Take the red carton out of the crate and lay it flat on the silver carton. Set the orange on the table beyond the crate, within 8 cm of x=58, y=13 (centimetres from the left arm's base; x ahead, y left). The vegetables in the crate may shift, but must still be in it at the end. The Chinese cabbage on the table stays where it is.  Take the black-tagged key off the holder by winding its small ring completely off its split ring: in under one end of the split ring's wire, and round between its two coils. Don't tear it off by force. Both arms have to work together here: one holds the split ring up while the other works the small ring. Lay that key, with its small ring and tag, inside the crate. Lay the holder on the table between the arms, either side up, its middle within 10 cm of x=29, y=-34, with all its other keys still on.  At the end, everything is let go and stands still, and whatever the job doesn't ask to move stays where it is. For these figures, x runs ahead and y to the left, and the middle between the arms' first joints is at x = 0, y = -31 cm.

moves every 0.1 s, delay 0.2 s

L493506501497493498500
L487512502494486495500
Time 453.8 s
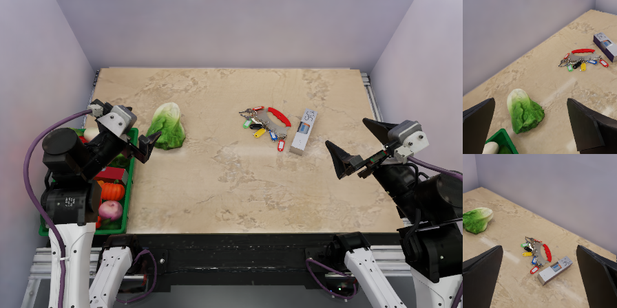C561 R561625336450491586585479548087 L453642354555510583579524444086

L481518503491479493500
L477523503489476491500
L474524505488473490500
L471524505488472490500
L471523505488471490494
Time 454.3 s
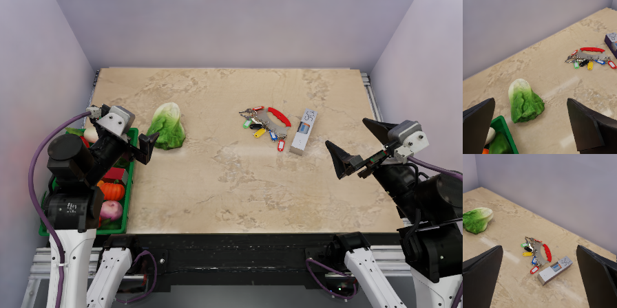C561 R561625336450491586585479548087 L449646355542513590588516456086

L471523504488471490494
L470522504488471490494
L470523503488470490500
L470524504488470491500
L471525504488471491500
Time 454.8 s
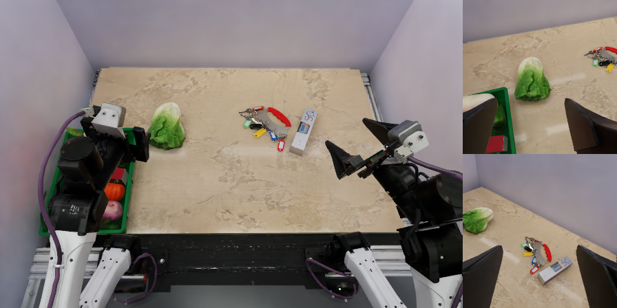C561 R561625336450491586585479548087 L441654356516523596599501483080

L470525504488471491500
L470523503489470491500
L472521502490471491494
L473518501491471491494
L473515501492471491494
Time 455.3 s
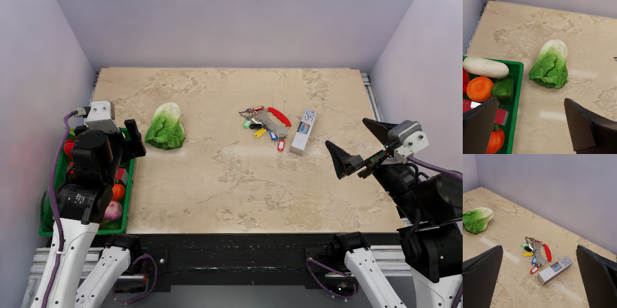C561 R561625336450491586585479548087 L433662357491537593599492513080

L473511500493471491500
L473508501494471491500
L472507500494471491500
L471508500494470492500
L472509499493471492500
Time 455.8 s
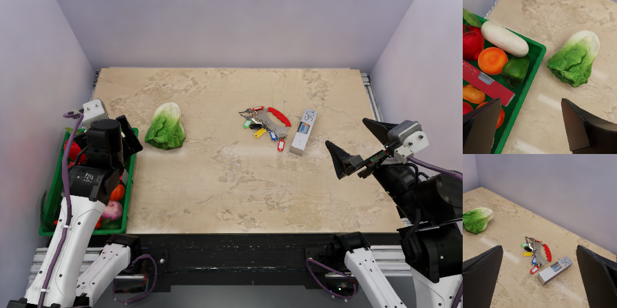C561 R561625336450491586585479548087 L425674358467554578588487546073

L473509498493471492495
L472509498493471492495
L473510497493471493495
L473509497493471493500
L474510497492471494500
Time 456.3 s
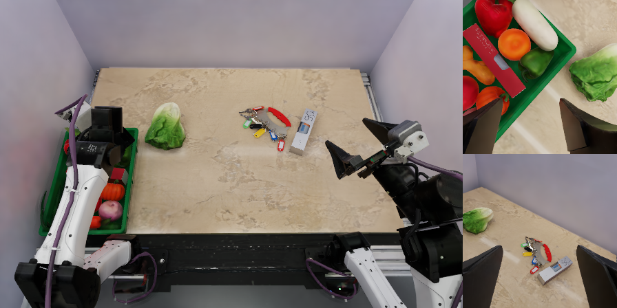C561 R561625336450491586585479548087 L417681359453567558570487571068

L473511496492471494500
L475510495492473495500
L477508494493476496500
L481505495494479497500
L486500495496485499500
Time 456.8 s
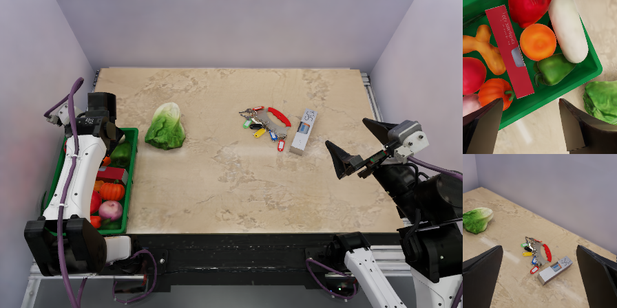C561 R561625336450491586585479548087 L408689359446579530540492591067

L488499495497488499494
L489498495497489500494
L487498496496489500500
L488500497495489499500
L488501496495489499500
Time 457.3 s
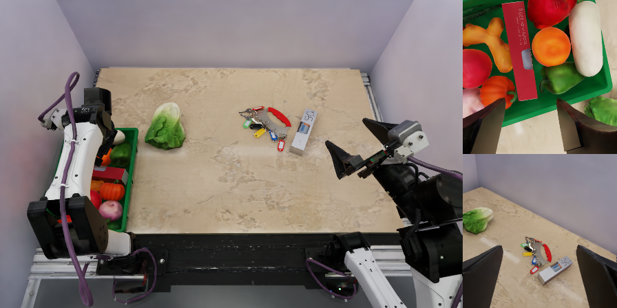C561 R561625336450491586585479548087 L405692359446582518524495597061

L489500495496490499500
L492497495497493500500
L494495496498495500500
L496494497499497501500
L496494497
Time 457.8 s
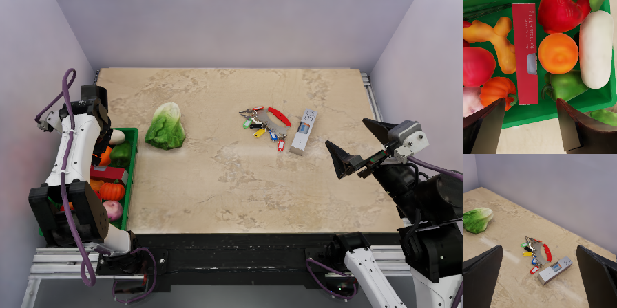C561 R561625336450491586585479548087 L402695359446584509515498599061

L496495497
L496495497
L496495497
L497497497
L498499498
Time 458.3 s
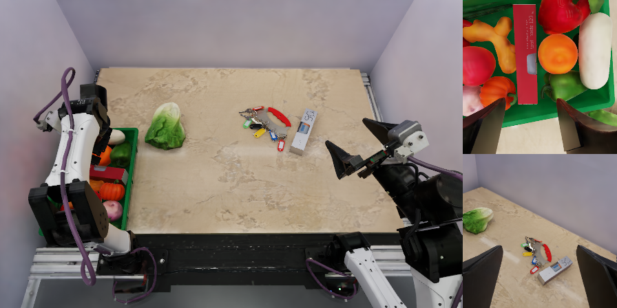C561 R561625336450491586585479548087 L402694359446584509514498599061

L498500498
L498499500
L498499500
L498499500
hold
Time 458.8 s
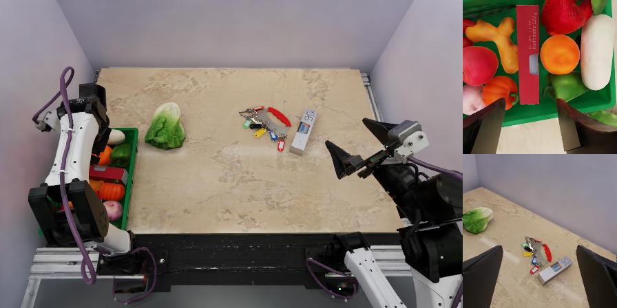C561 R561625336450491586585479548087 L401693358446584508513499599061

hold
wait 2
L500515499500500501500
L500530498500500503500
L501537496500500503500
L502544496501501504500
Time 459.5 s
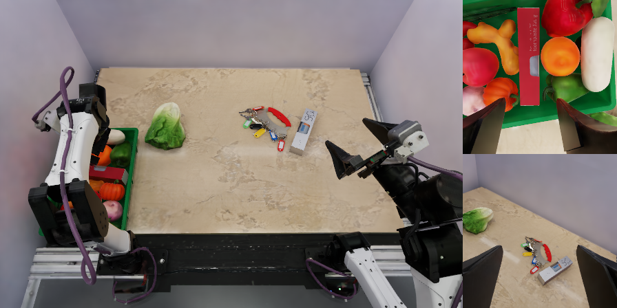C561 R561625336450491586585479548087 L401694358445583507512499599061

L502542500504501505500
L502536503505501505500
L502535505505501504500
L501532507506501504500
L501528505504501503500
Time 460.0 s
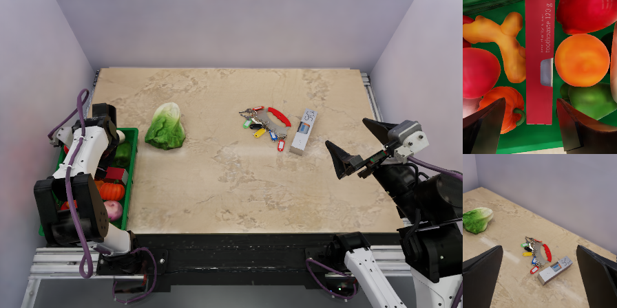C561 R561625336450491586585479548087 L400710354442581504512504599061

L501529503502501502500
L501526504502501502500
L501526502
L501523500
L501519500
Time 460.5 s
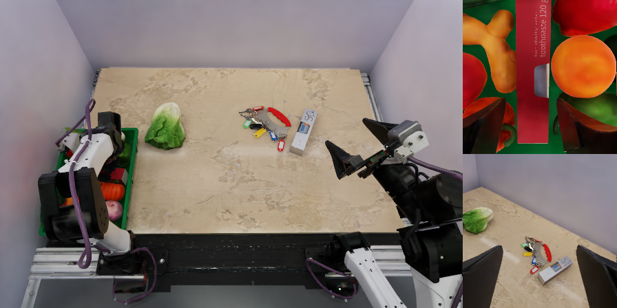C561 R561625336450491586585479548087 L399719356439579507511500599061

L501517500
L501517498
L502518496
L502518496
L501517495
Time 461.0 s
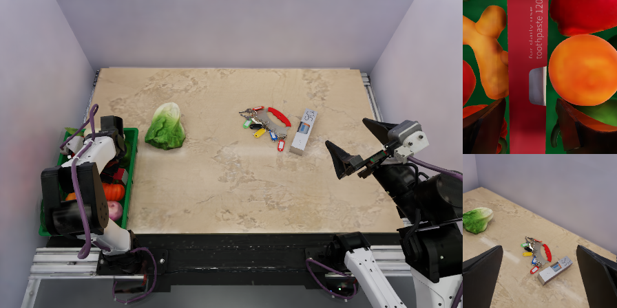C561 R561625336450491586585479548087 L399723357439579508511499599061

L501514495498502500461
L502512493498502500461
L502510493498502500472
L502509493498502499483
L502509493498502499483
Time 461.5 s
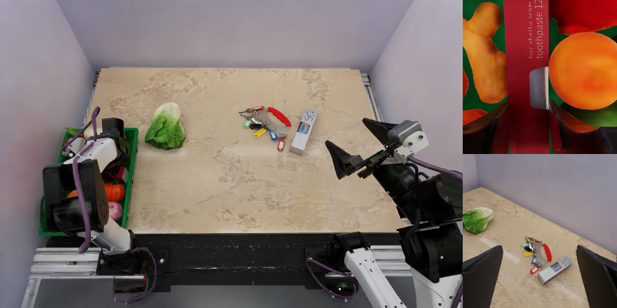C561 R561625336450491586585479548087 L399726358438578509511498599039

L502509493498502499483
L502509493
L502509493
L502509492
L502509493497501499490
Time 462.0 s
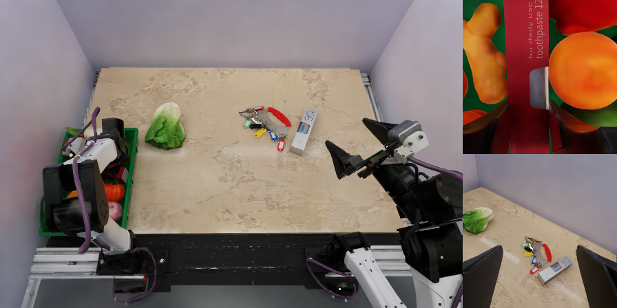C561 R561625336450491586585479548087 L399726358438578510512497599039

L502509493497501499490
L502509493497501499490
L502509493497501499490
L502509493497501499490
L502509492497501499490
L503509492497501499490
L503509492497500499490
L503509493497500499490
L502509493496500499490
R500506506495504501500 L503494492496500499490
R500513512490508502500 L504479492496500499490
R501516515488511502500 L504473493497500499490
R512518523486520502500 L505458495
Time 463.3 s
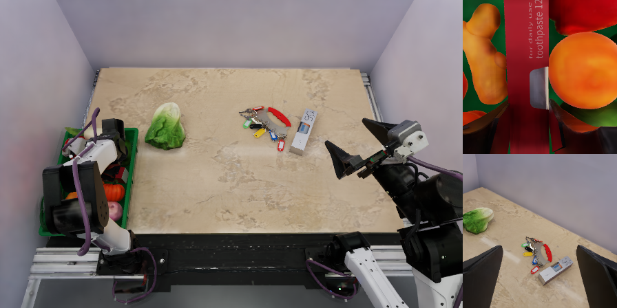C561 R559626335448492585584480550087 L399726358438578510513497599040

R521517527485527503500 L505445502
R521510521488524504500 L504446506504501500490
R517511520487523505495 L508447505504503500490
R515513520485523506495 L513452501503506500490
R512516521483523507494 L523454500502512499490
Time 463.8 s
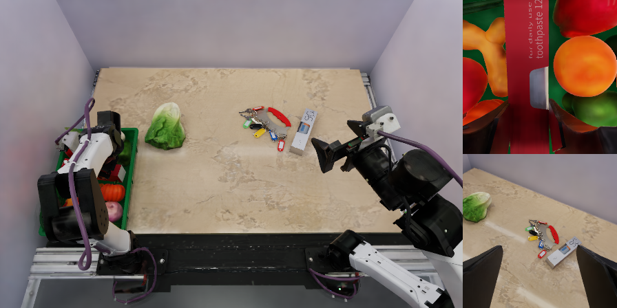C561 R557635342459509591590489542087 L399715356439579507513501599040

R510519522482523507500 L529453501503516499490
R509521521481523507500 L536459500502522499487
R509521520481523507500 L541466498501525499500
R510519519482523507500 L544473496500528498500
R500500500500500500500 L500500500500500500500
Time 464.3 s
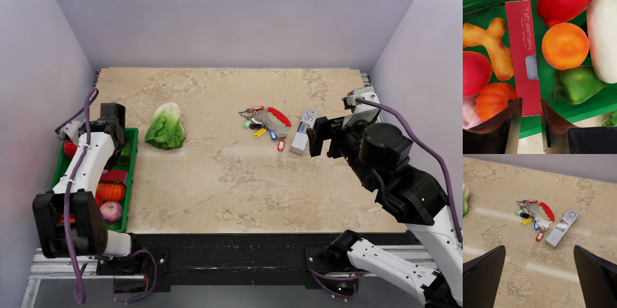C561 R557643351479530593598499522081 L407703356439578517527500596022

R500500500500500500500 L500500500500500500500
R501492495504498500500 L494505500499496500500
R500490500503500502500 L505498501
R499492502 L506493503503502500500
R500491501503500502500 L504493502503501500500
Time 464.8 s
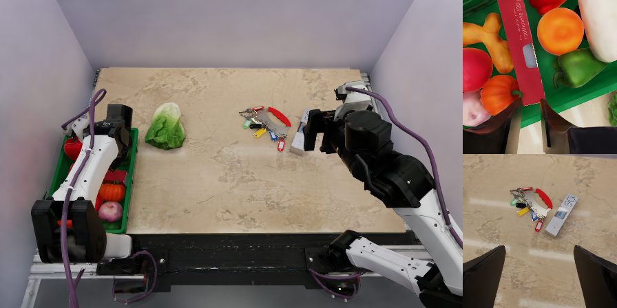C561 R557648354486540591599502515081 L410702355441578520536503593022

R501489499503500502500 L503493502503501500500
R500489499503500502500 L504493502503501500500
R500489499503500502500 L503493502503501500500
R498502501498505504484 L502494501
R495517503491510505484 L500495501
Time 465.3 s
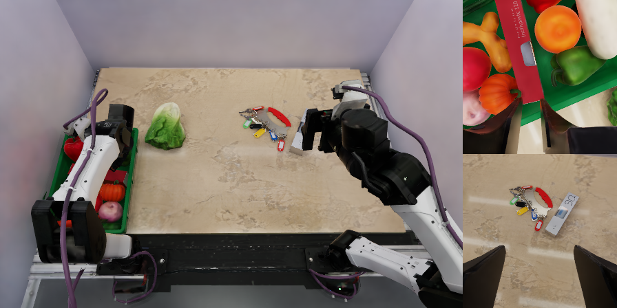C561 R557649354486540590599501515081 L411702355441578521537503593022

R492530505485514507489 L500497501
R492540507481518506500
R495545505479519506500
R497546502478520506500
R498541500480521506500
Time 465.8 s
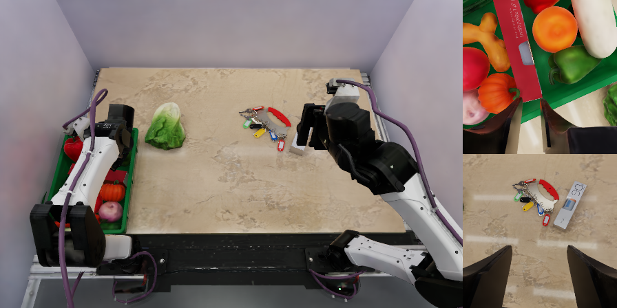C561 R553652356489547588599509507066 L411700355441578523537501593022

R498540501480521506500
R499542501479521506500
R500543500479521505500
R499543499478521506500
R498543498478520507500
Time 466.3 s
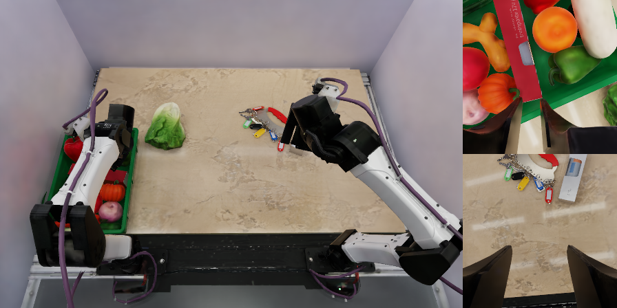C561 R548667359501567574597516484066 L411700355441577523537500593022

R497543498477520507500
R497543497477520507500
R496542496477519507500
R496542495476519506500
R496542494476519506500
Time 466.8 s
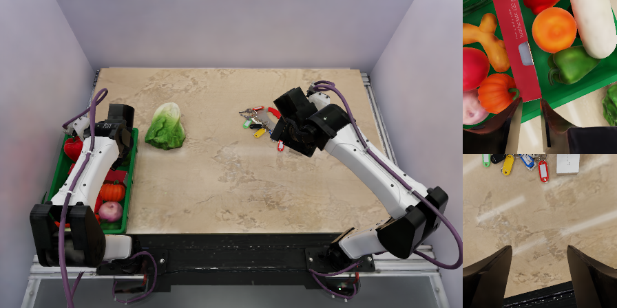C561 R544681361509583556590518460066 L411700356441577523537500593022

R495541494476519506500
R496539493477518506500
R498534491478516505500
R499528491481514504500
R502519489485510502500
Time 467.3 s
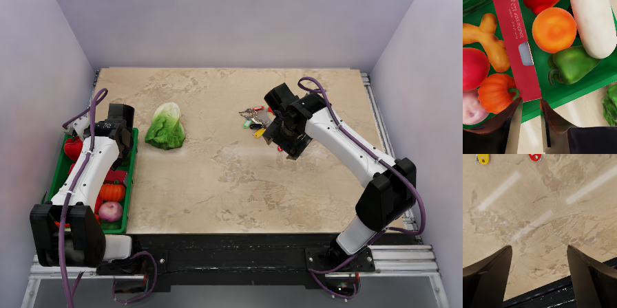C561 R539696364509595531577513437066 L411700356441577523537500593022

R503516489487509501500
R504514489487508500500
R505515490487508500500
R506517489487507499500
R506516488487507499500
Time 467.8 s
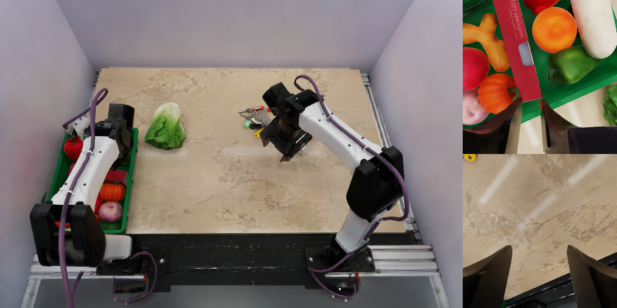C561 R537702365505598520569511428066 L411700356441577523537501593022

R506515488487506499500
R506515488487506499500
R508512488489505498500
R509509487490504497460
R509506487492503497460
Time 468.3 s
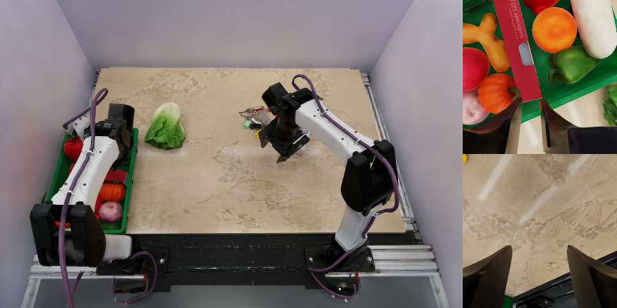C561 R535706366503599513565507424066 L411700356441577523537501593022

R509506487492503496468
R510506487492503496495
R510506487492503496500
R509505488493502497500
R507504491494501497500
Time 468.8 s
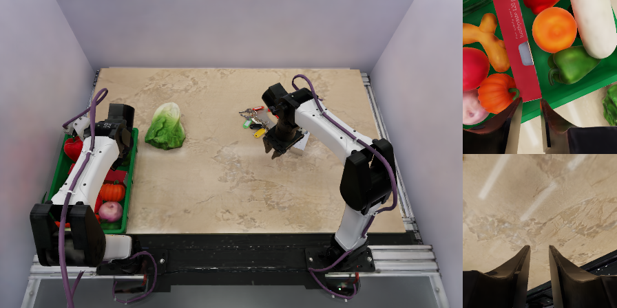C561 R536706365503599510564506423023 L411700356441577523537501593022

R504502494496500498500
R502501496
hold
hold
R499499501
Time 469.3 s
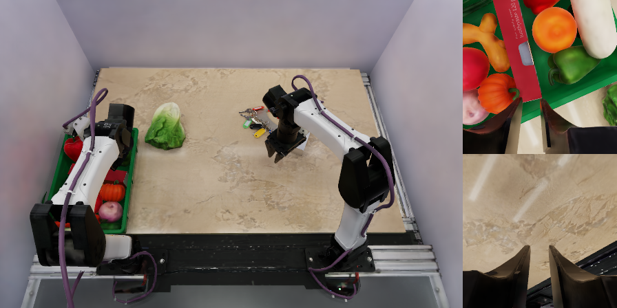C561 R538708363507600504563499422023 L411700356441577523537501593022

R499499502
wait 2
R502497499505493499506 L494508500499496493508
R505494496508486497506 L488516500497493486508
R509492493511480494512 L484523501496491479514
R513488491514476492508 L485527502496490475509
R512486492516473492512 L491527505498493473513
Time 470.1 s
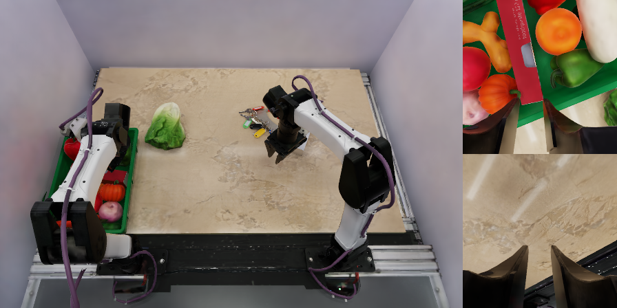C561 R538708362507600505566499425029 L408702355443580518532501595030

R512486494517472491507 L494526508499494473508
R513488496517472491512 L497525508500496475510
R513490497517473490508 L498524509501497478505
R512490497518473490513 L501525508502499483505
R511489498518473490508 L502524508503500487500
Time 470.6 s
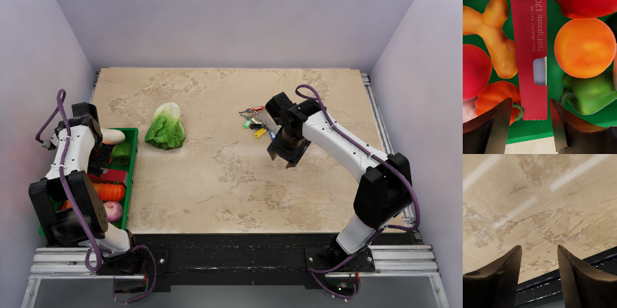C561 R542704357509597521584504446046 L401712354464593505517501599047

R508491501515479492505 L503517507504502491500
R508491503514481493507 L504517505503502493500
R507493504513482493507 L504519501502502494500
R507494502513483493506 L504522497501502495500
R505494502511486494500 L505520495500501495500
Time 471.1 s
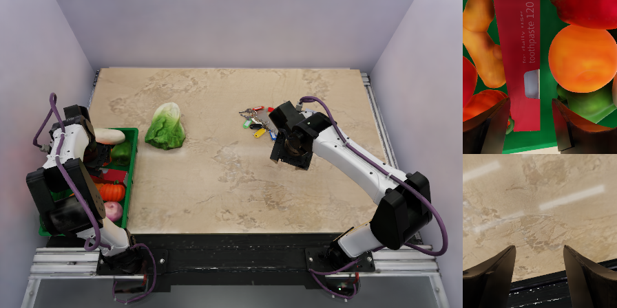C561 R546701354508593536595503470059 L399718357473596506515498599050

R502495505510491496500 L505518495500501495500
R501497506508495497500 L504519496500501495500
R501499505506497497500 L504522496500501495500
R501499504506497498500 L504525496500501495500
R501499504505498498500 L503527496500501495500
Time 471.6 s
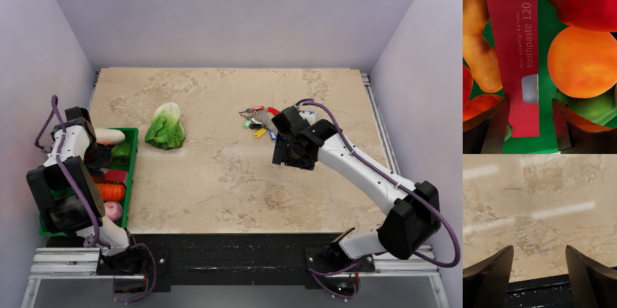C561 R548700354507590542598501481062 L399720357473596506516498599050

R500498504505498499500 L503527496500500495472
R500497504504499499500 L503527496500500495472
R500498503 L504527498501499495479
L505527500502499495500
L505526498501499494500
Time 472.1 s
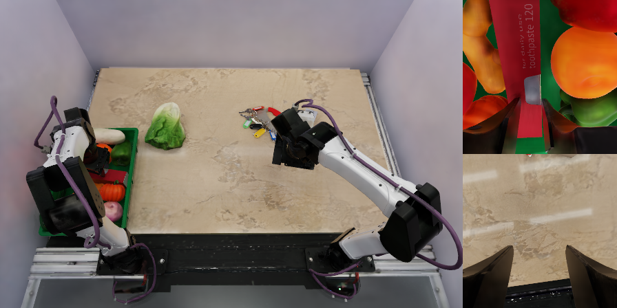C561 R548700355508588546599500484062 L399720357473596506517499599025

L506526499501499494500
R500500500 L500500500500500500500
L500500500
hold
hold
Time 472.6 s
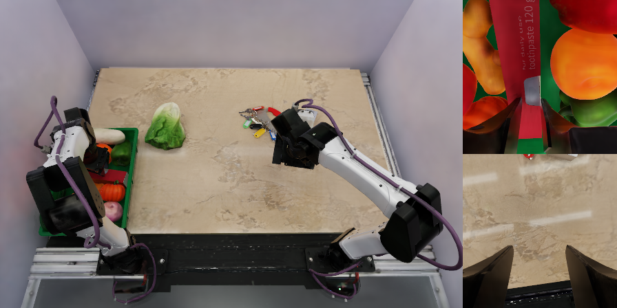C561 R548700355508588547599500484062 L398720357472596506517499599023

hold
hold
L501501498500499497515
L501500497499499495515
L502500495499499494526
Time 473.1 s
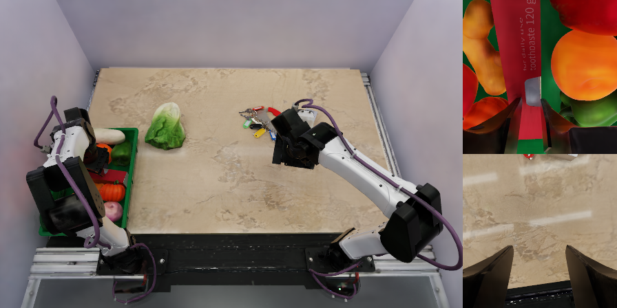C561 R548700355508588547599500484062 L398720357472596506517499599025

L503500494498498492516
L504501493499499493511
L504500495499499494500
L505507497500500495500
L504512498500500496500
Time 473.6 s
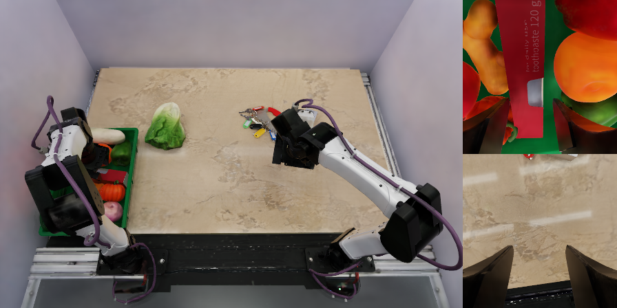C561 R548700355508588547599500484062 L398720356474597504515500599052

L504517498500500496500
L504520497500500496500
L504520496500500496500
L505516495500500496500
L505515495500500496500
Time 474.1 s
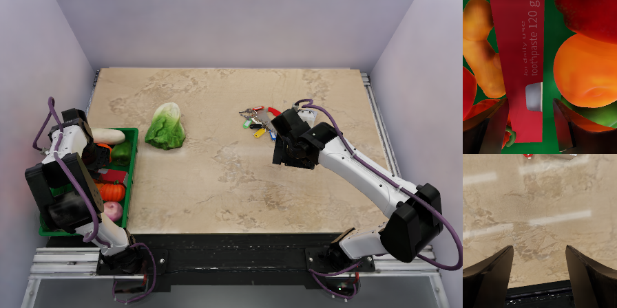C561 R548700355508588547599500484062 L398722356475597504515500599052

L504515495500500496500
L505518494500500496500
L505519494499500496500
L505516493500500496470
L505512494500500496470
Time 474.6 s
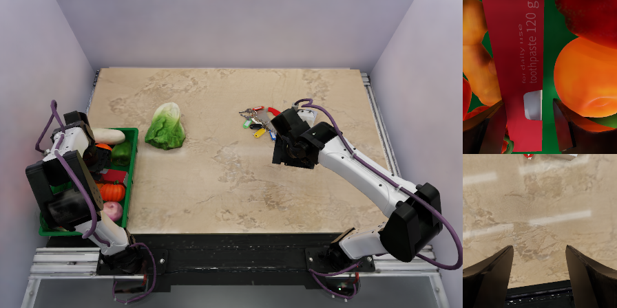C561 R548700355508588547599500484062 L398725357475597504515500599052

L505509495500500497478
L505508495500500497483
L505508495500500497483
L505508495500500497483
L505508495500500497490
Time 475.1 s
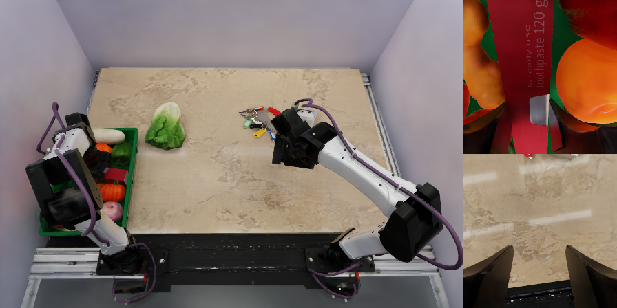C561 R548700355508588547599500484062 L398727356476597503515500599040

L505508495500500497490
L505508495500500497490
L505508495499500497490
L505508495499501497490
L505508495499501496490
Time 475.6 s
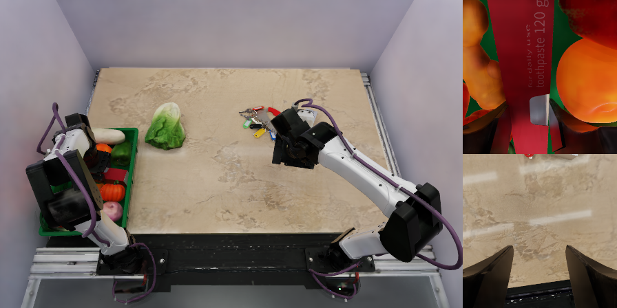C561 R548700355508588547599500484062 L398727356475597504515500599040

L505508495499500496490
L505508495499501497490
L504508495499500497490
L504508495499500497490
L505508495499501496490
L505508495499501497490
L505508495499501497490
L503498497
L502487500500500498490
L503474502
L503460504
L504443505
L506432504
L516433500502503501490
L525437495501506500490
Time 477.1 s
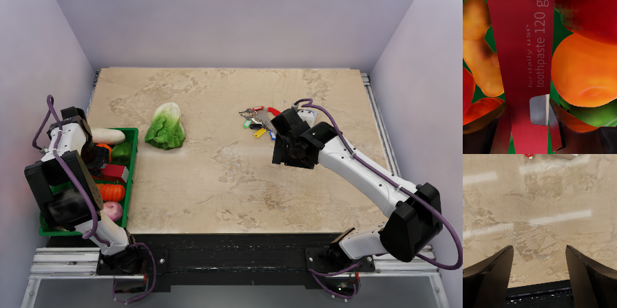C561 R548700355508588547599500484062 L397719358477597503515500599040

L539454493500511500490
L545466492499515500490
L537477492499512500490
L537483494500513500490
L537487495501514500490
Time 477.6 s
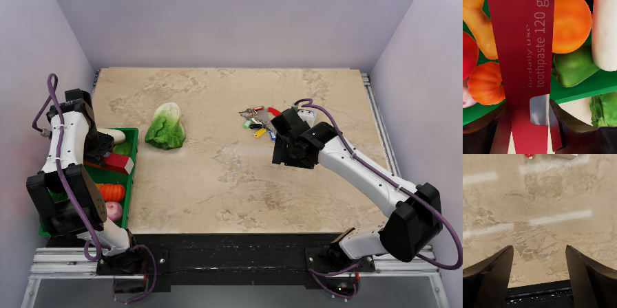C561 R548700355508588547599500484062 L408704359477597507527500596040

L538489496502515500490
L544491495502517500490
L545493493501518500490
L542495493501516500490
L543495494501517500490
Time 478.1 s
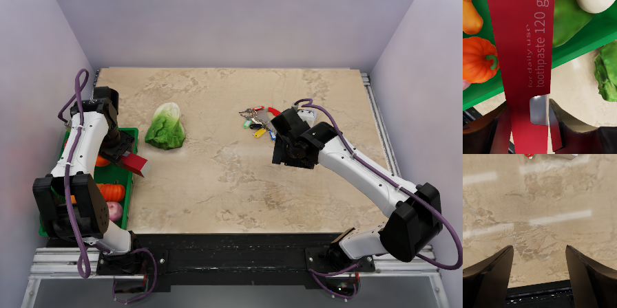C561 R548700355508588547599500484062 L421702359479597510543500590040

L542495494501517500490
L539494494501516500490
L541495494501516500490
L542496495500517500490
L540496497500516500490
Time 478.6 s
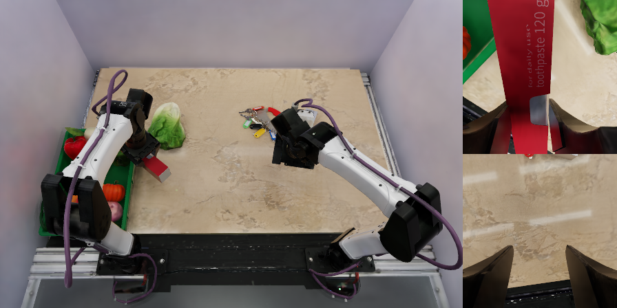C561 R548700355508588547599500484062 L439703358482597514564500577040

L541497499500516500490
L543496502501517499490
L542493504503516499490
L545492505503517498490
L546493506503518498490
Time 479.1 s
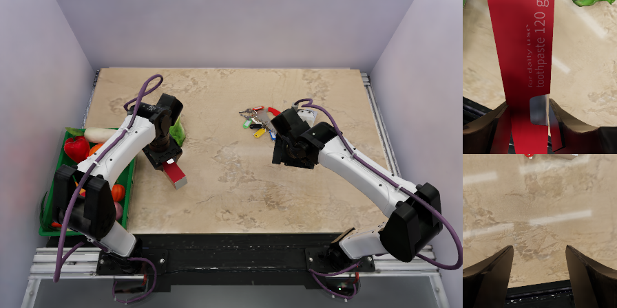C561 R548700355508588547599500484062 L456705356485598515580503560040

L544493506503518498490
L546497505502519498490
L546500504502519498490
L543500504502517497490
L544505504502517497490
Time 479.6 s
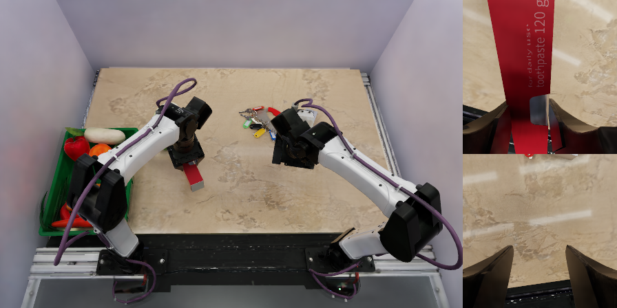C561 R548700355508588547599500484063 L472707356489598518591503541040

L544508505502516497490
L542508506503515497490
L543512506503515497490
L542514505503515496490
L542514506503514496490
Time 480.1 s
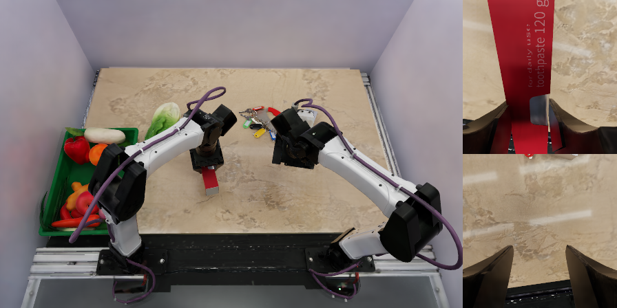C561 R548700355508588547599500484063 L485713356492598518597504524040

L540513506503513496490
L536510507503511496490
L531505507504509495490
L525500507504507495490
L520499506503506496490
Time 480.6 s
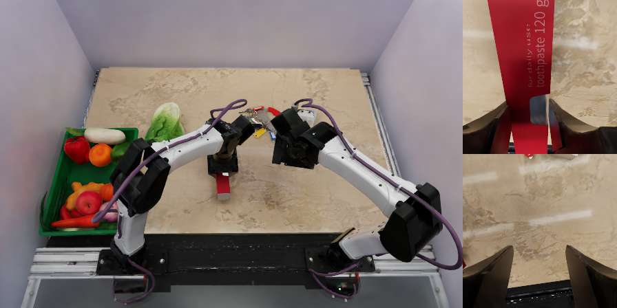C561 R548700355508588547599500484063 L497723356494598519600504509040

L516500505503505496490
L514501504502504497490
L513500503502504497490
L511502501501504498490
L510505500501503498490
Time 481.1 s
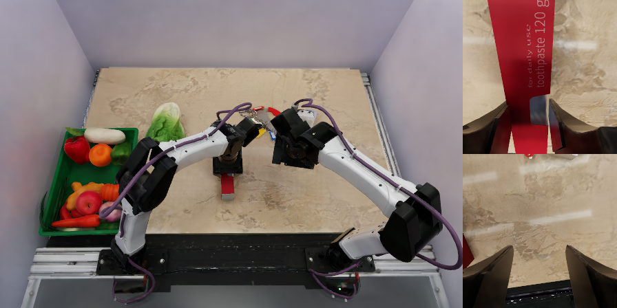C561 R548700355508588547599500484063 L500726357497598521600502506040

L508507499500503498490
L507506498500503499490
L505505496499503499522
L503504495499503500522
L503504495499503500520
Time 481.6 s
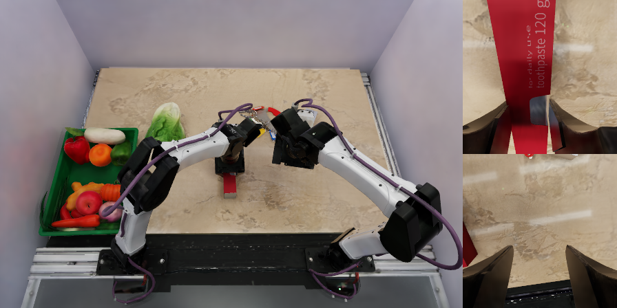C561 R548700355508588547599500484063 L502727359499597523600500505040

L502504494498503501500
L501504494498503501500
L501503494498502501500
L500501495
L499500497
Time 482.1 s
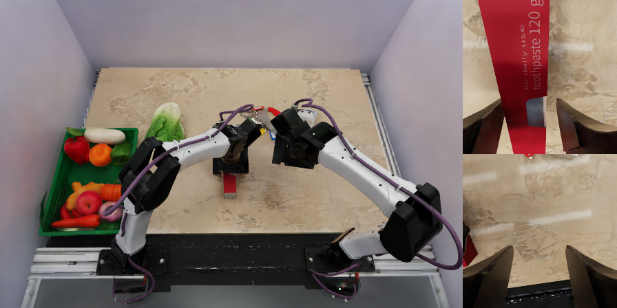C561 R548700355508588547599500484063 L503728359500597522600499504060

L499500498
hold
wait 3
L499484498
L500469497
L500466497
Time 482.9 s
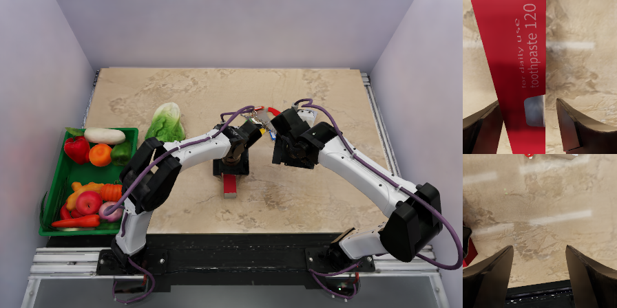C561 R548700355508588547599500484063 L503729358500598522600500503060

L499453500503500497505
L495445500505499496505
L494448501505499496500
L485450503507498496500
L474457505508498497500
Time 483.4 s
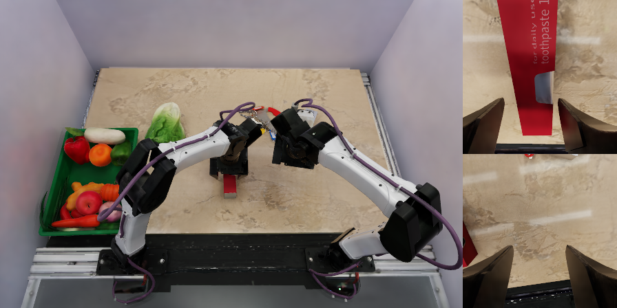C561 R548700355508588547599500484063 L501722354497598519600503502065

L467464504508498498500
L457469504508497499508
L453473505509497500508
L450476505510497501506
L461480506509498501500
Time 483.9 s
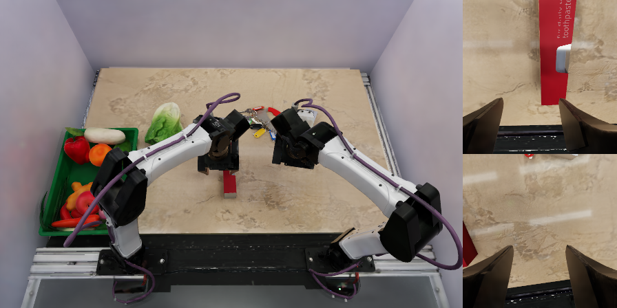C561 R548700355508588547599500484063 L494710353500597523600499503067

R490500500501499500500 L463478508510498501505
R480499500502498500500 L462478509510498500505
R472499501502497500500 L454479507510497501500
R476498502502498500500 L461480508510497500500
R478497503503500499500 L462478508511498500505
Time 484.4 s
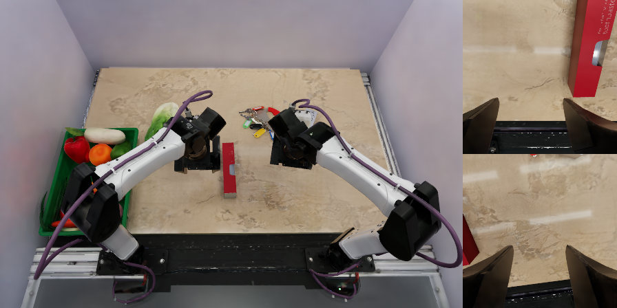C561 R545700354506588547599500486063 L478704352499596529600500505077

R478497503504500499500 L461480507510499501505
R473497502504499498500 L455480506510498502500
R480498501503500498500 L463482507509498501500
R480498502503500498500 L463483507509498501500
R479498502503501498500 L460487506508498502500
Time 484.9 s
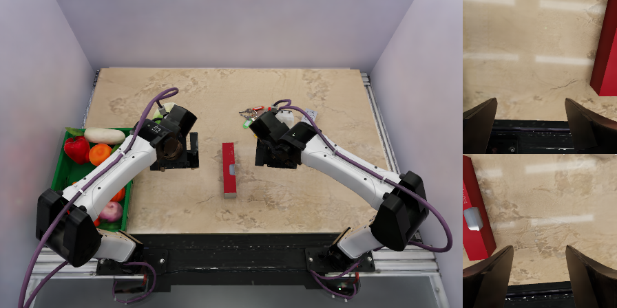C561 R533699354503588548600501492063 L463698352498593536600499509081

R474497502503500498500 L455489505508498502500
R470498501503499498500 L453491507509498501505
R471499501503499498500 L455493510509499500505
R474499500503499497500 L458496512509499499500
R474498500503499497500 L459501515509499499500
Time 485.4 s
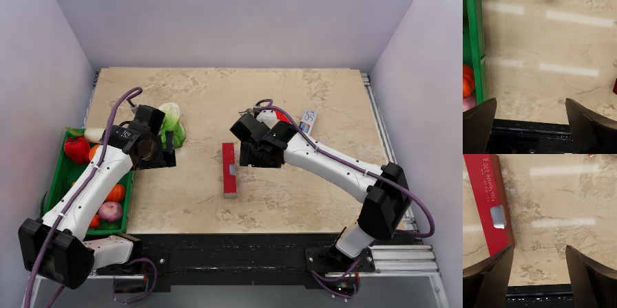C561 R522699355501587550600502495063 L446695351493591541599501514084

R473498500503499497500 L460504517510499500500
R473498501503499497500 L461505519511499500500
R473499501503499497500 L460505521511499500500
R474499500503499497500 L460504523512499500500
R475499500503499497500 L460504523512499501500
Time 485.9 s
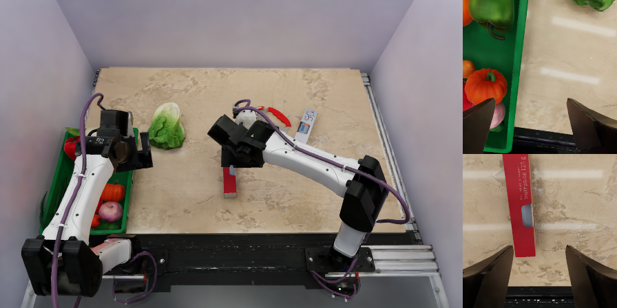C561 R510698355498586552600502500063 L430699352490590542598501520086

R485499499503500497500 L459505523512500501500
R495500500503501497500 L459507524511500502500
R504500500502502497500 L460507524511500502500
R506500501502502497500 L471503521510501502500
R505500501502502497500 L475500520510501502500
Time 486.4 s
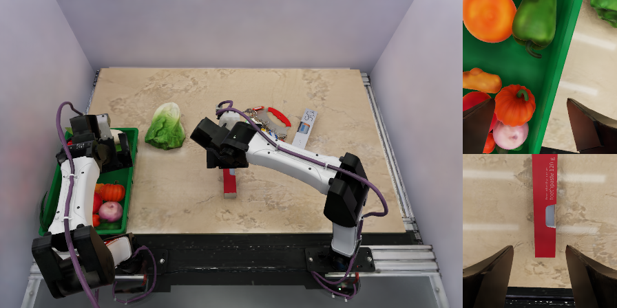C561 R500698355497585553600502503063 L413705355487587547596500527086

R505500501502502497500 L477498519510501502500
R504500500501502497500 L477499518509500501500
R502500500 L478500516508499501500
L482499515507500501500
L485497514507500502500
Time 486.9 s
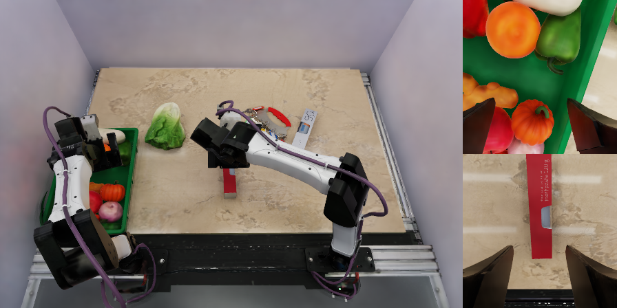C561 R501698355499584554600500502063 L404708357486586550596499529086

L485497513507500502500
L486497512507500502500
L485498512507499501500
L486498511506499501500
L489496511506500501500
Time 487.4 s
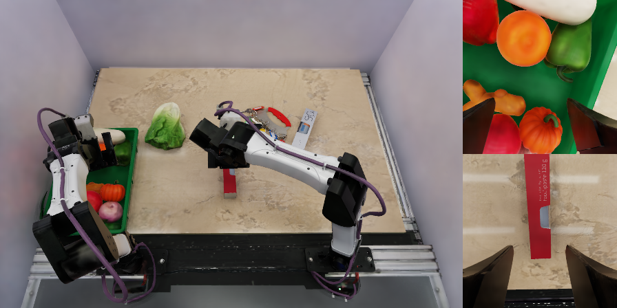C561 R502698355501584554600499501063 L400709359485585551596499529086

L491495510506500501500
L493494510506500502500
L493494510506500502500
L493494509506500502500
L494494509505500501500
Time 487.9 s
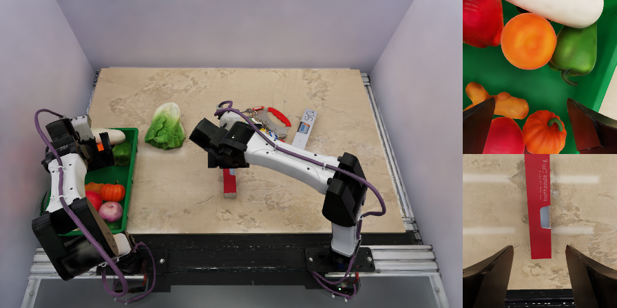C561 R502698355501584554600499501063 L398710359485584552596499530086

L494495507504500501500
L496496506503500501500
L498497504
L499498503
hold
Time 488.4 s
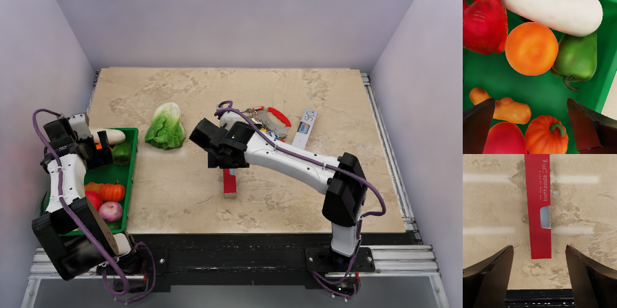C561 R502698355501584554600499501063 L397709361484582555595499530086

hold
hold
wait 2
R500515500500499501500 L499505506
R500530501 L497511512
R500537501 L497513514
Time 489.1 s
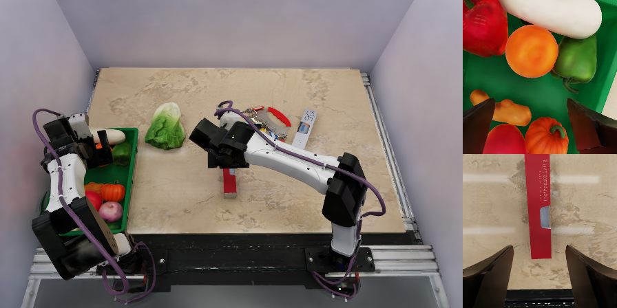C561 R501698355500584554600499501063 L397709362484582555596499529086

R500542502500498501500 L496513516
R497541505501497503500 L496510517
R497533505501497503500 L497506515503499501500
R497534505501498502500 L498508515
R495533506501498503500 L498509516
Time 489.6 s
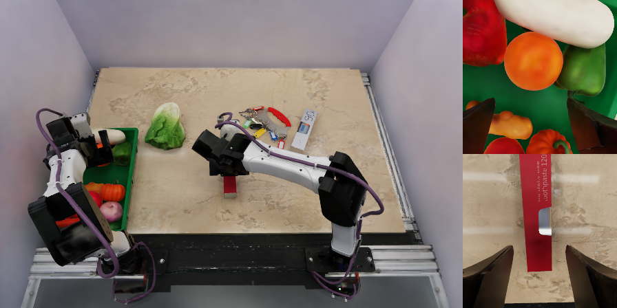C561 R502710354501584554600498502063 L395714365485583554596498529086

R497528505 L499507513
R501530504 L499510514
R500527505 L498509513
R501524504 L498508512
R502524504 L498508511
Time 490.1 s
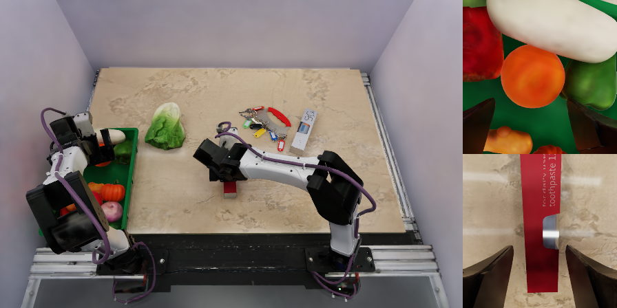C561 R501720355500584555600498504063 L394718369485582555596498529086

R503522504 L499505511
R504520504 L499504510
R505519504 L499503509
R506516503 L500501507
R506512503 L500502507
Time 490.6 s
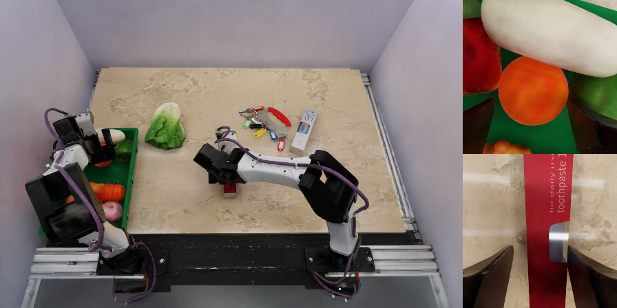C561 R500726356498583556600499504063 L393722372485582555596498529086

R506509502 L500503508
R506508501 L500505509
R507508501 L500505509
R507508500498500499460 L501502509501499501473
R507507500498500499460 L502499507501499501473
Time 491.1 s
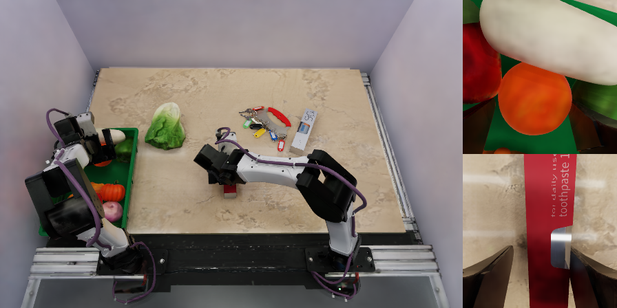C561 R500728356498583556600500504063 L392725373485582555596498529086

R504504500499500500471 L502496507501499501480
R502504499499499499484 L500496505501499501488
R502504499499499499483 L500496505501498501489
R502503499499500500483 L500496505501498501489
R502503498 L500496505
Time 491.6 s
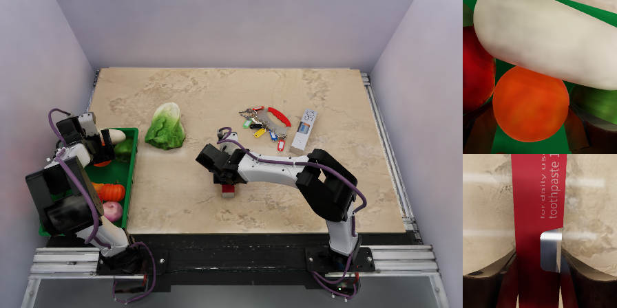C561 R501729357498583556600500504040 L393726374485582555596498529071

R502503498 L499496504
R502503498 L498497503
R502503498 L498497503
R502504498 L499497503
R503503498 L499498502
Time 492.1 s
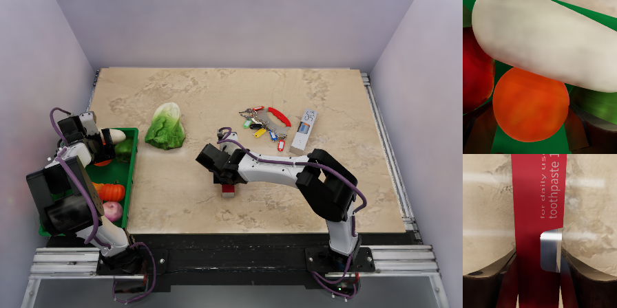C561 R501729357498583556600500504040 L393725374484582554595499530071

R503503498 L500498502
R503504498 L500499502
R502503498 L500498502
R503503498 L500499502
R502503498
R502503498
R503504498
R504490499 L499486494
R505476500 L498474487
R507462501 L497459483
R508449501 L498447481
R509439504 L499442485
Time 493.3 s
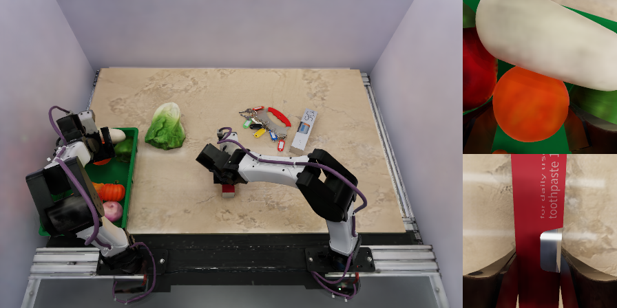C561 R501729357497583556600500505040 L393724375483582554595499531071

R506432507502501502490 L501445489
R508434512504502504490 L507460498495502497490
R512441515504503503490 L510472505493503496490
R512454512504503503490 L512489503492503496490
R513460513504503502490 L513504511491503495490
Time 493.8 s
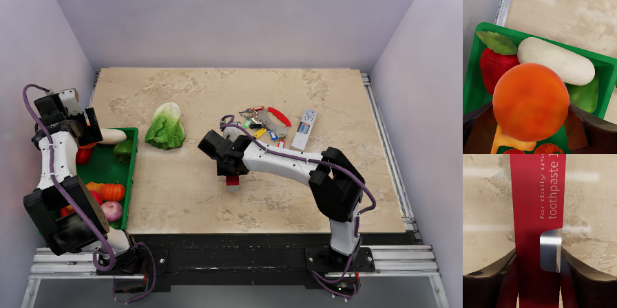C561 R505718359501586552600497503040 L390697378480576561595500531071

R512463514504504503490 L512512517490502495490
R513462517505504504490 L510511526491501496490
R508462516506504505490 L507508519493500498490
R509463517506504505490 L506507519495500499490
R510463518506504505490 L504506520495500499490
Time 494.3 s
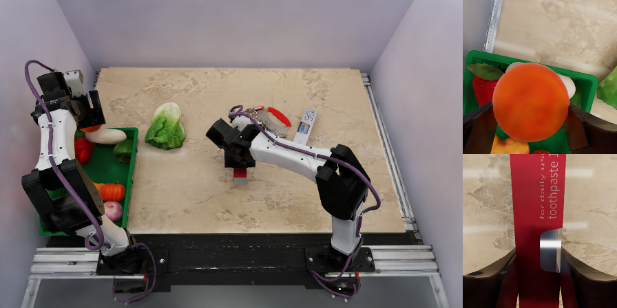C561 R511715363505587550600494499040 L393694388485579560597499526071

R513463521506505506490 L503505530495500499490
R510464519507504506490 L503508522495500499490
R510463520507504505490 L505510520494500499490
R509464519507504505490 L505510520493500499490
R511464522507504505490 L504506530494500499490
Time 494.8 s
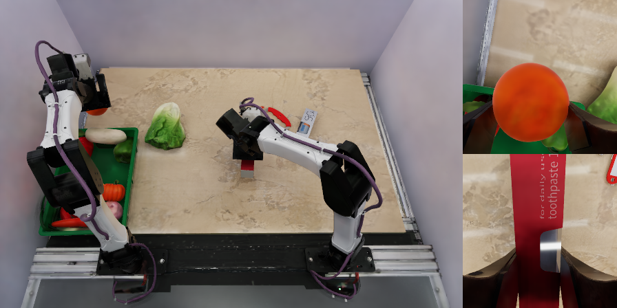C561 R518714369509587549600494492040 L395693404488578561597498522071

R510465520507504505490 L503508522494500499490
R512466522507505505490 L504514518493500499490
R513466524507505505490 L504516518492500499490
R512466524508505505490 L502513520493500499490
R517466528508506504490 L503524522494500499490
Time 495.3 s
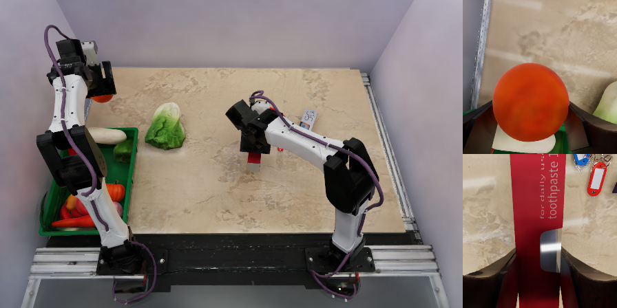C561 R524714374511587548599494487040 L397693417489578561598498520071

R519467530507506503490 L504535516492500499490
R513468526507505504490 L502533507492499499490
R514470527507505503490 L500538505493499499490
R515476525505505502490 L499542501494499500490
R513479522505504502490 L498537501496498500490
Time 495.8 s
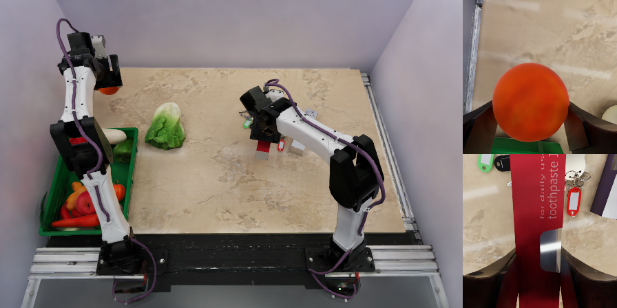C561 R533710383514586549598497478040 L398700430491579560598498518071

R517480526505506501490 L498546503496498500490
R520482527504506501490 L499556502495499500490
R515482525504505501490 L499553500495499500490
R516481526504505501490 L498548497495499500490
R515481524504505501490 L498537495496498500490
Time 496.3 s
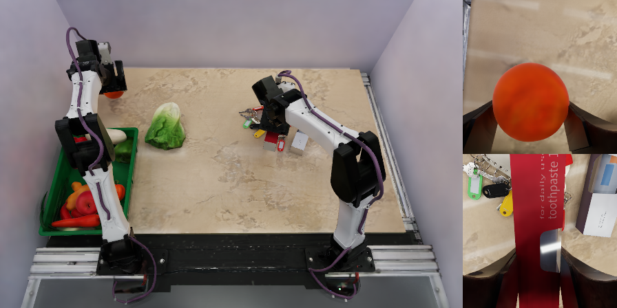C561 R541709391517586549596498471040 L398711434491579560598498518071

R514481523504505501490 L497528495497498501490
R510482518504504501490 L498523494497498501490
R508482514503503500490 L498523492496499500490
R506482513503502500490 L499525489495499500490
R505481514504502500490 L499526488494499500490
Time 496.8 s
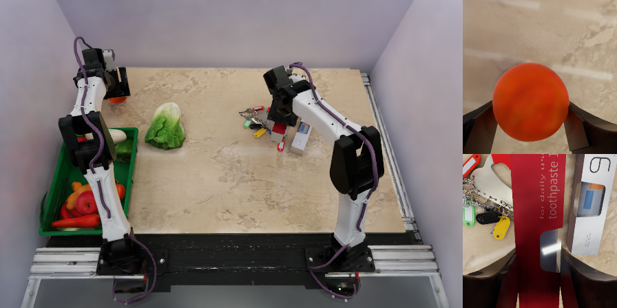C561 R548708398520585548594498465040 L398718436490579561598498518071

R506482514504503501490 L499526487494499500490
R506482512504503501490 L499524487494499500490
R505482512504502501490 L499524487494499500490
R504482512504502500490 L499523487494499500490
R503482512504502500490 L499523487494499500490
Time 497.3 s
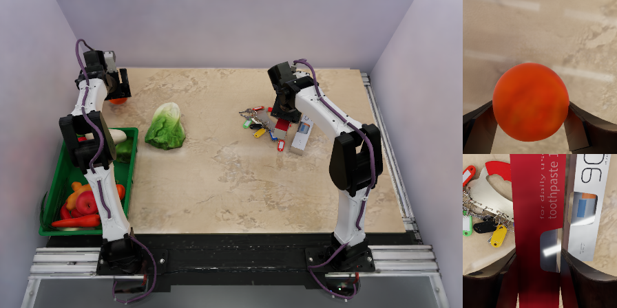C561 R551708401521586547593498462040 L398720436490579561598498518071

R501482511504502500490 L499522487494499500490
R500482508504501500490 L499522487493499499490
R500482506504501500490 L499521487493499499490
R499482506505501500490 L499520487493499500490
R499482506505501500490 L499517487494499500490
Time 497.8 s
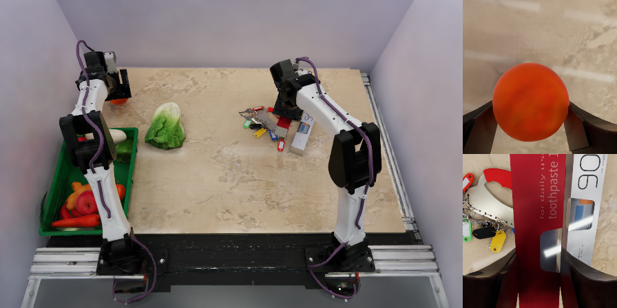C561 R552708403522586546592498461040 L398721436490579561598498518071

R499482506505501501490 L499512489495499500490
R499482506504501500490 L499507493497500500490
R499485505504501500490 L499501497
R500489502
R501496499
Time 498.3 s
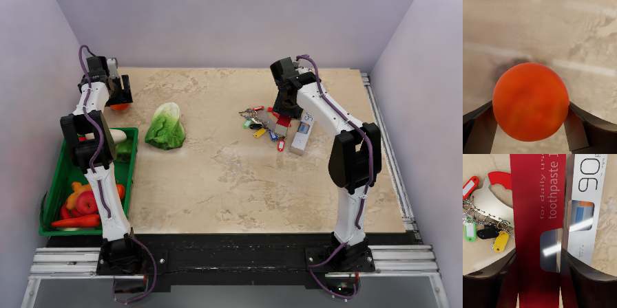C561 R551705404521585548592499461040 L398726433490582557598498519071

R502498498
R502498498
R501498498
R501499498
R501499498
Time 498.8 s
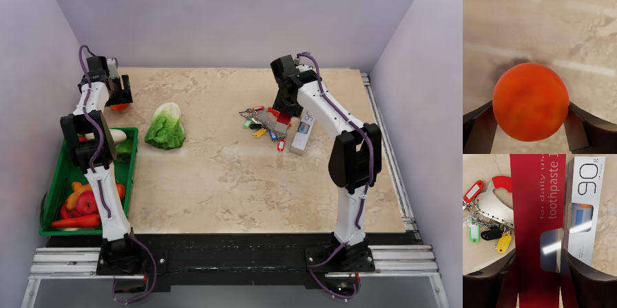C561 R552704405522584549592499461040 L398726433490582557598498519071

R501499498
R500498499
R499497499
R500496500
R500497500
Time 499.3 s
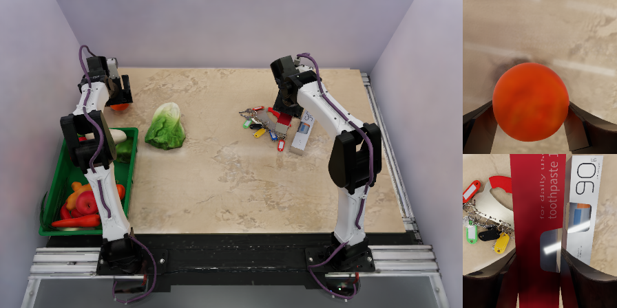C561 R552705404523584549592498460040 L398726433490582557598498519071

hold
hold
R500502500
hold
R510508496 L500499499500500500516
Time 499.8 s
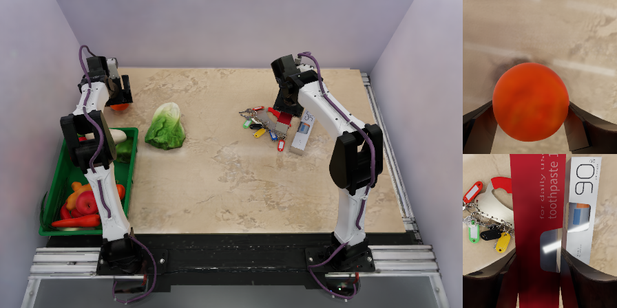C561 R552703404522584550592499460040 L398726433490582557598498519071

R521515492 L500499499500500500516
R529519488 L500499499500500500514
R534517492502501501490 L499494503
R528511500504500503490 L499476503503500500500
R519508504505498503490 L499462499503499500500
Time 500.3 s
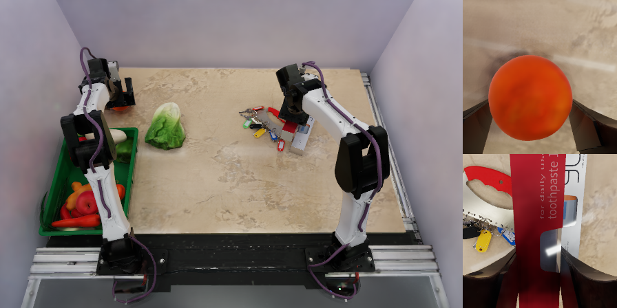C561 R559709398525585546591495458040 L398729431491583554598498519086

R510506506505497504490 L499453496503500501500
R504507506504496504490 L498438496505500501500
R501508506503496504490 L497426498507500502500
R500507507503496503490 L496428499508499502500
R499509507502496503490 L499431497507501501500
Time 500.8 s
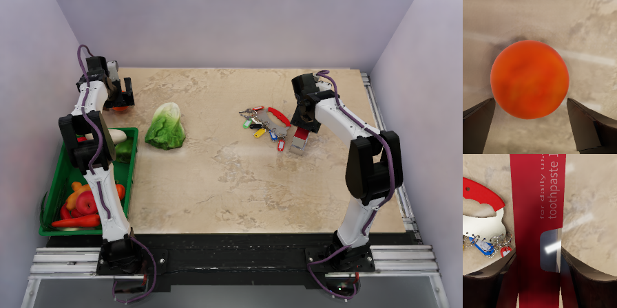C561 R568713396527584546590496456040 L399726428492586551598498519086

R498510507502497503490 L502436493505502500500
R497508508502497503490 L502448493504502500500
R497510507502497503490 L511450493504506500494
R497511507502497503490 L520450492505510500494
R497511506501497503490 L519456496505510499495
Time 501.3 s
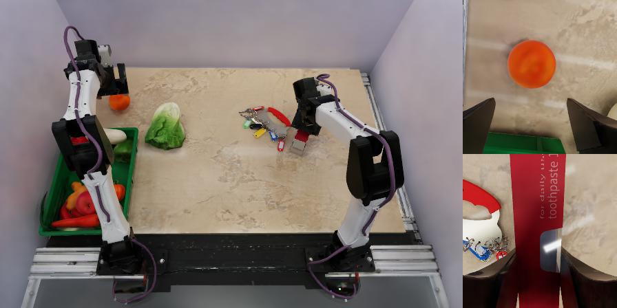C561 R569716396526584547590496456040 L400706426491583555598499518086

R497507507501497503490 L527457499507514499490
R496504508501497503490 L534460501508516499490
R496504507501497503490 L538464501508518499493
R496505506500497503490 L530470501507514499500
R496505506500497503490 L526477500506512499490
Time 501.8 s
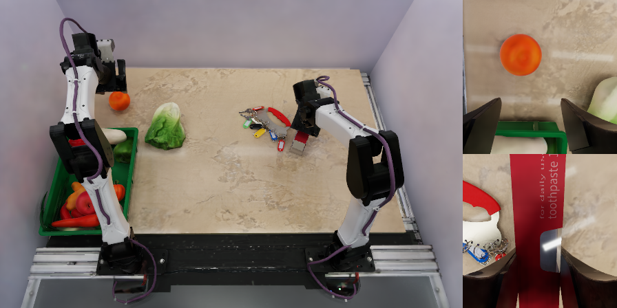C561 R569718396526583549590497457040 L406696423497583556600499506071

R497505505500498502490 L521484499504510498490
R498505503 L521488499503510498493
R498505502 L520486500504510498500
R499505501 L520485500504509498500
R500505500 L519484499504508499500
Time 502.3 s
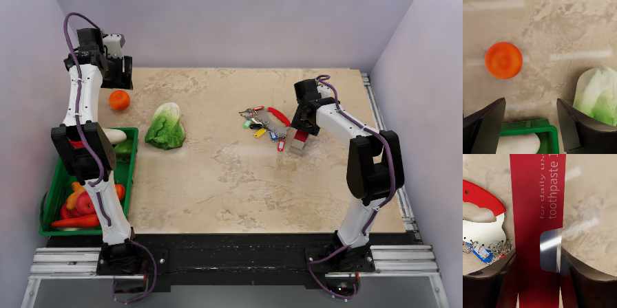C561 R568718397523583550591500458040 L413691423505580559600499493062

R501505500 L517484499504508499500
R501504500 L517484499504507498500
R501502500 L516485499504507498500
L513487499503506498500
L510488499503504498500
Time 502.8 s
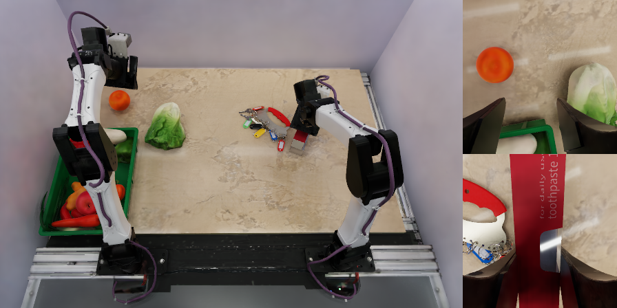C561 R568719397523584550591500459040 L417690423509580560599499486062

L509488500503503498500
L508488500503503498500
L508488500503503498500
L508488500503502498500
L506488500503502499500
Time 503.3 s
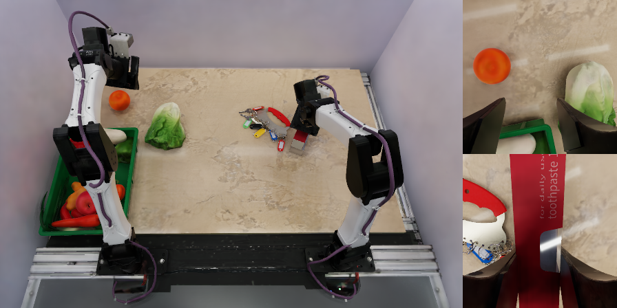C561 R568719397523584550591500459040 L419690423511580560599499484062

L505490500503501499500
L502494501
hold
L499504502
L499505502
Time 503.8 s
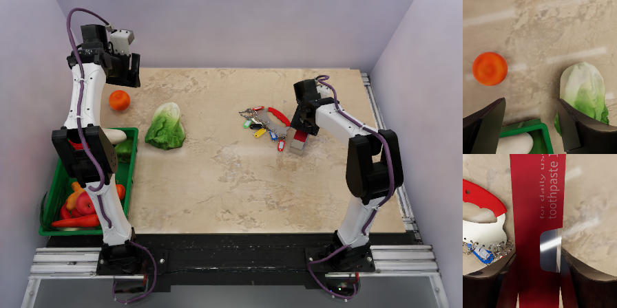C561 R568719398523584550591500459040 L421685422513577562598498481062

L498505502
L498503502
L499502503
L499502502
L499502501
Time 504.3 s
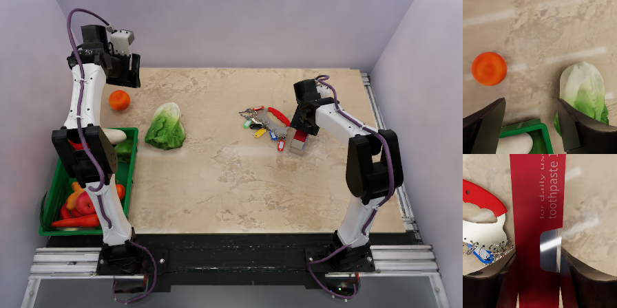C561 R568719398523584550591500459040 L421686422513578562598498481062

L499503501
L499503501
L499503500
R500501499499500500522 L514501498500506500492
R500501499499500500522 L529498497500513500492
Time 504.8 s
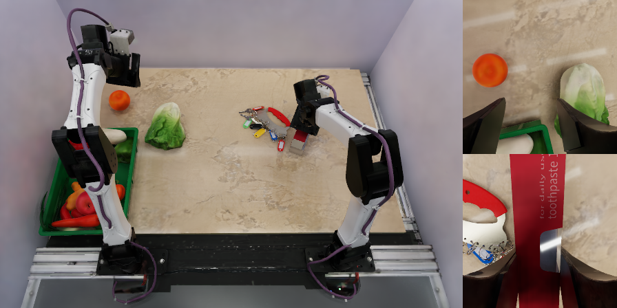C561 R568719398523584550591500459040 L421686423513577562598498481062

R500501499499500500520 L535497496500515499494
R499493500 L544493494501519499492
R498488500 L547491492502521499493
R498488500 L540490491502519499495
R496477497 L543490490502520499493
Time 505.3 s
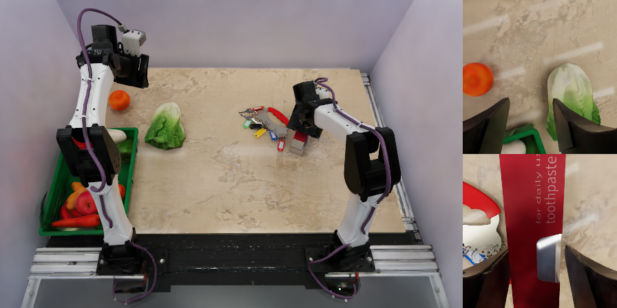C561 R568722397523585547591498458060 L431686423521577561595498469050

R495466494 L545490488502521499493
R494462493 L540490488501519499495
R494460492503499501500 L543492488502520499495
R493465489502498500500 L545494488502521498495
R493474487 L540495490502520498500
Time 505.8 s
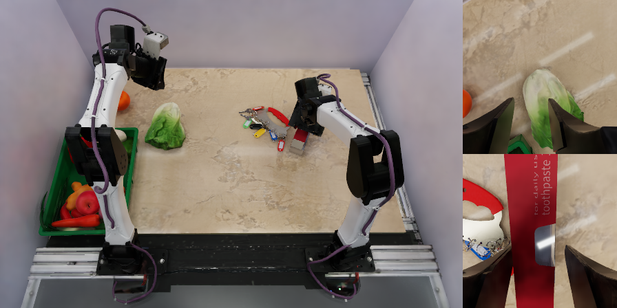C561 R569717396523585548591499458060 L445686422534575556587497451041

R491476486501494500500 L544499489502521498500
R491476486502491500500 L545503489502521498500
R492476486503490500500 L543507491501520498500
R490480482503486500495 L545513491501520498495
R488487478502482500495 L546519492500521498495
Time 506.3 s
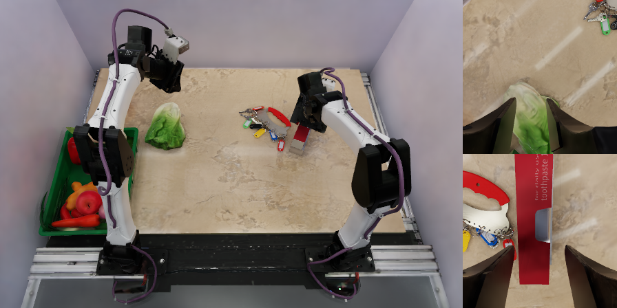C561 R568706394522583552592500461060 L461685419548573549573498432036

R486492477501479500500 L545523493500520498500
R485492482503478501500 L547526493499521498500
R483490486505477502500 L547525493500521497500
R483491487506477502500 L545523493500520497500
R483491487506477502493 L546519494501521496500
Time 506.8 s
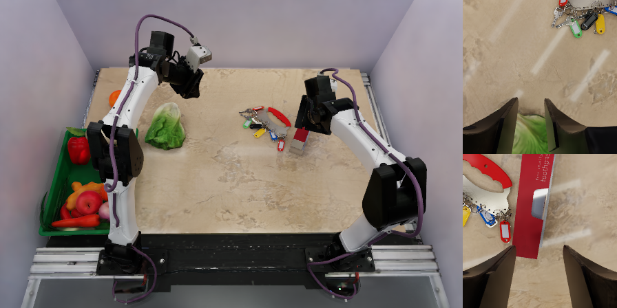C561 R568700387514581557597500476056 L478690416558572537556497417032

R483490488506477502493 L547515494502521496500
R484491489506477502495 L547512495503521496500
R483491488506476502500 L547514493502520496500
R483491486507475502500 L547516491501520496500
R484492487506477502500 L540516490500518496500
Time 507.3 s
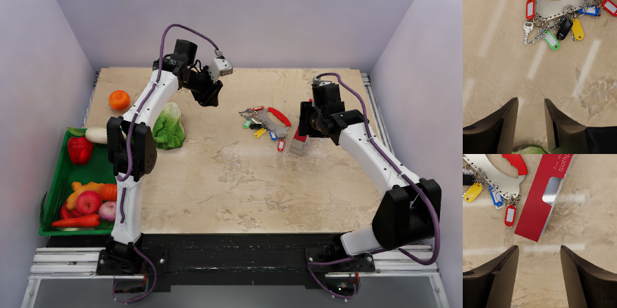C561 R565696381500577563600501498050 L494699414567571524537497407032

R483492487507476503492 L539520490499517496495
R483492488507476503492 L538523489499516496495
R485495489506478503494 L534519491499514496500
R483495487507477504500 L535523491498513496500
R481495487507476505500 L537524492499513495500
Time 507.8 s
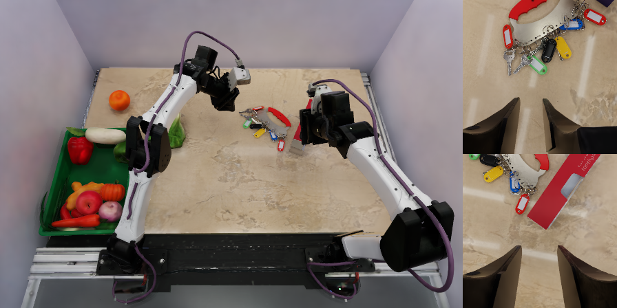C561 R563693376486574566598501519043 L508705413572568514521499402028

R483497488506479504500 L531521493499511495500
R480496487507477505493 L532525491498511495500
R478496486507476506493 L535525493499511494500
R481499488506479505495 L530517497500509494500
R478497486507478506500 L521511495499507496500
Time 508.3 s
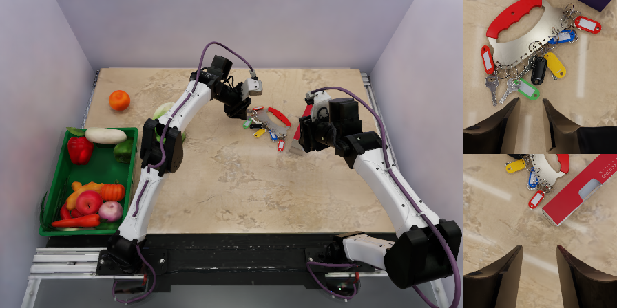C561 R560691370469569565591502541039 L520716412575566504508497400027

R475498485508476507500 L510504493498505497500
R472500481508473508493 L504498493498504498500
R470499479508471510493 L502496493498503498500
R468499478509470511491 L501496493498503498500
R466499477509469511495 L501497494498503498500
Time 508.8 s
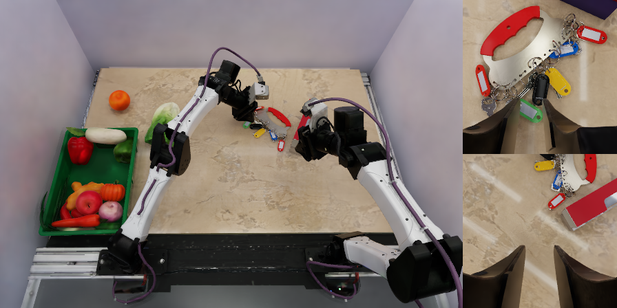C561 R555690364454564561581503558035 L526721412577564502504499400027

R465499475509469511493 L501497494498503498500
R465498475510469512495 L500498495
R466498475509470512493 L500499498
R469498476508472511500
R472497479508475510500
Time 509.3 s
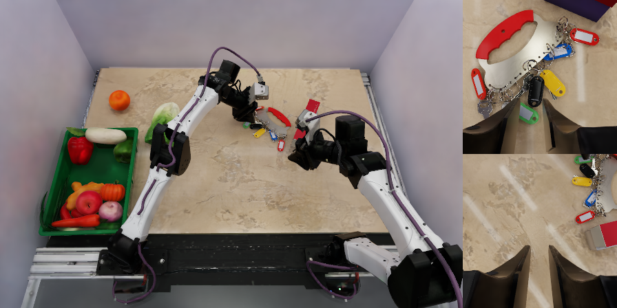C561 R547691356431554548559504581022 L527720410578562499501497400027

R478497484506480508500
R480498484505482507500 L500502501
R481498485504483507500 L500503500
R481499484504484507500 L500503501
R481501483503484507500 L500504500
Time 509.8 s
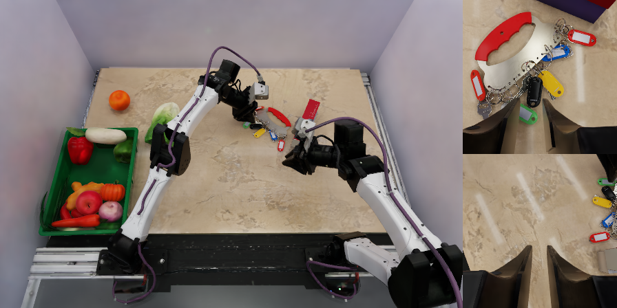C561 R542691352420547537543502590019 L527719410579562498500497400027

R481503483502484507500 L500504500
R481502483502484506500 L500503500
R484501485502486506500 L499503500
R486503487501489505500 L499503501
R489504489500491505500 L499503500
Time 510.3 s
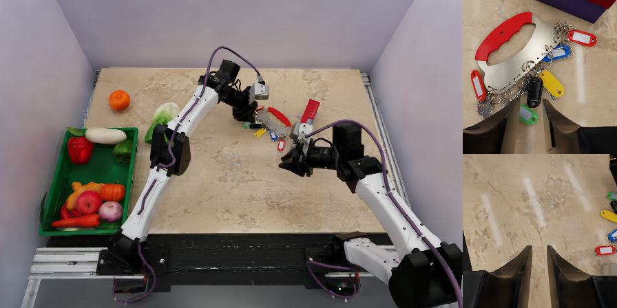C561 R539690350415543531534500594019 L527719410579562498500497400027

R490504490499492504500 L500502500
R490503491499492504500 L500502500
R490502491499492504500
R492503492499493503500
R494503494498495502500
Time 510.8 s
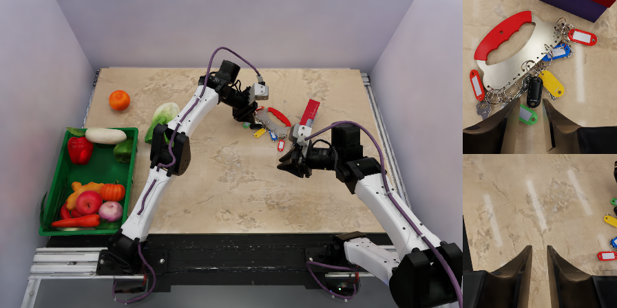C561 R537690349413541527530499595019 L527719410579562498500497400027

R497502496499497501500
R499500498
hold
hold
hold
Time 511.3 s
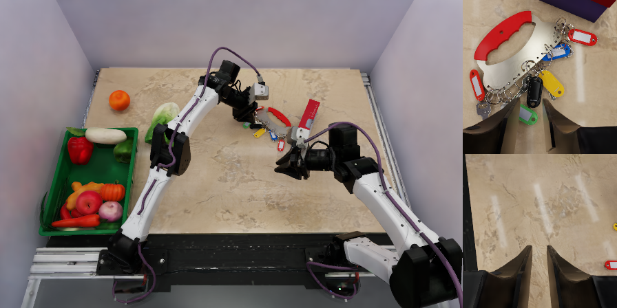C561 R535691347410539522524501597019 L527720410579562498500497400027

hold
L500498501
L500497501
L500498500
hold
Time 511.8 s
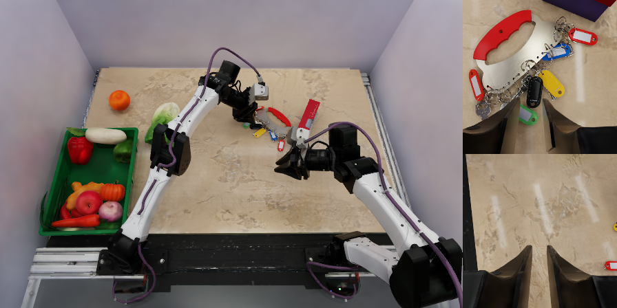C561 R535691347410539522524501597019 L527720410579562498500497400027

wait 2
L502509498500502498500
L505516496500504495500
L506516496500505494500
L509504499503506491500
L512490503506506489500
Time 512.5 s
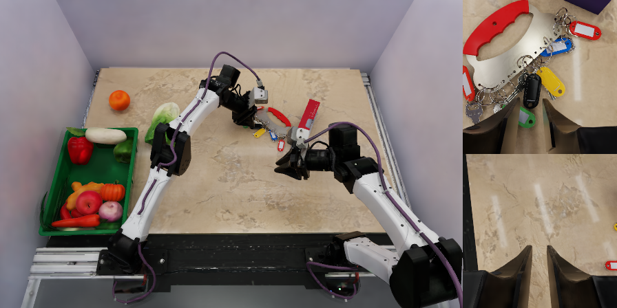C561 R535691347410539522524501597019 L526727409577563495500493400027

L511491502505505490500
L507494500503504492500
L506493501503504493500
L504496500502503495500
L502499499502502497500
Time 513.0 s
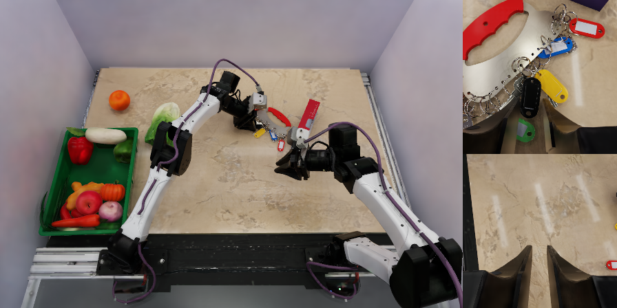C561 R535691346410539521524501597019 L529730409581558494496495400027

L502502499502502497500
L501503499501502497500
L500503498
L499503498
L499503497500501500473
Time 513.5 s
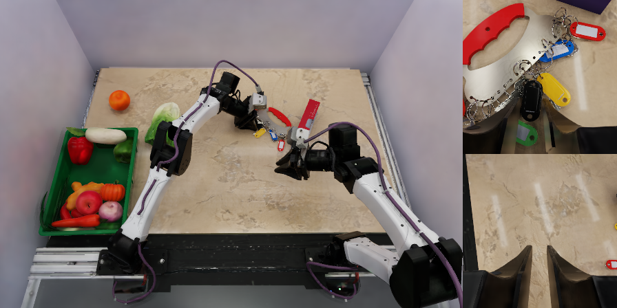C561 R536691347411539522524501597019 L530730409583556494495497400027

L499503497500501500473
L498503497500501500479
L498503497499501500480
L498503497499501500480
L498503497
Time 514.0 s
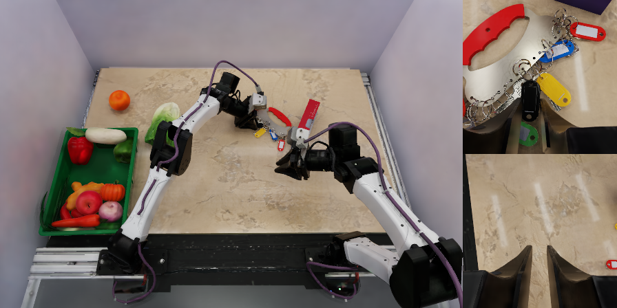C561 R536691347411539522524501597019 L530730410583555494494498400021

L498503497
L498503497
L498503497
L498503497
L498503498
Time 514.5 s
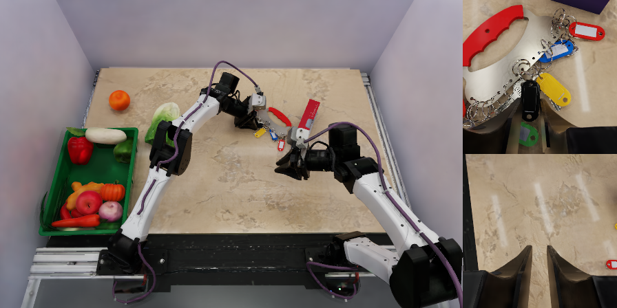C561 R536691347411539522524501597019 L530730409584554494493499400021

L498503498
L498502498
L499502498
L499502498
L499502498
L499502498
L499502499
L499502498
L499502499
L499502499
L499502499
L499502499
L498491498497498501490
L498480498495496501490
L498469498494495501490
L499459500494494501490
L500449502495493499490
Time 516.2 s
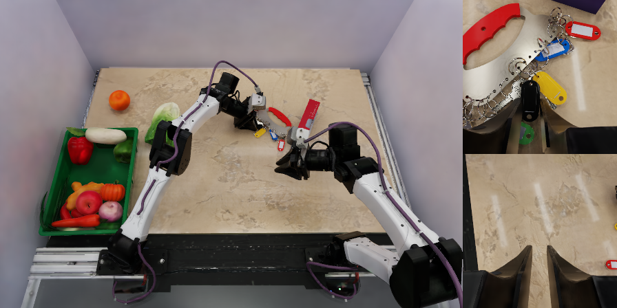C561 R536691347411539522524501597019 L529730408583555492494494400021

L502440506497492497490
L501438506497491494490
L500432506497490493490
L496426504495489491490
L493422502493487490490
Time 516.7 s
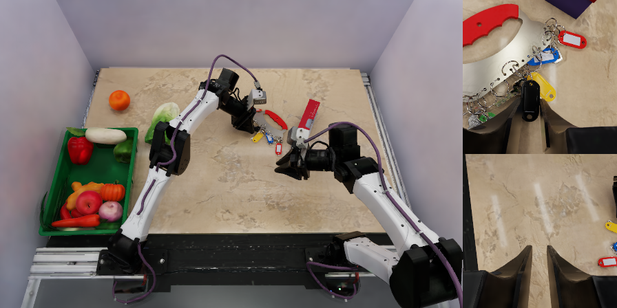C561 R536691347411539522524501597019 L526725402579560487504474404021

L489423499491486489490
L489424497489485488490
L491424496489486486490
L494423496490486485490
L495425493491488484490
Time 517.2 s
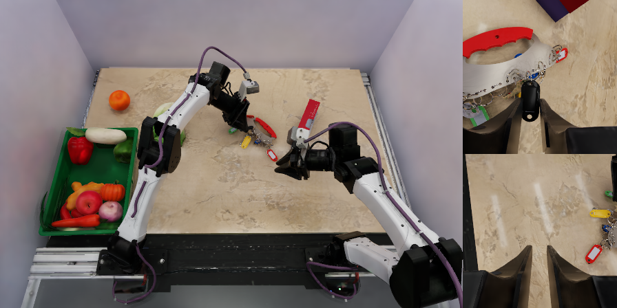C561 R536691347411539522524501597019 L518714396579560487523451416021

L496428489492489483490
L498433484495492482490
L499438481497495481490
R497500500500498501500 L501443478500498480490
R494500499500496502500 L502446477502500479490
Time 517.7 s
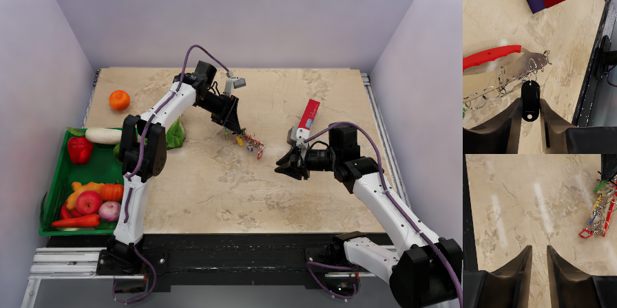C561 R536691347411539522524501597019 L511704386582556486537431438021

R492500499500494503500 L502449474504501478490
R490501498500492504500 L502450474505501478490
R487501497500491504495 L501450474505501478490
R486500497501490505495 L501450475506502477490
R486499496502489505500 L501452475505502477490
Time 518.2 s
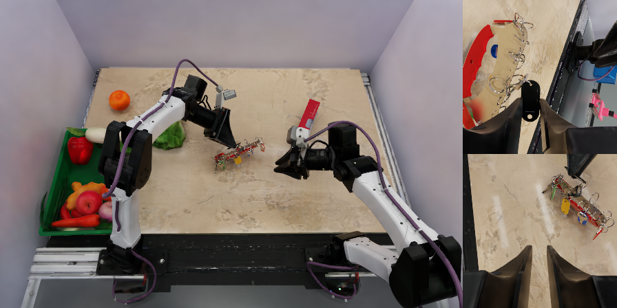C561 R535691347410538520522502597018 L507701370585549482536419454021

R486498497502489505500 L500455473505502478490
R486499497502489505500 L500456473504502478490
R486499496502489505500 L499457473505502478490
R489499496502491505500 L502458486508503480490
R489499496501490505500 L503460489509504481490
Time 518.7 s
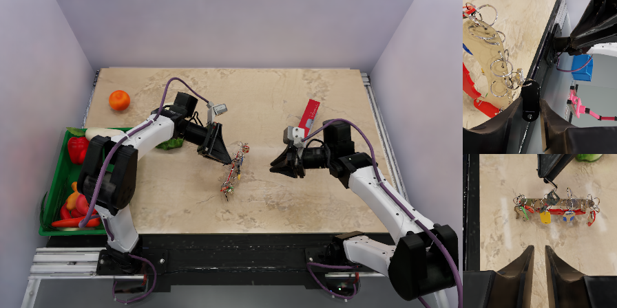C561 R531691346407535512514502599014 L503697354590539480531411467021

R489499496501490505500 L503462491510504481490
R490500496501491504500 L502466492510504482490
R490501495501491504500 L502467491510505483490
R490500495501491504500 L503466495511505483490
R490501496501492504500 L503468494512506483490
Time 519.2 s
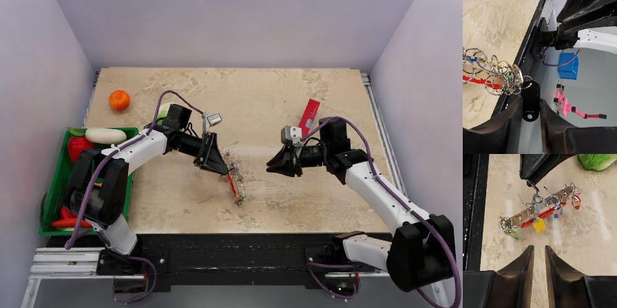C561 R529691346405532506507502600014 L502695346592532479527407474021

R490501496500492504500 L503470493511506484490
R491501495500492504500 L503470495512506484490
R491501495500492503500 L504470496513506484490
R491501495500492503500 L504471496513506485490
R490501494500491504500 L504470499514506485490
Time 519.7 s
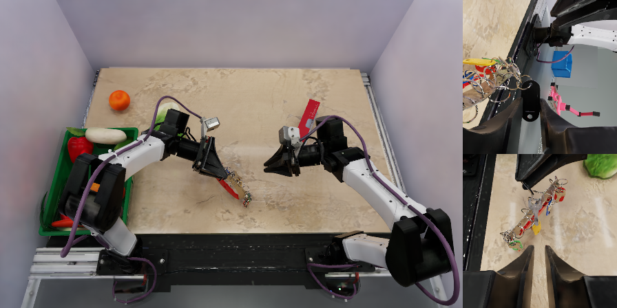C561 R527691346404529501502502600014 L501695342593528478524405478021

R489503493499490504500 L505470501514506486490
R491504493499492504500 L505471503514506486490
R493503494499494503500 L505471502514506486490
R496501494499495503500 L505472503514505486490
R496502495499496502500 L505472503514505486490
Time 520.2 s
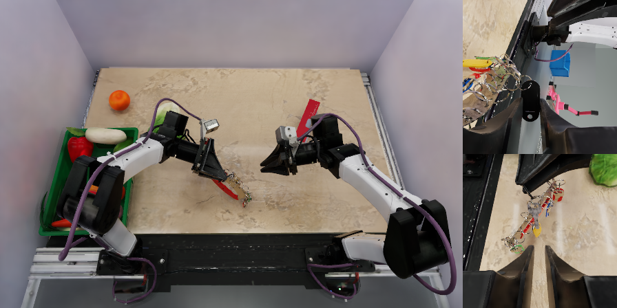C561 R525690346404527496496501600014 L501695341594527477522405478021

R496502495499496502500 L505474503513505487490
R496503495499496502500 L504479503511504489490
R497503496499497501500 L503487504508503493490
R498503497 L503494504506502496490
R499502498 L502497504505501498490
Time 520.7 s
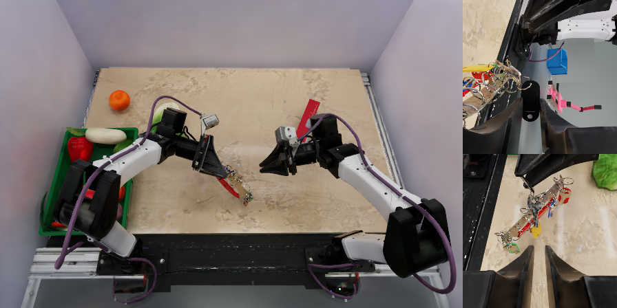C561 R524690345404526494494500600014 L501689340595521476514405471021

R500501498 L502499505504500499490
L501500505504500499490
L501500504503499500490
L501500503
R501502499 L501500503
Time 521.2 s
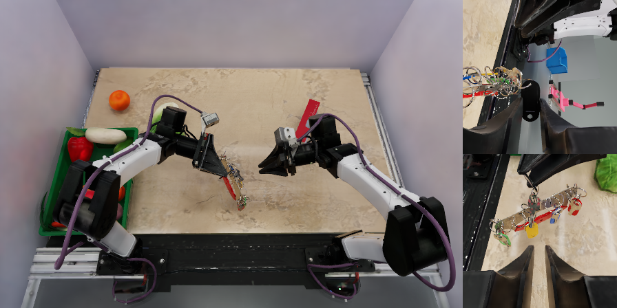C561 R524690344404525492492500600014 L502687341595518475509406467021

R501502499 L501501503
L500501502
L501501502
L500501502
L500501502
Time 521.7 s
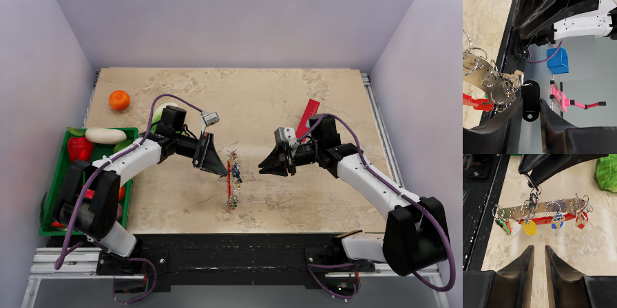C561 R524690344404525492492500600014 L502687341595518475509406466021

L500502501
L500502501
L500503500
L500503500
L500503500
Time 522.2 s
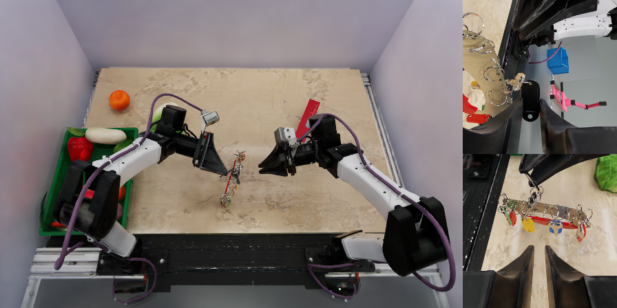C561 R524690344404525492492500600014 L502687341595518476509407465020

L500502500
hold
hold
hold
hold
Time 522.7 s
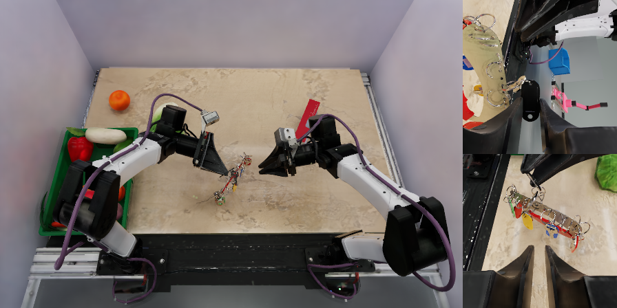C561 R524691344404526492492501600014 L502687342595519476510407465020

hold
hold
hold
hold
hold
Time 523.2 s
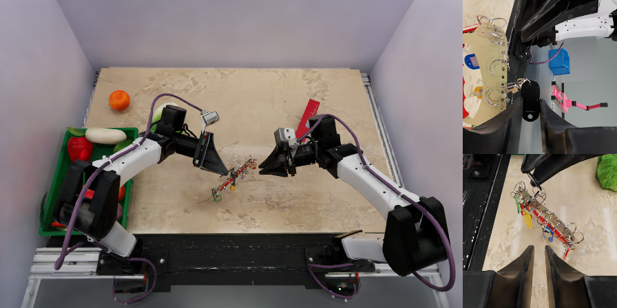C561 R524691344404526492492501600014 L502687342595519476510407465020

hold
hold
hold
hold
hold
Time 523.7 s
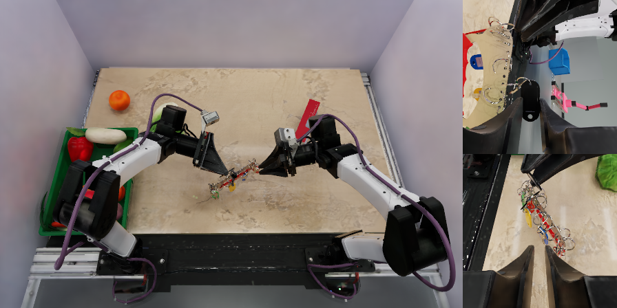C561 R524691344404526492492501600014 L502687342595519476510407465020

hold
hold
hold
hold
hold
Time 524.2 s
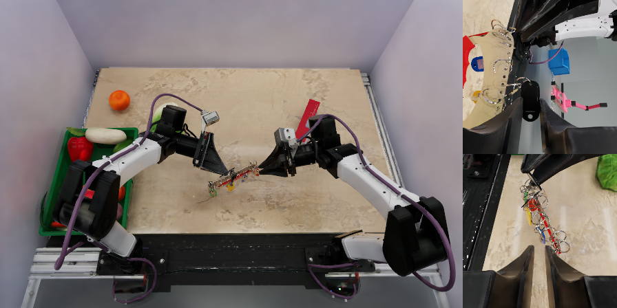C561 R524691344404526492492501600014 L502687342595519476510407466020

hold
hold
hold
hold
hold
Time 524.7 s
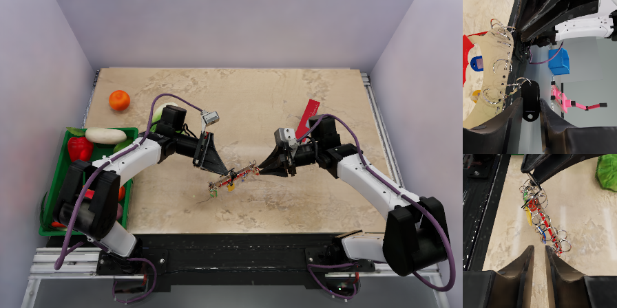C561 R524691344404526492492501600014 L502687342595519476510407466020

hold
hold
hold
hold
hold
hold
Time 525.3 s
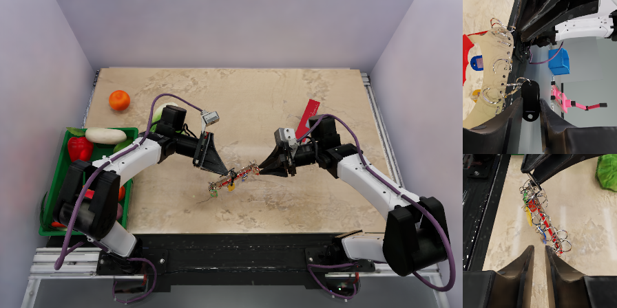C561 R524691344404526492492501600014 L502687342595519476510407466020

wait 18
R497499497500508501500
R494499494500516501500
R490497491501522501500
R486489497502526503500
R486486505503530503500
R487489508501534504500
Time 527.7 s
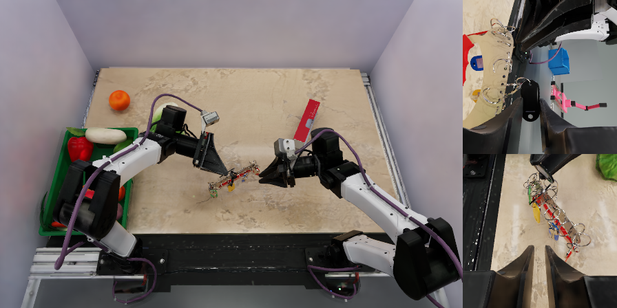C561 R524694339404528500501502600014 L502687342595519476510407466020

R488490510500536504500
R490491511500537504500
R491492515500538504500
R493493517501539504500
R494494518502539505500
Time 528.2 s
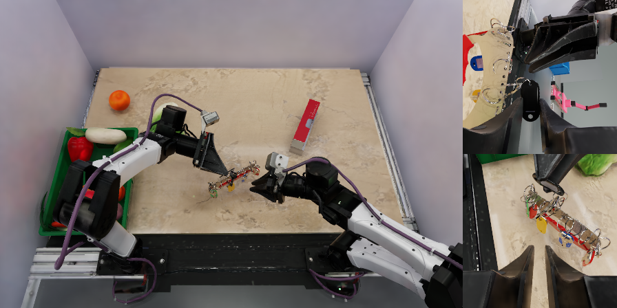C561 R517693332408527527528499596014 L502687342595519476510407466020

R495493519502540506500
R496493521503539506500
R497492521503536506500
R498487521503533508500
R496481519504530510500
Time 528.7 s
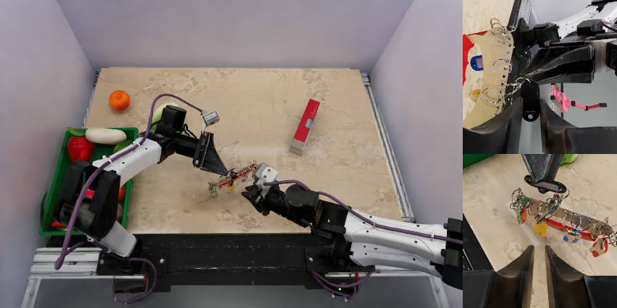C561 R512696330424531558559496580014 L502687342595519476510407466020

R492476516504527512500
R489474512504526512500
R490475511504522512500
R493476510503517512500
R496479510503512511500
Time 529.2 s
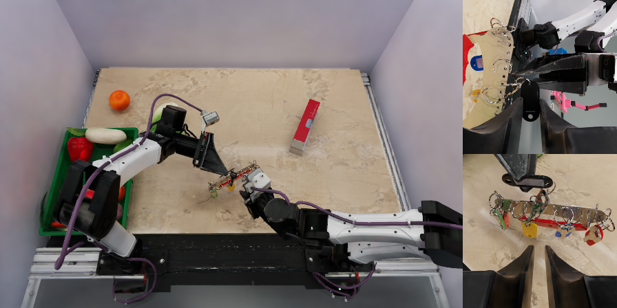C561 R511699332442530576578492562014 L502687342595519476510407466020

R496480508502509510500
R494481506502506509500
R493482505502505509500
R492485503501503508500
R494490502501502505500
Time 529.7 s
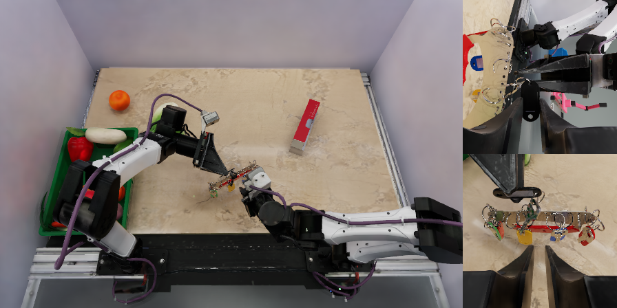C561 R511697334449527582584493554014 L502687342595519476510407466020

R497496500
hold
hold
R500502499
R501502500
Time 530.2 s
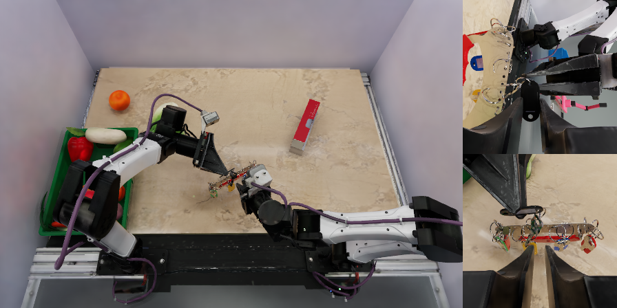C561 R509692335450522584586499551014 L502687342595519476510407466020

R501502500
R501502500
R500502500
R500502500
R500502500
R500502500
R500504503503500501500
R500505506506500503500
R501507508509501504495
R502508509510501505495
R503502509509501505500
R503496510508502506500
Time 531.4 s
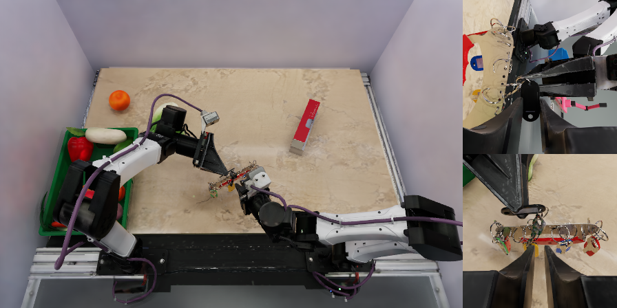C561 R508694336449518584586499552013 L502687342595519476510407466020

R503493510508502506500
R502496509506502505500
R503500508504501502500
R503499506
R502499504
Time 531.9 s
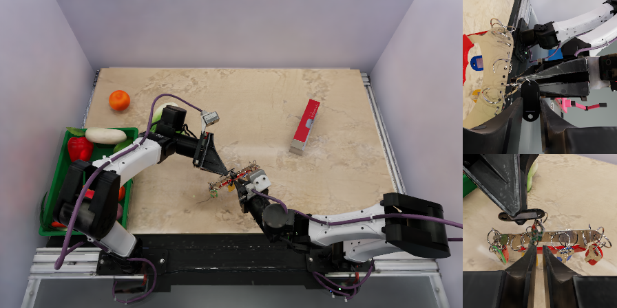C561 R507695338449509586586499551009 L502687342595519476510407466020

R500501501
R499501500
hold
hold
hold
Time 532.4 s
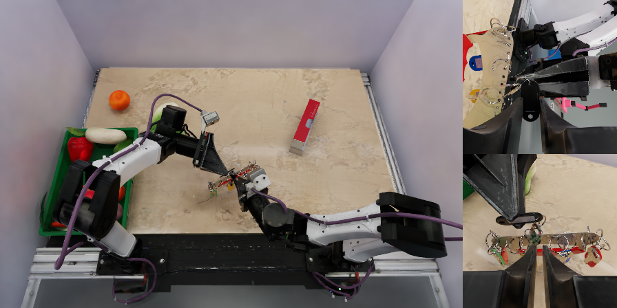C561 R507695339450508586586499550009 L502687342595519476510407466020

hold
hold
hold
hold
hold
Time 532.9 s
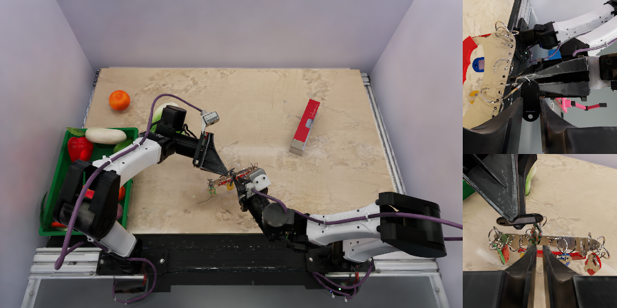C561 R507694339450507586586499550009 L502687342595519476510407466020

hold
R500502500
R500502500
R500502500
R501502500
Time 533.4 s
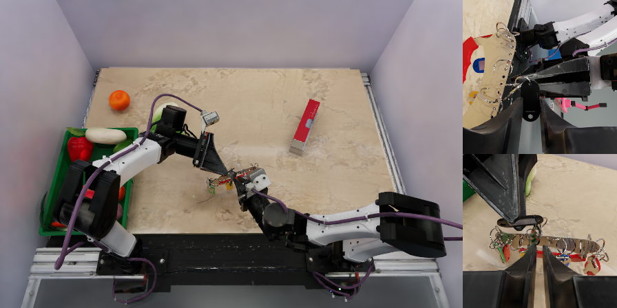C561 R507694339450506586586499550009 L502687342595519476510407466020

hold
hold
hold
hold
hold
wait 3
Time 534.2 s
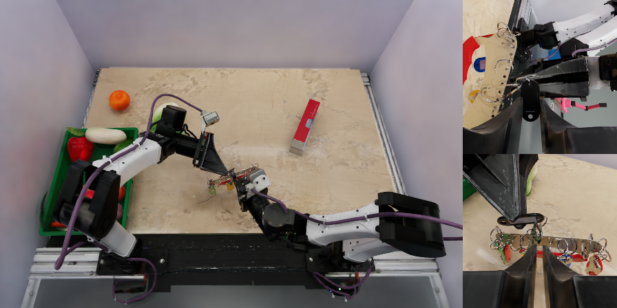C561 R507694339449507586586498551009 L502687342595519476510406466020

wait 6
R500501499
R501503499
R501503499
R501504500
R499502501
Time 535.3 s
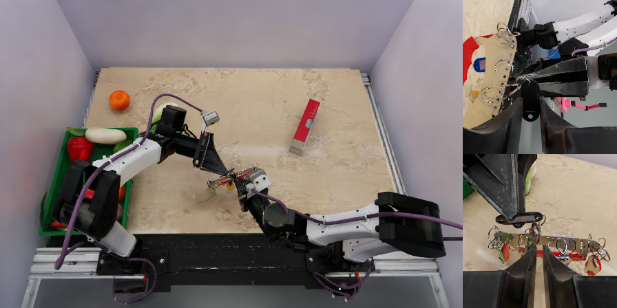C561 R507695339450507586586498551009 L502687342595519476510406466020

R498502502
R497501502
R496501503
R495499503
R495498503
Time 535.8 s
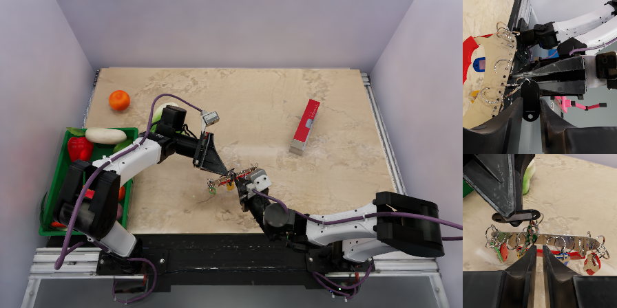C561 R507696340450507586586498550009 L502687342595519476510406466020

R494495502
R494493502
R494492502
R493491503
R493491502
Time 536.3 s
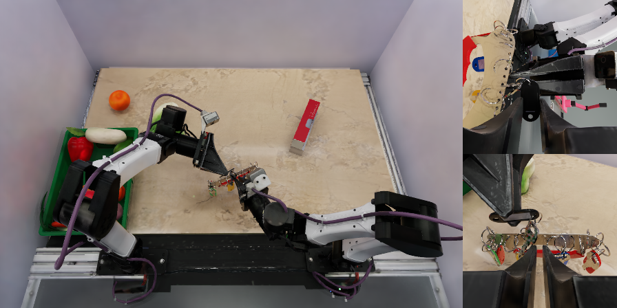C561 R507696340450507586586498550009 L502687342595519476510406466020

R493491502
R494492501
R494493501
R494493501
R494493501
R495493501
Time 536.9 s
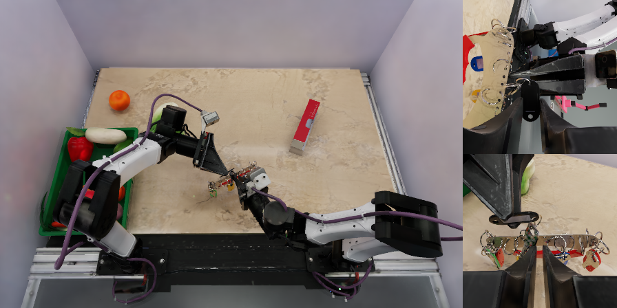C561 R507696341450507586586498550009 L502687342595519476510406466020

R497496501
R499498500
hold
hold
hold
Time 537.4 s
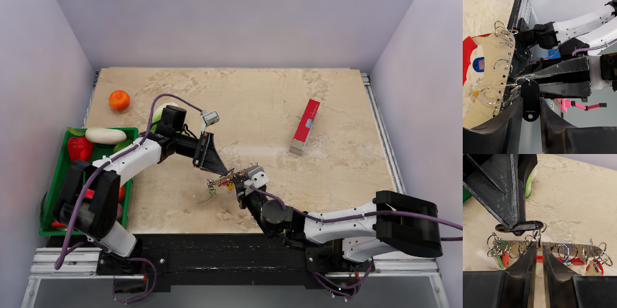C561 R506694341450507586586499551009 L502687342595519476510406466020

hold
hold
hold
hold
hold
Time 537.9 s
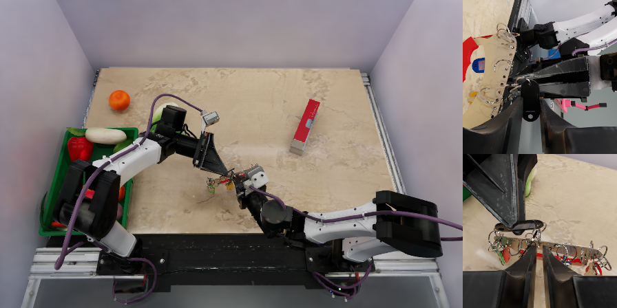C561 R506694341450507586586498551009 L502687342595519476510406466020

hold
hold
hold
hold
hold
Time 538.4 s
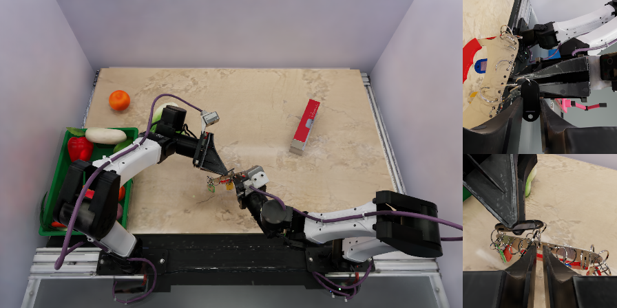C561 R506694341450507586586498551009 L502687342595519476510406466020

hold
hold
hold
hold
hold
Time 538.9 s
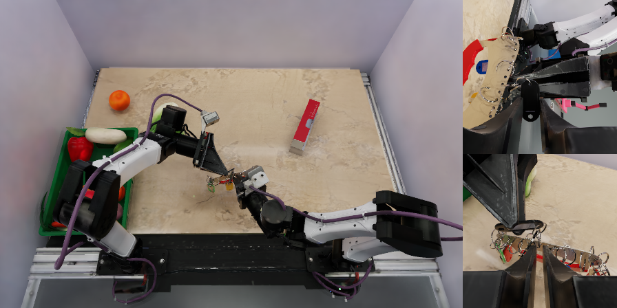C561 R506694341450507586586498551009 L502687342595519476510406466020

hold
hold
hold
R500500500500500500492
R500500500500500500492
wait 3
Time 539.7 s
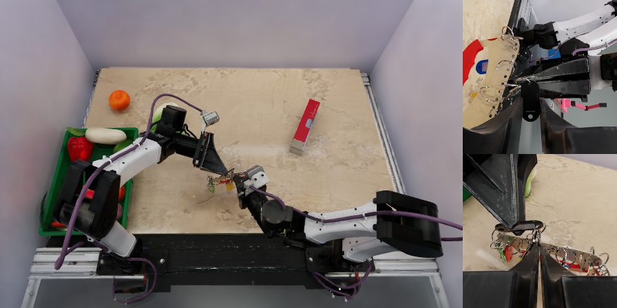C561 R506694341450507586586499551003 L502687342595519476510406466020

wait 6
R500500500496497497499 L499500500
R500500501492493495499 L499501500
R500500501488489493499 L498502500
R498500501485487492499 L498502500
R496502498484486491499 L498503501
R494504495483485490499 L497503501
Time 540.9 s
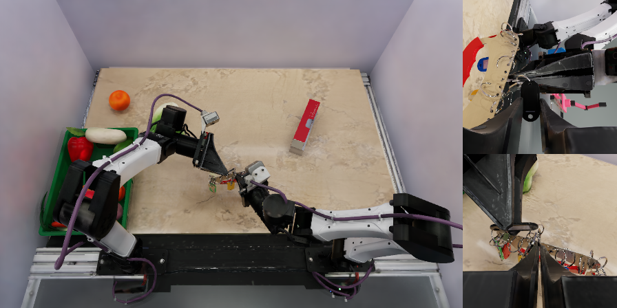C561 R507693342446514583584497555003 L502687341595518476510406466020

R495505494484484489499 L497504501
R496505494484484489499 L497504502
R496503495485485489499 L497503503
R497502495485485489499 L497503503
R497501495486485489499 L497502503
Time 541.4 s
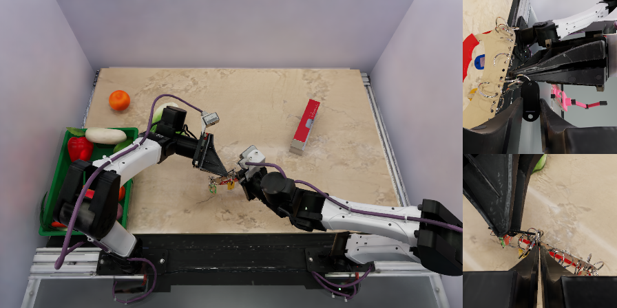C561 R507693342438533571575497566003 L502687341595518475509407465020

R496501496487484488499 L498502503
R495503496487484487499 L498502503
R495504496488484486499 L499501502
R496503496489484486499
R497502497489484486499
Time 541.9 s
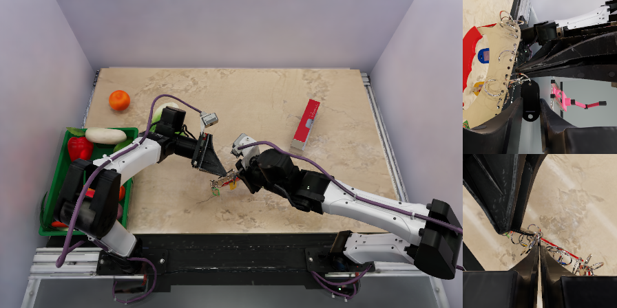C561 R508692342435554553562499578003 L501688341595519475509406466020

R497502498490484486499 L501499502
R498502498490484486499 L501499502
R498503497491484485499 L501499502
R499503497491484485499 L501499502
R499502497491484484499 L501499502
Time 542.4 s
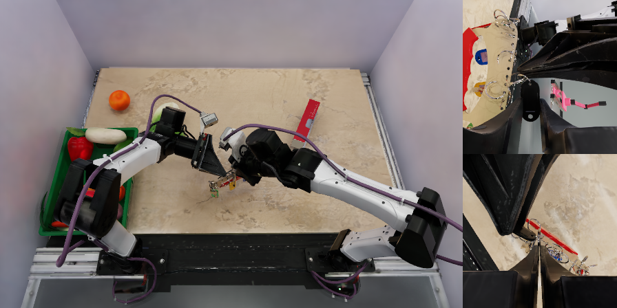C561 R507691342438569537550499586003 L501688341595519475510406467020

R500503497491485484499
R500503497492485484499
R501503496492485484499
R501503496492485484499
R501503495492485483499
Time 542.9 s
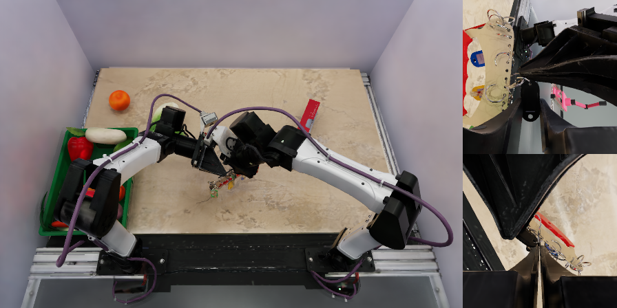C561 R507691343449584520534498594003 L501688342595518475509406466020

R502504494494488488499
R502504494495492493499
R502504494497495497499
R500503495497497498499
R498503496497498499499
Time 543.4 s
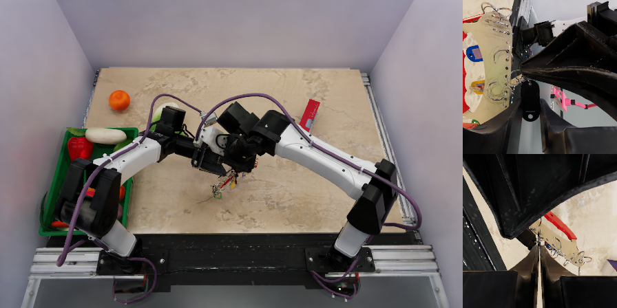C561 R508690343461591510522499598003 L501688342595518475509406466020

R498502497497498499499
R497502497
R497503498
R499502499
R499501499
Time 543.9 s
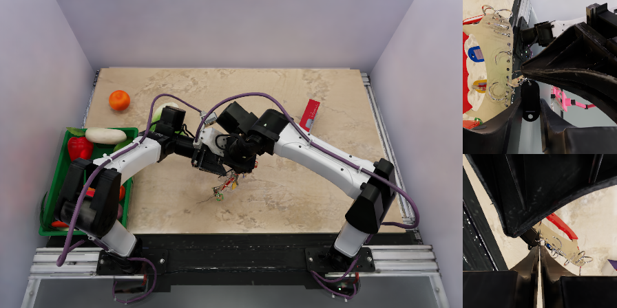C561 R508690343462592508520500598003 L501688342595518476509406466020

hold
hold
hold
hold
hold
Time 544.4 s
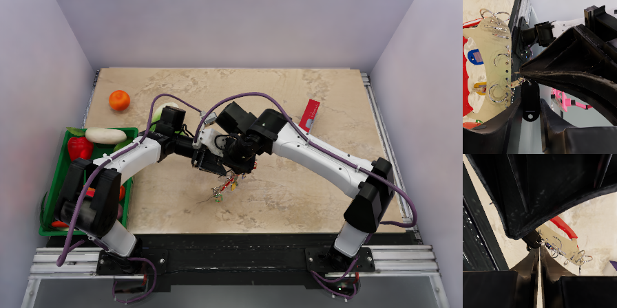C561 R508691342462592506519501598003 L501688342595519476510406466020

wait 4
L500498500
L501497500
L502495500
L502494501
L502494501
L501495501
L501496500
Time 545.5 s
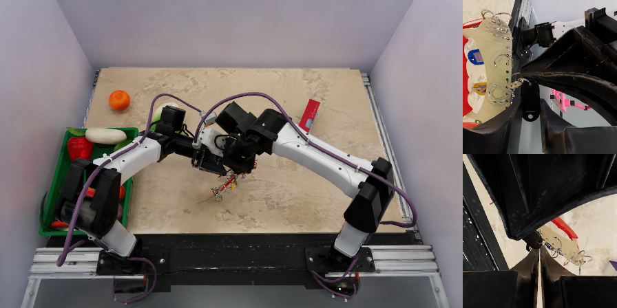C561 R507691342462592506519501598003 L501688342595519476510406467020

L501496500
L501496500
L501496500
L501496499
L501496499
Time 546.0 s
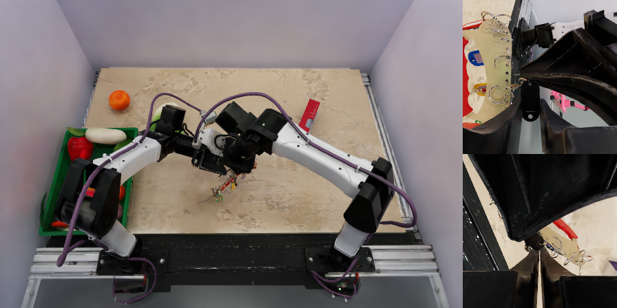C561 R507691342462592506519501598003 L501688342595519476511406467020

L501496499
L501497499
L500497499
L500497499
L500497500
L500497500
L500497499
L500497499
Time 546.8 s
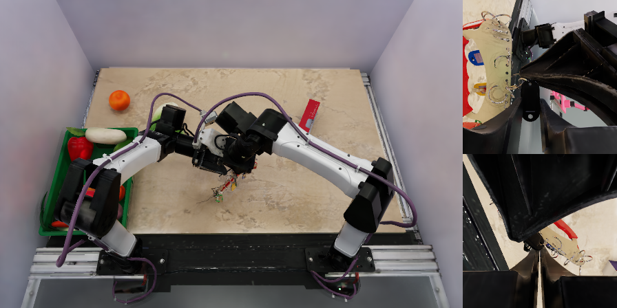C561 R508691342462592506519501598003 L501688342595519477511406467020

L500497499
L500497499
L500498499
hold
R500500500500500501514
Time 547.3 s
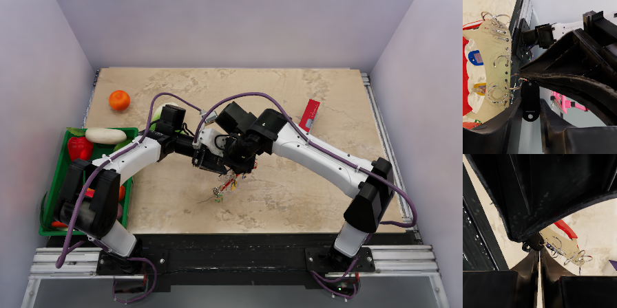C561 R508691342462592507519501598003 L501687343595520477511406467020

R500500500500500501507
R500500500500500501505
hold
hold
hold
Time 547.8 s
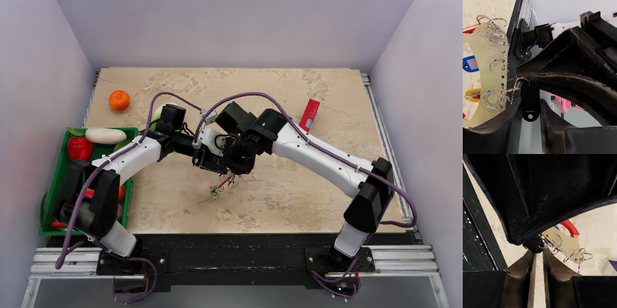C561 R507691343462592507519501598009 L501687342595520477511407466020

hold
hold
hold
hold
hold
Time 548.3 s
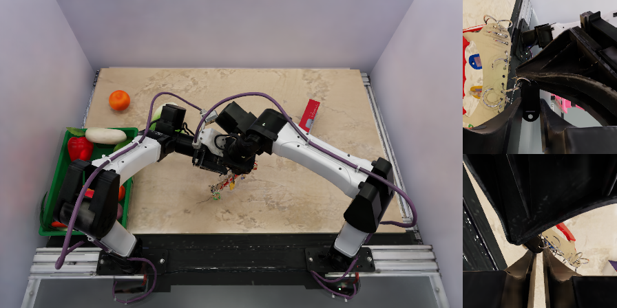C561 R507691343462592507519501598009 L501687342595520477511407466020

hold
R500501499501500505500
R500501499502499511500
R500501499503499516500
R498500499503498518500
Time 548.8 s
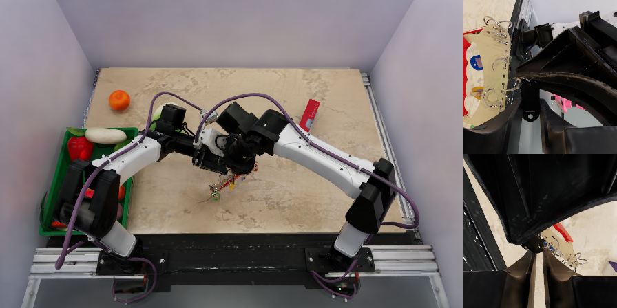C561 R508691342460591508520500598008 L501687342595519477511407466020

R495495504505498520500 L500502500
R494491508507499522500 L500503500
R494489510509499523500 L499504500
R494489511509499522500 L499504500
R493489511509499522500 L499504500
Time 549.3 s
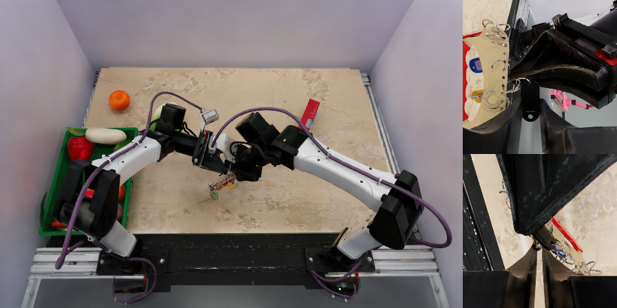C561 R509695339442581507518505598007 L502686342595518476508407465020

R492489512509499522500 L500504500
R493490511508499522500 L500504500
R493489510508500523500 L500503500
R492487511508500523500 L500503500
R492486510508500524500 L500503501
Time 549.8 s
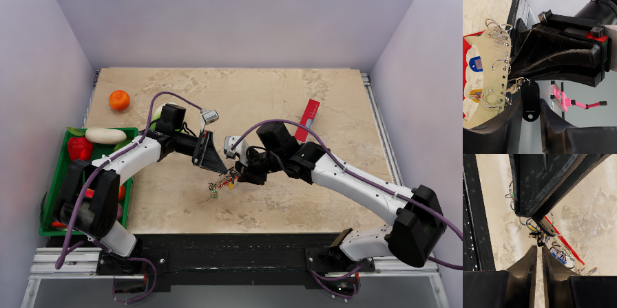C561 R509696339424564509515504599007 L502686342595518476508407465020

R491485511507500524500 L500503501
R492485511507500524500 L500503501
R492484511507500524500 L500503501
R493483511508501524500 L500502501
R493481510508501524500
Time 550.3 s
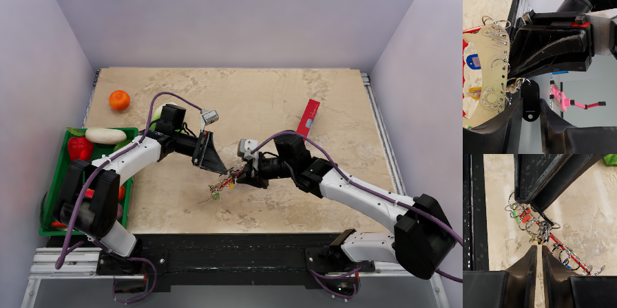C561 R508698340410543510513504599007 L501686342595518476509406466020

R493480511508501524500
R493480512508501524500
R494484513507501524500
R495487512505502518500
R496485511505503512500
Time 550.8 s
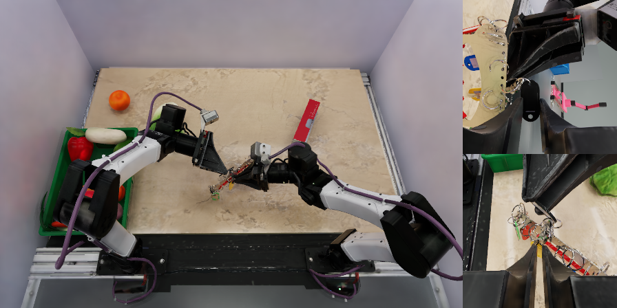C561 R506697340402519510511503599007 L501686342595519476510407466020

R497481511505503508500
R498485511504504505500
R499492510502504503500
R500495511501504501500
R500497510501504501500
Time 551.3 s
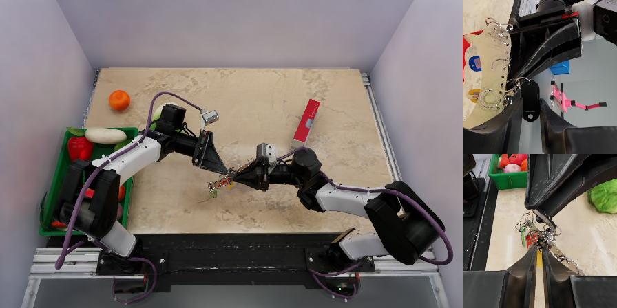C561 R505695340401506508508501600007 L501686342595519476510407466020

R500500509500504500500
R500500508500503500500
R500500507500503500500
R500500506
R499499505
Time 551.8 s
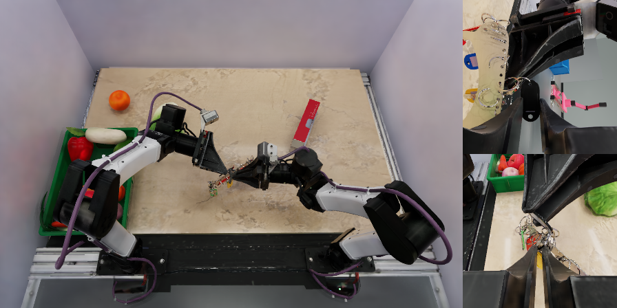C561 R505694341401505510510501600007 L501686342595519476510407466020

R499498503
R499498502
R499498501
R500498500
hold
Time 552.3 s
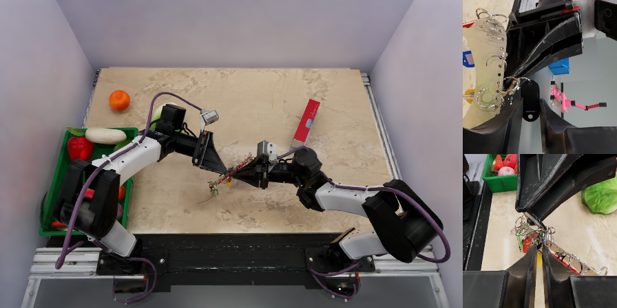C561 R505694342401505512512501599007 L501687342595519476510407466020

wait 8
R501498500500500499500
R502498500500500498500
R503498499499500497500
R505499498500500496500
R505500497500500496500
R505502497500500496500
R505503497500500495500
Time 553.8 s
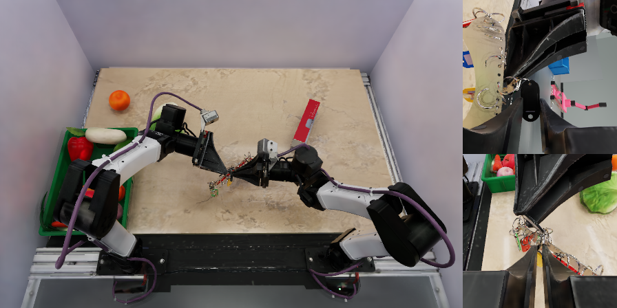C561 R506693343401506513513501599007 L501687342595519476510407466020

R506504498499501495500
R506503498499501494500
R506504498499502493500
R505505499498502492500
R506506499498502491500
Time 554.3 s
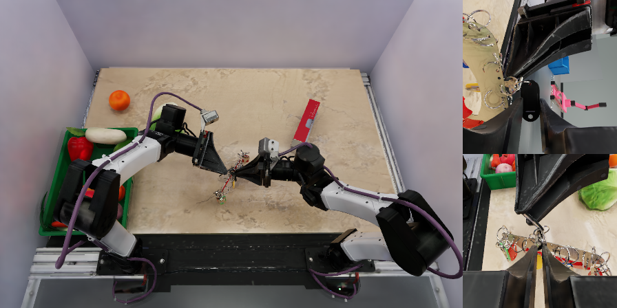C561 R507692342401510514514501599007 L501687342595519476510406466020

R506509499497502490500
R506511497496502489500
R507512497496502489500
R507512496496502488500
R505512495496501491500
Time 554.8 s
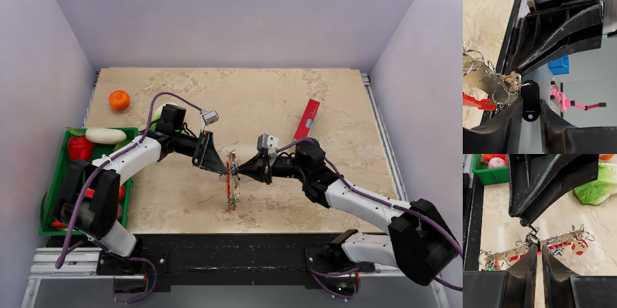C561 R508690344403516517518499598007 L501687342595519476510406466020

R504512493497500493500
R503512493497499495500
R502511492498498496500
R501508492498498497500
R500506493499498498500
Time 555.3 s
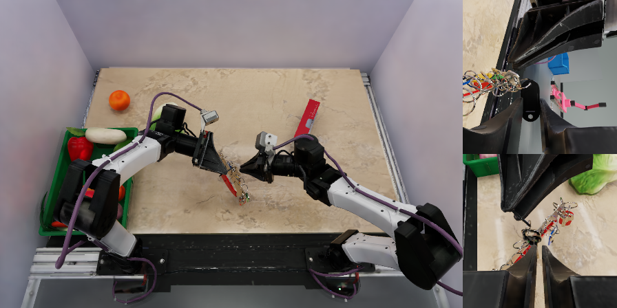C561 R510691345405523520521500598007 L501687342595519476510406466020

R500504495
R499503496
R499503496
R499502497
R500502498
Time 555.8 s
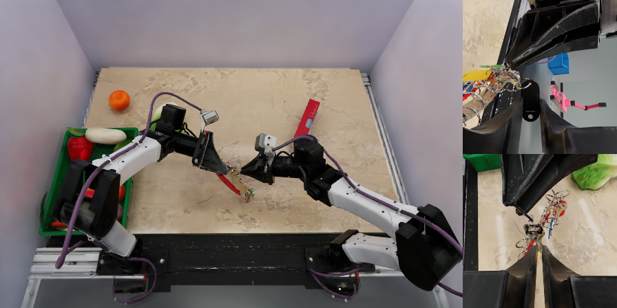C561 R511692344405525519520500598007 L501687342595519476510406466020

R500502499
R501502499
R501502499
R501502499
R501502499
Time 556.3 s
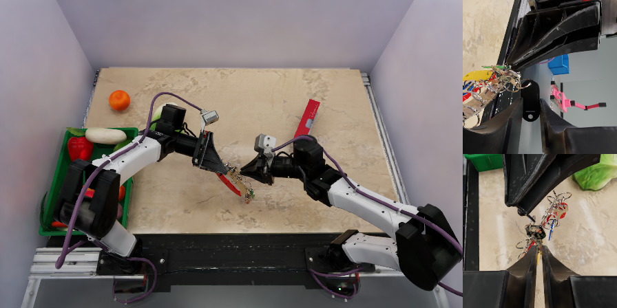C561 R510692344405525519519500598007 L501687342595519476510406466020

R500502500
hold
hold
hold
hold
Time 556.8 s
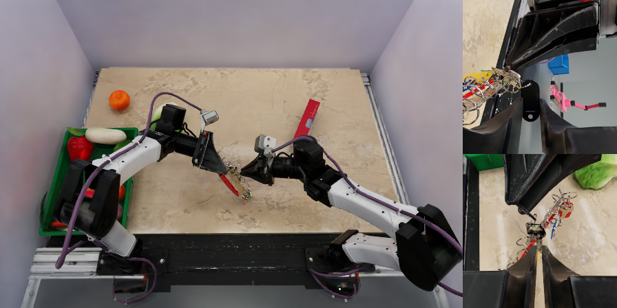C561 R510693344405526519519501598007 L501687342595519476510406466020

hold
hold
hold
hold
hold
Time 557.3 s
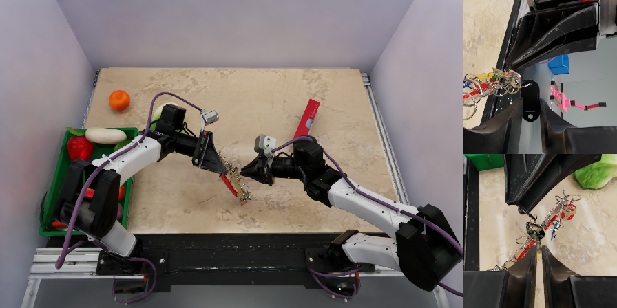C561 R510693344405526519519501598007 L501687342595519476510406466020

hold
hold
hold
hold
hold
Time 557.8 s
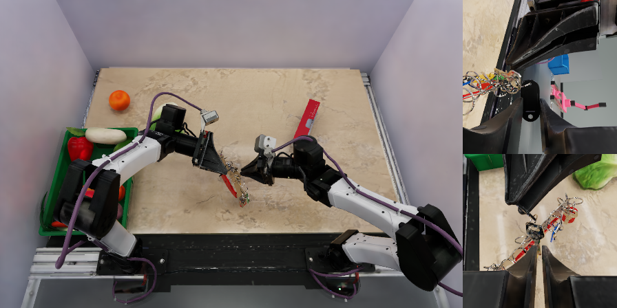C561 R510693344405526519519500598007 L501687342595519476510406466020

hold
hold
hold
hold
hold
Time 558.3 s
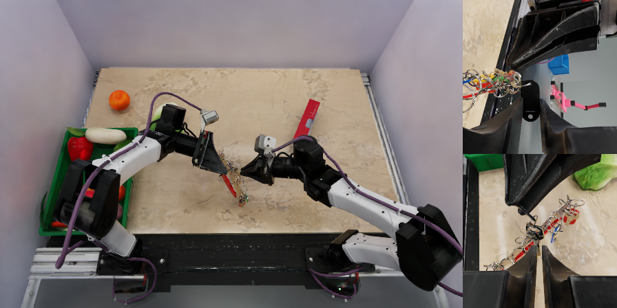C561 R510693344405525519519500598007 L501687342595519476510406466020

hold
hold
hold
hold
hold
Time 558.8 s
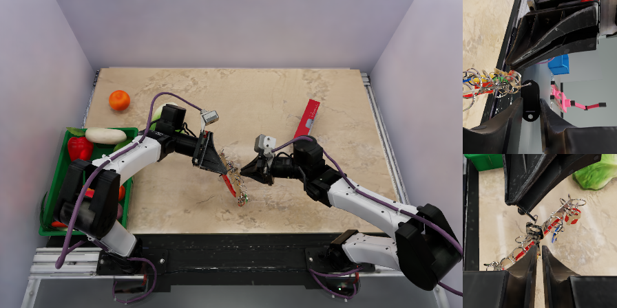C561 R510693344405525519519500598007 L501687342595519476510406466020

hold
hold
hold
hold
hold
hold
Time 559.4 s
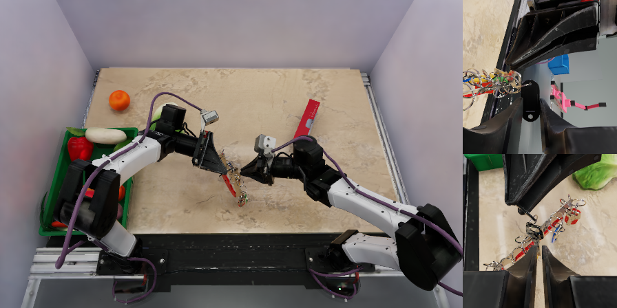C561 R510693344405525519519500598007 L501687342595519476510406466020

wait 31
L500500500503501499490
L500501500506501498490
L500501500508502498490
L500501500509502498490
L500500500510502498490
L500500500510502498490
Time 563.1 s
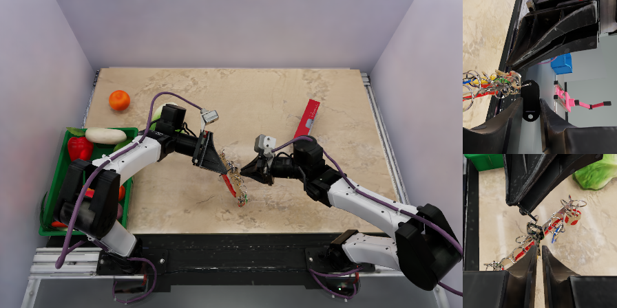C561 R510693344405525519519500598007 L501687343595519476509408461020

L500499500510502498490
L500499499510502498490
L499498499510502498490
L500498499510502498490
L500497499511502498490
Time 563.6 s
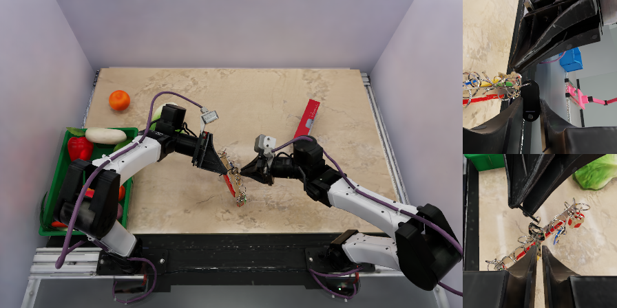C561 R510693344405525519519500598007 L501688343595519476505413451020

L500497499511502497490
L500496498511502497490
L500496498511502497490
L500495498512502497490
L500495498513502497490
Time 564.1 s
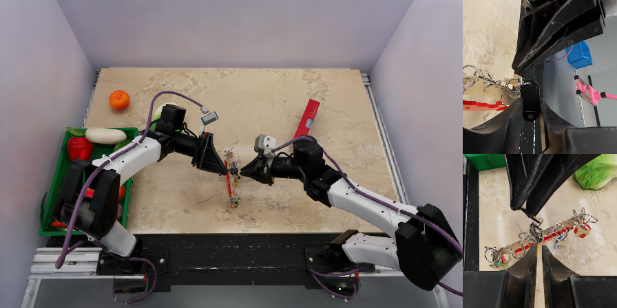C561 R510693344405525519519500598007 L501689343595520476502419442020

L500495497513502497490
L500495497513502497490
L500496497512502497490
L500497497512503498490
L500497497513503498490
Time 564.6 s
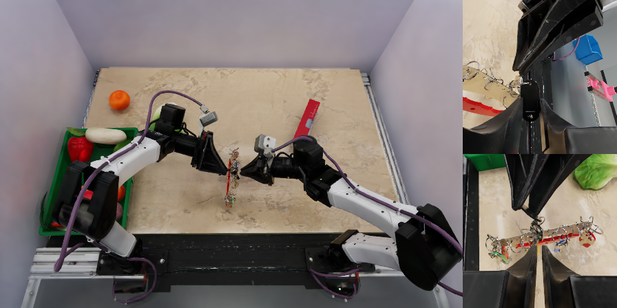C561 R510693344405525519519500598007 L501688344595520477499426433020

L500497497512503498490
L500495497509502498490
L501494498506501499490
L501493497504500499490
L501493497503500499490
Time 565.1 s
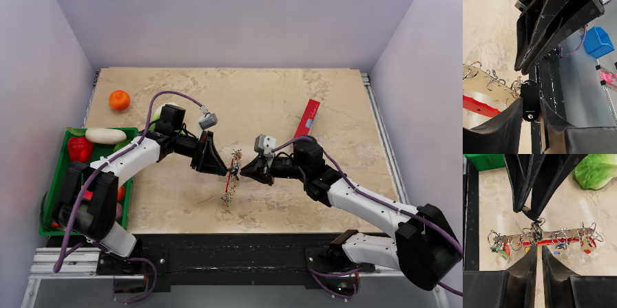C561 R510693344405525519519500598007 L501689344595520476495434425020

L500494497
L500495498
hold
hold
L500502499
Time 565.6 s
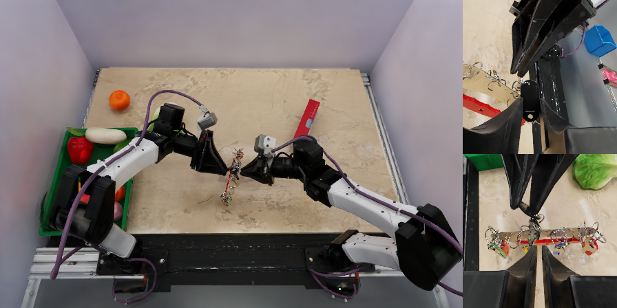C561 R510693344405525519519500598007 L501687343595520477494438422020

L500502500
hold
hold
hold
hold
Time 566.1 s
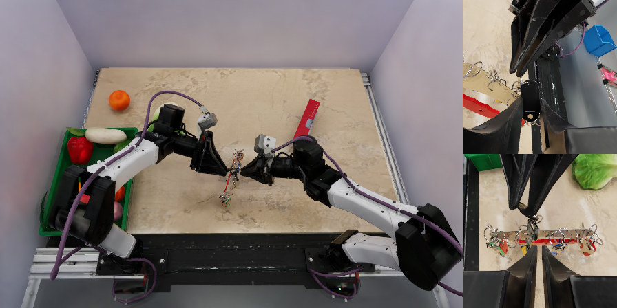C561 R510693344405525519519500598007 L501688343595520477494437423020

hold
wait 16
R500501501500497501500
R499501502500494503500
R498502502500492505500
R498499503502490507500
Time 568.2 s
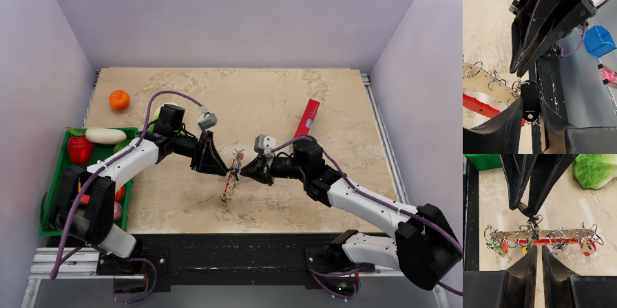C561 R510693343405526518519501598007 L501688343595520477494437423020

R498495503503489509500
R498494502504488509500
R498495501503488509500
R498494500503488509500
R498494499503489508500
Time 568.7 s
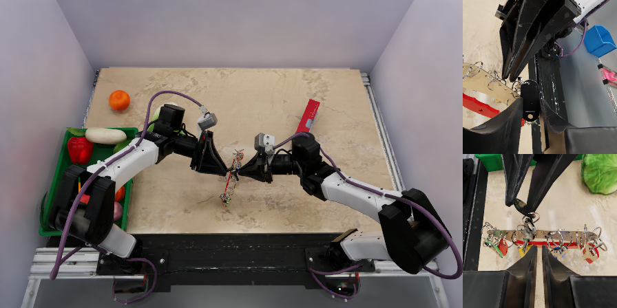C561 R509696345403521509509503599007 L501688343595520477494437423020

R498493499503490508500
R498492498503492506500
R498492499503495505500
R498492499503497503500
R498493499502498502500
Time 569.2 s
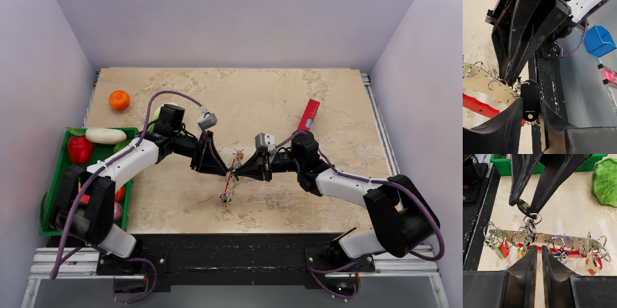C561 R508697345401515499500503600007 L501688343595520477494437423020

R498495499
R498495499
R497495499
R497494499
R496493499
R496492500
R497492500
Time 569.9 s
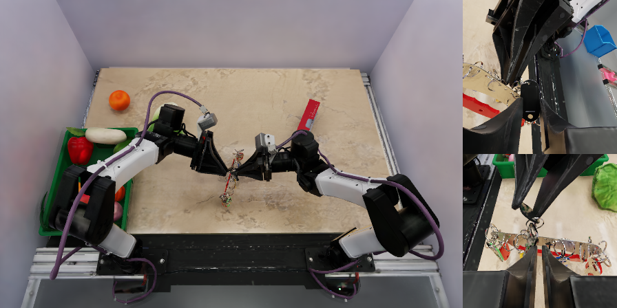C561 R507696345401513498498502600007 L501688343595520477494437423020

R498492501
R498492502
R498492502
R498492502
R498492502
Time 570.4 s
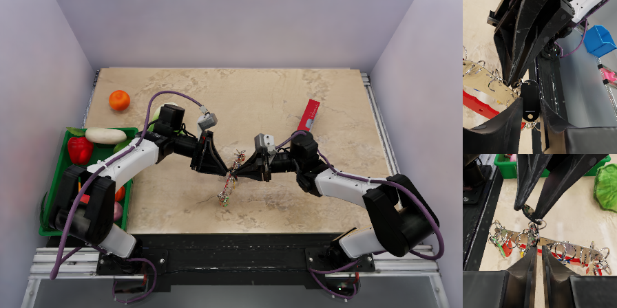C561 R507696344401513497497502600007 L501688343595520477494437423020

R498493501
R499495501
R500497500
hold
hold
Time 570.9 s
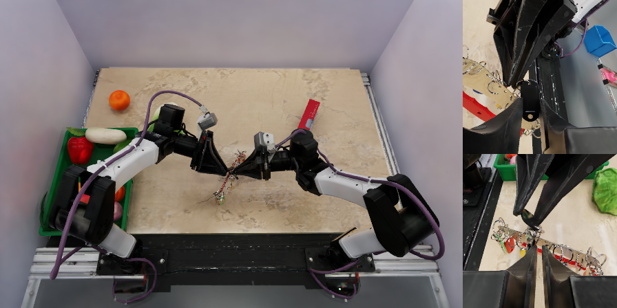C561 R506694345401512497497501600007 L501688343595520477494437423020

hold
hold
hold
hold
hold
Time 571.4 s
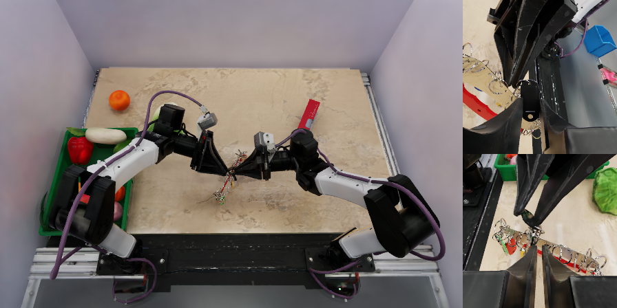C561 R506694345401512497497501600007 L501688343595520477494437423020

hold
hold
hold
hold
hold
hold
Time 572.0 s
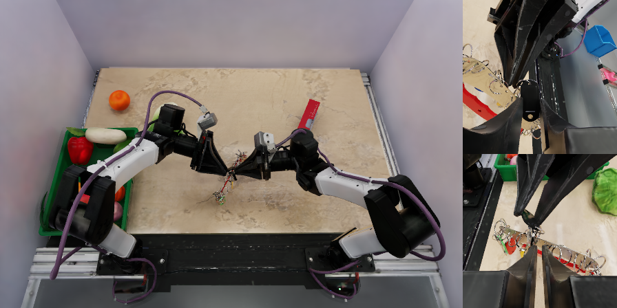C561 R506694345401512497497501600007 L501688343595520477494437423020

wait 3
R501500500
R502500500
R503500500
R504501499
R504501499
R505501499
R505502498
R504503496
R504504495499499500506
R503506494498499499506
R502507494498499499505
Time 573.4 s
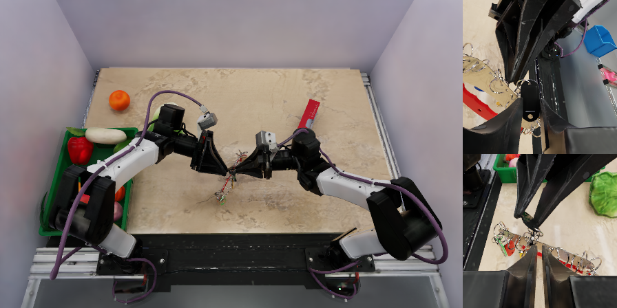C561 R507692345401511498498500600008 L501688343595520477494437422020

R501508495
R500509495497499499500
R500509496497499499500
R499508496
R498508496
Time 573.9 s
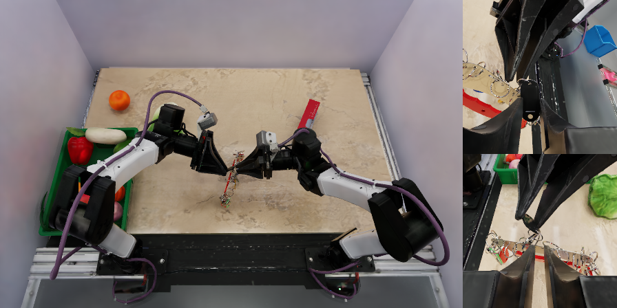C561 R507691345401511498498499600012 L501688343595520477494437422020

R498508496
R498508496
R498508496
R499508496
R499508497
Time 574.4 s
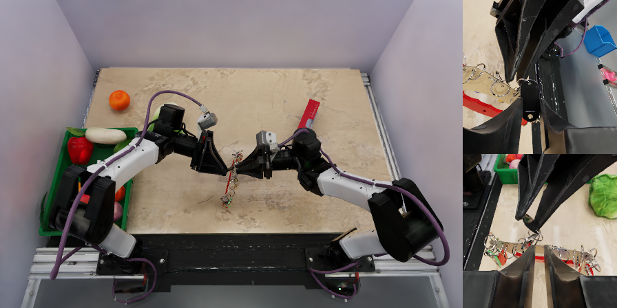C561 R507691345401511498498499600012 L501688343595520477494437422020

R500509497
R500509498
R500508498
R501507498
R501505498
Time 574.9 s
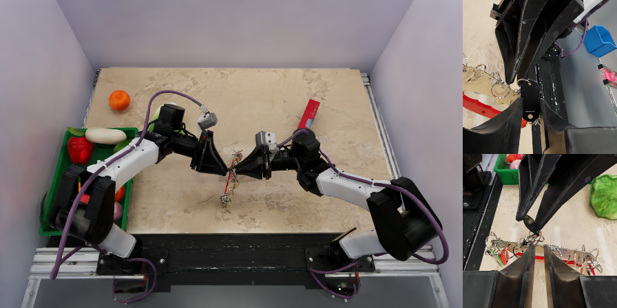C561 R506692345401511498497499600012 L501688343595520477494437422020

R501503498
hold
hold
hold
hold
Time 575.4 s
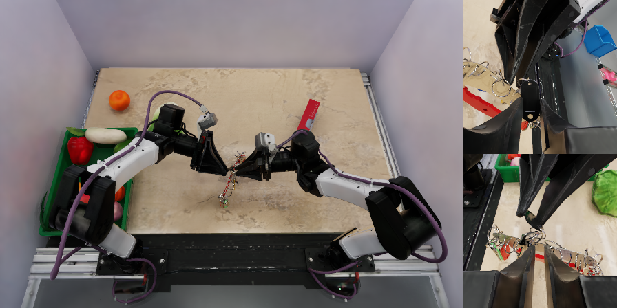C561 R506693344401512497497501600012 L501688343595520477494437422020

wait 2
R501500500500503500500
R503500500500505500500
R504500500500509500500
R504494501502512501500
R503489502504516502500
R502486503505518502500
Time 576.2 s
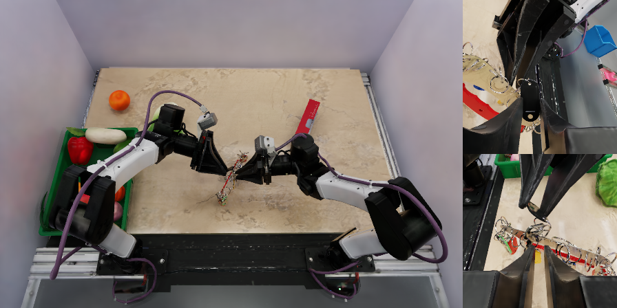C561 R507696342401514499499505600012 L501688343595520477494437422020

R502487505505521502500
R502488507505522502500
R503489509505523502500
R504489510504523502500
R504488511504524503500
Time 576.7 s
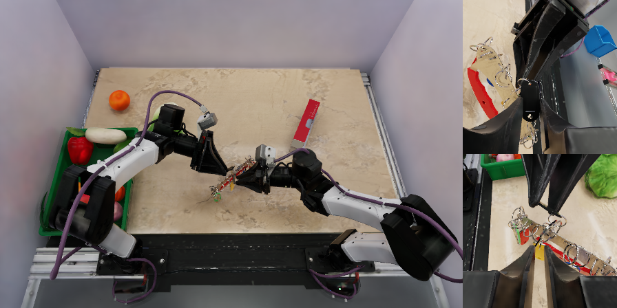C561 R507697338403515516517503599012 L501688343595520477494437422020

R504488512504525503500
R505489512503525503500
R505488513503525503500
R506487514503525503500
R507488514503525503500
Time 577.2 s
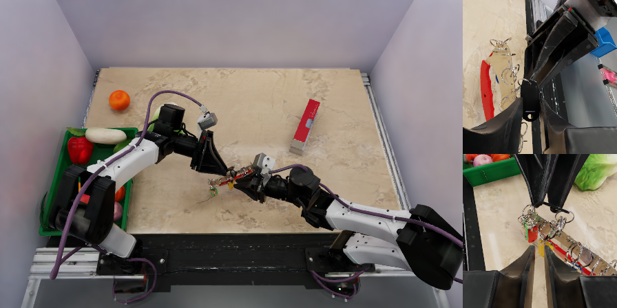C561 R506697336407516534535502594012 L501688343595520477494437422020

R508490514503520502500
R509491514502515502500
R509490514502511503500
R507490511502508503500
R505490508502505503500
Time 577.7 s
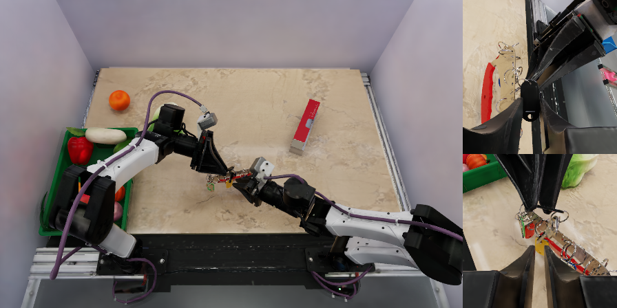C561 R506696337416516551552500586012 L501688343595520477494437422020

R504490507502504503500
R503490505502503503500
R502492504502502502500
R501494503
R500496502
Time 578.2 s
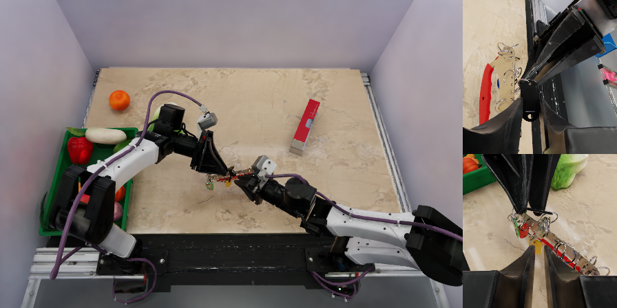C561 R507695339418514556556500583012 L501688343595520477494437422020

R500497501
R500497501
R500497501
R499497501
R499498501
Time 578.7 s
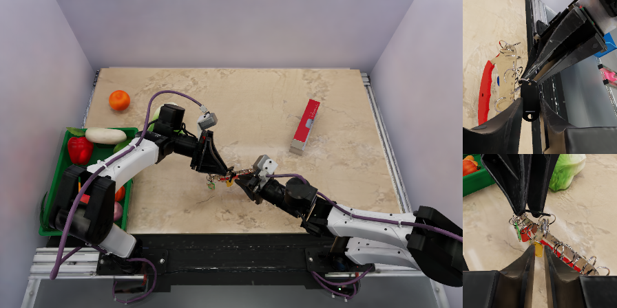C561 R507695339419514556557500582012 L501688343595520477494437422020

R499498501
hold
hold
hold
hold
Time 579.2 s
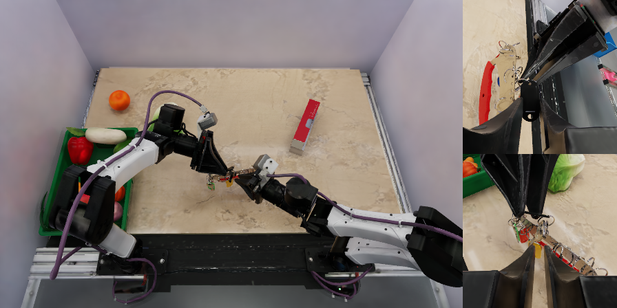C561 R507694340419513557557500582012 L501688343595520477494437422020

hold
hold
hold
hold
hold
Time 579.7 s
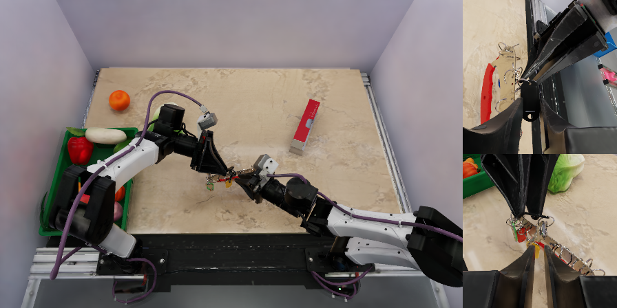C561 R507694340419512557557500582012 L501688343595520477494437422020

hold
hold
hold
hold
hold
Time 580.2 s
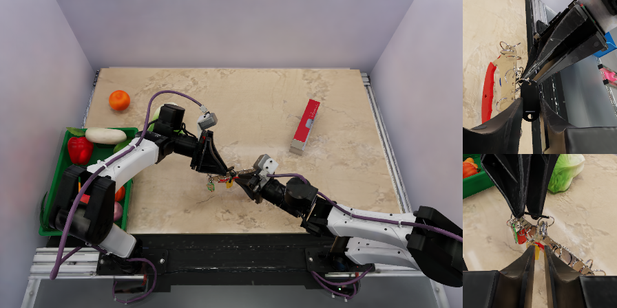C561 R507694340419512557557500582012 L501688343595520477494437423020

hold
hold
hold
hold
hold
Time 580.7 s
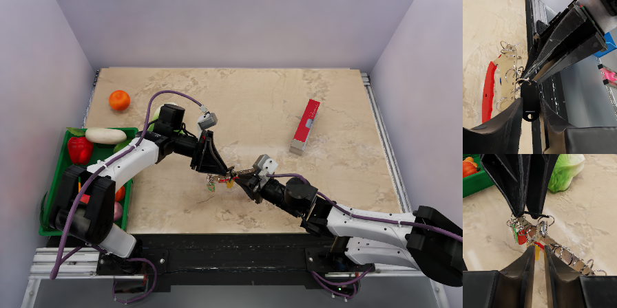C561 R507694340419513557557499582012 L501688343595520477494437423020

hold
hold
hold
hold
hold
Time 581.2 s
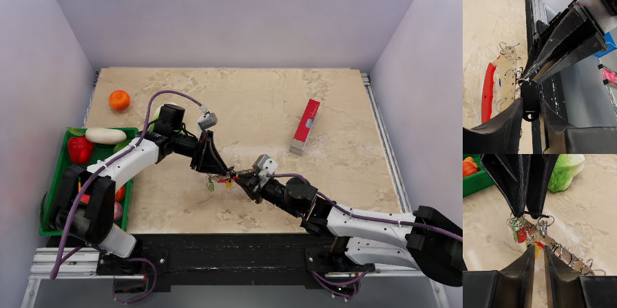C561 R507694340419513557557499582012 L501688343595520477494437423020

hold
hold
hold
hold
hold
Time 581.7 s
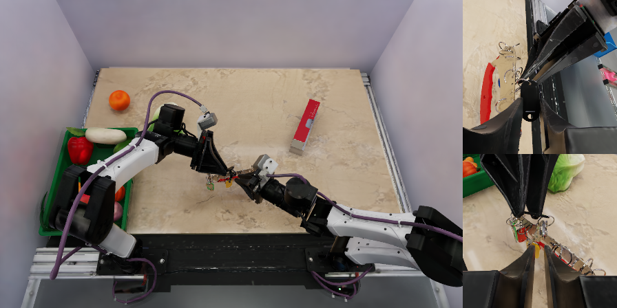C561 R507694340419513557557499582012 L501688343595520477494437423020

hold
hold
hold
hold
hold
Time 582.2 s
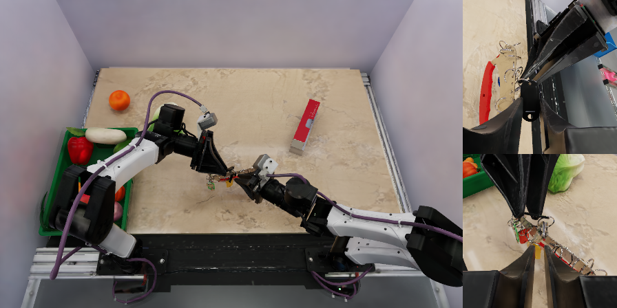C561 R507694340419513557557499582012 L501688343595520477494437423020

hold
hold
hold
hold
hold
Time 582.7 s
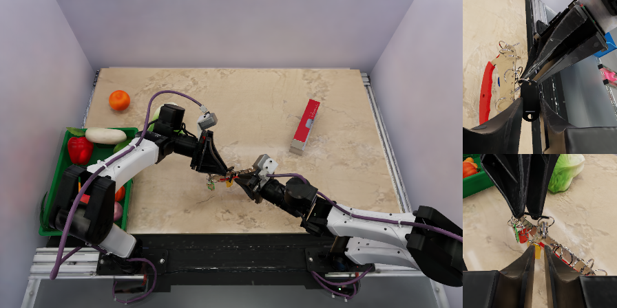C561 R507694340419513557557499582012 L501688343595520477494437423020

hold
hold
hold
hold
hold
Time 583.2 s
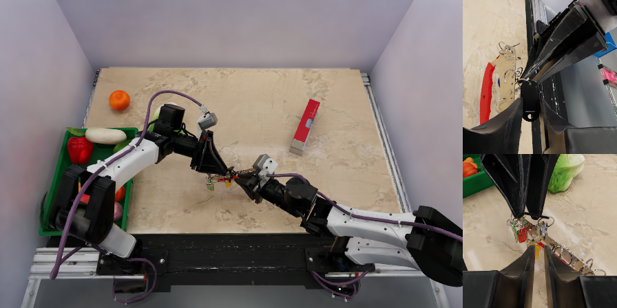C561 R507694340419513557557499582012 L501688343595520477494437423020

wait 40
R501500501499500498500
R501500502497500497500
R501500503496500495500
R501501502496500494500
R502503501495500494500
R503504501495500493500
R504504500496500495500
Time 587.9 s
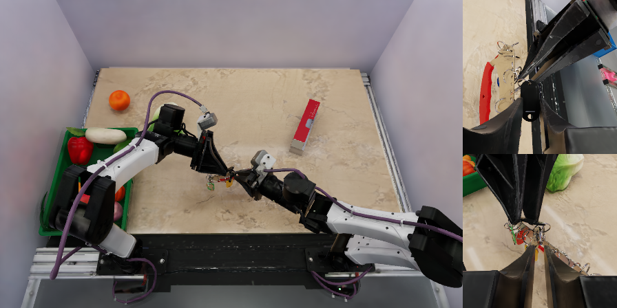C561 R507693341419516557558499582012 L501688343595520477494437423020

R504503499497500496500
R504503498
R503501498
R502498499
R501496499
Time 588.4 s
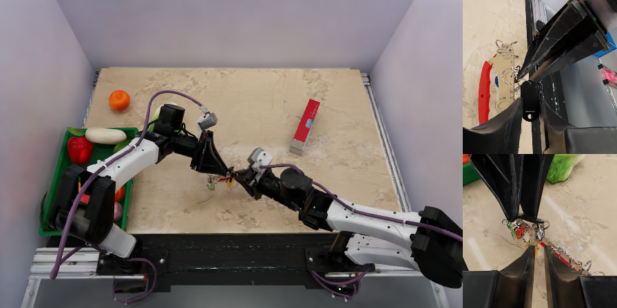C561 R507694341420523556557500582012 L501688343595520477494437423020

R501496499
R501497499
hold
hold
hold
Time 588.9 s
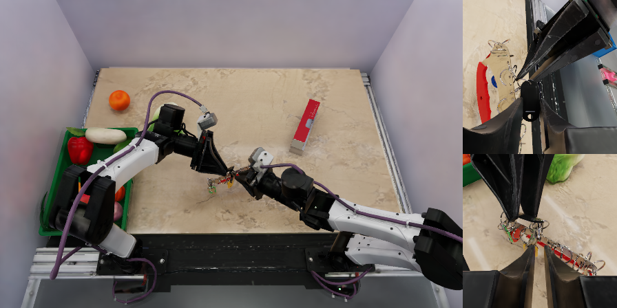C561 R508694341420523556557500582012 L501688343595520477494437423020

hold
hold
hold
hold
hold
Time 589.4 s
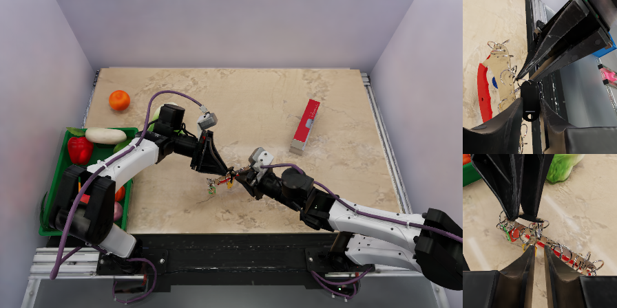C561 R508694341420523556557500582012 L501688343595520477494437423020

hold
hold
hold
hold
hold
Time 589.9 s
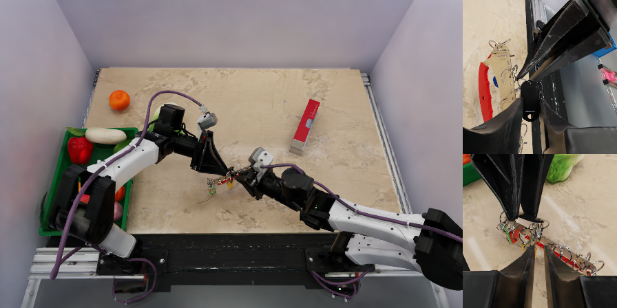C561 R508694341420523556557500582012 L501688343595520477494437423020

hold
hold
hold
hold
hold
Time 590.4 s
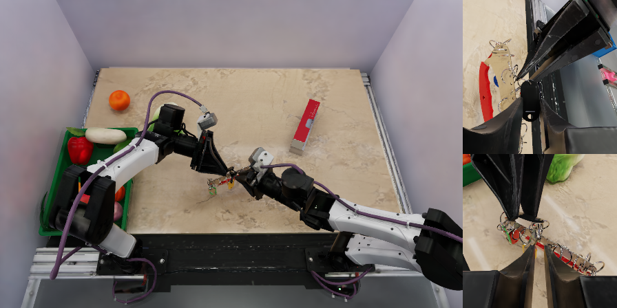C561 R508694341420523556557500582012 L501688343595520477494437423020

hold
hold
hold
hold
hold
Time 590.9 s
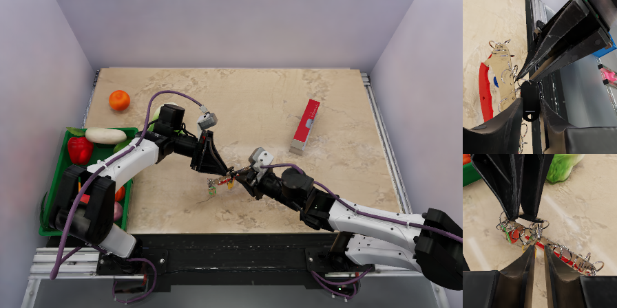C561 R508694341420523556557500582012 L501688343595520477494437423020

hold
hold
hold
hold
hold
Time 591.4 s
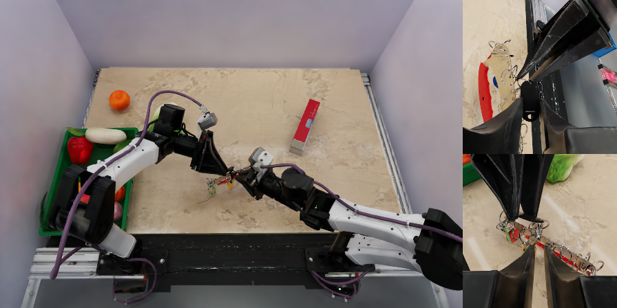C561 R508694341420523556557500582012 L501688343595520477494437423020

hold
hold
hold
hold
hold
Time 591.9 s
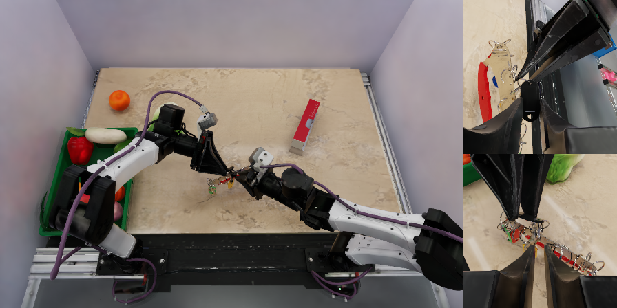C561 R508694341420523556557500582012 L501688343595520477494437423020

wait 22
R500501500500500500495
R500501500500500500495
hold
hold
hold
hold
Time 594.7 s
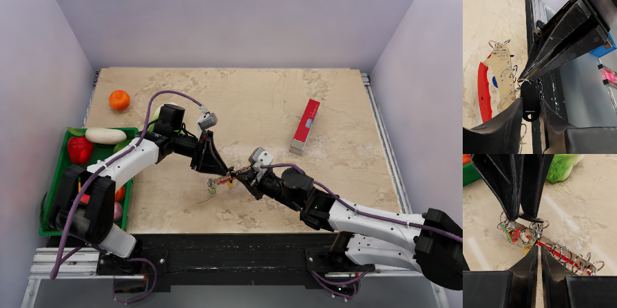C561 R508694341420523556557500582005 L501688343595520477494437423020

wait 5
R500501500
R500502500
R499503501
R499502501
R498501501
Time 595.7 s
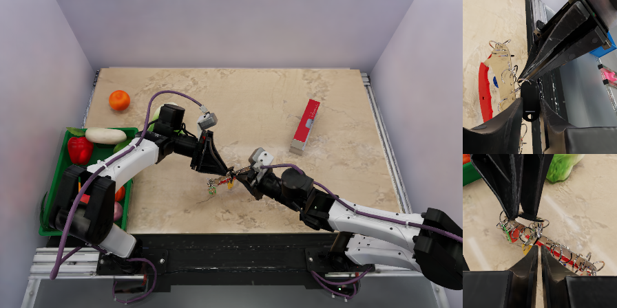C561 R508694341420523556557500582005 L501688343595520477494437423020

R498499501
R498499501
R499498501
R499498501
R499497501
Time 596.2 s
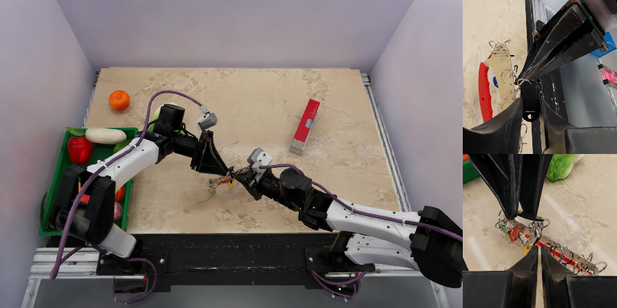C561 R507695341420524556557500582005 L501688343595520477494437423020

R499497501
R499498500
R499498500
R499498500
R499498501
R499498501
R499498501
R499498500
R499497500
R500497500
R499496501
R498495501
R498495502
R497493502
R496493502
R496493503
R497495502
R498496502
R499496501
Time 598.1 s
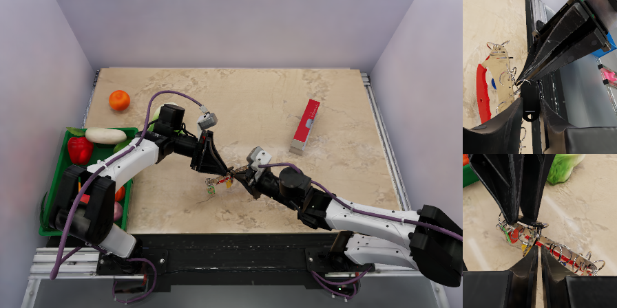C561 R506694342420523556557500582005 L501688343595520477494437423020

R499496501
R499496501
R499496501
R499496501
R499496501
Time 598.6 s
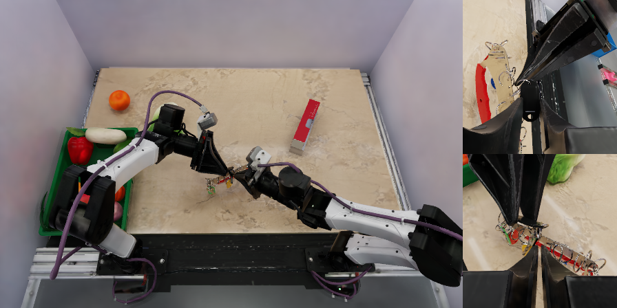C561 R506694342420524556557500582005 L501688343595520477494437423020

R499496501
R499496501
R499496501
R499497501
R499497501
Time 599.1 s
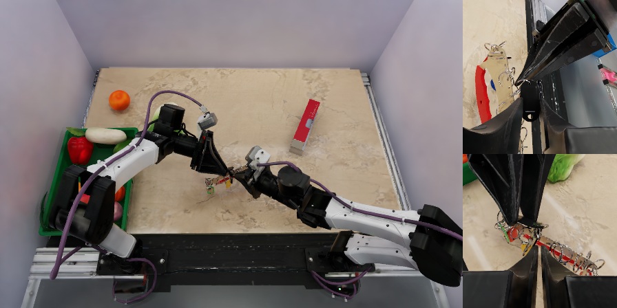C561 R506694342421525555557500582005 L501688343595520477494437423020

R499497501
R499497501
R499497501
R499497501
R499497501
R499497501
R499497501
R499497501
R499497501
R499497501
R499497500
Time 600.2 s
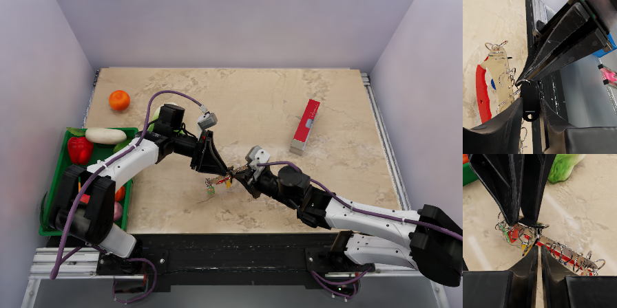C561 R506694342420524555557500582005 L501688343595520477494437422020

R500498500
R500498500
R501499500
R502499499
R503500498
R504501498
R505501497
R506502497
R506502497
R506501498
R506503498
R507509497
R508515496497499496500
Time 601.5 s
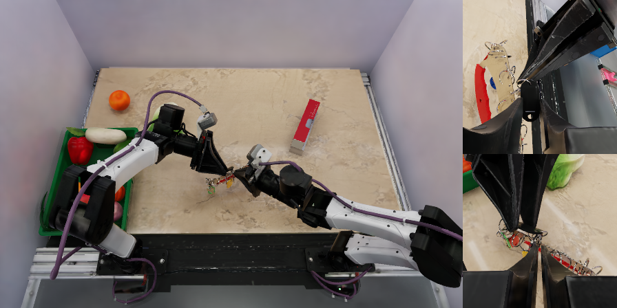C561 R506691343420520556557500582005 L501688343595520477495437423020

R508517494496499495500
R507518493496499495500
R507519492496499494500
R507519492496499494500
R507519493496499494500
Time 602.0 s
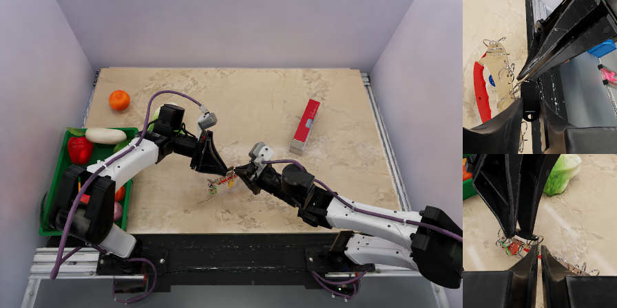C561 R506689344420517557558500582005 L501688343595520477495437423020

R506521493496499494500
R505522494496499494500
R504519495496499495500
R502511497498499497500
R500504499
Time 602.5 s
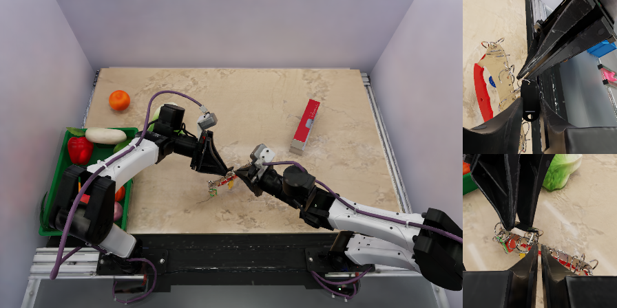C561 R507691343420519557558500582005 L501688343595520477495437423020

hold
hold
hold
hold
hold
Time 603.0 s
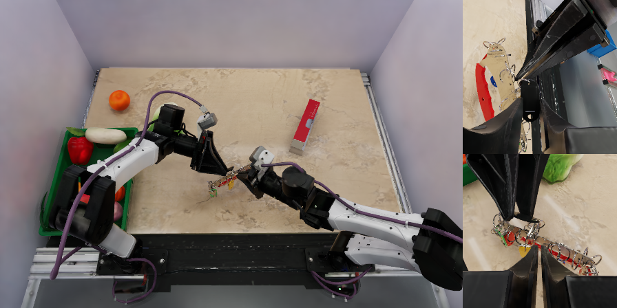C561 R508694342420523556557500582005 L501688343595520477495437423020

hold
R499499501
R499498501
R499498501
R499498501
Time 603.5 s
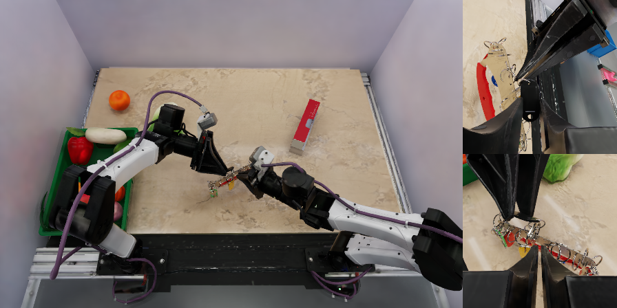C561 R508694342420523556557500582005 L501688343595520477495437423020

hold
hold
hold
hold
hold
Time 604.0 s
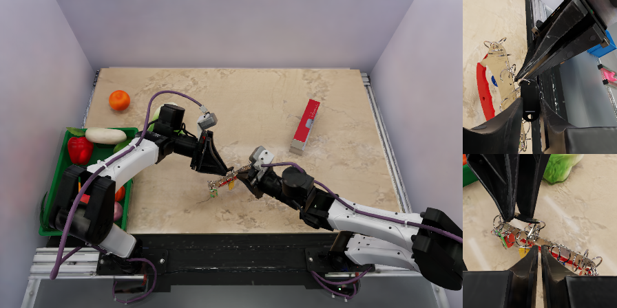C561 R508694342420523556557500582005 L501688343595520477495437423020

hold
hold
hold
hold
hold
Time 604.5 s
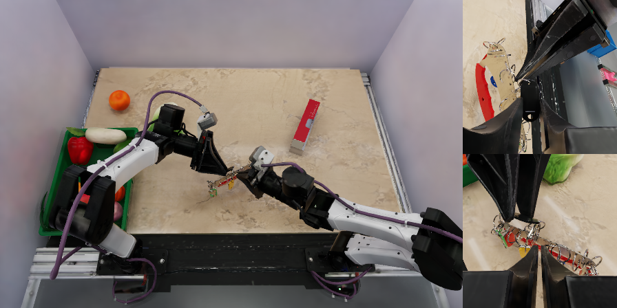C561 R508694342420523556557500582005 L501688343595520477495437423020

hold
hold
hold
hold
hold
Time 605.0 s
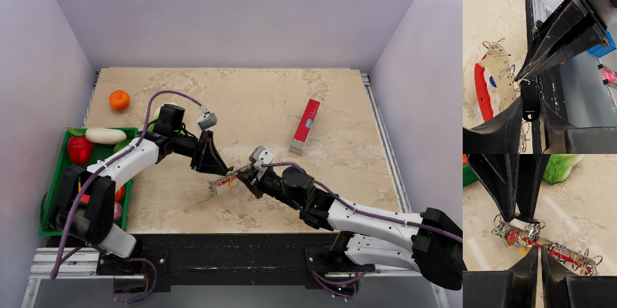C561 R508694342420523556557500582005 L501688343595520477494437423020

hold
hold
hold
hold
hold
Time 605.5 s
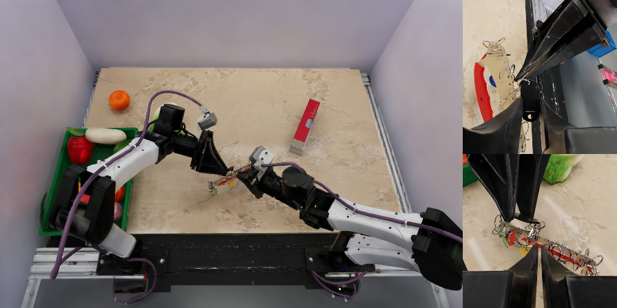C561 R508694342420523556557500582005 L501688343595520477494437423020

hold
hold
hold
hold
hold
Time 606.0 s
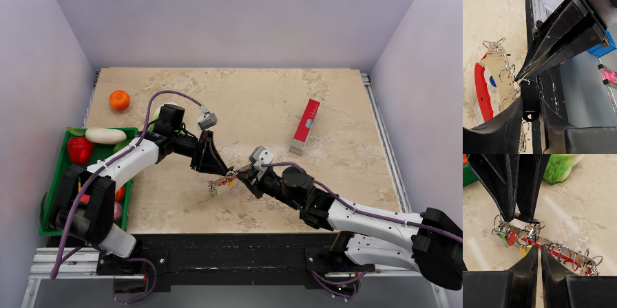C561 R508694342420523556557500582005 L501688343595520477494437423020

hold
hold
hold
hold
hold
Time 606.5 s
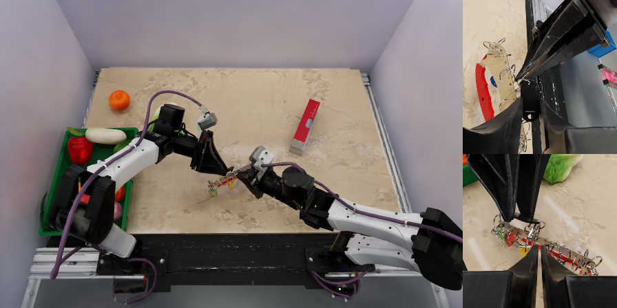C561 R508694342420523556557500582005 L501688343595520477494437423020

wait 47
R500500499
R499499499
R499498498
R499498497
R499498497
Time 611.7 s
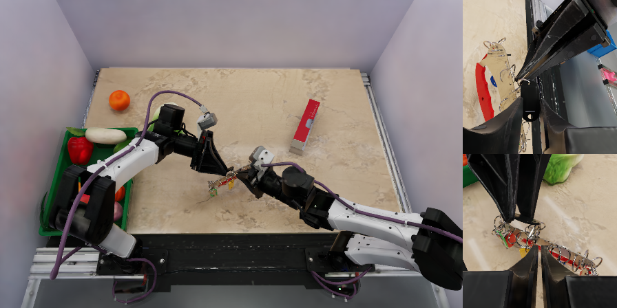C561 R508694342420522556557500582005 L501688343595520477494437423020

R499498497
R499497497
R500497498
R500498498
R500498498
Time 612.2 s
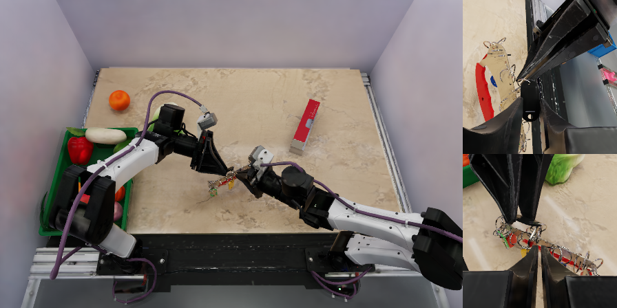C561 R507693342420523555557500582005 L501688343595520477494437423020

R500498498
R501498499
R501497500
R501497500
hold
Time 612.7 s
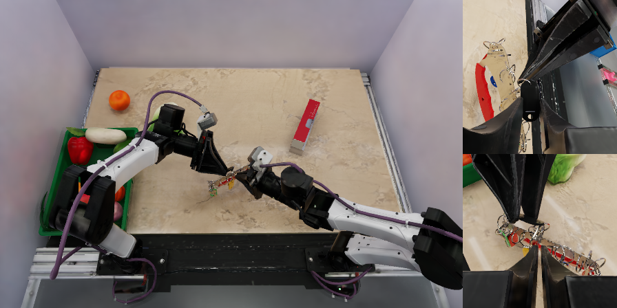C561 R507693341420523555556500583005 L501688343595520477494437423020

hold
hold
hold
R499500500
R498501501
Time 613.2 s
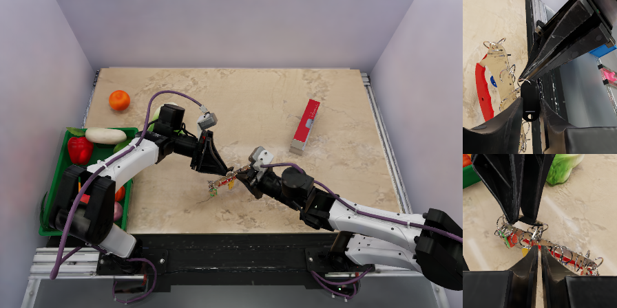C561 R507693341420523556557499582005 L501688343595520477494437423020

R497501501
R496501502
R496502503
R495503503
R495504504
R495503504
R496501503
R497501503
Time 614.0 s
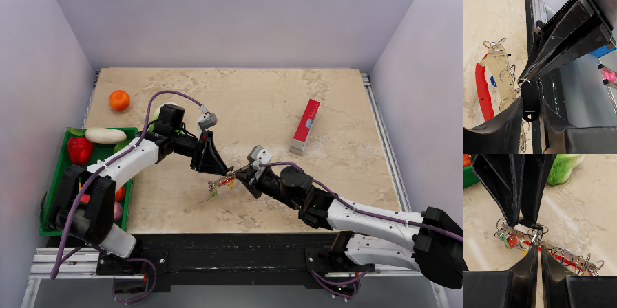C561 R507693342420523556557499582005 L501688343595520477494437423020

R497500503
R497500503
R497501502
R498500502
R499499502
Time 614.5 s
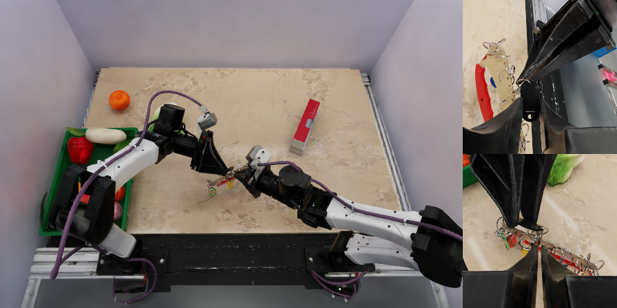C561 R506693342420524556557499582005 L501688343595520477494437423020

R499498501
hold
hold
hold
hold
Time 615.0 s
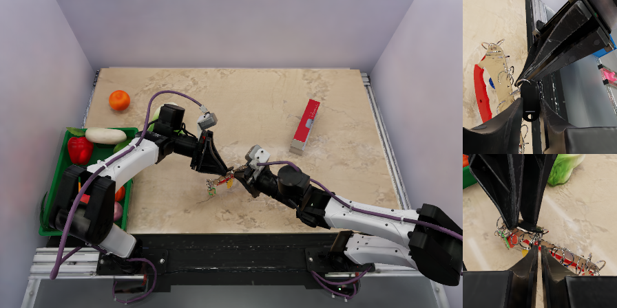C561 R506693343420523556557499582005 L501688343595520477494437423020

hold
hold
hold
hold
hold
hold
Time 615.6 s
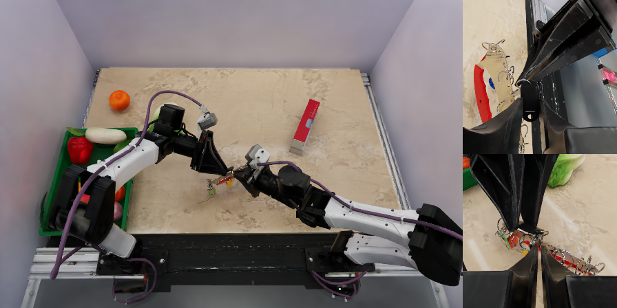C561 R505693343420522556557500582005 L501688343595520477494437423020

hold
hold
hold
hold
hold
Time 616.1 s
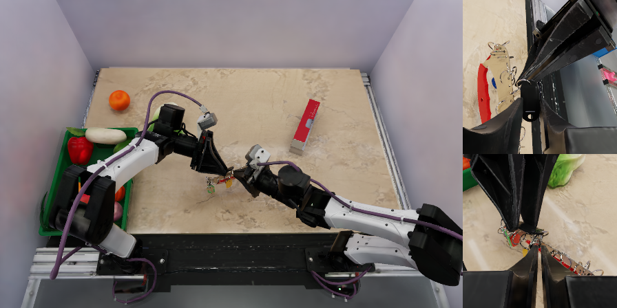C561 R505693343420522556557500582005 L501688343595520477494437423020

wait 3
R501500500
R501499500
R501497500
R501496500
R501496500
R501496500
R501496500
R501496500
R501496500
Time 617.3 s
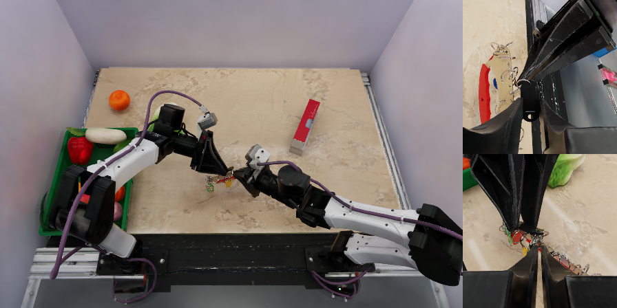C561 R505693343420522556557500582005 L501688343595520477494437423020

R501496500
R500497500
hold
hold
hold
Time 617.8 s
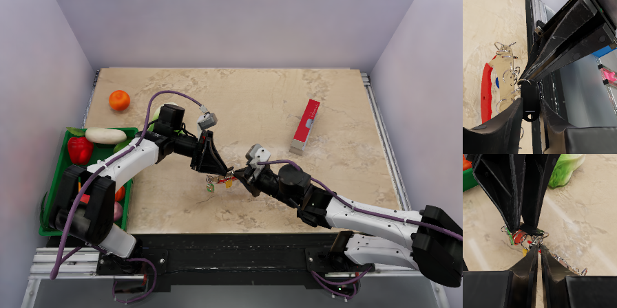C561 R506692343420523556557500582005 L501688343595520477494437423020

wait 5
R499501500
R499502500
R499504500
R499505501
R499505501
R499507501
R499507501
R499506501
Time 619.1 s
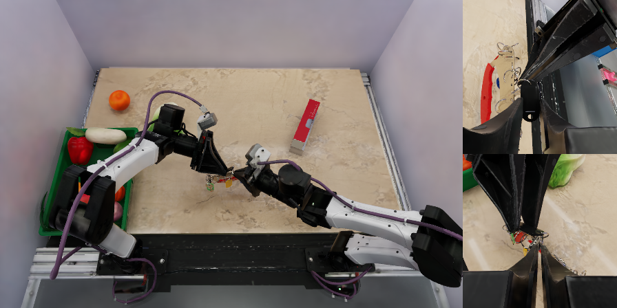C561 R506692343420523556557500582005 L501688343595520477494437423020

R500507500
R500507500
R501507500
R501507500
R502506499
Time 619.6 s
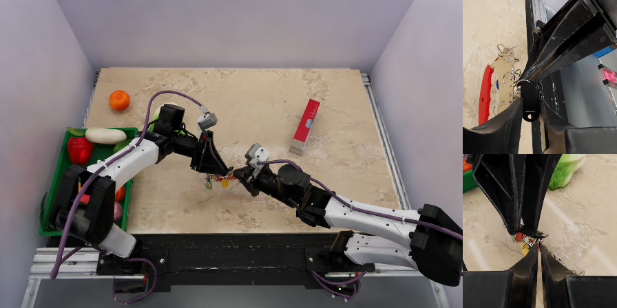C561 R505692343420522556557500582005 L501688343595520477494437423020

R502506499
R502506499
R502505499
R501504499
R501503500
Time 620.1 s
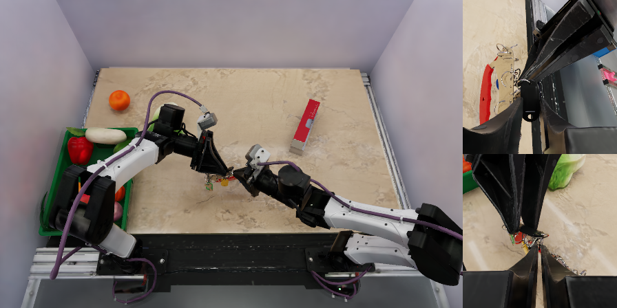C561 R505692343420521556557500582005 L501688343595520477494437423020

R501503500
R501503499
R501503500
R501503500
R501503500
R501503500
R501503500
R501502500
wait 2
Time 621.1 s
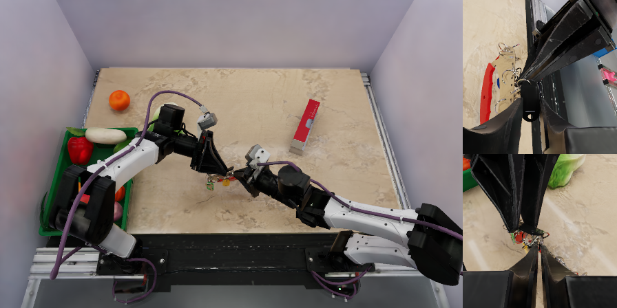C561 R505693343420522556557500582005 L501688343595520477494437423020

hold
hold
hold
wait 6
R500499500500500500496
hold
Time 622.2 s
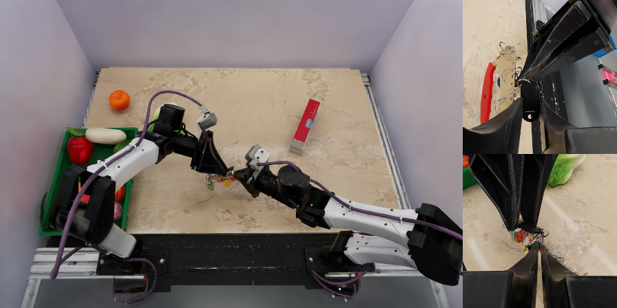C561 R505693343420523556557500582005 L501688343595520477494437423020

hold
hold
hold
hold
hold
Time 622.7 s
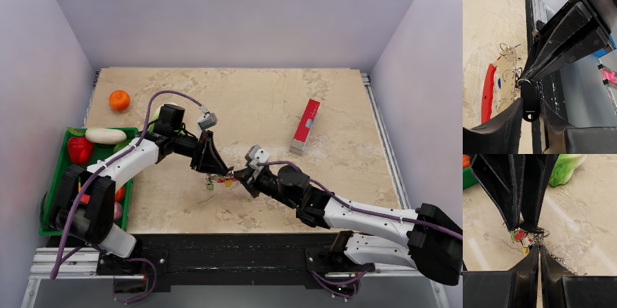C561 R505693343420523555557500582003 L501688343595520477495437423020

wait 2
R499499500497500496498
R499499500494500492498
R499498500491500488498
R500498500490500486498
R500499500489500485498
R499498501490500486498
R499498501490500486498
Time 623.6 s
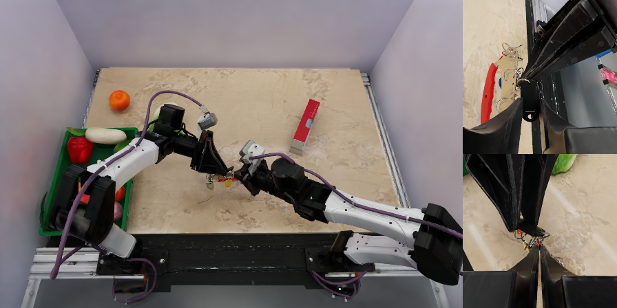C561 R506693342423536553557500582003 L501688343595520477495437423020

R499498500490500486498
R499498500490501486498
R499498500490501486498
R499498500490501487498
R499498500490501487498
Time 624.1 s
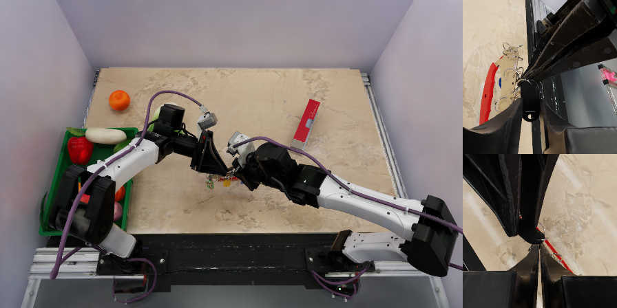C561 R506693343432557547556499583003 L501688343595520477495437423020

R498498500490501487498
R498498500490500487498
R498498500492500491498
R499498499495500495498
R498498499
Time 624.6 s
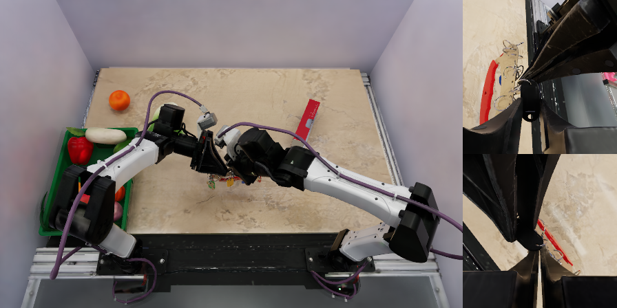C561 R506692343444573539557499582003 L501688343595520477495437423020

R497498500
R496498501
R496498501
R496497501
R497498501
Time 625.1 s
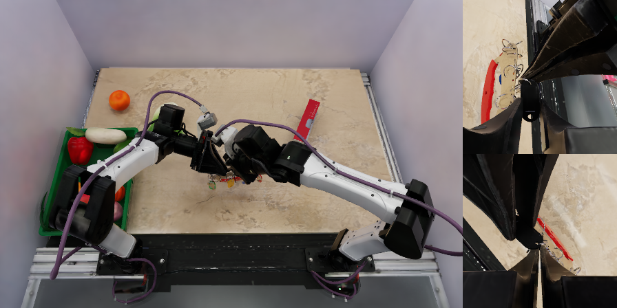C561 R506692342447576537557500582003 L501688343595520477495437423020

R497498501
R497498501
R497498501
R497498501
R497498501
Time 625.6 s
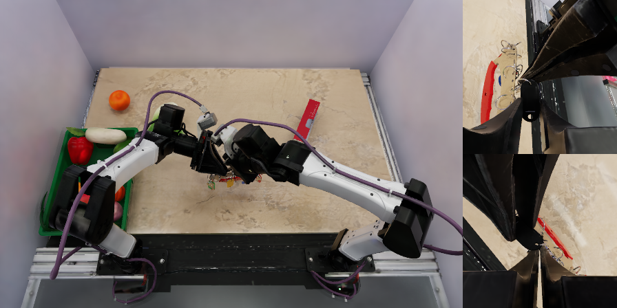C561 R506692343447577537557500582003 L501688343595520477495437423020

R497498501
R498498501
R498498501
R498498501
R498498501
R498498501
R498498501
R498498501
R498498501
R498498502
R498498502
R498498502501500501514
R498498501501500501505
R498498501
R496498499
R498498501
R498499501
R498499501
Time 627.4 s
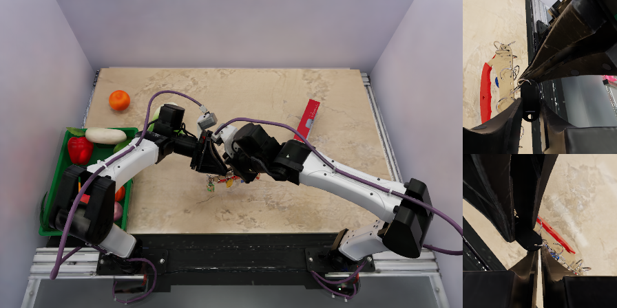C561 R506692343447577537557501582004 L501688343595520477495437423020

R498499501
R498499501
R498499501
R498499501
R498499501
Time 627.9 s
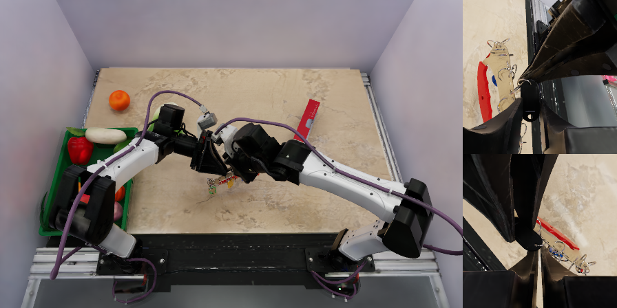C561 R506692343447577537557501582004 L501688343595520477495437423020

R498499501
R498499501
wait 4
R499499500503500504500
R499499500506500508500
R499500500508500511500
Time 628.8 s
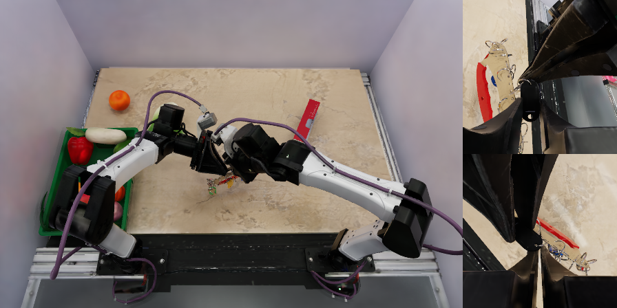C561 R506692343447576537558500582004 L501688343595520477495437423020

R500499498509499513500 L501499497
R501499497509499513500 L501499497
R502500497509499513500 L501499497
R503500496509499513500 L501499497
R503500496509499512500 L501499498
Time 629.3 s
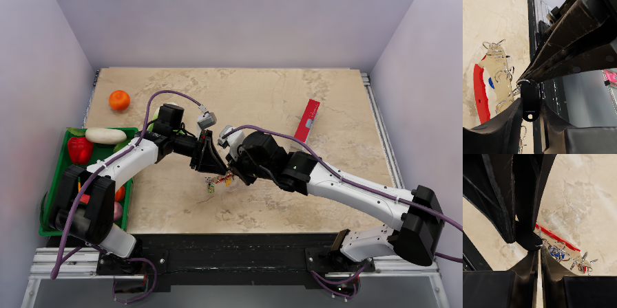C561 R505692344438565545558500581004 L501688344595521478496437422020

R503501496506499508500 L501499498
R503501496503499505500
R504501496
R504502496
R504502496
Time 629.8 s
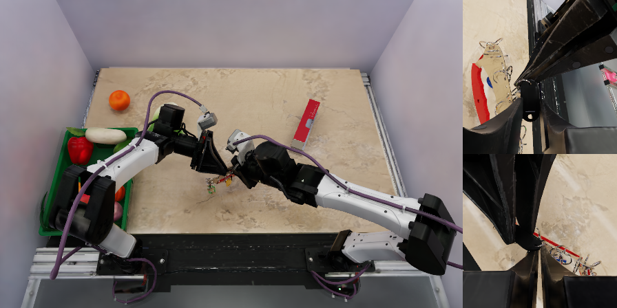C561 R505692344431553550559500581004 L501688344595521478495437422020

R504502496
R504502496
R504502496
R504503496
R503504497
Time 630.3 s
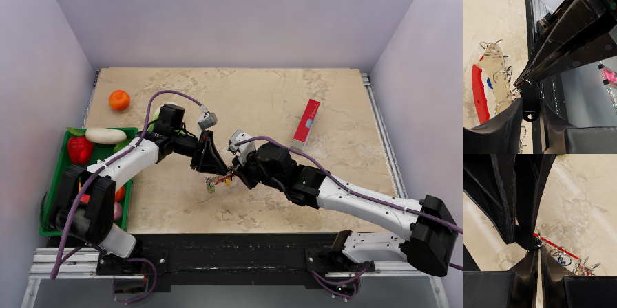C561 R505692344430551551559500581004 L501688343595520477495437422020

R503505498 L499502501
R503505498 L499502501
R503505498 L499502502
R503505498 L499502501
R503505498 L499502501
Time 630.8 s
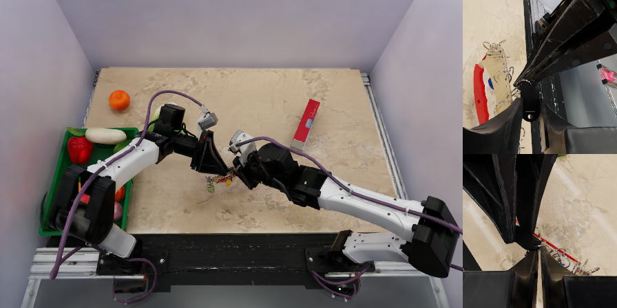C561 R505691344430550550558500581004 L501687343595519476493437423020

R503505498 L499502501
R503505498 L499502501
R503504498 L499502502
R503504499 L499501502
R502504499 L499501502
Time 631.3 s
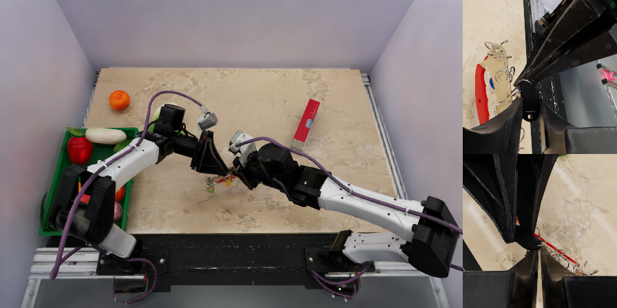C561 R505691344429550550558500582004 L501687343595519476493437423020

R502504500 L499501502
R502504500 L500501502
R502504500 L500501502
R502504501 L500500502
R502503501
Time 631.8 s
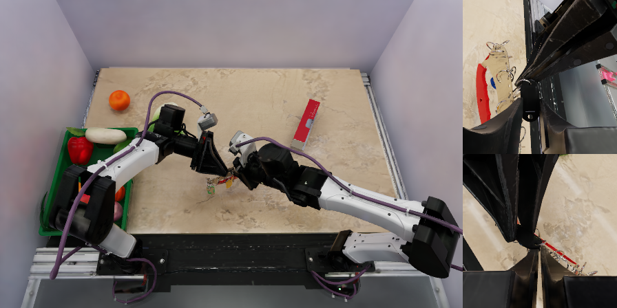C561 R505692343429551549557500582004 L501688343595519476494436423020

R502503501
R501503500
R501502500
R501502501
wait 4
R500501500503500503500
R500502499506500507500
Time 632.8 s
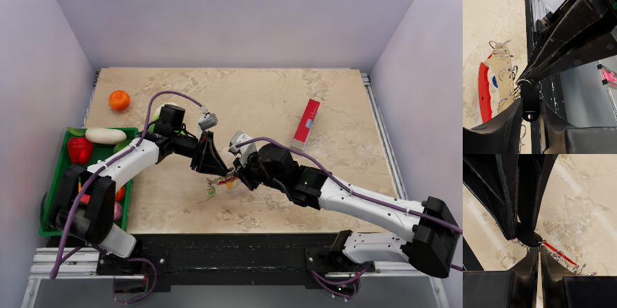C561 R505692343430551549557500582004 L501688343595520477495436423020

R500501500509500512500
R499494501512500515500
R495483504514500519500
R492476506516500521500
R491473506517500522500
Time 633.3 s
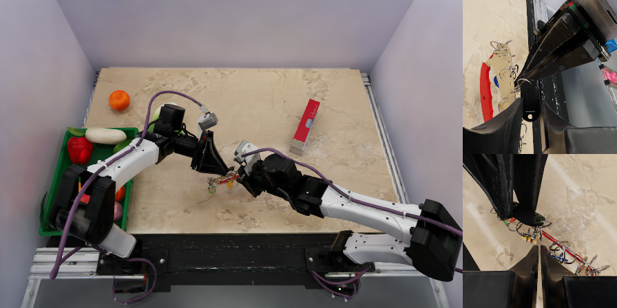C561 R508699341428548550557500582004 L501688343595520477495437422020

R492474506517500522500
R492473506514500518500
R492471506511500514500
R492471506509500511500
R494477504507500508500
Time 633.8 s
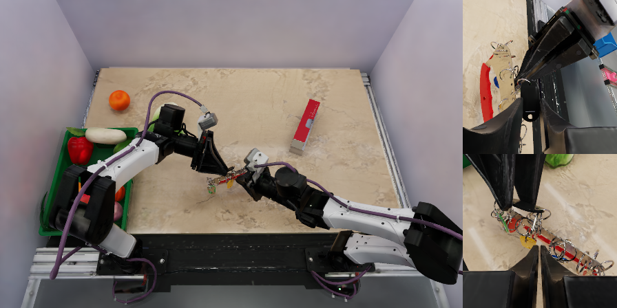C561 R507700342422530555557501582004 L501688343595520477495437422020

R496482503505500506500
R497486502505500505500
R497487502504500504500
R498489501503500503500
R498490501503500503500
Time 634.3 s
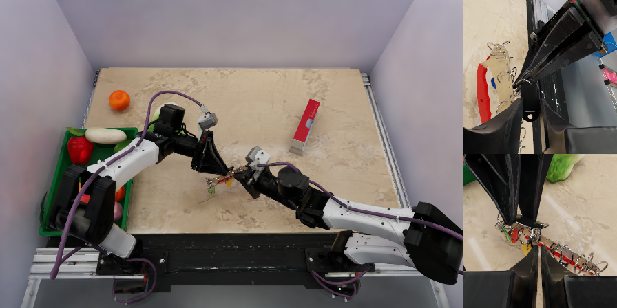C561 R506696343420523556557500582004 L501688343595520477495437422020

R498490501502500503500
R498491501502500503500
R498491501502500503500
R498492501502500503500
R499492501502500503500
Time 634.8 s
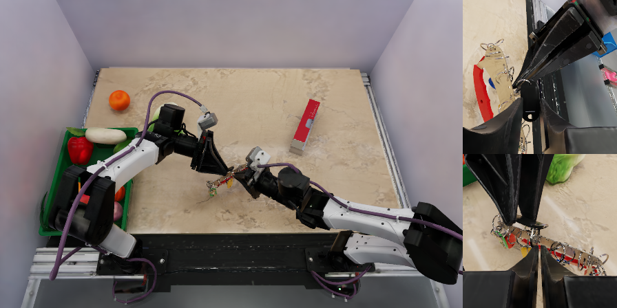C561 R506696343420523556557500582004 L501688343595520477495438422020

R499493502
R499493502
R499494502
R499494502
R499494502
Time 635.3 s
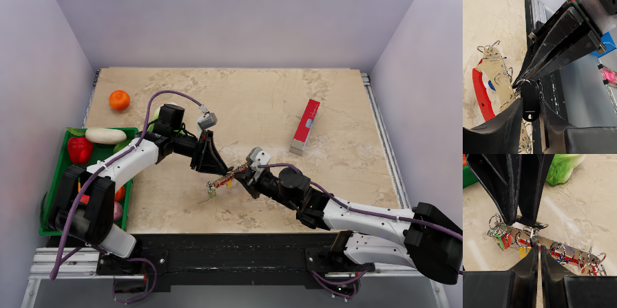C561 R506695343420522556557500582004 L501687343595519477494437422020

R499494502
R499494501
R498495501
R498495501
R499495501
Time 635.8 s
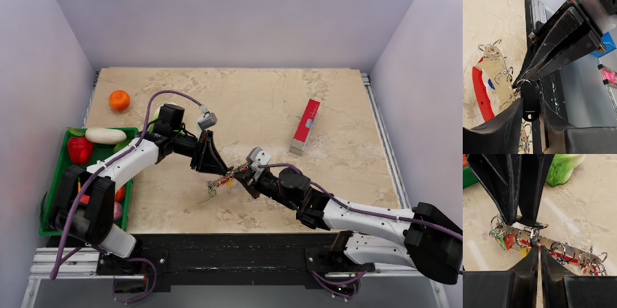C561 R506695343420521556557500582004 L501687343595519477494437422020

R499495501 L500502500
R498495501 L500502500
R498495501 L500502500
R499495501 L500502500
R498495501 L500502500
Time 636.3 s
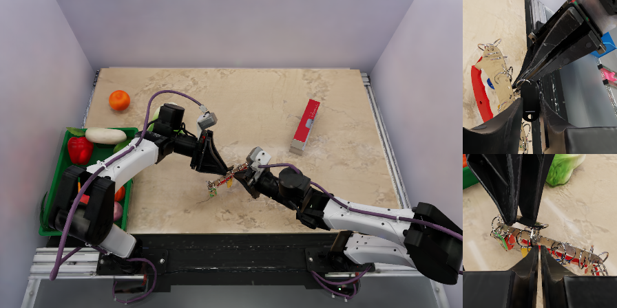C561 R506695343420521556557500582004 L501687343595519477494437422020

R498495500 L500502500
R498495500 L500502500
R499495501 L500502500
R499495501
R499496501
R499496501
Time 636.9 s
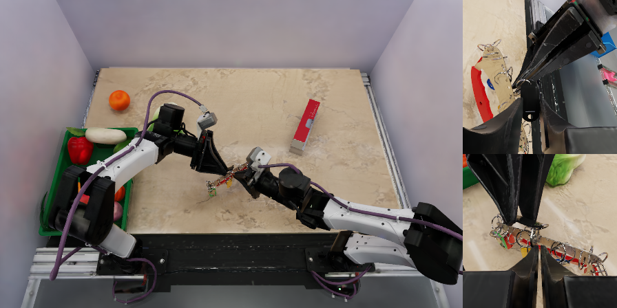C561 R506695343420521556557500582004 L501687343595520477494437422020

R499496501
R499496501
R499496501
R499496501
R499496501
R498496500
R499496501
R499496501
R499496501
R499496501
R499494501
R499493501
R499492500
R498491500
R499491501
R499491501
R499491501
R499491501
R499491501
R499491501
R498492502
R498493502
R498494502
R498494502
R498494502
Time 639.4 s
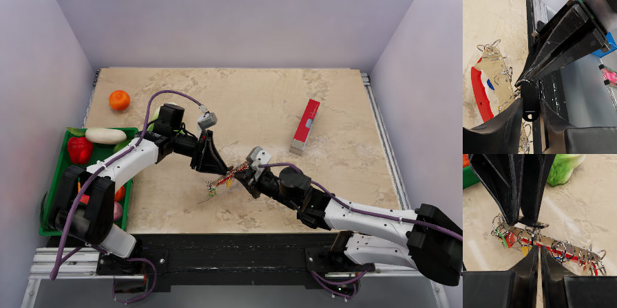C561 R506694342420522556557500582004 L501687343595520478495437422020

R498494502
R498494501
R498494501
R498494501
R498494502
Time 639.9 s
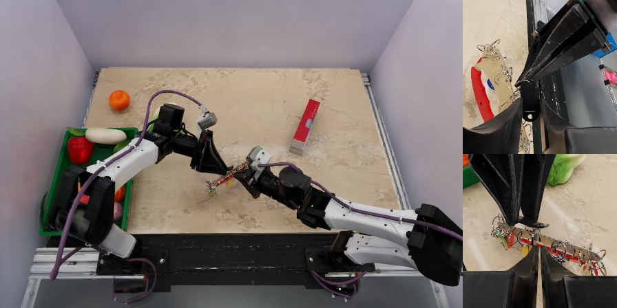C561 R506694342420522556557500582004 L501687344595520478495438422020

R498494502
R498494502
R500494501
R501495500
R502495500
R503495499
R505495498
R505495497
R505496497
R504497498
R503500498 L500500498
R506521496496500495500 L500497499
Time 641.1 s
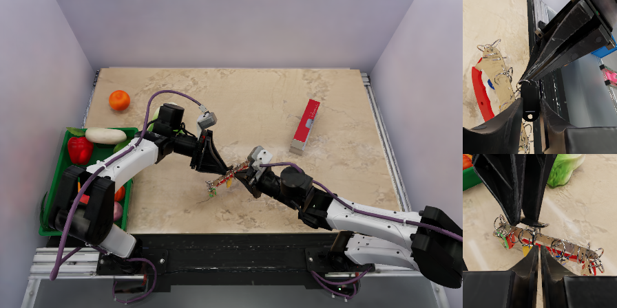C561 R506690342419518556557500582004 L501688344595521478496437422020

R509549493490500487500 L500493501503501498490
R511565492487500482500 L500492503504501497490
R511565492487500482500 L500492504504501497490
R510561493488500483500 L500491504504501497490
R508547494490500485500 L500492503503501497490
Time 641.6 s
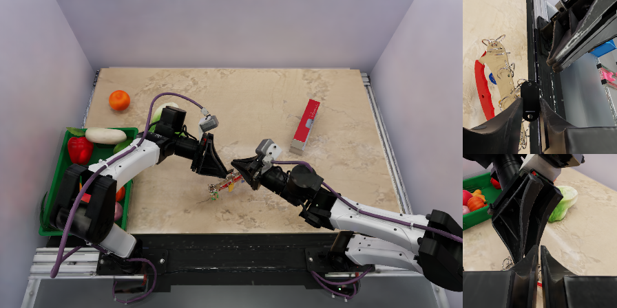C561 R504679344418502557557500582004 L501690342595522477497434425020

R506530496493500490500 L501491503503501497490
R505518497495500493500 L501492502502501498490
R503512498497500495500 L501492502502501498490
R502508499498500497500 L501493502
R501503499 L500496501
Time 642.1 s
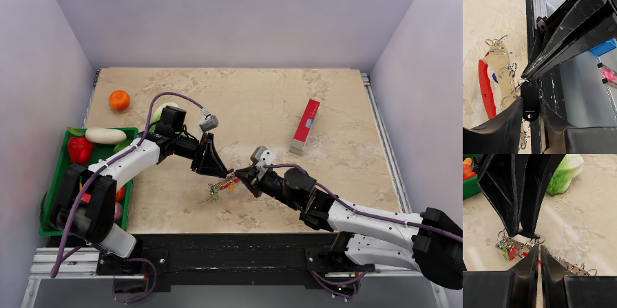C561 R507691342419517556557500582004 L501689342595521476495436423020

hold
hold
R500497500
R500497500
R500497500
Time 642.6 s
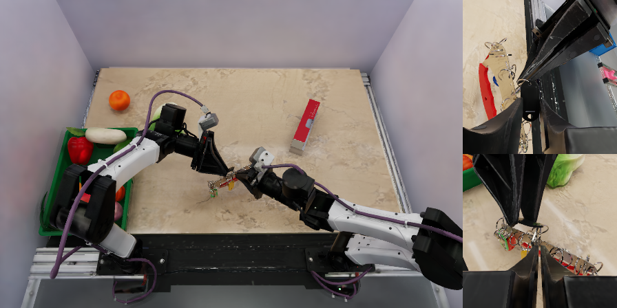C561 R507693342419520556557500582004 L502688343595520476494437422020

R500497501
R500497500
R500497500
R500497500
R500497501
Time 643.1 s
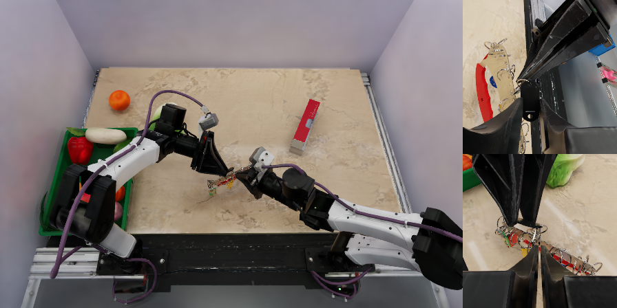C561 R507693342419520556557500582004 L502688343595520476494437423020

R500497501
R499497501
R499497501
R499497501
R499497501
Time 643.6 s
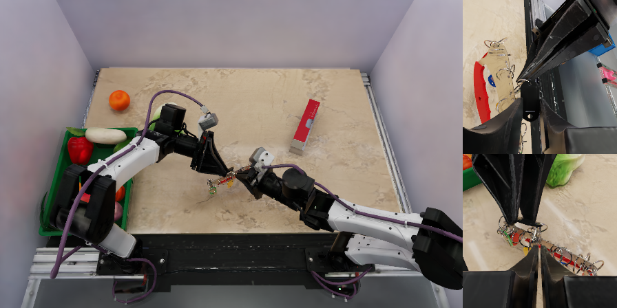C561 R507693342419520556557500582004 L501688343595520476494437423020

R500498500
hold
hold
hold
hold
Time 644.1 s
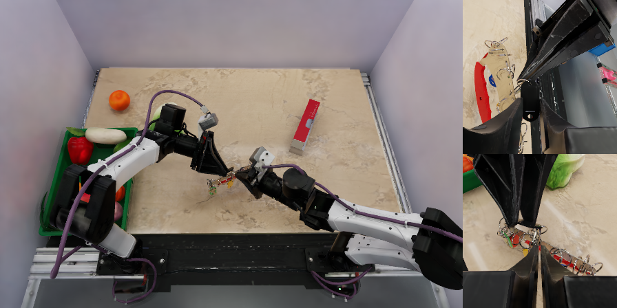C561 R507692342419519556557500582004 L501688343595520476494437423020

hold
hold
hold
hold
hold
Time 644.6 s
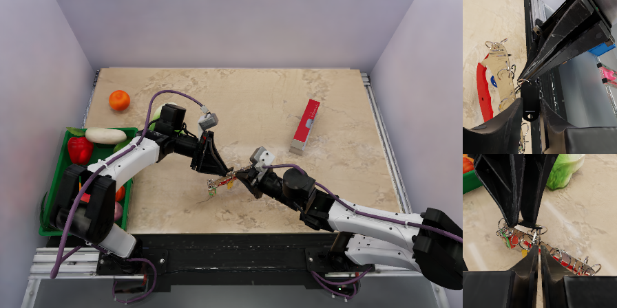C561 R507692342419519556557500582004 L501688343595520476494437423020

hold
hold
hold
hold
hold
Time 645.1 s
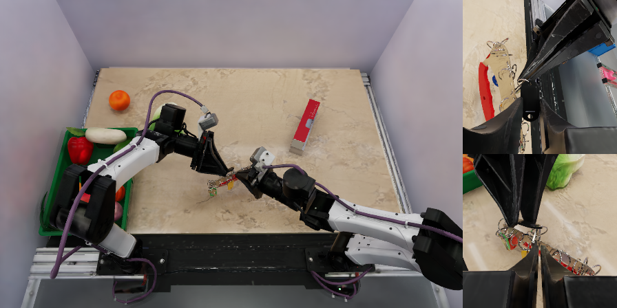C561 R507692342419519556557500582004 L501688343595520476494437423020

hold
hold
hold
hold
hold
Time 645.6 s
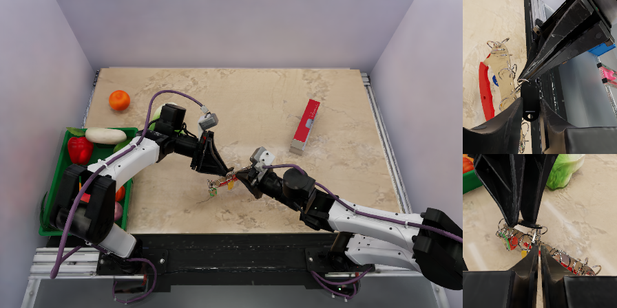C561 R507692342419519556557500582004 L501688343595520476494437423020

hold
hold
hold
hold
hold
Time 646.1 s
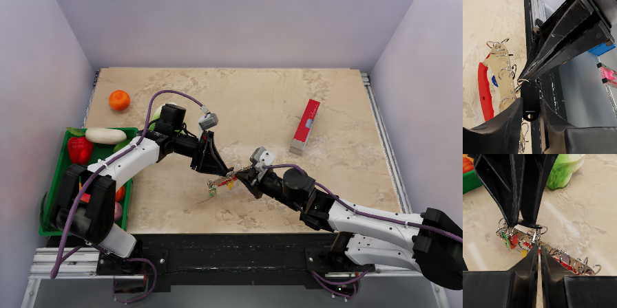C561 R507692342419519556557500582004 L501688343595520476494437423020

hold
hold
hold
hold
hold
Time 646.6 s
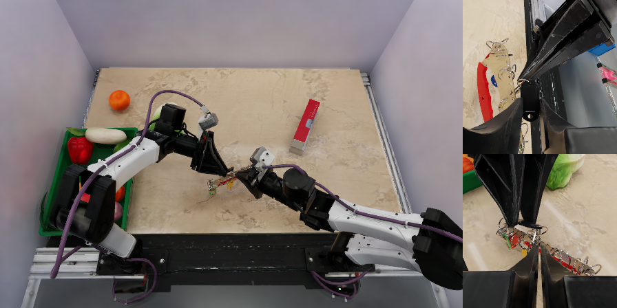C561 R507692342419519556557500582004 L501688343595520476494437423020

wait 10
R500500501500500500505
R499500501500500500505
R499500501500500500505
hold
R498499501
R497499502
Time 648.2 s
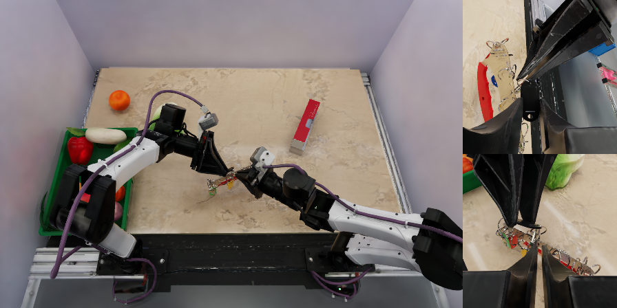C561 R507692342419519556557500582006 L501688343595520476494437423020

R496498502
R495498503
R495497503
R495495504
R495494504
R495494504
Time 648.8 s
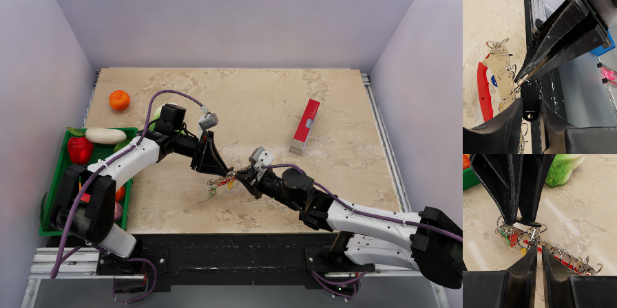C561 R507694342420521556557500582007 L501688343595520476494437423020

R495494503
R494494503
R495493503
R495494503
R496493502
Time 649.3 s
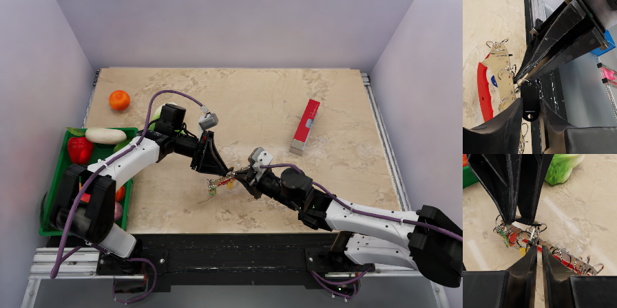C561 R507694342420521556557500582007 L501688343595520476494437423020

R496493502
R496494502
R496494502
R496494502
R497494501
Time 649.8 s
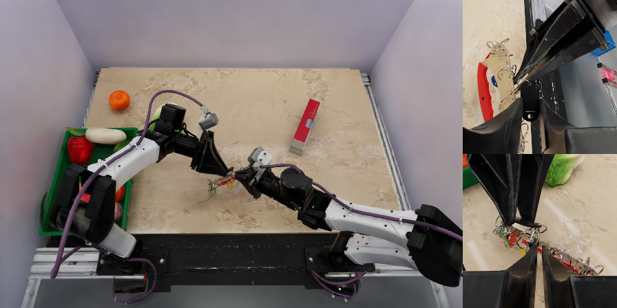C561 R506694342420521556557500582007 L501688343595520476494437423020

R498494501
R498494501
R498495501
R498496501
hold
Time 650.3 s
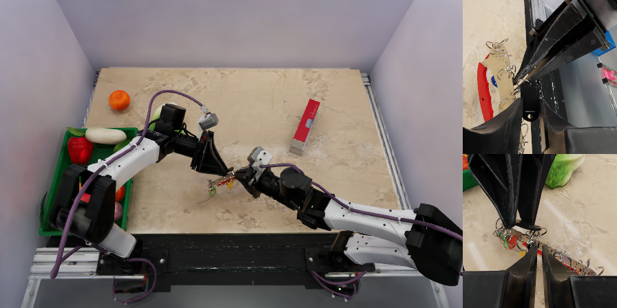C561 R506694343420520556557500582007 L501688343595520476494437423020

hold
hold
hold
hold
hold
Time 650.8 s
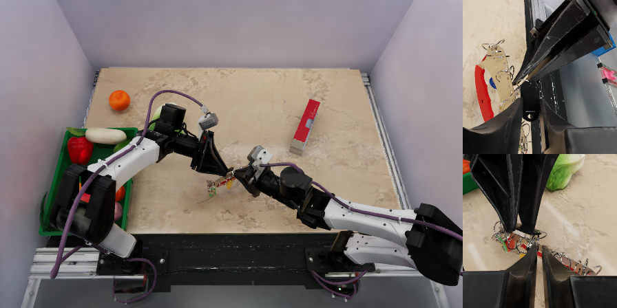C561 R506693343419519556557500582007 L501688343595520476494437423020

hold
hold
hold
R500501499499500499493
R500501499499500500493
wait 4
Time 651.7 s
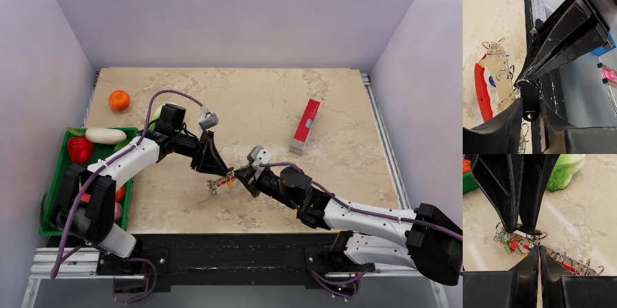C561 R505693343419519556557500582003 L501688343595520476494437423020

R500501499496500495499
R499500499493500491499
R499500499490500487499
R500501499489500485499
R502503499488501484499
R501503499488501484499
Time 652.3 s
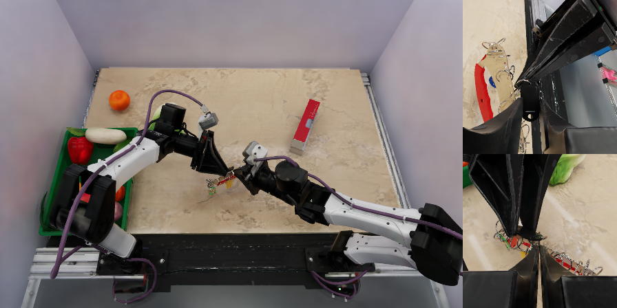C561 R505692343421528555557500582003 L501687343595520476494437422020

R502503499489500485499
R502502498488500485499
R502502498488500485499
R501502497488500485499
R501502497488500485499
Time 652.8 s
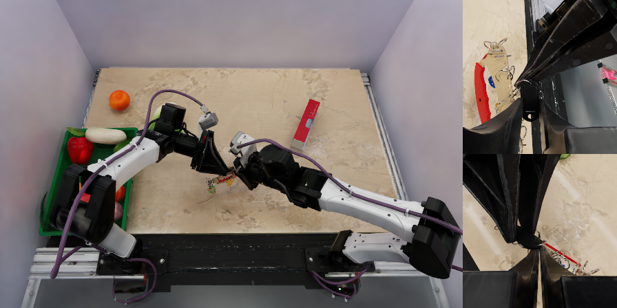C561 R505691344429550550557499582003 L501687343595520476494437422020

R501501498488500486499 L501501498
R500500498488500486499 L501501498
R500500498489500486499 L501501498
R499499498492500491499 L501501497
R498499498496500496499 L501500497
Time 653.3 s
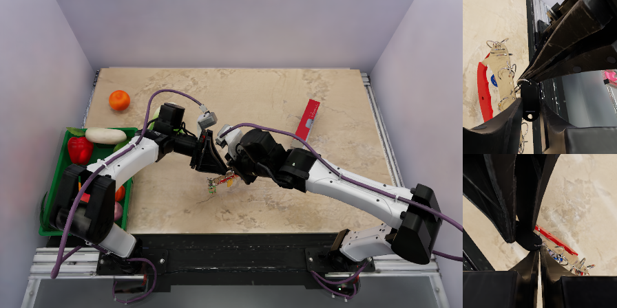C561 R505692344443571541557498582003 L501688344595521477495437422020

R497499499 L501500497
R497498499 L501500497
R497498500 L501500497
R497498500 L501500497
R497498500 L501500497
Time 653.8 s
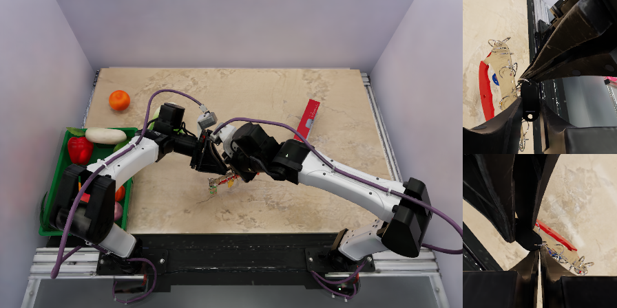C561 R506691344448576538557498582003 L501688344595521477495437422020

R497498500 L500500498
R497498501
R497498501
R497498501
R497498501
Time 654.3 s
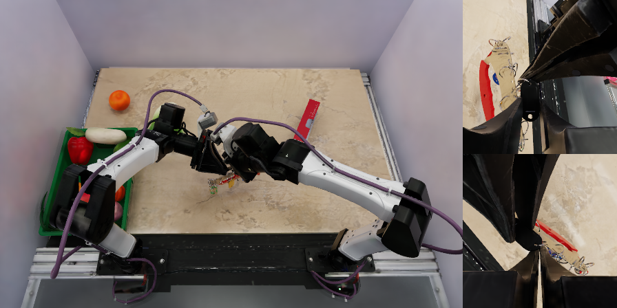C561 R506691344448577538557499582003 L501688344595521477495437422020

R497498501
R497498501
R497499501
R497498501
R497498501
R497498501
R497498501
R498498501
R498498501
R497498501500500502514
R497498502500500501508
R497498502500500501506
R495498500
R496498501
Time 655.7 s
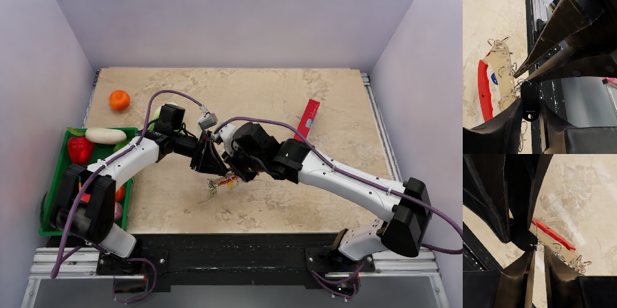C561 R506692344448577537558499581011 L501688343595521477495436423020

R496497501
R497497500504500505500
R497497500506500509500
R498498500509500513500
R498497500511500515500
R499497499511500515500
R500497498510500514500
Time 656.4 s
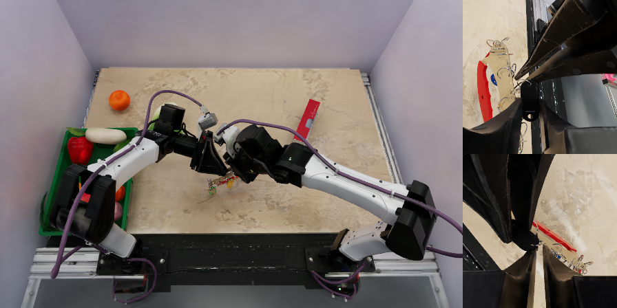C561 R506692344444572540558500582009 L501688343595521477495436423020

R501498498510500514500
R503498497510500514500
R503498496511500513500
R504499496510500513500
R505500496510500512500
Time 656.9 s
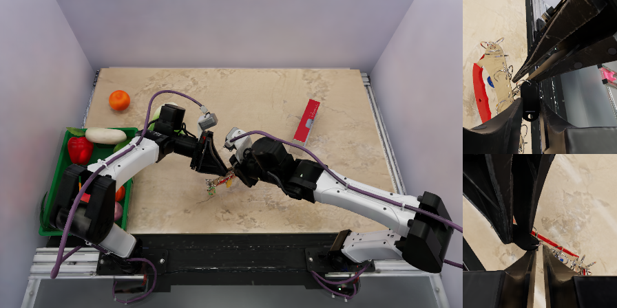C561 R505692344432556548558500581009 L501688343595521476495436423020

R505500496510500512500 L500500502
R506501496510500512500 L500500502
R507501496510500512500 L500500502
R507502496510500512500 L500500502
R507502495510500511500 L500500502
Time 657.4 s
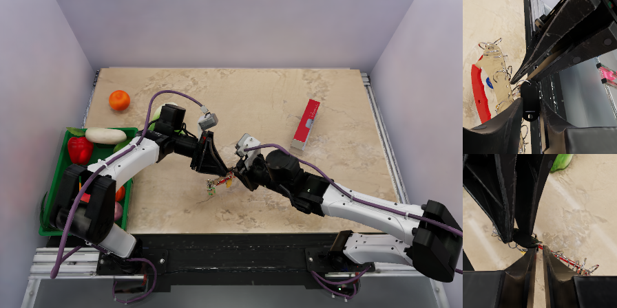C561 R505691344424538553558501582009 L501688343595520476494436423020

R506503496507500507500 L500500502
R506503496505500503500
R506504496
R506504496
R506504495
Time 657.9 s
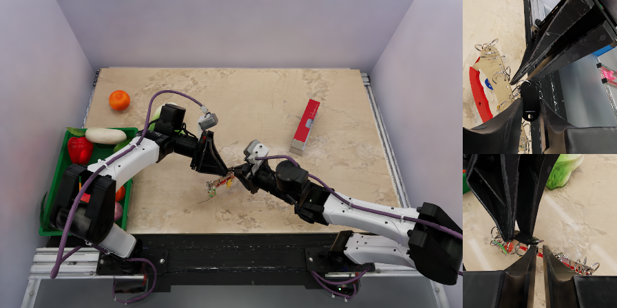C561 R505691344421524556558501581009 L501688343595520476494437423020

R506505495
R506505495
R505506496
R505510497498500497500
R504513498497500496500
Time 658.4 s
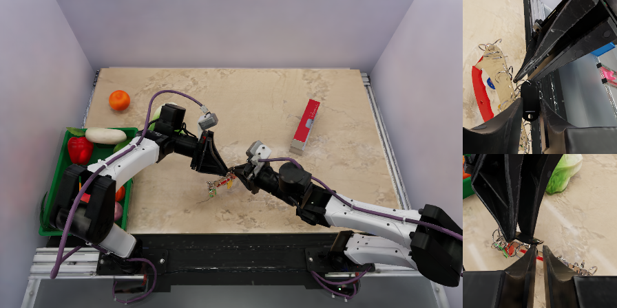C561 R505689344420520557558500581009 L501687343595520476493437423020

R504513498497500496500 L499501501
R503513499497500496500 L499501502
R503512499497500496500
R503511499497500496500
R503511499497500496500
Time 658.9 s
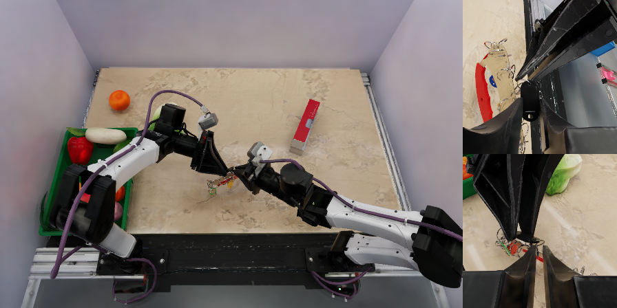C561 R505689344420519557558500582009 L501688343595520476494437423020

R502510499497500497500
R502507500
R501503501
R500501501
hold
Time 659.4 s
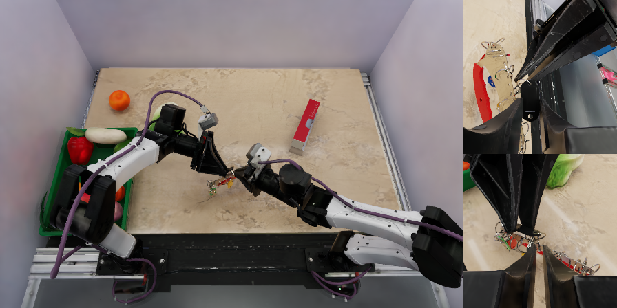C561 R506692343420523556557500582009 L501688343595521476495436423020

hold
R500499502
R500499502
hold
hold
hold
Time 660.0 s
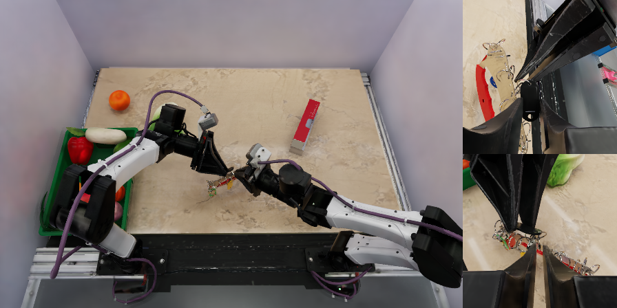C561 R506692343420523556557500582009 L501688343595521476494437423020

R499498501
R499498501
R499497501
R499497501
R499497501
R500497501
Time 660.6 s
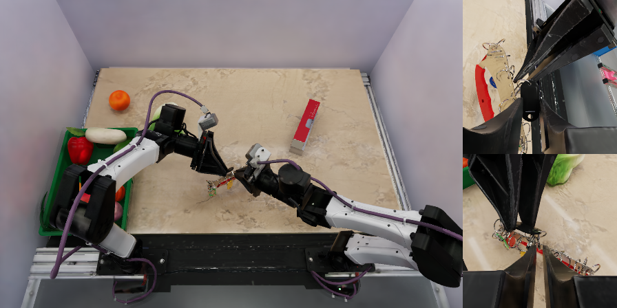C561 R506693343420524556557500582009 L501688343595521476495437423020

R499497501
R500498500
R500498500
R500498500
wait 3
R500500500
R500501500
R500502500
R500504500
R500504500
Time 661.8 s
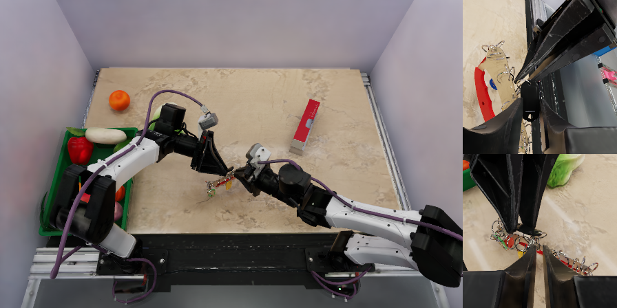C561 R506692343420523556557500582009 L501688343595521476494437423020

R500504500
R500504500
R500505500
R500505500
R500505500
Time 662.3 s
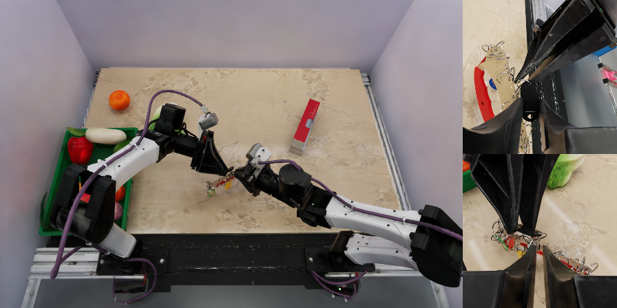C561 R506692343420522556557500582009 L501688343595521476494437423020

R501504499
R501503499
R501503499
R501502499
hold
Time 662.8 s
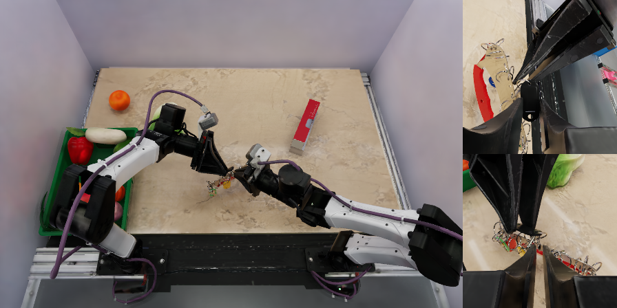C561 R506692343420522556557500582009 L501688343595521476494437423020

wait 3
R501502500
R501502500
R501503499
R501503499
R500502500
hold
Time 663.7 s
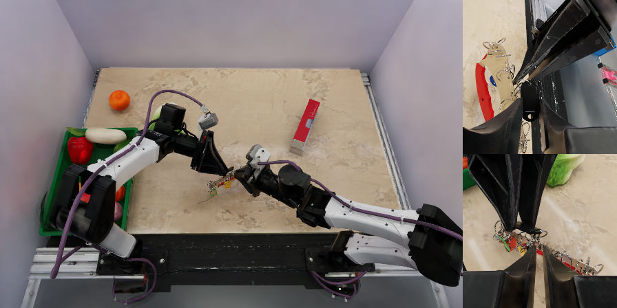C561 R506693343420523556557500582009 L501688343595521476494437423020

hold
hold
hold
hold
hold
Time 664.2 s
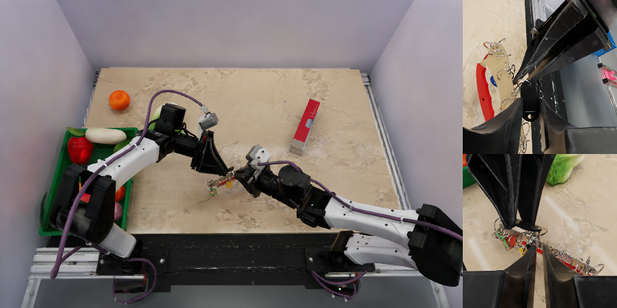C561 R506694343420523556557500582009 L501688343595521476494437423020

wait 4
R500498500
hold
R499498501
R498498501
R498498501
R499498501
R499498501501500500492
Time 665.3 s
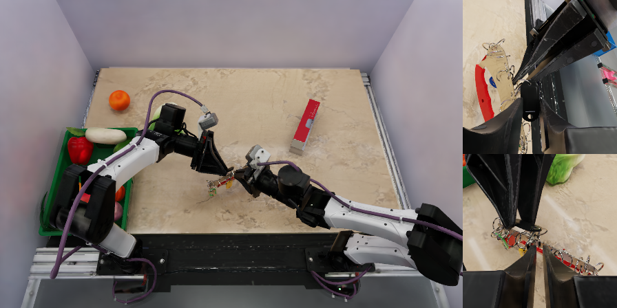C561 R506694343420523556557500582009 L501688343595521476494437423020

R499498501501500500492
R499498500
hold
R500498501
hold
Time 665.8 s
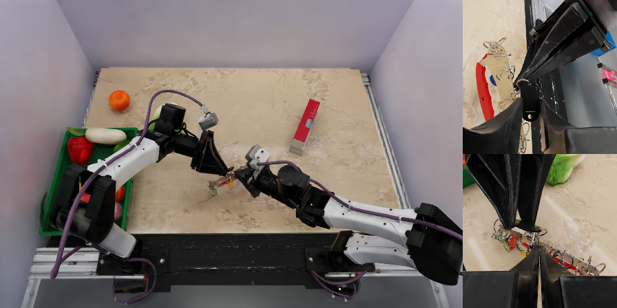C561 R506694343420523556557500582002 L501688343595520476494437423020

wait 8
L500501499504498502490
R499499500500499500499 L501501498508498503490
L501502497512497505490
R499499500500498500499 L500502497515496506490
R500499500500497500499 L499503495517495507490
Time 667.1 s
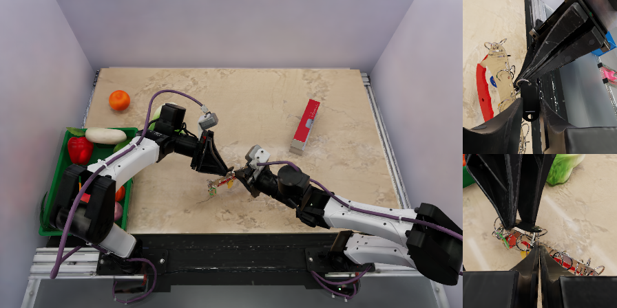C561 R506694343420523556557499582002 L502688343595521476494438422020

R500501500499497500499 L498505495517495508490
R501503499499497500499 L498507494517496508490
R501503499499497499499 L498508495518497508490
R501503499 L497509495518498508490
R501503500500498499500 L496509495519499508490
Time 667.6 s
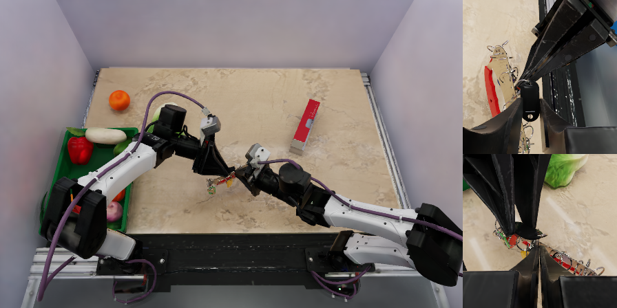C561 R505693343418522553555500584002 L502687342594530484500453412020

R501503500500498499499 L496509495519499509490
R502503500 L496510495519500509490
R502503500499498499500 L496510496518500509490
R501503500499498499500 L495510497517500508490
R501502501500498500499 L495510497516500508490
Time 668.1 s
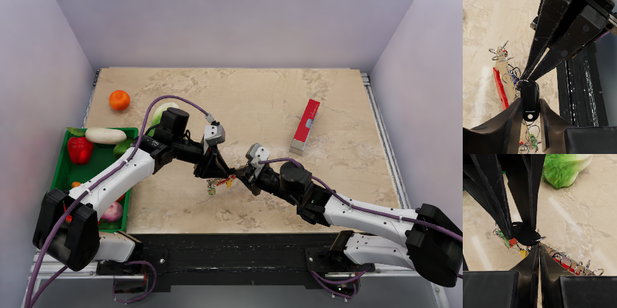C561 R505693343417522551552500585002 L503687341592539490502472404020

R501501501500498500499 L495509497515499508490
L494509496515499509490
R500500501500497500500 L494510496514500509490
L494509497511500507490
L494509498507499506490
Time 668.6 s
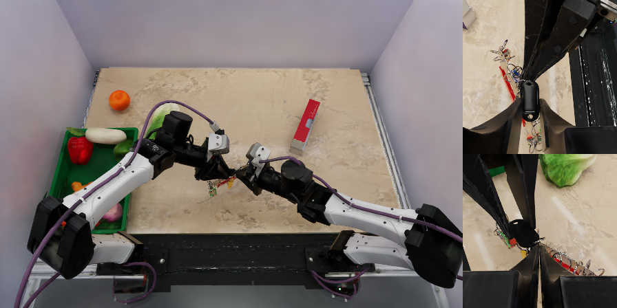C561 R506694343415523548549500587002 L503688341589546496501489401020

L494508498504499504490
L494507497503498504490
R500498501 L494507497503498504490
R500498501 L494507497502498503490
R500497501 L495506498502499503490
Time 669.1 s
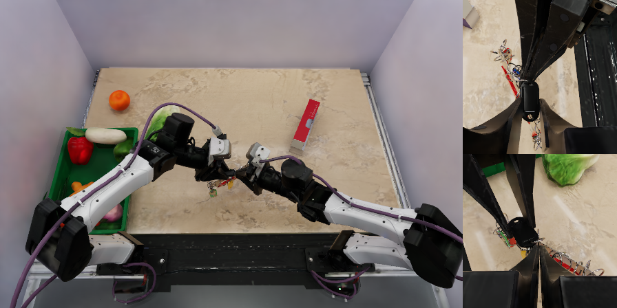C561 R506694343415524547548500588002 L503689341588548498501495400020

R500497501 L496506499
R500498501 L498505500
R499497501 L498505500
R499497501 L499504500
R499497501 L499503500
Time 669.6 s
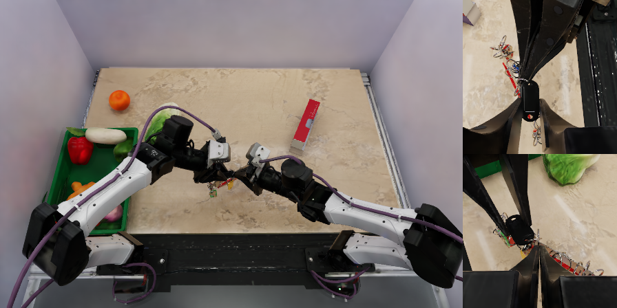C561 R506695343415524546548500588002 L502689340587550500501498400020

R499496501
R499497501
R499496501
R499497501
R499497501
R500497501 L500501499
R500497501 L499502499
R500497502 L498503498
R500497502 L498503498
R500497502 L498500499500499499490
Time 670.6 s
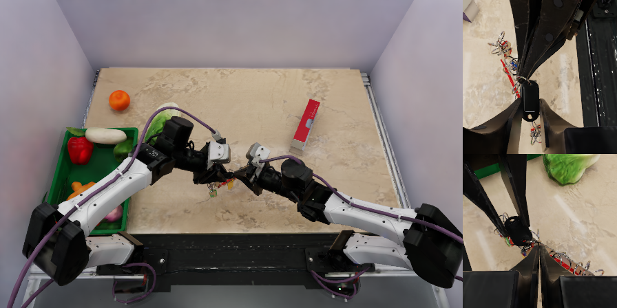C561 R506695343415524546548500588002 L501690340586551500501498400020

R501498502501498501500 L498497500
R501498503501497501500 L497495501500498498490
R501498503501496501499 L497495501500497498490
R501499502501496500500 L496496500499497498490
R500499501501496500500 L495496500498497498490
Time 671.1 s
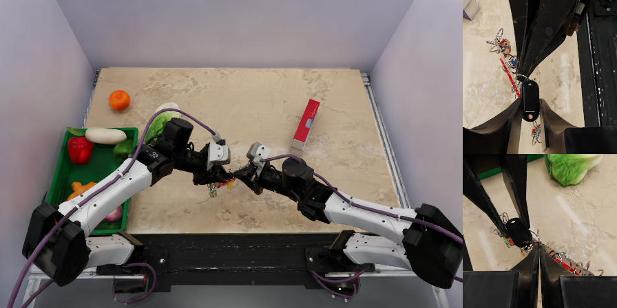C561 R506694343414524544546501589002 L501692340586551501502498400020

R500500501501496500500 L495496500498497497490
R500500502501496500500 L496496501498496497490
R500500501501496500500 L496497501498496497490
R500499500501495500500 L497496502498496496490
R500499500501495500500 L497495502498495496490
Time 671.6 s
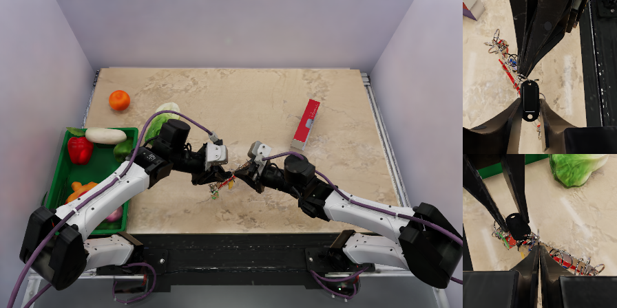C561 R506695343411523540541501591002 L500691340587550504505500400020

R500499500500495500500 L497495503498495496490
R499499500500496500500 L498495502498496497490
L498495502498497498490
L498496502498497498490
L498497501498498498490
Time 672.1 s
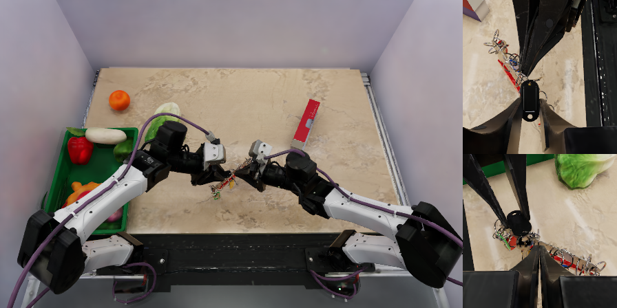C561 R506695344409522535536501593002 L500691341588547506508499400020

L498497501499498498490
L498497501
L499497501
hold
R501502499
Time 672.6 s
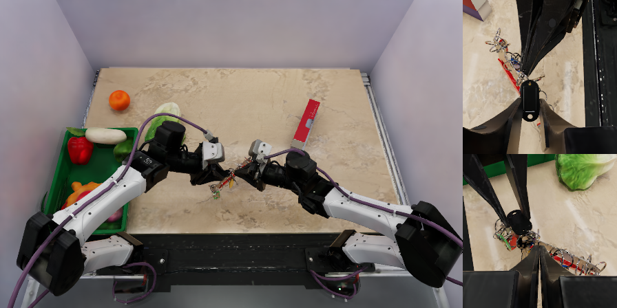C561 R506694344409522535536500593002 L499690341588547508510498401020

R501502499
R500502499
R500502499
R500502499
R501502499
R501502499
R501502499
hold
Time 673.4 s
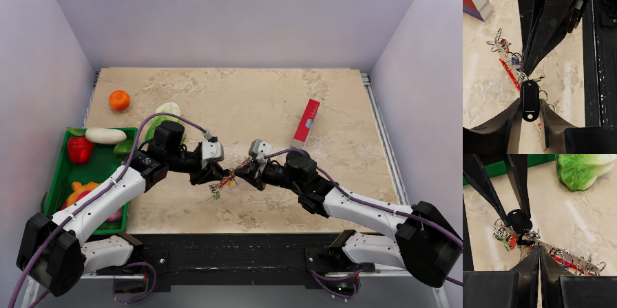C561 R506694344409522534535500594002 L499690341588546508510498401020

hold
hold
hold
hold
hold
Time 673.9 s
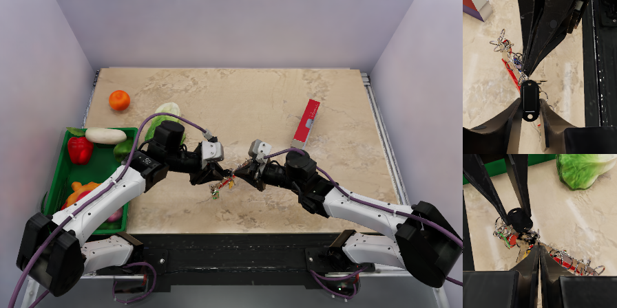C561 R506694344409523534535501594002 L499690341588546508510498401020

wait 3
R500500501500499500500 L500501500
R501500501500497500500 L500501500500500498490
R501500502500495500500 L500501499
R501501502501494500500 L499502499500500497490
R500502502501494499499 L498503498500500497490
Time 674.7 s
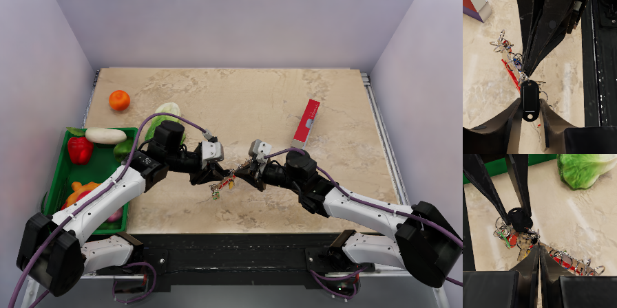C561 R506694343408522533534501594002 L499690341589545508510498401020

R499504502500494499500 L498503497499500496490
R499503502500493499500 L498503498499499496490
R500503503500493500500 L498501498499499496490
R500502502501493500500 L498500498499499496490
R500502502501493500500 L498499498499499497490
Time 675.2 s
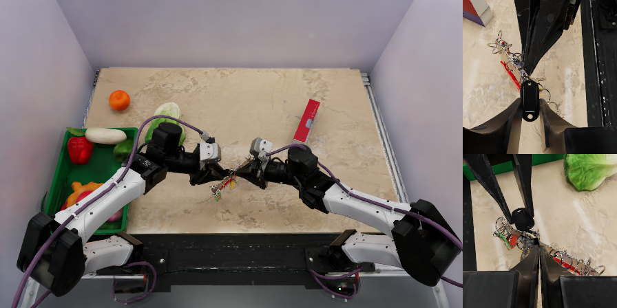C561 R507694344406523527528502596002 L499691342591541508509499400020

R499502502502494500500 L497500498499499497490
R500502503501494500500 L497499498499499496490
R500503502501495500500 L497500498499499497490
R500502503501497500500 L498500497
R500502503 L498499497
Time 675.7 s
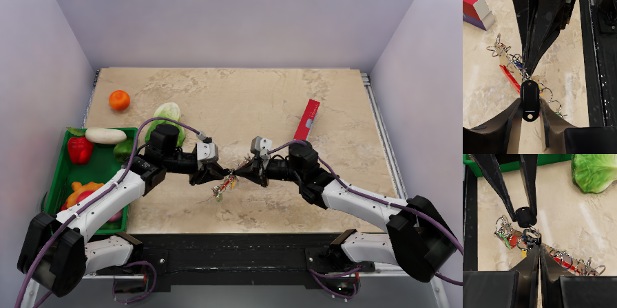C561 R507695344404522520521502598002 L499691342592538508509498400020

R500502503 L498500497
R500502503 L498500497
R500502503 L498500498
R500503504 L498501499
R501503504
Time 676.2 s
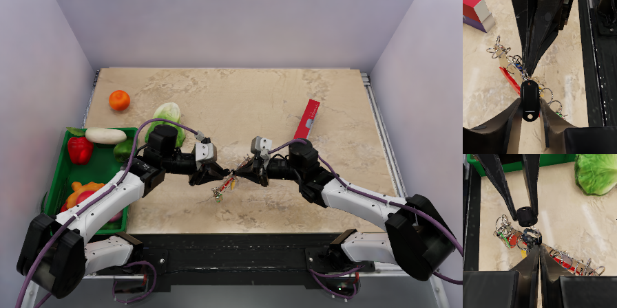C561 R507695344404522517518501598002 L499691342593536508509498400020

R501502504
R502501504
R502501503
R502501503
R502501503
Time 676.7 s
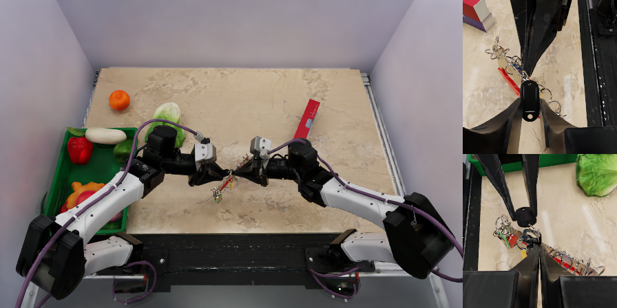C561 R506695344404522516517501599002 L498691342593536508510498401020

R502502503
R502502502
R502501502
R501501502
R501501502
R501502502500500499500
R502502503500498499500 L500501499500500499490
R502501503500497499500 L499502499
R501501503499496499500 L499502499500500498490
R501502501499495499500 L499503497
R502503501498495499500 L499504496498500498490
R502504500498495499500 L499505495497500498490
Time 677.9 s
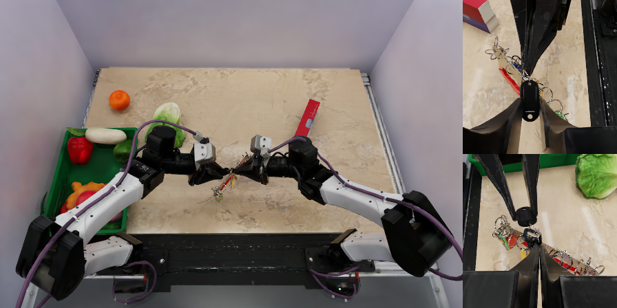C561 R506694345403521515515500599002 L498691343593535510511500401020

R503503500498495499500 L499505495497500498490
R503503500498495498500 L499505495497500498490
R503503501498495498500 L499505495497501498490
R503503501498496498500 L499505495497501498490
R503504500498498499500 L499505494497501499490
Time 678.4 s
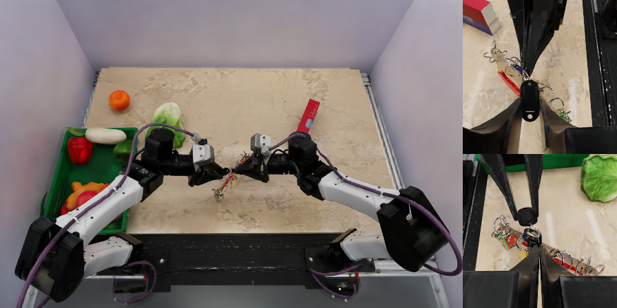C561 R506694345403521509509499600002 L498691343594533512512500401020

R503503499 L499505493496502500490
R503503499 L499505493496502500490
R503503499 L499505494496502500490
R503503500 L499506494496502500490
R503503500 L499505494496502500490
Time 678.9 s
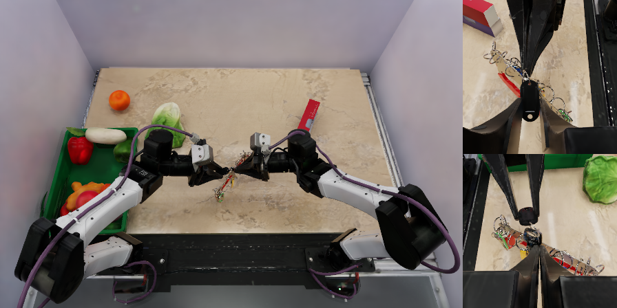C561 R506694345402521506506499600002 L498691343594531513513501401020

R503503499 L499505494496502500490
R503503499 L500505494496502500490
R503503500 L500505494496502500490
R503503500 L500505494496502500490
R503503500 L499505494497502500490
R503503500 L499505494497502500490
R503503500 L499505494497502500490
R503503500 L500505494497502500490
R503503500 L500505494497502500490
R502503499498502499500 L500505493497501501490
R502502498498504499500 L501504492496500502490
R501501498498506499500 L501504491496499503490
R501501497498508499500 L502504490496498504490
R501500497498509499500 L502504491496498505490
R501500496498510499500 L504504490496498505490
R501501498498510499500 L504505490495498505490
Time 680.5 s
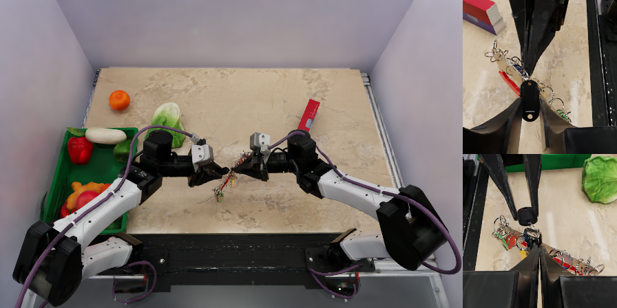C561 R506694345403521508508499600002 L498690343593532515516501401020

R502501499498510499500 L504504491495497505490
R502499500499510500500 L504504490496497504490
R502499500499510500500 L504504490496497504490
R503498501499510500500 L504504489496498504490
R503499502500511500500 L504505489495498504490
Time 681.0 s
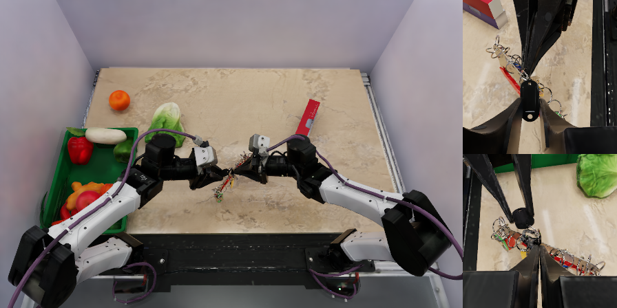C561 R506694345404522515516501599002 L498691342591536520521501402020

R503499502500511500500 L504506488495498504490
R503500503500511500500 L504507488495498504490
R503498504500510501500 L504506489495499503490
R503498504500508501500 L503506490495501503490
R503498504501507501500 L503506489495502502490
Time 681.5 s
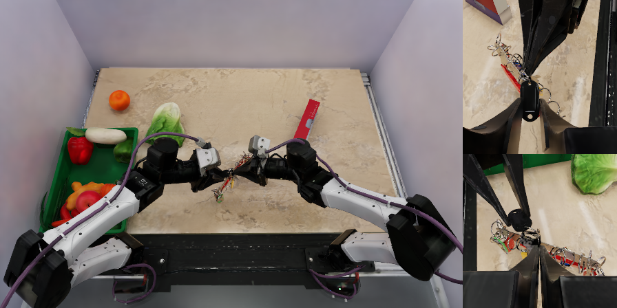C561 R506694344405523520521501598002 L498691341589539525527501404020

R503498503501507501500 L504506489496503502490
R503498503501506501500 L504505489496503502490
R503497504502506501500 L503505490496503501490
R502496506502505501500 L502503493497503501490
R501496508503504501500 L501502495497502500490
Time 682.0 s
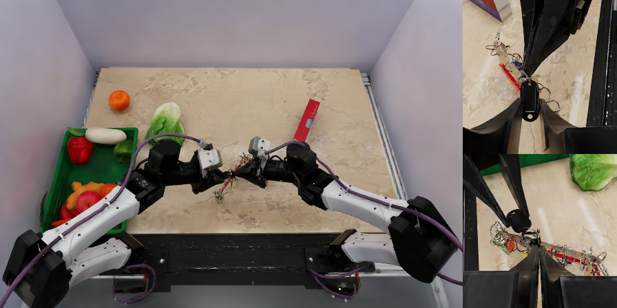C561 R506695343406524523524503597002 L499691340588540526528500404020

R501496508502504501500 L501502495498502500490
R501496508503504501500 L501502495498502500490
R501496508503504501500 L501502495498502500490
R501496508503504501500 L501503495498502501490
R501496508503503501500 L501503495498502501490
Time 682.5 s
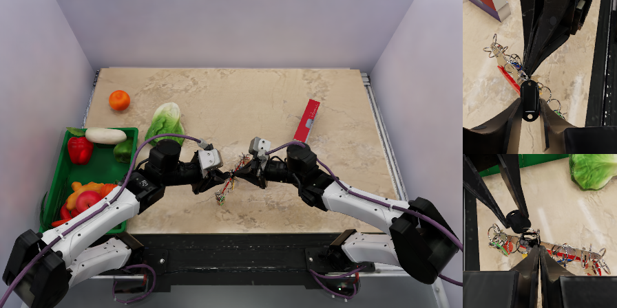C561 R506695343406524524525503597002 L499691340588540526528500404020

R501496508503503500500 L501503495498502501490
R501496507503503500500 L501502495498502500490
R502496507503503500500 L501502495498503500490
R501496507503503500500 L501502495498503500490
R502496507503503500500 L501503494498503501490
R501496507503504500500 L502502494498503501490
R501496506503505500500 L504501495498502502490
R500496505503505500500 L505500495498502502490
R500495504502505501500 L506499495497502503490
R500495503502505501500 L506498496497503503490
R500495503502505501500 L507498496497503503490
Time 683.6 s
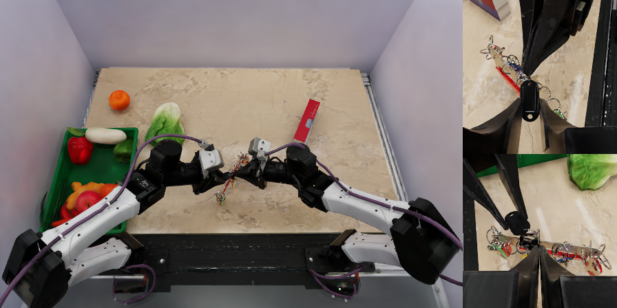C561 R506695343406524525527502596002 L499691339587541526528500404020

R500495503502505501500 L508499496497503502490
R499495503502505501500 L508500495498503502490
R499495503502504501500 L509500495498503501490
R499494503502504501500 L509499495498503501490
R499494503502503501500 L510498495498503501490
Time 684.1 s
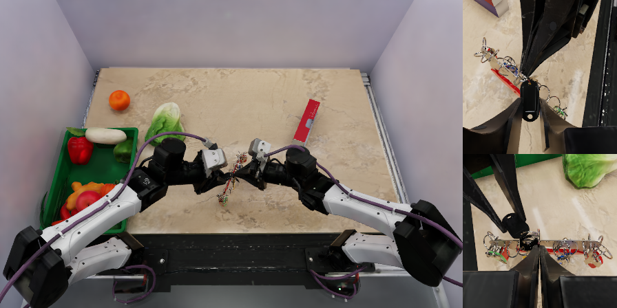C561 R506695343408524530531502595002 L500691339586545525529499404020

R498494502502503501500 L510498494498503501490
R499495502 L509499493498503500490
R499496503 L507501492498504500490
R500496504 L505501491498504499490
R501496505 L505502490498505499490
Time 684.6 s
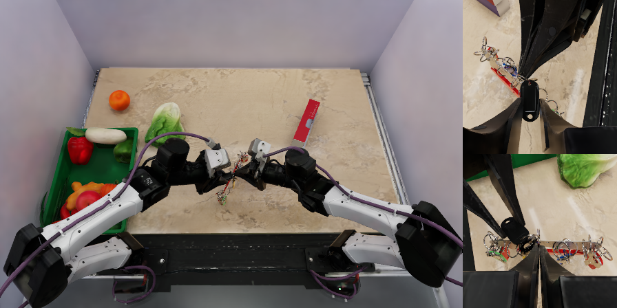C561 R506694344409524533534501594002 L501691339585546527530500405020

R501496506 L504502489498505499490
R502496507 L503503488498505499490
R502497508 L503503487498505499490
R503497509 L502505486497505499490
R502497508 L503506485497506499490
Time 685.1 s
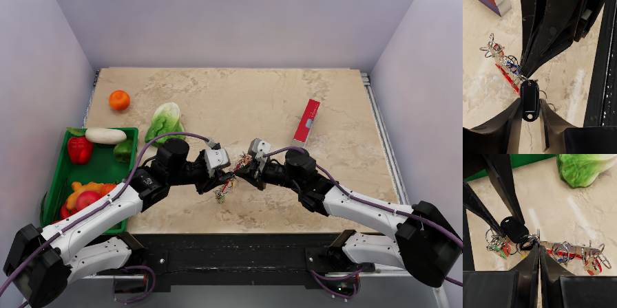C561 R506694344409524533535501594002 L501691340584546527530501405020

R502497508 L503506485497506500490
R502497508 L503506485496506500490
R502497508 L504506485496506500490
R502497508 L504506485496506500490
R502497508 L504506485496506500490
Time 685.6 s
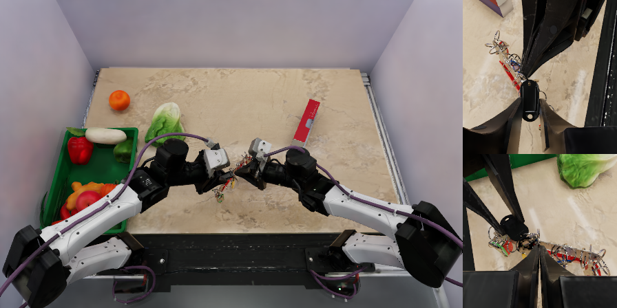C561 R507694344409524533534501594002 L501691340584546528531502405020

R502497508 L504506485496506500490
R502497508 L504506485496506500490
R502497508 L504506485496506500490
R502497508 L503506485496506500490
R502497508 L503506485496506500490
R502497508 L503506485496506500490
R502497508 L503506485496506500490
R502497508 L504506485496506500490
R502497508 L503506485496506500490
R501497506 L503505488496506500490
R500497504 L503504490496506500490
R499497502 L503503493496506500490
R498497499 L503501496496506500490
R497497497 L503500498496506499490
R496498495 L504498500497506499490
R496497495 L505498499498506499490
R497497495 L507498498498506499490
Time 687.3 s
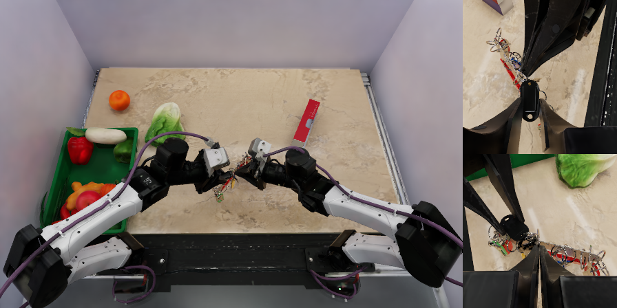C561 R506694344409524535536501593002 L500691340584546528531500405020

R497497495500497502500 L508497498499506499490
R497497494500497502499 L508497497500505499490
R496497493500496502499 L509497496500505499490
R496496493501496502500 L509496496500505498490
R496496495501496502499 L509497495500505498490
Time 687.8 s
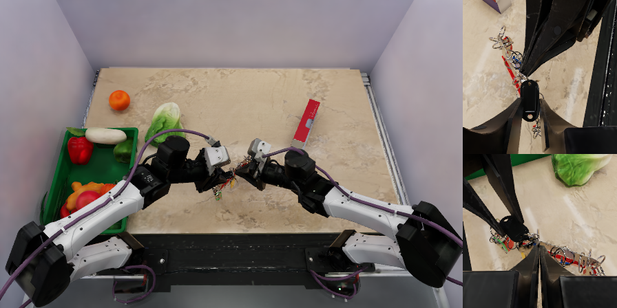C561 R507695345410525537538501592002 L501692340584547526531498405020

R497496496501496502499 L508497494500505498490
R497496497501496501499 L507498493500505498490
R498496499501497501499 L507499492500505498490
R498496500500497501500 L506499491500504498490
R499496501501497501499 L506500490500504498490
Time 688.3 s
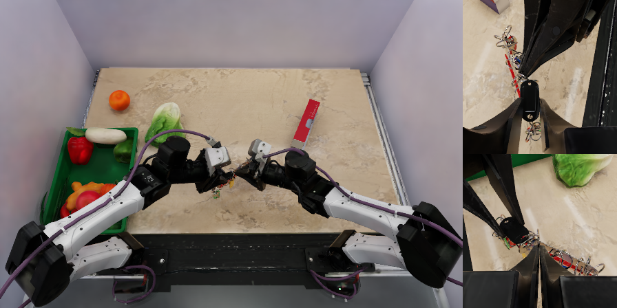C561 R507695344410524536538501593002 L501692340584547526530498405020

R499496501501497501500 L505500490500504499490
R499496502 L504501492500504499490
R500497503 L504502492499504499490
R500497503 L504502493499504499490
R500497503 L505502493499504499490
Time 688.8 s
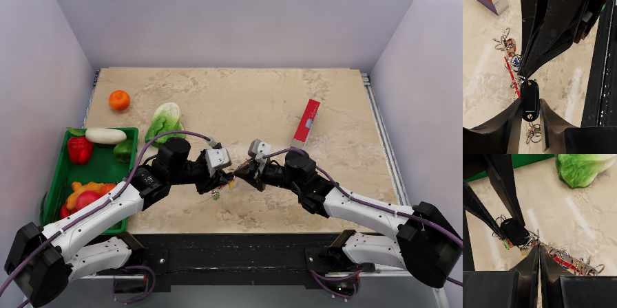C561 R506694344409524535536501593002 L501691339584547526530499404020

R499497503 L504502493499504499490
R499497503 L504502494499504499490
R499498504 L503502494499503499490
R499498504 L503501495499503499490
R499498504 L502501495499503499490
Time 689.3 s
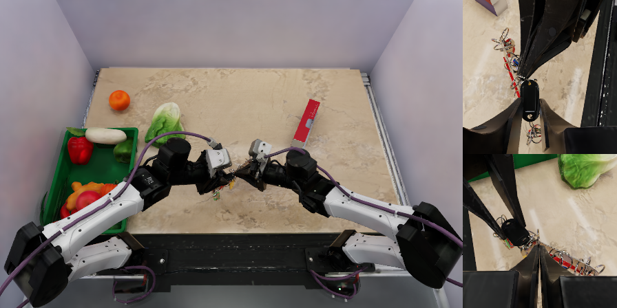C561 R506694343408523533534501594002 L502691339585547525529499404020

R499497504 L502501495
R499496504 L502501495
R500496504 L502500495
R500496504 L502500495
R500497504 L502500495
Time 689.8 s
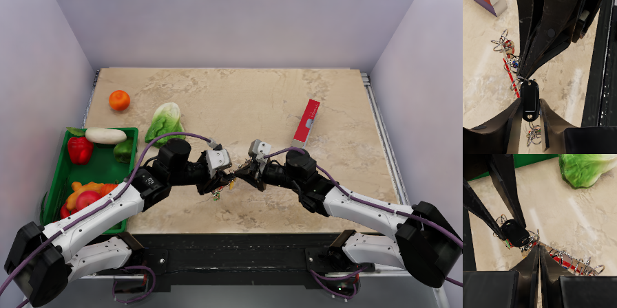C561 R506695343408524532534501594002 L502692339585546525529499404020

R500497504 L502500495
R500497503 L501500495
R500497503 L501501495
R500497503 L501501495
R500497503 L501501495
R500497503 L501501495
R500497503 L501501495
R500497503 L502501495
R500496503 L503501495
R500496503 L504502495
R500496503 L504502495
R500496503 L504503495498502500490
R500496503 L505503495498502500490
R499496502 L505504495498502501490
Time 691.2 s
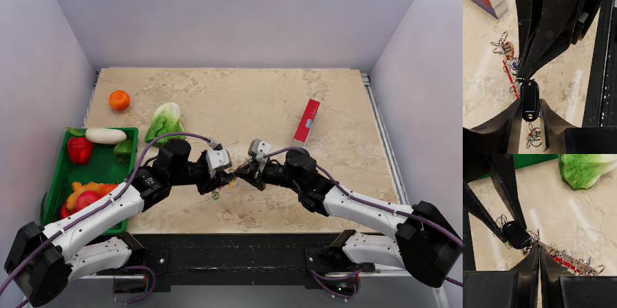C561 R506694343408523532533501594002 L502691339585545526529500404020

R500496502 L505504495498502501490
R500496503 L505504495498502501490
R500496503 L504503495
R499495503 L504503495
R499494503 L504502495
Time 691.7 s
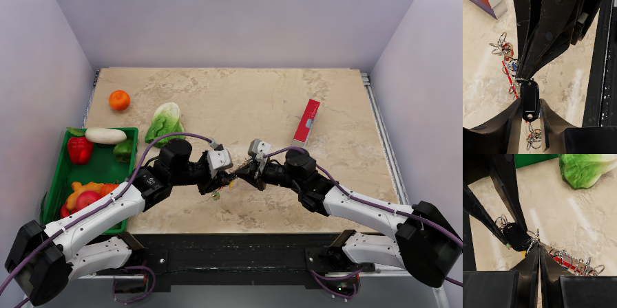C561 R506694343408524532533501594002 L503692339585546525528500404020

R499494503 L504502495
R499494503 L504502495
R499494503 L504502495
R499494503 L503502495
R499494503 L503502496
R499494503 L503502496
R499494503 L504502495
R499494503 L504502495
R499494503 L503502495
R499494503 L503502496
R499494503 L503502495
R500494504 L503503495
R500494505 L502503494
R501494506 L501504493
R501494507 L500504492
R501494508 L499504491
R501493508 L498504490
R502493509502502501499 L498504490497502500490
R503493511502503501499 L498505489497502501490
R504494512502504501499 L497506489497502501490
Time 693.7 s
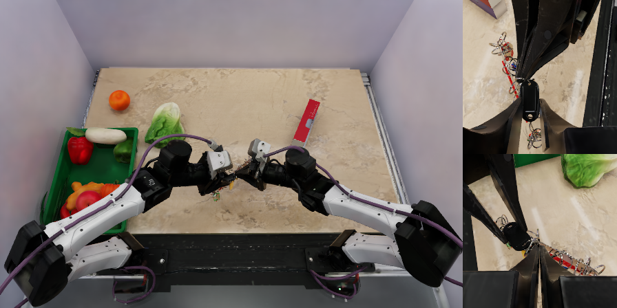C561 R506695343408524530532502595002 L503692339586545526528501404020

R504494513502504501499 L497507488496502501490
R504494513502505500499 L497506489496502501490
R504494513502505500499 L498506489496502501490
R504494514503506500499 L498506490496502502490
R504494514503506500499 L498506490496502502490
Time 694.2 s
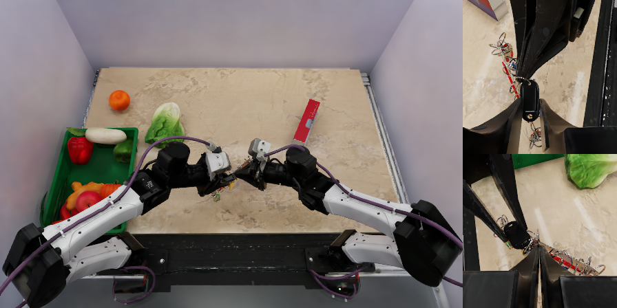C561 R506694343407524528530503595002 L502692338586544526528502404020

R504495514503506500499 L498507490496502502490
R504495514503506500499 L498507490495502502490
R504495514503506500499 L498507490495502502490
R505494514503506500499 L498506490496502502490
R505494514503506500499 L498506490496502502490
R505494514503506500499 L498506490496502502490
R505495514503507500499 L498506490495502502490
R504495514503507500499 L498507490495502502490
R505495514503507500499 L498507490495502502490
R505495514503507500499 L498506490495502502490
R505495514503507500499 L498507490495502502490
R505495514503507500499 L497507491495502502490
R505496514503507500499 L495507491495502502490
R505496514503507500499 L493507492495502502490
R506497514503507500499 L492507493495502502490
R506497515503507500499 L490507494495502502490
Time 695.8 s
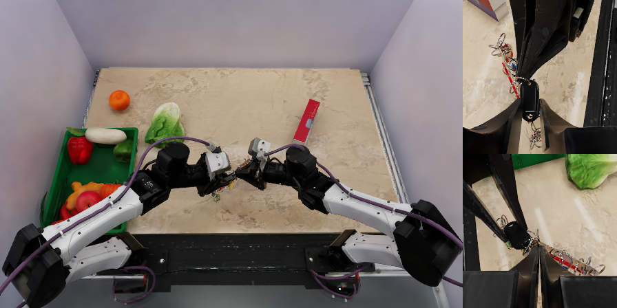C561 R506694343407524528529503596002 L502691338586543527529502404020

R506497514503506500499 L490508494496503502490
R506498513503506500499 L490509494496503501490
R506498513502506500499 L490509494496503501490
R506498513502506500499 L491510494496503500490
R506498513502506500499 L491510495496503500490
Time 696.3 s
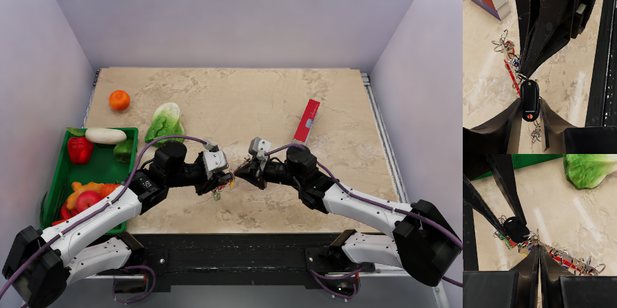C561 R506694343407524528530503595002 L501691339586543527529502404020

R506498513502506500499 L491511496496502500490
R506498513503506500499 L491511496496502500490
R506498513503506500499 L490511497497501500490
R507497513503506501499 L490511498497501500490
R507497512502506501499 L490511497496500501490
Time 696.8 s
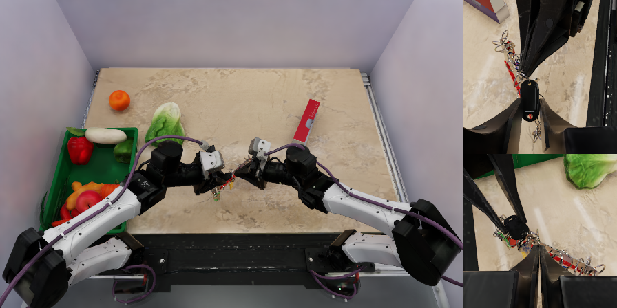C561 R506695343407524528530503595002 L500692339588540525527501404020

R507497512502506500499 L491511497496500502490
R507499512502506500499 L491512496495500504490
R507499512502506500499 L491512496495500504490
R507499512502506500499 L491512496495500504490
R507499512502506500499 L491512496495499504490
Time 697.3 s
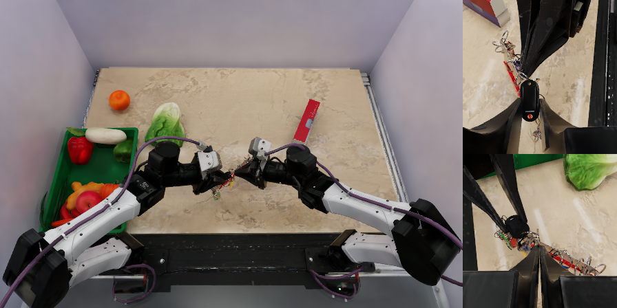C561 R506694344407523528529502596002 L500692340590537525526502403020

R507499512502507500499 L491512496495499504490
R507499512502507500499 L491512496495499504490
R507499512502507500499 L491512496495499504490
R507499512502507500499 L491512496494499504490
R507499512502507500499 L491512496494499504490
R507499512502507500499 L491512496494499504490
R507499512502507500499 L491512496495499504490
R507499512502507500499 L491512496495499504490
R507499512502507500499 L491512496495499504490
R507499512502507500499 L491512496494499504490
R507500512502507500499 L491512496494499504490
R507500512502507500499 L491512497495499503490
R507500512502507500499 L491512498495500501490
R507500512501507500499 L491512499495500500490
R508501511501507499499 L491512499496500499490
R508501511501507499499 L491512499496500499490
R508502511501507499499 L491512500495500498490
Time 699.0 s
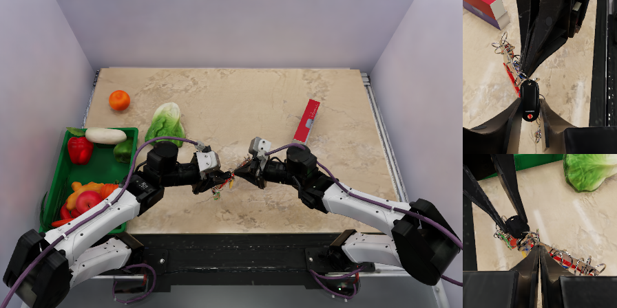C561 R506694344407523528529502596002 L499691340591535524525503403020

R508502511501507499499 L491511500495500498490
R508502511501507499499 L491511501495500498490
R508502510501507499499 L492511501495499498490
R508503510501507499499 L492511501494499498490
R508504510500507499499 L492512502494499498490
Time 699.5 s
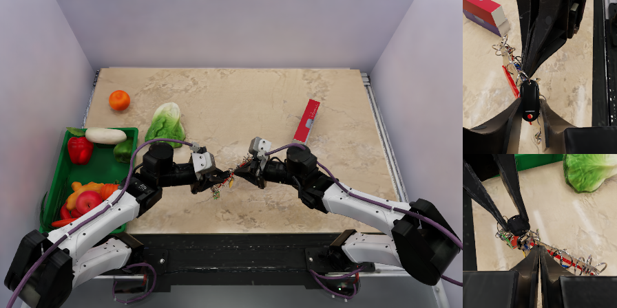C561 R506694344407522528529502596002 L499691340593529523523504403020

R508504510500507499499 L492512502494500498490
R508505510500507498499 L493512502494499499490
R508505510500507498499 L493512502494498500490
R509505510500507498499 L493512502494498501490
R509505510500507498499 L493512502494497502490
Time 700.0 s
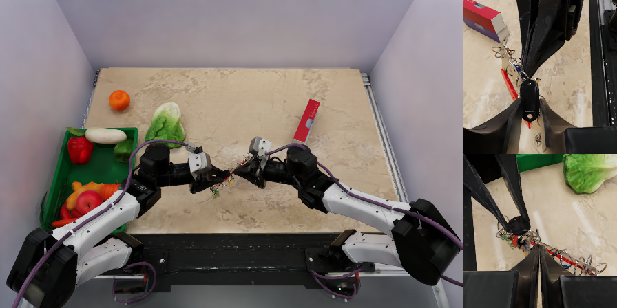C561 R506693344406521528529501596002 L499691340595524521521504402020

R508505510500507498499 L493512502494498502490
R508505510500507498499 L492512502494497503490
R509505510500507498499 L492512502494497503490
R508505510500507498499 L492512502494497503490
R508505510500507498499 L492512502494497503490
R508505510500507498499 L492512502494497503490
R509505510500507498499 L492512502494497503490
R509505510500507498499 L492512502494497503490
R509505510500507498499 L492512502494497503490
R508505510500507498499 L492512502494497503490
R509505510500507498499 L492512502494497503490
R509505510500507498499 L492511503494497503490
R509505510500507498499 L492511504494497503490
R509505510500507498499 L491511505494497503490
R509505510500507498499 L491510506494497502490
R509505510500507498499 L491510507494497503490
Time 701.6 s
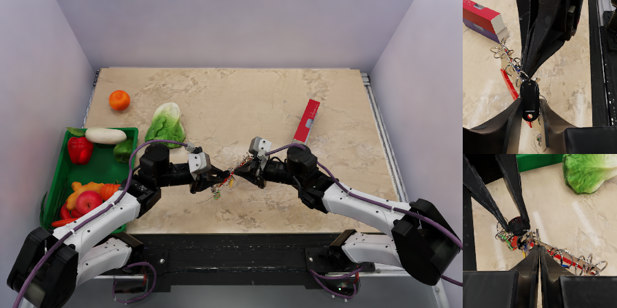C561 R506693344406521528529501596002 L499691340595523521520503402020

R509505511500507498499 L491509506494498503490
R509505511500507498499 L491509507494497503490
R509505511500507498499 L491508508494497503490
R509505511500507498499 L491508509495497503490
R509505511500507499499 L490507510495496503490
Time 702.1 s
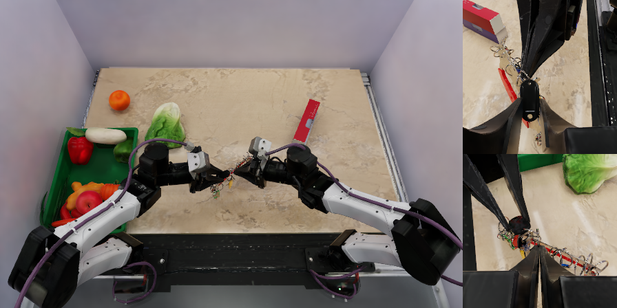C561 R506693344406522528529501596002 L498691341595523519519502402020

R509504511500507499499 L491507510495496503490
R509504511500507499499 L491507509496496503490
R509504511500507498499 L491507509496496503490
R509504511500507498499 L491507509496495504490
R509504510500507498499 L491507509496495504490
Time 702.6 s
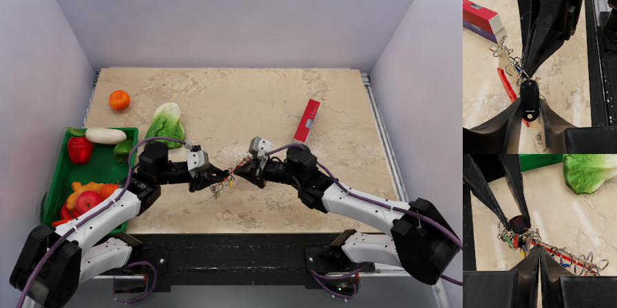C561 R506693344406521528529501596002 L498691341596522518518501402020

R509504511500507498499 L491507509496495504490
R509504511500507498499 L492507509496495503490
R509504511500507498499 L492507509496495503490
R509504510500507498499 L491507509496495503490
R509505510500507498499 L491507509496495503490
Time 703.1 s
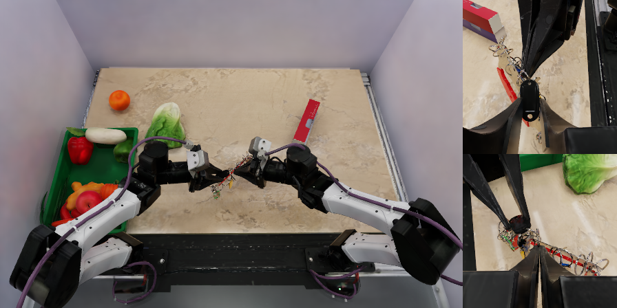C561 R506693344406521528529501596002 L498691341596523518518501402020

R509504511500507498499 L492507509496495503490
R509504511500507498499 L492507509496495503490
R509504510500507498499 L492507509496495503490
R509504510500507498499 L492507509496495503490
R509504511500507498499 L492507509496495503490
R510504510500507498499 L492507509496495503490
R510504510500507499499 L491507509496495503490
R511504510500507499499 L491507509496495503490
R511504510500507498499 L492507509496495503490
R512504510500507498499 L492506509496495503490
R512504510500507498499 L492506509496495503490
R513504510500507499499 L491506509496495503490
R513504509500507499499 L492506509496495503490
R514504509500507498499 L492506509496495503490
R514504509500507498499 L492506509496495503490
R514504509500507498499 L491506509496495503490
R514504509499507498499 L491505509496495503490
R514504509499507498499 L492506509496495503490
R513504509499508498499 L492506509496495503490
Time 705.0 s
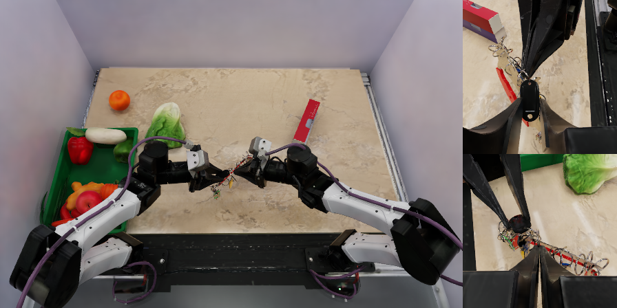C561 R506693344406521528528501596002 L498691341596523518518501402020

R513504509500508498499 L491506509496495503490
R513504510500508498499 L491506509496495503490
R513504510499508498499 L492506509496495503490
R513504509500508498499 L491506509496495503490
R513504509500508498499 L491506509496495503490
R513504509500508498499 L492506509496495503490
R513504509500508498499 L491506509496495503490
R513504509500508498499 L491506509496495503490
R513504509500508498499 L491506509496495503490
R513504509500508498499 L491506509496495503490
R513504509499508498499 L491506509496495503490
R512504509500505498499 L492506508496494504490
R511503509500502498499 L493505507496493504490
R510503509500500498499 L493505506496492504490
R509503509499498498499 L493505506496491504490
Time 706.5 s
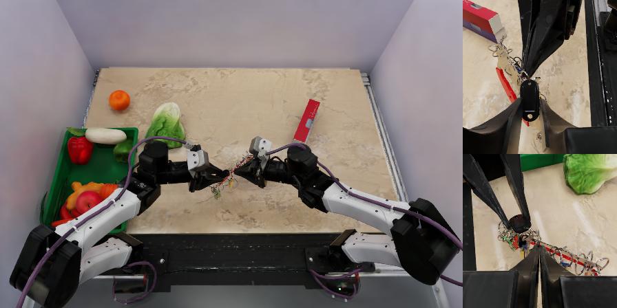C561 R506693344406521527528501596002 L498691341596523518518501402020

R507504509499498498499 L493506506495489504490
R507506509498497497499 L493508506495489505490
R507507508498497497499 L494509505494489505490
R506508507498496497499 L494509504494489504490
R506508506498496497499 L494509503494490504490
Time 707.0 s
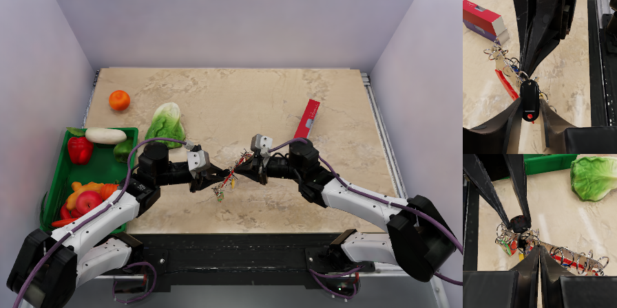C561 R506692345404519518519500598002 L499689341595523521521502402020

R505508505498496496499 L495509502494490504490
R504508504498495496499 L495509502495491504490
R504508504497495496499 L496510501495491504490
R505509504497497496499 L495510502495492503490
R505508503497499497499 L495510502495493503490
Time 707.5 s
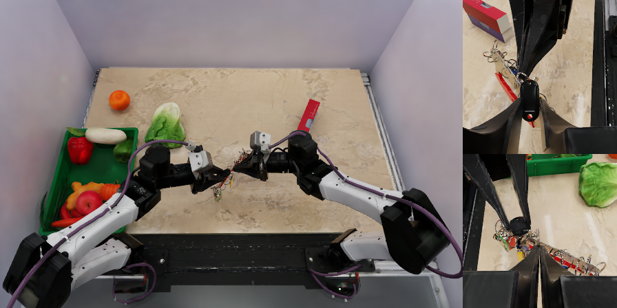C561 R505691345402519509509499600002 L499689341593524526527502404020

R506507503497502497499 L495509501495495503490
R506507503497503497499 L494508502496495503490
R505507503497503497499 L494508502496496503490
R505507503497503497499 L495508502496496503490
R505507504497503497499 L495508502496496502490
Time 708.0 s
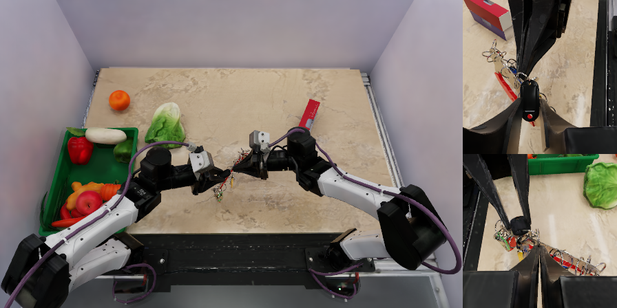C561 R505692345402520505505499600002 L499689340593525529529501404020

R505506504497503497499 L495508502496496502490
R505506504497503497499 L495508502496496502490
R505506504497503497499 L495509502496496503490
R505506504497503498499 L495509502496496503490
R505506504497503498499 L495509502496496503490
R505506504497503498499 L495508502497496503490
R505506504497503498499 L495508502497496503490
R505506504497503498499 L495508502497496503490
R505506504497503498499 L494508503497496502490
R505506504497503498499 L493508504497496502490
R505506504498503498499 L492508504497496502490
R505506504498503498499 L491508504496496503490
R505506504498503498499 L490508505497496503490
R505506504498503498499 L489508505497496503490
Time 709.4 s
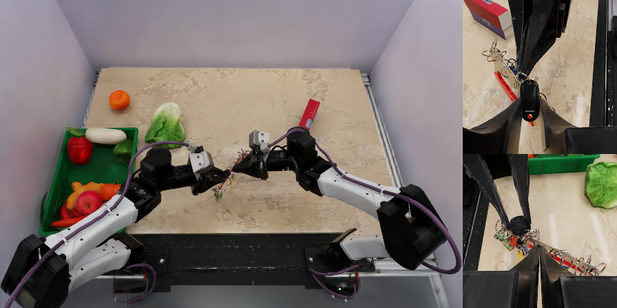C561 R505692345402520505505500600002 L499689340592525529529500404020

R505506504498503498499 L489507506497496502490
R505506504497503498499 L489508505497496502490
R505506504497503498499 L490507505497497502490
R505506504497503498499 L491508504497497503490
R505505504498503498499 L491508504497497503490
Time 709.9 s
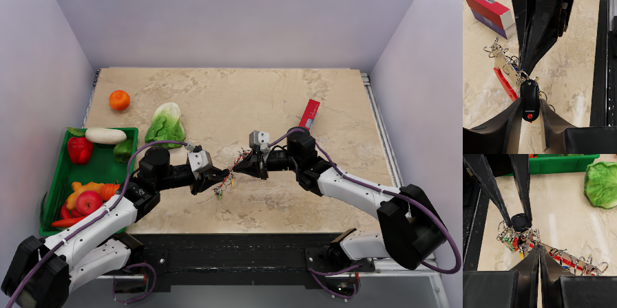C561 R505692345402520505505499600002 L498689341592525529530500405020

R505505504498503498499 L492507504497497503490
R505505504497503498499 L492507504498497503490
R505505504497503498499 L492507504498497503490
R505505504497503498499 L492507504498497503490
R505505504498503498499 L492507504497497503490
R505505504497503498499 L492507504497497503490
R505505504497503498499 L492507504498497503490
R505505504497503498499 L492507504498497503490
R505505504498503498499 L492507504497497503490
R505505504498503498499 L492507504498497503490
R505505504497503498499 L492507504498497503490
R505505504497503498499 L492507504497497503490
R505505504497503498499 L491507504497497502490
R505505504497503498499 L490507505497497503490
R505505504497503498499 L490507505498497503490
R505505504497503498499 L489507505498496503490
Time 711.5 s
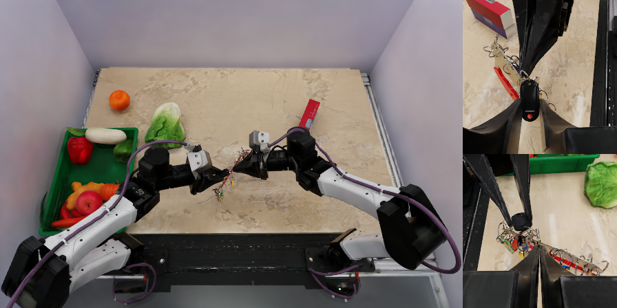C561 R505692345402520505505499600002 L498689341592525529530500405020

R505505504498503498499 L489507505498496503490
R505506504497503498499 L488508505497496503490
R506506504497504498499 L488508505497497503490
R506506504497504497499 L488509505497497503490
R506506504497504497499 L489509504497497503490
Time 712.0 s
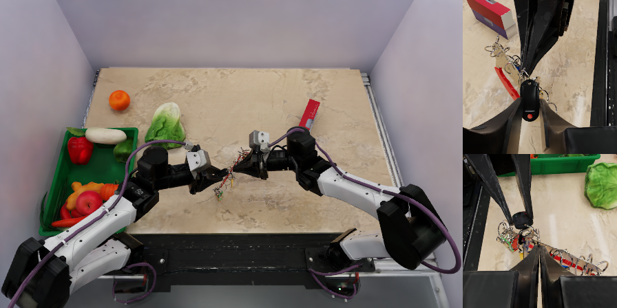C561 R505692345402520504504499600002 L497689341593525529530500405020

R506506505497504497499 L489509504497496503490
R506507505497504497499 L490509504497496503490
R506507505497504497499 L490509504497496503490
R506508505497505497499 L490510504497496503490
R506508505497505497499 L490510504497496503490
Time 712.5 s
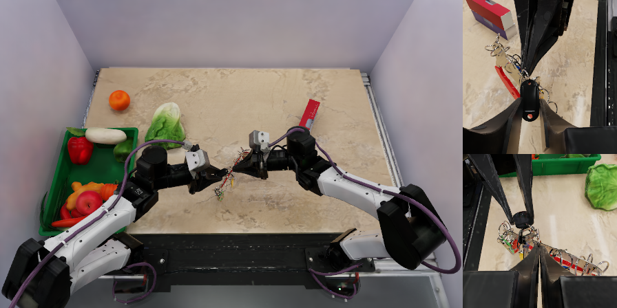C561 R505691345402520504504499600002 L497689341593524528529500404020

R506508505497505497499 L490510504497496504490
R506508505497505497499 L490510504497496504490
R506508505497505497499 L490510504497496503490
R506508505497505497499 L489510505497496503490
R506508505497505497499 L489510505497496503490
R506508505497505497499 L490510504497496503490
R506508505497505497499 L490510504497496503490
R506508505497505497499 L490510504497496503490
R506508505497505497499 L490510505497496504490
R507508505497505497499 L490510504497496503490
R508508505497505497499 L489510504497496503490
R508508505497505497499 L489511505497496503490
R509508504497505497499 L489511504497496503490
R509508504497505497499 L489511504497496504490
R510508504497505497499 L488512504497496504490
R510508505497505497499 L488512504497496504490
R511508504497505497499 L488512504496496503490
R511508505497505497499 L488512505496496503490
R511508505497505497499 L488512505496495504490
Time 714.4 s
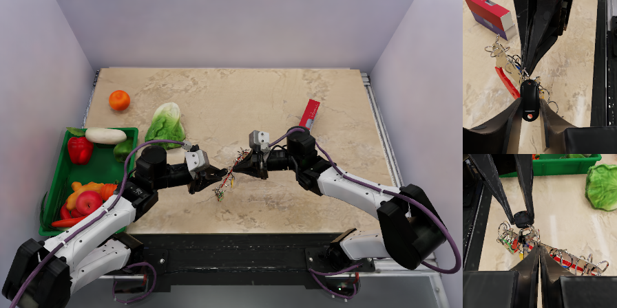C561 R505691345402519503503499600002 L497689341593524528528501404020

R511508505497505497499 L488512505496495504490
R511508505497505497499 L488513505496495504490
R511508505497505497499 L488512505496495504490
R511508505497505497499 L488512505497495504490
R511508505497505497499 L489512505497495504490
R511508505497505497499 L489512505496495504490
R511508505497505497499 L489513505496495504490
R511509505497506497499 L488513505496495504490
R511508505497506497499 L488512505496495504490
R511508505497506497499 L489512505497495504490
R511508505497505497499 L489512505497495504490
R511508505497506497499 L489512505497495504490
R511508505497506497499 L488512506497494504490
R511508505497505499499 L488512506496494504490
R511508505497505501499 L488512506496494504490
R511507505497505504499 L489512506496494504490
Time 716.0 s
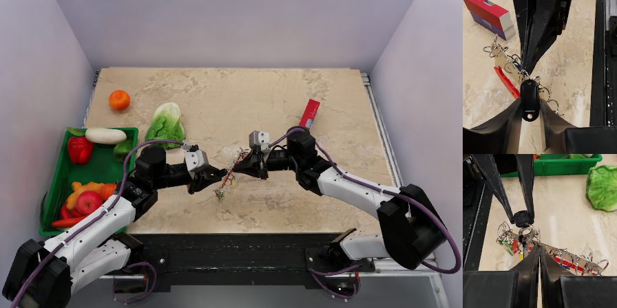C561 R505691345402519503503499600002 L497689341593524527528500404020

R511508505497506505499 L489513505496495504490
R511510505496506506499 L489515505495495504490
R509509504496505506499 L488514507496494504490
R508510503495505506499 L490512506496494504490
R508510503495505507499 L491512505496495504490
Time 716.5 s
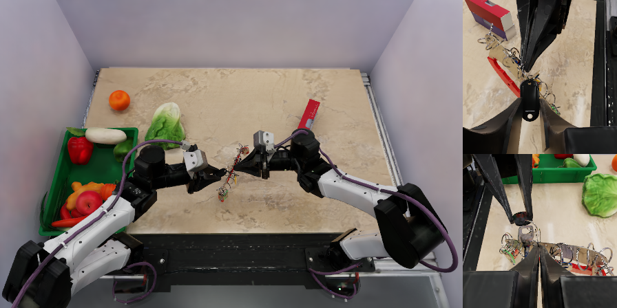C561 R505690345401512504503497600002 L496688341593524527528501404020

R508508502496505507499 L492511504497495504490
R508507503496504507499 L491510505497495504490
R509506503496504507499 L492509505497495503490
R509505503496504507499 L492509506497495503490
R509506503496505505499 L492509506497495503490
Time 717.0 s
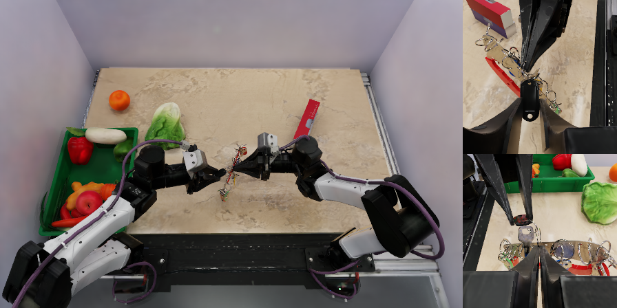C561 R505691345400503503503497600002 L496689341593524528529500404020

R509506503495505503499 L492509506497495503490
R509507503495506501499 L492509506497495503490
R508507503495505500499 L492509506497495503490
R508509503495506499499 L492510505497495504490
R508510503494505499499 L492510505497495504490
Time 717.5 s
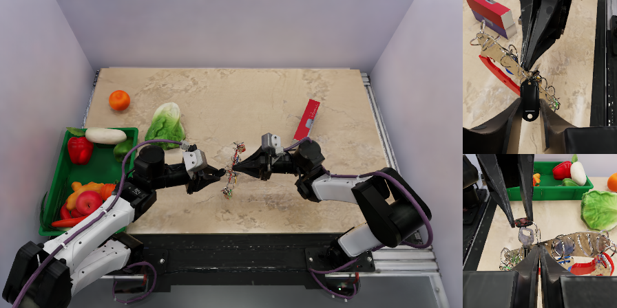C561 R505690345400497502503496600002 L496689341593524528529500404020

R508510503494506499499 L492510505497495504490
R508511503494506499499 L492511506497495504490
R508511503494506498499 L492511506496495504490
R508511503494506498499 L492511506496495504490
R508512503494506498499 L492511506496495504490
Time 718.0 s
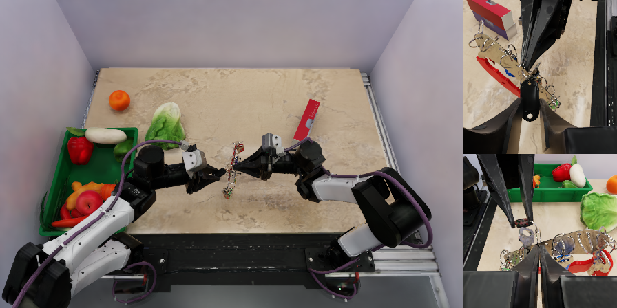C561 R505689345400496502503496600002 L496688341593524528529500404020

R508512503494506498499 L492511506496495504490
R508512503494505498499 L492511506496495504490
R508512503494505498499 L492511506497495504490
R508512503494506498499 L492511506497495504490
R508512503494506498499 L492511506497495504490
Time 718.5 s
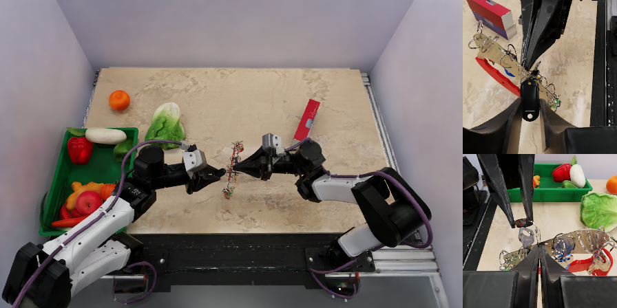C561 R505689345400496502503496600002 L496688341593524528529500404020

R508512503494506498499 L492511506497495504490
R508512503494505498499 L492511506496495504490
R508512503494506498499 L492511506497495504490
R508512503494506498499 L492511506497495504490
R508512503493506498499 L492511506497495504490
R508512504494506498499 L492511506497495504490
R508512504494506498499 L492511506497495504490
R508512503494506498499 L492511506497495504490
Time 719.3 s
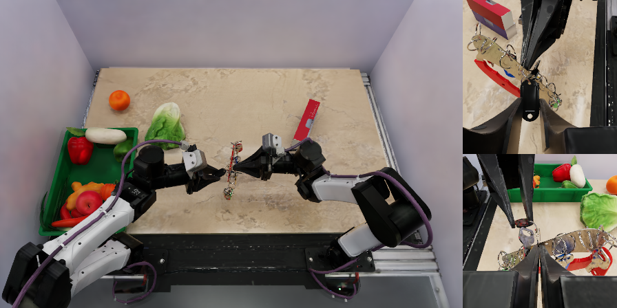C561 R505689345400496502503496600002 L496688341593524528529500404020

R508512503494506498499 L492511506497495504490
R508512503494506498499 L492511506497495504490
R508512503494506498499 L492511506497495504490
R508512504493506498499 L492511506497495504490
R508512504493506498499 L492511506497495504490
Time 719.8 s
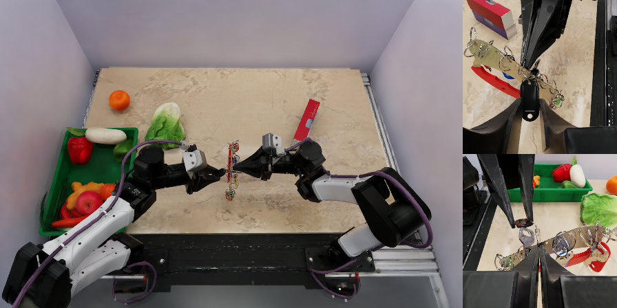C561 R505689345400496502503496600002 L496688341593524528529500404020

R508512503493506498499 L492511506497495504490
R508512504494506498499 L492511506497495504490
R508512504493506498499 L492511506497495504490
R508512504494506498499 L492511506497495504490
R508512504494506498499 L492511506497495504490
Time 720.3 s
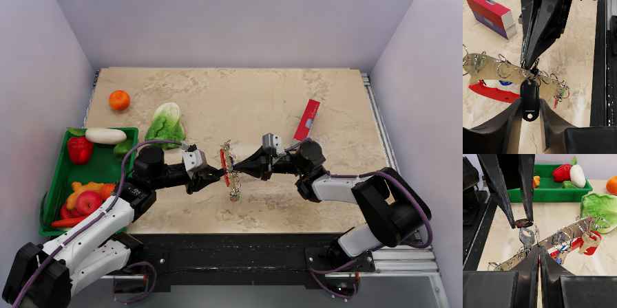C561 R505689345400496502503496600002 L495689341593524528529500404020

R508512504494506498499 L492510506497495504490
R507512503494506498499 L494510506494496503490
R507511503494506498499 L496508506491497502490
R507511503494506498499 L498507507488497502490
R506510503494506498499 L500506506486498501490
R506510503494506498499 L501502506486498500490
R505510503494505498499 L501501507486498500490
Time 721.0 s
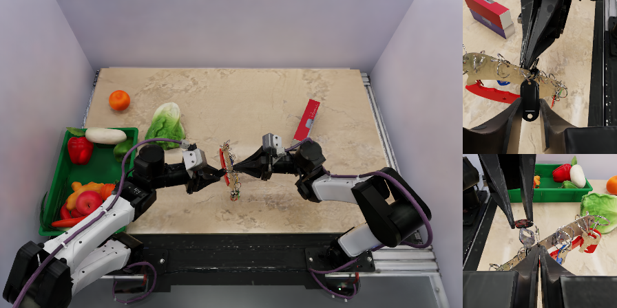C561 R505689345400496502503496600002 L496689341593524526528497404020

R504509502494505498499 L501502507485498500490
R503509501494505498499 L502501507486498500490
R502508500494504498499 L503500506486499500490
R501508499494504498499 L503499506486499499490
R501507498494504498499 L504498507487499499490
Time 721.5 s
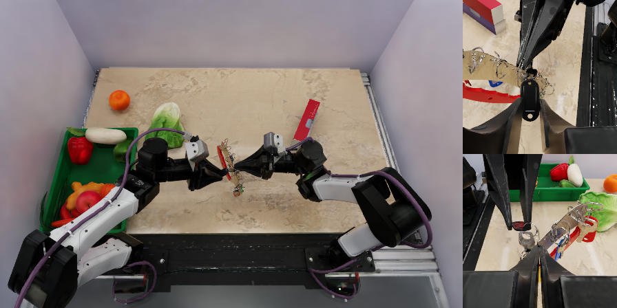C561 R506689346400496504504496600002 L497689341594526521526483405020

R500505497495503498499 L505496506487499499490
R500504497495503499499 L504496506491499499490
R500503496496502499499 L503495505494499499490
R500503495496502499499 L501496505497499499490
R500502495496502499499 L501496505
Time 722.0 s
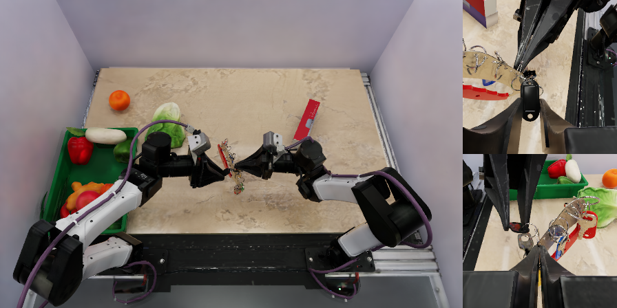C561 R506690347400497506506498600002 L499690342595528517525471408020

R500502496496502499499 L501496505
R500502496497502499499 L501496505
R499502497497501500499 L501496506
R499502497 L500496505
R498502496 L500497504
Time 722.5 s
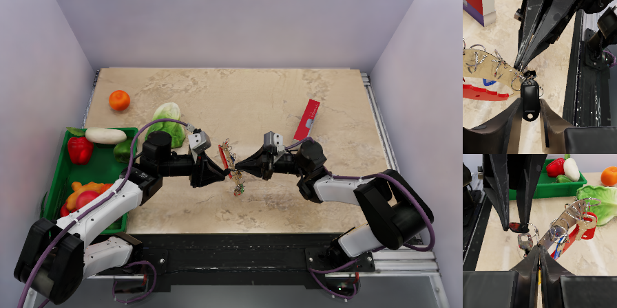C561 R507690347400498508508500600002 L499689342595528516525468409020

R499502495 L500497504
R499502496 L500497504
R499502496 L500497504
R499501496 L500496504
R499501496 L500496504
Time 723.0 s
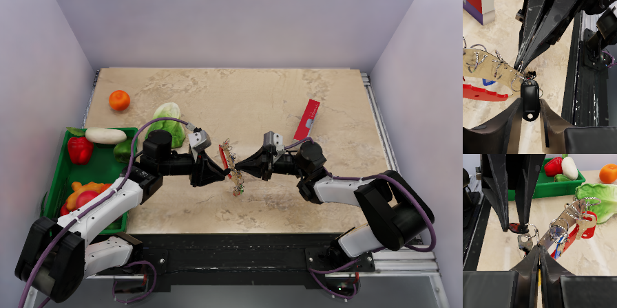C561 R506691347401498510510502599002 L499689342595528515525466409020

R499502496 L500497504
R499502496 L500498504
R499503496 L500498504
R499503497 L500498504
R499503497 L500498504
R499503497 L499498504
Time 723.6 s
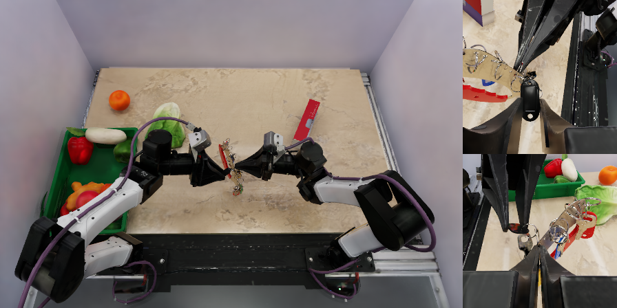C561 R506690347401497510510501600002 L499689342595528515524466409020

R499503497 L499499504
R500503497 L500499503
R500503497 L500499503
R500502497 L500499503
R500502497 L500499503
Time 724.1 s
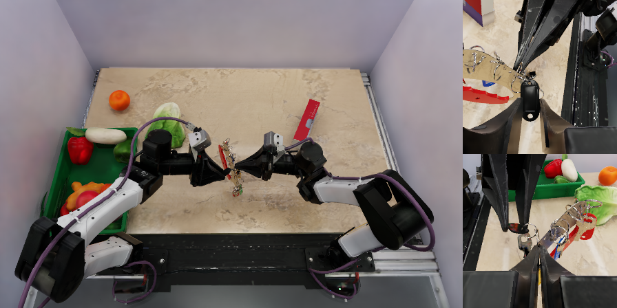C561 R506690347401497510510500600002 L499689342595528515524466409020

R500502497 L500499503
R500502497 L500499503
R500502497 L500499503
R500502497 L500499503
R500502497 L500497504498501500490
R500502497 L501496505495503499490
R500502498 L501494506492505499490
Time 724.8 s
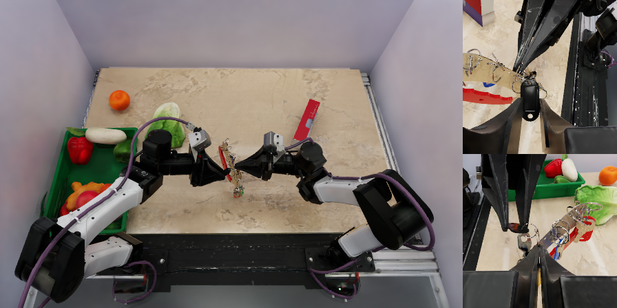C561 R506690347401497510510501600002 L499689342595528515524466409020

R500502498 L501494505490505499490
R500501498 L499494505489505499490
R500501498 L499494506488505500490
L499495506488505499490
L499496505488505499490
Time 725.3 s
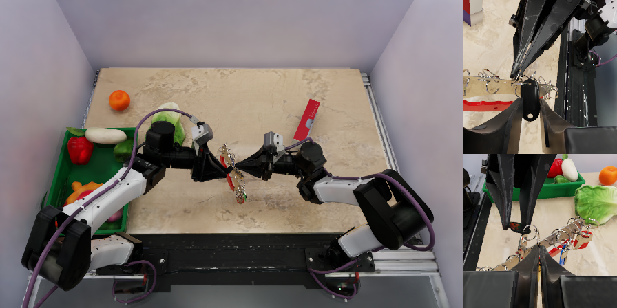C561 R506690347400497509509501600002 L501687343596527506517458411020

L499496505490505498490
L499494506490505498490
L499493507491505498490
L499493508491505498490
L499493507494503498490
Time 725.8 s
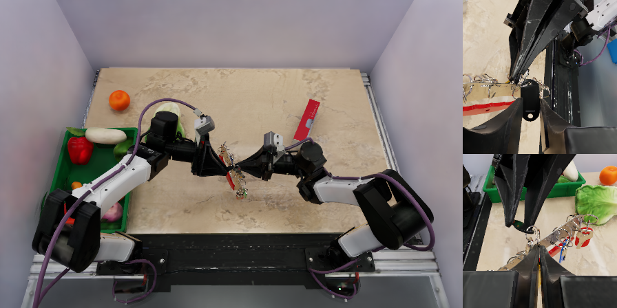C561 R506690347400497509509501600002 L501687344596526495510445417020

L498494506498501498490
L498494505
L498493505
L498493505
L498493506
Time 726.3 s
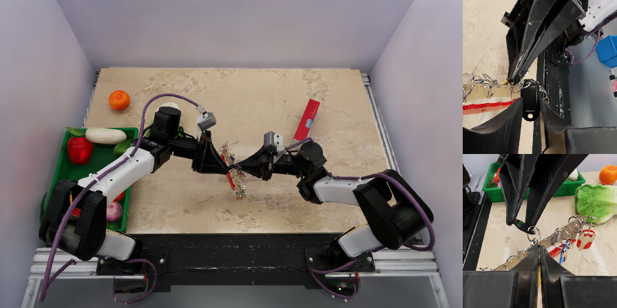C561 R507691347400497510510501600002 L502687344596525489507439421020

L498494505
L498494505
L499494506
L499495506
L500496506503499500490
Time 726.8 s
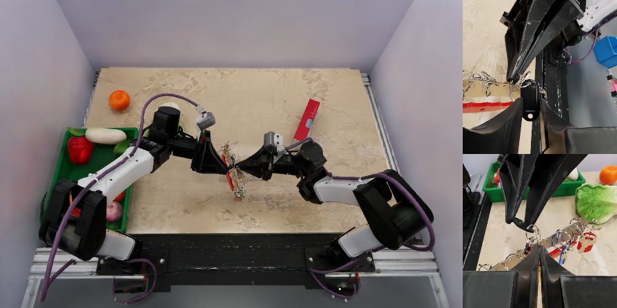C561 R507691347400497509509501600002 L501686344596524488506438422020

L500498504
L501501501
L501502501
L501502501
L501502501
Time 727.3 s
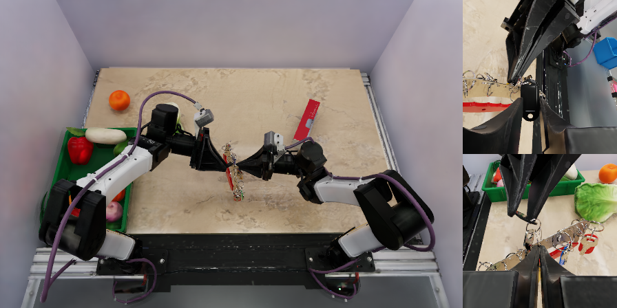C561 R507691347401498510510501599002 L501684345597523489505439421020

L501502500
L501502500
L501502500
L501502499
L501502499
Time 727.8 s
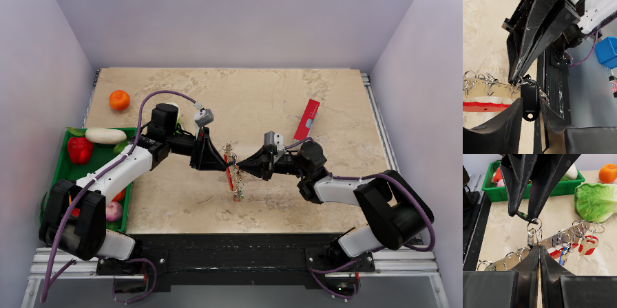C561 R507691347401498510510501599002 L501684345597523489506440420020

L501502499
L501502499
hold
hold
hold
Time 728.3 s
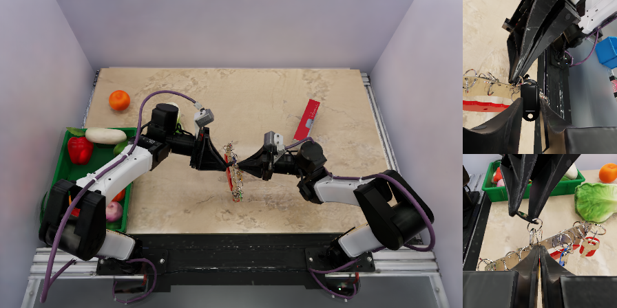C561 R507691347401498510510502599002 L501684346597523490506440420020

hold
hold
hold
hold
hold
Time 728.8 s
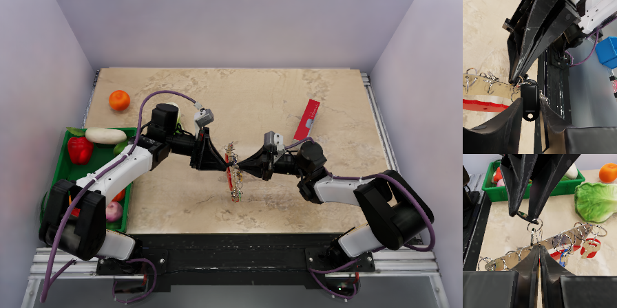C561 R507691347401498510510502599002 L501684346597523490506440420020

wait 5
L499500499
L499499499
R499499500501500500514 L499498499
R499499500501500500508 L499498499
R499500500501500500506 L499497498
R503501508500504499500 L500494493498503498490
R504502510499505499500 L500493492498504498490
R503502509499505499500 L500492491498504497490
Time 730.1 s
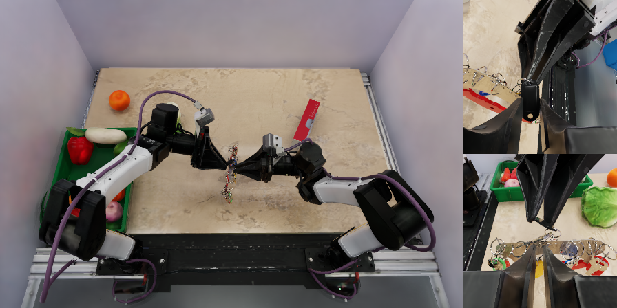C561 R506690345400497505505500600010 L501686348596526494511442420020

R503503508498504499500 L500491490498505497490
R502503507498504499500 L500491489498505496490
R502503507498504499500 L500491488497506496490
R502503507498504499500 L500491488497506496490
R502502506499503499500 L500491488497506496490
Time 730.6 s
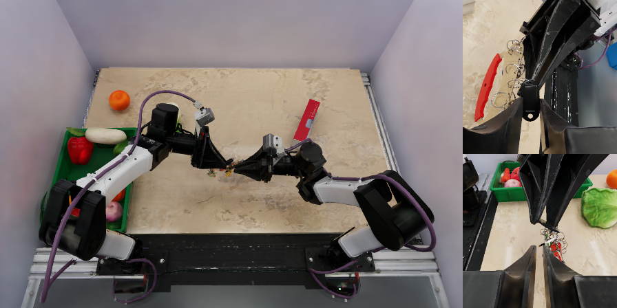C561 R506690345400497505505500600009 L501686348596527496513442419020

R501501504 L500491489498505497490
R501500503 L500493491498504497490
L499495494498502498490
L500497497
hold
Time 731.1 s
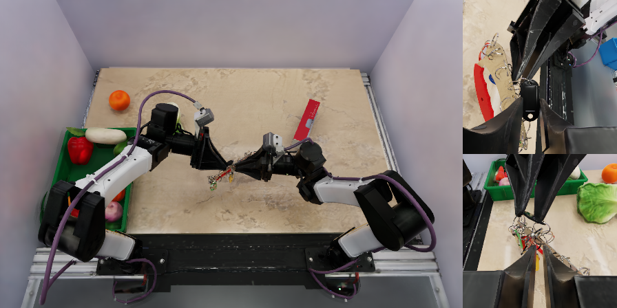C561 R506691346400498509509501600009 L501684346597524491508441420020

L500502501
L500502502
L500503502
L500502502
L500502502
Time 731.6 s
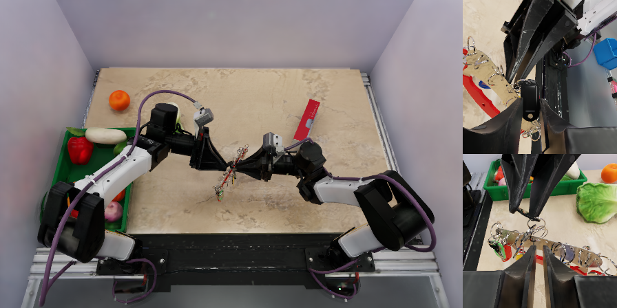C561 R506691347400498509509501600009 L501683345597523490506439421020

L500502502
L500502502
L500502502
L500503501
L499503501
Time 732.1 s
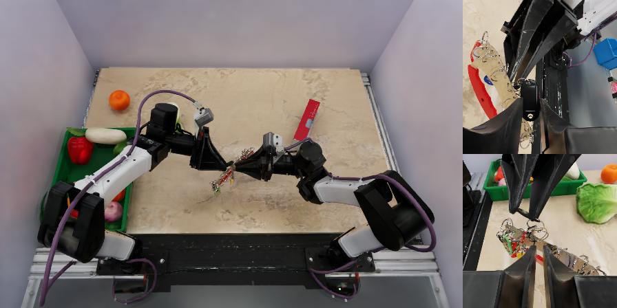C561 R506691347400498509509501600009 L501683345597523490506440420020

L499503501
L499503501
L499503501
L500503500
L500503500
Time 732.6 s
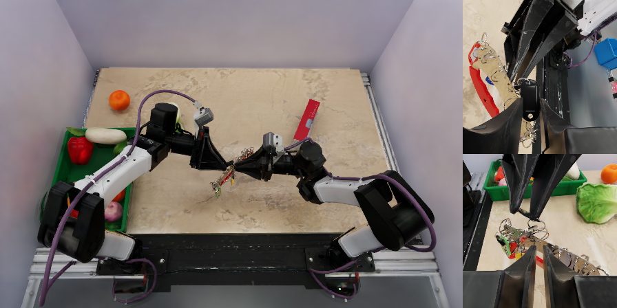C561 R506691347400498509509501600009 L501683345597523490506440420020

L500502500
hold
hold
hold
hold
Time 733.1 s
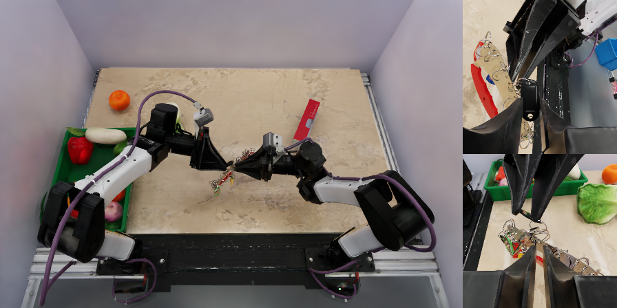C561 R506691346400498508508501600009 L501683345597523491507440420020

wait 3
R506499499
R512498498
R518498498
R520501495
R514507493496499498500 L500499500
R508512491494499498500 L500498501500499500490
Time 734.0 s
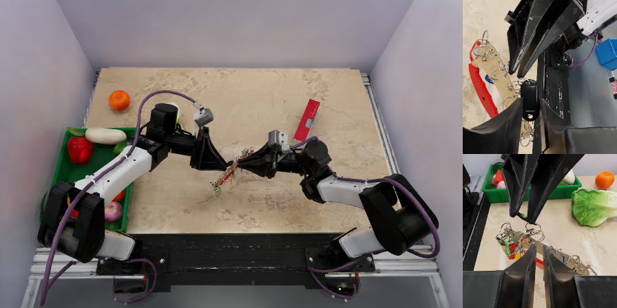C561 R510687348401496510510497599009 L501683345597523491507440420020

R502511493493500497500 L500496503500497500490
R501510496492502496500 L500493505500496500490
R500506500492505495500 L499489508501493500490
R499502503493507495500 L499484509502491500490
R498499509493509495500 L500479511503489500490
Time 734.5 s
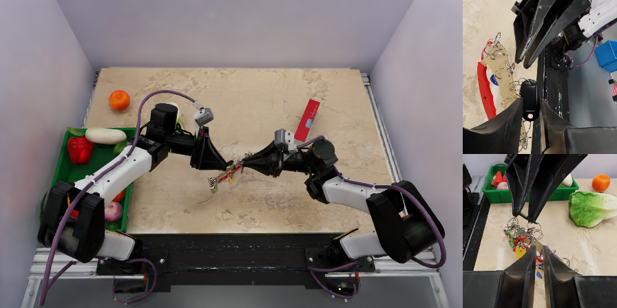C561 R512685347401496510510496599009 L501684346597524492509438422020

R496497512494510494500 L499475513504488499490
R495496513493512494500 L500474515504486499490
R495495514493513493500 L500473517503485499490
R495495515493514493500 L500470519503484499490
R496495516492514492500 L500467521504483499490
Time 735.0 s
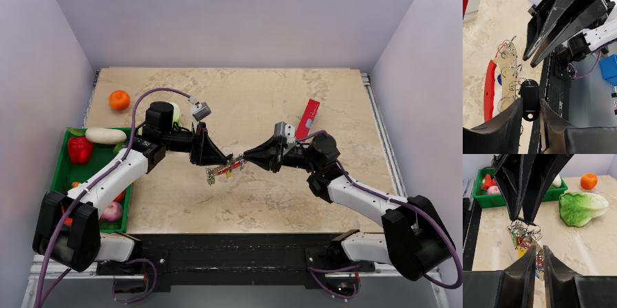C561 R512680350402498518518496598009 L500680348597525502517438423020

R496496517492515492500 L500464523505482498490
R497496517492515491500 L501459524506482498490
R497496516492515492500 L502456523507482498490
R497495516492515492500 L502455523507482498490
R498496515493515492500 L501457522506482498490
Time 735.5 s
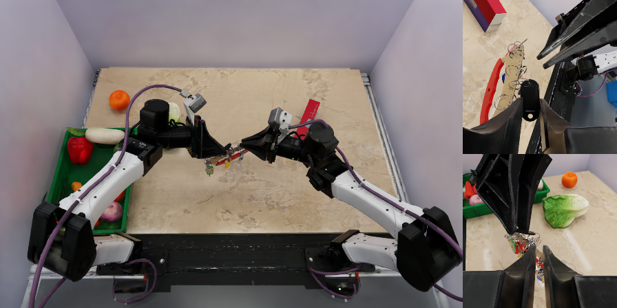C561 R510670356406504533533498594009 L500674354594527521534437430020

R498496515493515492500 L500460522505482498490
R498496514493514492500 L499461521505482498490
R498497514493513493500 L499461520505483498490
R498500513494512493500 L499461518506484498490
R498504513493511493500 L498461517507485498490
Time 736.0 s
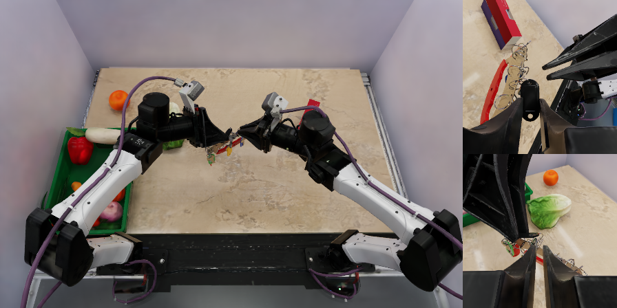C561 R508662361412509546546499589009 L500666361588528537546438437020

R497509512493510493500 L498463515507487498490
R496511511493509493500 L498464513507488497490
R496514509493507494500 L498466511507491497490
R496514507494505495500 L499468509507492497490
R497515505494504496500 L499469507508494497490
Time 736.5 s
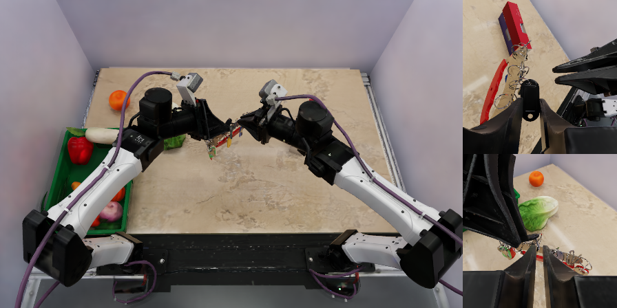C561 R508656364417512555555498584009 L500662364583530547555439443020

R496515503495503496500 L499470506508496497490
R495514502496502497500 L499471505508497496490
R494513502496501497500 L500471505508497496490
R494512502496501498500 L500471505508497496490
R494512502496501498500 L500471505509497496490
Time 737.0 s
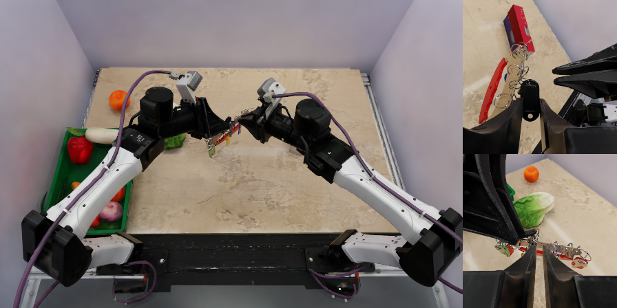C561 R509657365420516558558499581009 L500661365580531551558439446020

R495511502497500498500 L500473504508498496490
R497508501 L500479502507499497490
R499503500 L501486502505500498490
L501493502
hold
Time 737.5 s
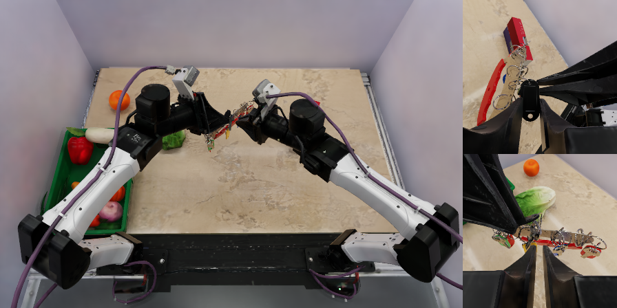C561 R508660366421520557559500581009 L500655366580526554558440444020

L501502501
L501503500
L501503500
L501503500
L500503501
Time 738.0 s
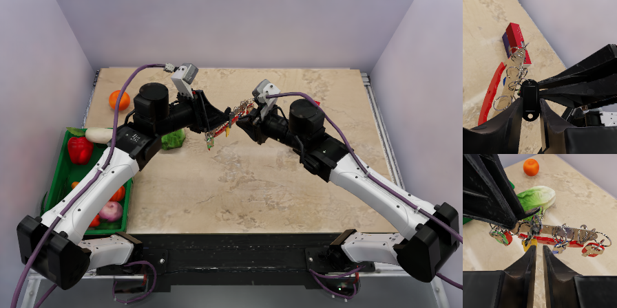C561 R508660366421520558559500581009 L500653367580524555557441443020

L500503501
L500503501
L500503501
L500503501
L500503501
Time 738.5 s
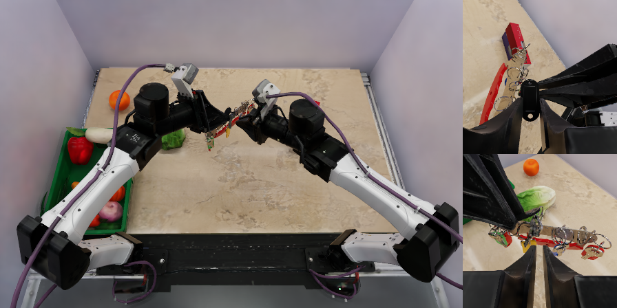C561 R508660366421520558559500581009 L500653367580524555557441443020

L500503500
L500502500
hold
hold
hold
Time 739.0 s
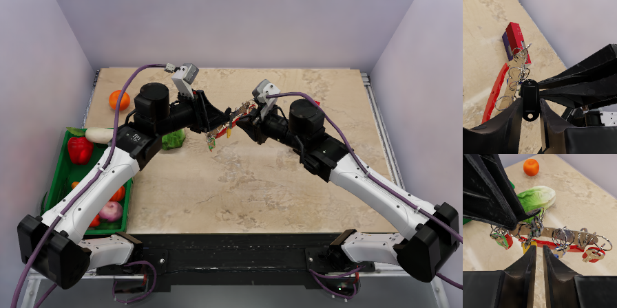C561 R508660366421520558559500581009 L500654367580525555557441443020

hold
hold
hold
hold
hold
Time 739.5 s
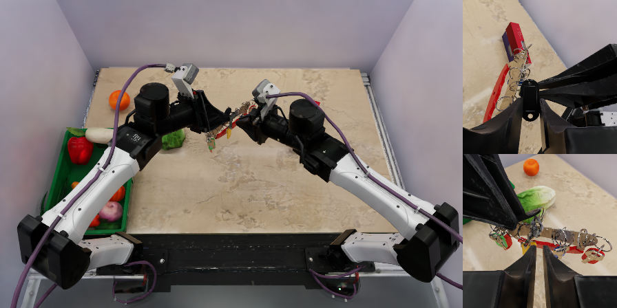C561 R508660366421520558559500581009 L500654367580525555557441443020

hold
hold
hold
hold
hold
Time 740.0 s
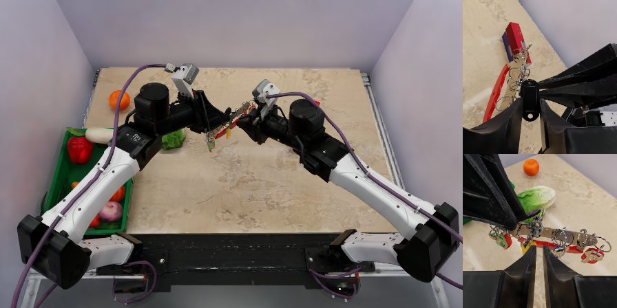C561 R508660366421520558559500581009 L500654367580525555557441443020

hold
hold
hold
hold
hold
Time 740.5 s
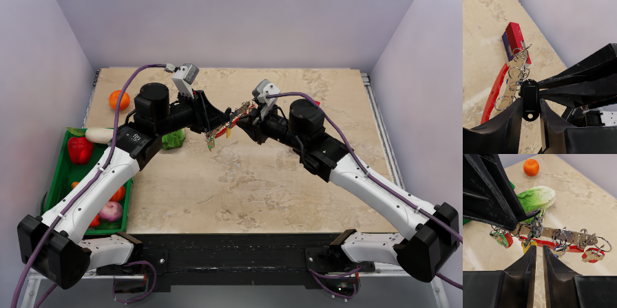C561 R508660366421520558559500581009 L500654367580525555557441443020

hold
hold
hold
hold
hold
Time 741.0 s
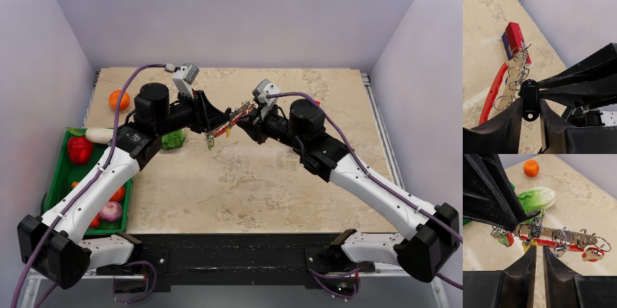C561 R508660366421519558559500581009 L500654367580525555557441443020

hold
hold
hold
hold
hold
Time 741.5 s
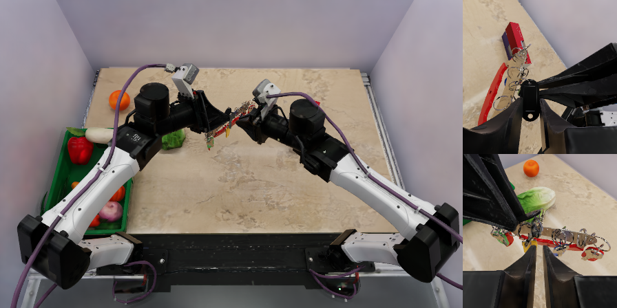C561 R508660366421519558559500581009 L500654367580525555557441443020

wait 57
R502499503500501500500
R503499507
R504499509500502500500
R505498512
R502498513
R500498514
R497498513
R495496513
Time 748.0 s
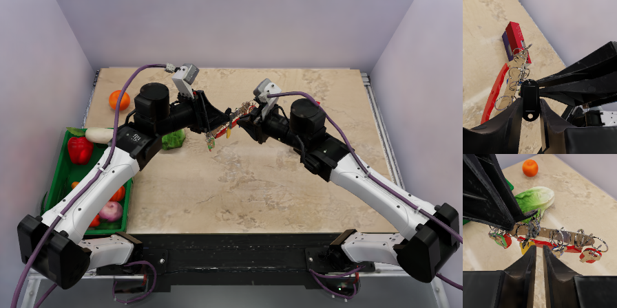C561 R508660366421520558559500581009 L500654367580525555557441443020

R495492510
R494489508
R494489505502502502500
R494489504502502502500
R493490502
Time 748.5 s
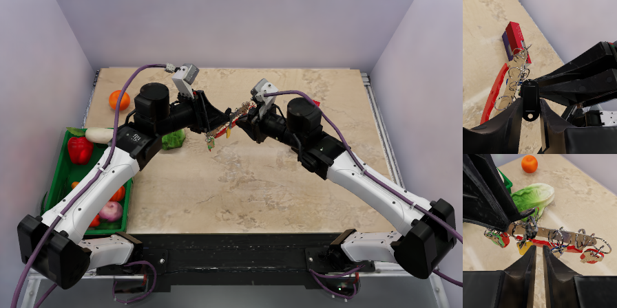C561 R507662367421522558559500581009 L500654367580525555557441443020

R493490503502502502500
R496490505502502502500
R498490506502503502500
R499491507502503501500
R499491507502503501500
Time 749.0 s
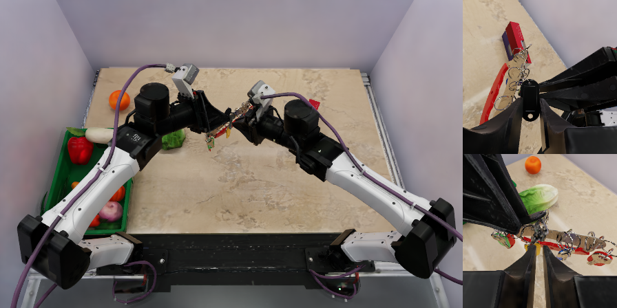C561 R505662366421521557558500581009 L500654367580525555557441443020

R499491507502502501500
R499491507502502501500
R499491507
R499493506
R499498504
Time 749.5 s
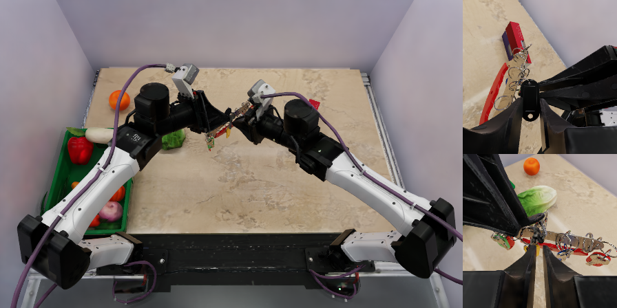C561 R505661366421521558559500581009 L500654367580525555557441443020

R500502502
hold
hold
hold
hold
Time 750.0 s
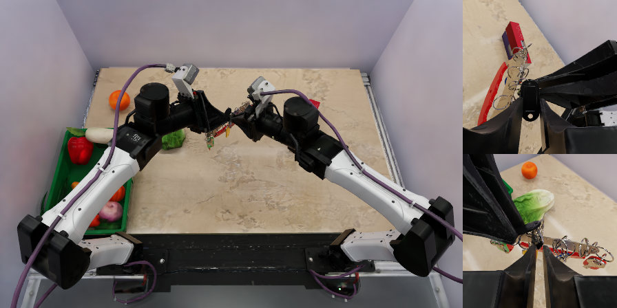C561 R505660367422519559560500580009 L500654367580525555557441443020

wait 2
R501499502496500496500
R503498503492500491500
R504497504488500486500
R507500502486500483500
R510510501484500480500
R512512500484500479500
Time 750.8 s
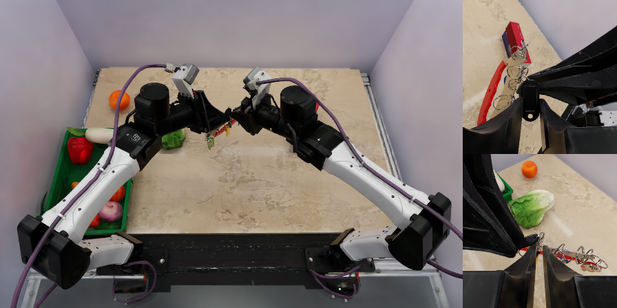C561 R504655369423526558560500580009 L500654367580525555557441443020

R511512500487500482500 L501502499
R510513499490500486500 L501502498
R509514497492499488500 L501501498
R508514497492499489500 L501501498
R506513496493499491500
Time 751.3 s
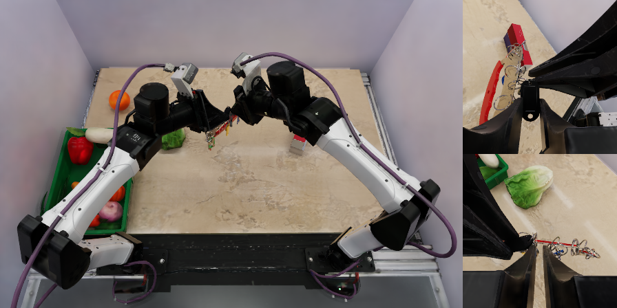C561 R504654371428545554560501580009 L499654367579524556558441443020

R505513494495500493500
R505512492496500494500
R504511492497500495500
R503510491497499496500
R501509490497499496500
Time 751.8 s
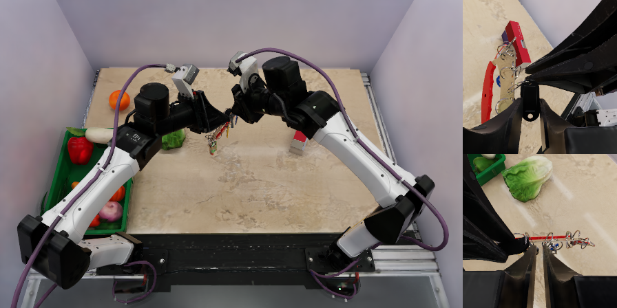C561 R505655371431551552561501579009 L500654366580525554557441443020

R500509488497499496500
R499509488497499496500
R501509489497499497500
R501509489496498497500
R501509489496498497500
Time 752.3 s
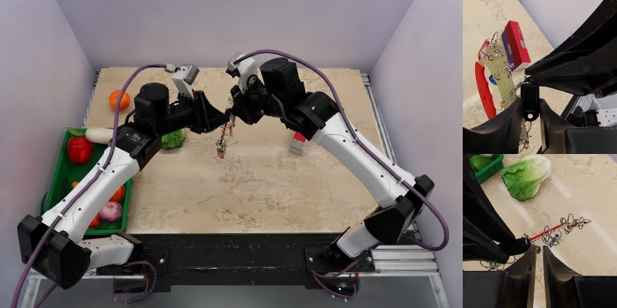C561 R504656371432551553561499579009 L500654366580525554557441443020

R501509489496498497500
R501509489496498497500
R501508489496498498500
R500506491497498498500
R501505493
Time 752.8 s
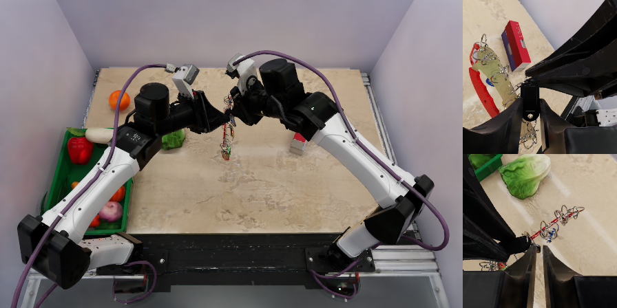C561 R505657370434553553562499579009 L500654366580525554557441443020

R501503496
hold
hold
R501498501
R501497501
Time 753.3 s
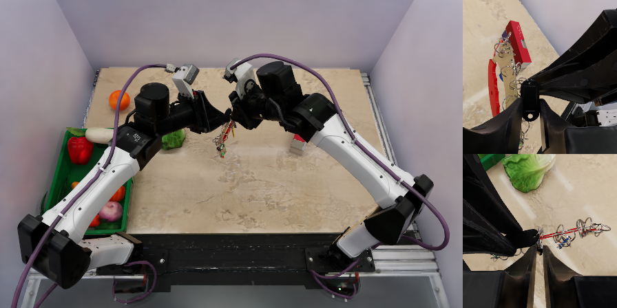C561 R504658368434556550560500580009 L500654367580525554557441443020

R501496502
R501496501
R501496502
R501496501
R501496501
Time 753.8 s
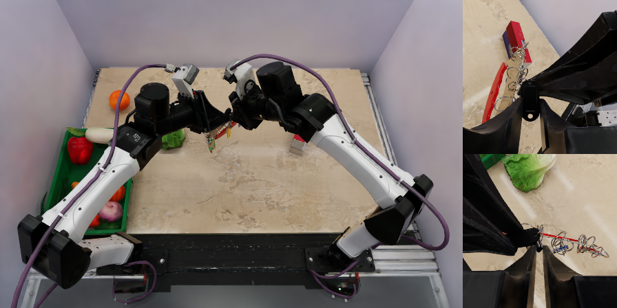C561 R504659368434556550560500580009 L500654367580525555557441443020

R500497500
R500497501
hold
hold
hold
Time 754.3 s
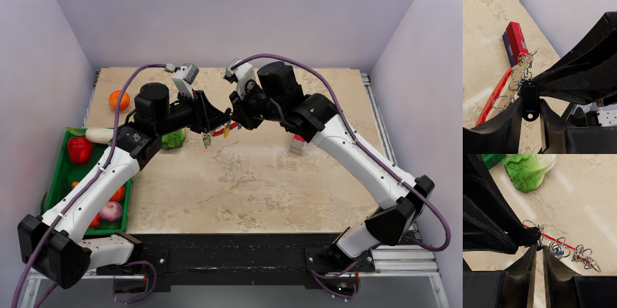C561 R505658368434556550560500580009 L500654367580525555557441443020

hold
hold
hold
hold
hold
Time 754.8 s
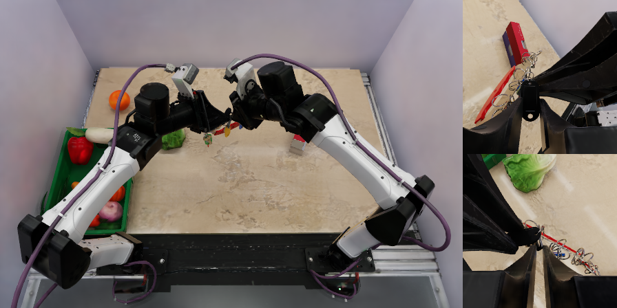C561 R505658368434556550560500580009 L500654367580525555557441443020

hold
hold
hold
hold
hold
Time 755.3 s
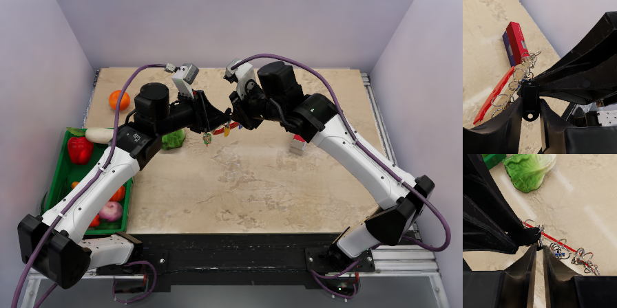C561 R505658368434555550560500580009 L500654367580525555557441443020

hold
hold
hold
hold
hold
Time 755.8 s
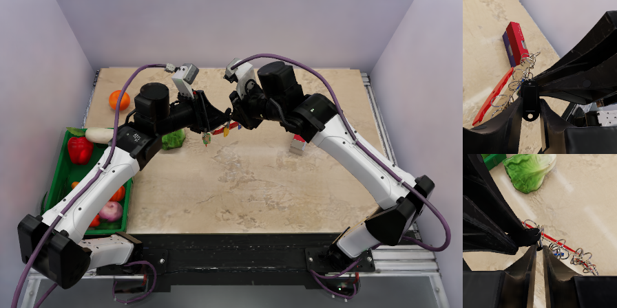C561 R504658368433555550560500580009 L500654367580525555557441443020

hold
hold
hold
hold
hold
hold
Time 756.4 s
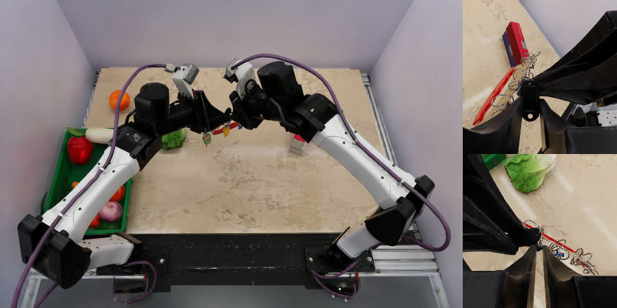C561 R504658368433555550560500580009 L500654367580525555557441443020

hold
hold
hold
hold
hold
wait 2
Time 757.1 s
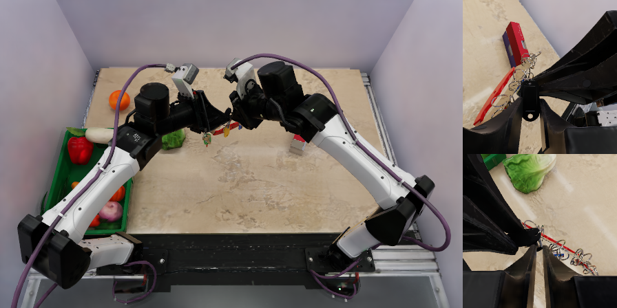C561 R505658368433555550560500580009 L500654367580525555557441443020

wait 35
R504498497501500501500
R508495494501500502500
R511492491502500503500
R514490487502500503500
R513491486502499503500 L500501499
R510492487502498503500 L500501498500501500490
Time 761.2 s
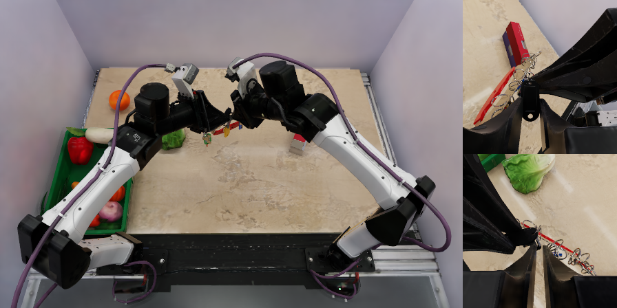C561 R506658368433555551561500580009 L500654367580525555557441443020

R508499488500497503500 L500502496500503500490
R506504488499496502500 L500504494500504500490
R505506487498495503500 L499506492500506500490
R504504485498493504505 L499508490500508500490
R504503483498492505500 L498510488500509501490
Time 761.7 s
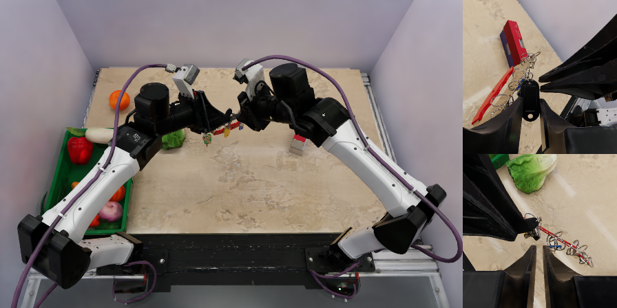C561 R508656365431552550559502581009 L500654366581525553556441442020

R504503482498490505500 L497510487500510501490
R504504480497489506500 L497510485500512501490
R503505479496488506500 L496512483500513501490
R503506477495487506500 L496514482499514501490
R502506475495486506500 L496516480499515501490
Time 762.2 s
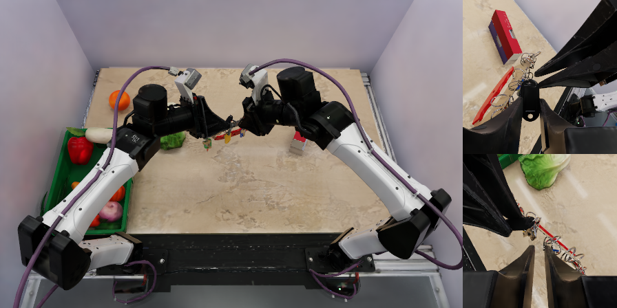C561 R510659362425551542553508585013 L501656362587524543549441436020

R502507474495485506500 L497516479498515501490
R502508473494485506500 L497517478498516502490
R502508473494484506500 L497518478498516502490
R502508472494484506500 L497519478498517502490
R502508472493484506500 L497521478497517502490
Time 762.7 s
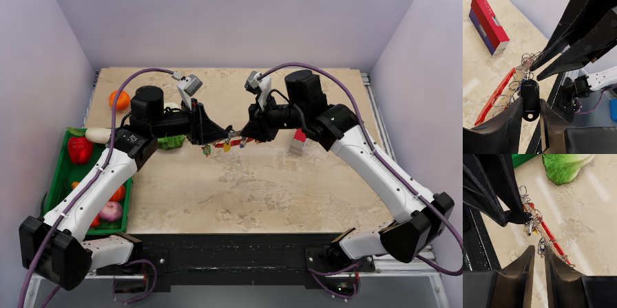C561 R510661357417549527540518590013 L500658356593524529538442428020

R503509472493484505500 L497522478496517503490
R503509472492484505500 L497524479495516503490
R503511471491485503500 L497525480494516503490
R503515471490485502500 L497524482494515503490
R503517472489487501500 L497522483494513503490
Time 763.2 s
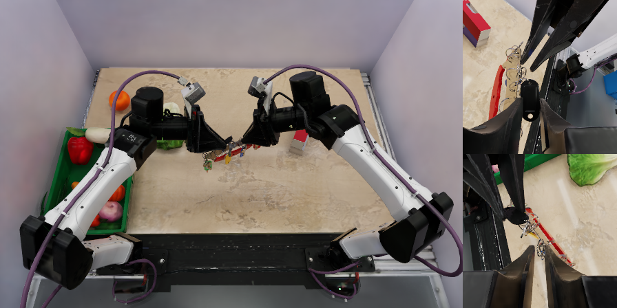C561 R511662353411544513527525593013 L500660350596524514526444421020

R504518476490489500500 L497518486494510502490
R504520478489490499500 L497514487494509502490
R504520479489491498500 L498513487494510501490
R504519480489492498500 L498513489494509501490
R504518481489492498500 L498511490494508501490
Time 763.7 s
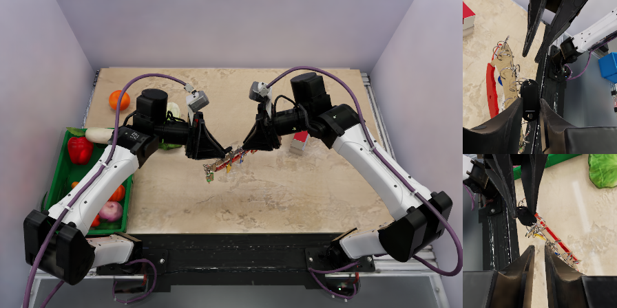C561 R511663348409541500513529595013 L500665345596526501516445418020

R504516481490492498500 L498508490495508501490
R504515482490493498500 L498506491495507501490
R503513483491494498500 L499505492495506501490
R503509485492496499500 L499503493495505500490
R503507486493496499500 L499501494495504500490
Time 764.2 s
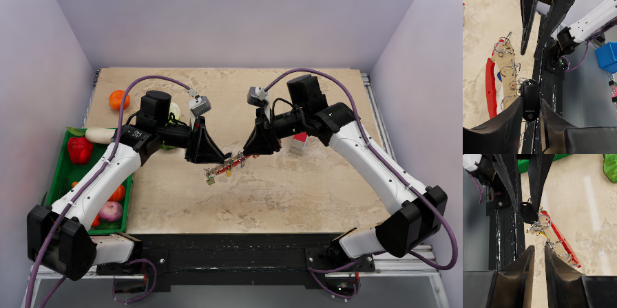C561 R511666346409542493508534594013 L499668343596528495512444418020

R503507487494497499500 L499500494495504499490
R503507488494497499500 L499500495494504500490
R503507490494498499500 L500500495494504500490
R502507492495498499500 L499500496495503500490
R502506494497499499500 L499501496496502500490
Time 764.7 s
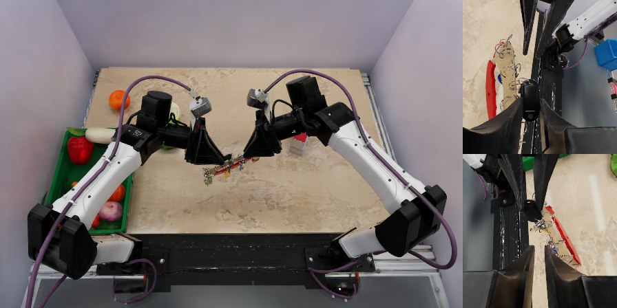C561 R512666344410541489506536593013 L499668342596528493510444418020

R501504497 L499500497
R501502499
hold
hold
hold
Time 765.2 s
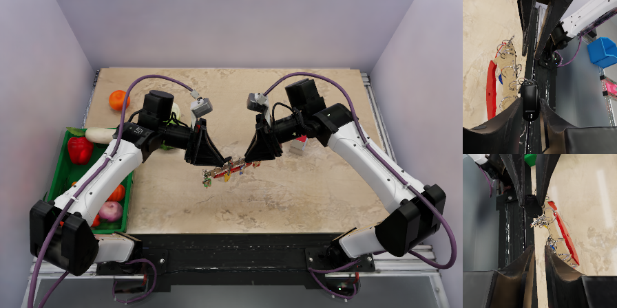C561 R512668342410542486505540592013 L499668341596528489508440420020

hold
hold
hold
hold
hold
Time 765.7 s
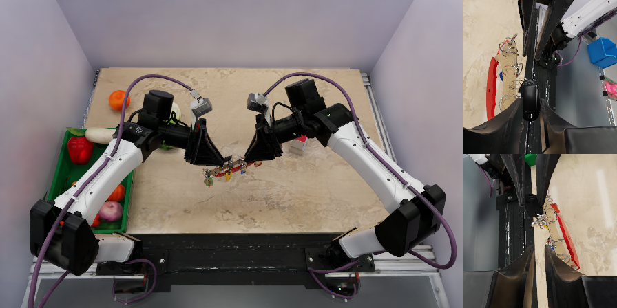C561 R512668342410542486505540592013 L499668341596528489508440420020

hold
hold
hold
hold
hold
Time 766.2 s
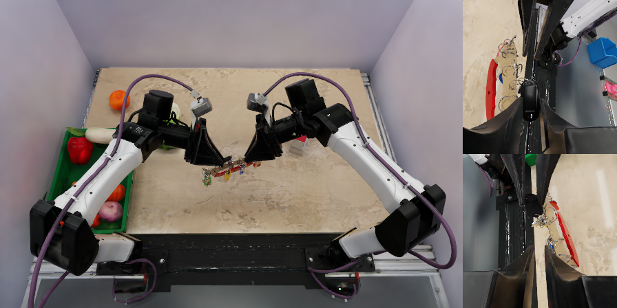C561 R512668342410542486505540592013 L499668341596528489508440420020

hold
hold
hold
hold
hold
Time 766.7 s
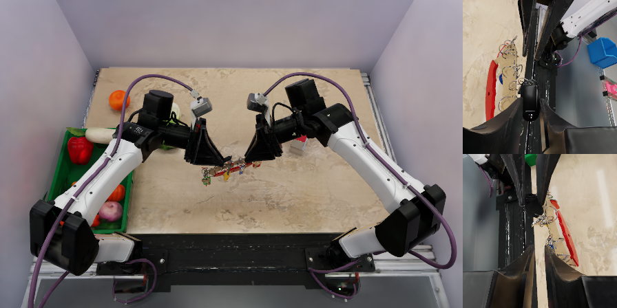C561 R512668342410542486505540592013 L499668341596527489508440420020

hold
hold
hold
hold
hold
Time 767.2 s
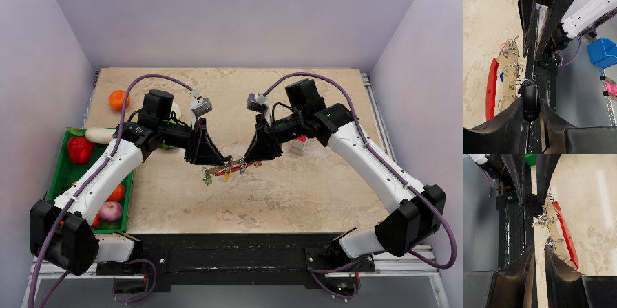C561 R512668342410542486505540592013 L499668341596527489508441420020

hold
hold
hold
hold
hold
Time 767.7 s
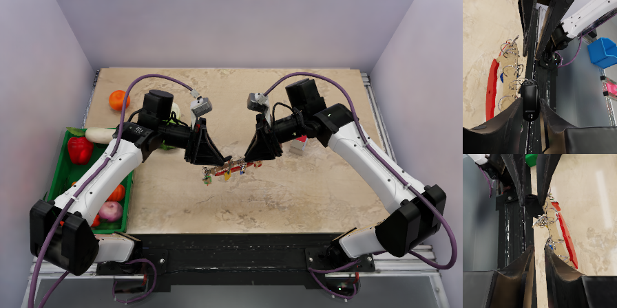C561 R512668342410542487505539592013 L499668341596527489508441420020

hold
hold
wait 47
R496502500501499501495
R492505499502499503495
R489507498503498504500
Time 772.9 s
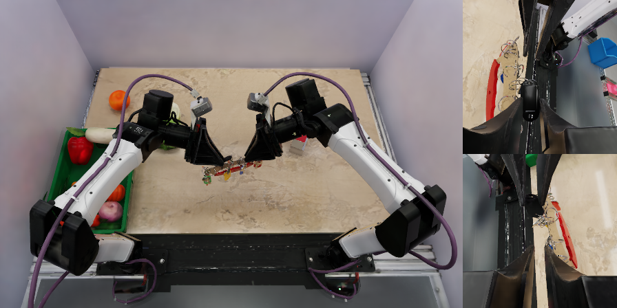C561 R512668342410542487505539592013 L499668341596527490508441420020

R487506497504498505500
R488499497505498505500
R488495497505498506500
R488495497505498506500
R488497496504498505500
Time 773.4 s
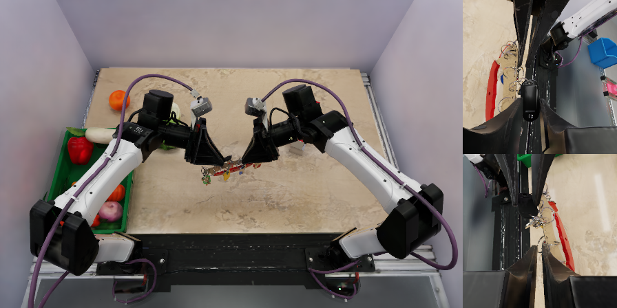C561 R511672342409540487504538593007 L499668341596527490508441420020

R488498495503497504500
R489497496502498503500
R490496497502498503500
R491498497
R492498496
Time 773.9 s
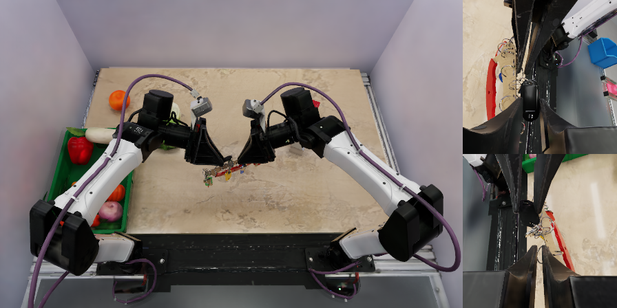C561 R508673342408537488501533594007 L499668341596527490508441420020

R494499496
R495499496
R496499496
R496499496
R496499497
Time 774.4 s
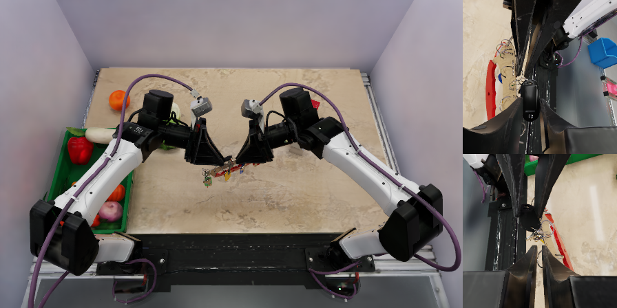C561 R507672342407535488500532595007 L499668341596527490508441420020

R498499498
hold
hold
hold
hold
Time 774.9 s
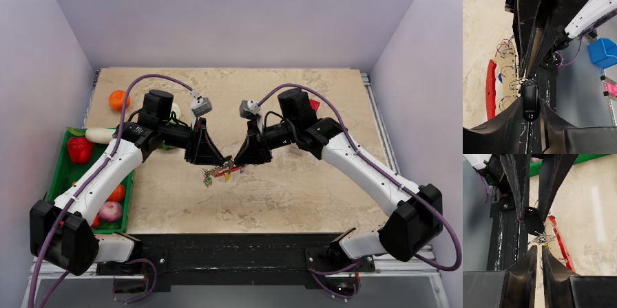C561 R506672341407535487499533595007 L499668342596527490508441420020

hold
hold
hold
hold
hold
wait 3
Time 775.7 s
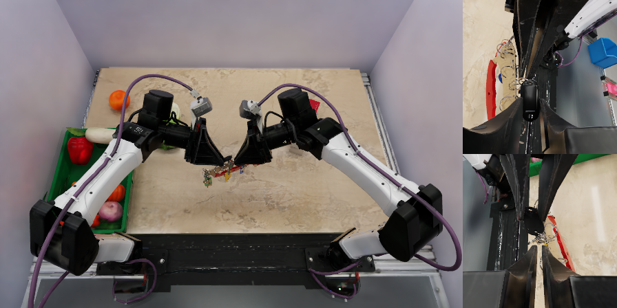C561 R506672341407535487499533594007 L499668342596527490508441420020

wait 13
R499500499
R498500498
R497501498
R495501498
R495502499
R494501500
R493501501
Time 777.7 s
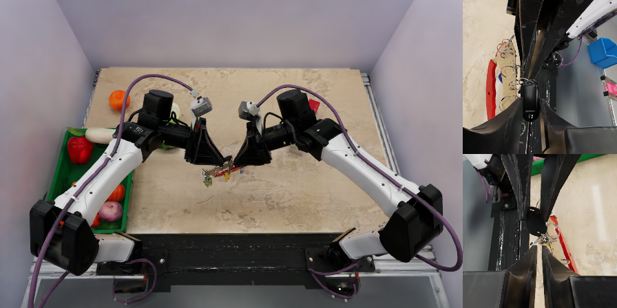C561 R505672340408535486499533594007 L499668342596527490508441420020

R493501501
R494500501
R495501501
R496500501
R496500501
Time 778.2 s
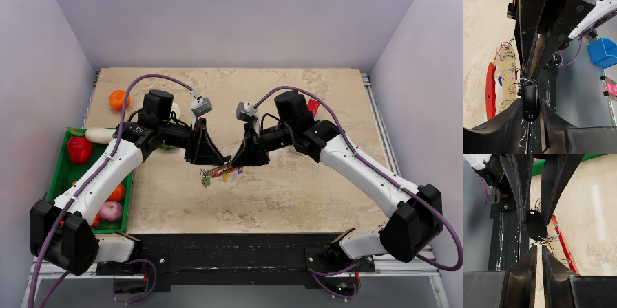C561 R504673340408536487500533594007 L499668342596527490508441420020

R497500501
R497500501
R497500501
R497500501
R498501501
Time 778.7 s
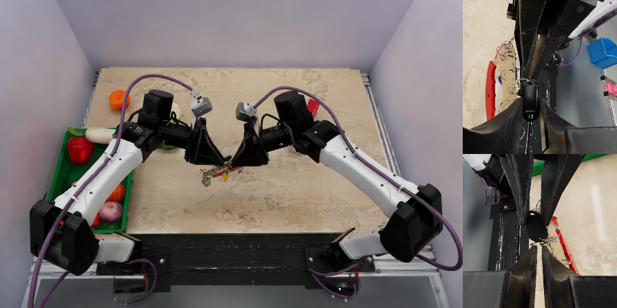C561 R504673340407536487500533594007 L499668342596527490508441420020

R499501501
R499501502
R499501501
hold
hold
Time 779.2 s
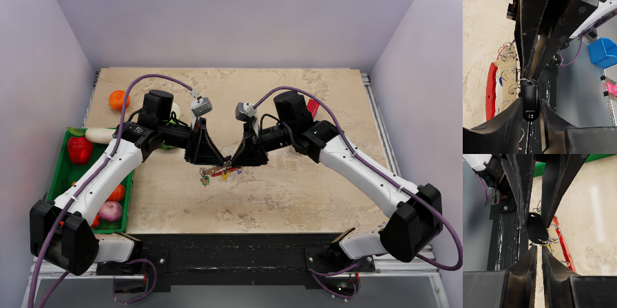C561 R503672340407535487499532595007 L499668342596528490508441420020

hold
hold
hold
hold
hold
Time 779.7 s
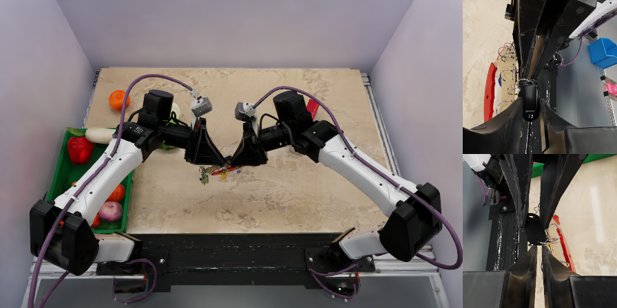C561 R503673340407535487499532595007 L499668342596528490508441420020

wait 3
R503499500
R505498500
R507498500
R509497500
R509497501505497503523
R509498502510495507523
R508499504516494511517
R508500505520493513500
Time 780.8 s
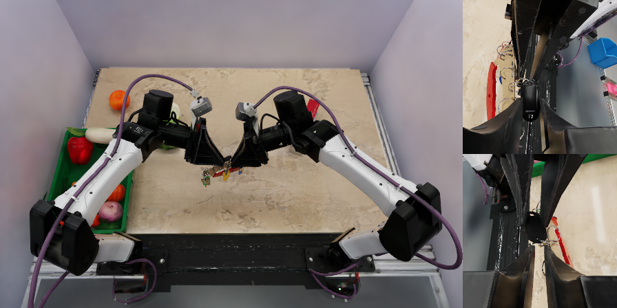C561 R504673340407534486498532595021 L499668342596528490508441420020

R507495507524494515500
R505488508527493517500
R505487507528494518500
R505487508528494518500
R504487507522496514500
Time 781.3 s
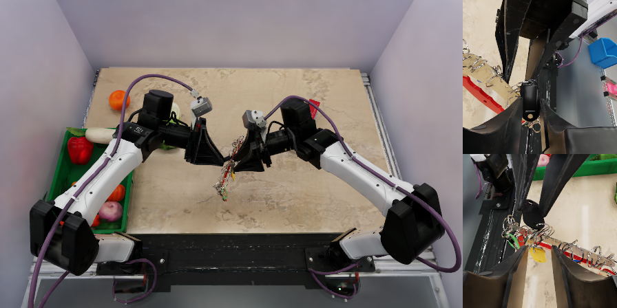C561 R505677341405525483487516598029 L499668342596528490509441420020

R504485506516498510500
R503485504512500506500
R504489503508501504500
R505492503506501502500
R506493502505501502500
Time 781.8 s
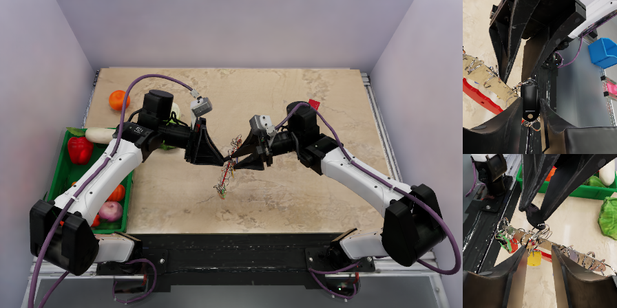C561 R504676343403516482481498598029 L499668342596528490509441420020

R505494502504502501500
R504496501503501501500
hold
R500503502
R500504501
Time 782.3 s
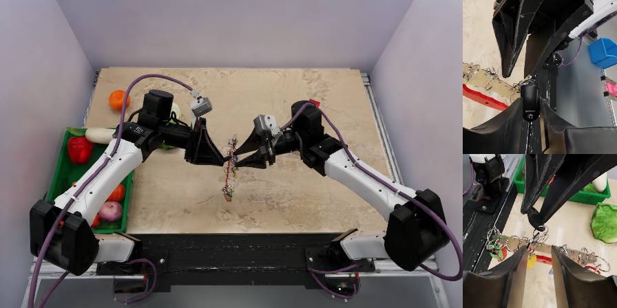C561 R506673343403514483482492598029 L499668342596528490509441420020

R500503501
R500503501
R500503501
R499503501
R499503501
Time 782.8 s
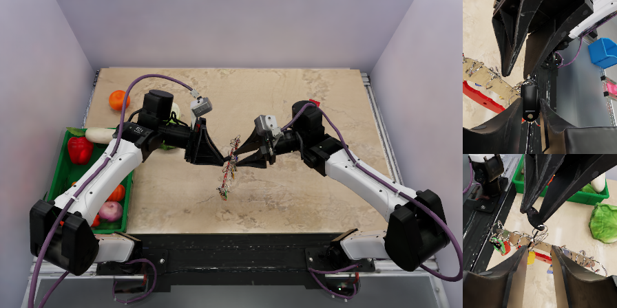C561 R506673343402514483482491598029 L499668342596528490509441420020

R499503501
R499503501
R499502500
R500501500
hold
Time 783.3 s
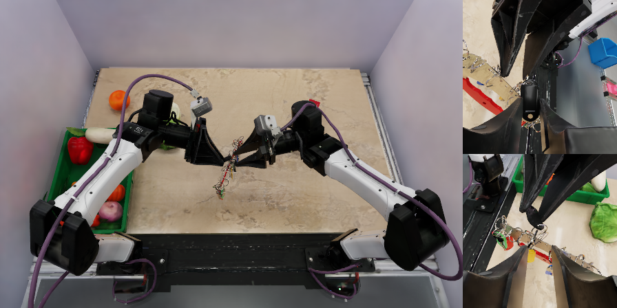C561 R506673343403515483482492598029 L499668342596528490509441420020

hold
hold
hold
hold
R503500500
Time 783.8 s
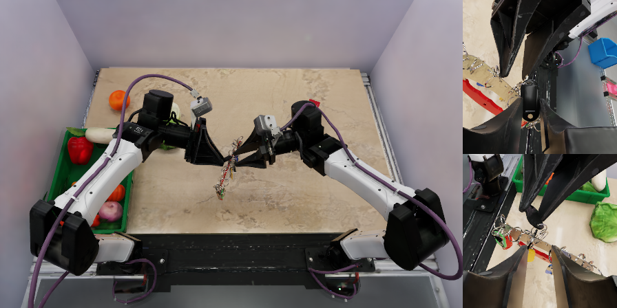C561 R506674344403515483482492598029 L499668342596528490509441420020

R506500501
R509499501
R510499500
R508498498498507501480
R505498496498514502480
R504496496497521503486
R502488500499526505500
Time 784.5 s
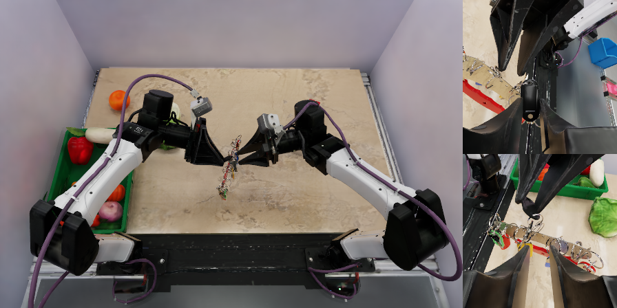C561 R508674345402515485484493598024 L499668342596528490509441420020

R499483504501528506500
R499485506500529507500
R500487509500530507500
R501488511499531507500
R499487512500525506500
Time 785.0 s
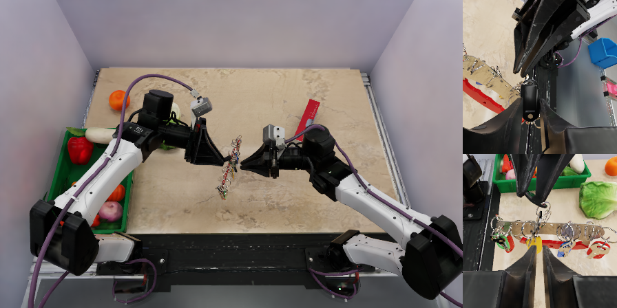C561 R510677341402514511511499599009 L499668342596528490509441420020

R497486514502518506500
R496486516503512505500
R495488513503508504500
R495490509502505504500
R495488505503503504500
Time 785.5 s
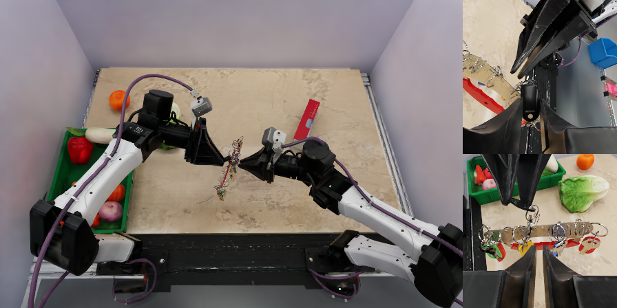C561 R509677343406512531531501595009 L499668342596528490509441420020

R496485504504503504500
R497485503504502504500
R497485503504502504500
R497485503504502504500
R497486503503502504500
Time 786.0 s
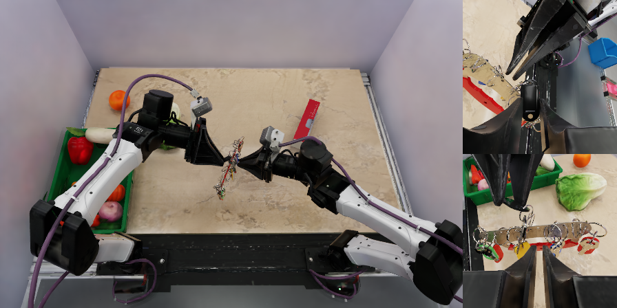C561 R508678344406513533533502594009 L499668342596528490509441420020

R498488502503501503500
R499491502502501502500
R500493501
R500494500
R500495500
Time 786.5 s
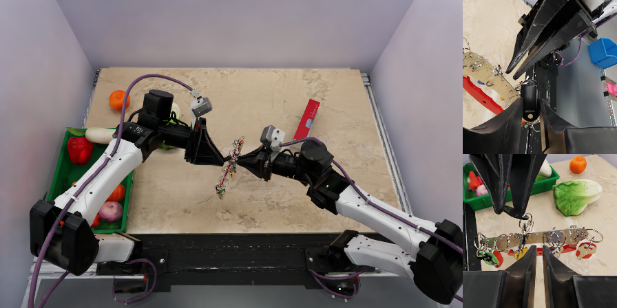C561 R508676345407510534535500594009 L499668342596528490509441420020

R500496499
R500498499
hold
hold
hold
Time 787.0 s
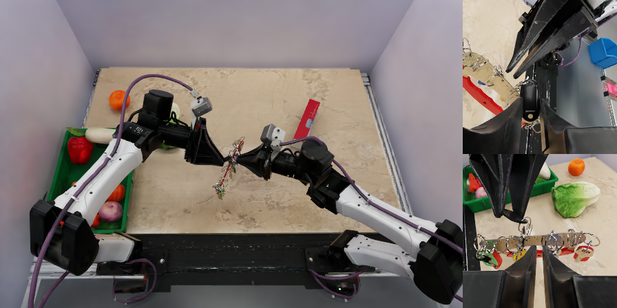C561 R507675345407509535535500594009 L499668342596528490509441420020

hold
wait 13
R498500498
R497499496
R496499495
R497498497
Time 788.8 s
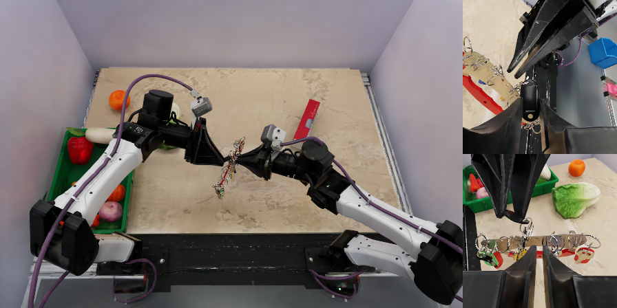C561 R507674344406509534534500594009 L499668342596528490509441420020

R499498499
R499498500
R499498500
R498499499
R498499499
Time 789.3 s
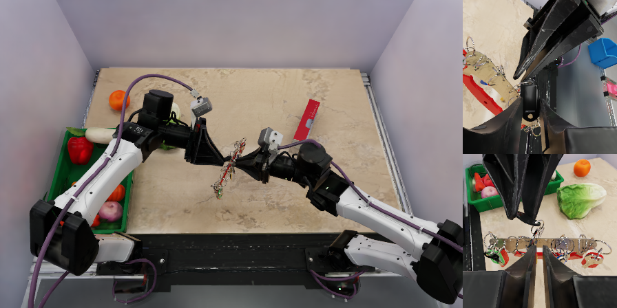C561 R506674342406509533533500594009 L499668342596528490509441420020

R499499499
hold
R501500503
R502500503
R501501503
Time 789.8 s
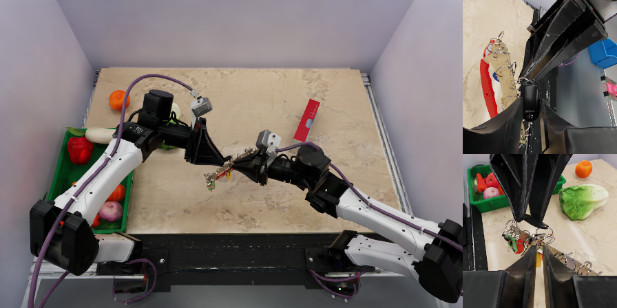C561 R504674340406509532533499595009 L499668342596528490509441420020

R501501503
hold
hold
hold
hold
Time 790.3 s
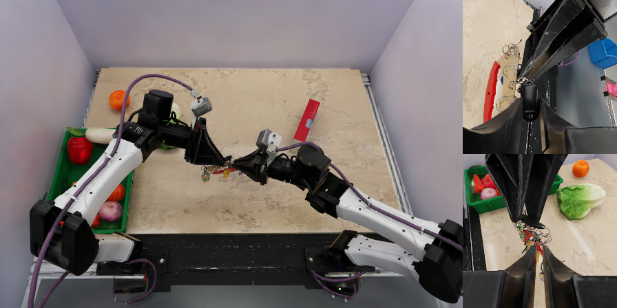C561 R505674341407509534534500594009 L499668342596528490509441420020

hold
hold
hold
hold
hold
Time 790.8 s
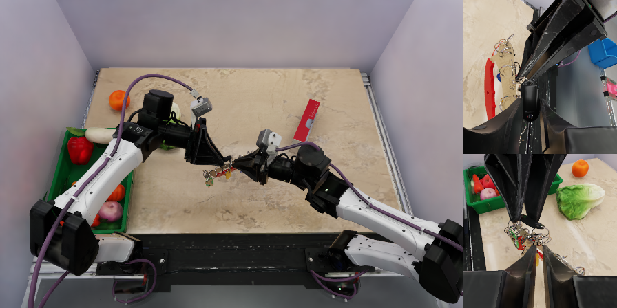C561 R505674341407509535535500594009 L499668342596528490509441420020

hold
hold
hold
hold
hold
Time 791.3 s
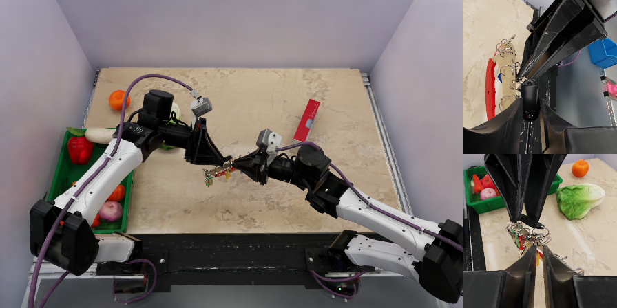C561 R505674341407509535535500594009 L499668342596528490509441420020

hold
hold
hold
hold
hold
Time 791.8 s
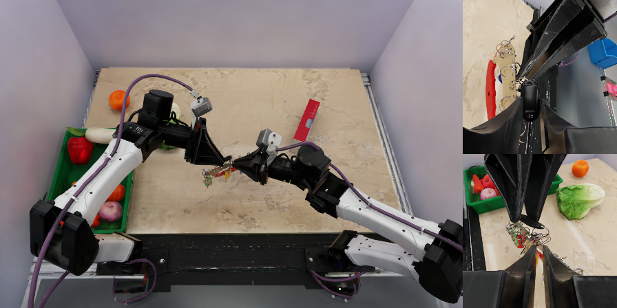C561 R505674341407509535535500594009 L499668342596528490509441420020

hold
hold
hold
hold
hold
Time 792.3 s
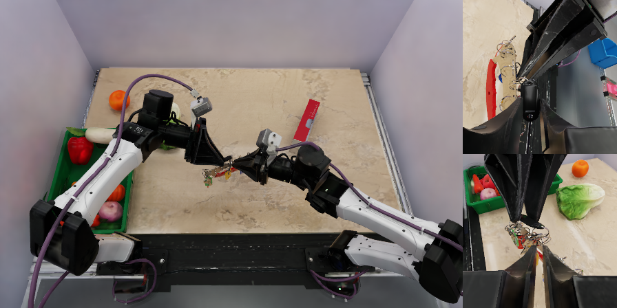C561 R505674341407509535535500594009 L499668342596528490509441420020

hold
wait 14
R500500500500505500500 L500500500500498500490
R501500500500511500500 L500500500500497500490
R502500500500517500500 L500501499501495500490
R504500501500521501500 L500502499501494500490
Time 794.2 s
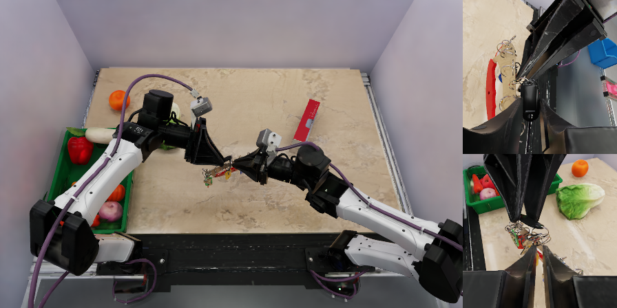C561 R504674341407509536536500593009 L499668342596527490509440420020

R508500504500524500500 L500501499502493500490
R511501508499526500500 L500500502502492501490
R512501509499526500500 L500501503503492501490
R513502510499527500500 L501503503502492501490
R512502509499521500500 L501504502502488501490
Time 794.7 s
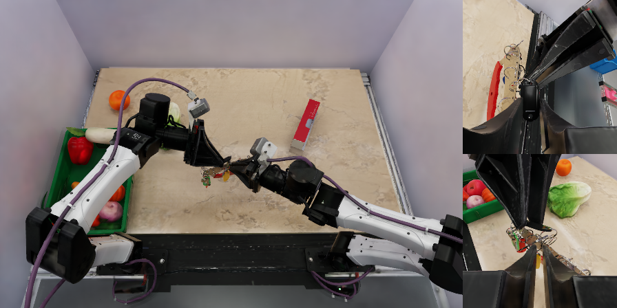C561 R502674339415509551552499586009 L499668341596526494511439422020

R512502509500516500500 L502503502502485502490
R510502510500511500500 L502502502503482502490
R507502507500507500500 L503499504504481501490
R505502504500505500500 L503500506503479501490
R504503503500504499500 L503501507502479501490
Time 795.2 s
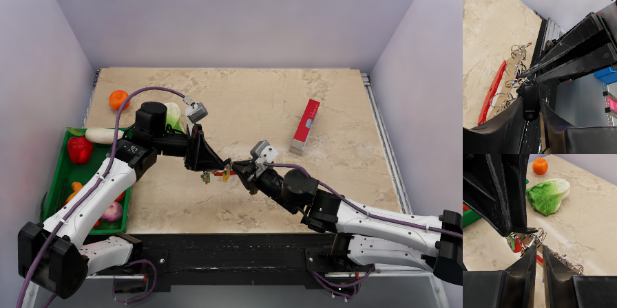C561 R504673340425508565565499576009 L499668339596527504520439423020

R504503503500503499500 L502500508502479500490
R503503502 L502500508502479500490
R502502501 L501501508502479500490
R502502501 L501500508502479500490
L501499509502479499490
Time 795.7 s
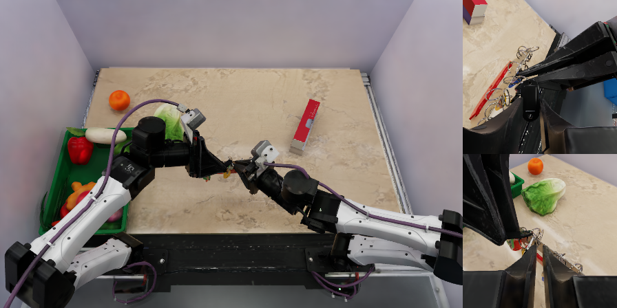C561 R505674341427508568568499574009 L500669338593528522535440428020

L500499510502479499490
L500498510503483499490
L499497511503487499490
L498497512503490499490
L498498510503492499490
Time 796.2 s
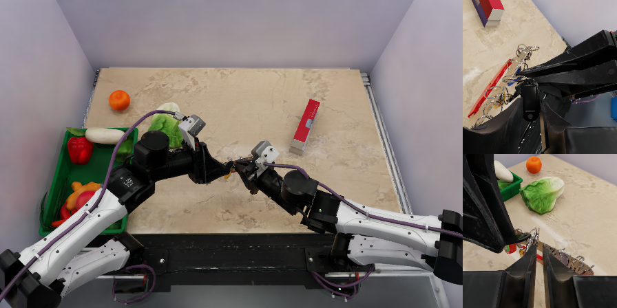C561 R505674341427509568568499573009 L501669337588530537547440435020

L499498509503494499490
L499498508504495499490
L499497507504496498490
L500496505503497498490
L500494504503498498490
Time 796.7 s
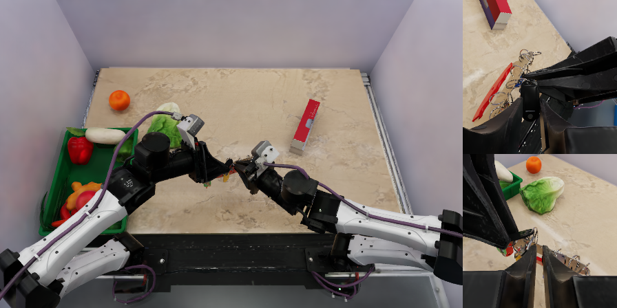C561 R505674341427509568568499573009 L500670339586530541551440438020

L501494503502499499490
L500495502
L500497501
L500498500
L500497500
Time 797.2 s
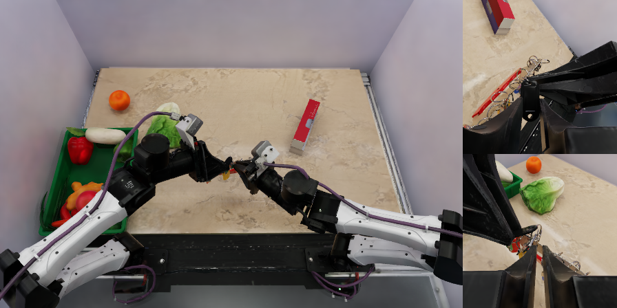C561 R505674341427509568568499573009 L500669340585529544552441438020

L500498500
L500498500
L500498500
L500498500
L500498500
L500498500
L500498500
L500498500
L500498500
L500498500
L500498500
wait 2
L501501499
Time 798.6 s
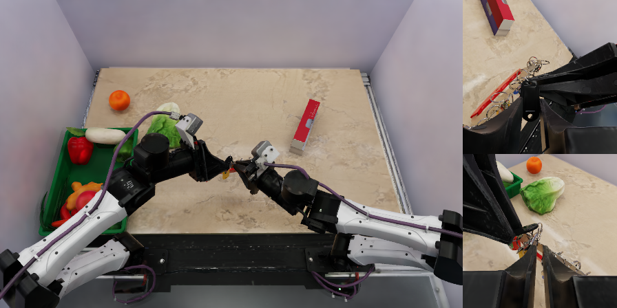C561 R505674341427509568568499573009 L500669340585528544552441438020

L501502498
L500502499
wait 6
R499499500 L501501500500498500490
R498499500 L501501499500496500490
R498499501 L500501500500493500490
R498499501 L500501501500492500490
R497499502 L498501502500492500490
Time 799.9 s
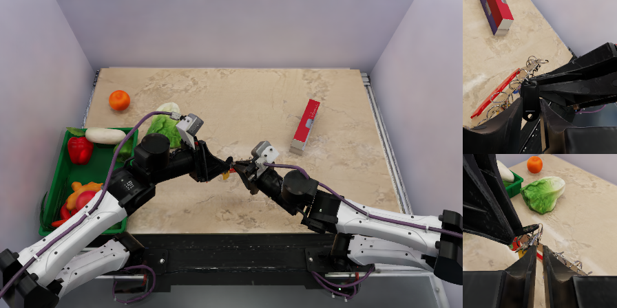C561 R505674341427509568568499573009 L501669339585528544552442438020

R497499502 L497503503500492500490
R496499503 L497504503499493500490
R496499504 L497504503499494500490
R495499503 L497505503499494500490
R494498504 L497505503499494500490
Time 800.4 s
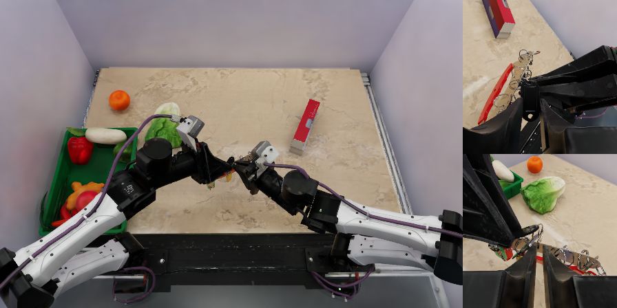C561 R505674341427509568568499573009 L502667339583527548554442439020

R495497503 L498506502499495500490
R495496503 L498507501499497501490
R496495503 L499507501
R496495503 L500504500
R496495503
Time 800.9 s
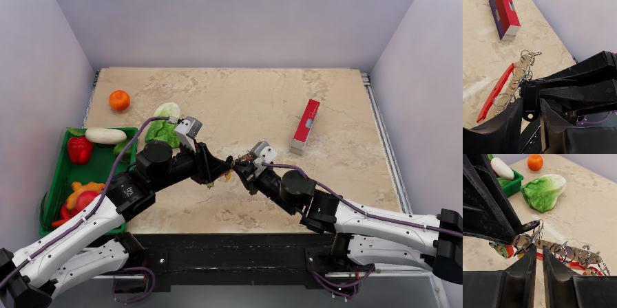C561 R505675341427510567568498574009 L501668339581527552557442442020

R498495502
R499495502
R500496501
R500498501
hold
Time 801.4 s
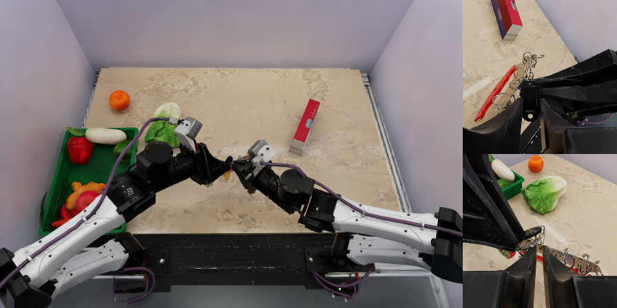C561 R504675341427510567568498574009 L501669339580528553558442443020

hold
hold
hold
hold
hold
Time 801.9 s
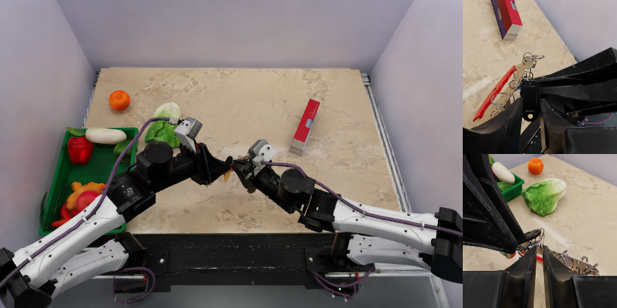C561 R504674342427509567568499574009 L501669339580528553558442443020

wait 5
R501501501
R502501501
R502501501
R501501500497500498500
R500501500495500495500
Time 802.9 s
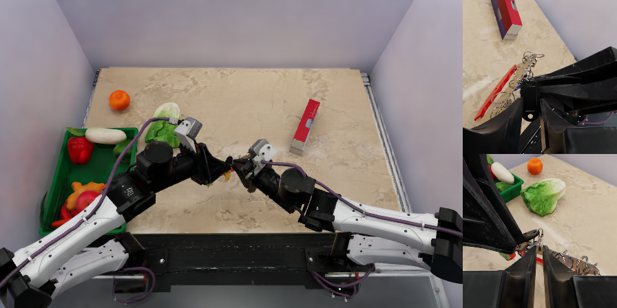C561 R504674342427509568568499573009 L501669339580528553558442443020

R500500499493500493500
R500502499491500491500
R501504499490500490500
R502506499489500490500
R502506498492500493500
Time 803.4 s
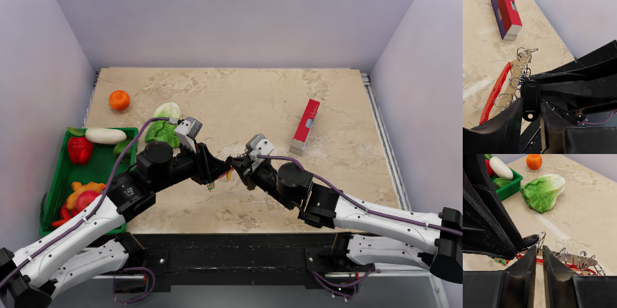C561 R503672343428515567568498573009 L501668340580528553558442443020

R502505497494500496500
R502505497496500498500
R501504497497500498500
R501502498
R501502498
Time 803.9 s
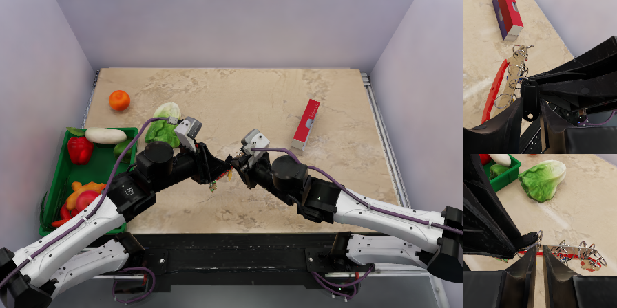C561 R504673343429524566568499573009 L501669340580528553558442443020

R501501498
R501502499
hold
hold
hold
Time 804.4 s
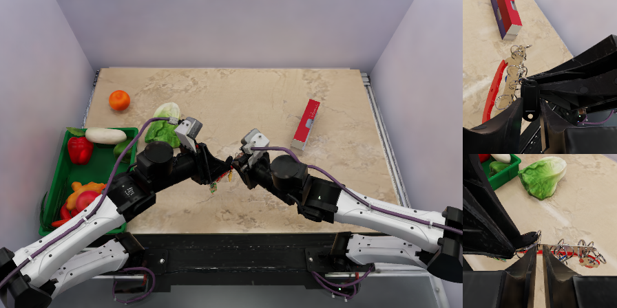C561 R504674342430526566568499573009 L501669339580528553558442443020

hold
hold
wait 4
R499499500498499498500
R499499500496499496500
R499499500494500494500
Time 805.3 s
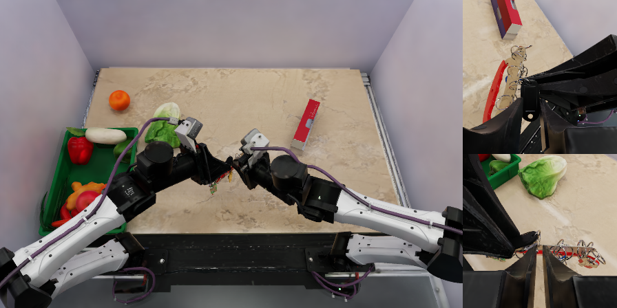C561 R504674342430527566568499573009 L501669339580528553558442443020

R500501500493500493500
R500502500495500495495
R500501500497500498495
R499501500498500500495
hold
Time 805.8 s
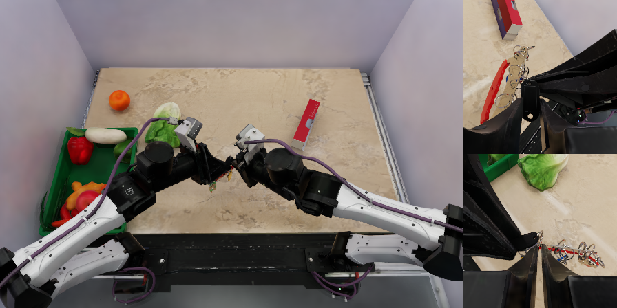C561 R504673342431535564568499574005 L501669339580528553558442443020

hold
hold
R499501500500500500505
hold
hold
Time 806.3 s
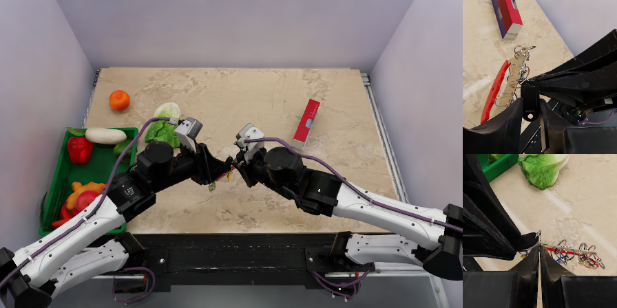C561 R504673342431536563568500574003 L501669339580529553558442443020

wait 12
L500499501
L499499502
L498499503
L498500504
R500501500503500503500 L498500503
R501501500507500506500 L498500503
R501502500509501509500 L498501502
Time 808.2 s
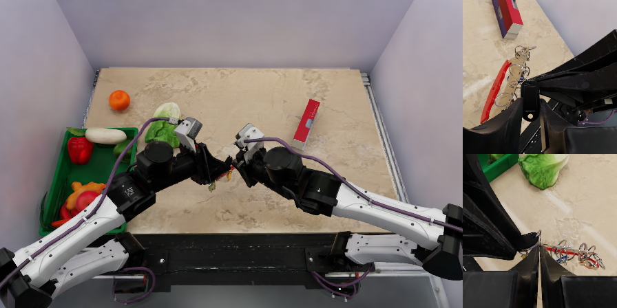C561 R504673342431536563568500574003 L500669340580529553558442443020

R503501499511500511500
R504501498512501510500 L500500501
R504501499513501510500 L499501501
R505501499513501509500 L499501502
R505501499513501509500 L498501503
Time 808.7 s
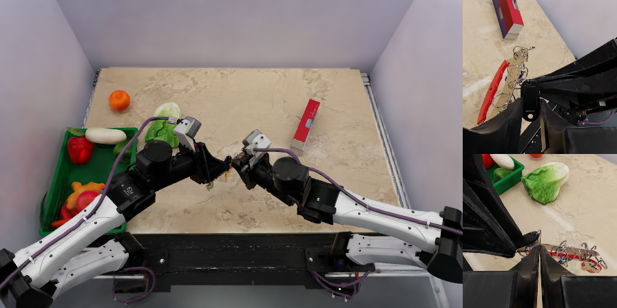C561 R503674342428522566568502574003 L500669340580529553558441444020

R505500499513501510500 L499500503
R504499498513501510500 L499499503
R504499498513501510500 L498499504
R503500499513501510500 L498499505
R502500499510501507500 L498500505
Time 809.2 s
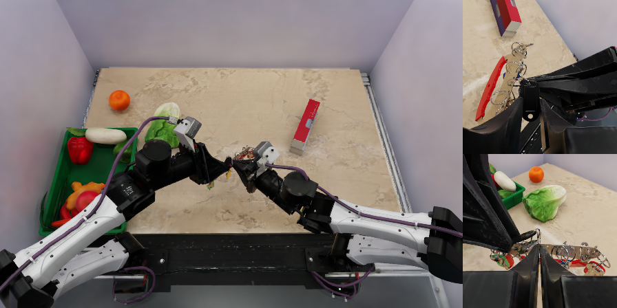C561 R504674343426500568568501574003 L500669339581529551557441443020

R502499499506501504500 L498500505
R502500498504501501500 L499500504
R502502497 L498501503
R502504497 L498504502
R501506496 L498505501
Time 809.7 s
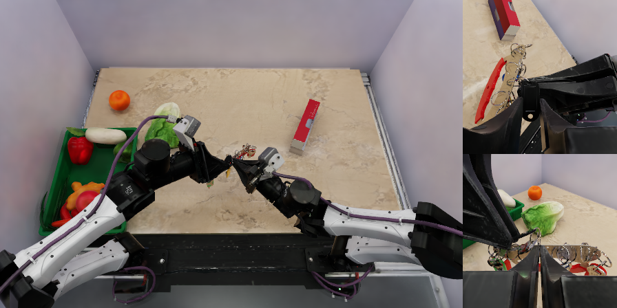C561 R504673343428487568569501573003 L500668340582527551556441441020

R501506496 L498505501
R501506497 L498505501
R500505498 L498505501
R500503498 L498503502
R500502499 L499502502
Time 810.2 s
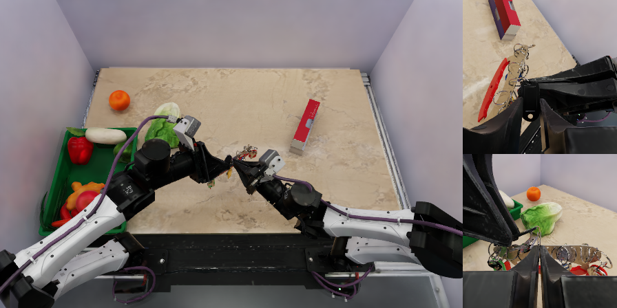C561 R504674343428487568569499572003 L500669340582527551556441442020

L499501501
L499501501
hold
hold
hold
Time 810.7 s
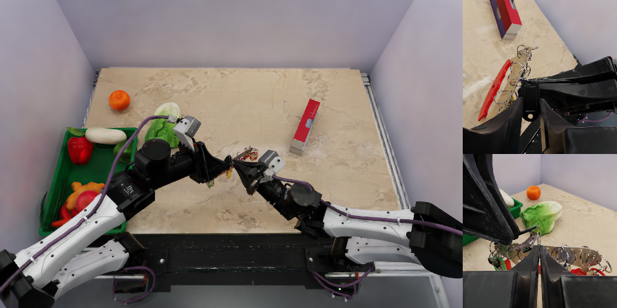C561 R504674343428487568569499572003 L500669340581528551557441442020

hold
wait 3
R499498502 L499497503
R498495504 L498495505
R497492506 L498492507
R496488509501500502500 L497488509
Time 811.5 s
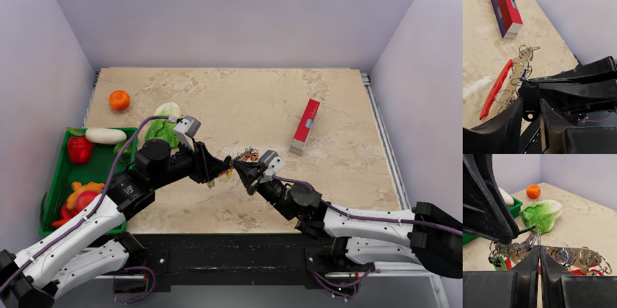C561 R504675343428488568569499572003 L500670340581529551557441443020

R495482511502499503500 L497481511
R493477512503499505500 L497475512503500498490
R491474513503498505500 L497472513503501497490
R489474513503498505500 L497472513503501498490
R489475513503498505500 L496472513502501498490
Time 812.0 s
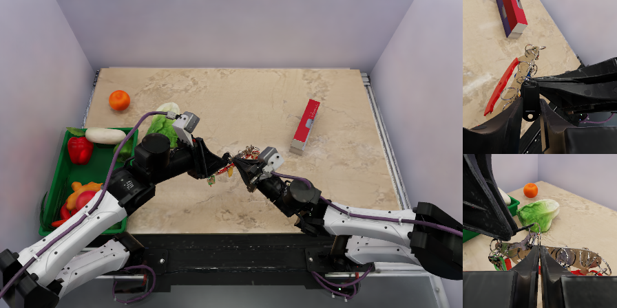C561 R505674345429489569570498572003 L498669343580531552558441444020

R489474513504498505500 L496472513503501499490
R489474514504497505500 L496472512503501499490
R489473514504497506500 L496472512503502499490
R489472514504497506500 L497471512503502498490
R489472514504497506500 L497470512502503498490
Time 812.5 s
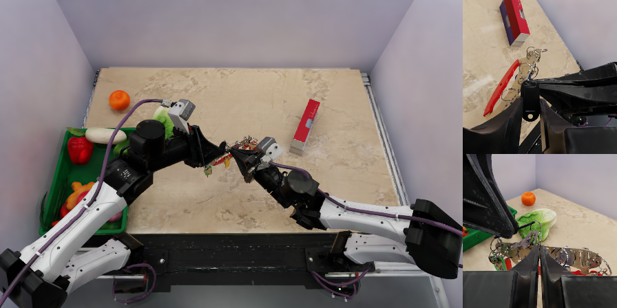C561 R503669350429486569570498571003 L496664349579530553559441445020

R489471514504497506500 L497470512503503498490
R489471514504497506500 L497469511503503498490
R488471513504497506500 L497470511503503498490
R489472514504497506500 L497471511503503498490
R489473514504497506500 L497471511503503498490
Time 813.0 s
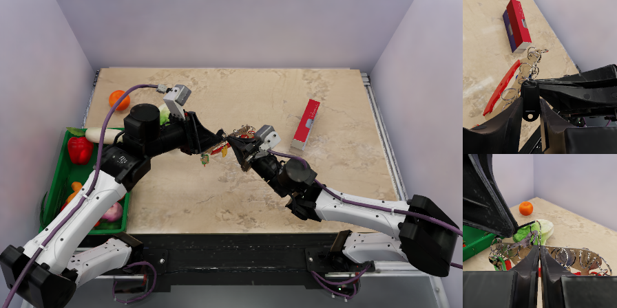C561 R501663355430482569571498571003 L494658354579530553559441446020

R490473514504497506500 L498472510503503498490
R490473513504497506500 L498472509503503498490
R490473512504497506500 L498471509503503498490
R490473511504496506500 L498472508503504498490
R490474511504496506500 L498473508503504498490
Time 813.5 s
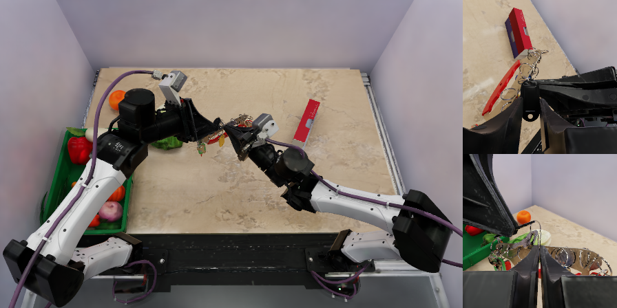C561 R499658360431479569571498570003 L493653359579530554560440446020

R491476510503496505500 L499475507503504498490
R491477509503496505500 L499476506503503498490
R491478508503497505500 L499477505503503499490
R491479508503497505500 L499478505503503499490
R492483506505497506500 L499482503502503499490
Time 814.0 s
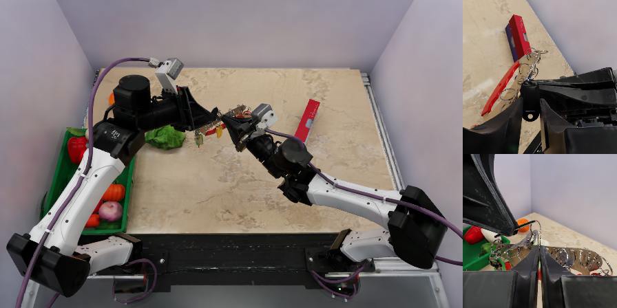C561 R498653364431476569571498570003 L491648363579530553559440446020

R494485504507496508500 L500484501502503498490
R494487502509496510500 L501486499503503498490
R496486500511496512500 L502485498503503498490
R498486499512497513500 L503485497503504498490
R499486498512497514500 L503486497503504498490
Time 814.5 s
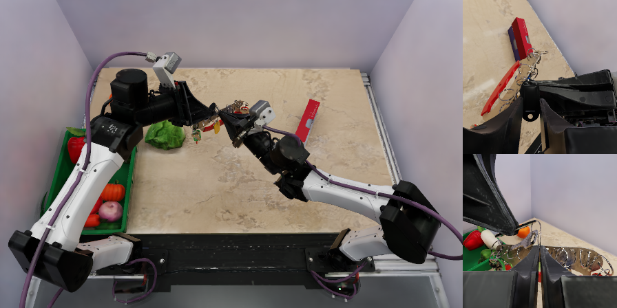C561 R496652367432471567571498571003 L490646365579531554560441446020

R500486498513498514500 L503486497503504498490
R500489498512498513500 L502490497502503498490
R501491499509498509500 L501493498
R501493499507498506500 L501496498
R501495499505498504500 L501497498
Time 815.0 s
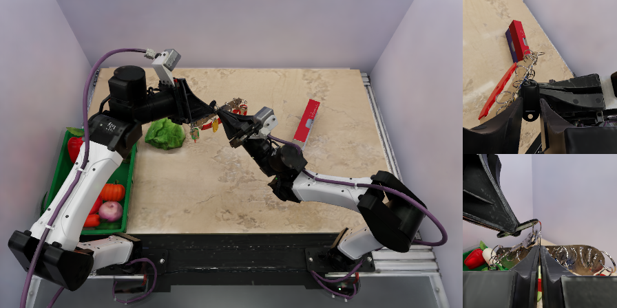C561 R495650367436456563570500571003 L490644365580529553558441444020

R500497500504498503500
R500498500503498502500
R500498500502498502500
hold
R499498499
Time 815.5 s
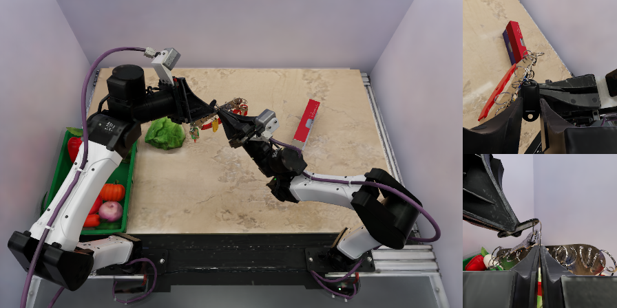C561 R495649366437452561570500572003 L490643365581528552557441443020

R499498499
hold
hold
hold
hold
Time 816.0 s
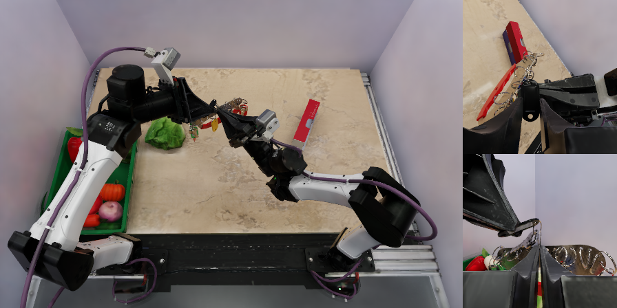C561 R495649366437450559569499573003 L490642365581528552557441443020

R501499501500501500514
R501499501500501500508
R501499501500501500506
R502501503 L500503498
R502501503 L500503498
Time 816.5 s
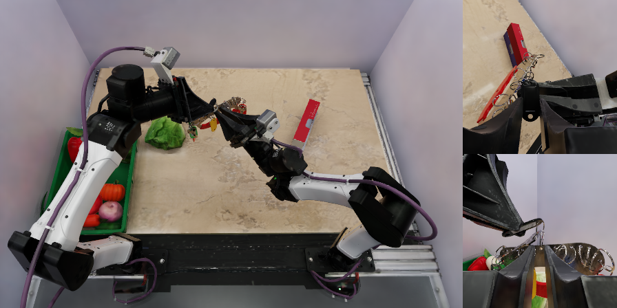C561 R495648366436450558568499574013 L490642365580527553557441443020

R502501503 L501503498
R501501503 L501503498
R501501502 L501503498
R501501502 L501503498
R501501502496501496500 L501503498
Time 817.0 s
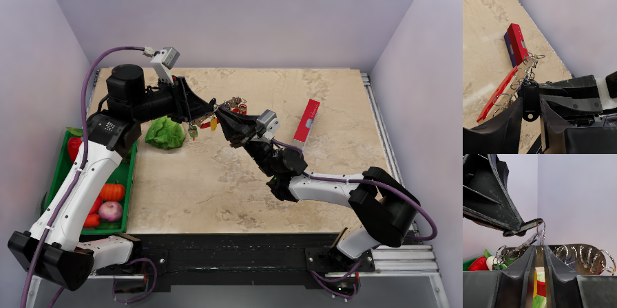C561 R495648366436450558568499574011 L490642365580527553557441443020

R501500502492501492500 L500503498
R501499501489501488500 L500503498
R502493500488501488500 L501503498
R501491501488501488500 L501503498
R498497502486500486500 L500503498
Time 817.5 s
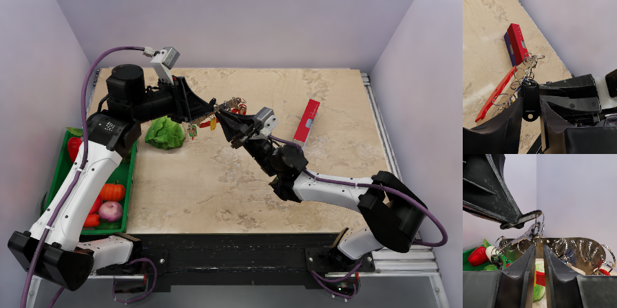C561 R495650366433459562568499573011 L490642365580527553557441443020

R498504502488500488500 L500502499
R498506501491500492500
R500505499495500495500
R500500499497500498500
R501493499
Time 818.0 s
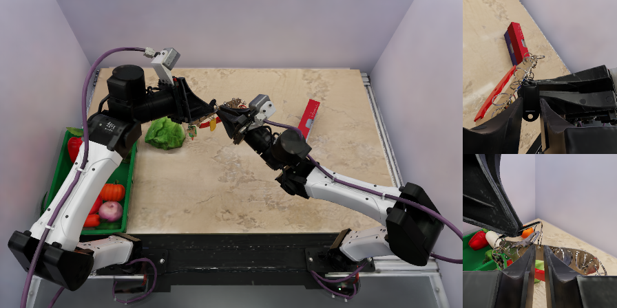C561 R495649366429475566568498573011 L490643365580528553558441443020

R501489498
R501487498502500503500
R501486498502500503500
R501490498
R500494499
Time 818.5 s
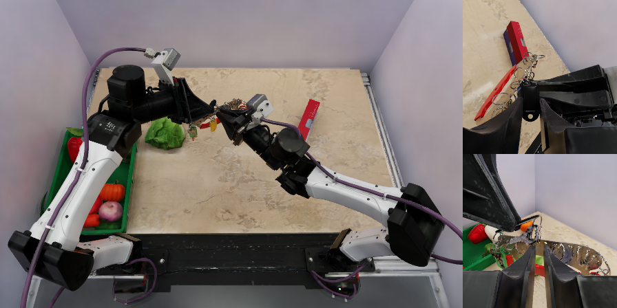C561 R495650366429478567568499573011 L490643365581528552557441443020

R499498499
hold
hold
hold
hold
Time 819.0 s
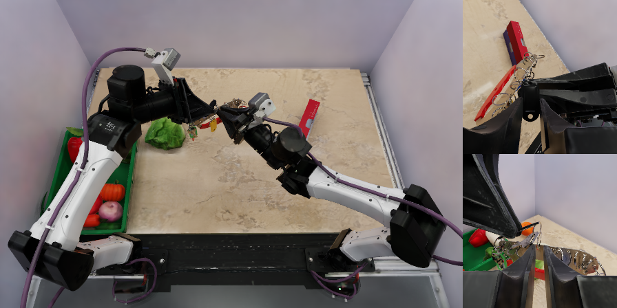C561 R495648366429477566569499573011 L490643365581528552557441443020

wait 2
R499500501
R498501501
R497502502
R496503503
R495504503
R494505504
R495505504495500495500
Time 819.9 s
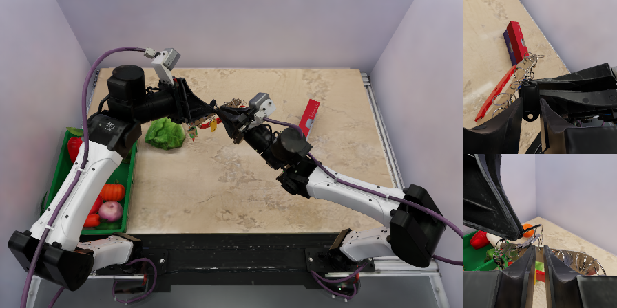C561 R495647366429475566568499573011 L490643365581528552557441443020

R496504503491500491500
R497505503488500487500
R498510501485500484500
R500512499483500482500 L502499499
R502512498482500482500 L503499498
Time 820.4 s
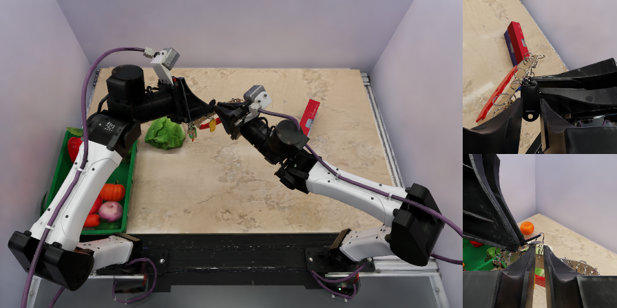C561 R493645367428482567568499573011 L490643365580528553558441444020

R503511497482500482500 L502499498
R502511496483499483500 L502499499
R501512497483499483500 L502500498
R499515498483499483500 L501500498
R499515498483499483500 L501500498
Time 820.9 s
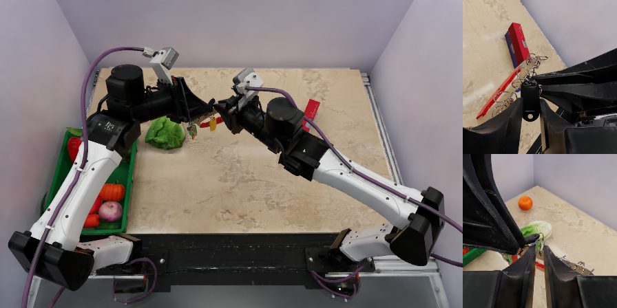C561 R494644367428504569569499572011 L490643366580528553558441444020

R499515498482499483500 L501500498
R499515497486499487500 L502500498
R499515497490498492500 L502500498
R500513496494498496500 L502500497
R499512497496498497500 L501500498
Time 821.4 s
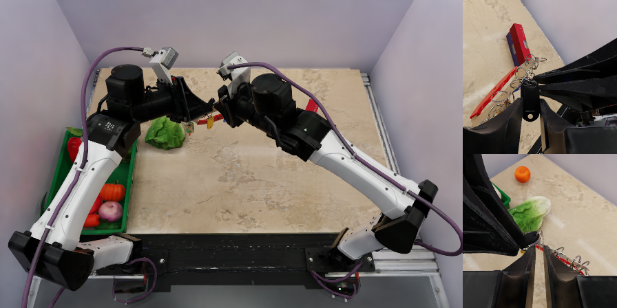C561 R494644367431529567569498572011 L489643366579528554558441444020

R498510498497498498500
R498509499497498498500
R498509499497499498500
R498508499498499498500
R499506500
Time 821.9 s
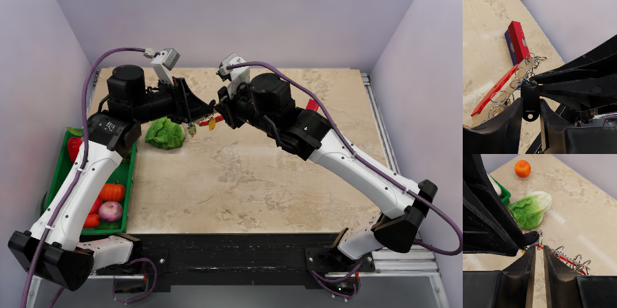C561 R494646367432533566569499572011 L490643365580528553558441444020

L499499501
L499499502
L499499502
L499499502
L499499502
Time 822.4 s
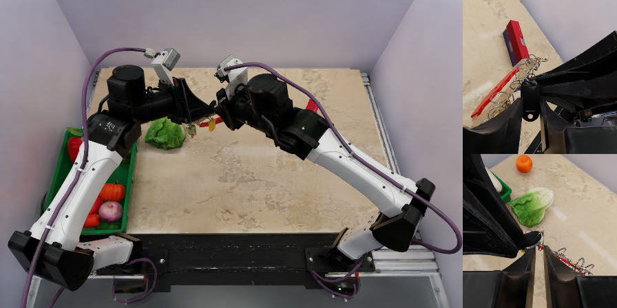C561 R494648366432535564568499573011 L490643365581528552557441443020

L499499502
L499499502
L499499502
L499499502
L499499502
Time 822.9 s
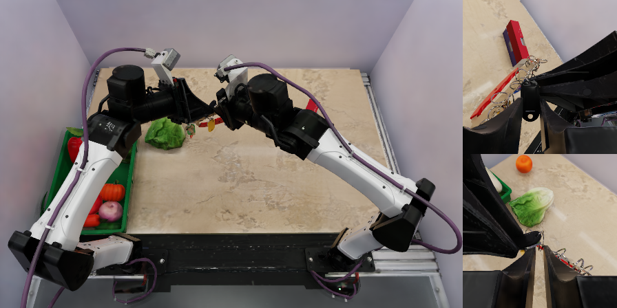C561 R494648366432535564568499573011 L490643365581528552557441443020

hold
hold
hold
hold
hold
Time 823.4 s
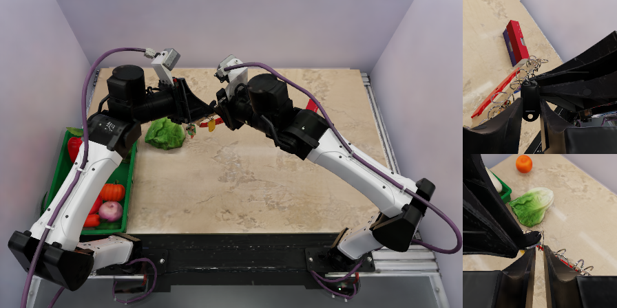C561 R494648366432535564568499573011 L490643365581528552557441443020

hold
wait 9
R500499501499500500500
R500499501498500499500
R500499501498500499490
R500499501499500499490
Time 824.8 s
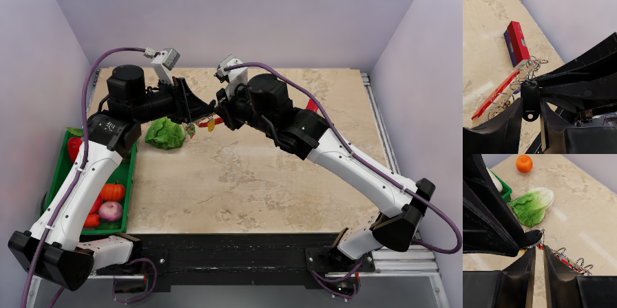C561 R494648366432535564568499573011 L490643365580528552557441443020

R500501501499500499495
hold
hold
hold
hold
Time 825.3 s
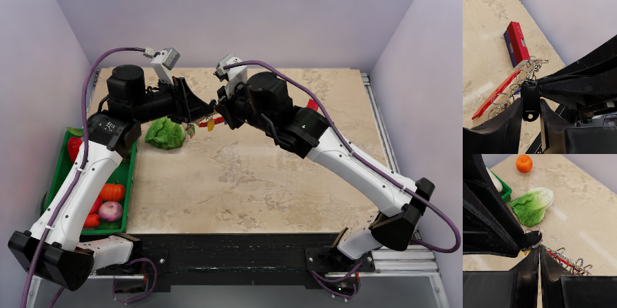C561 R494647367432535564568499573002 L490643365580528553557441443020

hold
hold
hold
R500502500503500504499
R500502499507500508499
R500502499511500512499
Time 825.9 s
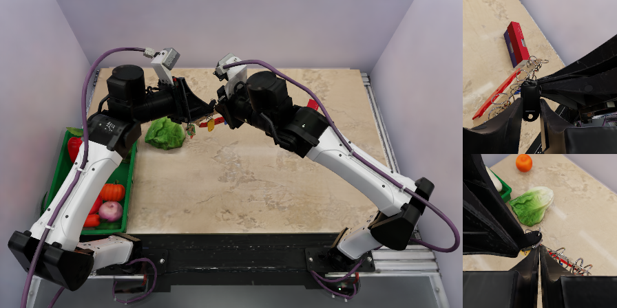C561 R494647367432536564568499573002 L490643365580528553557441443020

R502500498514500514499 L501498499
R502497499515500515499 L501496500
R502496499515500515499 L501495500
R502496499515500515499 L501496500
R502496498516500515499 L501496500
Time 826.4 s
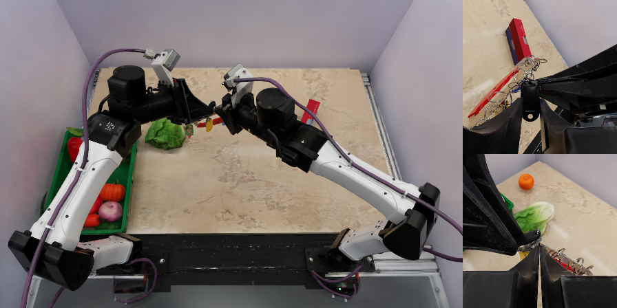C561 R493649367429521567568500573002 L490644365580530553559440445020

R502496498516500515499 L501496500
R503496498516500515499 L501496500
R503497497516501515499 L501497500
R503497497516500515499 L501497500
R503499497516500514499
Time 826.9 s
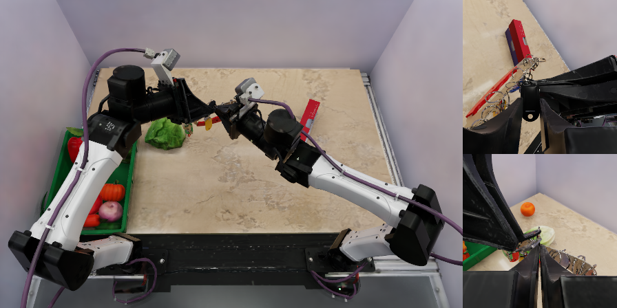C561 R493649367427496568568501573002 L490644365580529553558440445020

R503501499516501514499 L499501501
R501503498515500514499 L498503502
R502504497515500514499 L498504502
R503504496515500514499 L498504501
R503504496515500514499 L498504501
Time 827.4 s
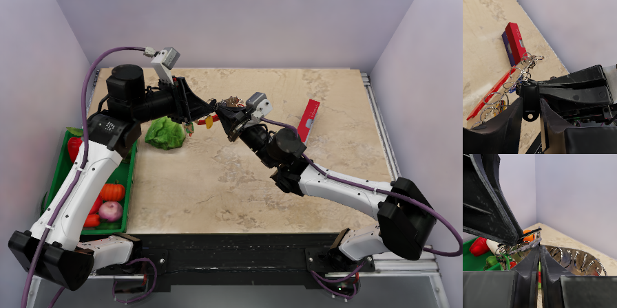C561 R493647368431468565568501573002 L490642365581527552556441442020

R504504495511500509499 L498504501
R504504495507500505499 L499504501
R505504494504500501499 L499504500
R504504495 L499504500
R504504496 L499505500
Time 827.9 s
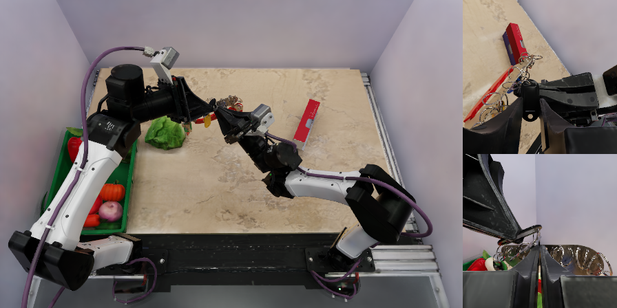C561 R492648368437451560569501573002 L490642365581527552556441442020

R504504496 L499505499
R503503497 L499505499
R502502498 L499505499
L499504500
L499504500
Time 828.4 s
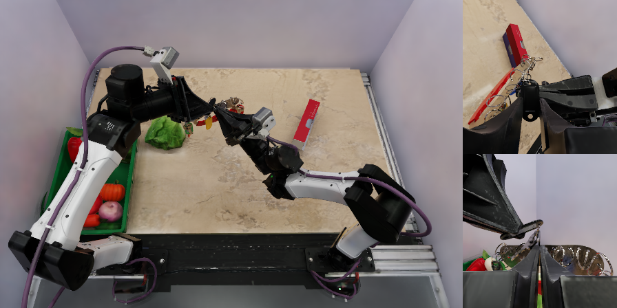C561 R493648367437450559568499573002 L490642365581526552556441442020

L499503500
L499502500
L500502500
L500502500
L500502500
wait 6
L499501499
L498501499
R501498500 L497501498
R501498500 L497501498
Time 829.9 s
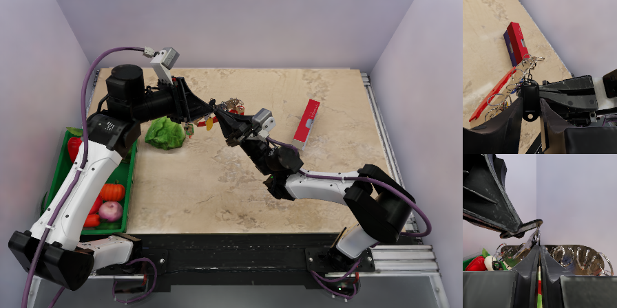C561 R493649367436451559568499573002 L490643365581527552557441443020

R501498500 L497501498
R501498500 L497501498
R501498500 L497501498
R501498500 L497501498
R501498500 L498501497
R501498500 L499500497
R501498500 L500501498
R501498500
R501498500
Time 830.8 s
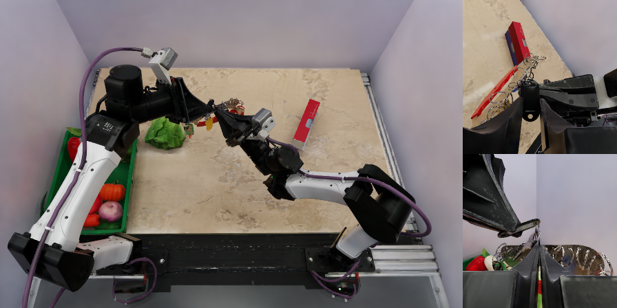C561 R493649367436451559568499573002 L489643365580528553558441444020

R501498500
hold
R501498500
R501498500
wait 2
R501498500
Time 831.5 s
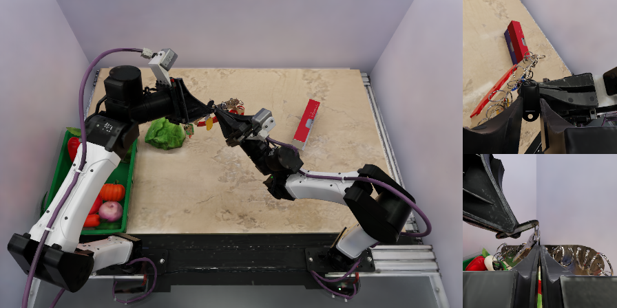C561 R493649367436451559568499573002 L489643365581528552557441443020

hold
L500499500
L500498500
R500498500500500501514
R500498500500500501509
R500498499500500501507
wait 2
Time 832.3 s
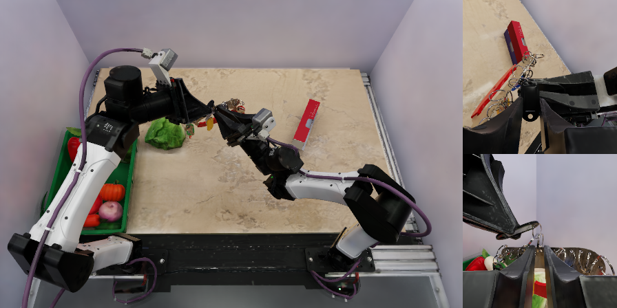C561 R493649367436450559568499573011 L489643365581528552557441443020

R499502500 L500498500
R498502500 L500498501
R499502500 L500498501
R499502500 L500497501
R499502500496500495500 L500497501
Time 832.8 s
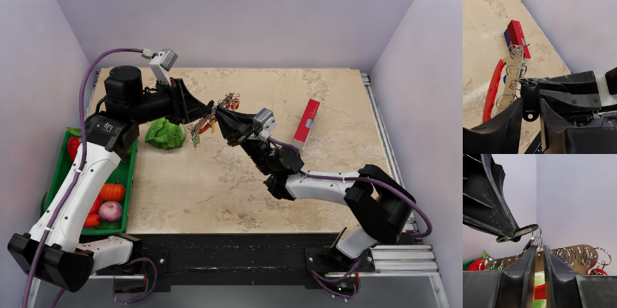C561 R493648367437449559568499573010 L489643365581528552557441443020

R499502500492500491500 L500497501
R499502501489500488500 L501497501
R498502502487500486500 L501497501
R495506504485500485500 L500497501
R493514505483500482500 L500497501
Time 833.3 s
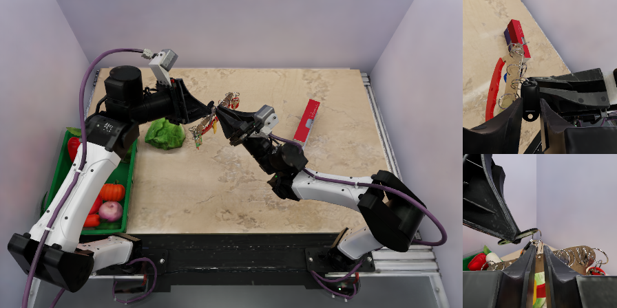C561 R494646366434455560568499573010 L489643364581528552557440444020

R494519505482501481500 L500498501
R495521505482501481500
R496521505485501485500
R497520504489501489500
R498519504493501492500
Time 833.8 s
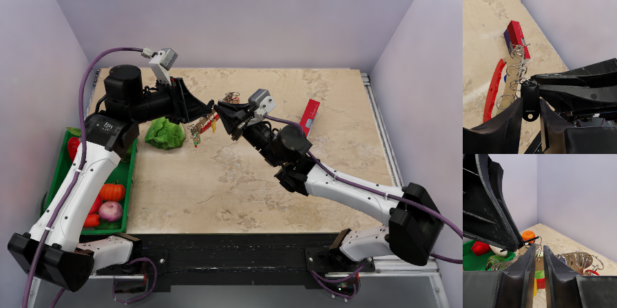C561 R494643366429474565568499574010 L489643365581528552557441443020

R499515503495501495500
R499508503497501497500
R499505502498501498500
R499503502
R499501502
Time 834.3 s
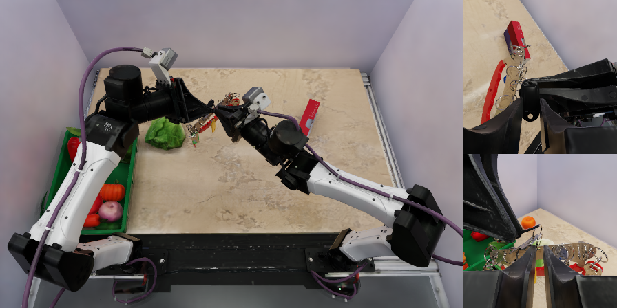C561 R494648366427483566567499574010 L489643365581528552557441443020

R500499502
hold
hold
hold
hold
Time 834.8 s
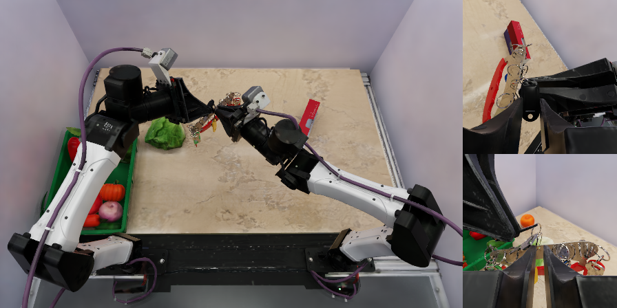C561 R494648367428485567568499573010 L489643365581528552557441443020

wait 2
L501500500500498500490
R499501501 L501500500500495500490
R499502501 L501500500500492500490
R499502500 L501500499500489500490
R499502500 L501499497500488500490
L500500497500487499490
R499501499 L499503499500487499490
L498506500499487500490
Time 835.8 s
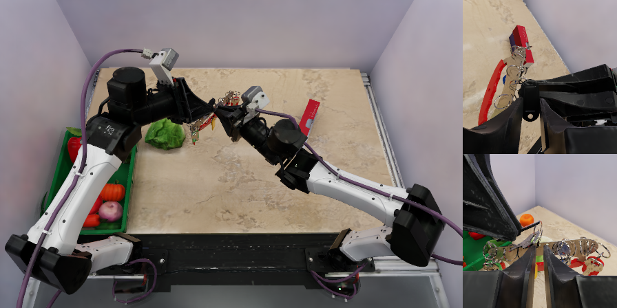C561 R494649367428485568568499573010 L490642365576528558562442447020

L498507501498490500490
R500502499 L497506502498492500490
R500503499 L496506501499494500490
R499503499 L497506499499496500490
R500504499 L498505498
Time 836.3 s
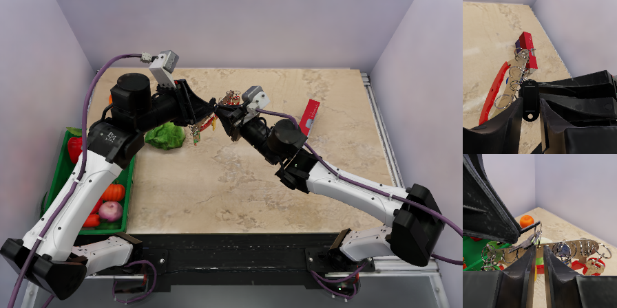C561 R494648367428484567568499573010 L490641365571528565566442453020

R500505499 L499505497
R500505499 L500504497
R500505499 L500502498
R500504499
R499503499
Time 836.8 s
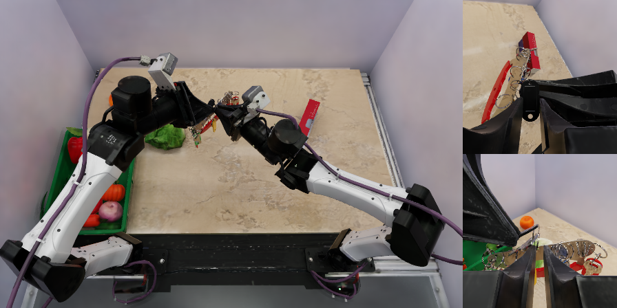C561 R494648367428484567568499573010 L490643365569528567568442455020

hold
hold
hold
hold
hold
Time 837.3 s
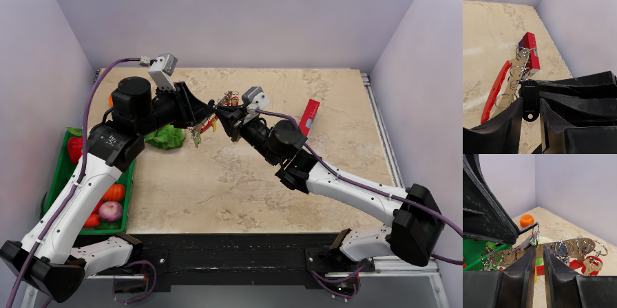C561 R494649367428484567568499573010 L490643365569528567568442455020

hold
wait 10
R499500499
R499500498
R498500498
R498500500499500499500
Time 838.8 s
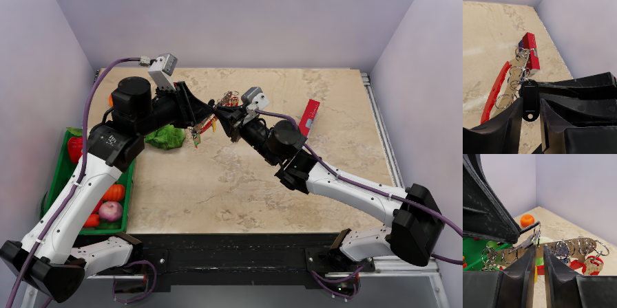C561 R493649367428484567568499573010 L490643365569528567568442455020

R499500502498501497500
R499500503497501496500
R498498503496501496500
R498493503496501496500
R498491503496500496500
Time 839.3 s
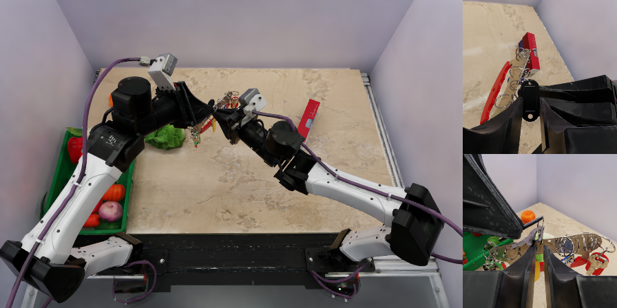C561 R493651366427488567568499573010 L490643365569528567568442455020

R499490503498500498500
R500491503
R500491502
R500491502
R500490502
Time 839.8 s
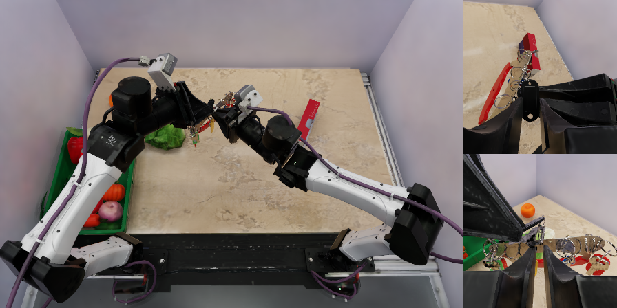C561 R492651367427494568568499573010 L489643365568528567568442455020

R501490502
R501491502
R501494501
hold
hold
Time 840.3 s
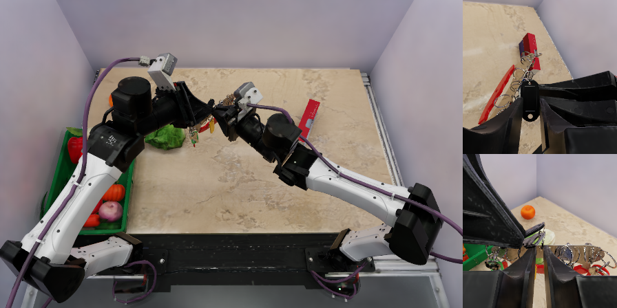C561 R492649367427493568568499573010 L489643365568528567568442455020

hold
hold
hold
hold
hold
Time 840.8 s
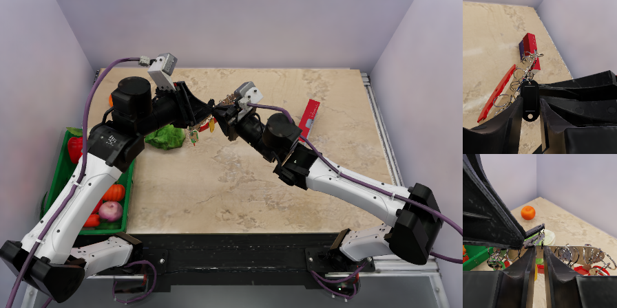C561 R492649367427493568568499573010 L489643365568528567568442455020

hold
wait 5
R501500501497501497500
R501499501495501495500
R501498501493500492500
R502499501492500491500
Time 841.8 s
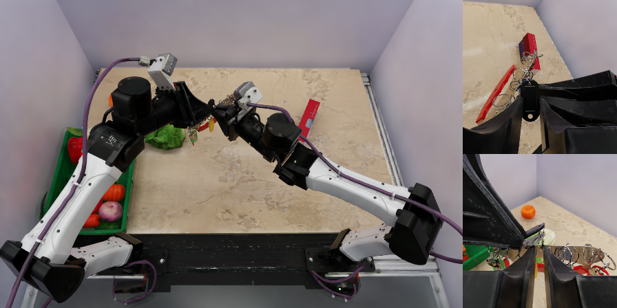C561 R492649367427494568568499573010 L489643365568528567568442455020

R501504501490500490500
R500507501489500489500
R499509501489500489500
R499509501489500488500
R499509501489500489500
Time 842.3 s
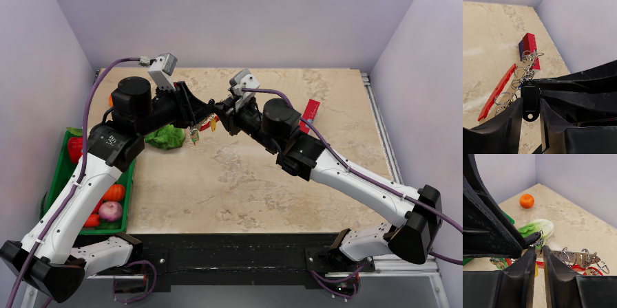C561 R492646367427507568568499573010 L490643365569528567568442455020

R498508501489500489500
R499507500489500489500
R499506500489500489500
R499505500492500493500
R499505500495500496500
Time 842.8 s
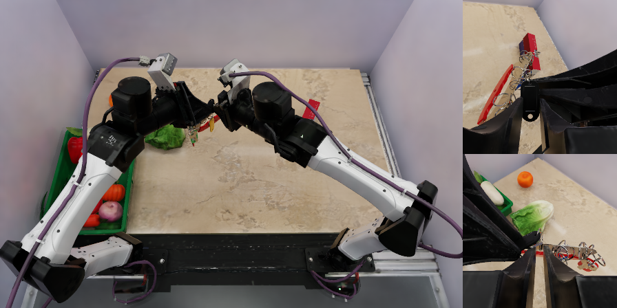C561 R493647367430526566568499573010 L489643365568528567568442455020

R498504501
R498504501
R498503502
R498503502
R498502502
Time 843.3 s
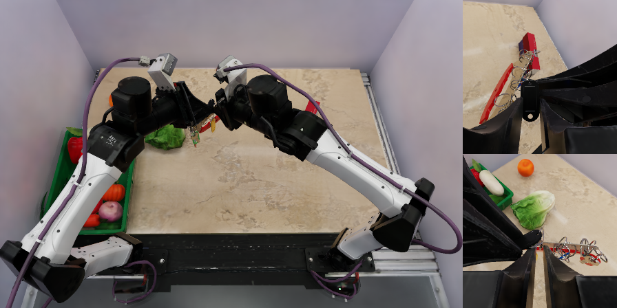C561 R493647366431532564568499573010 L490643365569528567568442455020

R498501501
hold
hold
R500498500
hold
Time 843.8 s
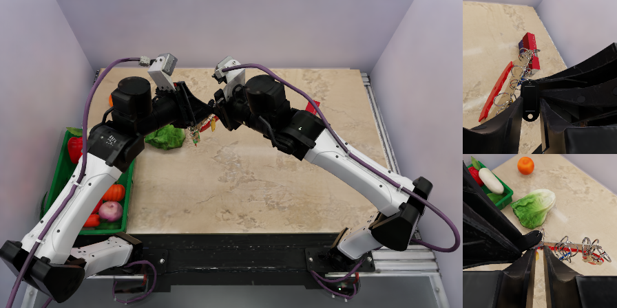C561 R492648367431534564568500573010 L490643365569528567568442455020

hold
hold
hold
hold
hold
hold
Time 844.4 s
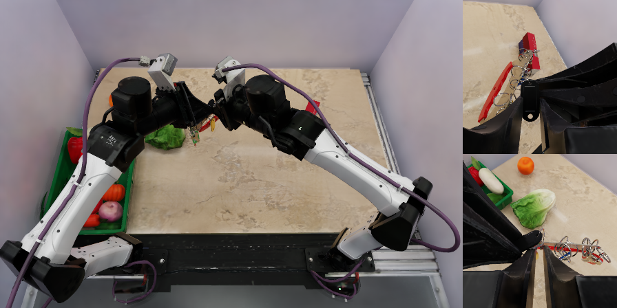C561 R492648367431534564568500573010 L490643365569528567568442455020

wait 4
R500498502500500500500
R500498503499500499500
R500498503499500499491
R500498502499500499491
R499499501500499500495
hold
hold
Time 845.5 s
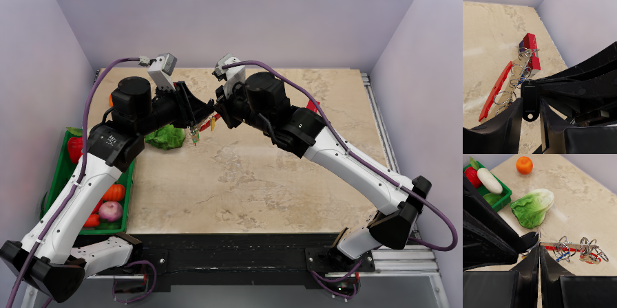C561 R493648368432534564568500573002 L489643365568528567568442455020

hold
hold
hold
R500500500504500504500
R500501500508500508500
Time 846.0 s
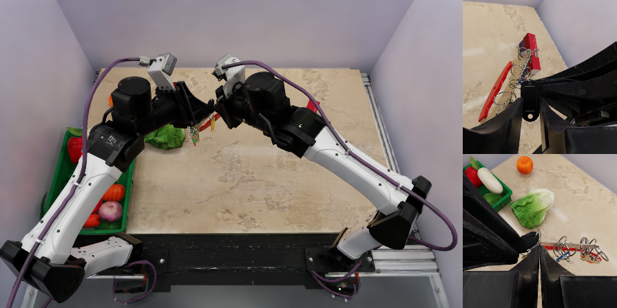C561 R493648368431535564568500573002 L489643365568528567568442455020

R500501500512500512500
R501499499514500514500
R501497499515500515500 L501497500
R501496500516501515500 L501496501
R502496499516501515500 L501496501
R502496499517501515500 L501496501
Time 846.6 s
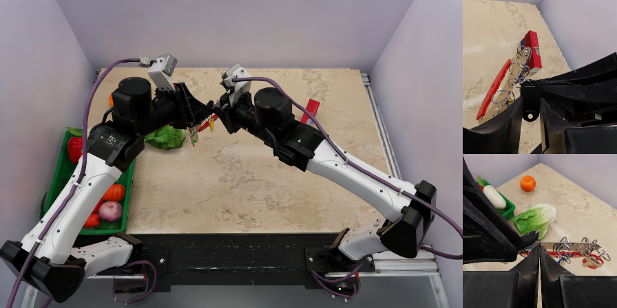C561 R492649368427517566567501574002 L489644365568530567569442457020

R503496498517501514500 L501496500
R504496498517501514500 L501496500
R504497497516501514500 L501497500
R504498497516501515500 L501497500
R503500497516501514500
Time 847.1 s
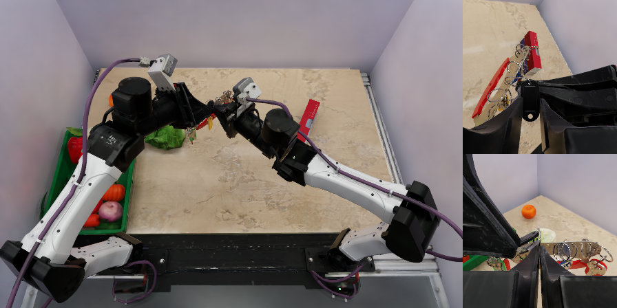C561 R491649369426495567567501574002 L489644365568530567569442456020

R502502498516501514500
R502504498515501514500 L498503501
R503505497515501514500 L498503501
R503505497515501514500 L498504501
R504506496515501514500 L498504501
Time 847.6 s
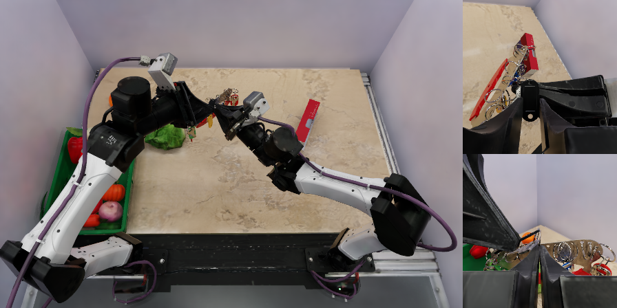C561 R491647369431467564568500574002 L490642364570527566567442454020

R504506496511501509500 L498503501
R505506495507501505500 L498503501
R505506495503501501500 L498502500
R505506495 L498502500
R504507496 L498504500
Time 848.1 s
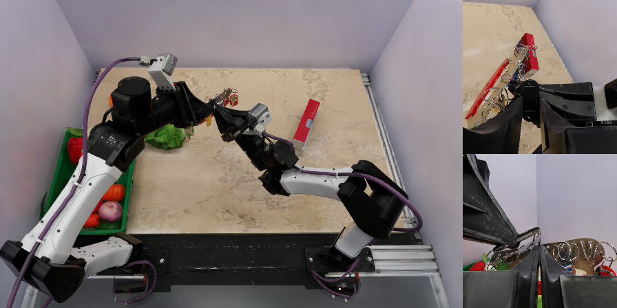C561 R490647370437449559568501573002 L490642365569527567567442454020

R504507496 L498504500
R503506497 L498504500
R502504498 L498504500
R501503499 L498503500
L499503500
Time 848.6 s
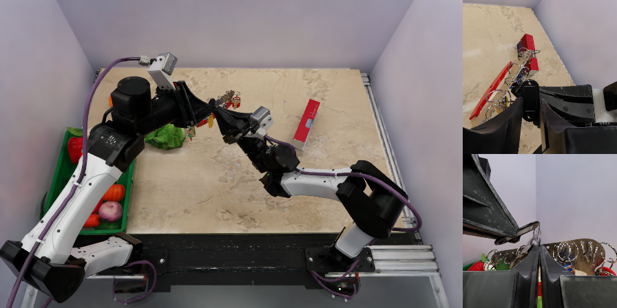C561 R491648369438448558569500573002 L490642365569527567567442454020

L499502500
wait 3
L498500501
L497499502
L496499503
L496498503
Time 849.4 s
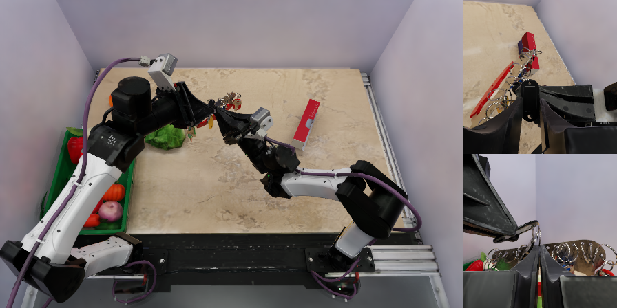C561 R492649369437448559569499573002 L489643365569528567567442455020

L497498503
R500498499 L499498502
R500498499 L500498502
R500498500 L500498503
R500498500 L500498503
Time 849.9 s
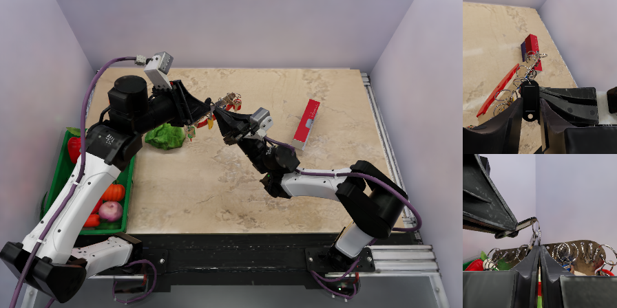C561 R492650369437449559569499573002 L487643366568528568568441456020

R500497500 L499498504
R500497499 L500497504
R500497500 L501497504
R501497500 L502497504
R501497500 L502497503
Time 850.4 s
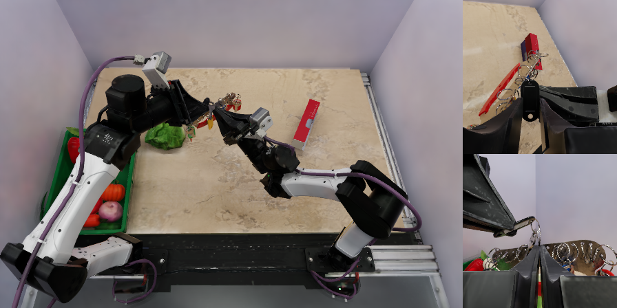C561 R491650369437449559569499573002 L486643366568528567568441456020

R501497499 L502496503
R500496499 L502496503
R501496499 L501495502
R501496500 L501494500
R501497500 L500495500
R500498500 L499496501
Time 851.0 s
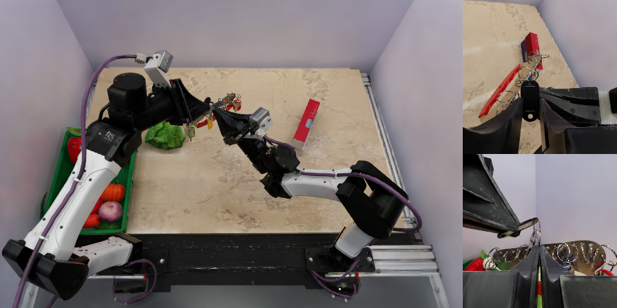C561 R492650369437449559569499573002 L487643367569529566568441455020

L499497501
L499498501
L499498501
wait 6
L501499499
L503499499
L504499498
L506499497
L507499496
L507500496
L506500496
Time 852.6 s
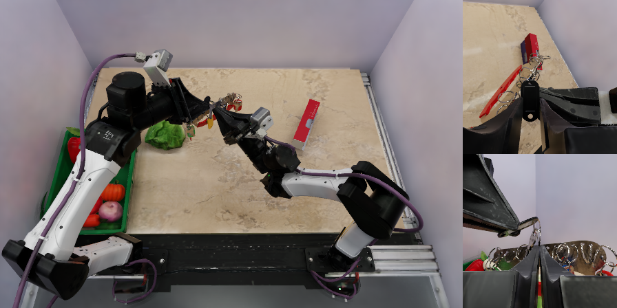C561 R492649369437449559569499573002 L487643367569528567568442455020

L505499496
L504500496
L504500496
L504500496
L504500496
L503500497
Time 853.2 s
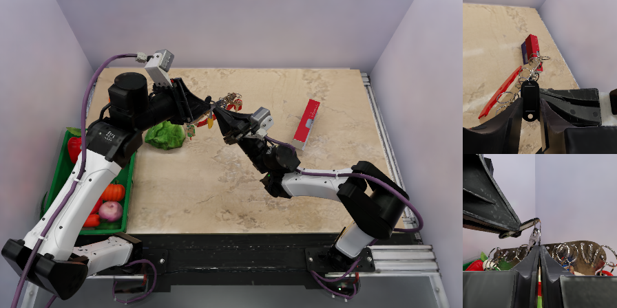C561 R492649369438449559569499573002 L488643367568528567568442455020

L502500497
R499502500 L501501498
R499502500 L501502498
R499503500 L501502498
R499503500 L501502498
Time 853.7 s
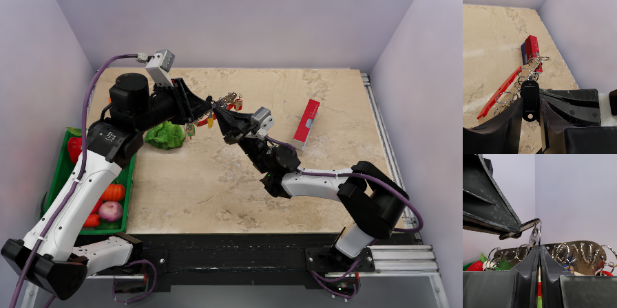C561 R492648369438448559569499572002 L488642367568528568568442455020

R499503500 L501502498
R499503500 L500502499
R499503501 L500502499
R499503501 L500502499
R499503501 L501502499
R499503500 L501502498
R499503501 L502502497
R499503500 L503502497
R499503501 L504502496
R499503500 L503503498
R500503501 L502504499
R500503501 L501503499
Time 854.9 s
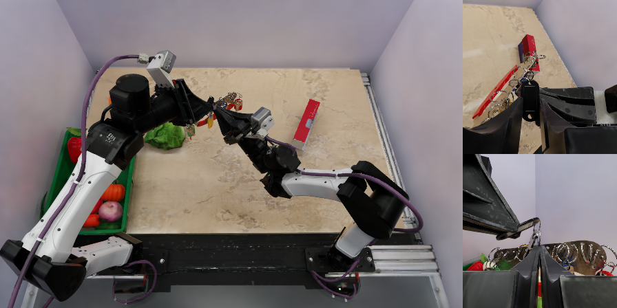C561 R492648369438448558569499573002 L489642365569527567567442454020

R500503501 L501503500
R499503500499500499514 L500502500
R499502500499500499509 L500502500
R499502501499500499507 L500502500
R500503501 L499502501
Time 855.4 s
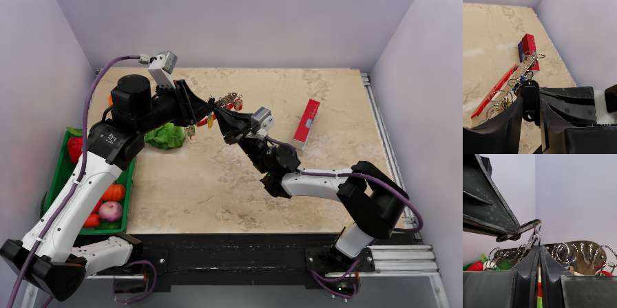C561 R492648369438448558569499573003 L490642365569527567567442454020

R500503501 L498502501
R499502501 L498501501
R499502500
L499498501
L499498501
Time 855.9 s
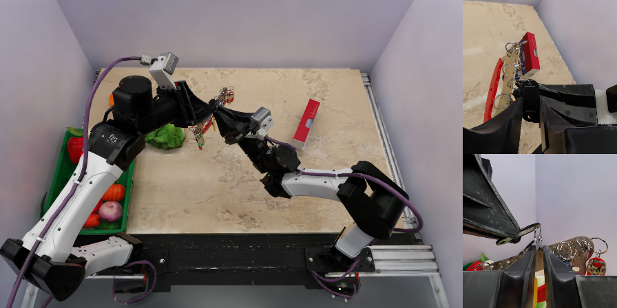C561 R492649369438448559569499573010 L490643365569529567568442455020

R501500501497500496500 L500498500
R501499500493500493500 L500498500
R501497500490500490500 L500497500
R502493498489500489500 L500497500
R502493499489500489500 L500497500
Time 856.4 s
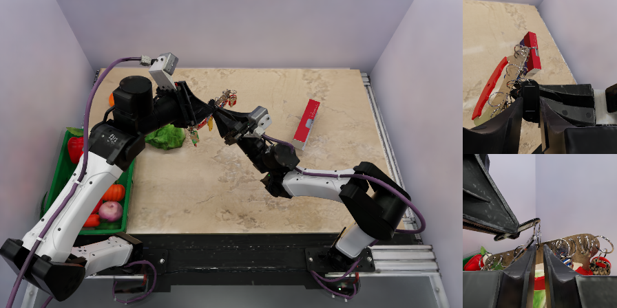C561 R491651369435454561569499573010 L490643365568529567568442456020

R501497499488500488500 L501497501
R501501500487500487500 L501498501
R501502499486500487500 L501498501
R502502499490501490500 L501498501
R503503499493501494500 L501498501
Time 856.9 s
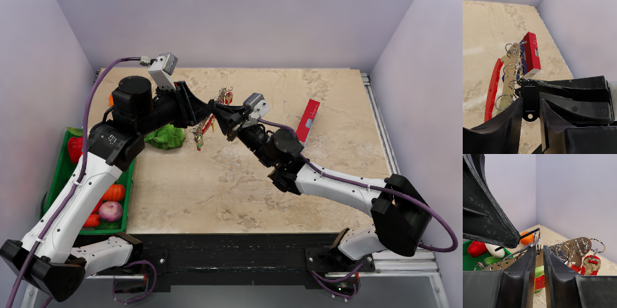C561 R491648369429471565568498573010 L489643365568529567568442456020

R503503499496501497500 L501498501
R503503499 L501498501
R503503499
R503502499 L501498501
R503501499 L501498501
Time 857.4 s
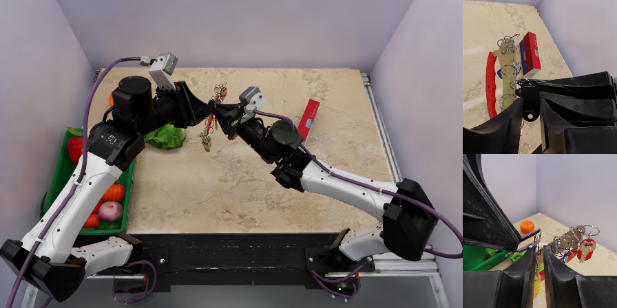C561 R491648369428480566568498574010 L489643365568529567568442456020

R502501500 L501498501
L501498501
L501498501
L500498501
L500498501
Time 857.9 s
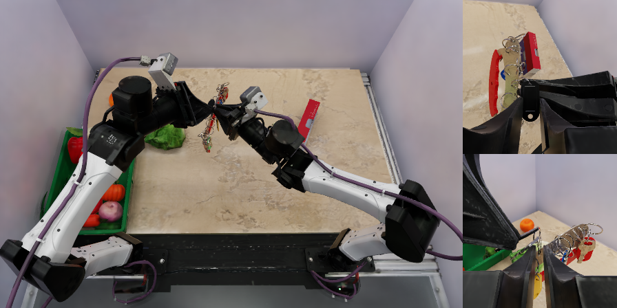C561 R492648368428481567568499573010 L490643365568529567568442456020

L500498501
L500497501
L500498501
R500500499497500496500 L500498500
R499500499493500493500 L500498500
R499500499490500489500 L500498500
R500500499488500487500
R500502498487499486500
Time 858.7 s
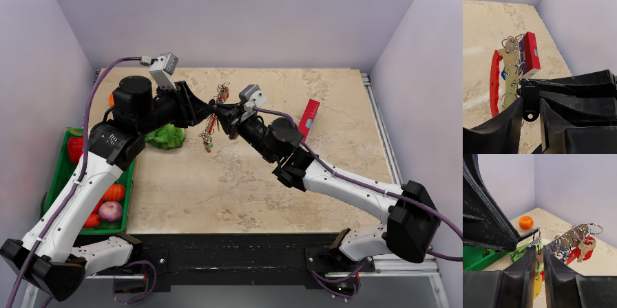C561 R492648369428486568569499573010 L490643365569529567568442455020

R501504498486499486500 L500502499
R501505497486499486500 L499502498
R500505498486499486500 L499503499
R499506500486499486500 L499504499
R497510501486499486500 L499503499
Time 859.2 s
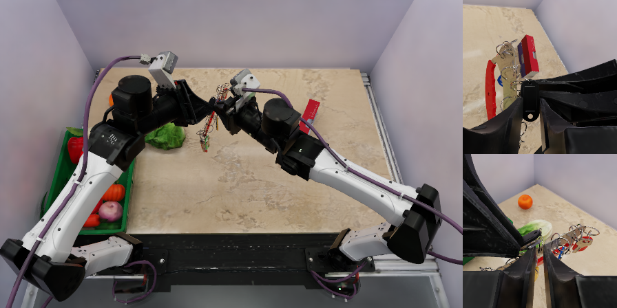C561 R493646368428507569569499573010 L490642365569527567567442454020

R496512502485499486500 L499504498
R497510501486499486500 L499504499
R497508501489499490500 L499503499
R497507501493499495500 L499503498
R497506501497499499500 L499503498
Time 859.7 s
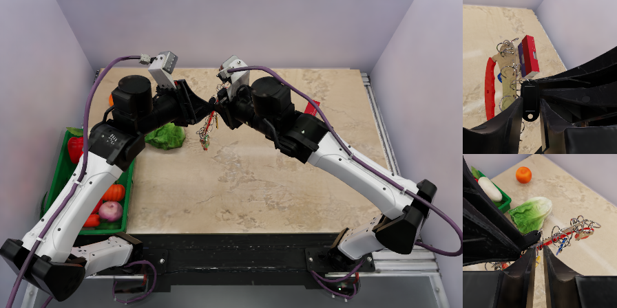C561 R493646368431530566569498573010 L490642366569527567567442454020

R496503502
R495500504
R494499504
R494499504 L500498500
R494498503 L500498500
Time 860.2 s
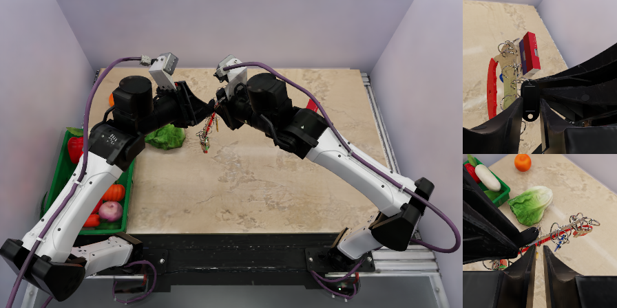C561 R494648367432536564569499573010 L490643365568529567568442455020

R495496502 L500498500
R497493502 L500498500
R498492501 L500498500
R499494501 L500498500
R499494501 L500498500
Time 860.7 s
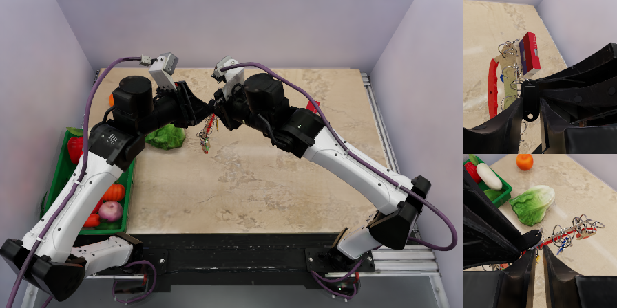C561 R493649367432536563568499573010 L490643365568529567568442455020

R500495501
R500495501
R500495501
R500496501
R500496501
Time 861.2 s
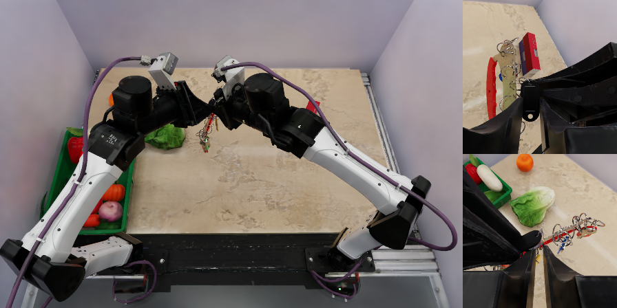C561 R493649367431535564568499574010 L490643365569528567568442455020

R500497501
R500497500
R501497500
R501498500
R500498500
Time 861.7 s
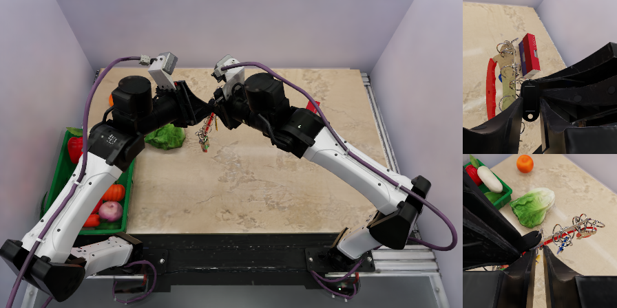C561 R492649368431535564568499573010 L490642365568528567568442455020

R500498500
R501498500
R500498500
R501499501
R501500502
R501500502500500500491
R501500502500501500491
hold
R500502498
R499502498
R499502498
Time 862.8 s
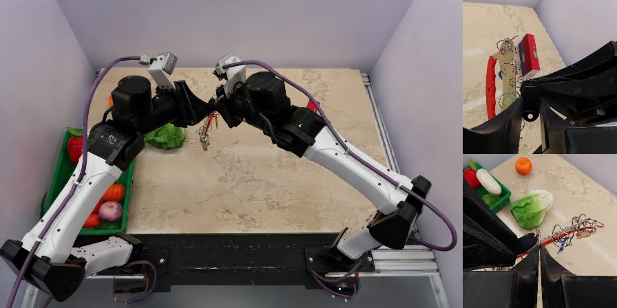C561 R493648369431534565568499573003 L490642365569528567568442455020

R500502499
R500502499
R500503499503500503499
R500503499506500506499 L499501501
R500504499509500510499 L498501502
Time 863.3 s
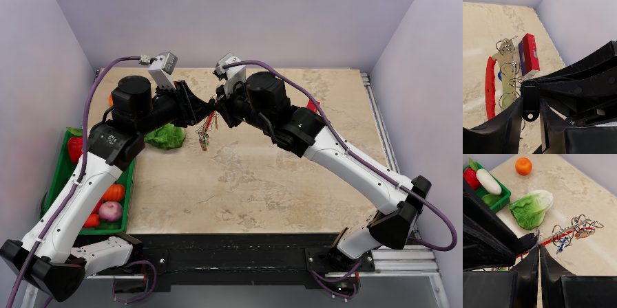C561 R493648369431534565568499573003 L490642365569528567568442455020

R501503498511500511499 L499500502
R501502499512500512499 L499499502
R501501499513500512499 L499498503
R501501499513500512499 L499498503
R501501499514500512499 L499498503
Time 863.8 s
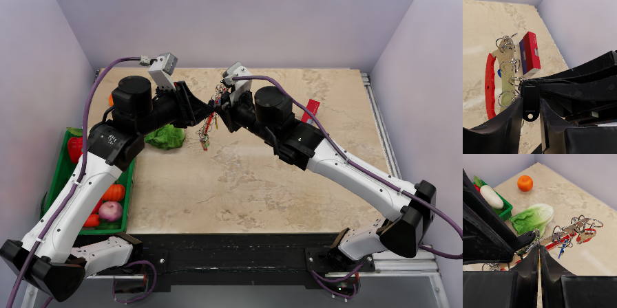C561 R492649369429520567568500573003 L489643365568529567568442456020

R501501499514500512499 L498498504
R502501499514500512499 L498498505
R502502498514500512499 L497498505
R503502498514500511499 L497498506
R503502498515501511499 L497498507
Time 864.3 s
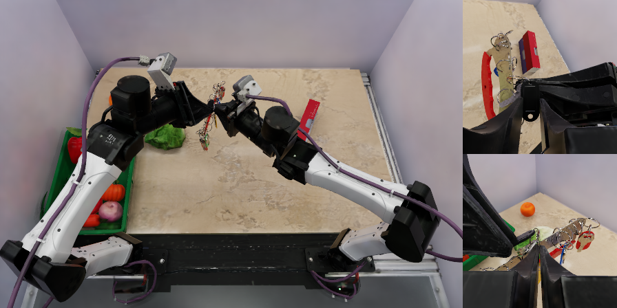C561 R492649369427497568568502573003 L489643365569529566568441456020

R502503499515501511499 L495499508
R501503500515501512499 L494499510502497500490
R501504500515501512499 L493499511502496500490
R501504500515501512499 L493500511502496500490
R502505499515501512499 L493500512502496501490
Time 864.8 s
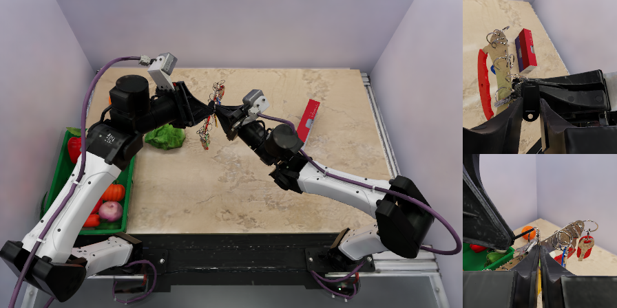C561 R491649369430472565568501574003 L489643364571529564566440454020

R503505499511501508499 L494500511502496501490
R504505498507502504499 L495500511502497501490
R504505498503502500499 L495500511502497501490
R504505498 L494500511502496501490
R503508500 L494502510501496501490
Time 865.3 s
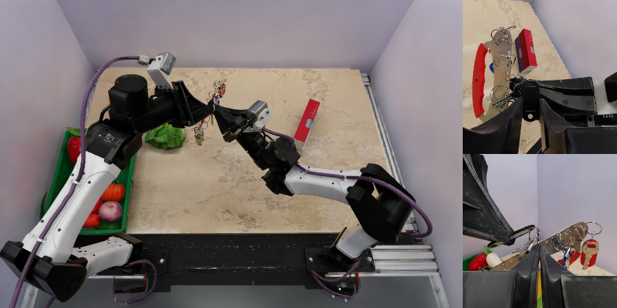C561 R491648370435455560567501574003 L489642364572528564565440453020

R503509500 L495503509501496501490
R502508500 L495503508501496501490
R502507500 L495502507501496501490
R500505500 L495501507501496501490
R500504500 L495500506502496501490
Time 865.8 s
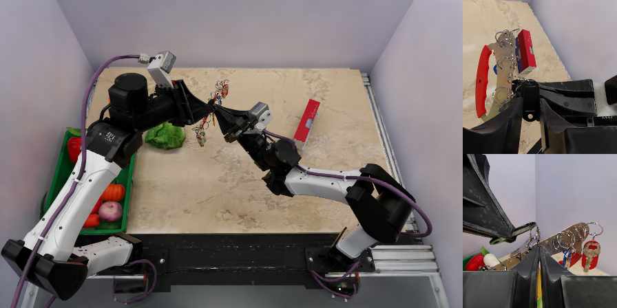C561 R492649370435454561569500573003 L489642365572528563565440453020

R499504500 L495500506502496501490
R499504500 L495500505502497501490
R499504500 L496500505501497501490
R499504500 L496499504501497501490
R499504500 L496500504501497500490
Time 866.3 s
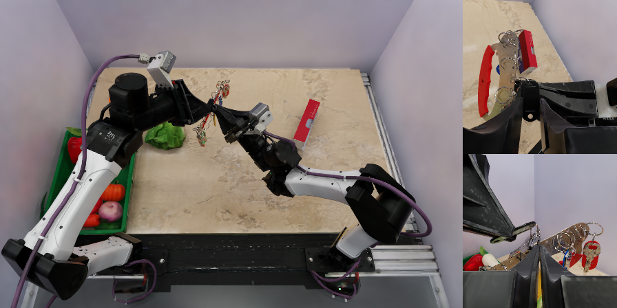C561 R492649370436454561569499572003 L489643365572528564565440453020

R499503500 L497499504
R499503500 L497499504
R499503500 L497498503
R499503500 L498498503
R499502500 L498498503
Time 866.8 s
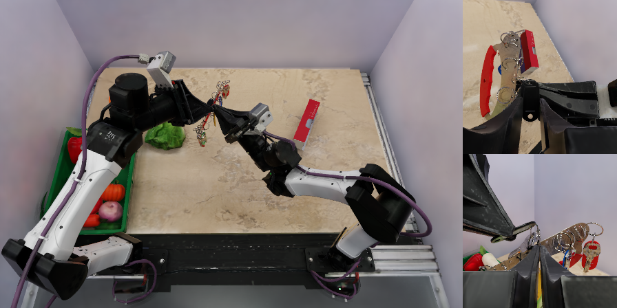C561 R492649370435454561569499572003 L489643366571529564566440454020

L498497503
L499496502
L499496502
L499496502
L500497502
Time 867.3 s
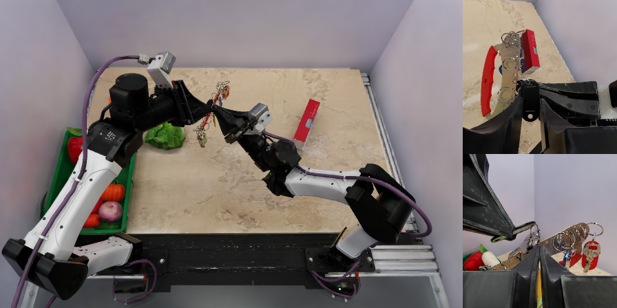C561 R492650370435455561569499572003 L488644366570529565566440455020

L500497503
L501498503
L501499503
L500499504
L499499504
L498499504
R500499499 L498499505
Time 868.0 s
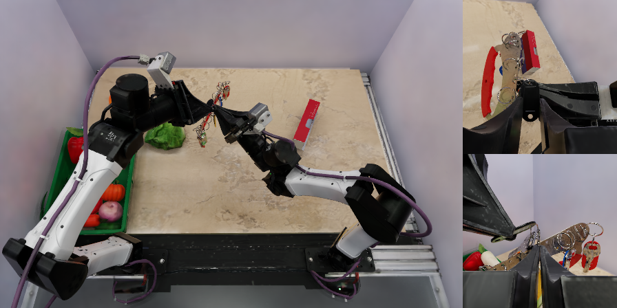C561 R492650370435456562570499572003 L489644366570529565566441454020

R500498498 L497498506
R500498498 L497498506
R500497498 L497498506
R500498498 L497498506
R500498498 L498498506
R500497498 L498498505
R500498498 L498498505
R500497498 L498498505
R500497498 L498498505
R500497498 L498497505
R500497498 L499498505
R500497498 L499497505
R500497498 L499497505
R500497498 L499497505
R500497498 L499497505
R500497498 L498498505
R500497498 L498499505
R500497498 L498500505
R500497498 L498500505
R500496498 L498500505
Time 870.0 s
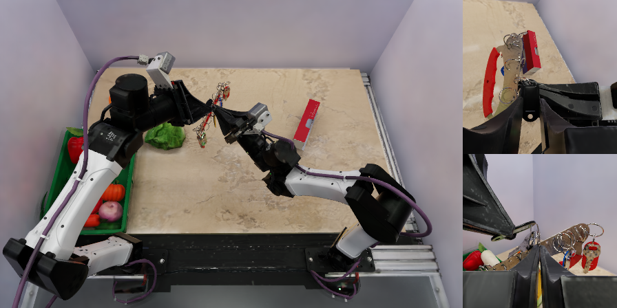C561 R492651370435456562570499572003 L488645367570529565567440455020

R500495498 L498500505
R500494497 L498500505
R500494497502499502499 L498500505
R500493497502499502499 L498500505
R500493497503498502499 L498500504
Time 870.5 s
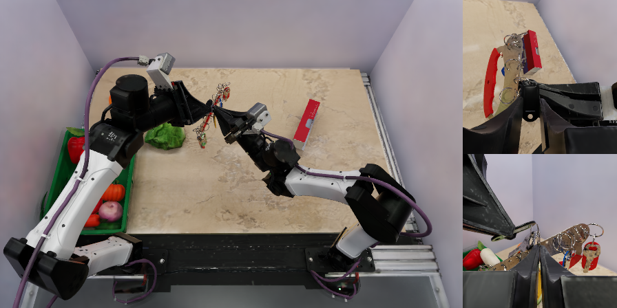C561 R492652371435458563570499572003 L488645367570529565566440455020

R500493497503498502499 L498500504
R500492496503498502499 L498500504
R500492496503498502499 L498500504
R500492496503498502499 L498500504
R500492496503498503499 L498500503
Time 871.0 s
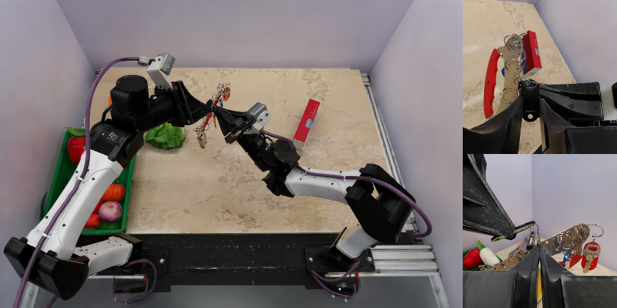C561 R492652371435458564570500571003 L488646367570529565566440455020

R500492496503498503499 L498500503
R500492496503498502499 L498500503
R500492496503498502499 L497500503
R500492496503498502499 L498500503
R500492495503498503499 L498500503
R500492496503498503499 L498500503
R500492496503498503499 L498499503
R500492496503498503499 L498499503
R500492495503498502499 L497500503
R500492495503498502499 L496499502
R500492496503498503499 L496500502
R500492496503498503499 L496499501
R500492495503498503499 L495500501
R500492496503498502499 L495499501
R500492496503498503499 L494499500
R500492496503498503499 L494499500
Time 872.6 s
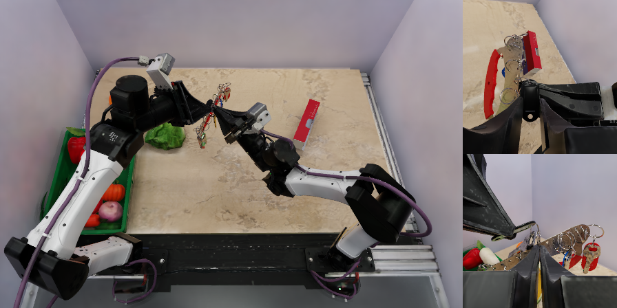C561 R492652371435458564570500571003 L488646367570528565566440455020

R500492496503498503499 L494499500
R500492496503498503499 L494499500
R500492496503499503499 L495499501
R501492496503499503499 L495499501
R501492496503499503499 L495499501
R501492496503499503499 L495499501
R501492496503499503499 L495499501
R501492496503499503499 L495499501
R501492496503499503499 L495499501
R501492496503499503499 L495499500
R501492496503499503499 L495499500
R501492497503499503499 L495499501
R501491497503499503499 L495499501
R501491496503499503499 L495499501
R500491496504499504499 L495499502
R500491497504499504499 L495499502
R501490497505499505499 L494500503
R501490496505499505499 L494500503
R501490496505499505499 L494500504
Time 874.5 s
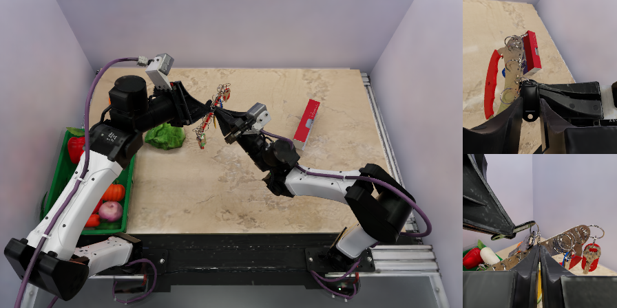C561 R492652371435458563570499572003 L487646367571528565566440454020

R501490496505499506499 L494499504
R501489496506499506499 L495499505
R502489496506499506499 L495499505
R502488496506499506499 L495500506
R502488496506499506499 L495500506
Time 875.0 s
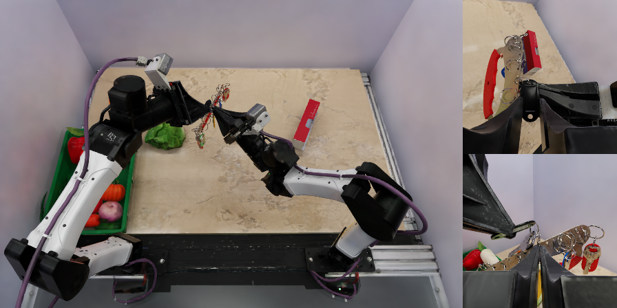C561 R491652371435456562569499572003 L487646367571528565565440454020

R502488496506499506499 L495500507
R502488496506499506499 L495500507
R503488496505499506499 L495500507
R503488496505499505499 L495500507
R503488496505499505499 L496500507
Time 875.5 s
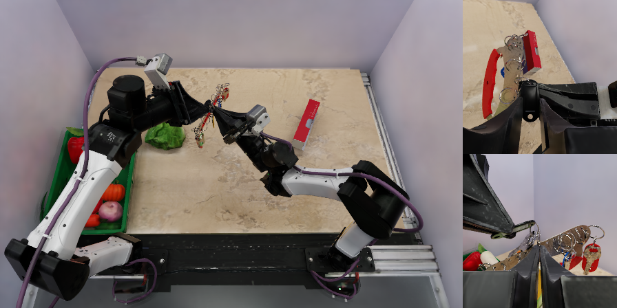C561 R491652371436454561569499572003 L487646367571528564565439454020

R503488496505499505499 L496500507
R503488496505499505499 L496500507
R503488496505499505499 L496500507
R503488496505499505499 L496500507
R503488496505499505499 L496500507
R503488496505499505499 L496500507
R503488496505499505499 L496500507
R503488496505499505499 L496500507
R503488496505499505499 L496500506
R503488496505499505504 L496500506
R503488496505499505500 L496500506
R503488496505499505500 L496500506
R503488496505499505500 L496500506
R503488496505499505500 L496500506
R503488496505499505500 L496500506
R503488496505499505500 L496500506
R503488496504499505500 L496500506
R503488496504499505500 L496500506
R503488496505499505500 L496500506
R503488496505499505500 L496500506
R503488496505499505500 L496500506
R503488496504499505500 L496500506
R503488496504499505500 L497500506
R503488496505499505500 L497500506
R503488496505499505500 L496500506
R503488496505499505500 L496500506
R503488496504499505500 L496500506
R503488496504499505500 L497500506
R503488496504499505500 L497500506
R503488496505499505500 L497500506
R503488496505499505500 L497500506
R503488496505499505500 L496500507
R503488496504499505500 L495499507
R503488496504499505500 L495499508
R503488496504499505500 L495499508
R503488496505499505500 L494499508
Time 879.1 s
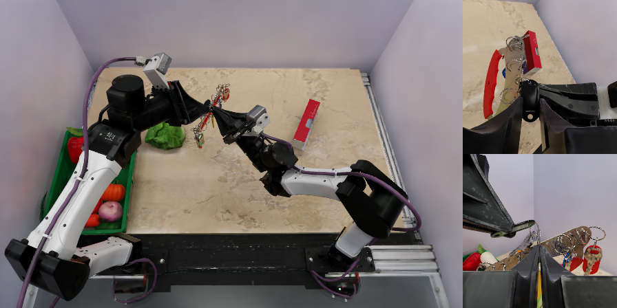C561 R491653371436454561569499572003 L486646368571528565565439455020

R503488496505499505500 L494499509
R503488496505499505500 L494499509
R503488496504499505500 L494498510
R503487496504499505500 L493498510
R503487496504499505500 L493497510502499502490
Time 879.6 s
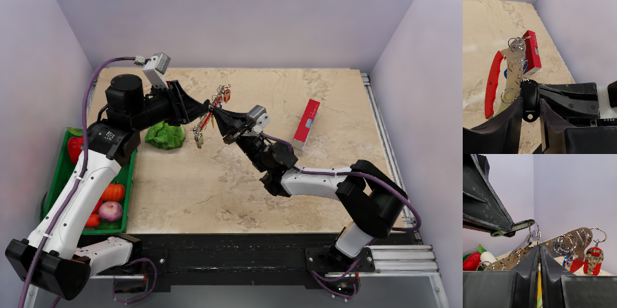C561 R491653371436454561569499572003 L486646368571528564565439454020

R503487495505499505500 L494497510502499502490
R503487495505499504500 L495497509502499502490
R502487494505499504500 L497496507
R500489493504498503500 L501495504
R499491494504498503500 L502494502
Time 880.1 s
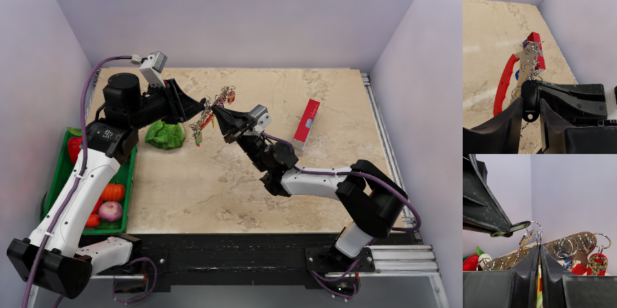C561 R492652372437453562570500571003 L484647370570529566566439456020

R499492495503498502500 L502494502
R499493495503498502500 L503494502
R499494495503498502500 L502495502
R498494495503498502500 L502495501
R498494495503498502500 L502495501
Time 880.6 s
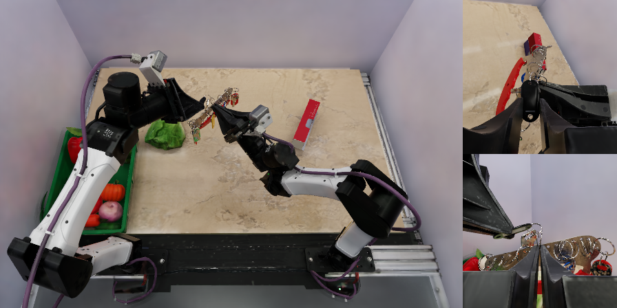C561 R492651371438451562571500571003 L483647370570528566567440456020

R498495495503498501500 L502496501
R498495495502498501500 L502496501
R498495495502498501500 L502496501
R498495495502498501500 L502496500
R498495495502498501500 L502496500
R498495495502498501500 L502496500
R498495495502498501500 L502496500
R498495495502498501500 L502496500
R498495495502498501500 L502496500
R498495495502498501500 L501496500501502500490
R498495495502498501500 L501497499501504500490
R498495495502498501500 L501498499501506500490
R498496496502498501500 L500499498500508500490
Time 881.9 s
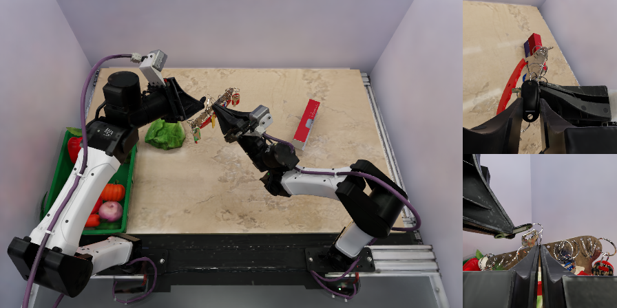C561 R492651371438451561571500571003 L483646371570528566567441455020

R498496496502498501500 L500499497500510500490
R498496495502498501500 L499500496500511500490
R498496496502498501500 L499501495500511500490
R498496496502498501500 L499502494500512500490
R498496496 L499502494499511500490
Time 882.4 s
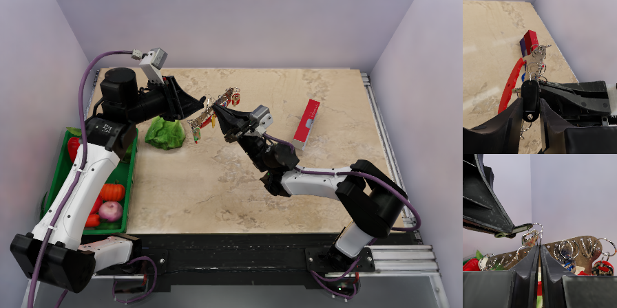C561 R492650371438450561571500571003 L483646371574528561563441450020

R499496497 L500503493499512500490
R499496497 L500503493498511500490
R499496497 L500503492498510500490
R499496497 L500503492497508500490
R499497497 L500503492497506500490
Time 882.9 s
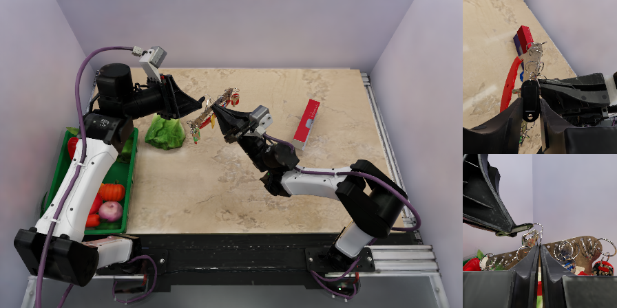C561 R492650371438450560570499572003 L483646371580526554558442443020

R500497498 L501503492497505500490
R500497498 L501504493496504500490
R500497498 L501504493496504500490
R500497498 L501504493496504500490
R500497498 L501504493496504500490
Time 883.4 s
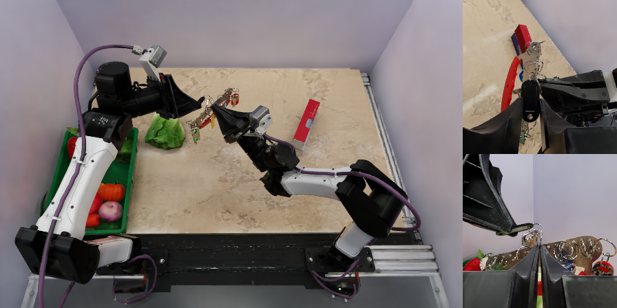C561 R492650371437450560570499572003 L482646371581526552556443440020

R499497498 L501504493496504500490
R499498498 L501504493496504500490
R500498498 L501504493495504500490
R500498498 L501504493495503500490
R499498498 L501504493495503500490
R499498498 L501505493496503500490
R499498498 L501505493496503500490
R499498499500499501508 L500505493496503500490
R499498499 L500505493496503500490
R500498499 L501505493496503499490
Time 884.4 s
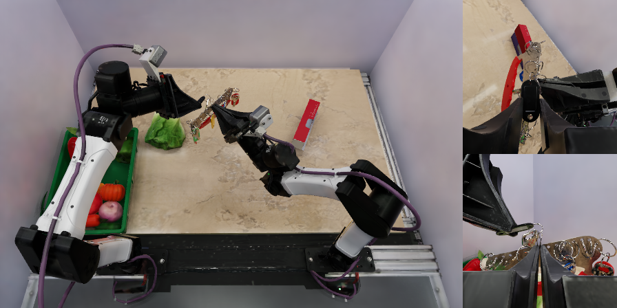C561 R492650370437450560569499572003 L482646371582526552556443440020

R500498500 L502504494496503499490
R501498500 L502504495497503500490
R501498501 L503504495497502500490
R501498501 L503504495497502500490
R502498501 L503503496498502499490
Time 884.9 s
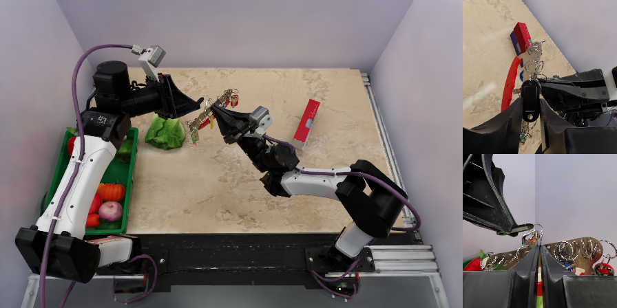C561 R491650370437450559569499573004 L482646370582527551556442440020

R502499501 L503503496
R502499502 L503503496
L503503496
R501499502 L503503496
R501500502 L503503496
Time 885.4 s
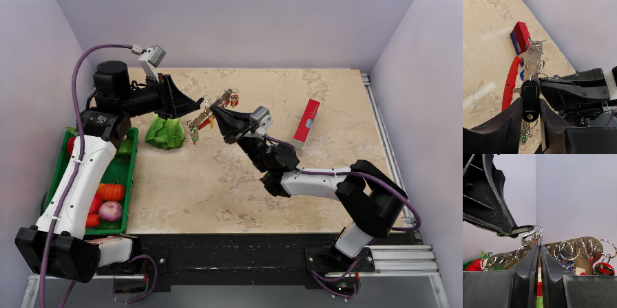C561 R491650370437449559568499573004 L482646370582527550556442441020

L502503497
R501500502 L502503497
L502503497
L502503497
L502503497
L502502497
L502502497
L502501497
L501501497
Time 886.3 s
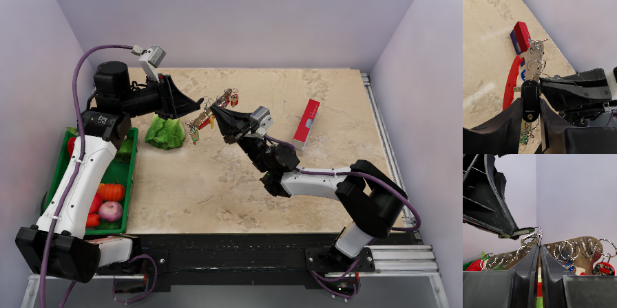C561 R491649369437449558568499573004 L482646370582527550555442441020

L501501497
L501501497
L501501497
L501501497
L501501497
L501501497
L501500498
L501500498
L501500498
L501500498
L501500498
L501500498
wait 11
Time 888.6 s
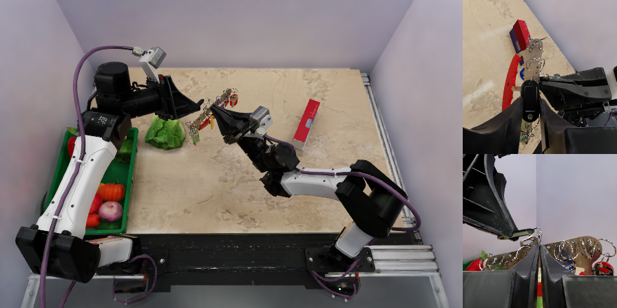C561 R491650370437449558568499573003 L482647370582527550555441441020

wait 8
L500501500
L500502500
L500503500
L500503500
L500502500
hold
R501498500 L500498501
R501498499 L500498502
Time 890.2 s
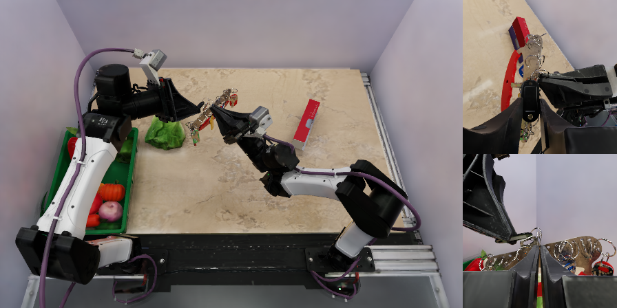C561 R491650370436450559568499573003 L482648369583528549555440442020

R501498499 L499498502
R500498499 L499498503
R501498500 L499498502
R501498500 L500499502
hold
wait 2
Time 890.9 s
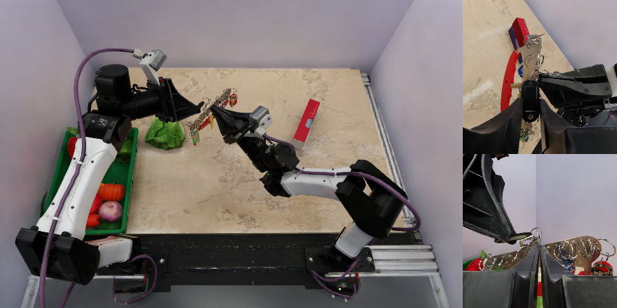C561 R491650370437450559568499573003 L482648369583527549555440441020

hold
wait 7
L500502500
L500503500
L500504500
L499504500
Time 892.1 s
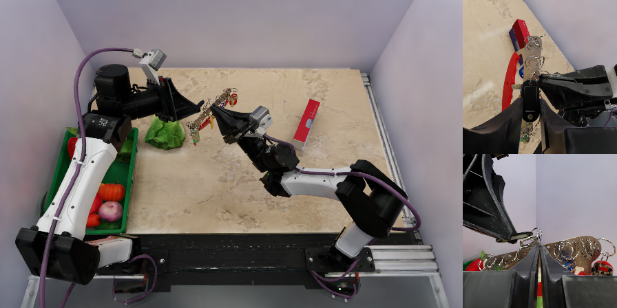C561 R491650370437449559568499573003 L482648369583527550555441441020

L499504500
L500503500
L500503499
L500503499
L500502500
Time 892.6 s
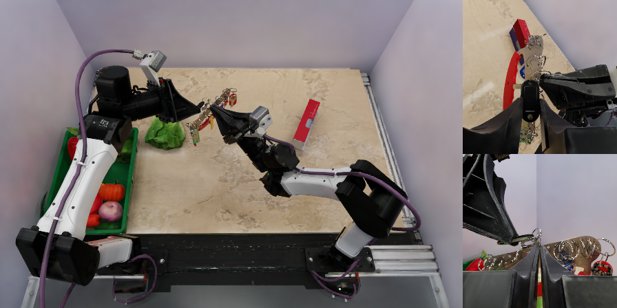C561 R491650369436449558568499573003 L482649369583526550555441441020

L500502500
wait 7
L500503499
L500504499
L499504499
L499503499
L499503499
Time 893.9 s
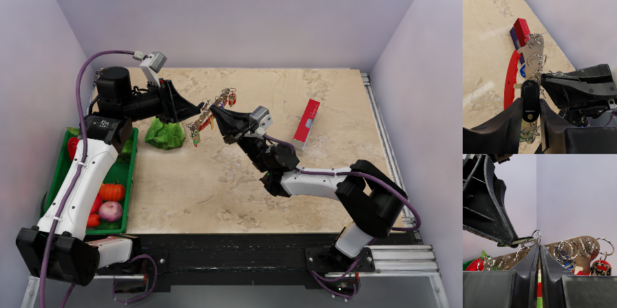C561 R491650369436449558568499573003 L482650369582527550555441441020

L500503498
L500502498
L500502499
L500502499
hold
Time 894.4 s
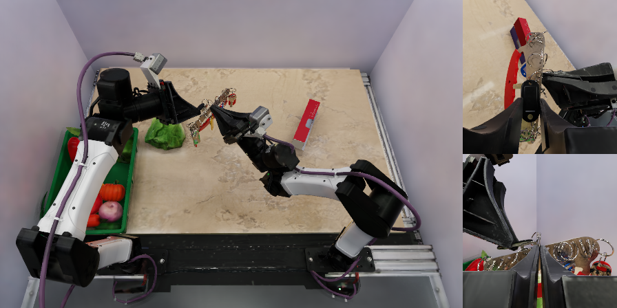C561 R491650369436449558568499573003 L482651369582527550555441441020

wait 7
L500500499
L499501498
L499502498
L499502497
L499502498
L499503498
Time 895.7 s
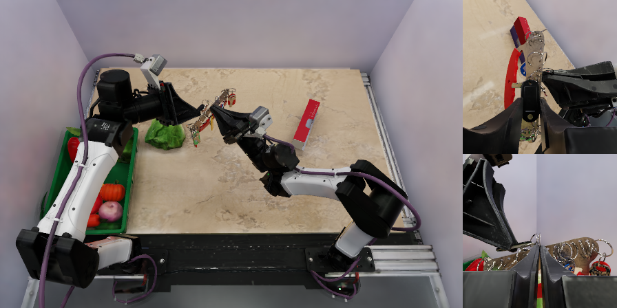C561 R491650369436449558568499573003 L482651369582527550555441441020

L499503499
L499503499
L499502499
L499502499
L499502499
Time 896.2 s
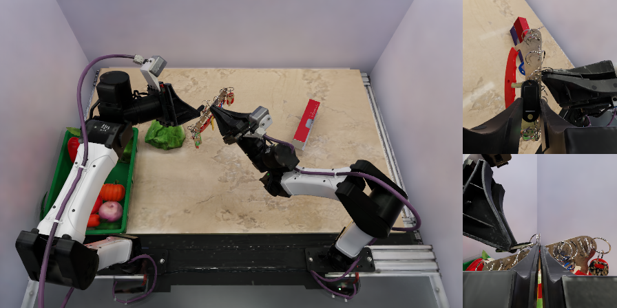C561 R491650369436449558568499574003 L482651368583526550555441441020

L499502499
L499502499
L499502499
L499502499
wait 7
L500503499
L500503499
L500504499
L501504499
L501504499
L501504499
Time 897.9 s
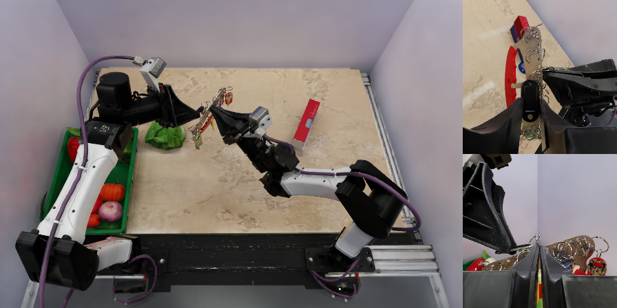C561 R491650369436449558568499574003 L481652368583527550555441441020

L501503500
L501503500
L501503500
L501503500
L501503500
L501503500
L501502500
L500502500
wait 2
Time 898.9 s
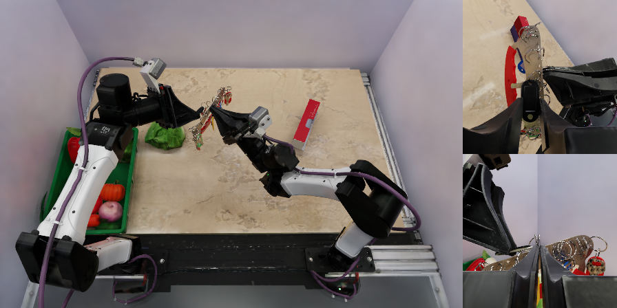C561 R491650369436450558568499574003 L481653368583526550555441440020

hold
hold
hold
hold
hold
R500499500501501500505
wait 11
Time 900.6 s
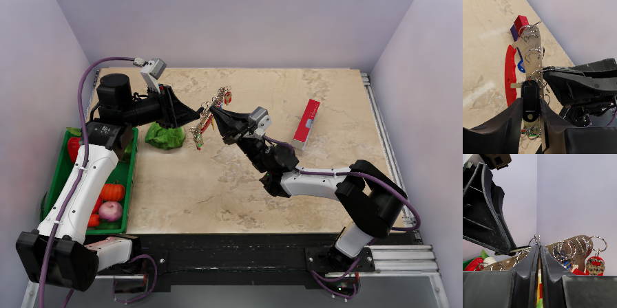C561 R491650369436450558568498573003 L481653368583527550555441441020

hold
R501498500
R501498500
R501498500
R501498500
R501498500
R501498500
R501498500
R501498500 L501500500
R501498500 L502500500
R501498500 L503501500
R501498499 L503501500
R501498500 L503501501
R501498500 L503502501
R501498499 L504502501
R501498499 L504502501
R501498499 L504502501
R501498499 L504502501
R501498499 L504502500
R501498499 L504502500
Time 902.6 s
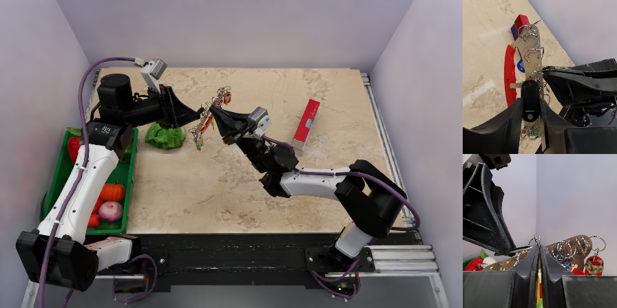C561 R491650369436450559568499573003 L481653368582527550555441441020

R500498498 L503501500
R500498498 L502501499
R500498498 L501501498
R499498498 L501501498
R499498498 L501501498
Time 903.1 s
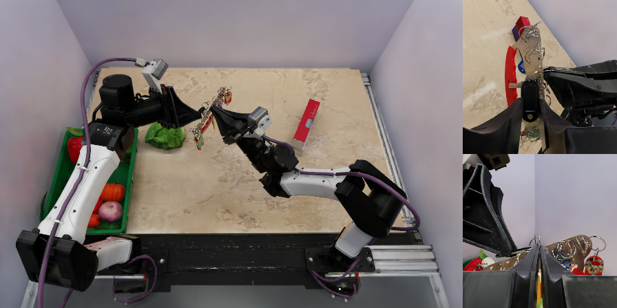C561 R491650370437450559569499572003 L482654368582527551556442441020

R499498498
R500497498
R499498498
R500497498
R500497498
R500498498
R500497498
R500497498
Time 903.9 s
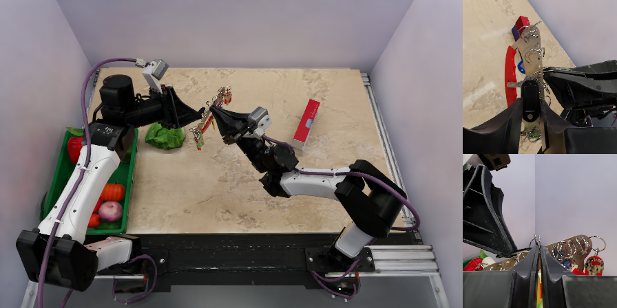C561 R491650370437450559569499573003 L482654368582527551556441441020

R500497498
R500497498
R500497498
R500497498501499502500 L501500499
R500497498 L501500500
R500497498502499503500 L502500500
R500496498503499503500 L502501500
R500496498503499503500 L502501500
R500494498504500504500 L503501500
R501493497504500504500 L504500500
R501491497505500505500 L504499500
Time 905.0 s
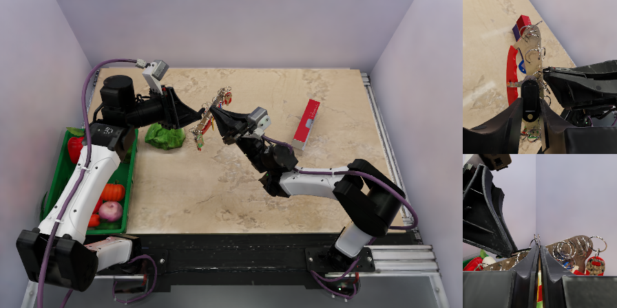C561 R491651370436450559568499573003 L482655368581527551556441442020

R502489496505500505500 L505498500
R502488496505500505500 L505497499
R502487495505500505500 L506496499
R503486495505500505500 L506495499
R503486495505500505500 L506495499501503499490
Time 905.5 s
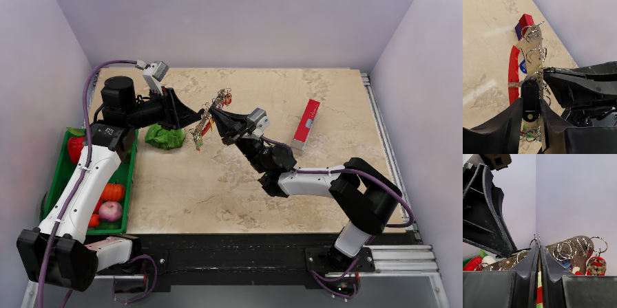C561 R490652370436450559568499573003 L482656369581528552557441443020

R503486495505500505500 L506494499502503499490
R503486495505499505500 L506494499502503499490
R503484494505499505500 L505493498502502499490
R504483494505499506500 L505492497502503499490
R504483494505499506500 L505492497502503499490
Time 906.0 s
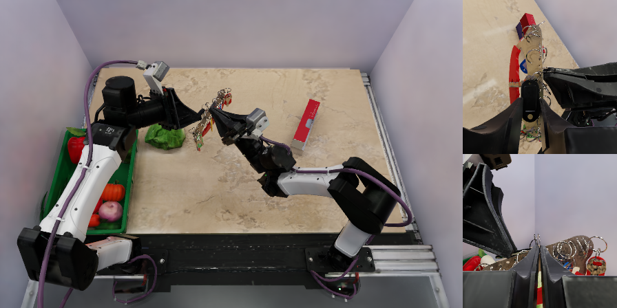C561 R490653371437450559569499572003 L482657369580529552558441444020

R504484495505499506500 L505492497502503499490
R505484495505500506500 L505492497502503499490
R504484495505499506500 L505492497502503499490
R504484495505499506500 L505492497502503499490
R505484496505500506500 L505492497502503499490
R504484495505499506500 L505492497502503499490
R504484495505499505500 L505493498502503499490
R505484496504500505500 L505494498502503499490
R504485495504500505500 L505494499502503499490
R504485495504499505500 L505495500502503499490
R505485496504500505500 L506496500502503499490
R505485496504500504500 L506497501502503499490
R504486495504500504500 L505497501502503499490
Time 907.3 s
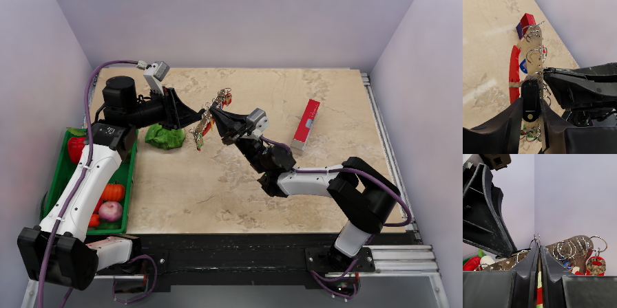C561 R490653371437450560569499572003 L482657369580529552558441444020

R504486495504499504500 L505498501502503499490
R504487494503499504500 L505499501501503499490
R504487494503499504500 L505500502501502499490
R503487494503499504500 L504499501
R503487494503499504500 L504499500
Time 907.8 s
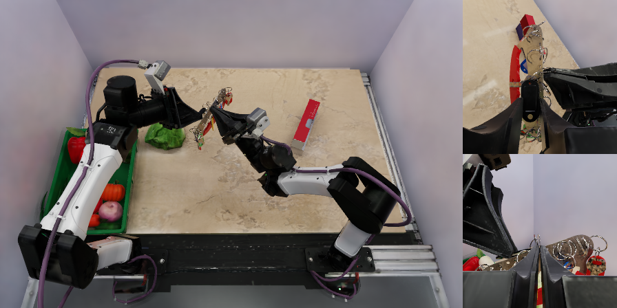C561 R491653371437450560570499572003 L482657370580529552558441443020

R503487494503499504500 L504499500
R503487494503499504500 L504499500
R503487494503499504500 L504499500
R503488494503499504500 L503499499
R503488494503499504500 L503499499
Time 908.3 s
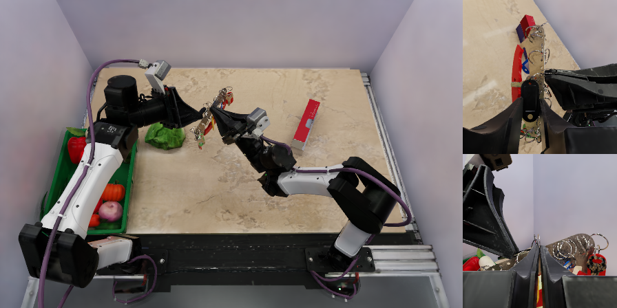C561 R491653371437450560570499572003 L483657371581528552558441443020

R503488495503499504500 L503499498
R503489495503499503500 L503499498
R503489495503499503500 L502500498
R503490495503499503500 L502500498
R502491496503499503500 L501501498
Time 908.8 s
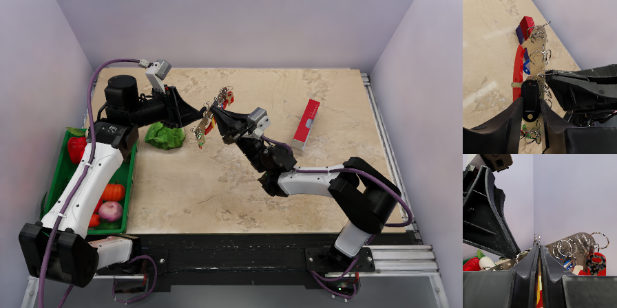C561 R491652371438450560570499572003 L483657371581528552557442442020

R502492496503499503500 L501501498
R502492496503500503500 L501502498
R502492496503500503500 L501502498
R502492496503500503500 L501502498
R502492496503500503500 L501502498
R502492497503500503500 L501502498
R503492497503500503500 L501502498
R503492497503500503500 L501502498
R503492497503500503500 L501502499
R503492497503500503500 L501502499
R503492497503500503500 L501502499
R503492497503500503500 L501503499
R503492497503500503500 L501504499
R503492497503500503500 L501505499
R503492497503500503500 L501506498
R503492497503500503500 L501506498
R503491497503500503500 L500506498
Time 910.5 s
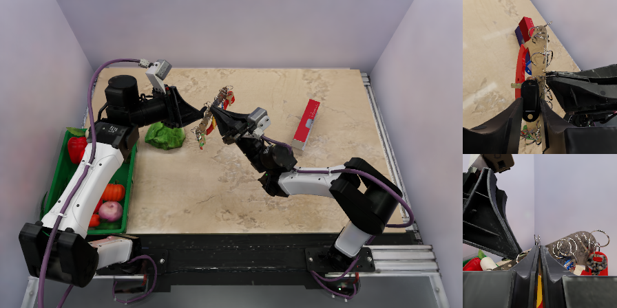C561 R491652371437450559569499572003 L483656371581527552557442442020

R504491497503500503500 L500506498
R504491497503500504500 L500506498
R504490497503500504500 L500506497
R504490497503500504500 L500505497
R504490497503500504500 L500505497
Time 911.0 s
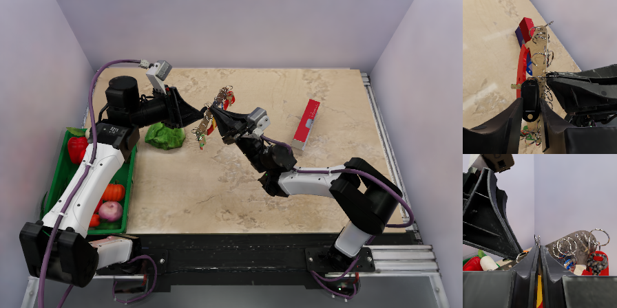C561 R491652371437450560569499572003 L483657371581526552557442441020

R504490497504500504500 L500505497
R504490497503500504500 L500505497
R504490497504500504500 L500505497
R504490497504500504500 L500505497
R504490497504500504500 L500505497
R504489497504500504500 L500505497
R504489497504500504500 L500504497
R504489496504500504500 L500504497
R504490497503500504500 L500504497
R504489497503500504500 L500505498
R504489497503500504500 L499505498
R504489497503500504500 L499505499
R504489497503500504500 L498505500
R504489497503500504500 L498505501
R504489497503500504500 L497505501
R504489497503500504500 L497505501
R505489497503501504500 L496504502
R505489497503501504500 L496503502
R506492501502502504500 L494497505
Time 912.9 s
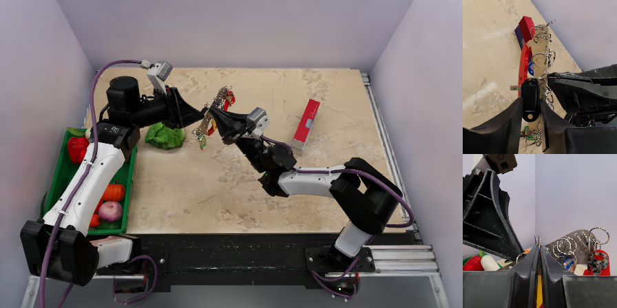C561 R490652370436450558568498573003 L484659371582528550556441442020

R507497505501503503500 L492489510507496500490
R508497506501504503500 L491488511507495500490
R508497506501504503500 L491488511507495500490
R507497505501503503500 L491488511507495500490
R506497504501503503500 L491489511507495500490
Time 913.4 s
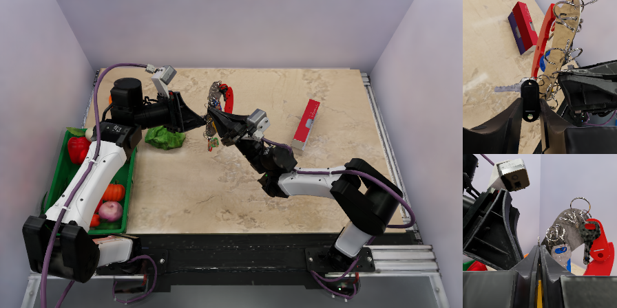C561 R489651368435448556567498575002 L485662369584530545553437443020

R505497503501502503500 L492489510507495500490
R505497502501502503500 L493489510507496501490
R503497501 L494490509507496501490
R502497500 L495491507506496501490
R501498499 L497491506505497501490
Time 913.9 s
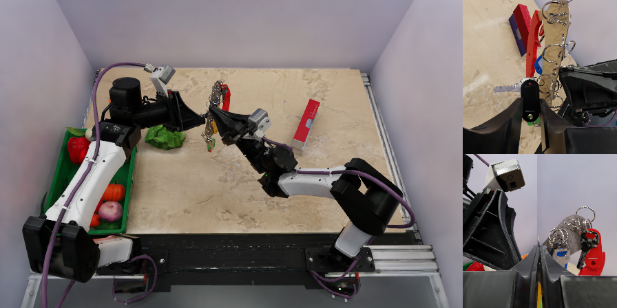C561 R490650369437448557568499573002 L484661369584529546553437443020

L497492505504497500490
L498494505503498500490
L499496504
L499497503
L499497501
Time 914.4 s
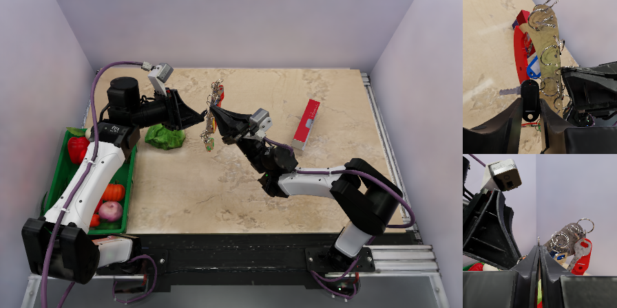C561 R491649369438446557568499573002 L483660371583528549555440441020

R501498499 L500497501
R501498499 L500497500
R501498499 L500498500
R501498499 L500498500
R501498499 L500498500
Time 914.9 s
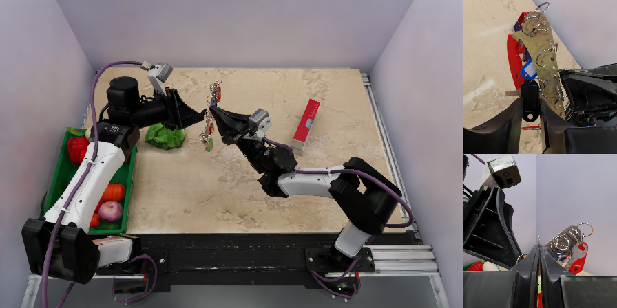C561 R491650369438447558568499573002 L483660371582528549555441441020

R501498499 L500498500
R501498499 L500498500
R501498499 L500498500
R501498499 L500498500
R501498499
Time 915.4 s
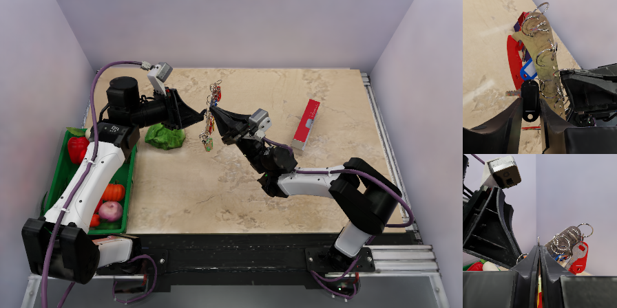C561 R491650369438447558568499573002 L483660371582528549555441441020

R501498499
R501498499
R501498499
R501498499
R501498499
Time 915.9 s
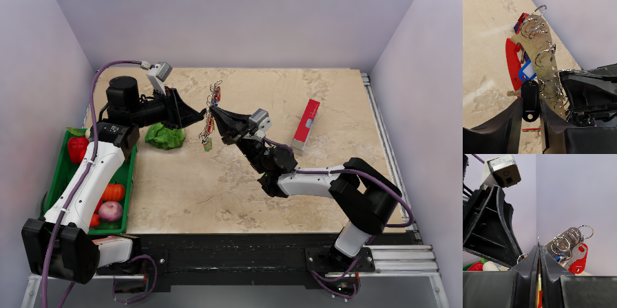C561 R491650369438446558568499573002 L483659371582527550555441441020

R501498499
R501498499
R501498499
R501498499
R501498499501500500490 L494499499
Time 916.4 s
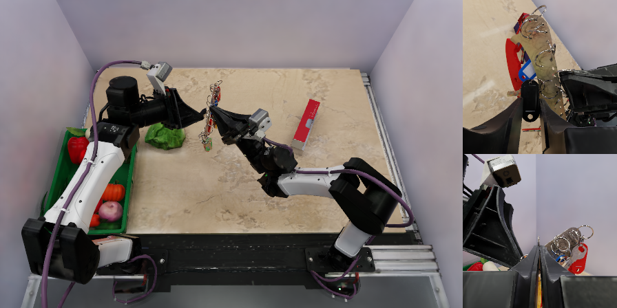C561 R491650369438446558568499573002 L483659371582527550555441441020

R501498499 L488499499
R501498499 L483498499
R501498499 L482499497
R501498500 L484500494
R501498500 L487502493498503501490
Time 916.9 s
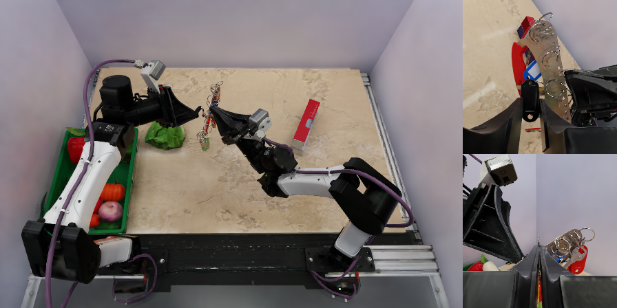C561 R491650369438446558568499573002 L480658372582526551556441442020

R501498500 L490503493498503501490
R501498500 L494504493497503501490
R501498500 L495505493497503501490
R501498500 L495505493497502500490
R501498500 L493504494497502500490
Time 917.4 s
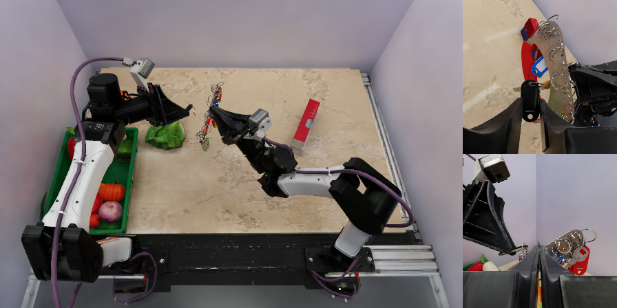C561 R491650369438446558568499573002 L473657373581526552556442441020

L492505494497502500490
L494505494497502500490
L498505494497502500490
L501505494497502500490
L502504494497502500490
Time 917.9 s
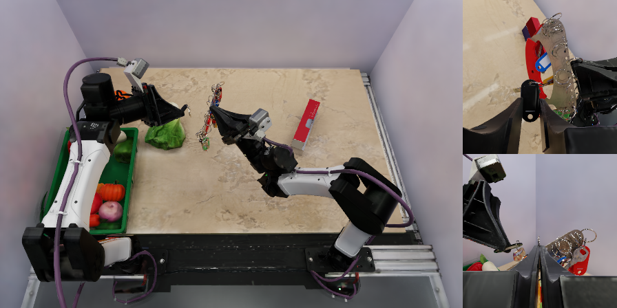C561 R491650370438446558569499573002 L470657372581526552556442441020

L502504495497502500490
L502504495497502500490
L501504496
L501503497
L501502498
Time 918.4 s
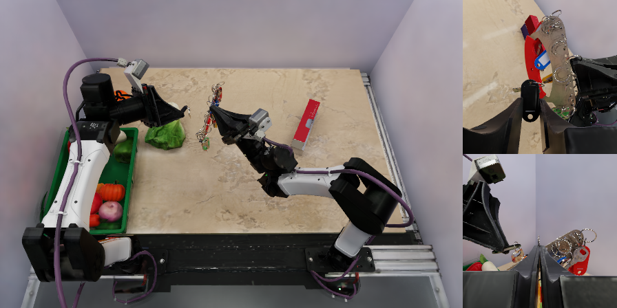C561 R491650370438446558569499573002 L470657372582527551555441441020

hold
hold
hold
hold
hold
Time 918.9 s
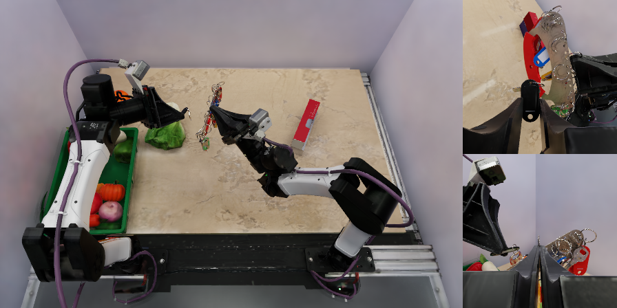C561 R491650370438446558569499573002 L471658371582527550555440442020

R505505499496500496500 L486506501499496506490
R508511498491499491500 L471511501497491512490
R508513498490499491500 L471511501497491512490
R506529500484499484500 L463517501496488515490
R499551505478498477500 L460523500494486517490
R492567510475498474500 L465520499494488514490
R493574510472498472500 L461520500494486516490
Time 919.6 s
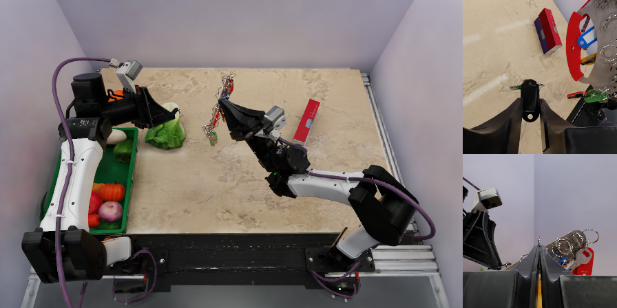C561 R497639366441441555569499572002 L463659371576536555564446446020

R494577508470498471500 L458521499494486517490
R494574507473498473500 L466517499495488515490
R494567506476498477500 L474514499496491511490
R497570505475498476500 L471515499496491512490
R500575504471498473500 L462518500495488515490
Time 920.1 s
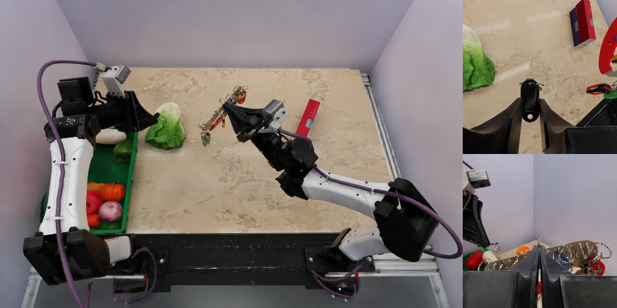C561 R499644367434456561569497573002 L451664371562549562578454458020

R502568503473498475500 L463515500496488514490
R506566500472499474500 L460518500494487516490
R507566498472498473500 L457522499493486516490
R505561498474499476500 L462519500494488514490
R508560496474499476500 L458523500492487514490
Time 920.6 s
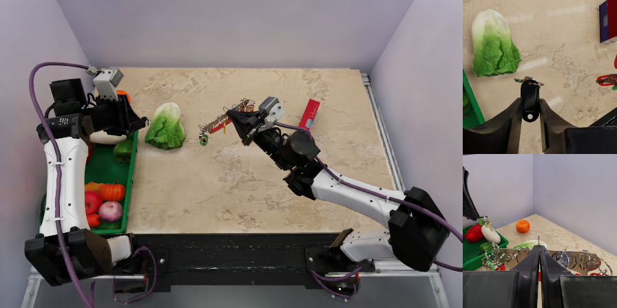C561 R501653367428478565567497574002 L440668370547560565588465469020

R511561494473499475500 L457527500490487514490
R510556494475499477500 L463524500491489511490
R514556492475499477500 L460528500489489511490
R515557489475499476500 L459530499488489511490
R514554489477499478500 L465526499490490509490
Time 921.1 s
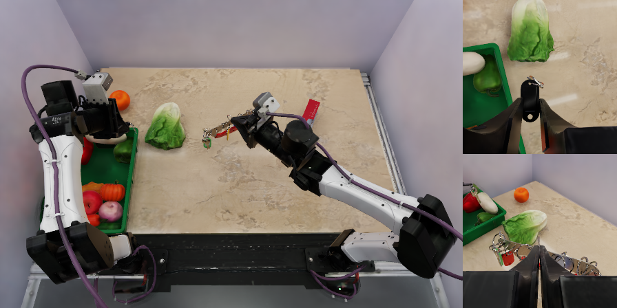C561 R504661368425499567567497575002 L429673370531568566595475482020

R517554488477499477500 L463529498489489509490
R519555486477499477500 L461530497488489508490
R517551486479499479500 L466528497489491507490
R518553484478499478500 L463533497486490507490
R519555483477499477500 L462534496486490507490
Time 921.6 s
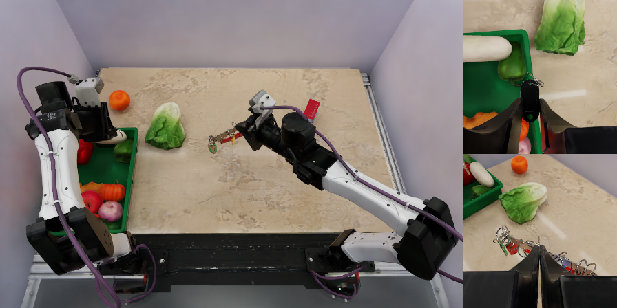C561 R507669367426520565566498575002 L416681370517577561598483495020

R519552484479499479500 L467528496488491506490
R522557483477499477500 L463530495487490507490
R524564481475499475500 L461530495487489508490
R522561481476499476500 L466525496489491507490
R524563480475499475500 L462529495488490507490
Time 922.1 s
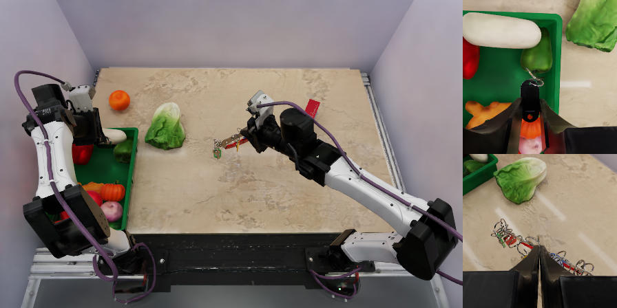C561 R511674366429534562565497576002 L406691370507585552599488506020

R525563477475499475500 L462528496488490507490
R525558478476499477500 L464524497490491507490
R526559476475499476500 L473518498492493506490
R527557475475499476500 L483510497495495505490
R527555475475499476500 L489504499497497504490
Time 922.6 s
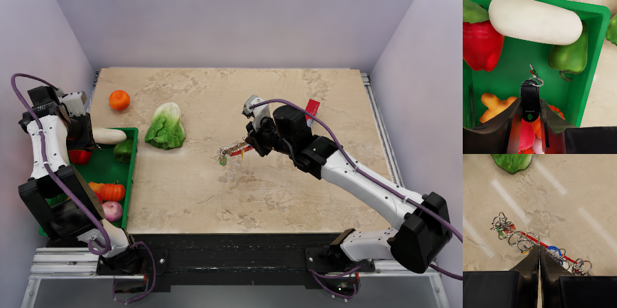C561 R515683365436552556564497576002 L395700369499591540599494516020

R525549475478499479500 L491504499498497504490
R526546474479499481500 L492505498498497503490
R525542474480500482500 L493506498498497503490
R524541475480500482500 L494505498498498502490
R523541475480500482500 L496506498
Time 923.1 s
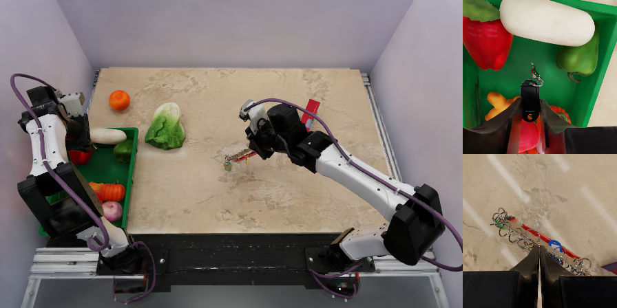C561 R518690363442564550564497577002 L393700369496592539598497518020

R524540474480500482500 L498505498
R525539474480500482500 L499504498
R526538474481500482500 L500503498
R524535475482500483500 L501502498
R523533474483500485500 L501502499
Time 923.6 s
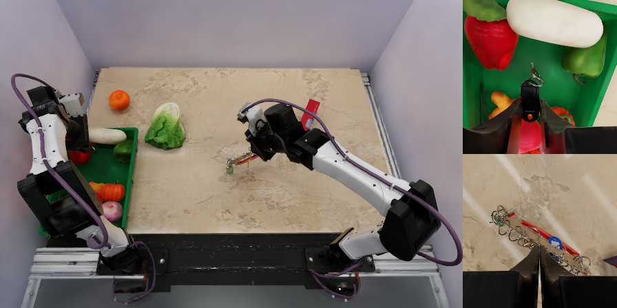C561 R519694363445570547563498578002 L391701369493592538598499519020

R522530475484500486500 L502502498
R521528476484500487500 L502502498
R521528476484500487500 L502502498
R521528476484500487500 L502502498
R520527476485500487500 L502502499
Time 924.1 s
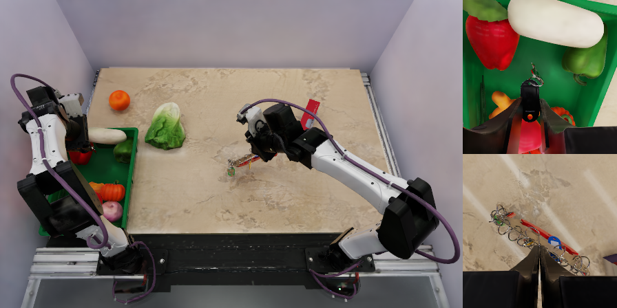C561 R520695362447572545563497578002 L391701369493592538598499519020

R519524476486500488500
R517519478488500490500
R514514481491500492500
R512510484493500494500
R510508487494500495500
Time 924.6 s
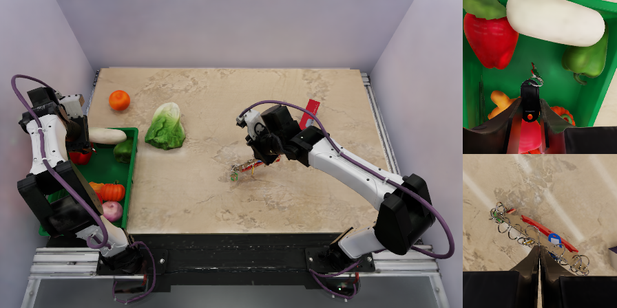C561 R523700360452579539562499578002 L391702368493593537598499519020

R508506490496500496500
R505504493497500497500
R503502496
R501501498
hold
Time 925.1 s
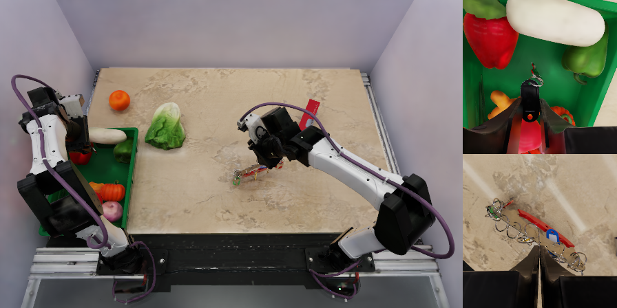C561 R525702356456583534563501578002 L391702368493593537598499519020

hold
hold
hold
hold
hold
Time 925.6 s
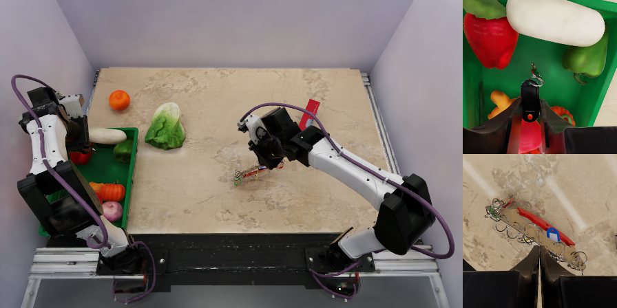C561 R526702356457584534563501578002 L391702368493593537598499519020

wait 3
R495505498 L500508503
R492511496 L500516505501500500490
R488517494 L500524507502500500490
R486524490 L499528509
R487524495 L498526510503500501490
R487523501 L498524511504500501490
R488521511499503500500 L499521508505500502490
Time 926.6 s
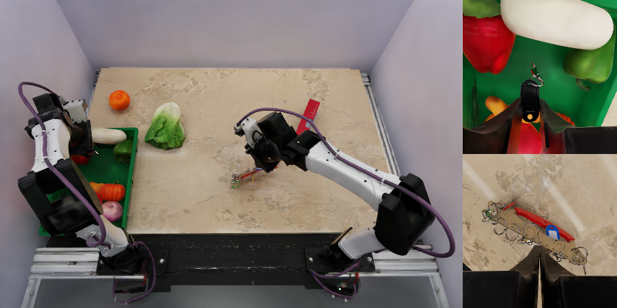C561 R523705355456583535561499579002 L391709368494592538598498520020

R488520515 L499520506505500502490
R487518518 L499519503505501502490
R488519517497501499500 L499516502505501502490
R491522516497501499500 L498513502506501502490
R493525513496501498500 L498511501505501502490
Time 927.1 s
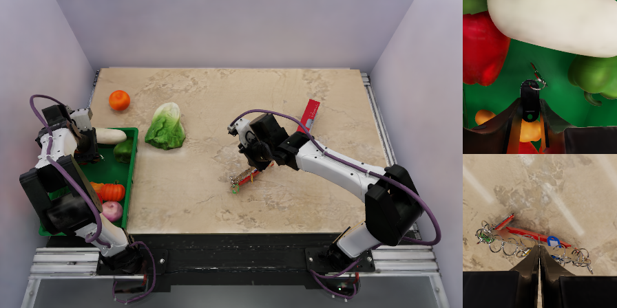C561 R518709359455581537562499579002 L392718368494591540598498520020

R496528510495501498500 L497509501506501502490
R498530509494501497500 L496506502506501503490
R498528509495501498500 L495507501506500503490
R496522511497500499500 L494506500506500503490
R494518513 L493505501507500503490
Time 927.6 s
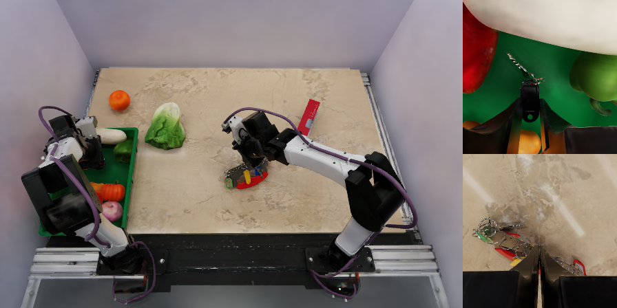C561 R515716365456582536563499578002 L394726366495591542598497520020

R493517513 L493504501506500503490
R494513511 L494501501505501503490
R495512509 L496504498503501503490
R495511508 L497506495
R495512508 L497508493
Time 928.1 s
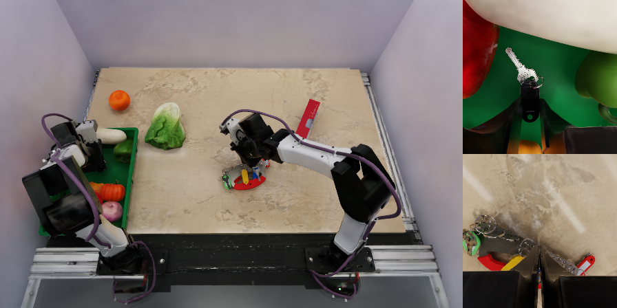C561 R514722367458584535563499578002 L393729367493588548598497520020

R496511507 L498508492
R497511506 L498508491
R497511506 L499508490496501500490
R497512507 L499508489496501500490
R497513506 L499508489496500500490
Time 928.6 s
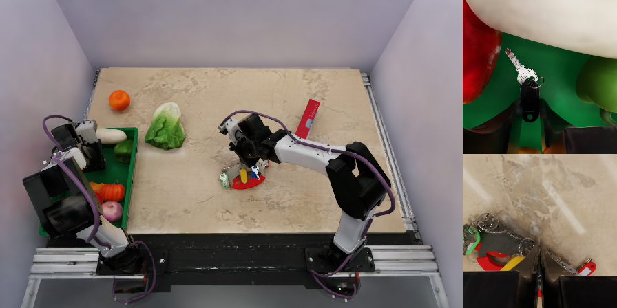C561 R513724369457583536563499578002 L392729368492585551598498520020

R498511504 L499508489496500500490
R499509502 L500507489495500500490
R499508501 L500507489495500500490
R499508501 L501507489495500500490
R500508501 L501507490495499500490
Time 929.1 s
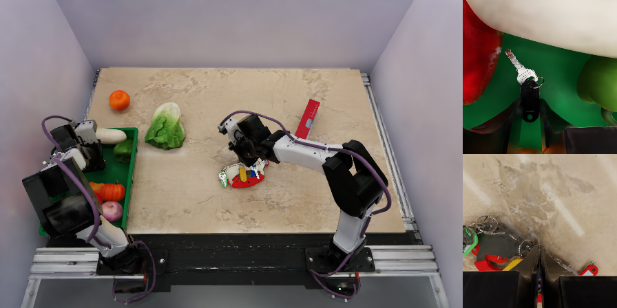C561 R512726370457583536563499578002 L392729368492585552598498519020

R500508501 L501506491496499499490
R500507500 L501506491496499499490
R500504500 L501506492496499499490
R500503498 L502506492496499499490
R500502498 L502506492496499499490
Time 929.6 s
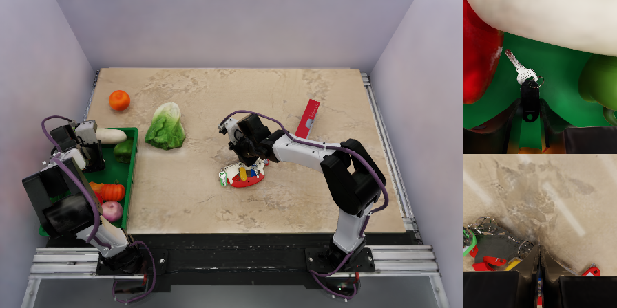C561 R512727371457583536563499578002 L392729368492585552598498518020

R500501498 L503506492496499499490
R501500498 L502505493496499499490
L502505493496499499490
L502505493496499499490
L502505493496499499490
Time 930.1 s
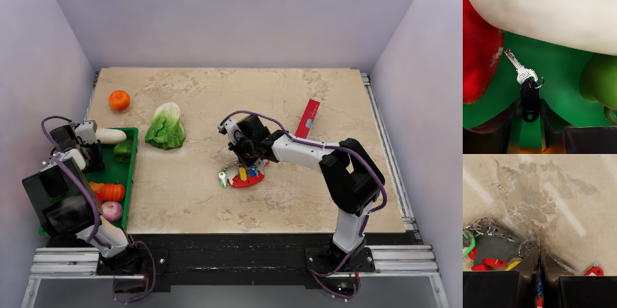C561 R512728371456583535563500578002 L392729368492585552598499518020

L502505493496499499490
L502505493496499499490
L503505493496499499490
L503505493496499499490
L503505493496499499490
L502505493496499499490
L502505493496499499490
L503505493496499499490
L503505493496499499490
R500499500500501500521 L502505495496499499509
R500499500500501500521 L502504497496499499500
R500499500500501500518 L502504499496499499517
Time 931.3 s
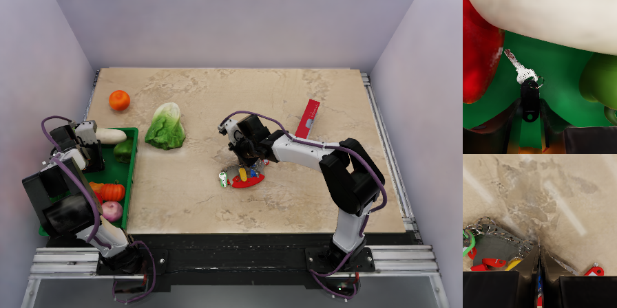C561 R512728370457583534563500578003 L392729368492585552598499518020

L502501504498500499516
R500500500500500500500 L500500500500500500512
L500500500500500500500
hold
hold
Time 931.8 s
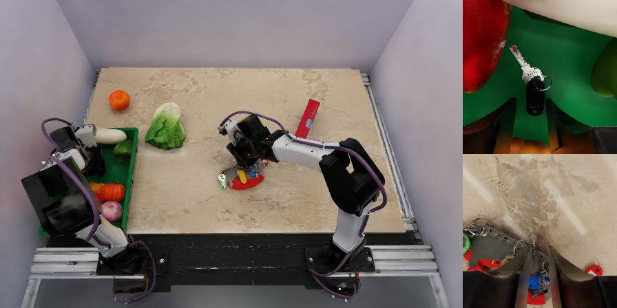C561 R512728370457584534563500578021 L391731364489588546598501521036

L502500501
hold
L502500501
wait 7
R500490500 L501491501501501499500
R501480500 L501481501502501499500
R505469498 L501471501503502499500
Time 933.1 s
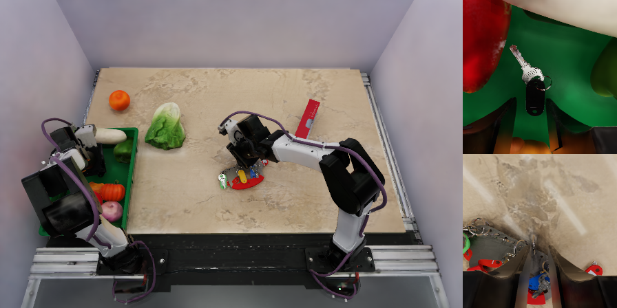C561 R512728370457584534563500578021 L391731364489588546598501521036

R509460495 L500460504505502499500
R520451485 L499446511508502501500
R530448478 L496432522513502503500
R538448471 L497418526515502504500
R530467475 L496430527516502504500
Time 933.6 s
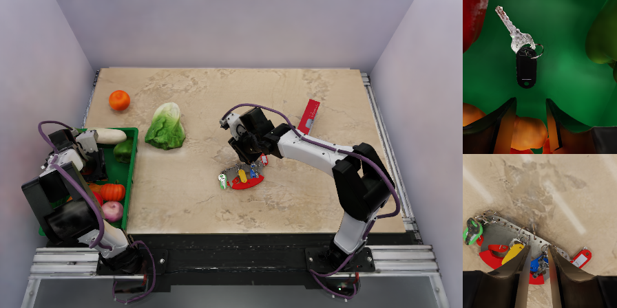C561 R515716369457583535563500578021 L394729356495593537598497521036

R533474471497499497500 L501427524514502504500
R535479467495498496500 L505425520513502503500
R542472463494498496500 L508415519512502503500
R533477470496498497500 L505425522514501504500
R532473470496498497500 L507425518514501504500
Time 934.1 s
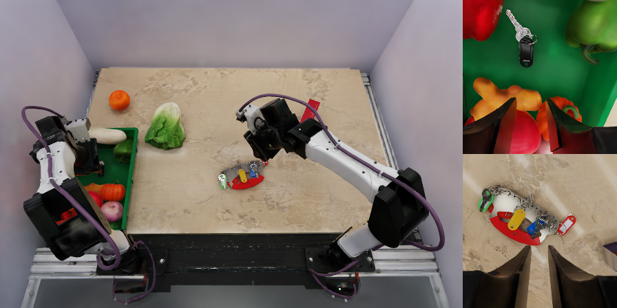C561 R525698362456581538565499576021 L395711355495592538598497520036

R531471469496497497500 L510426513512500503500
R525478476496497498500 L507436515511500503500
R517485483498497499500 L503446519513499504500
R507497489498497499500 L500464517512499504500
R502506493496497498500 L497472517512499503500
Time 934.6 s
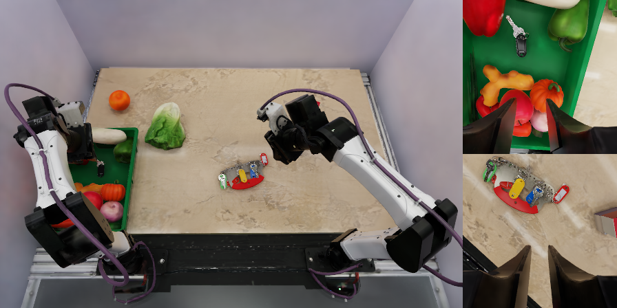C561 R537685354456581538565499576021 L399693356495592540598497518036

R500507496497497498500 L495471520513499504500
R500506498498498499500 L494470523514499505500
R499505499 L494471522514500505500
R499504500 L496477519512500504500
R499505500 L497485514509500503500
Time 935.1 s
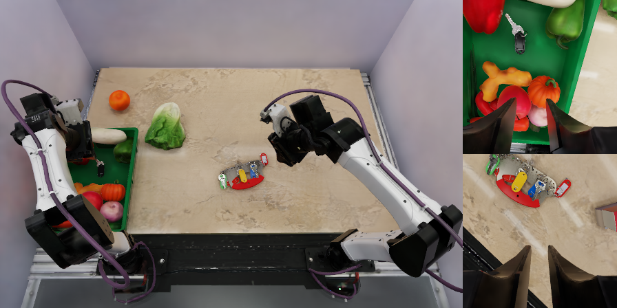C561 R538684351456582536564500577021 L400690355496592539598496519036

R499504500 L499494509505501501500
R500504500 L500499506
R500502500 L500501503
L501502501
L500502500
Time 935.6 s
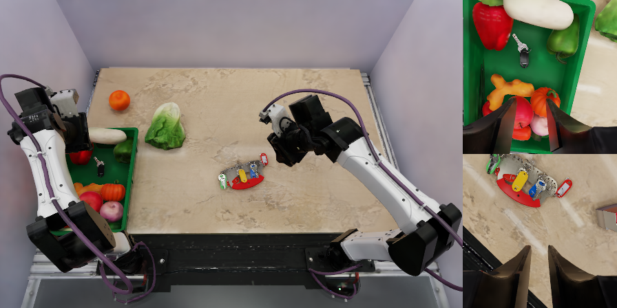C561 R538685351456583535563500577021 L398684360491587549598499520036

L500502499
L500503499
L500502499
L500502499
L500502499
L500502499
L500502499
L500502499
hold
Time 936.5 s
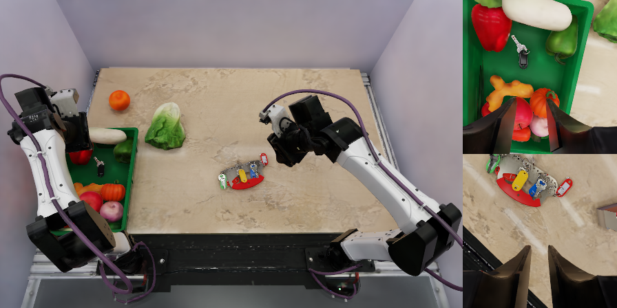C561 R538685351456583535563500577021 L399684360492586550598498519036

hold
hold
hold
hold
hold
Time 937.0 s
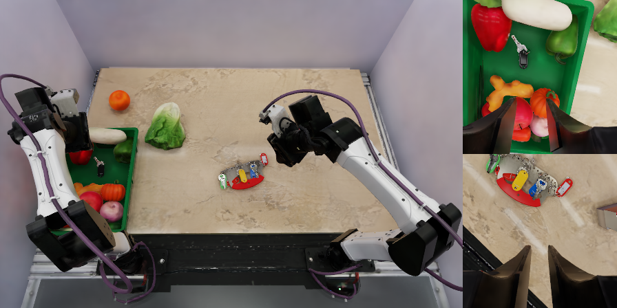C561 R538685351456583535563500577021 L399684360492587549598498519036

hold
hold
hold
hold
hold
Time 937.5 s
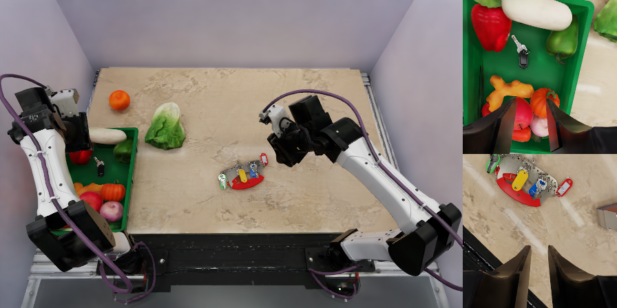C561 R538685351457583535563500577021 L399684360492587549598498519036

hold
hold
hold
hold
hold
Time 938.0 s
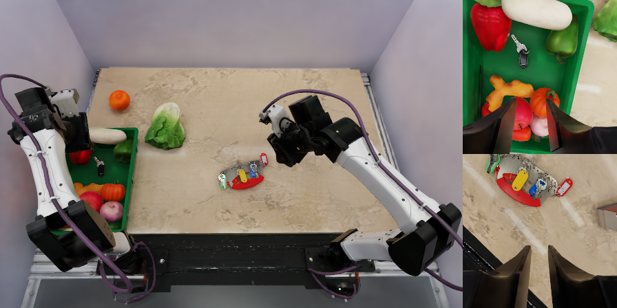C561 R538685351456583535563500577021 L399684360492587549598498519036

done
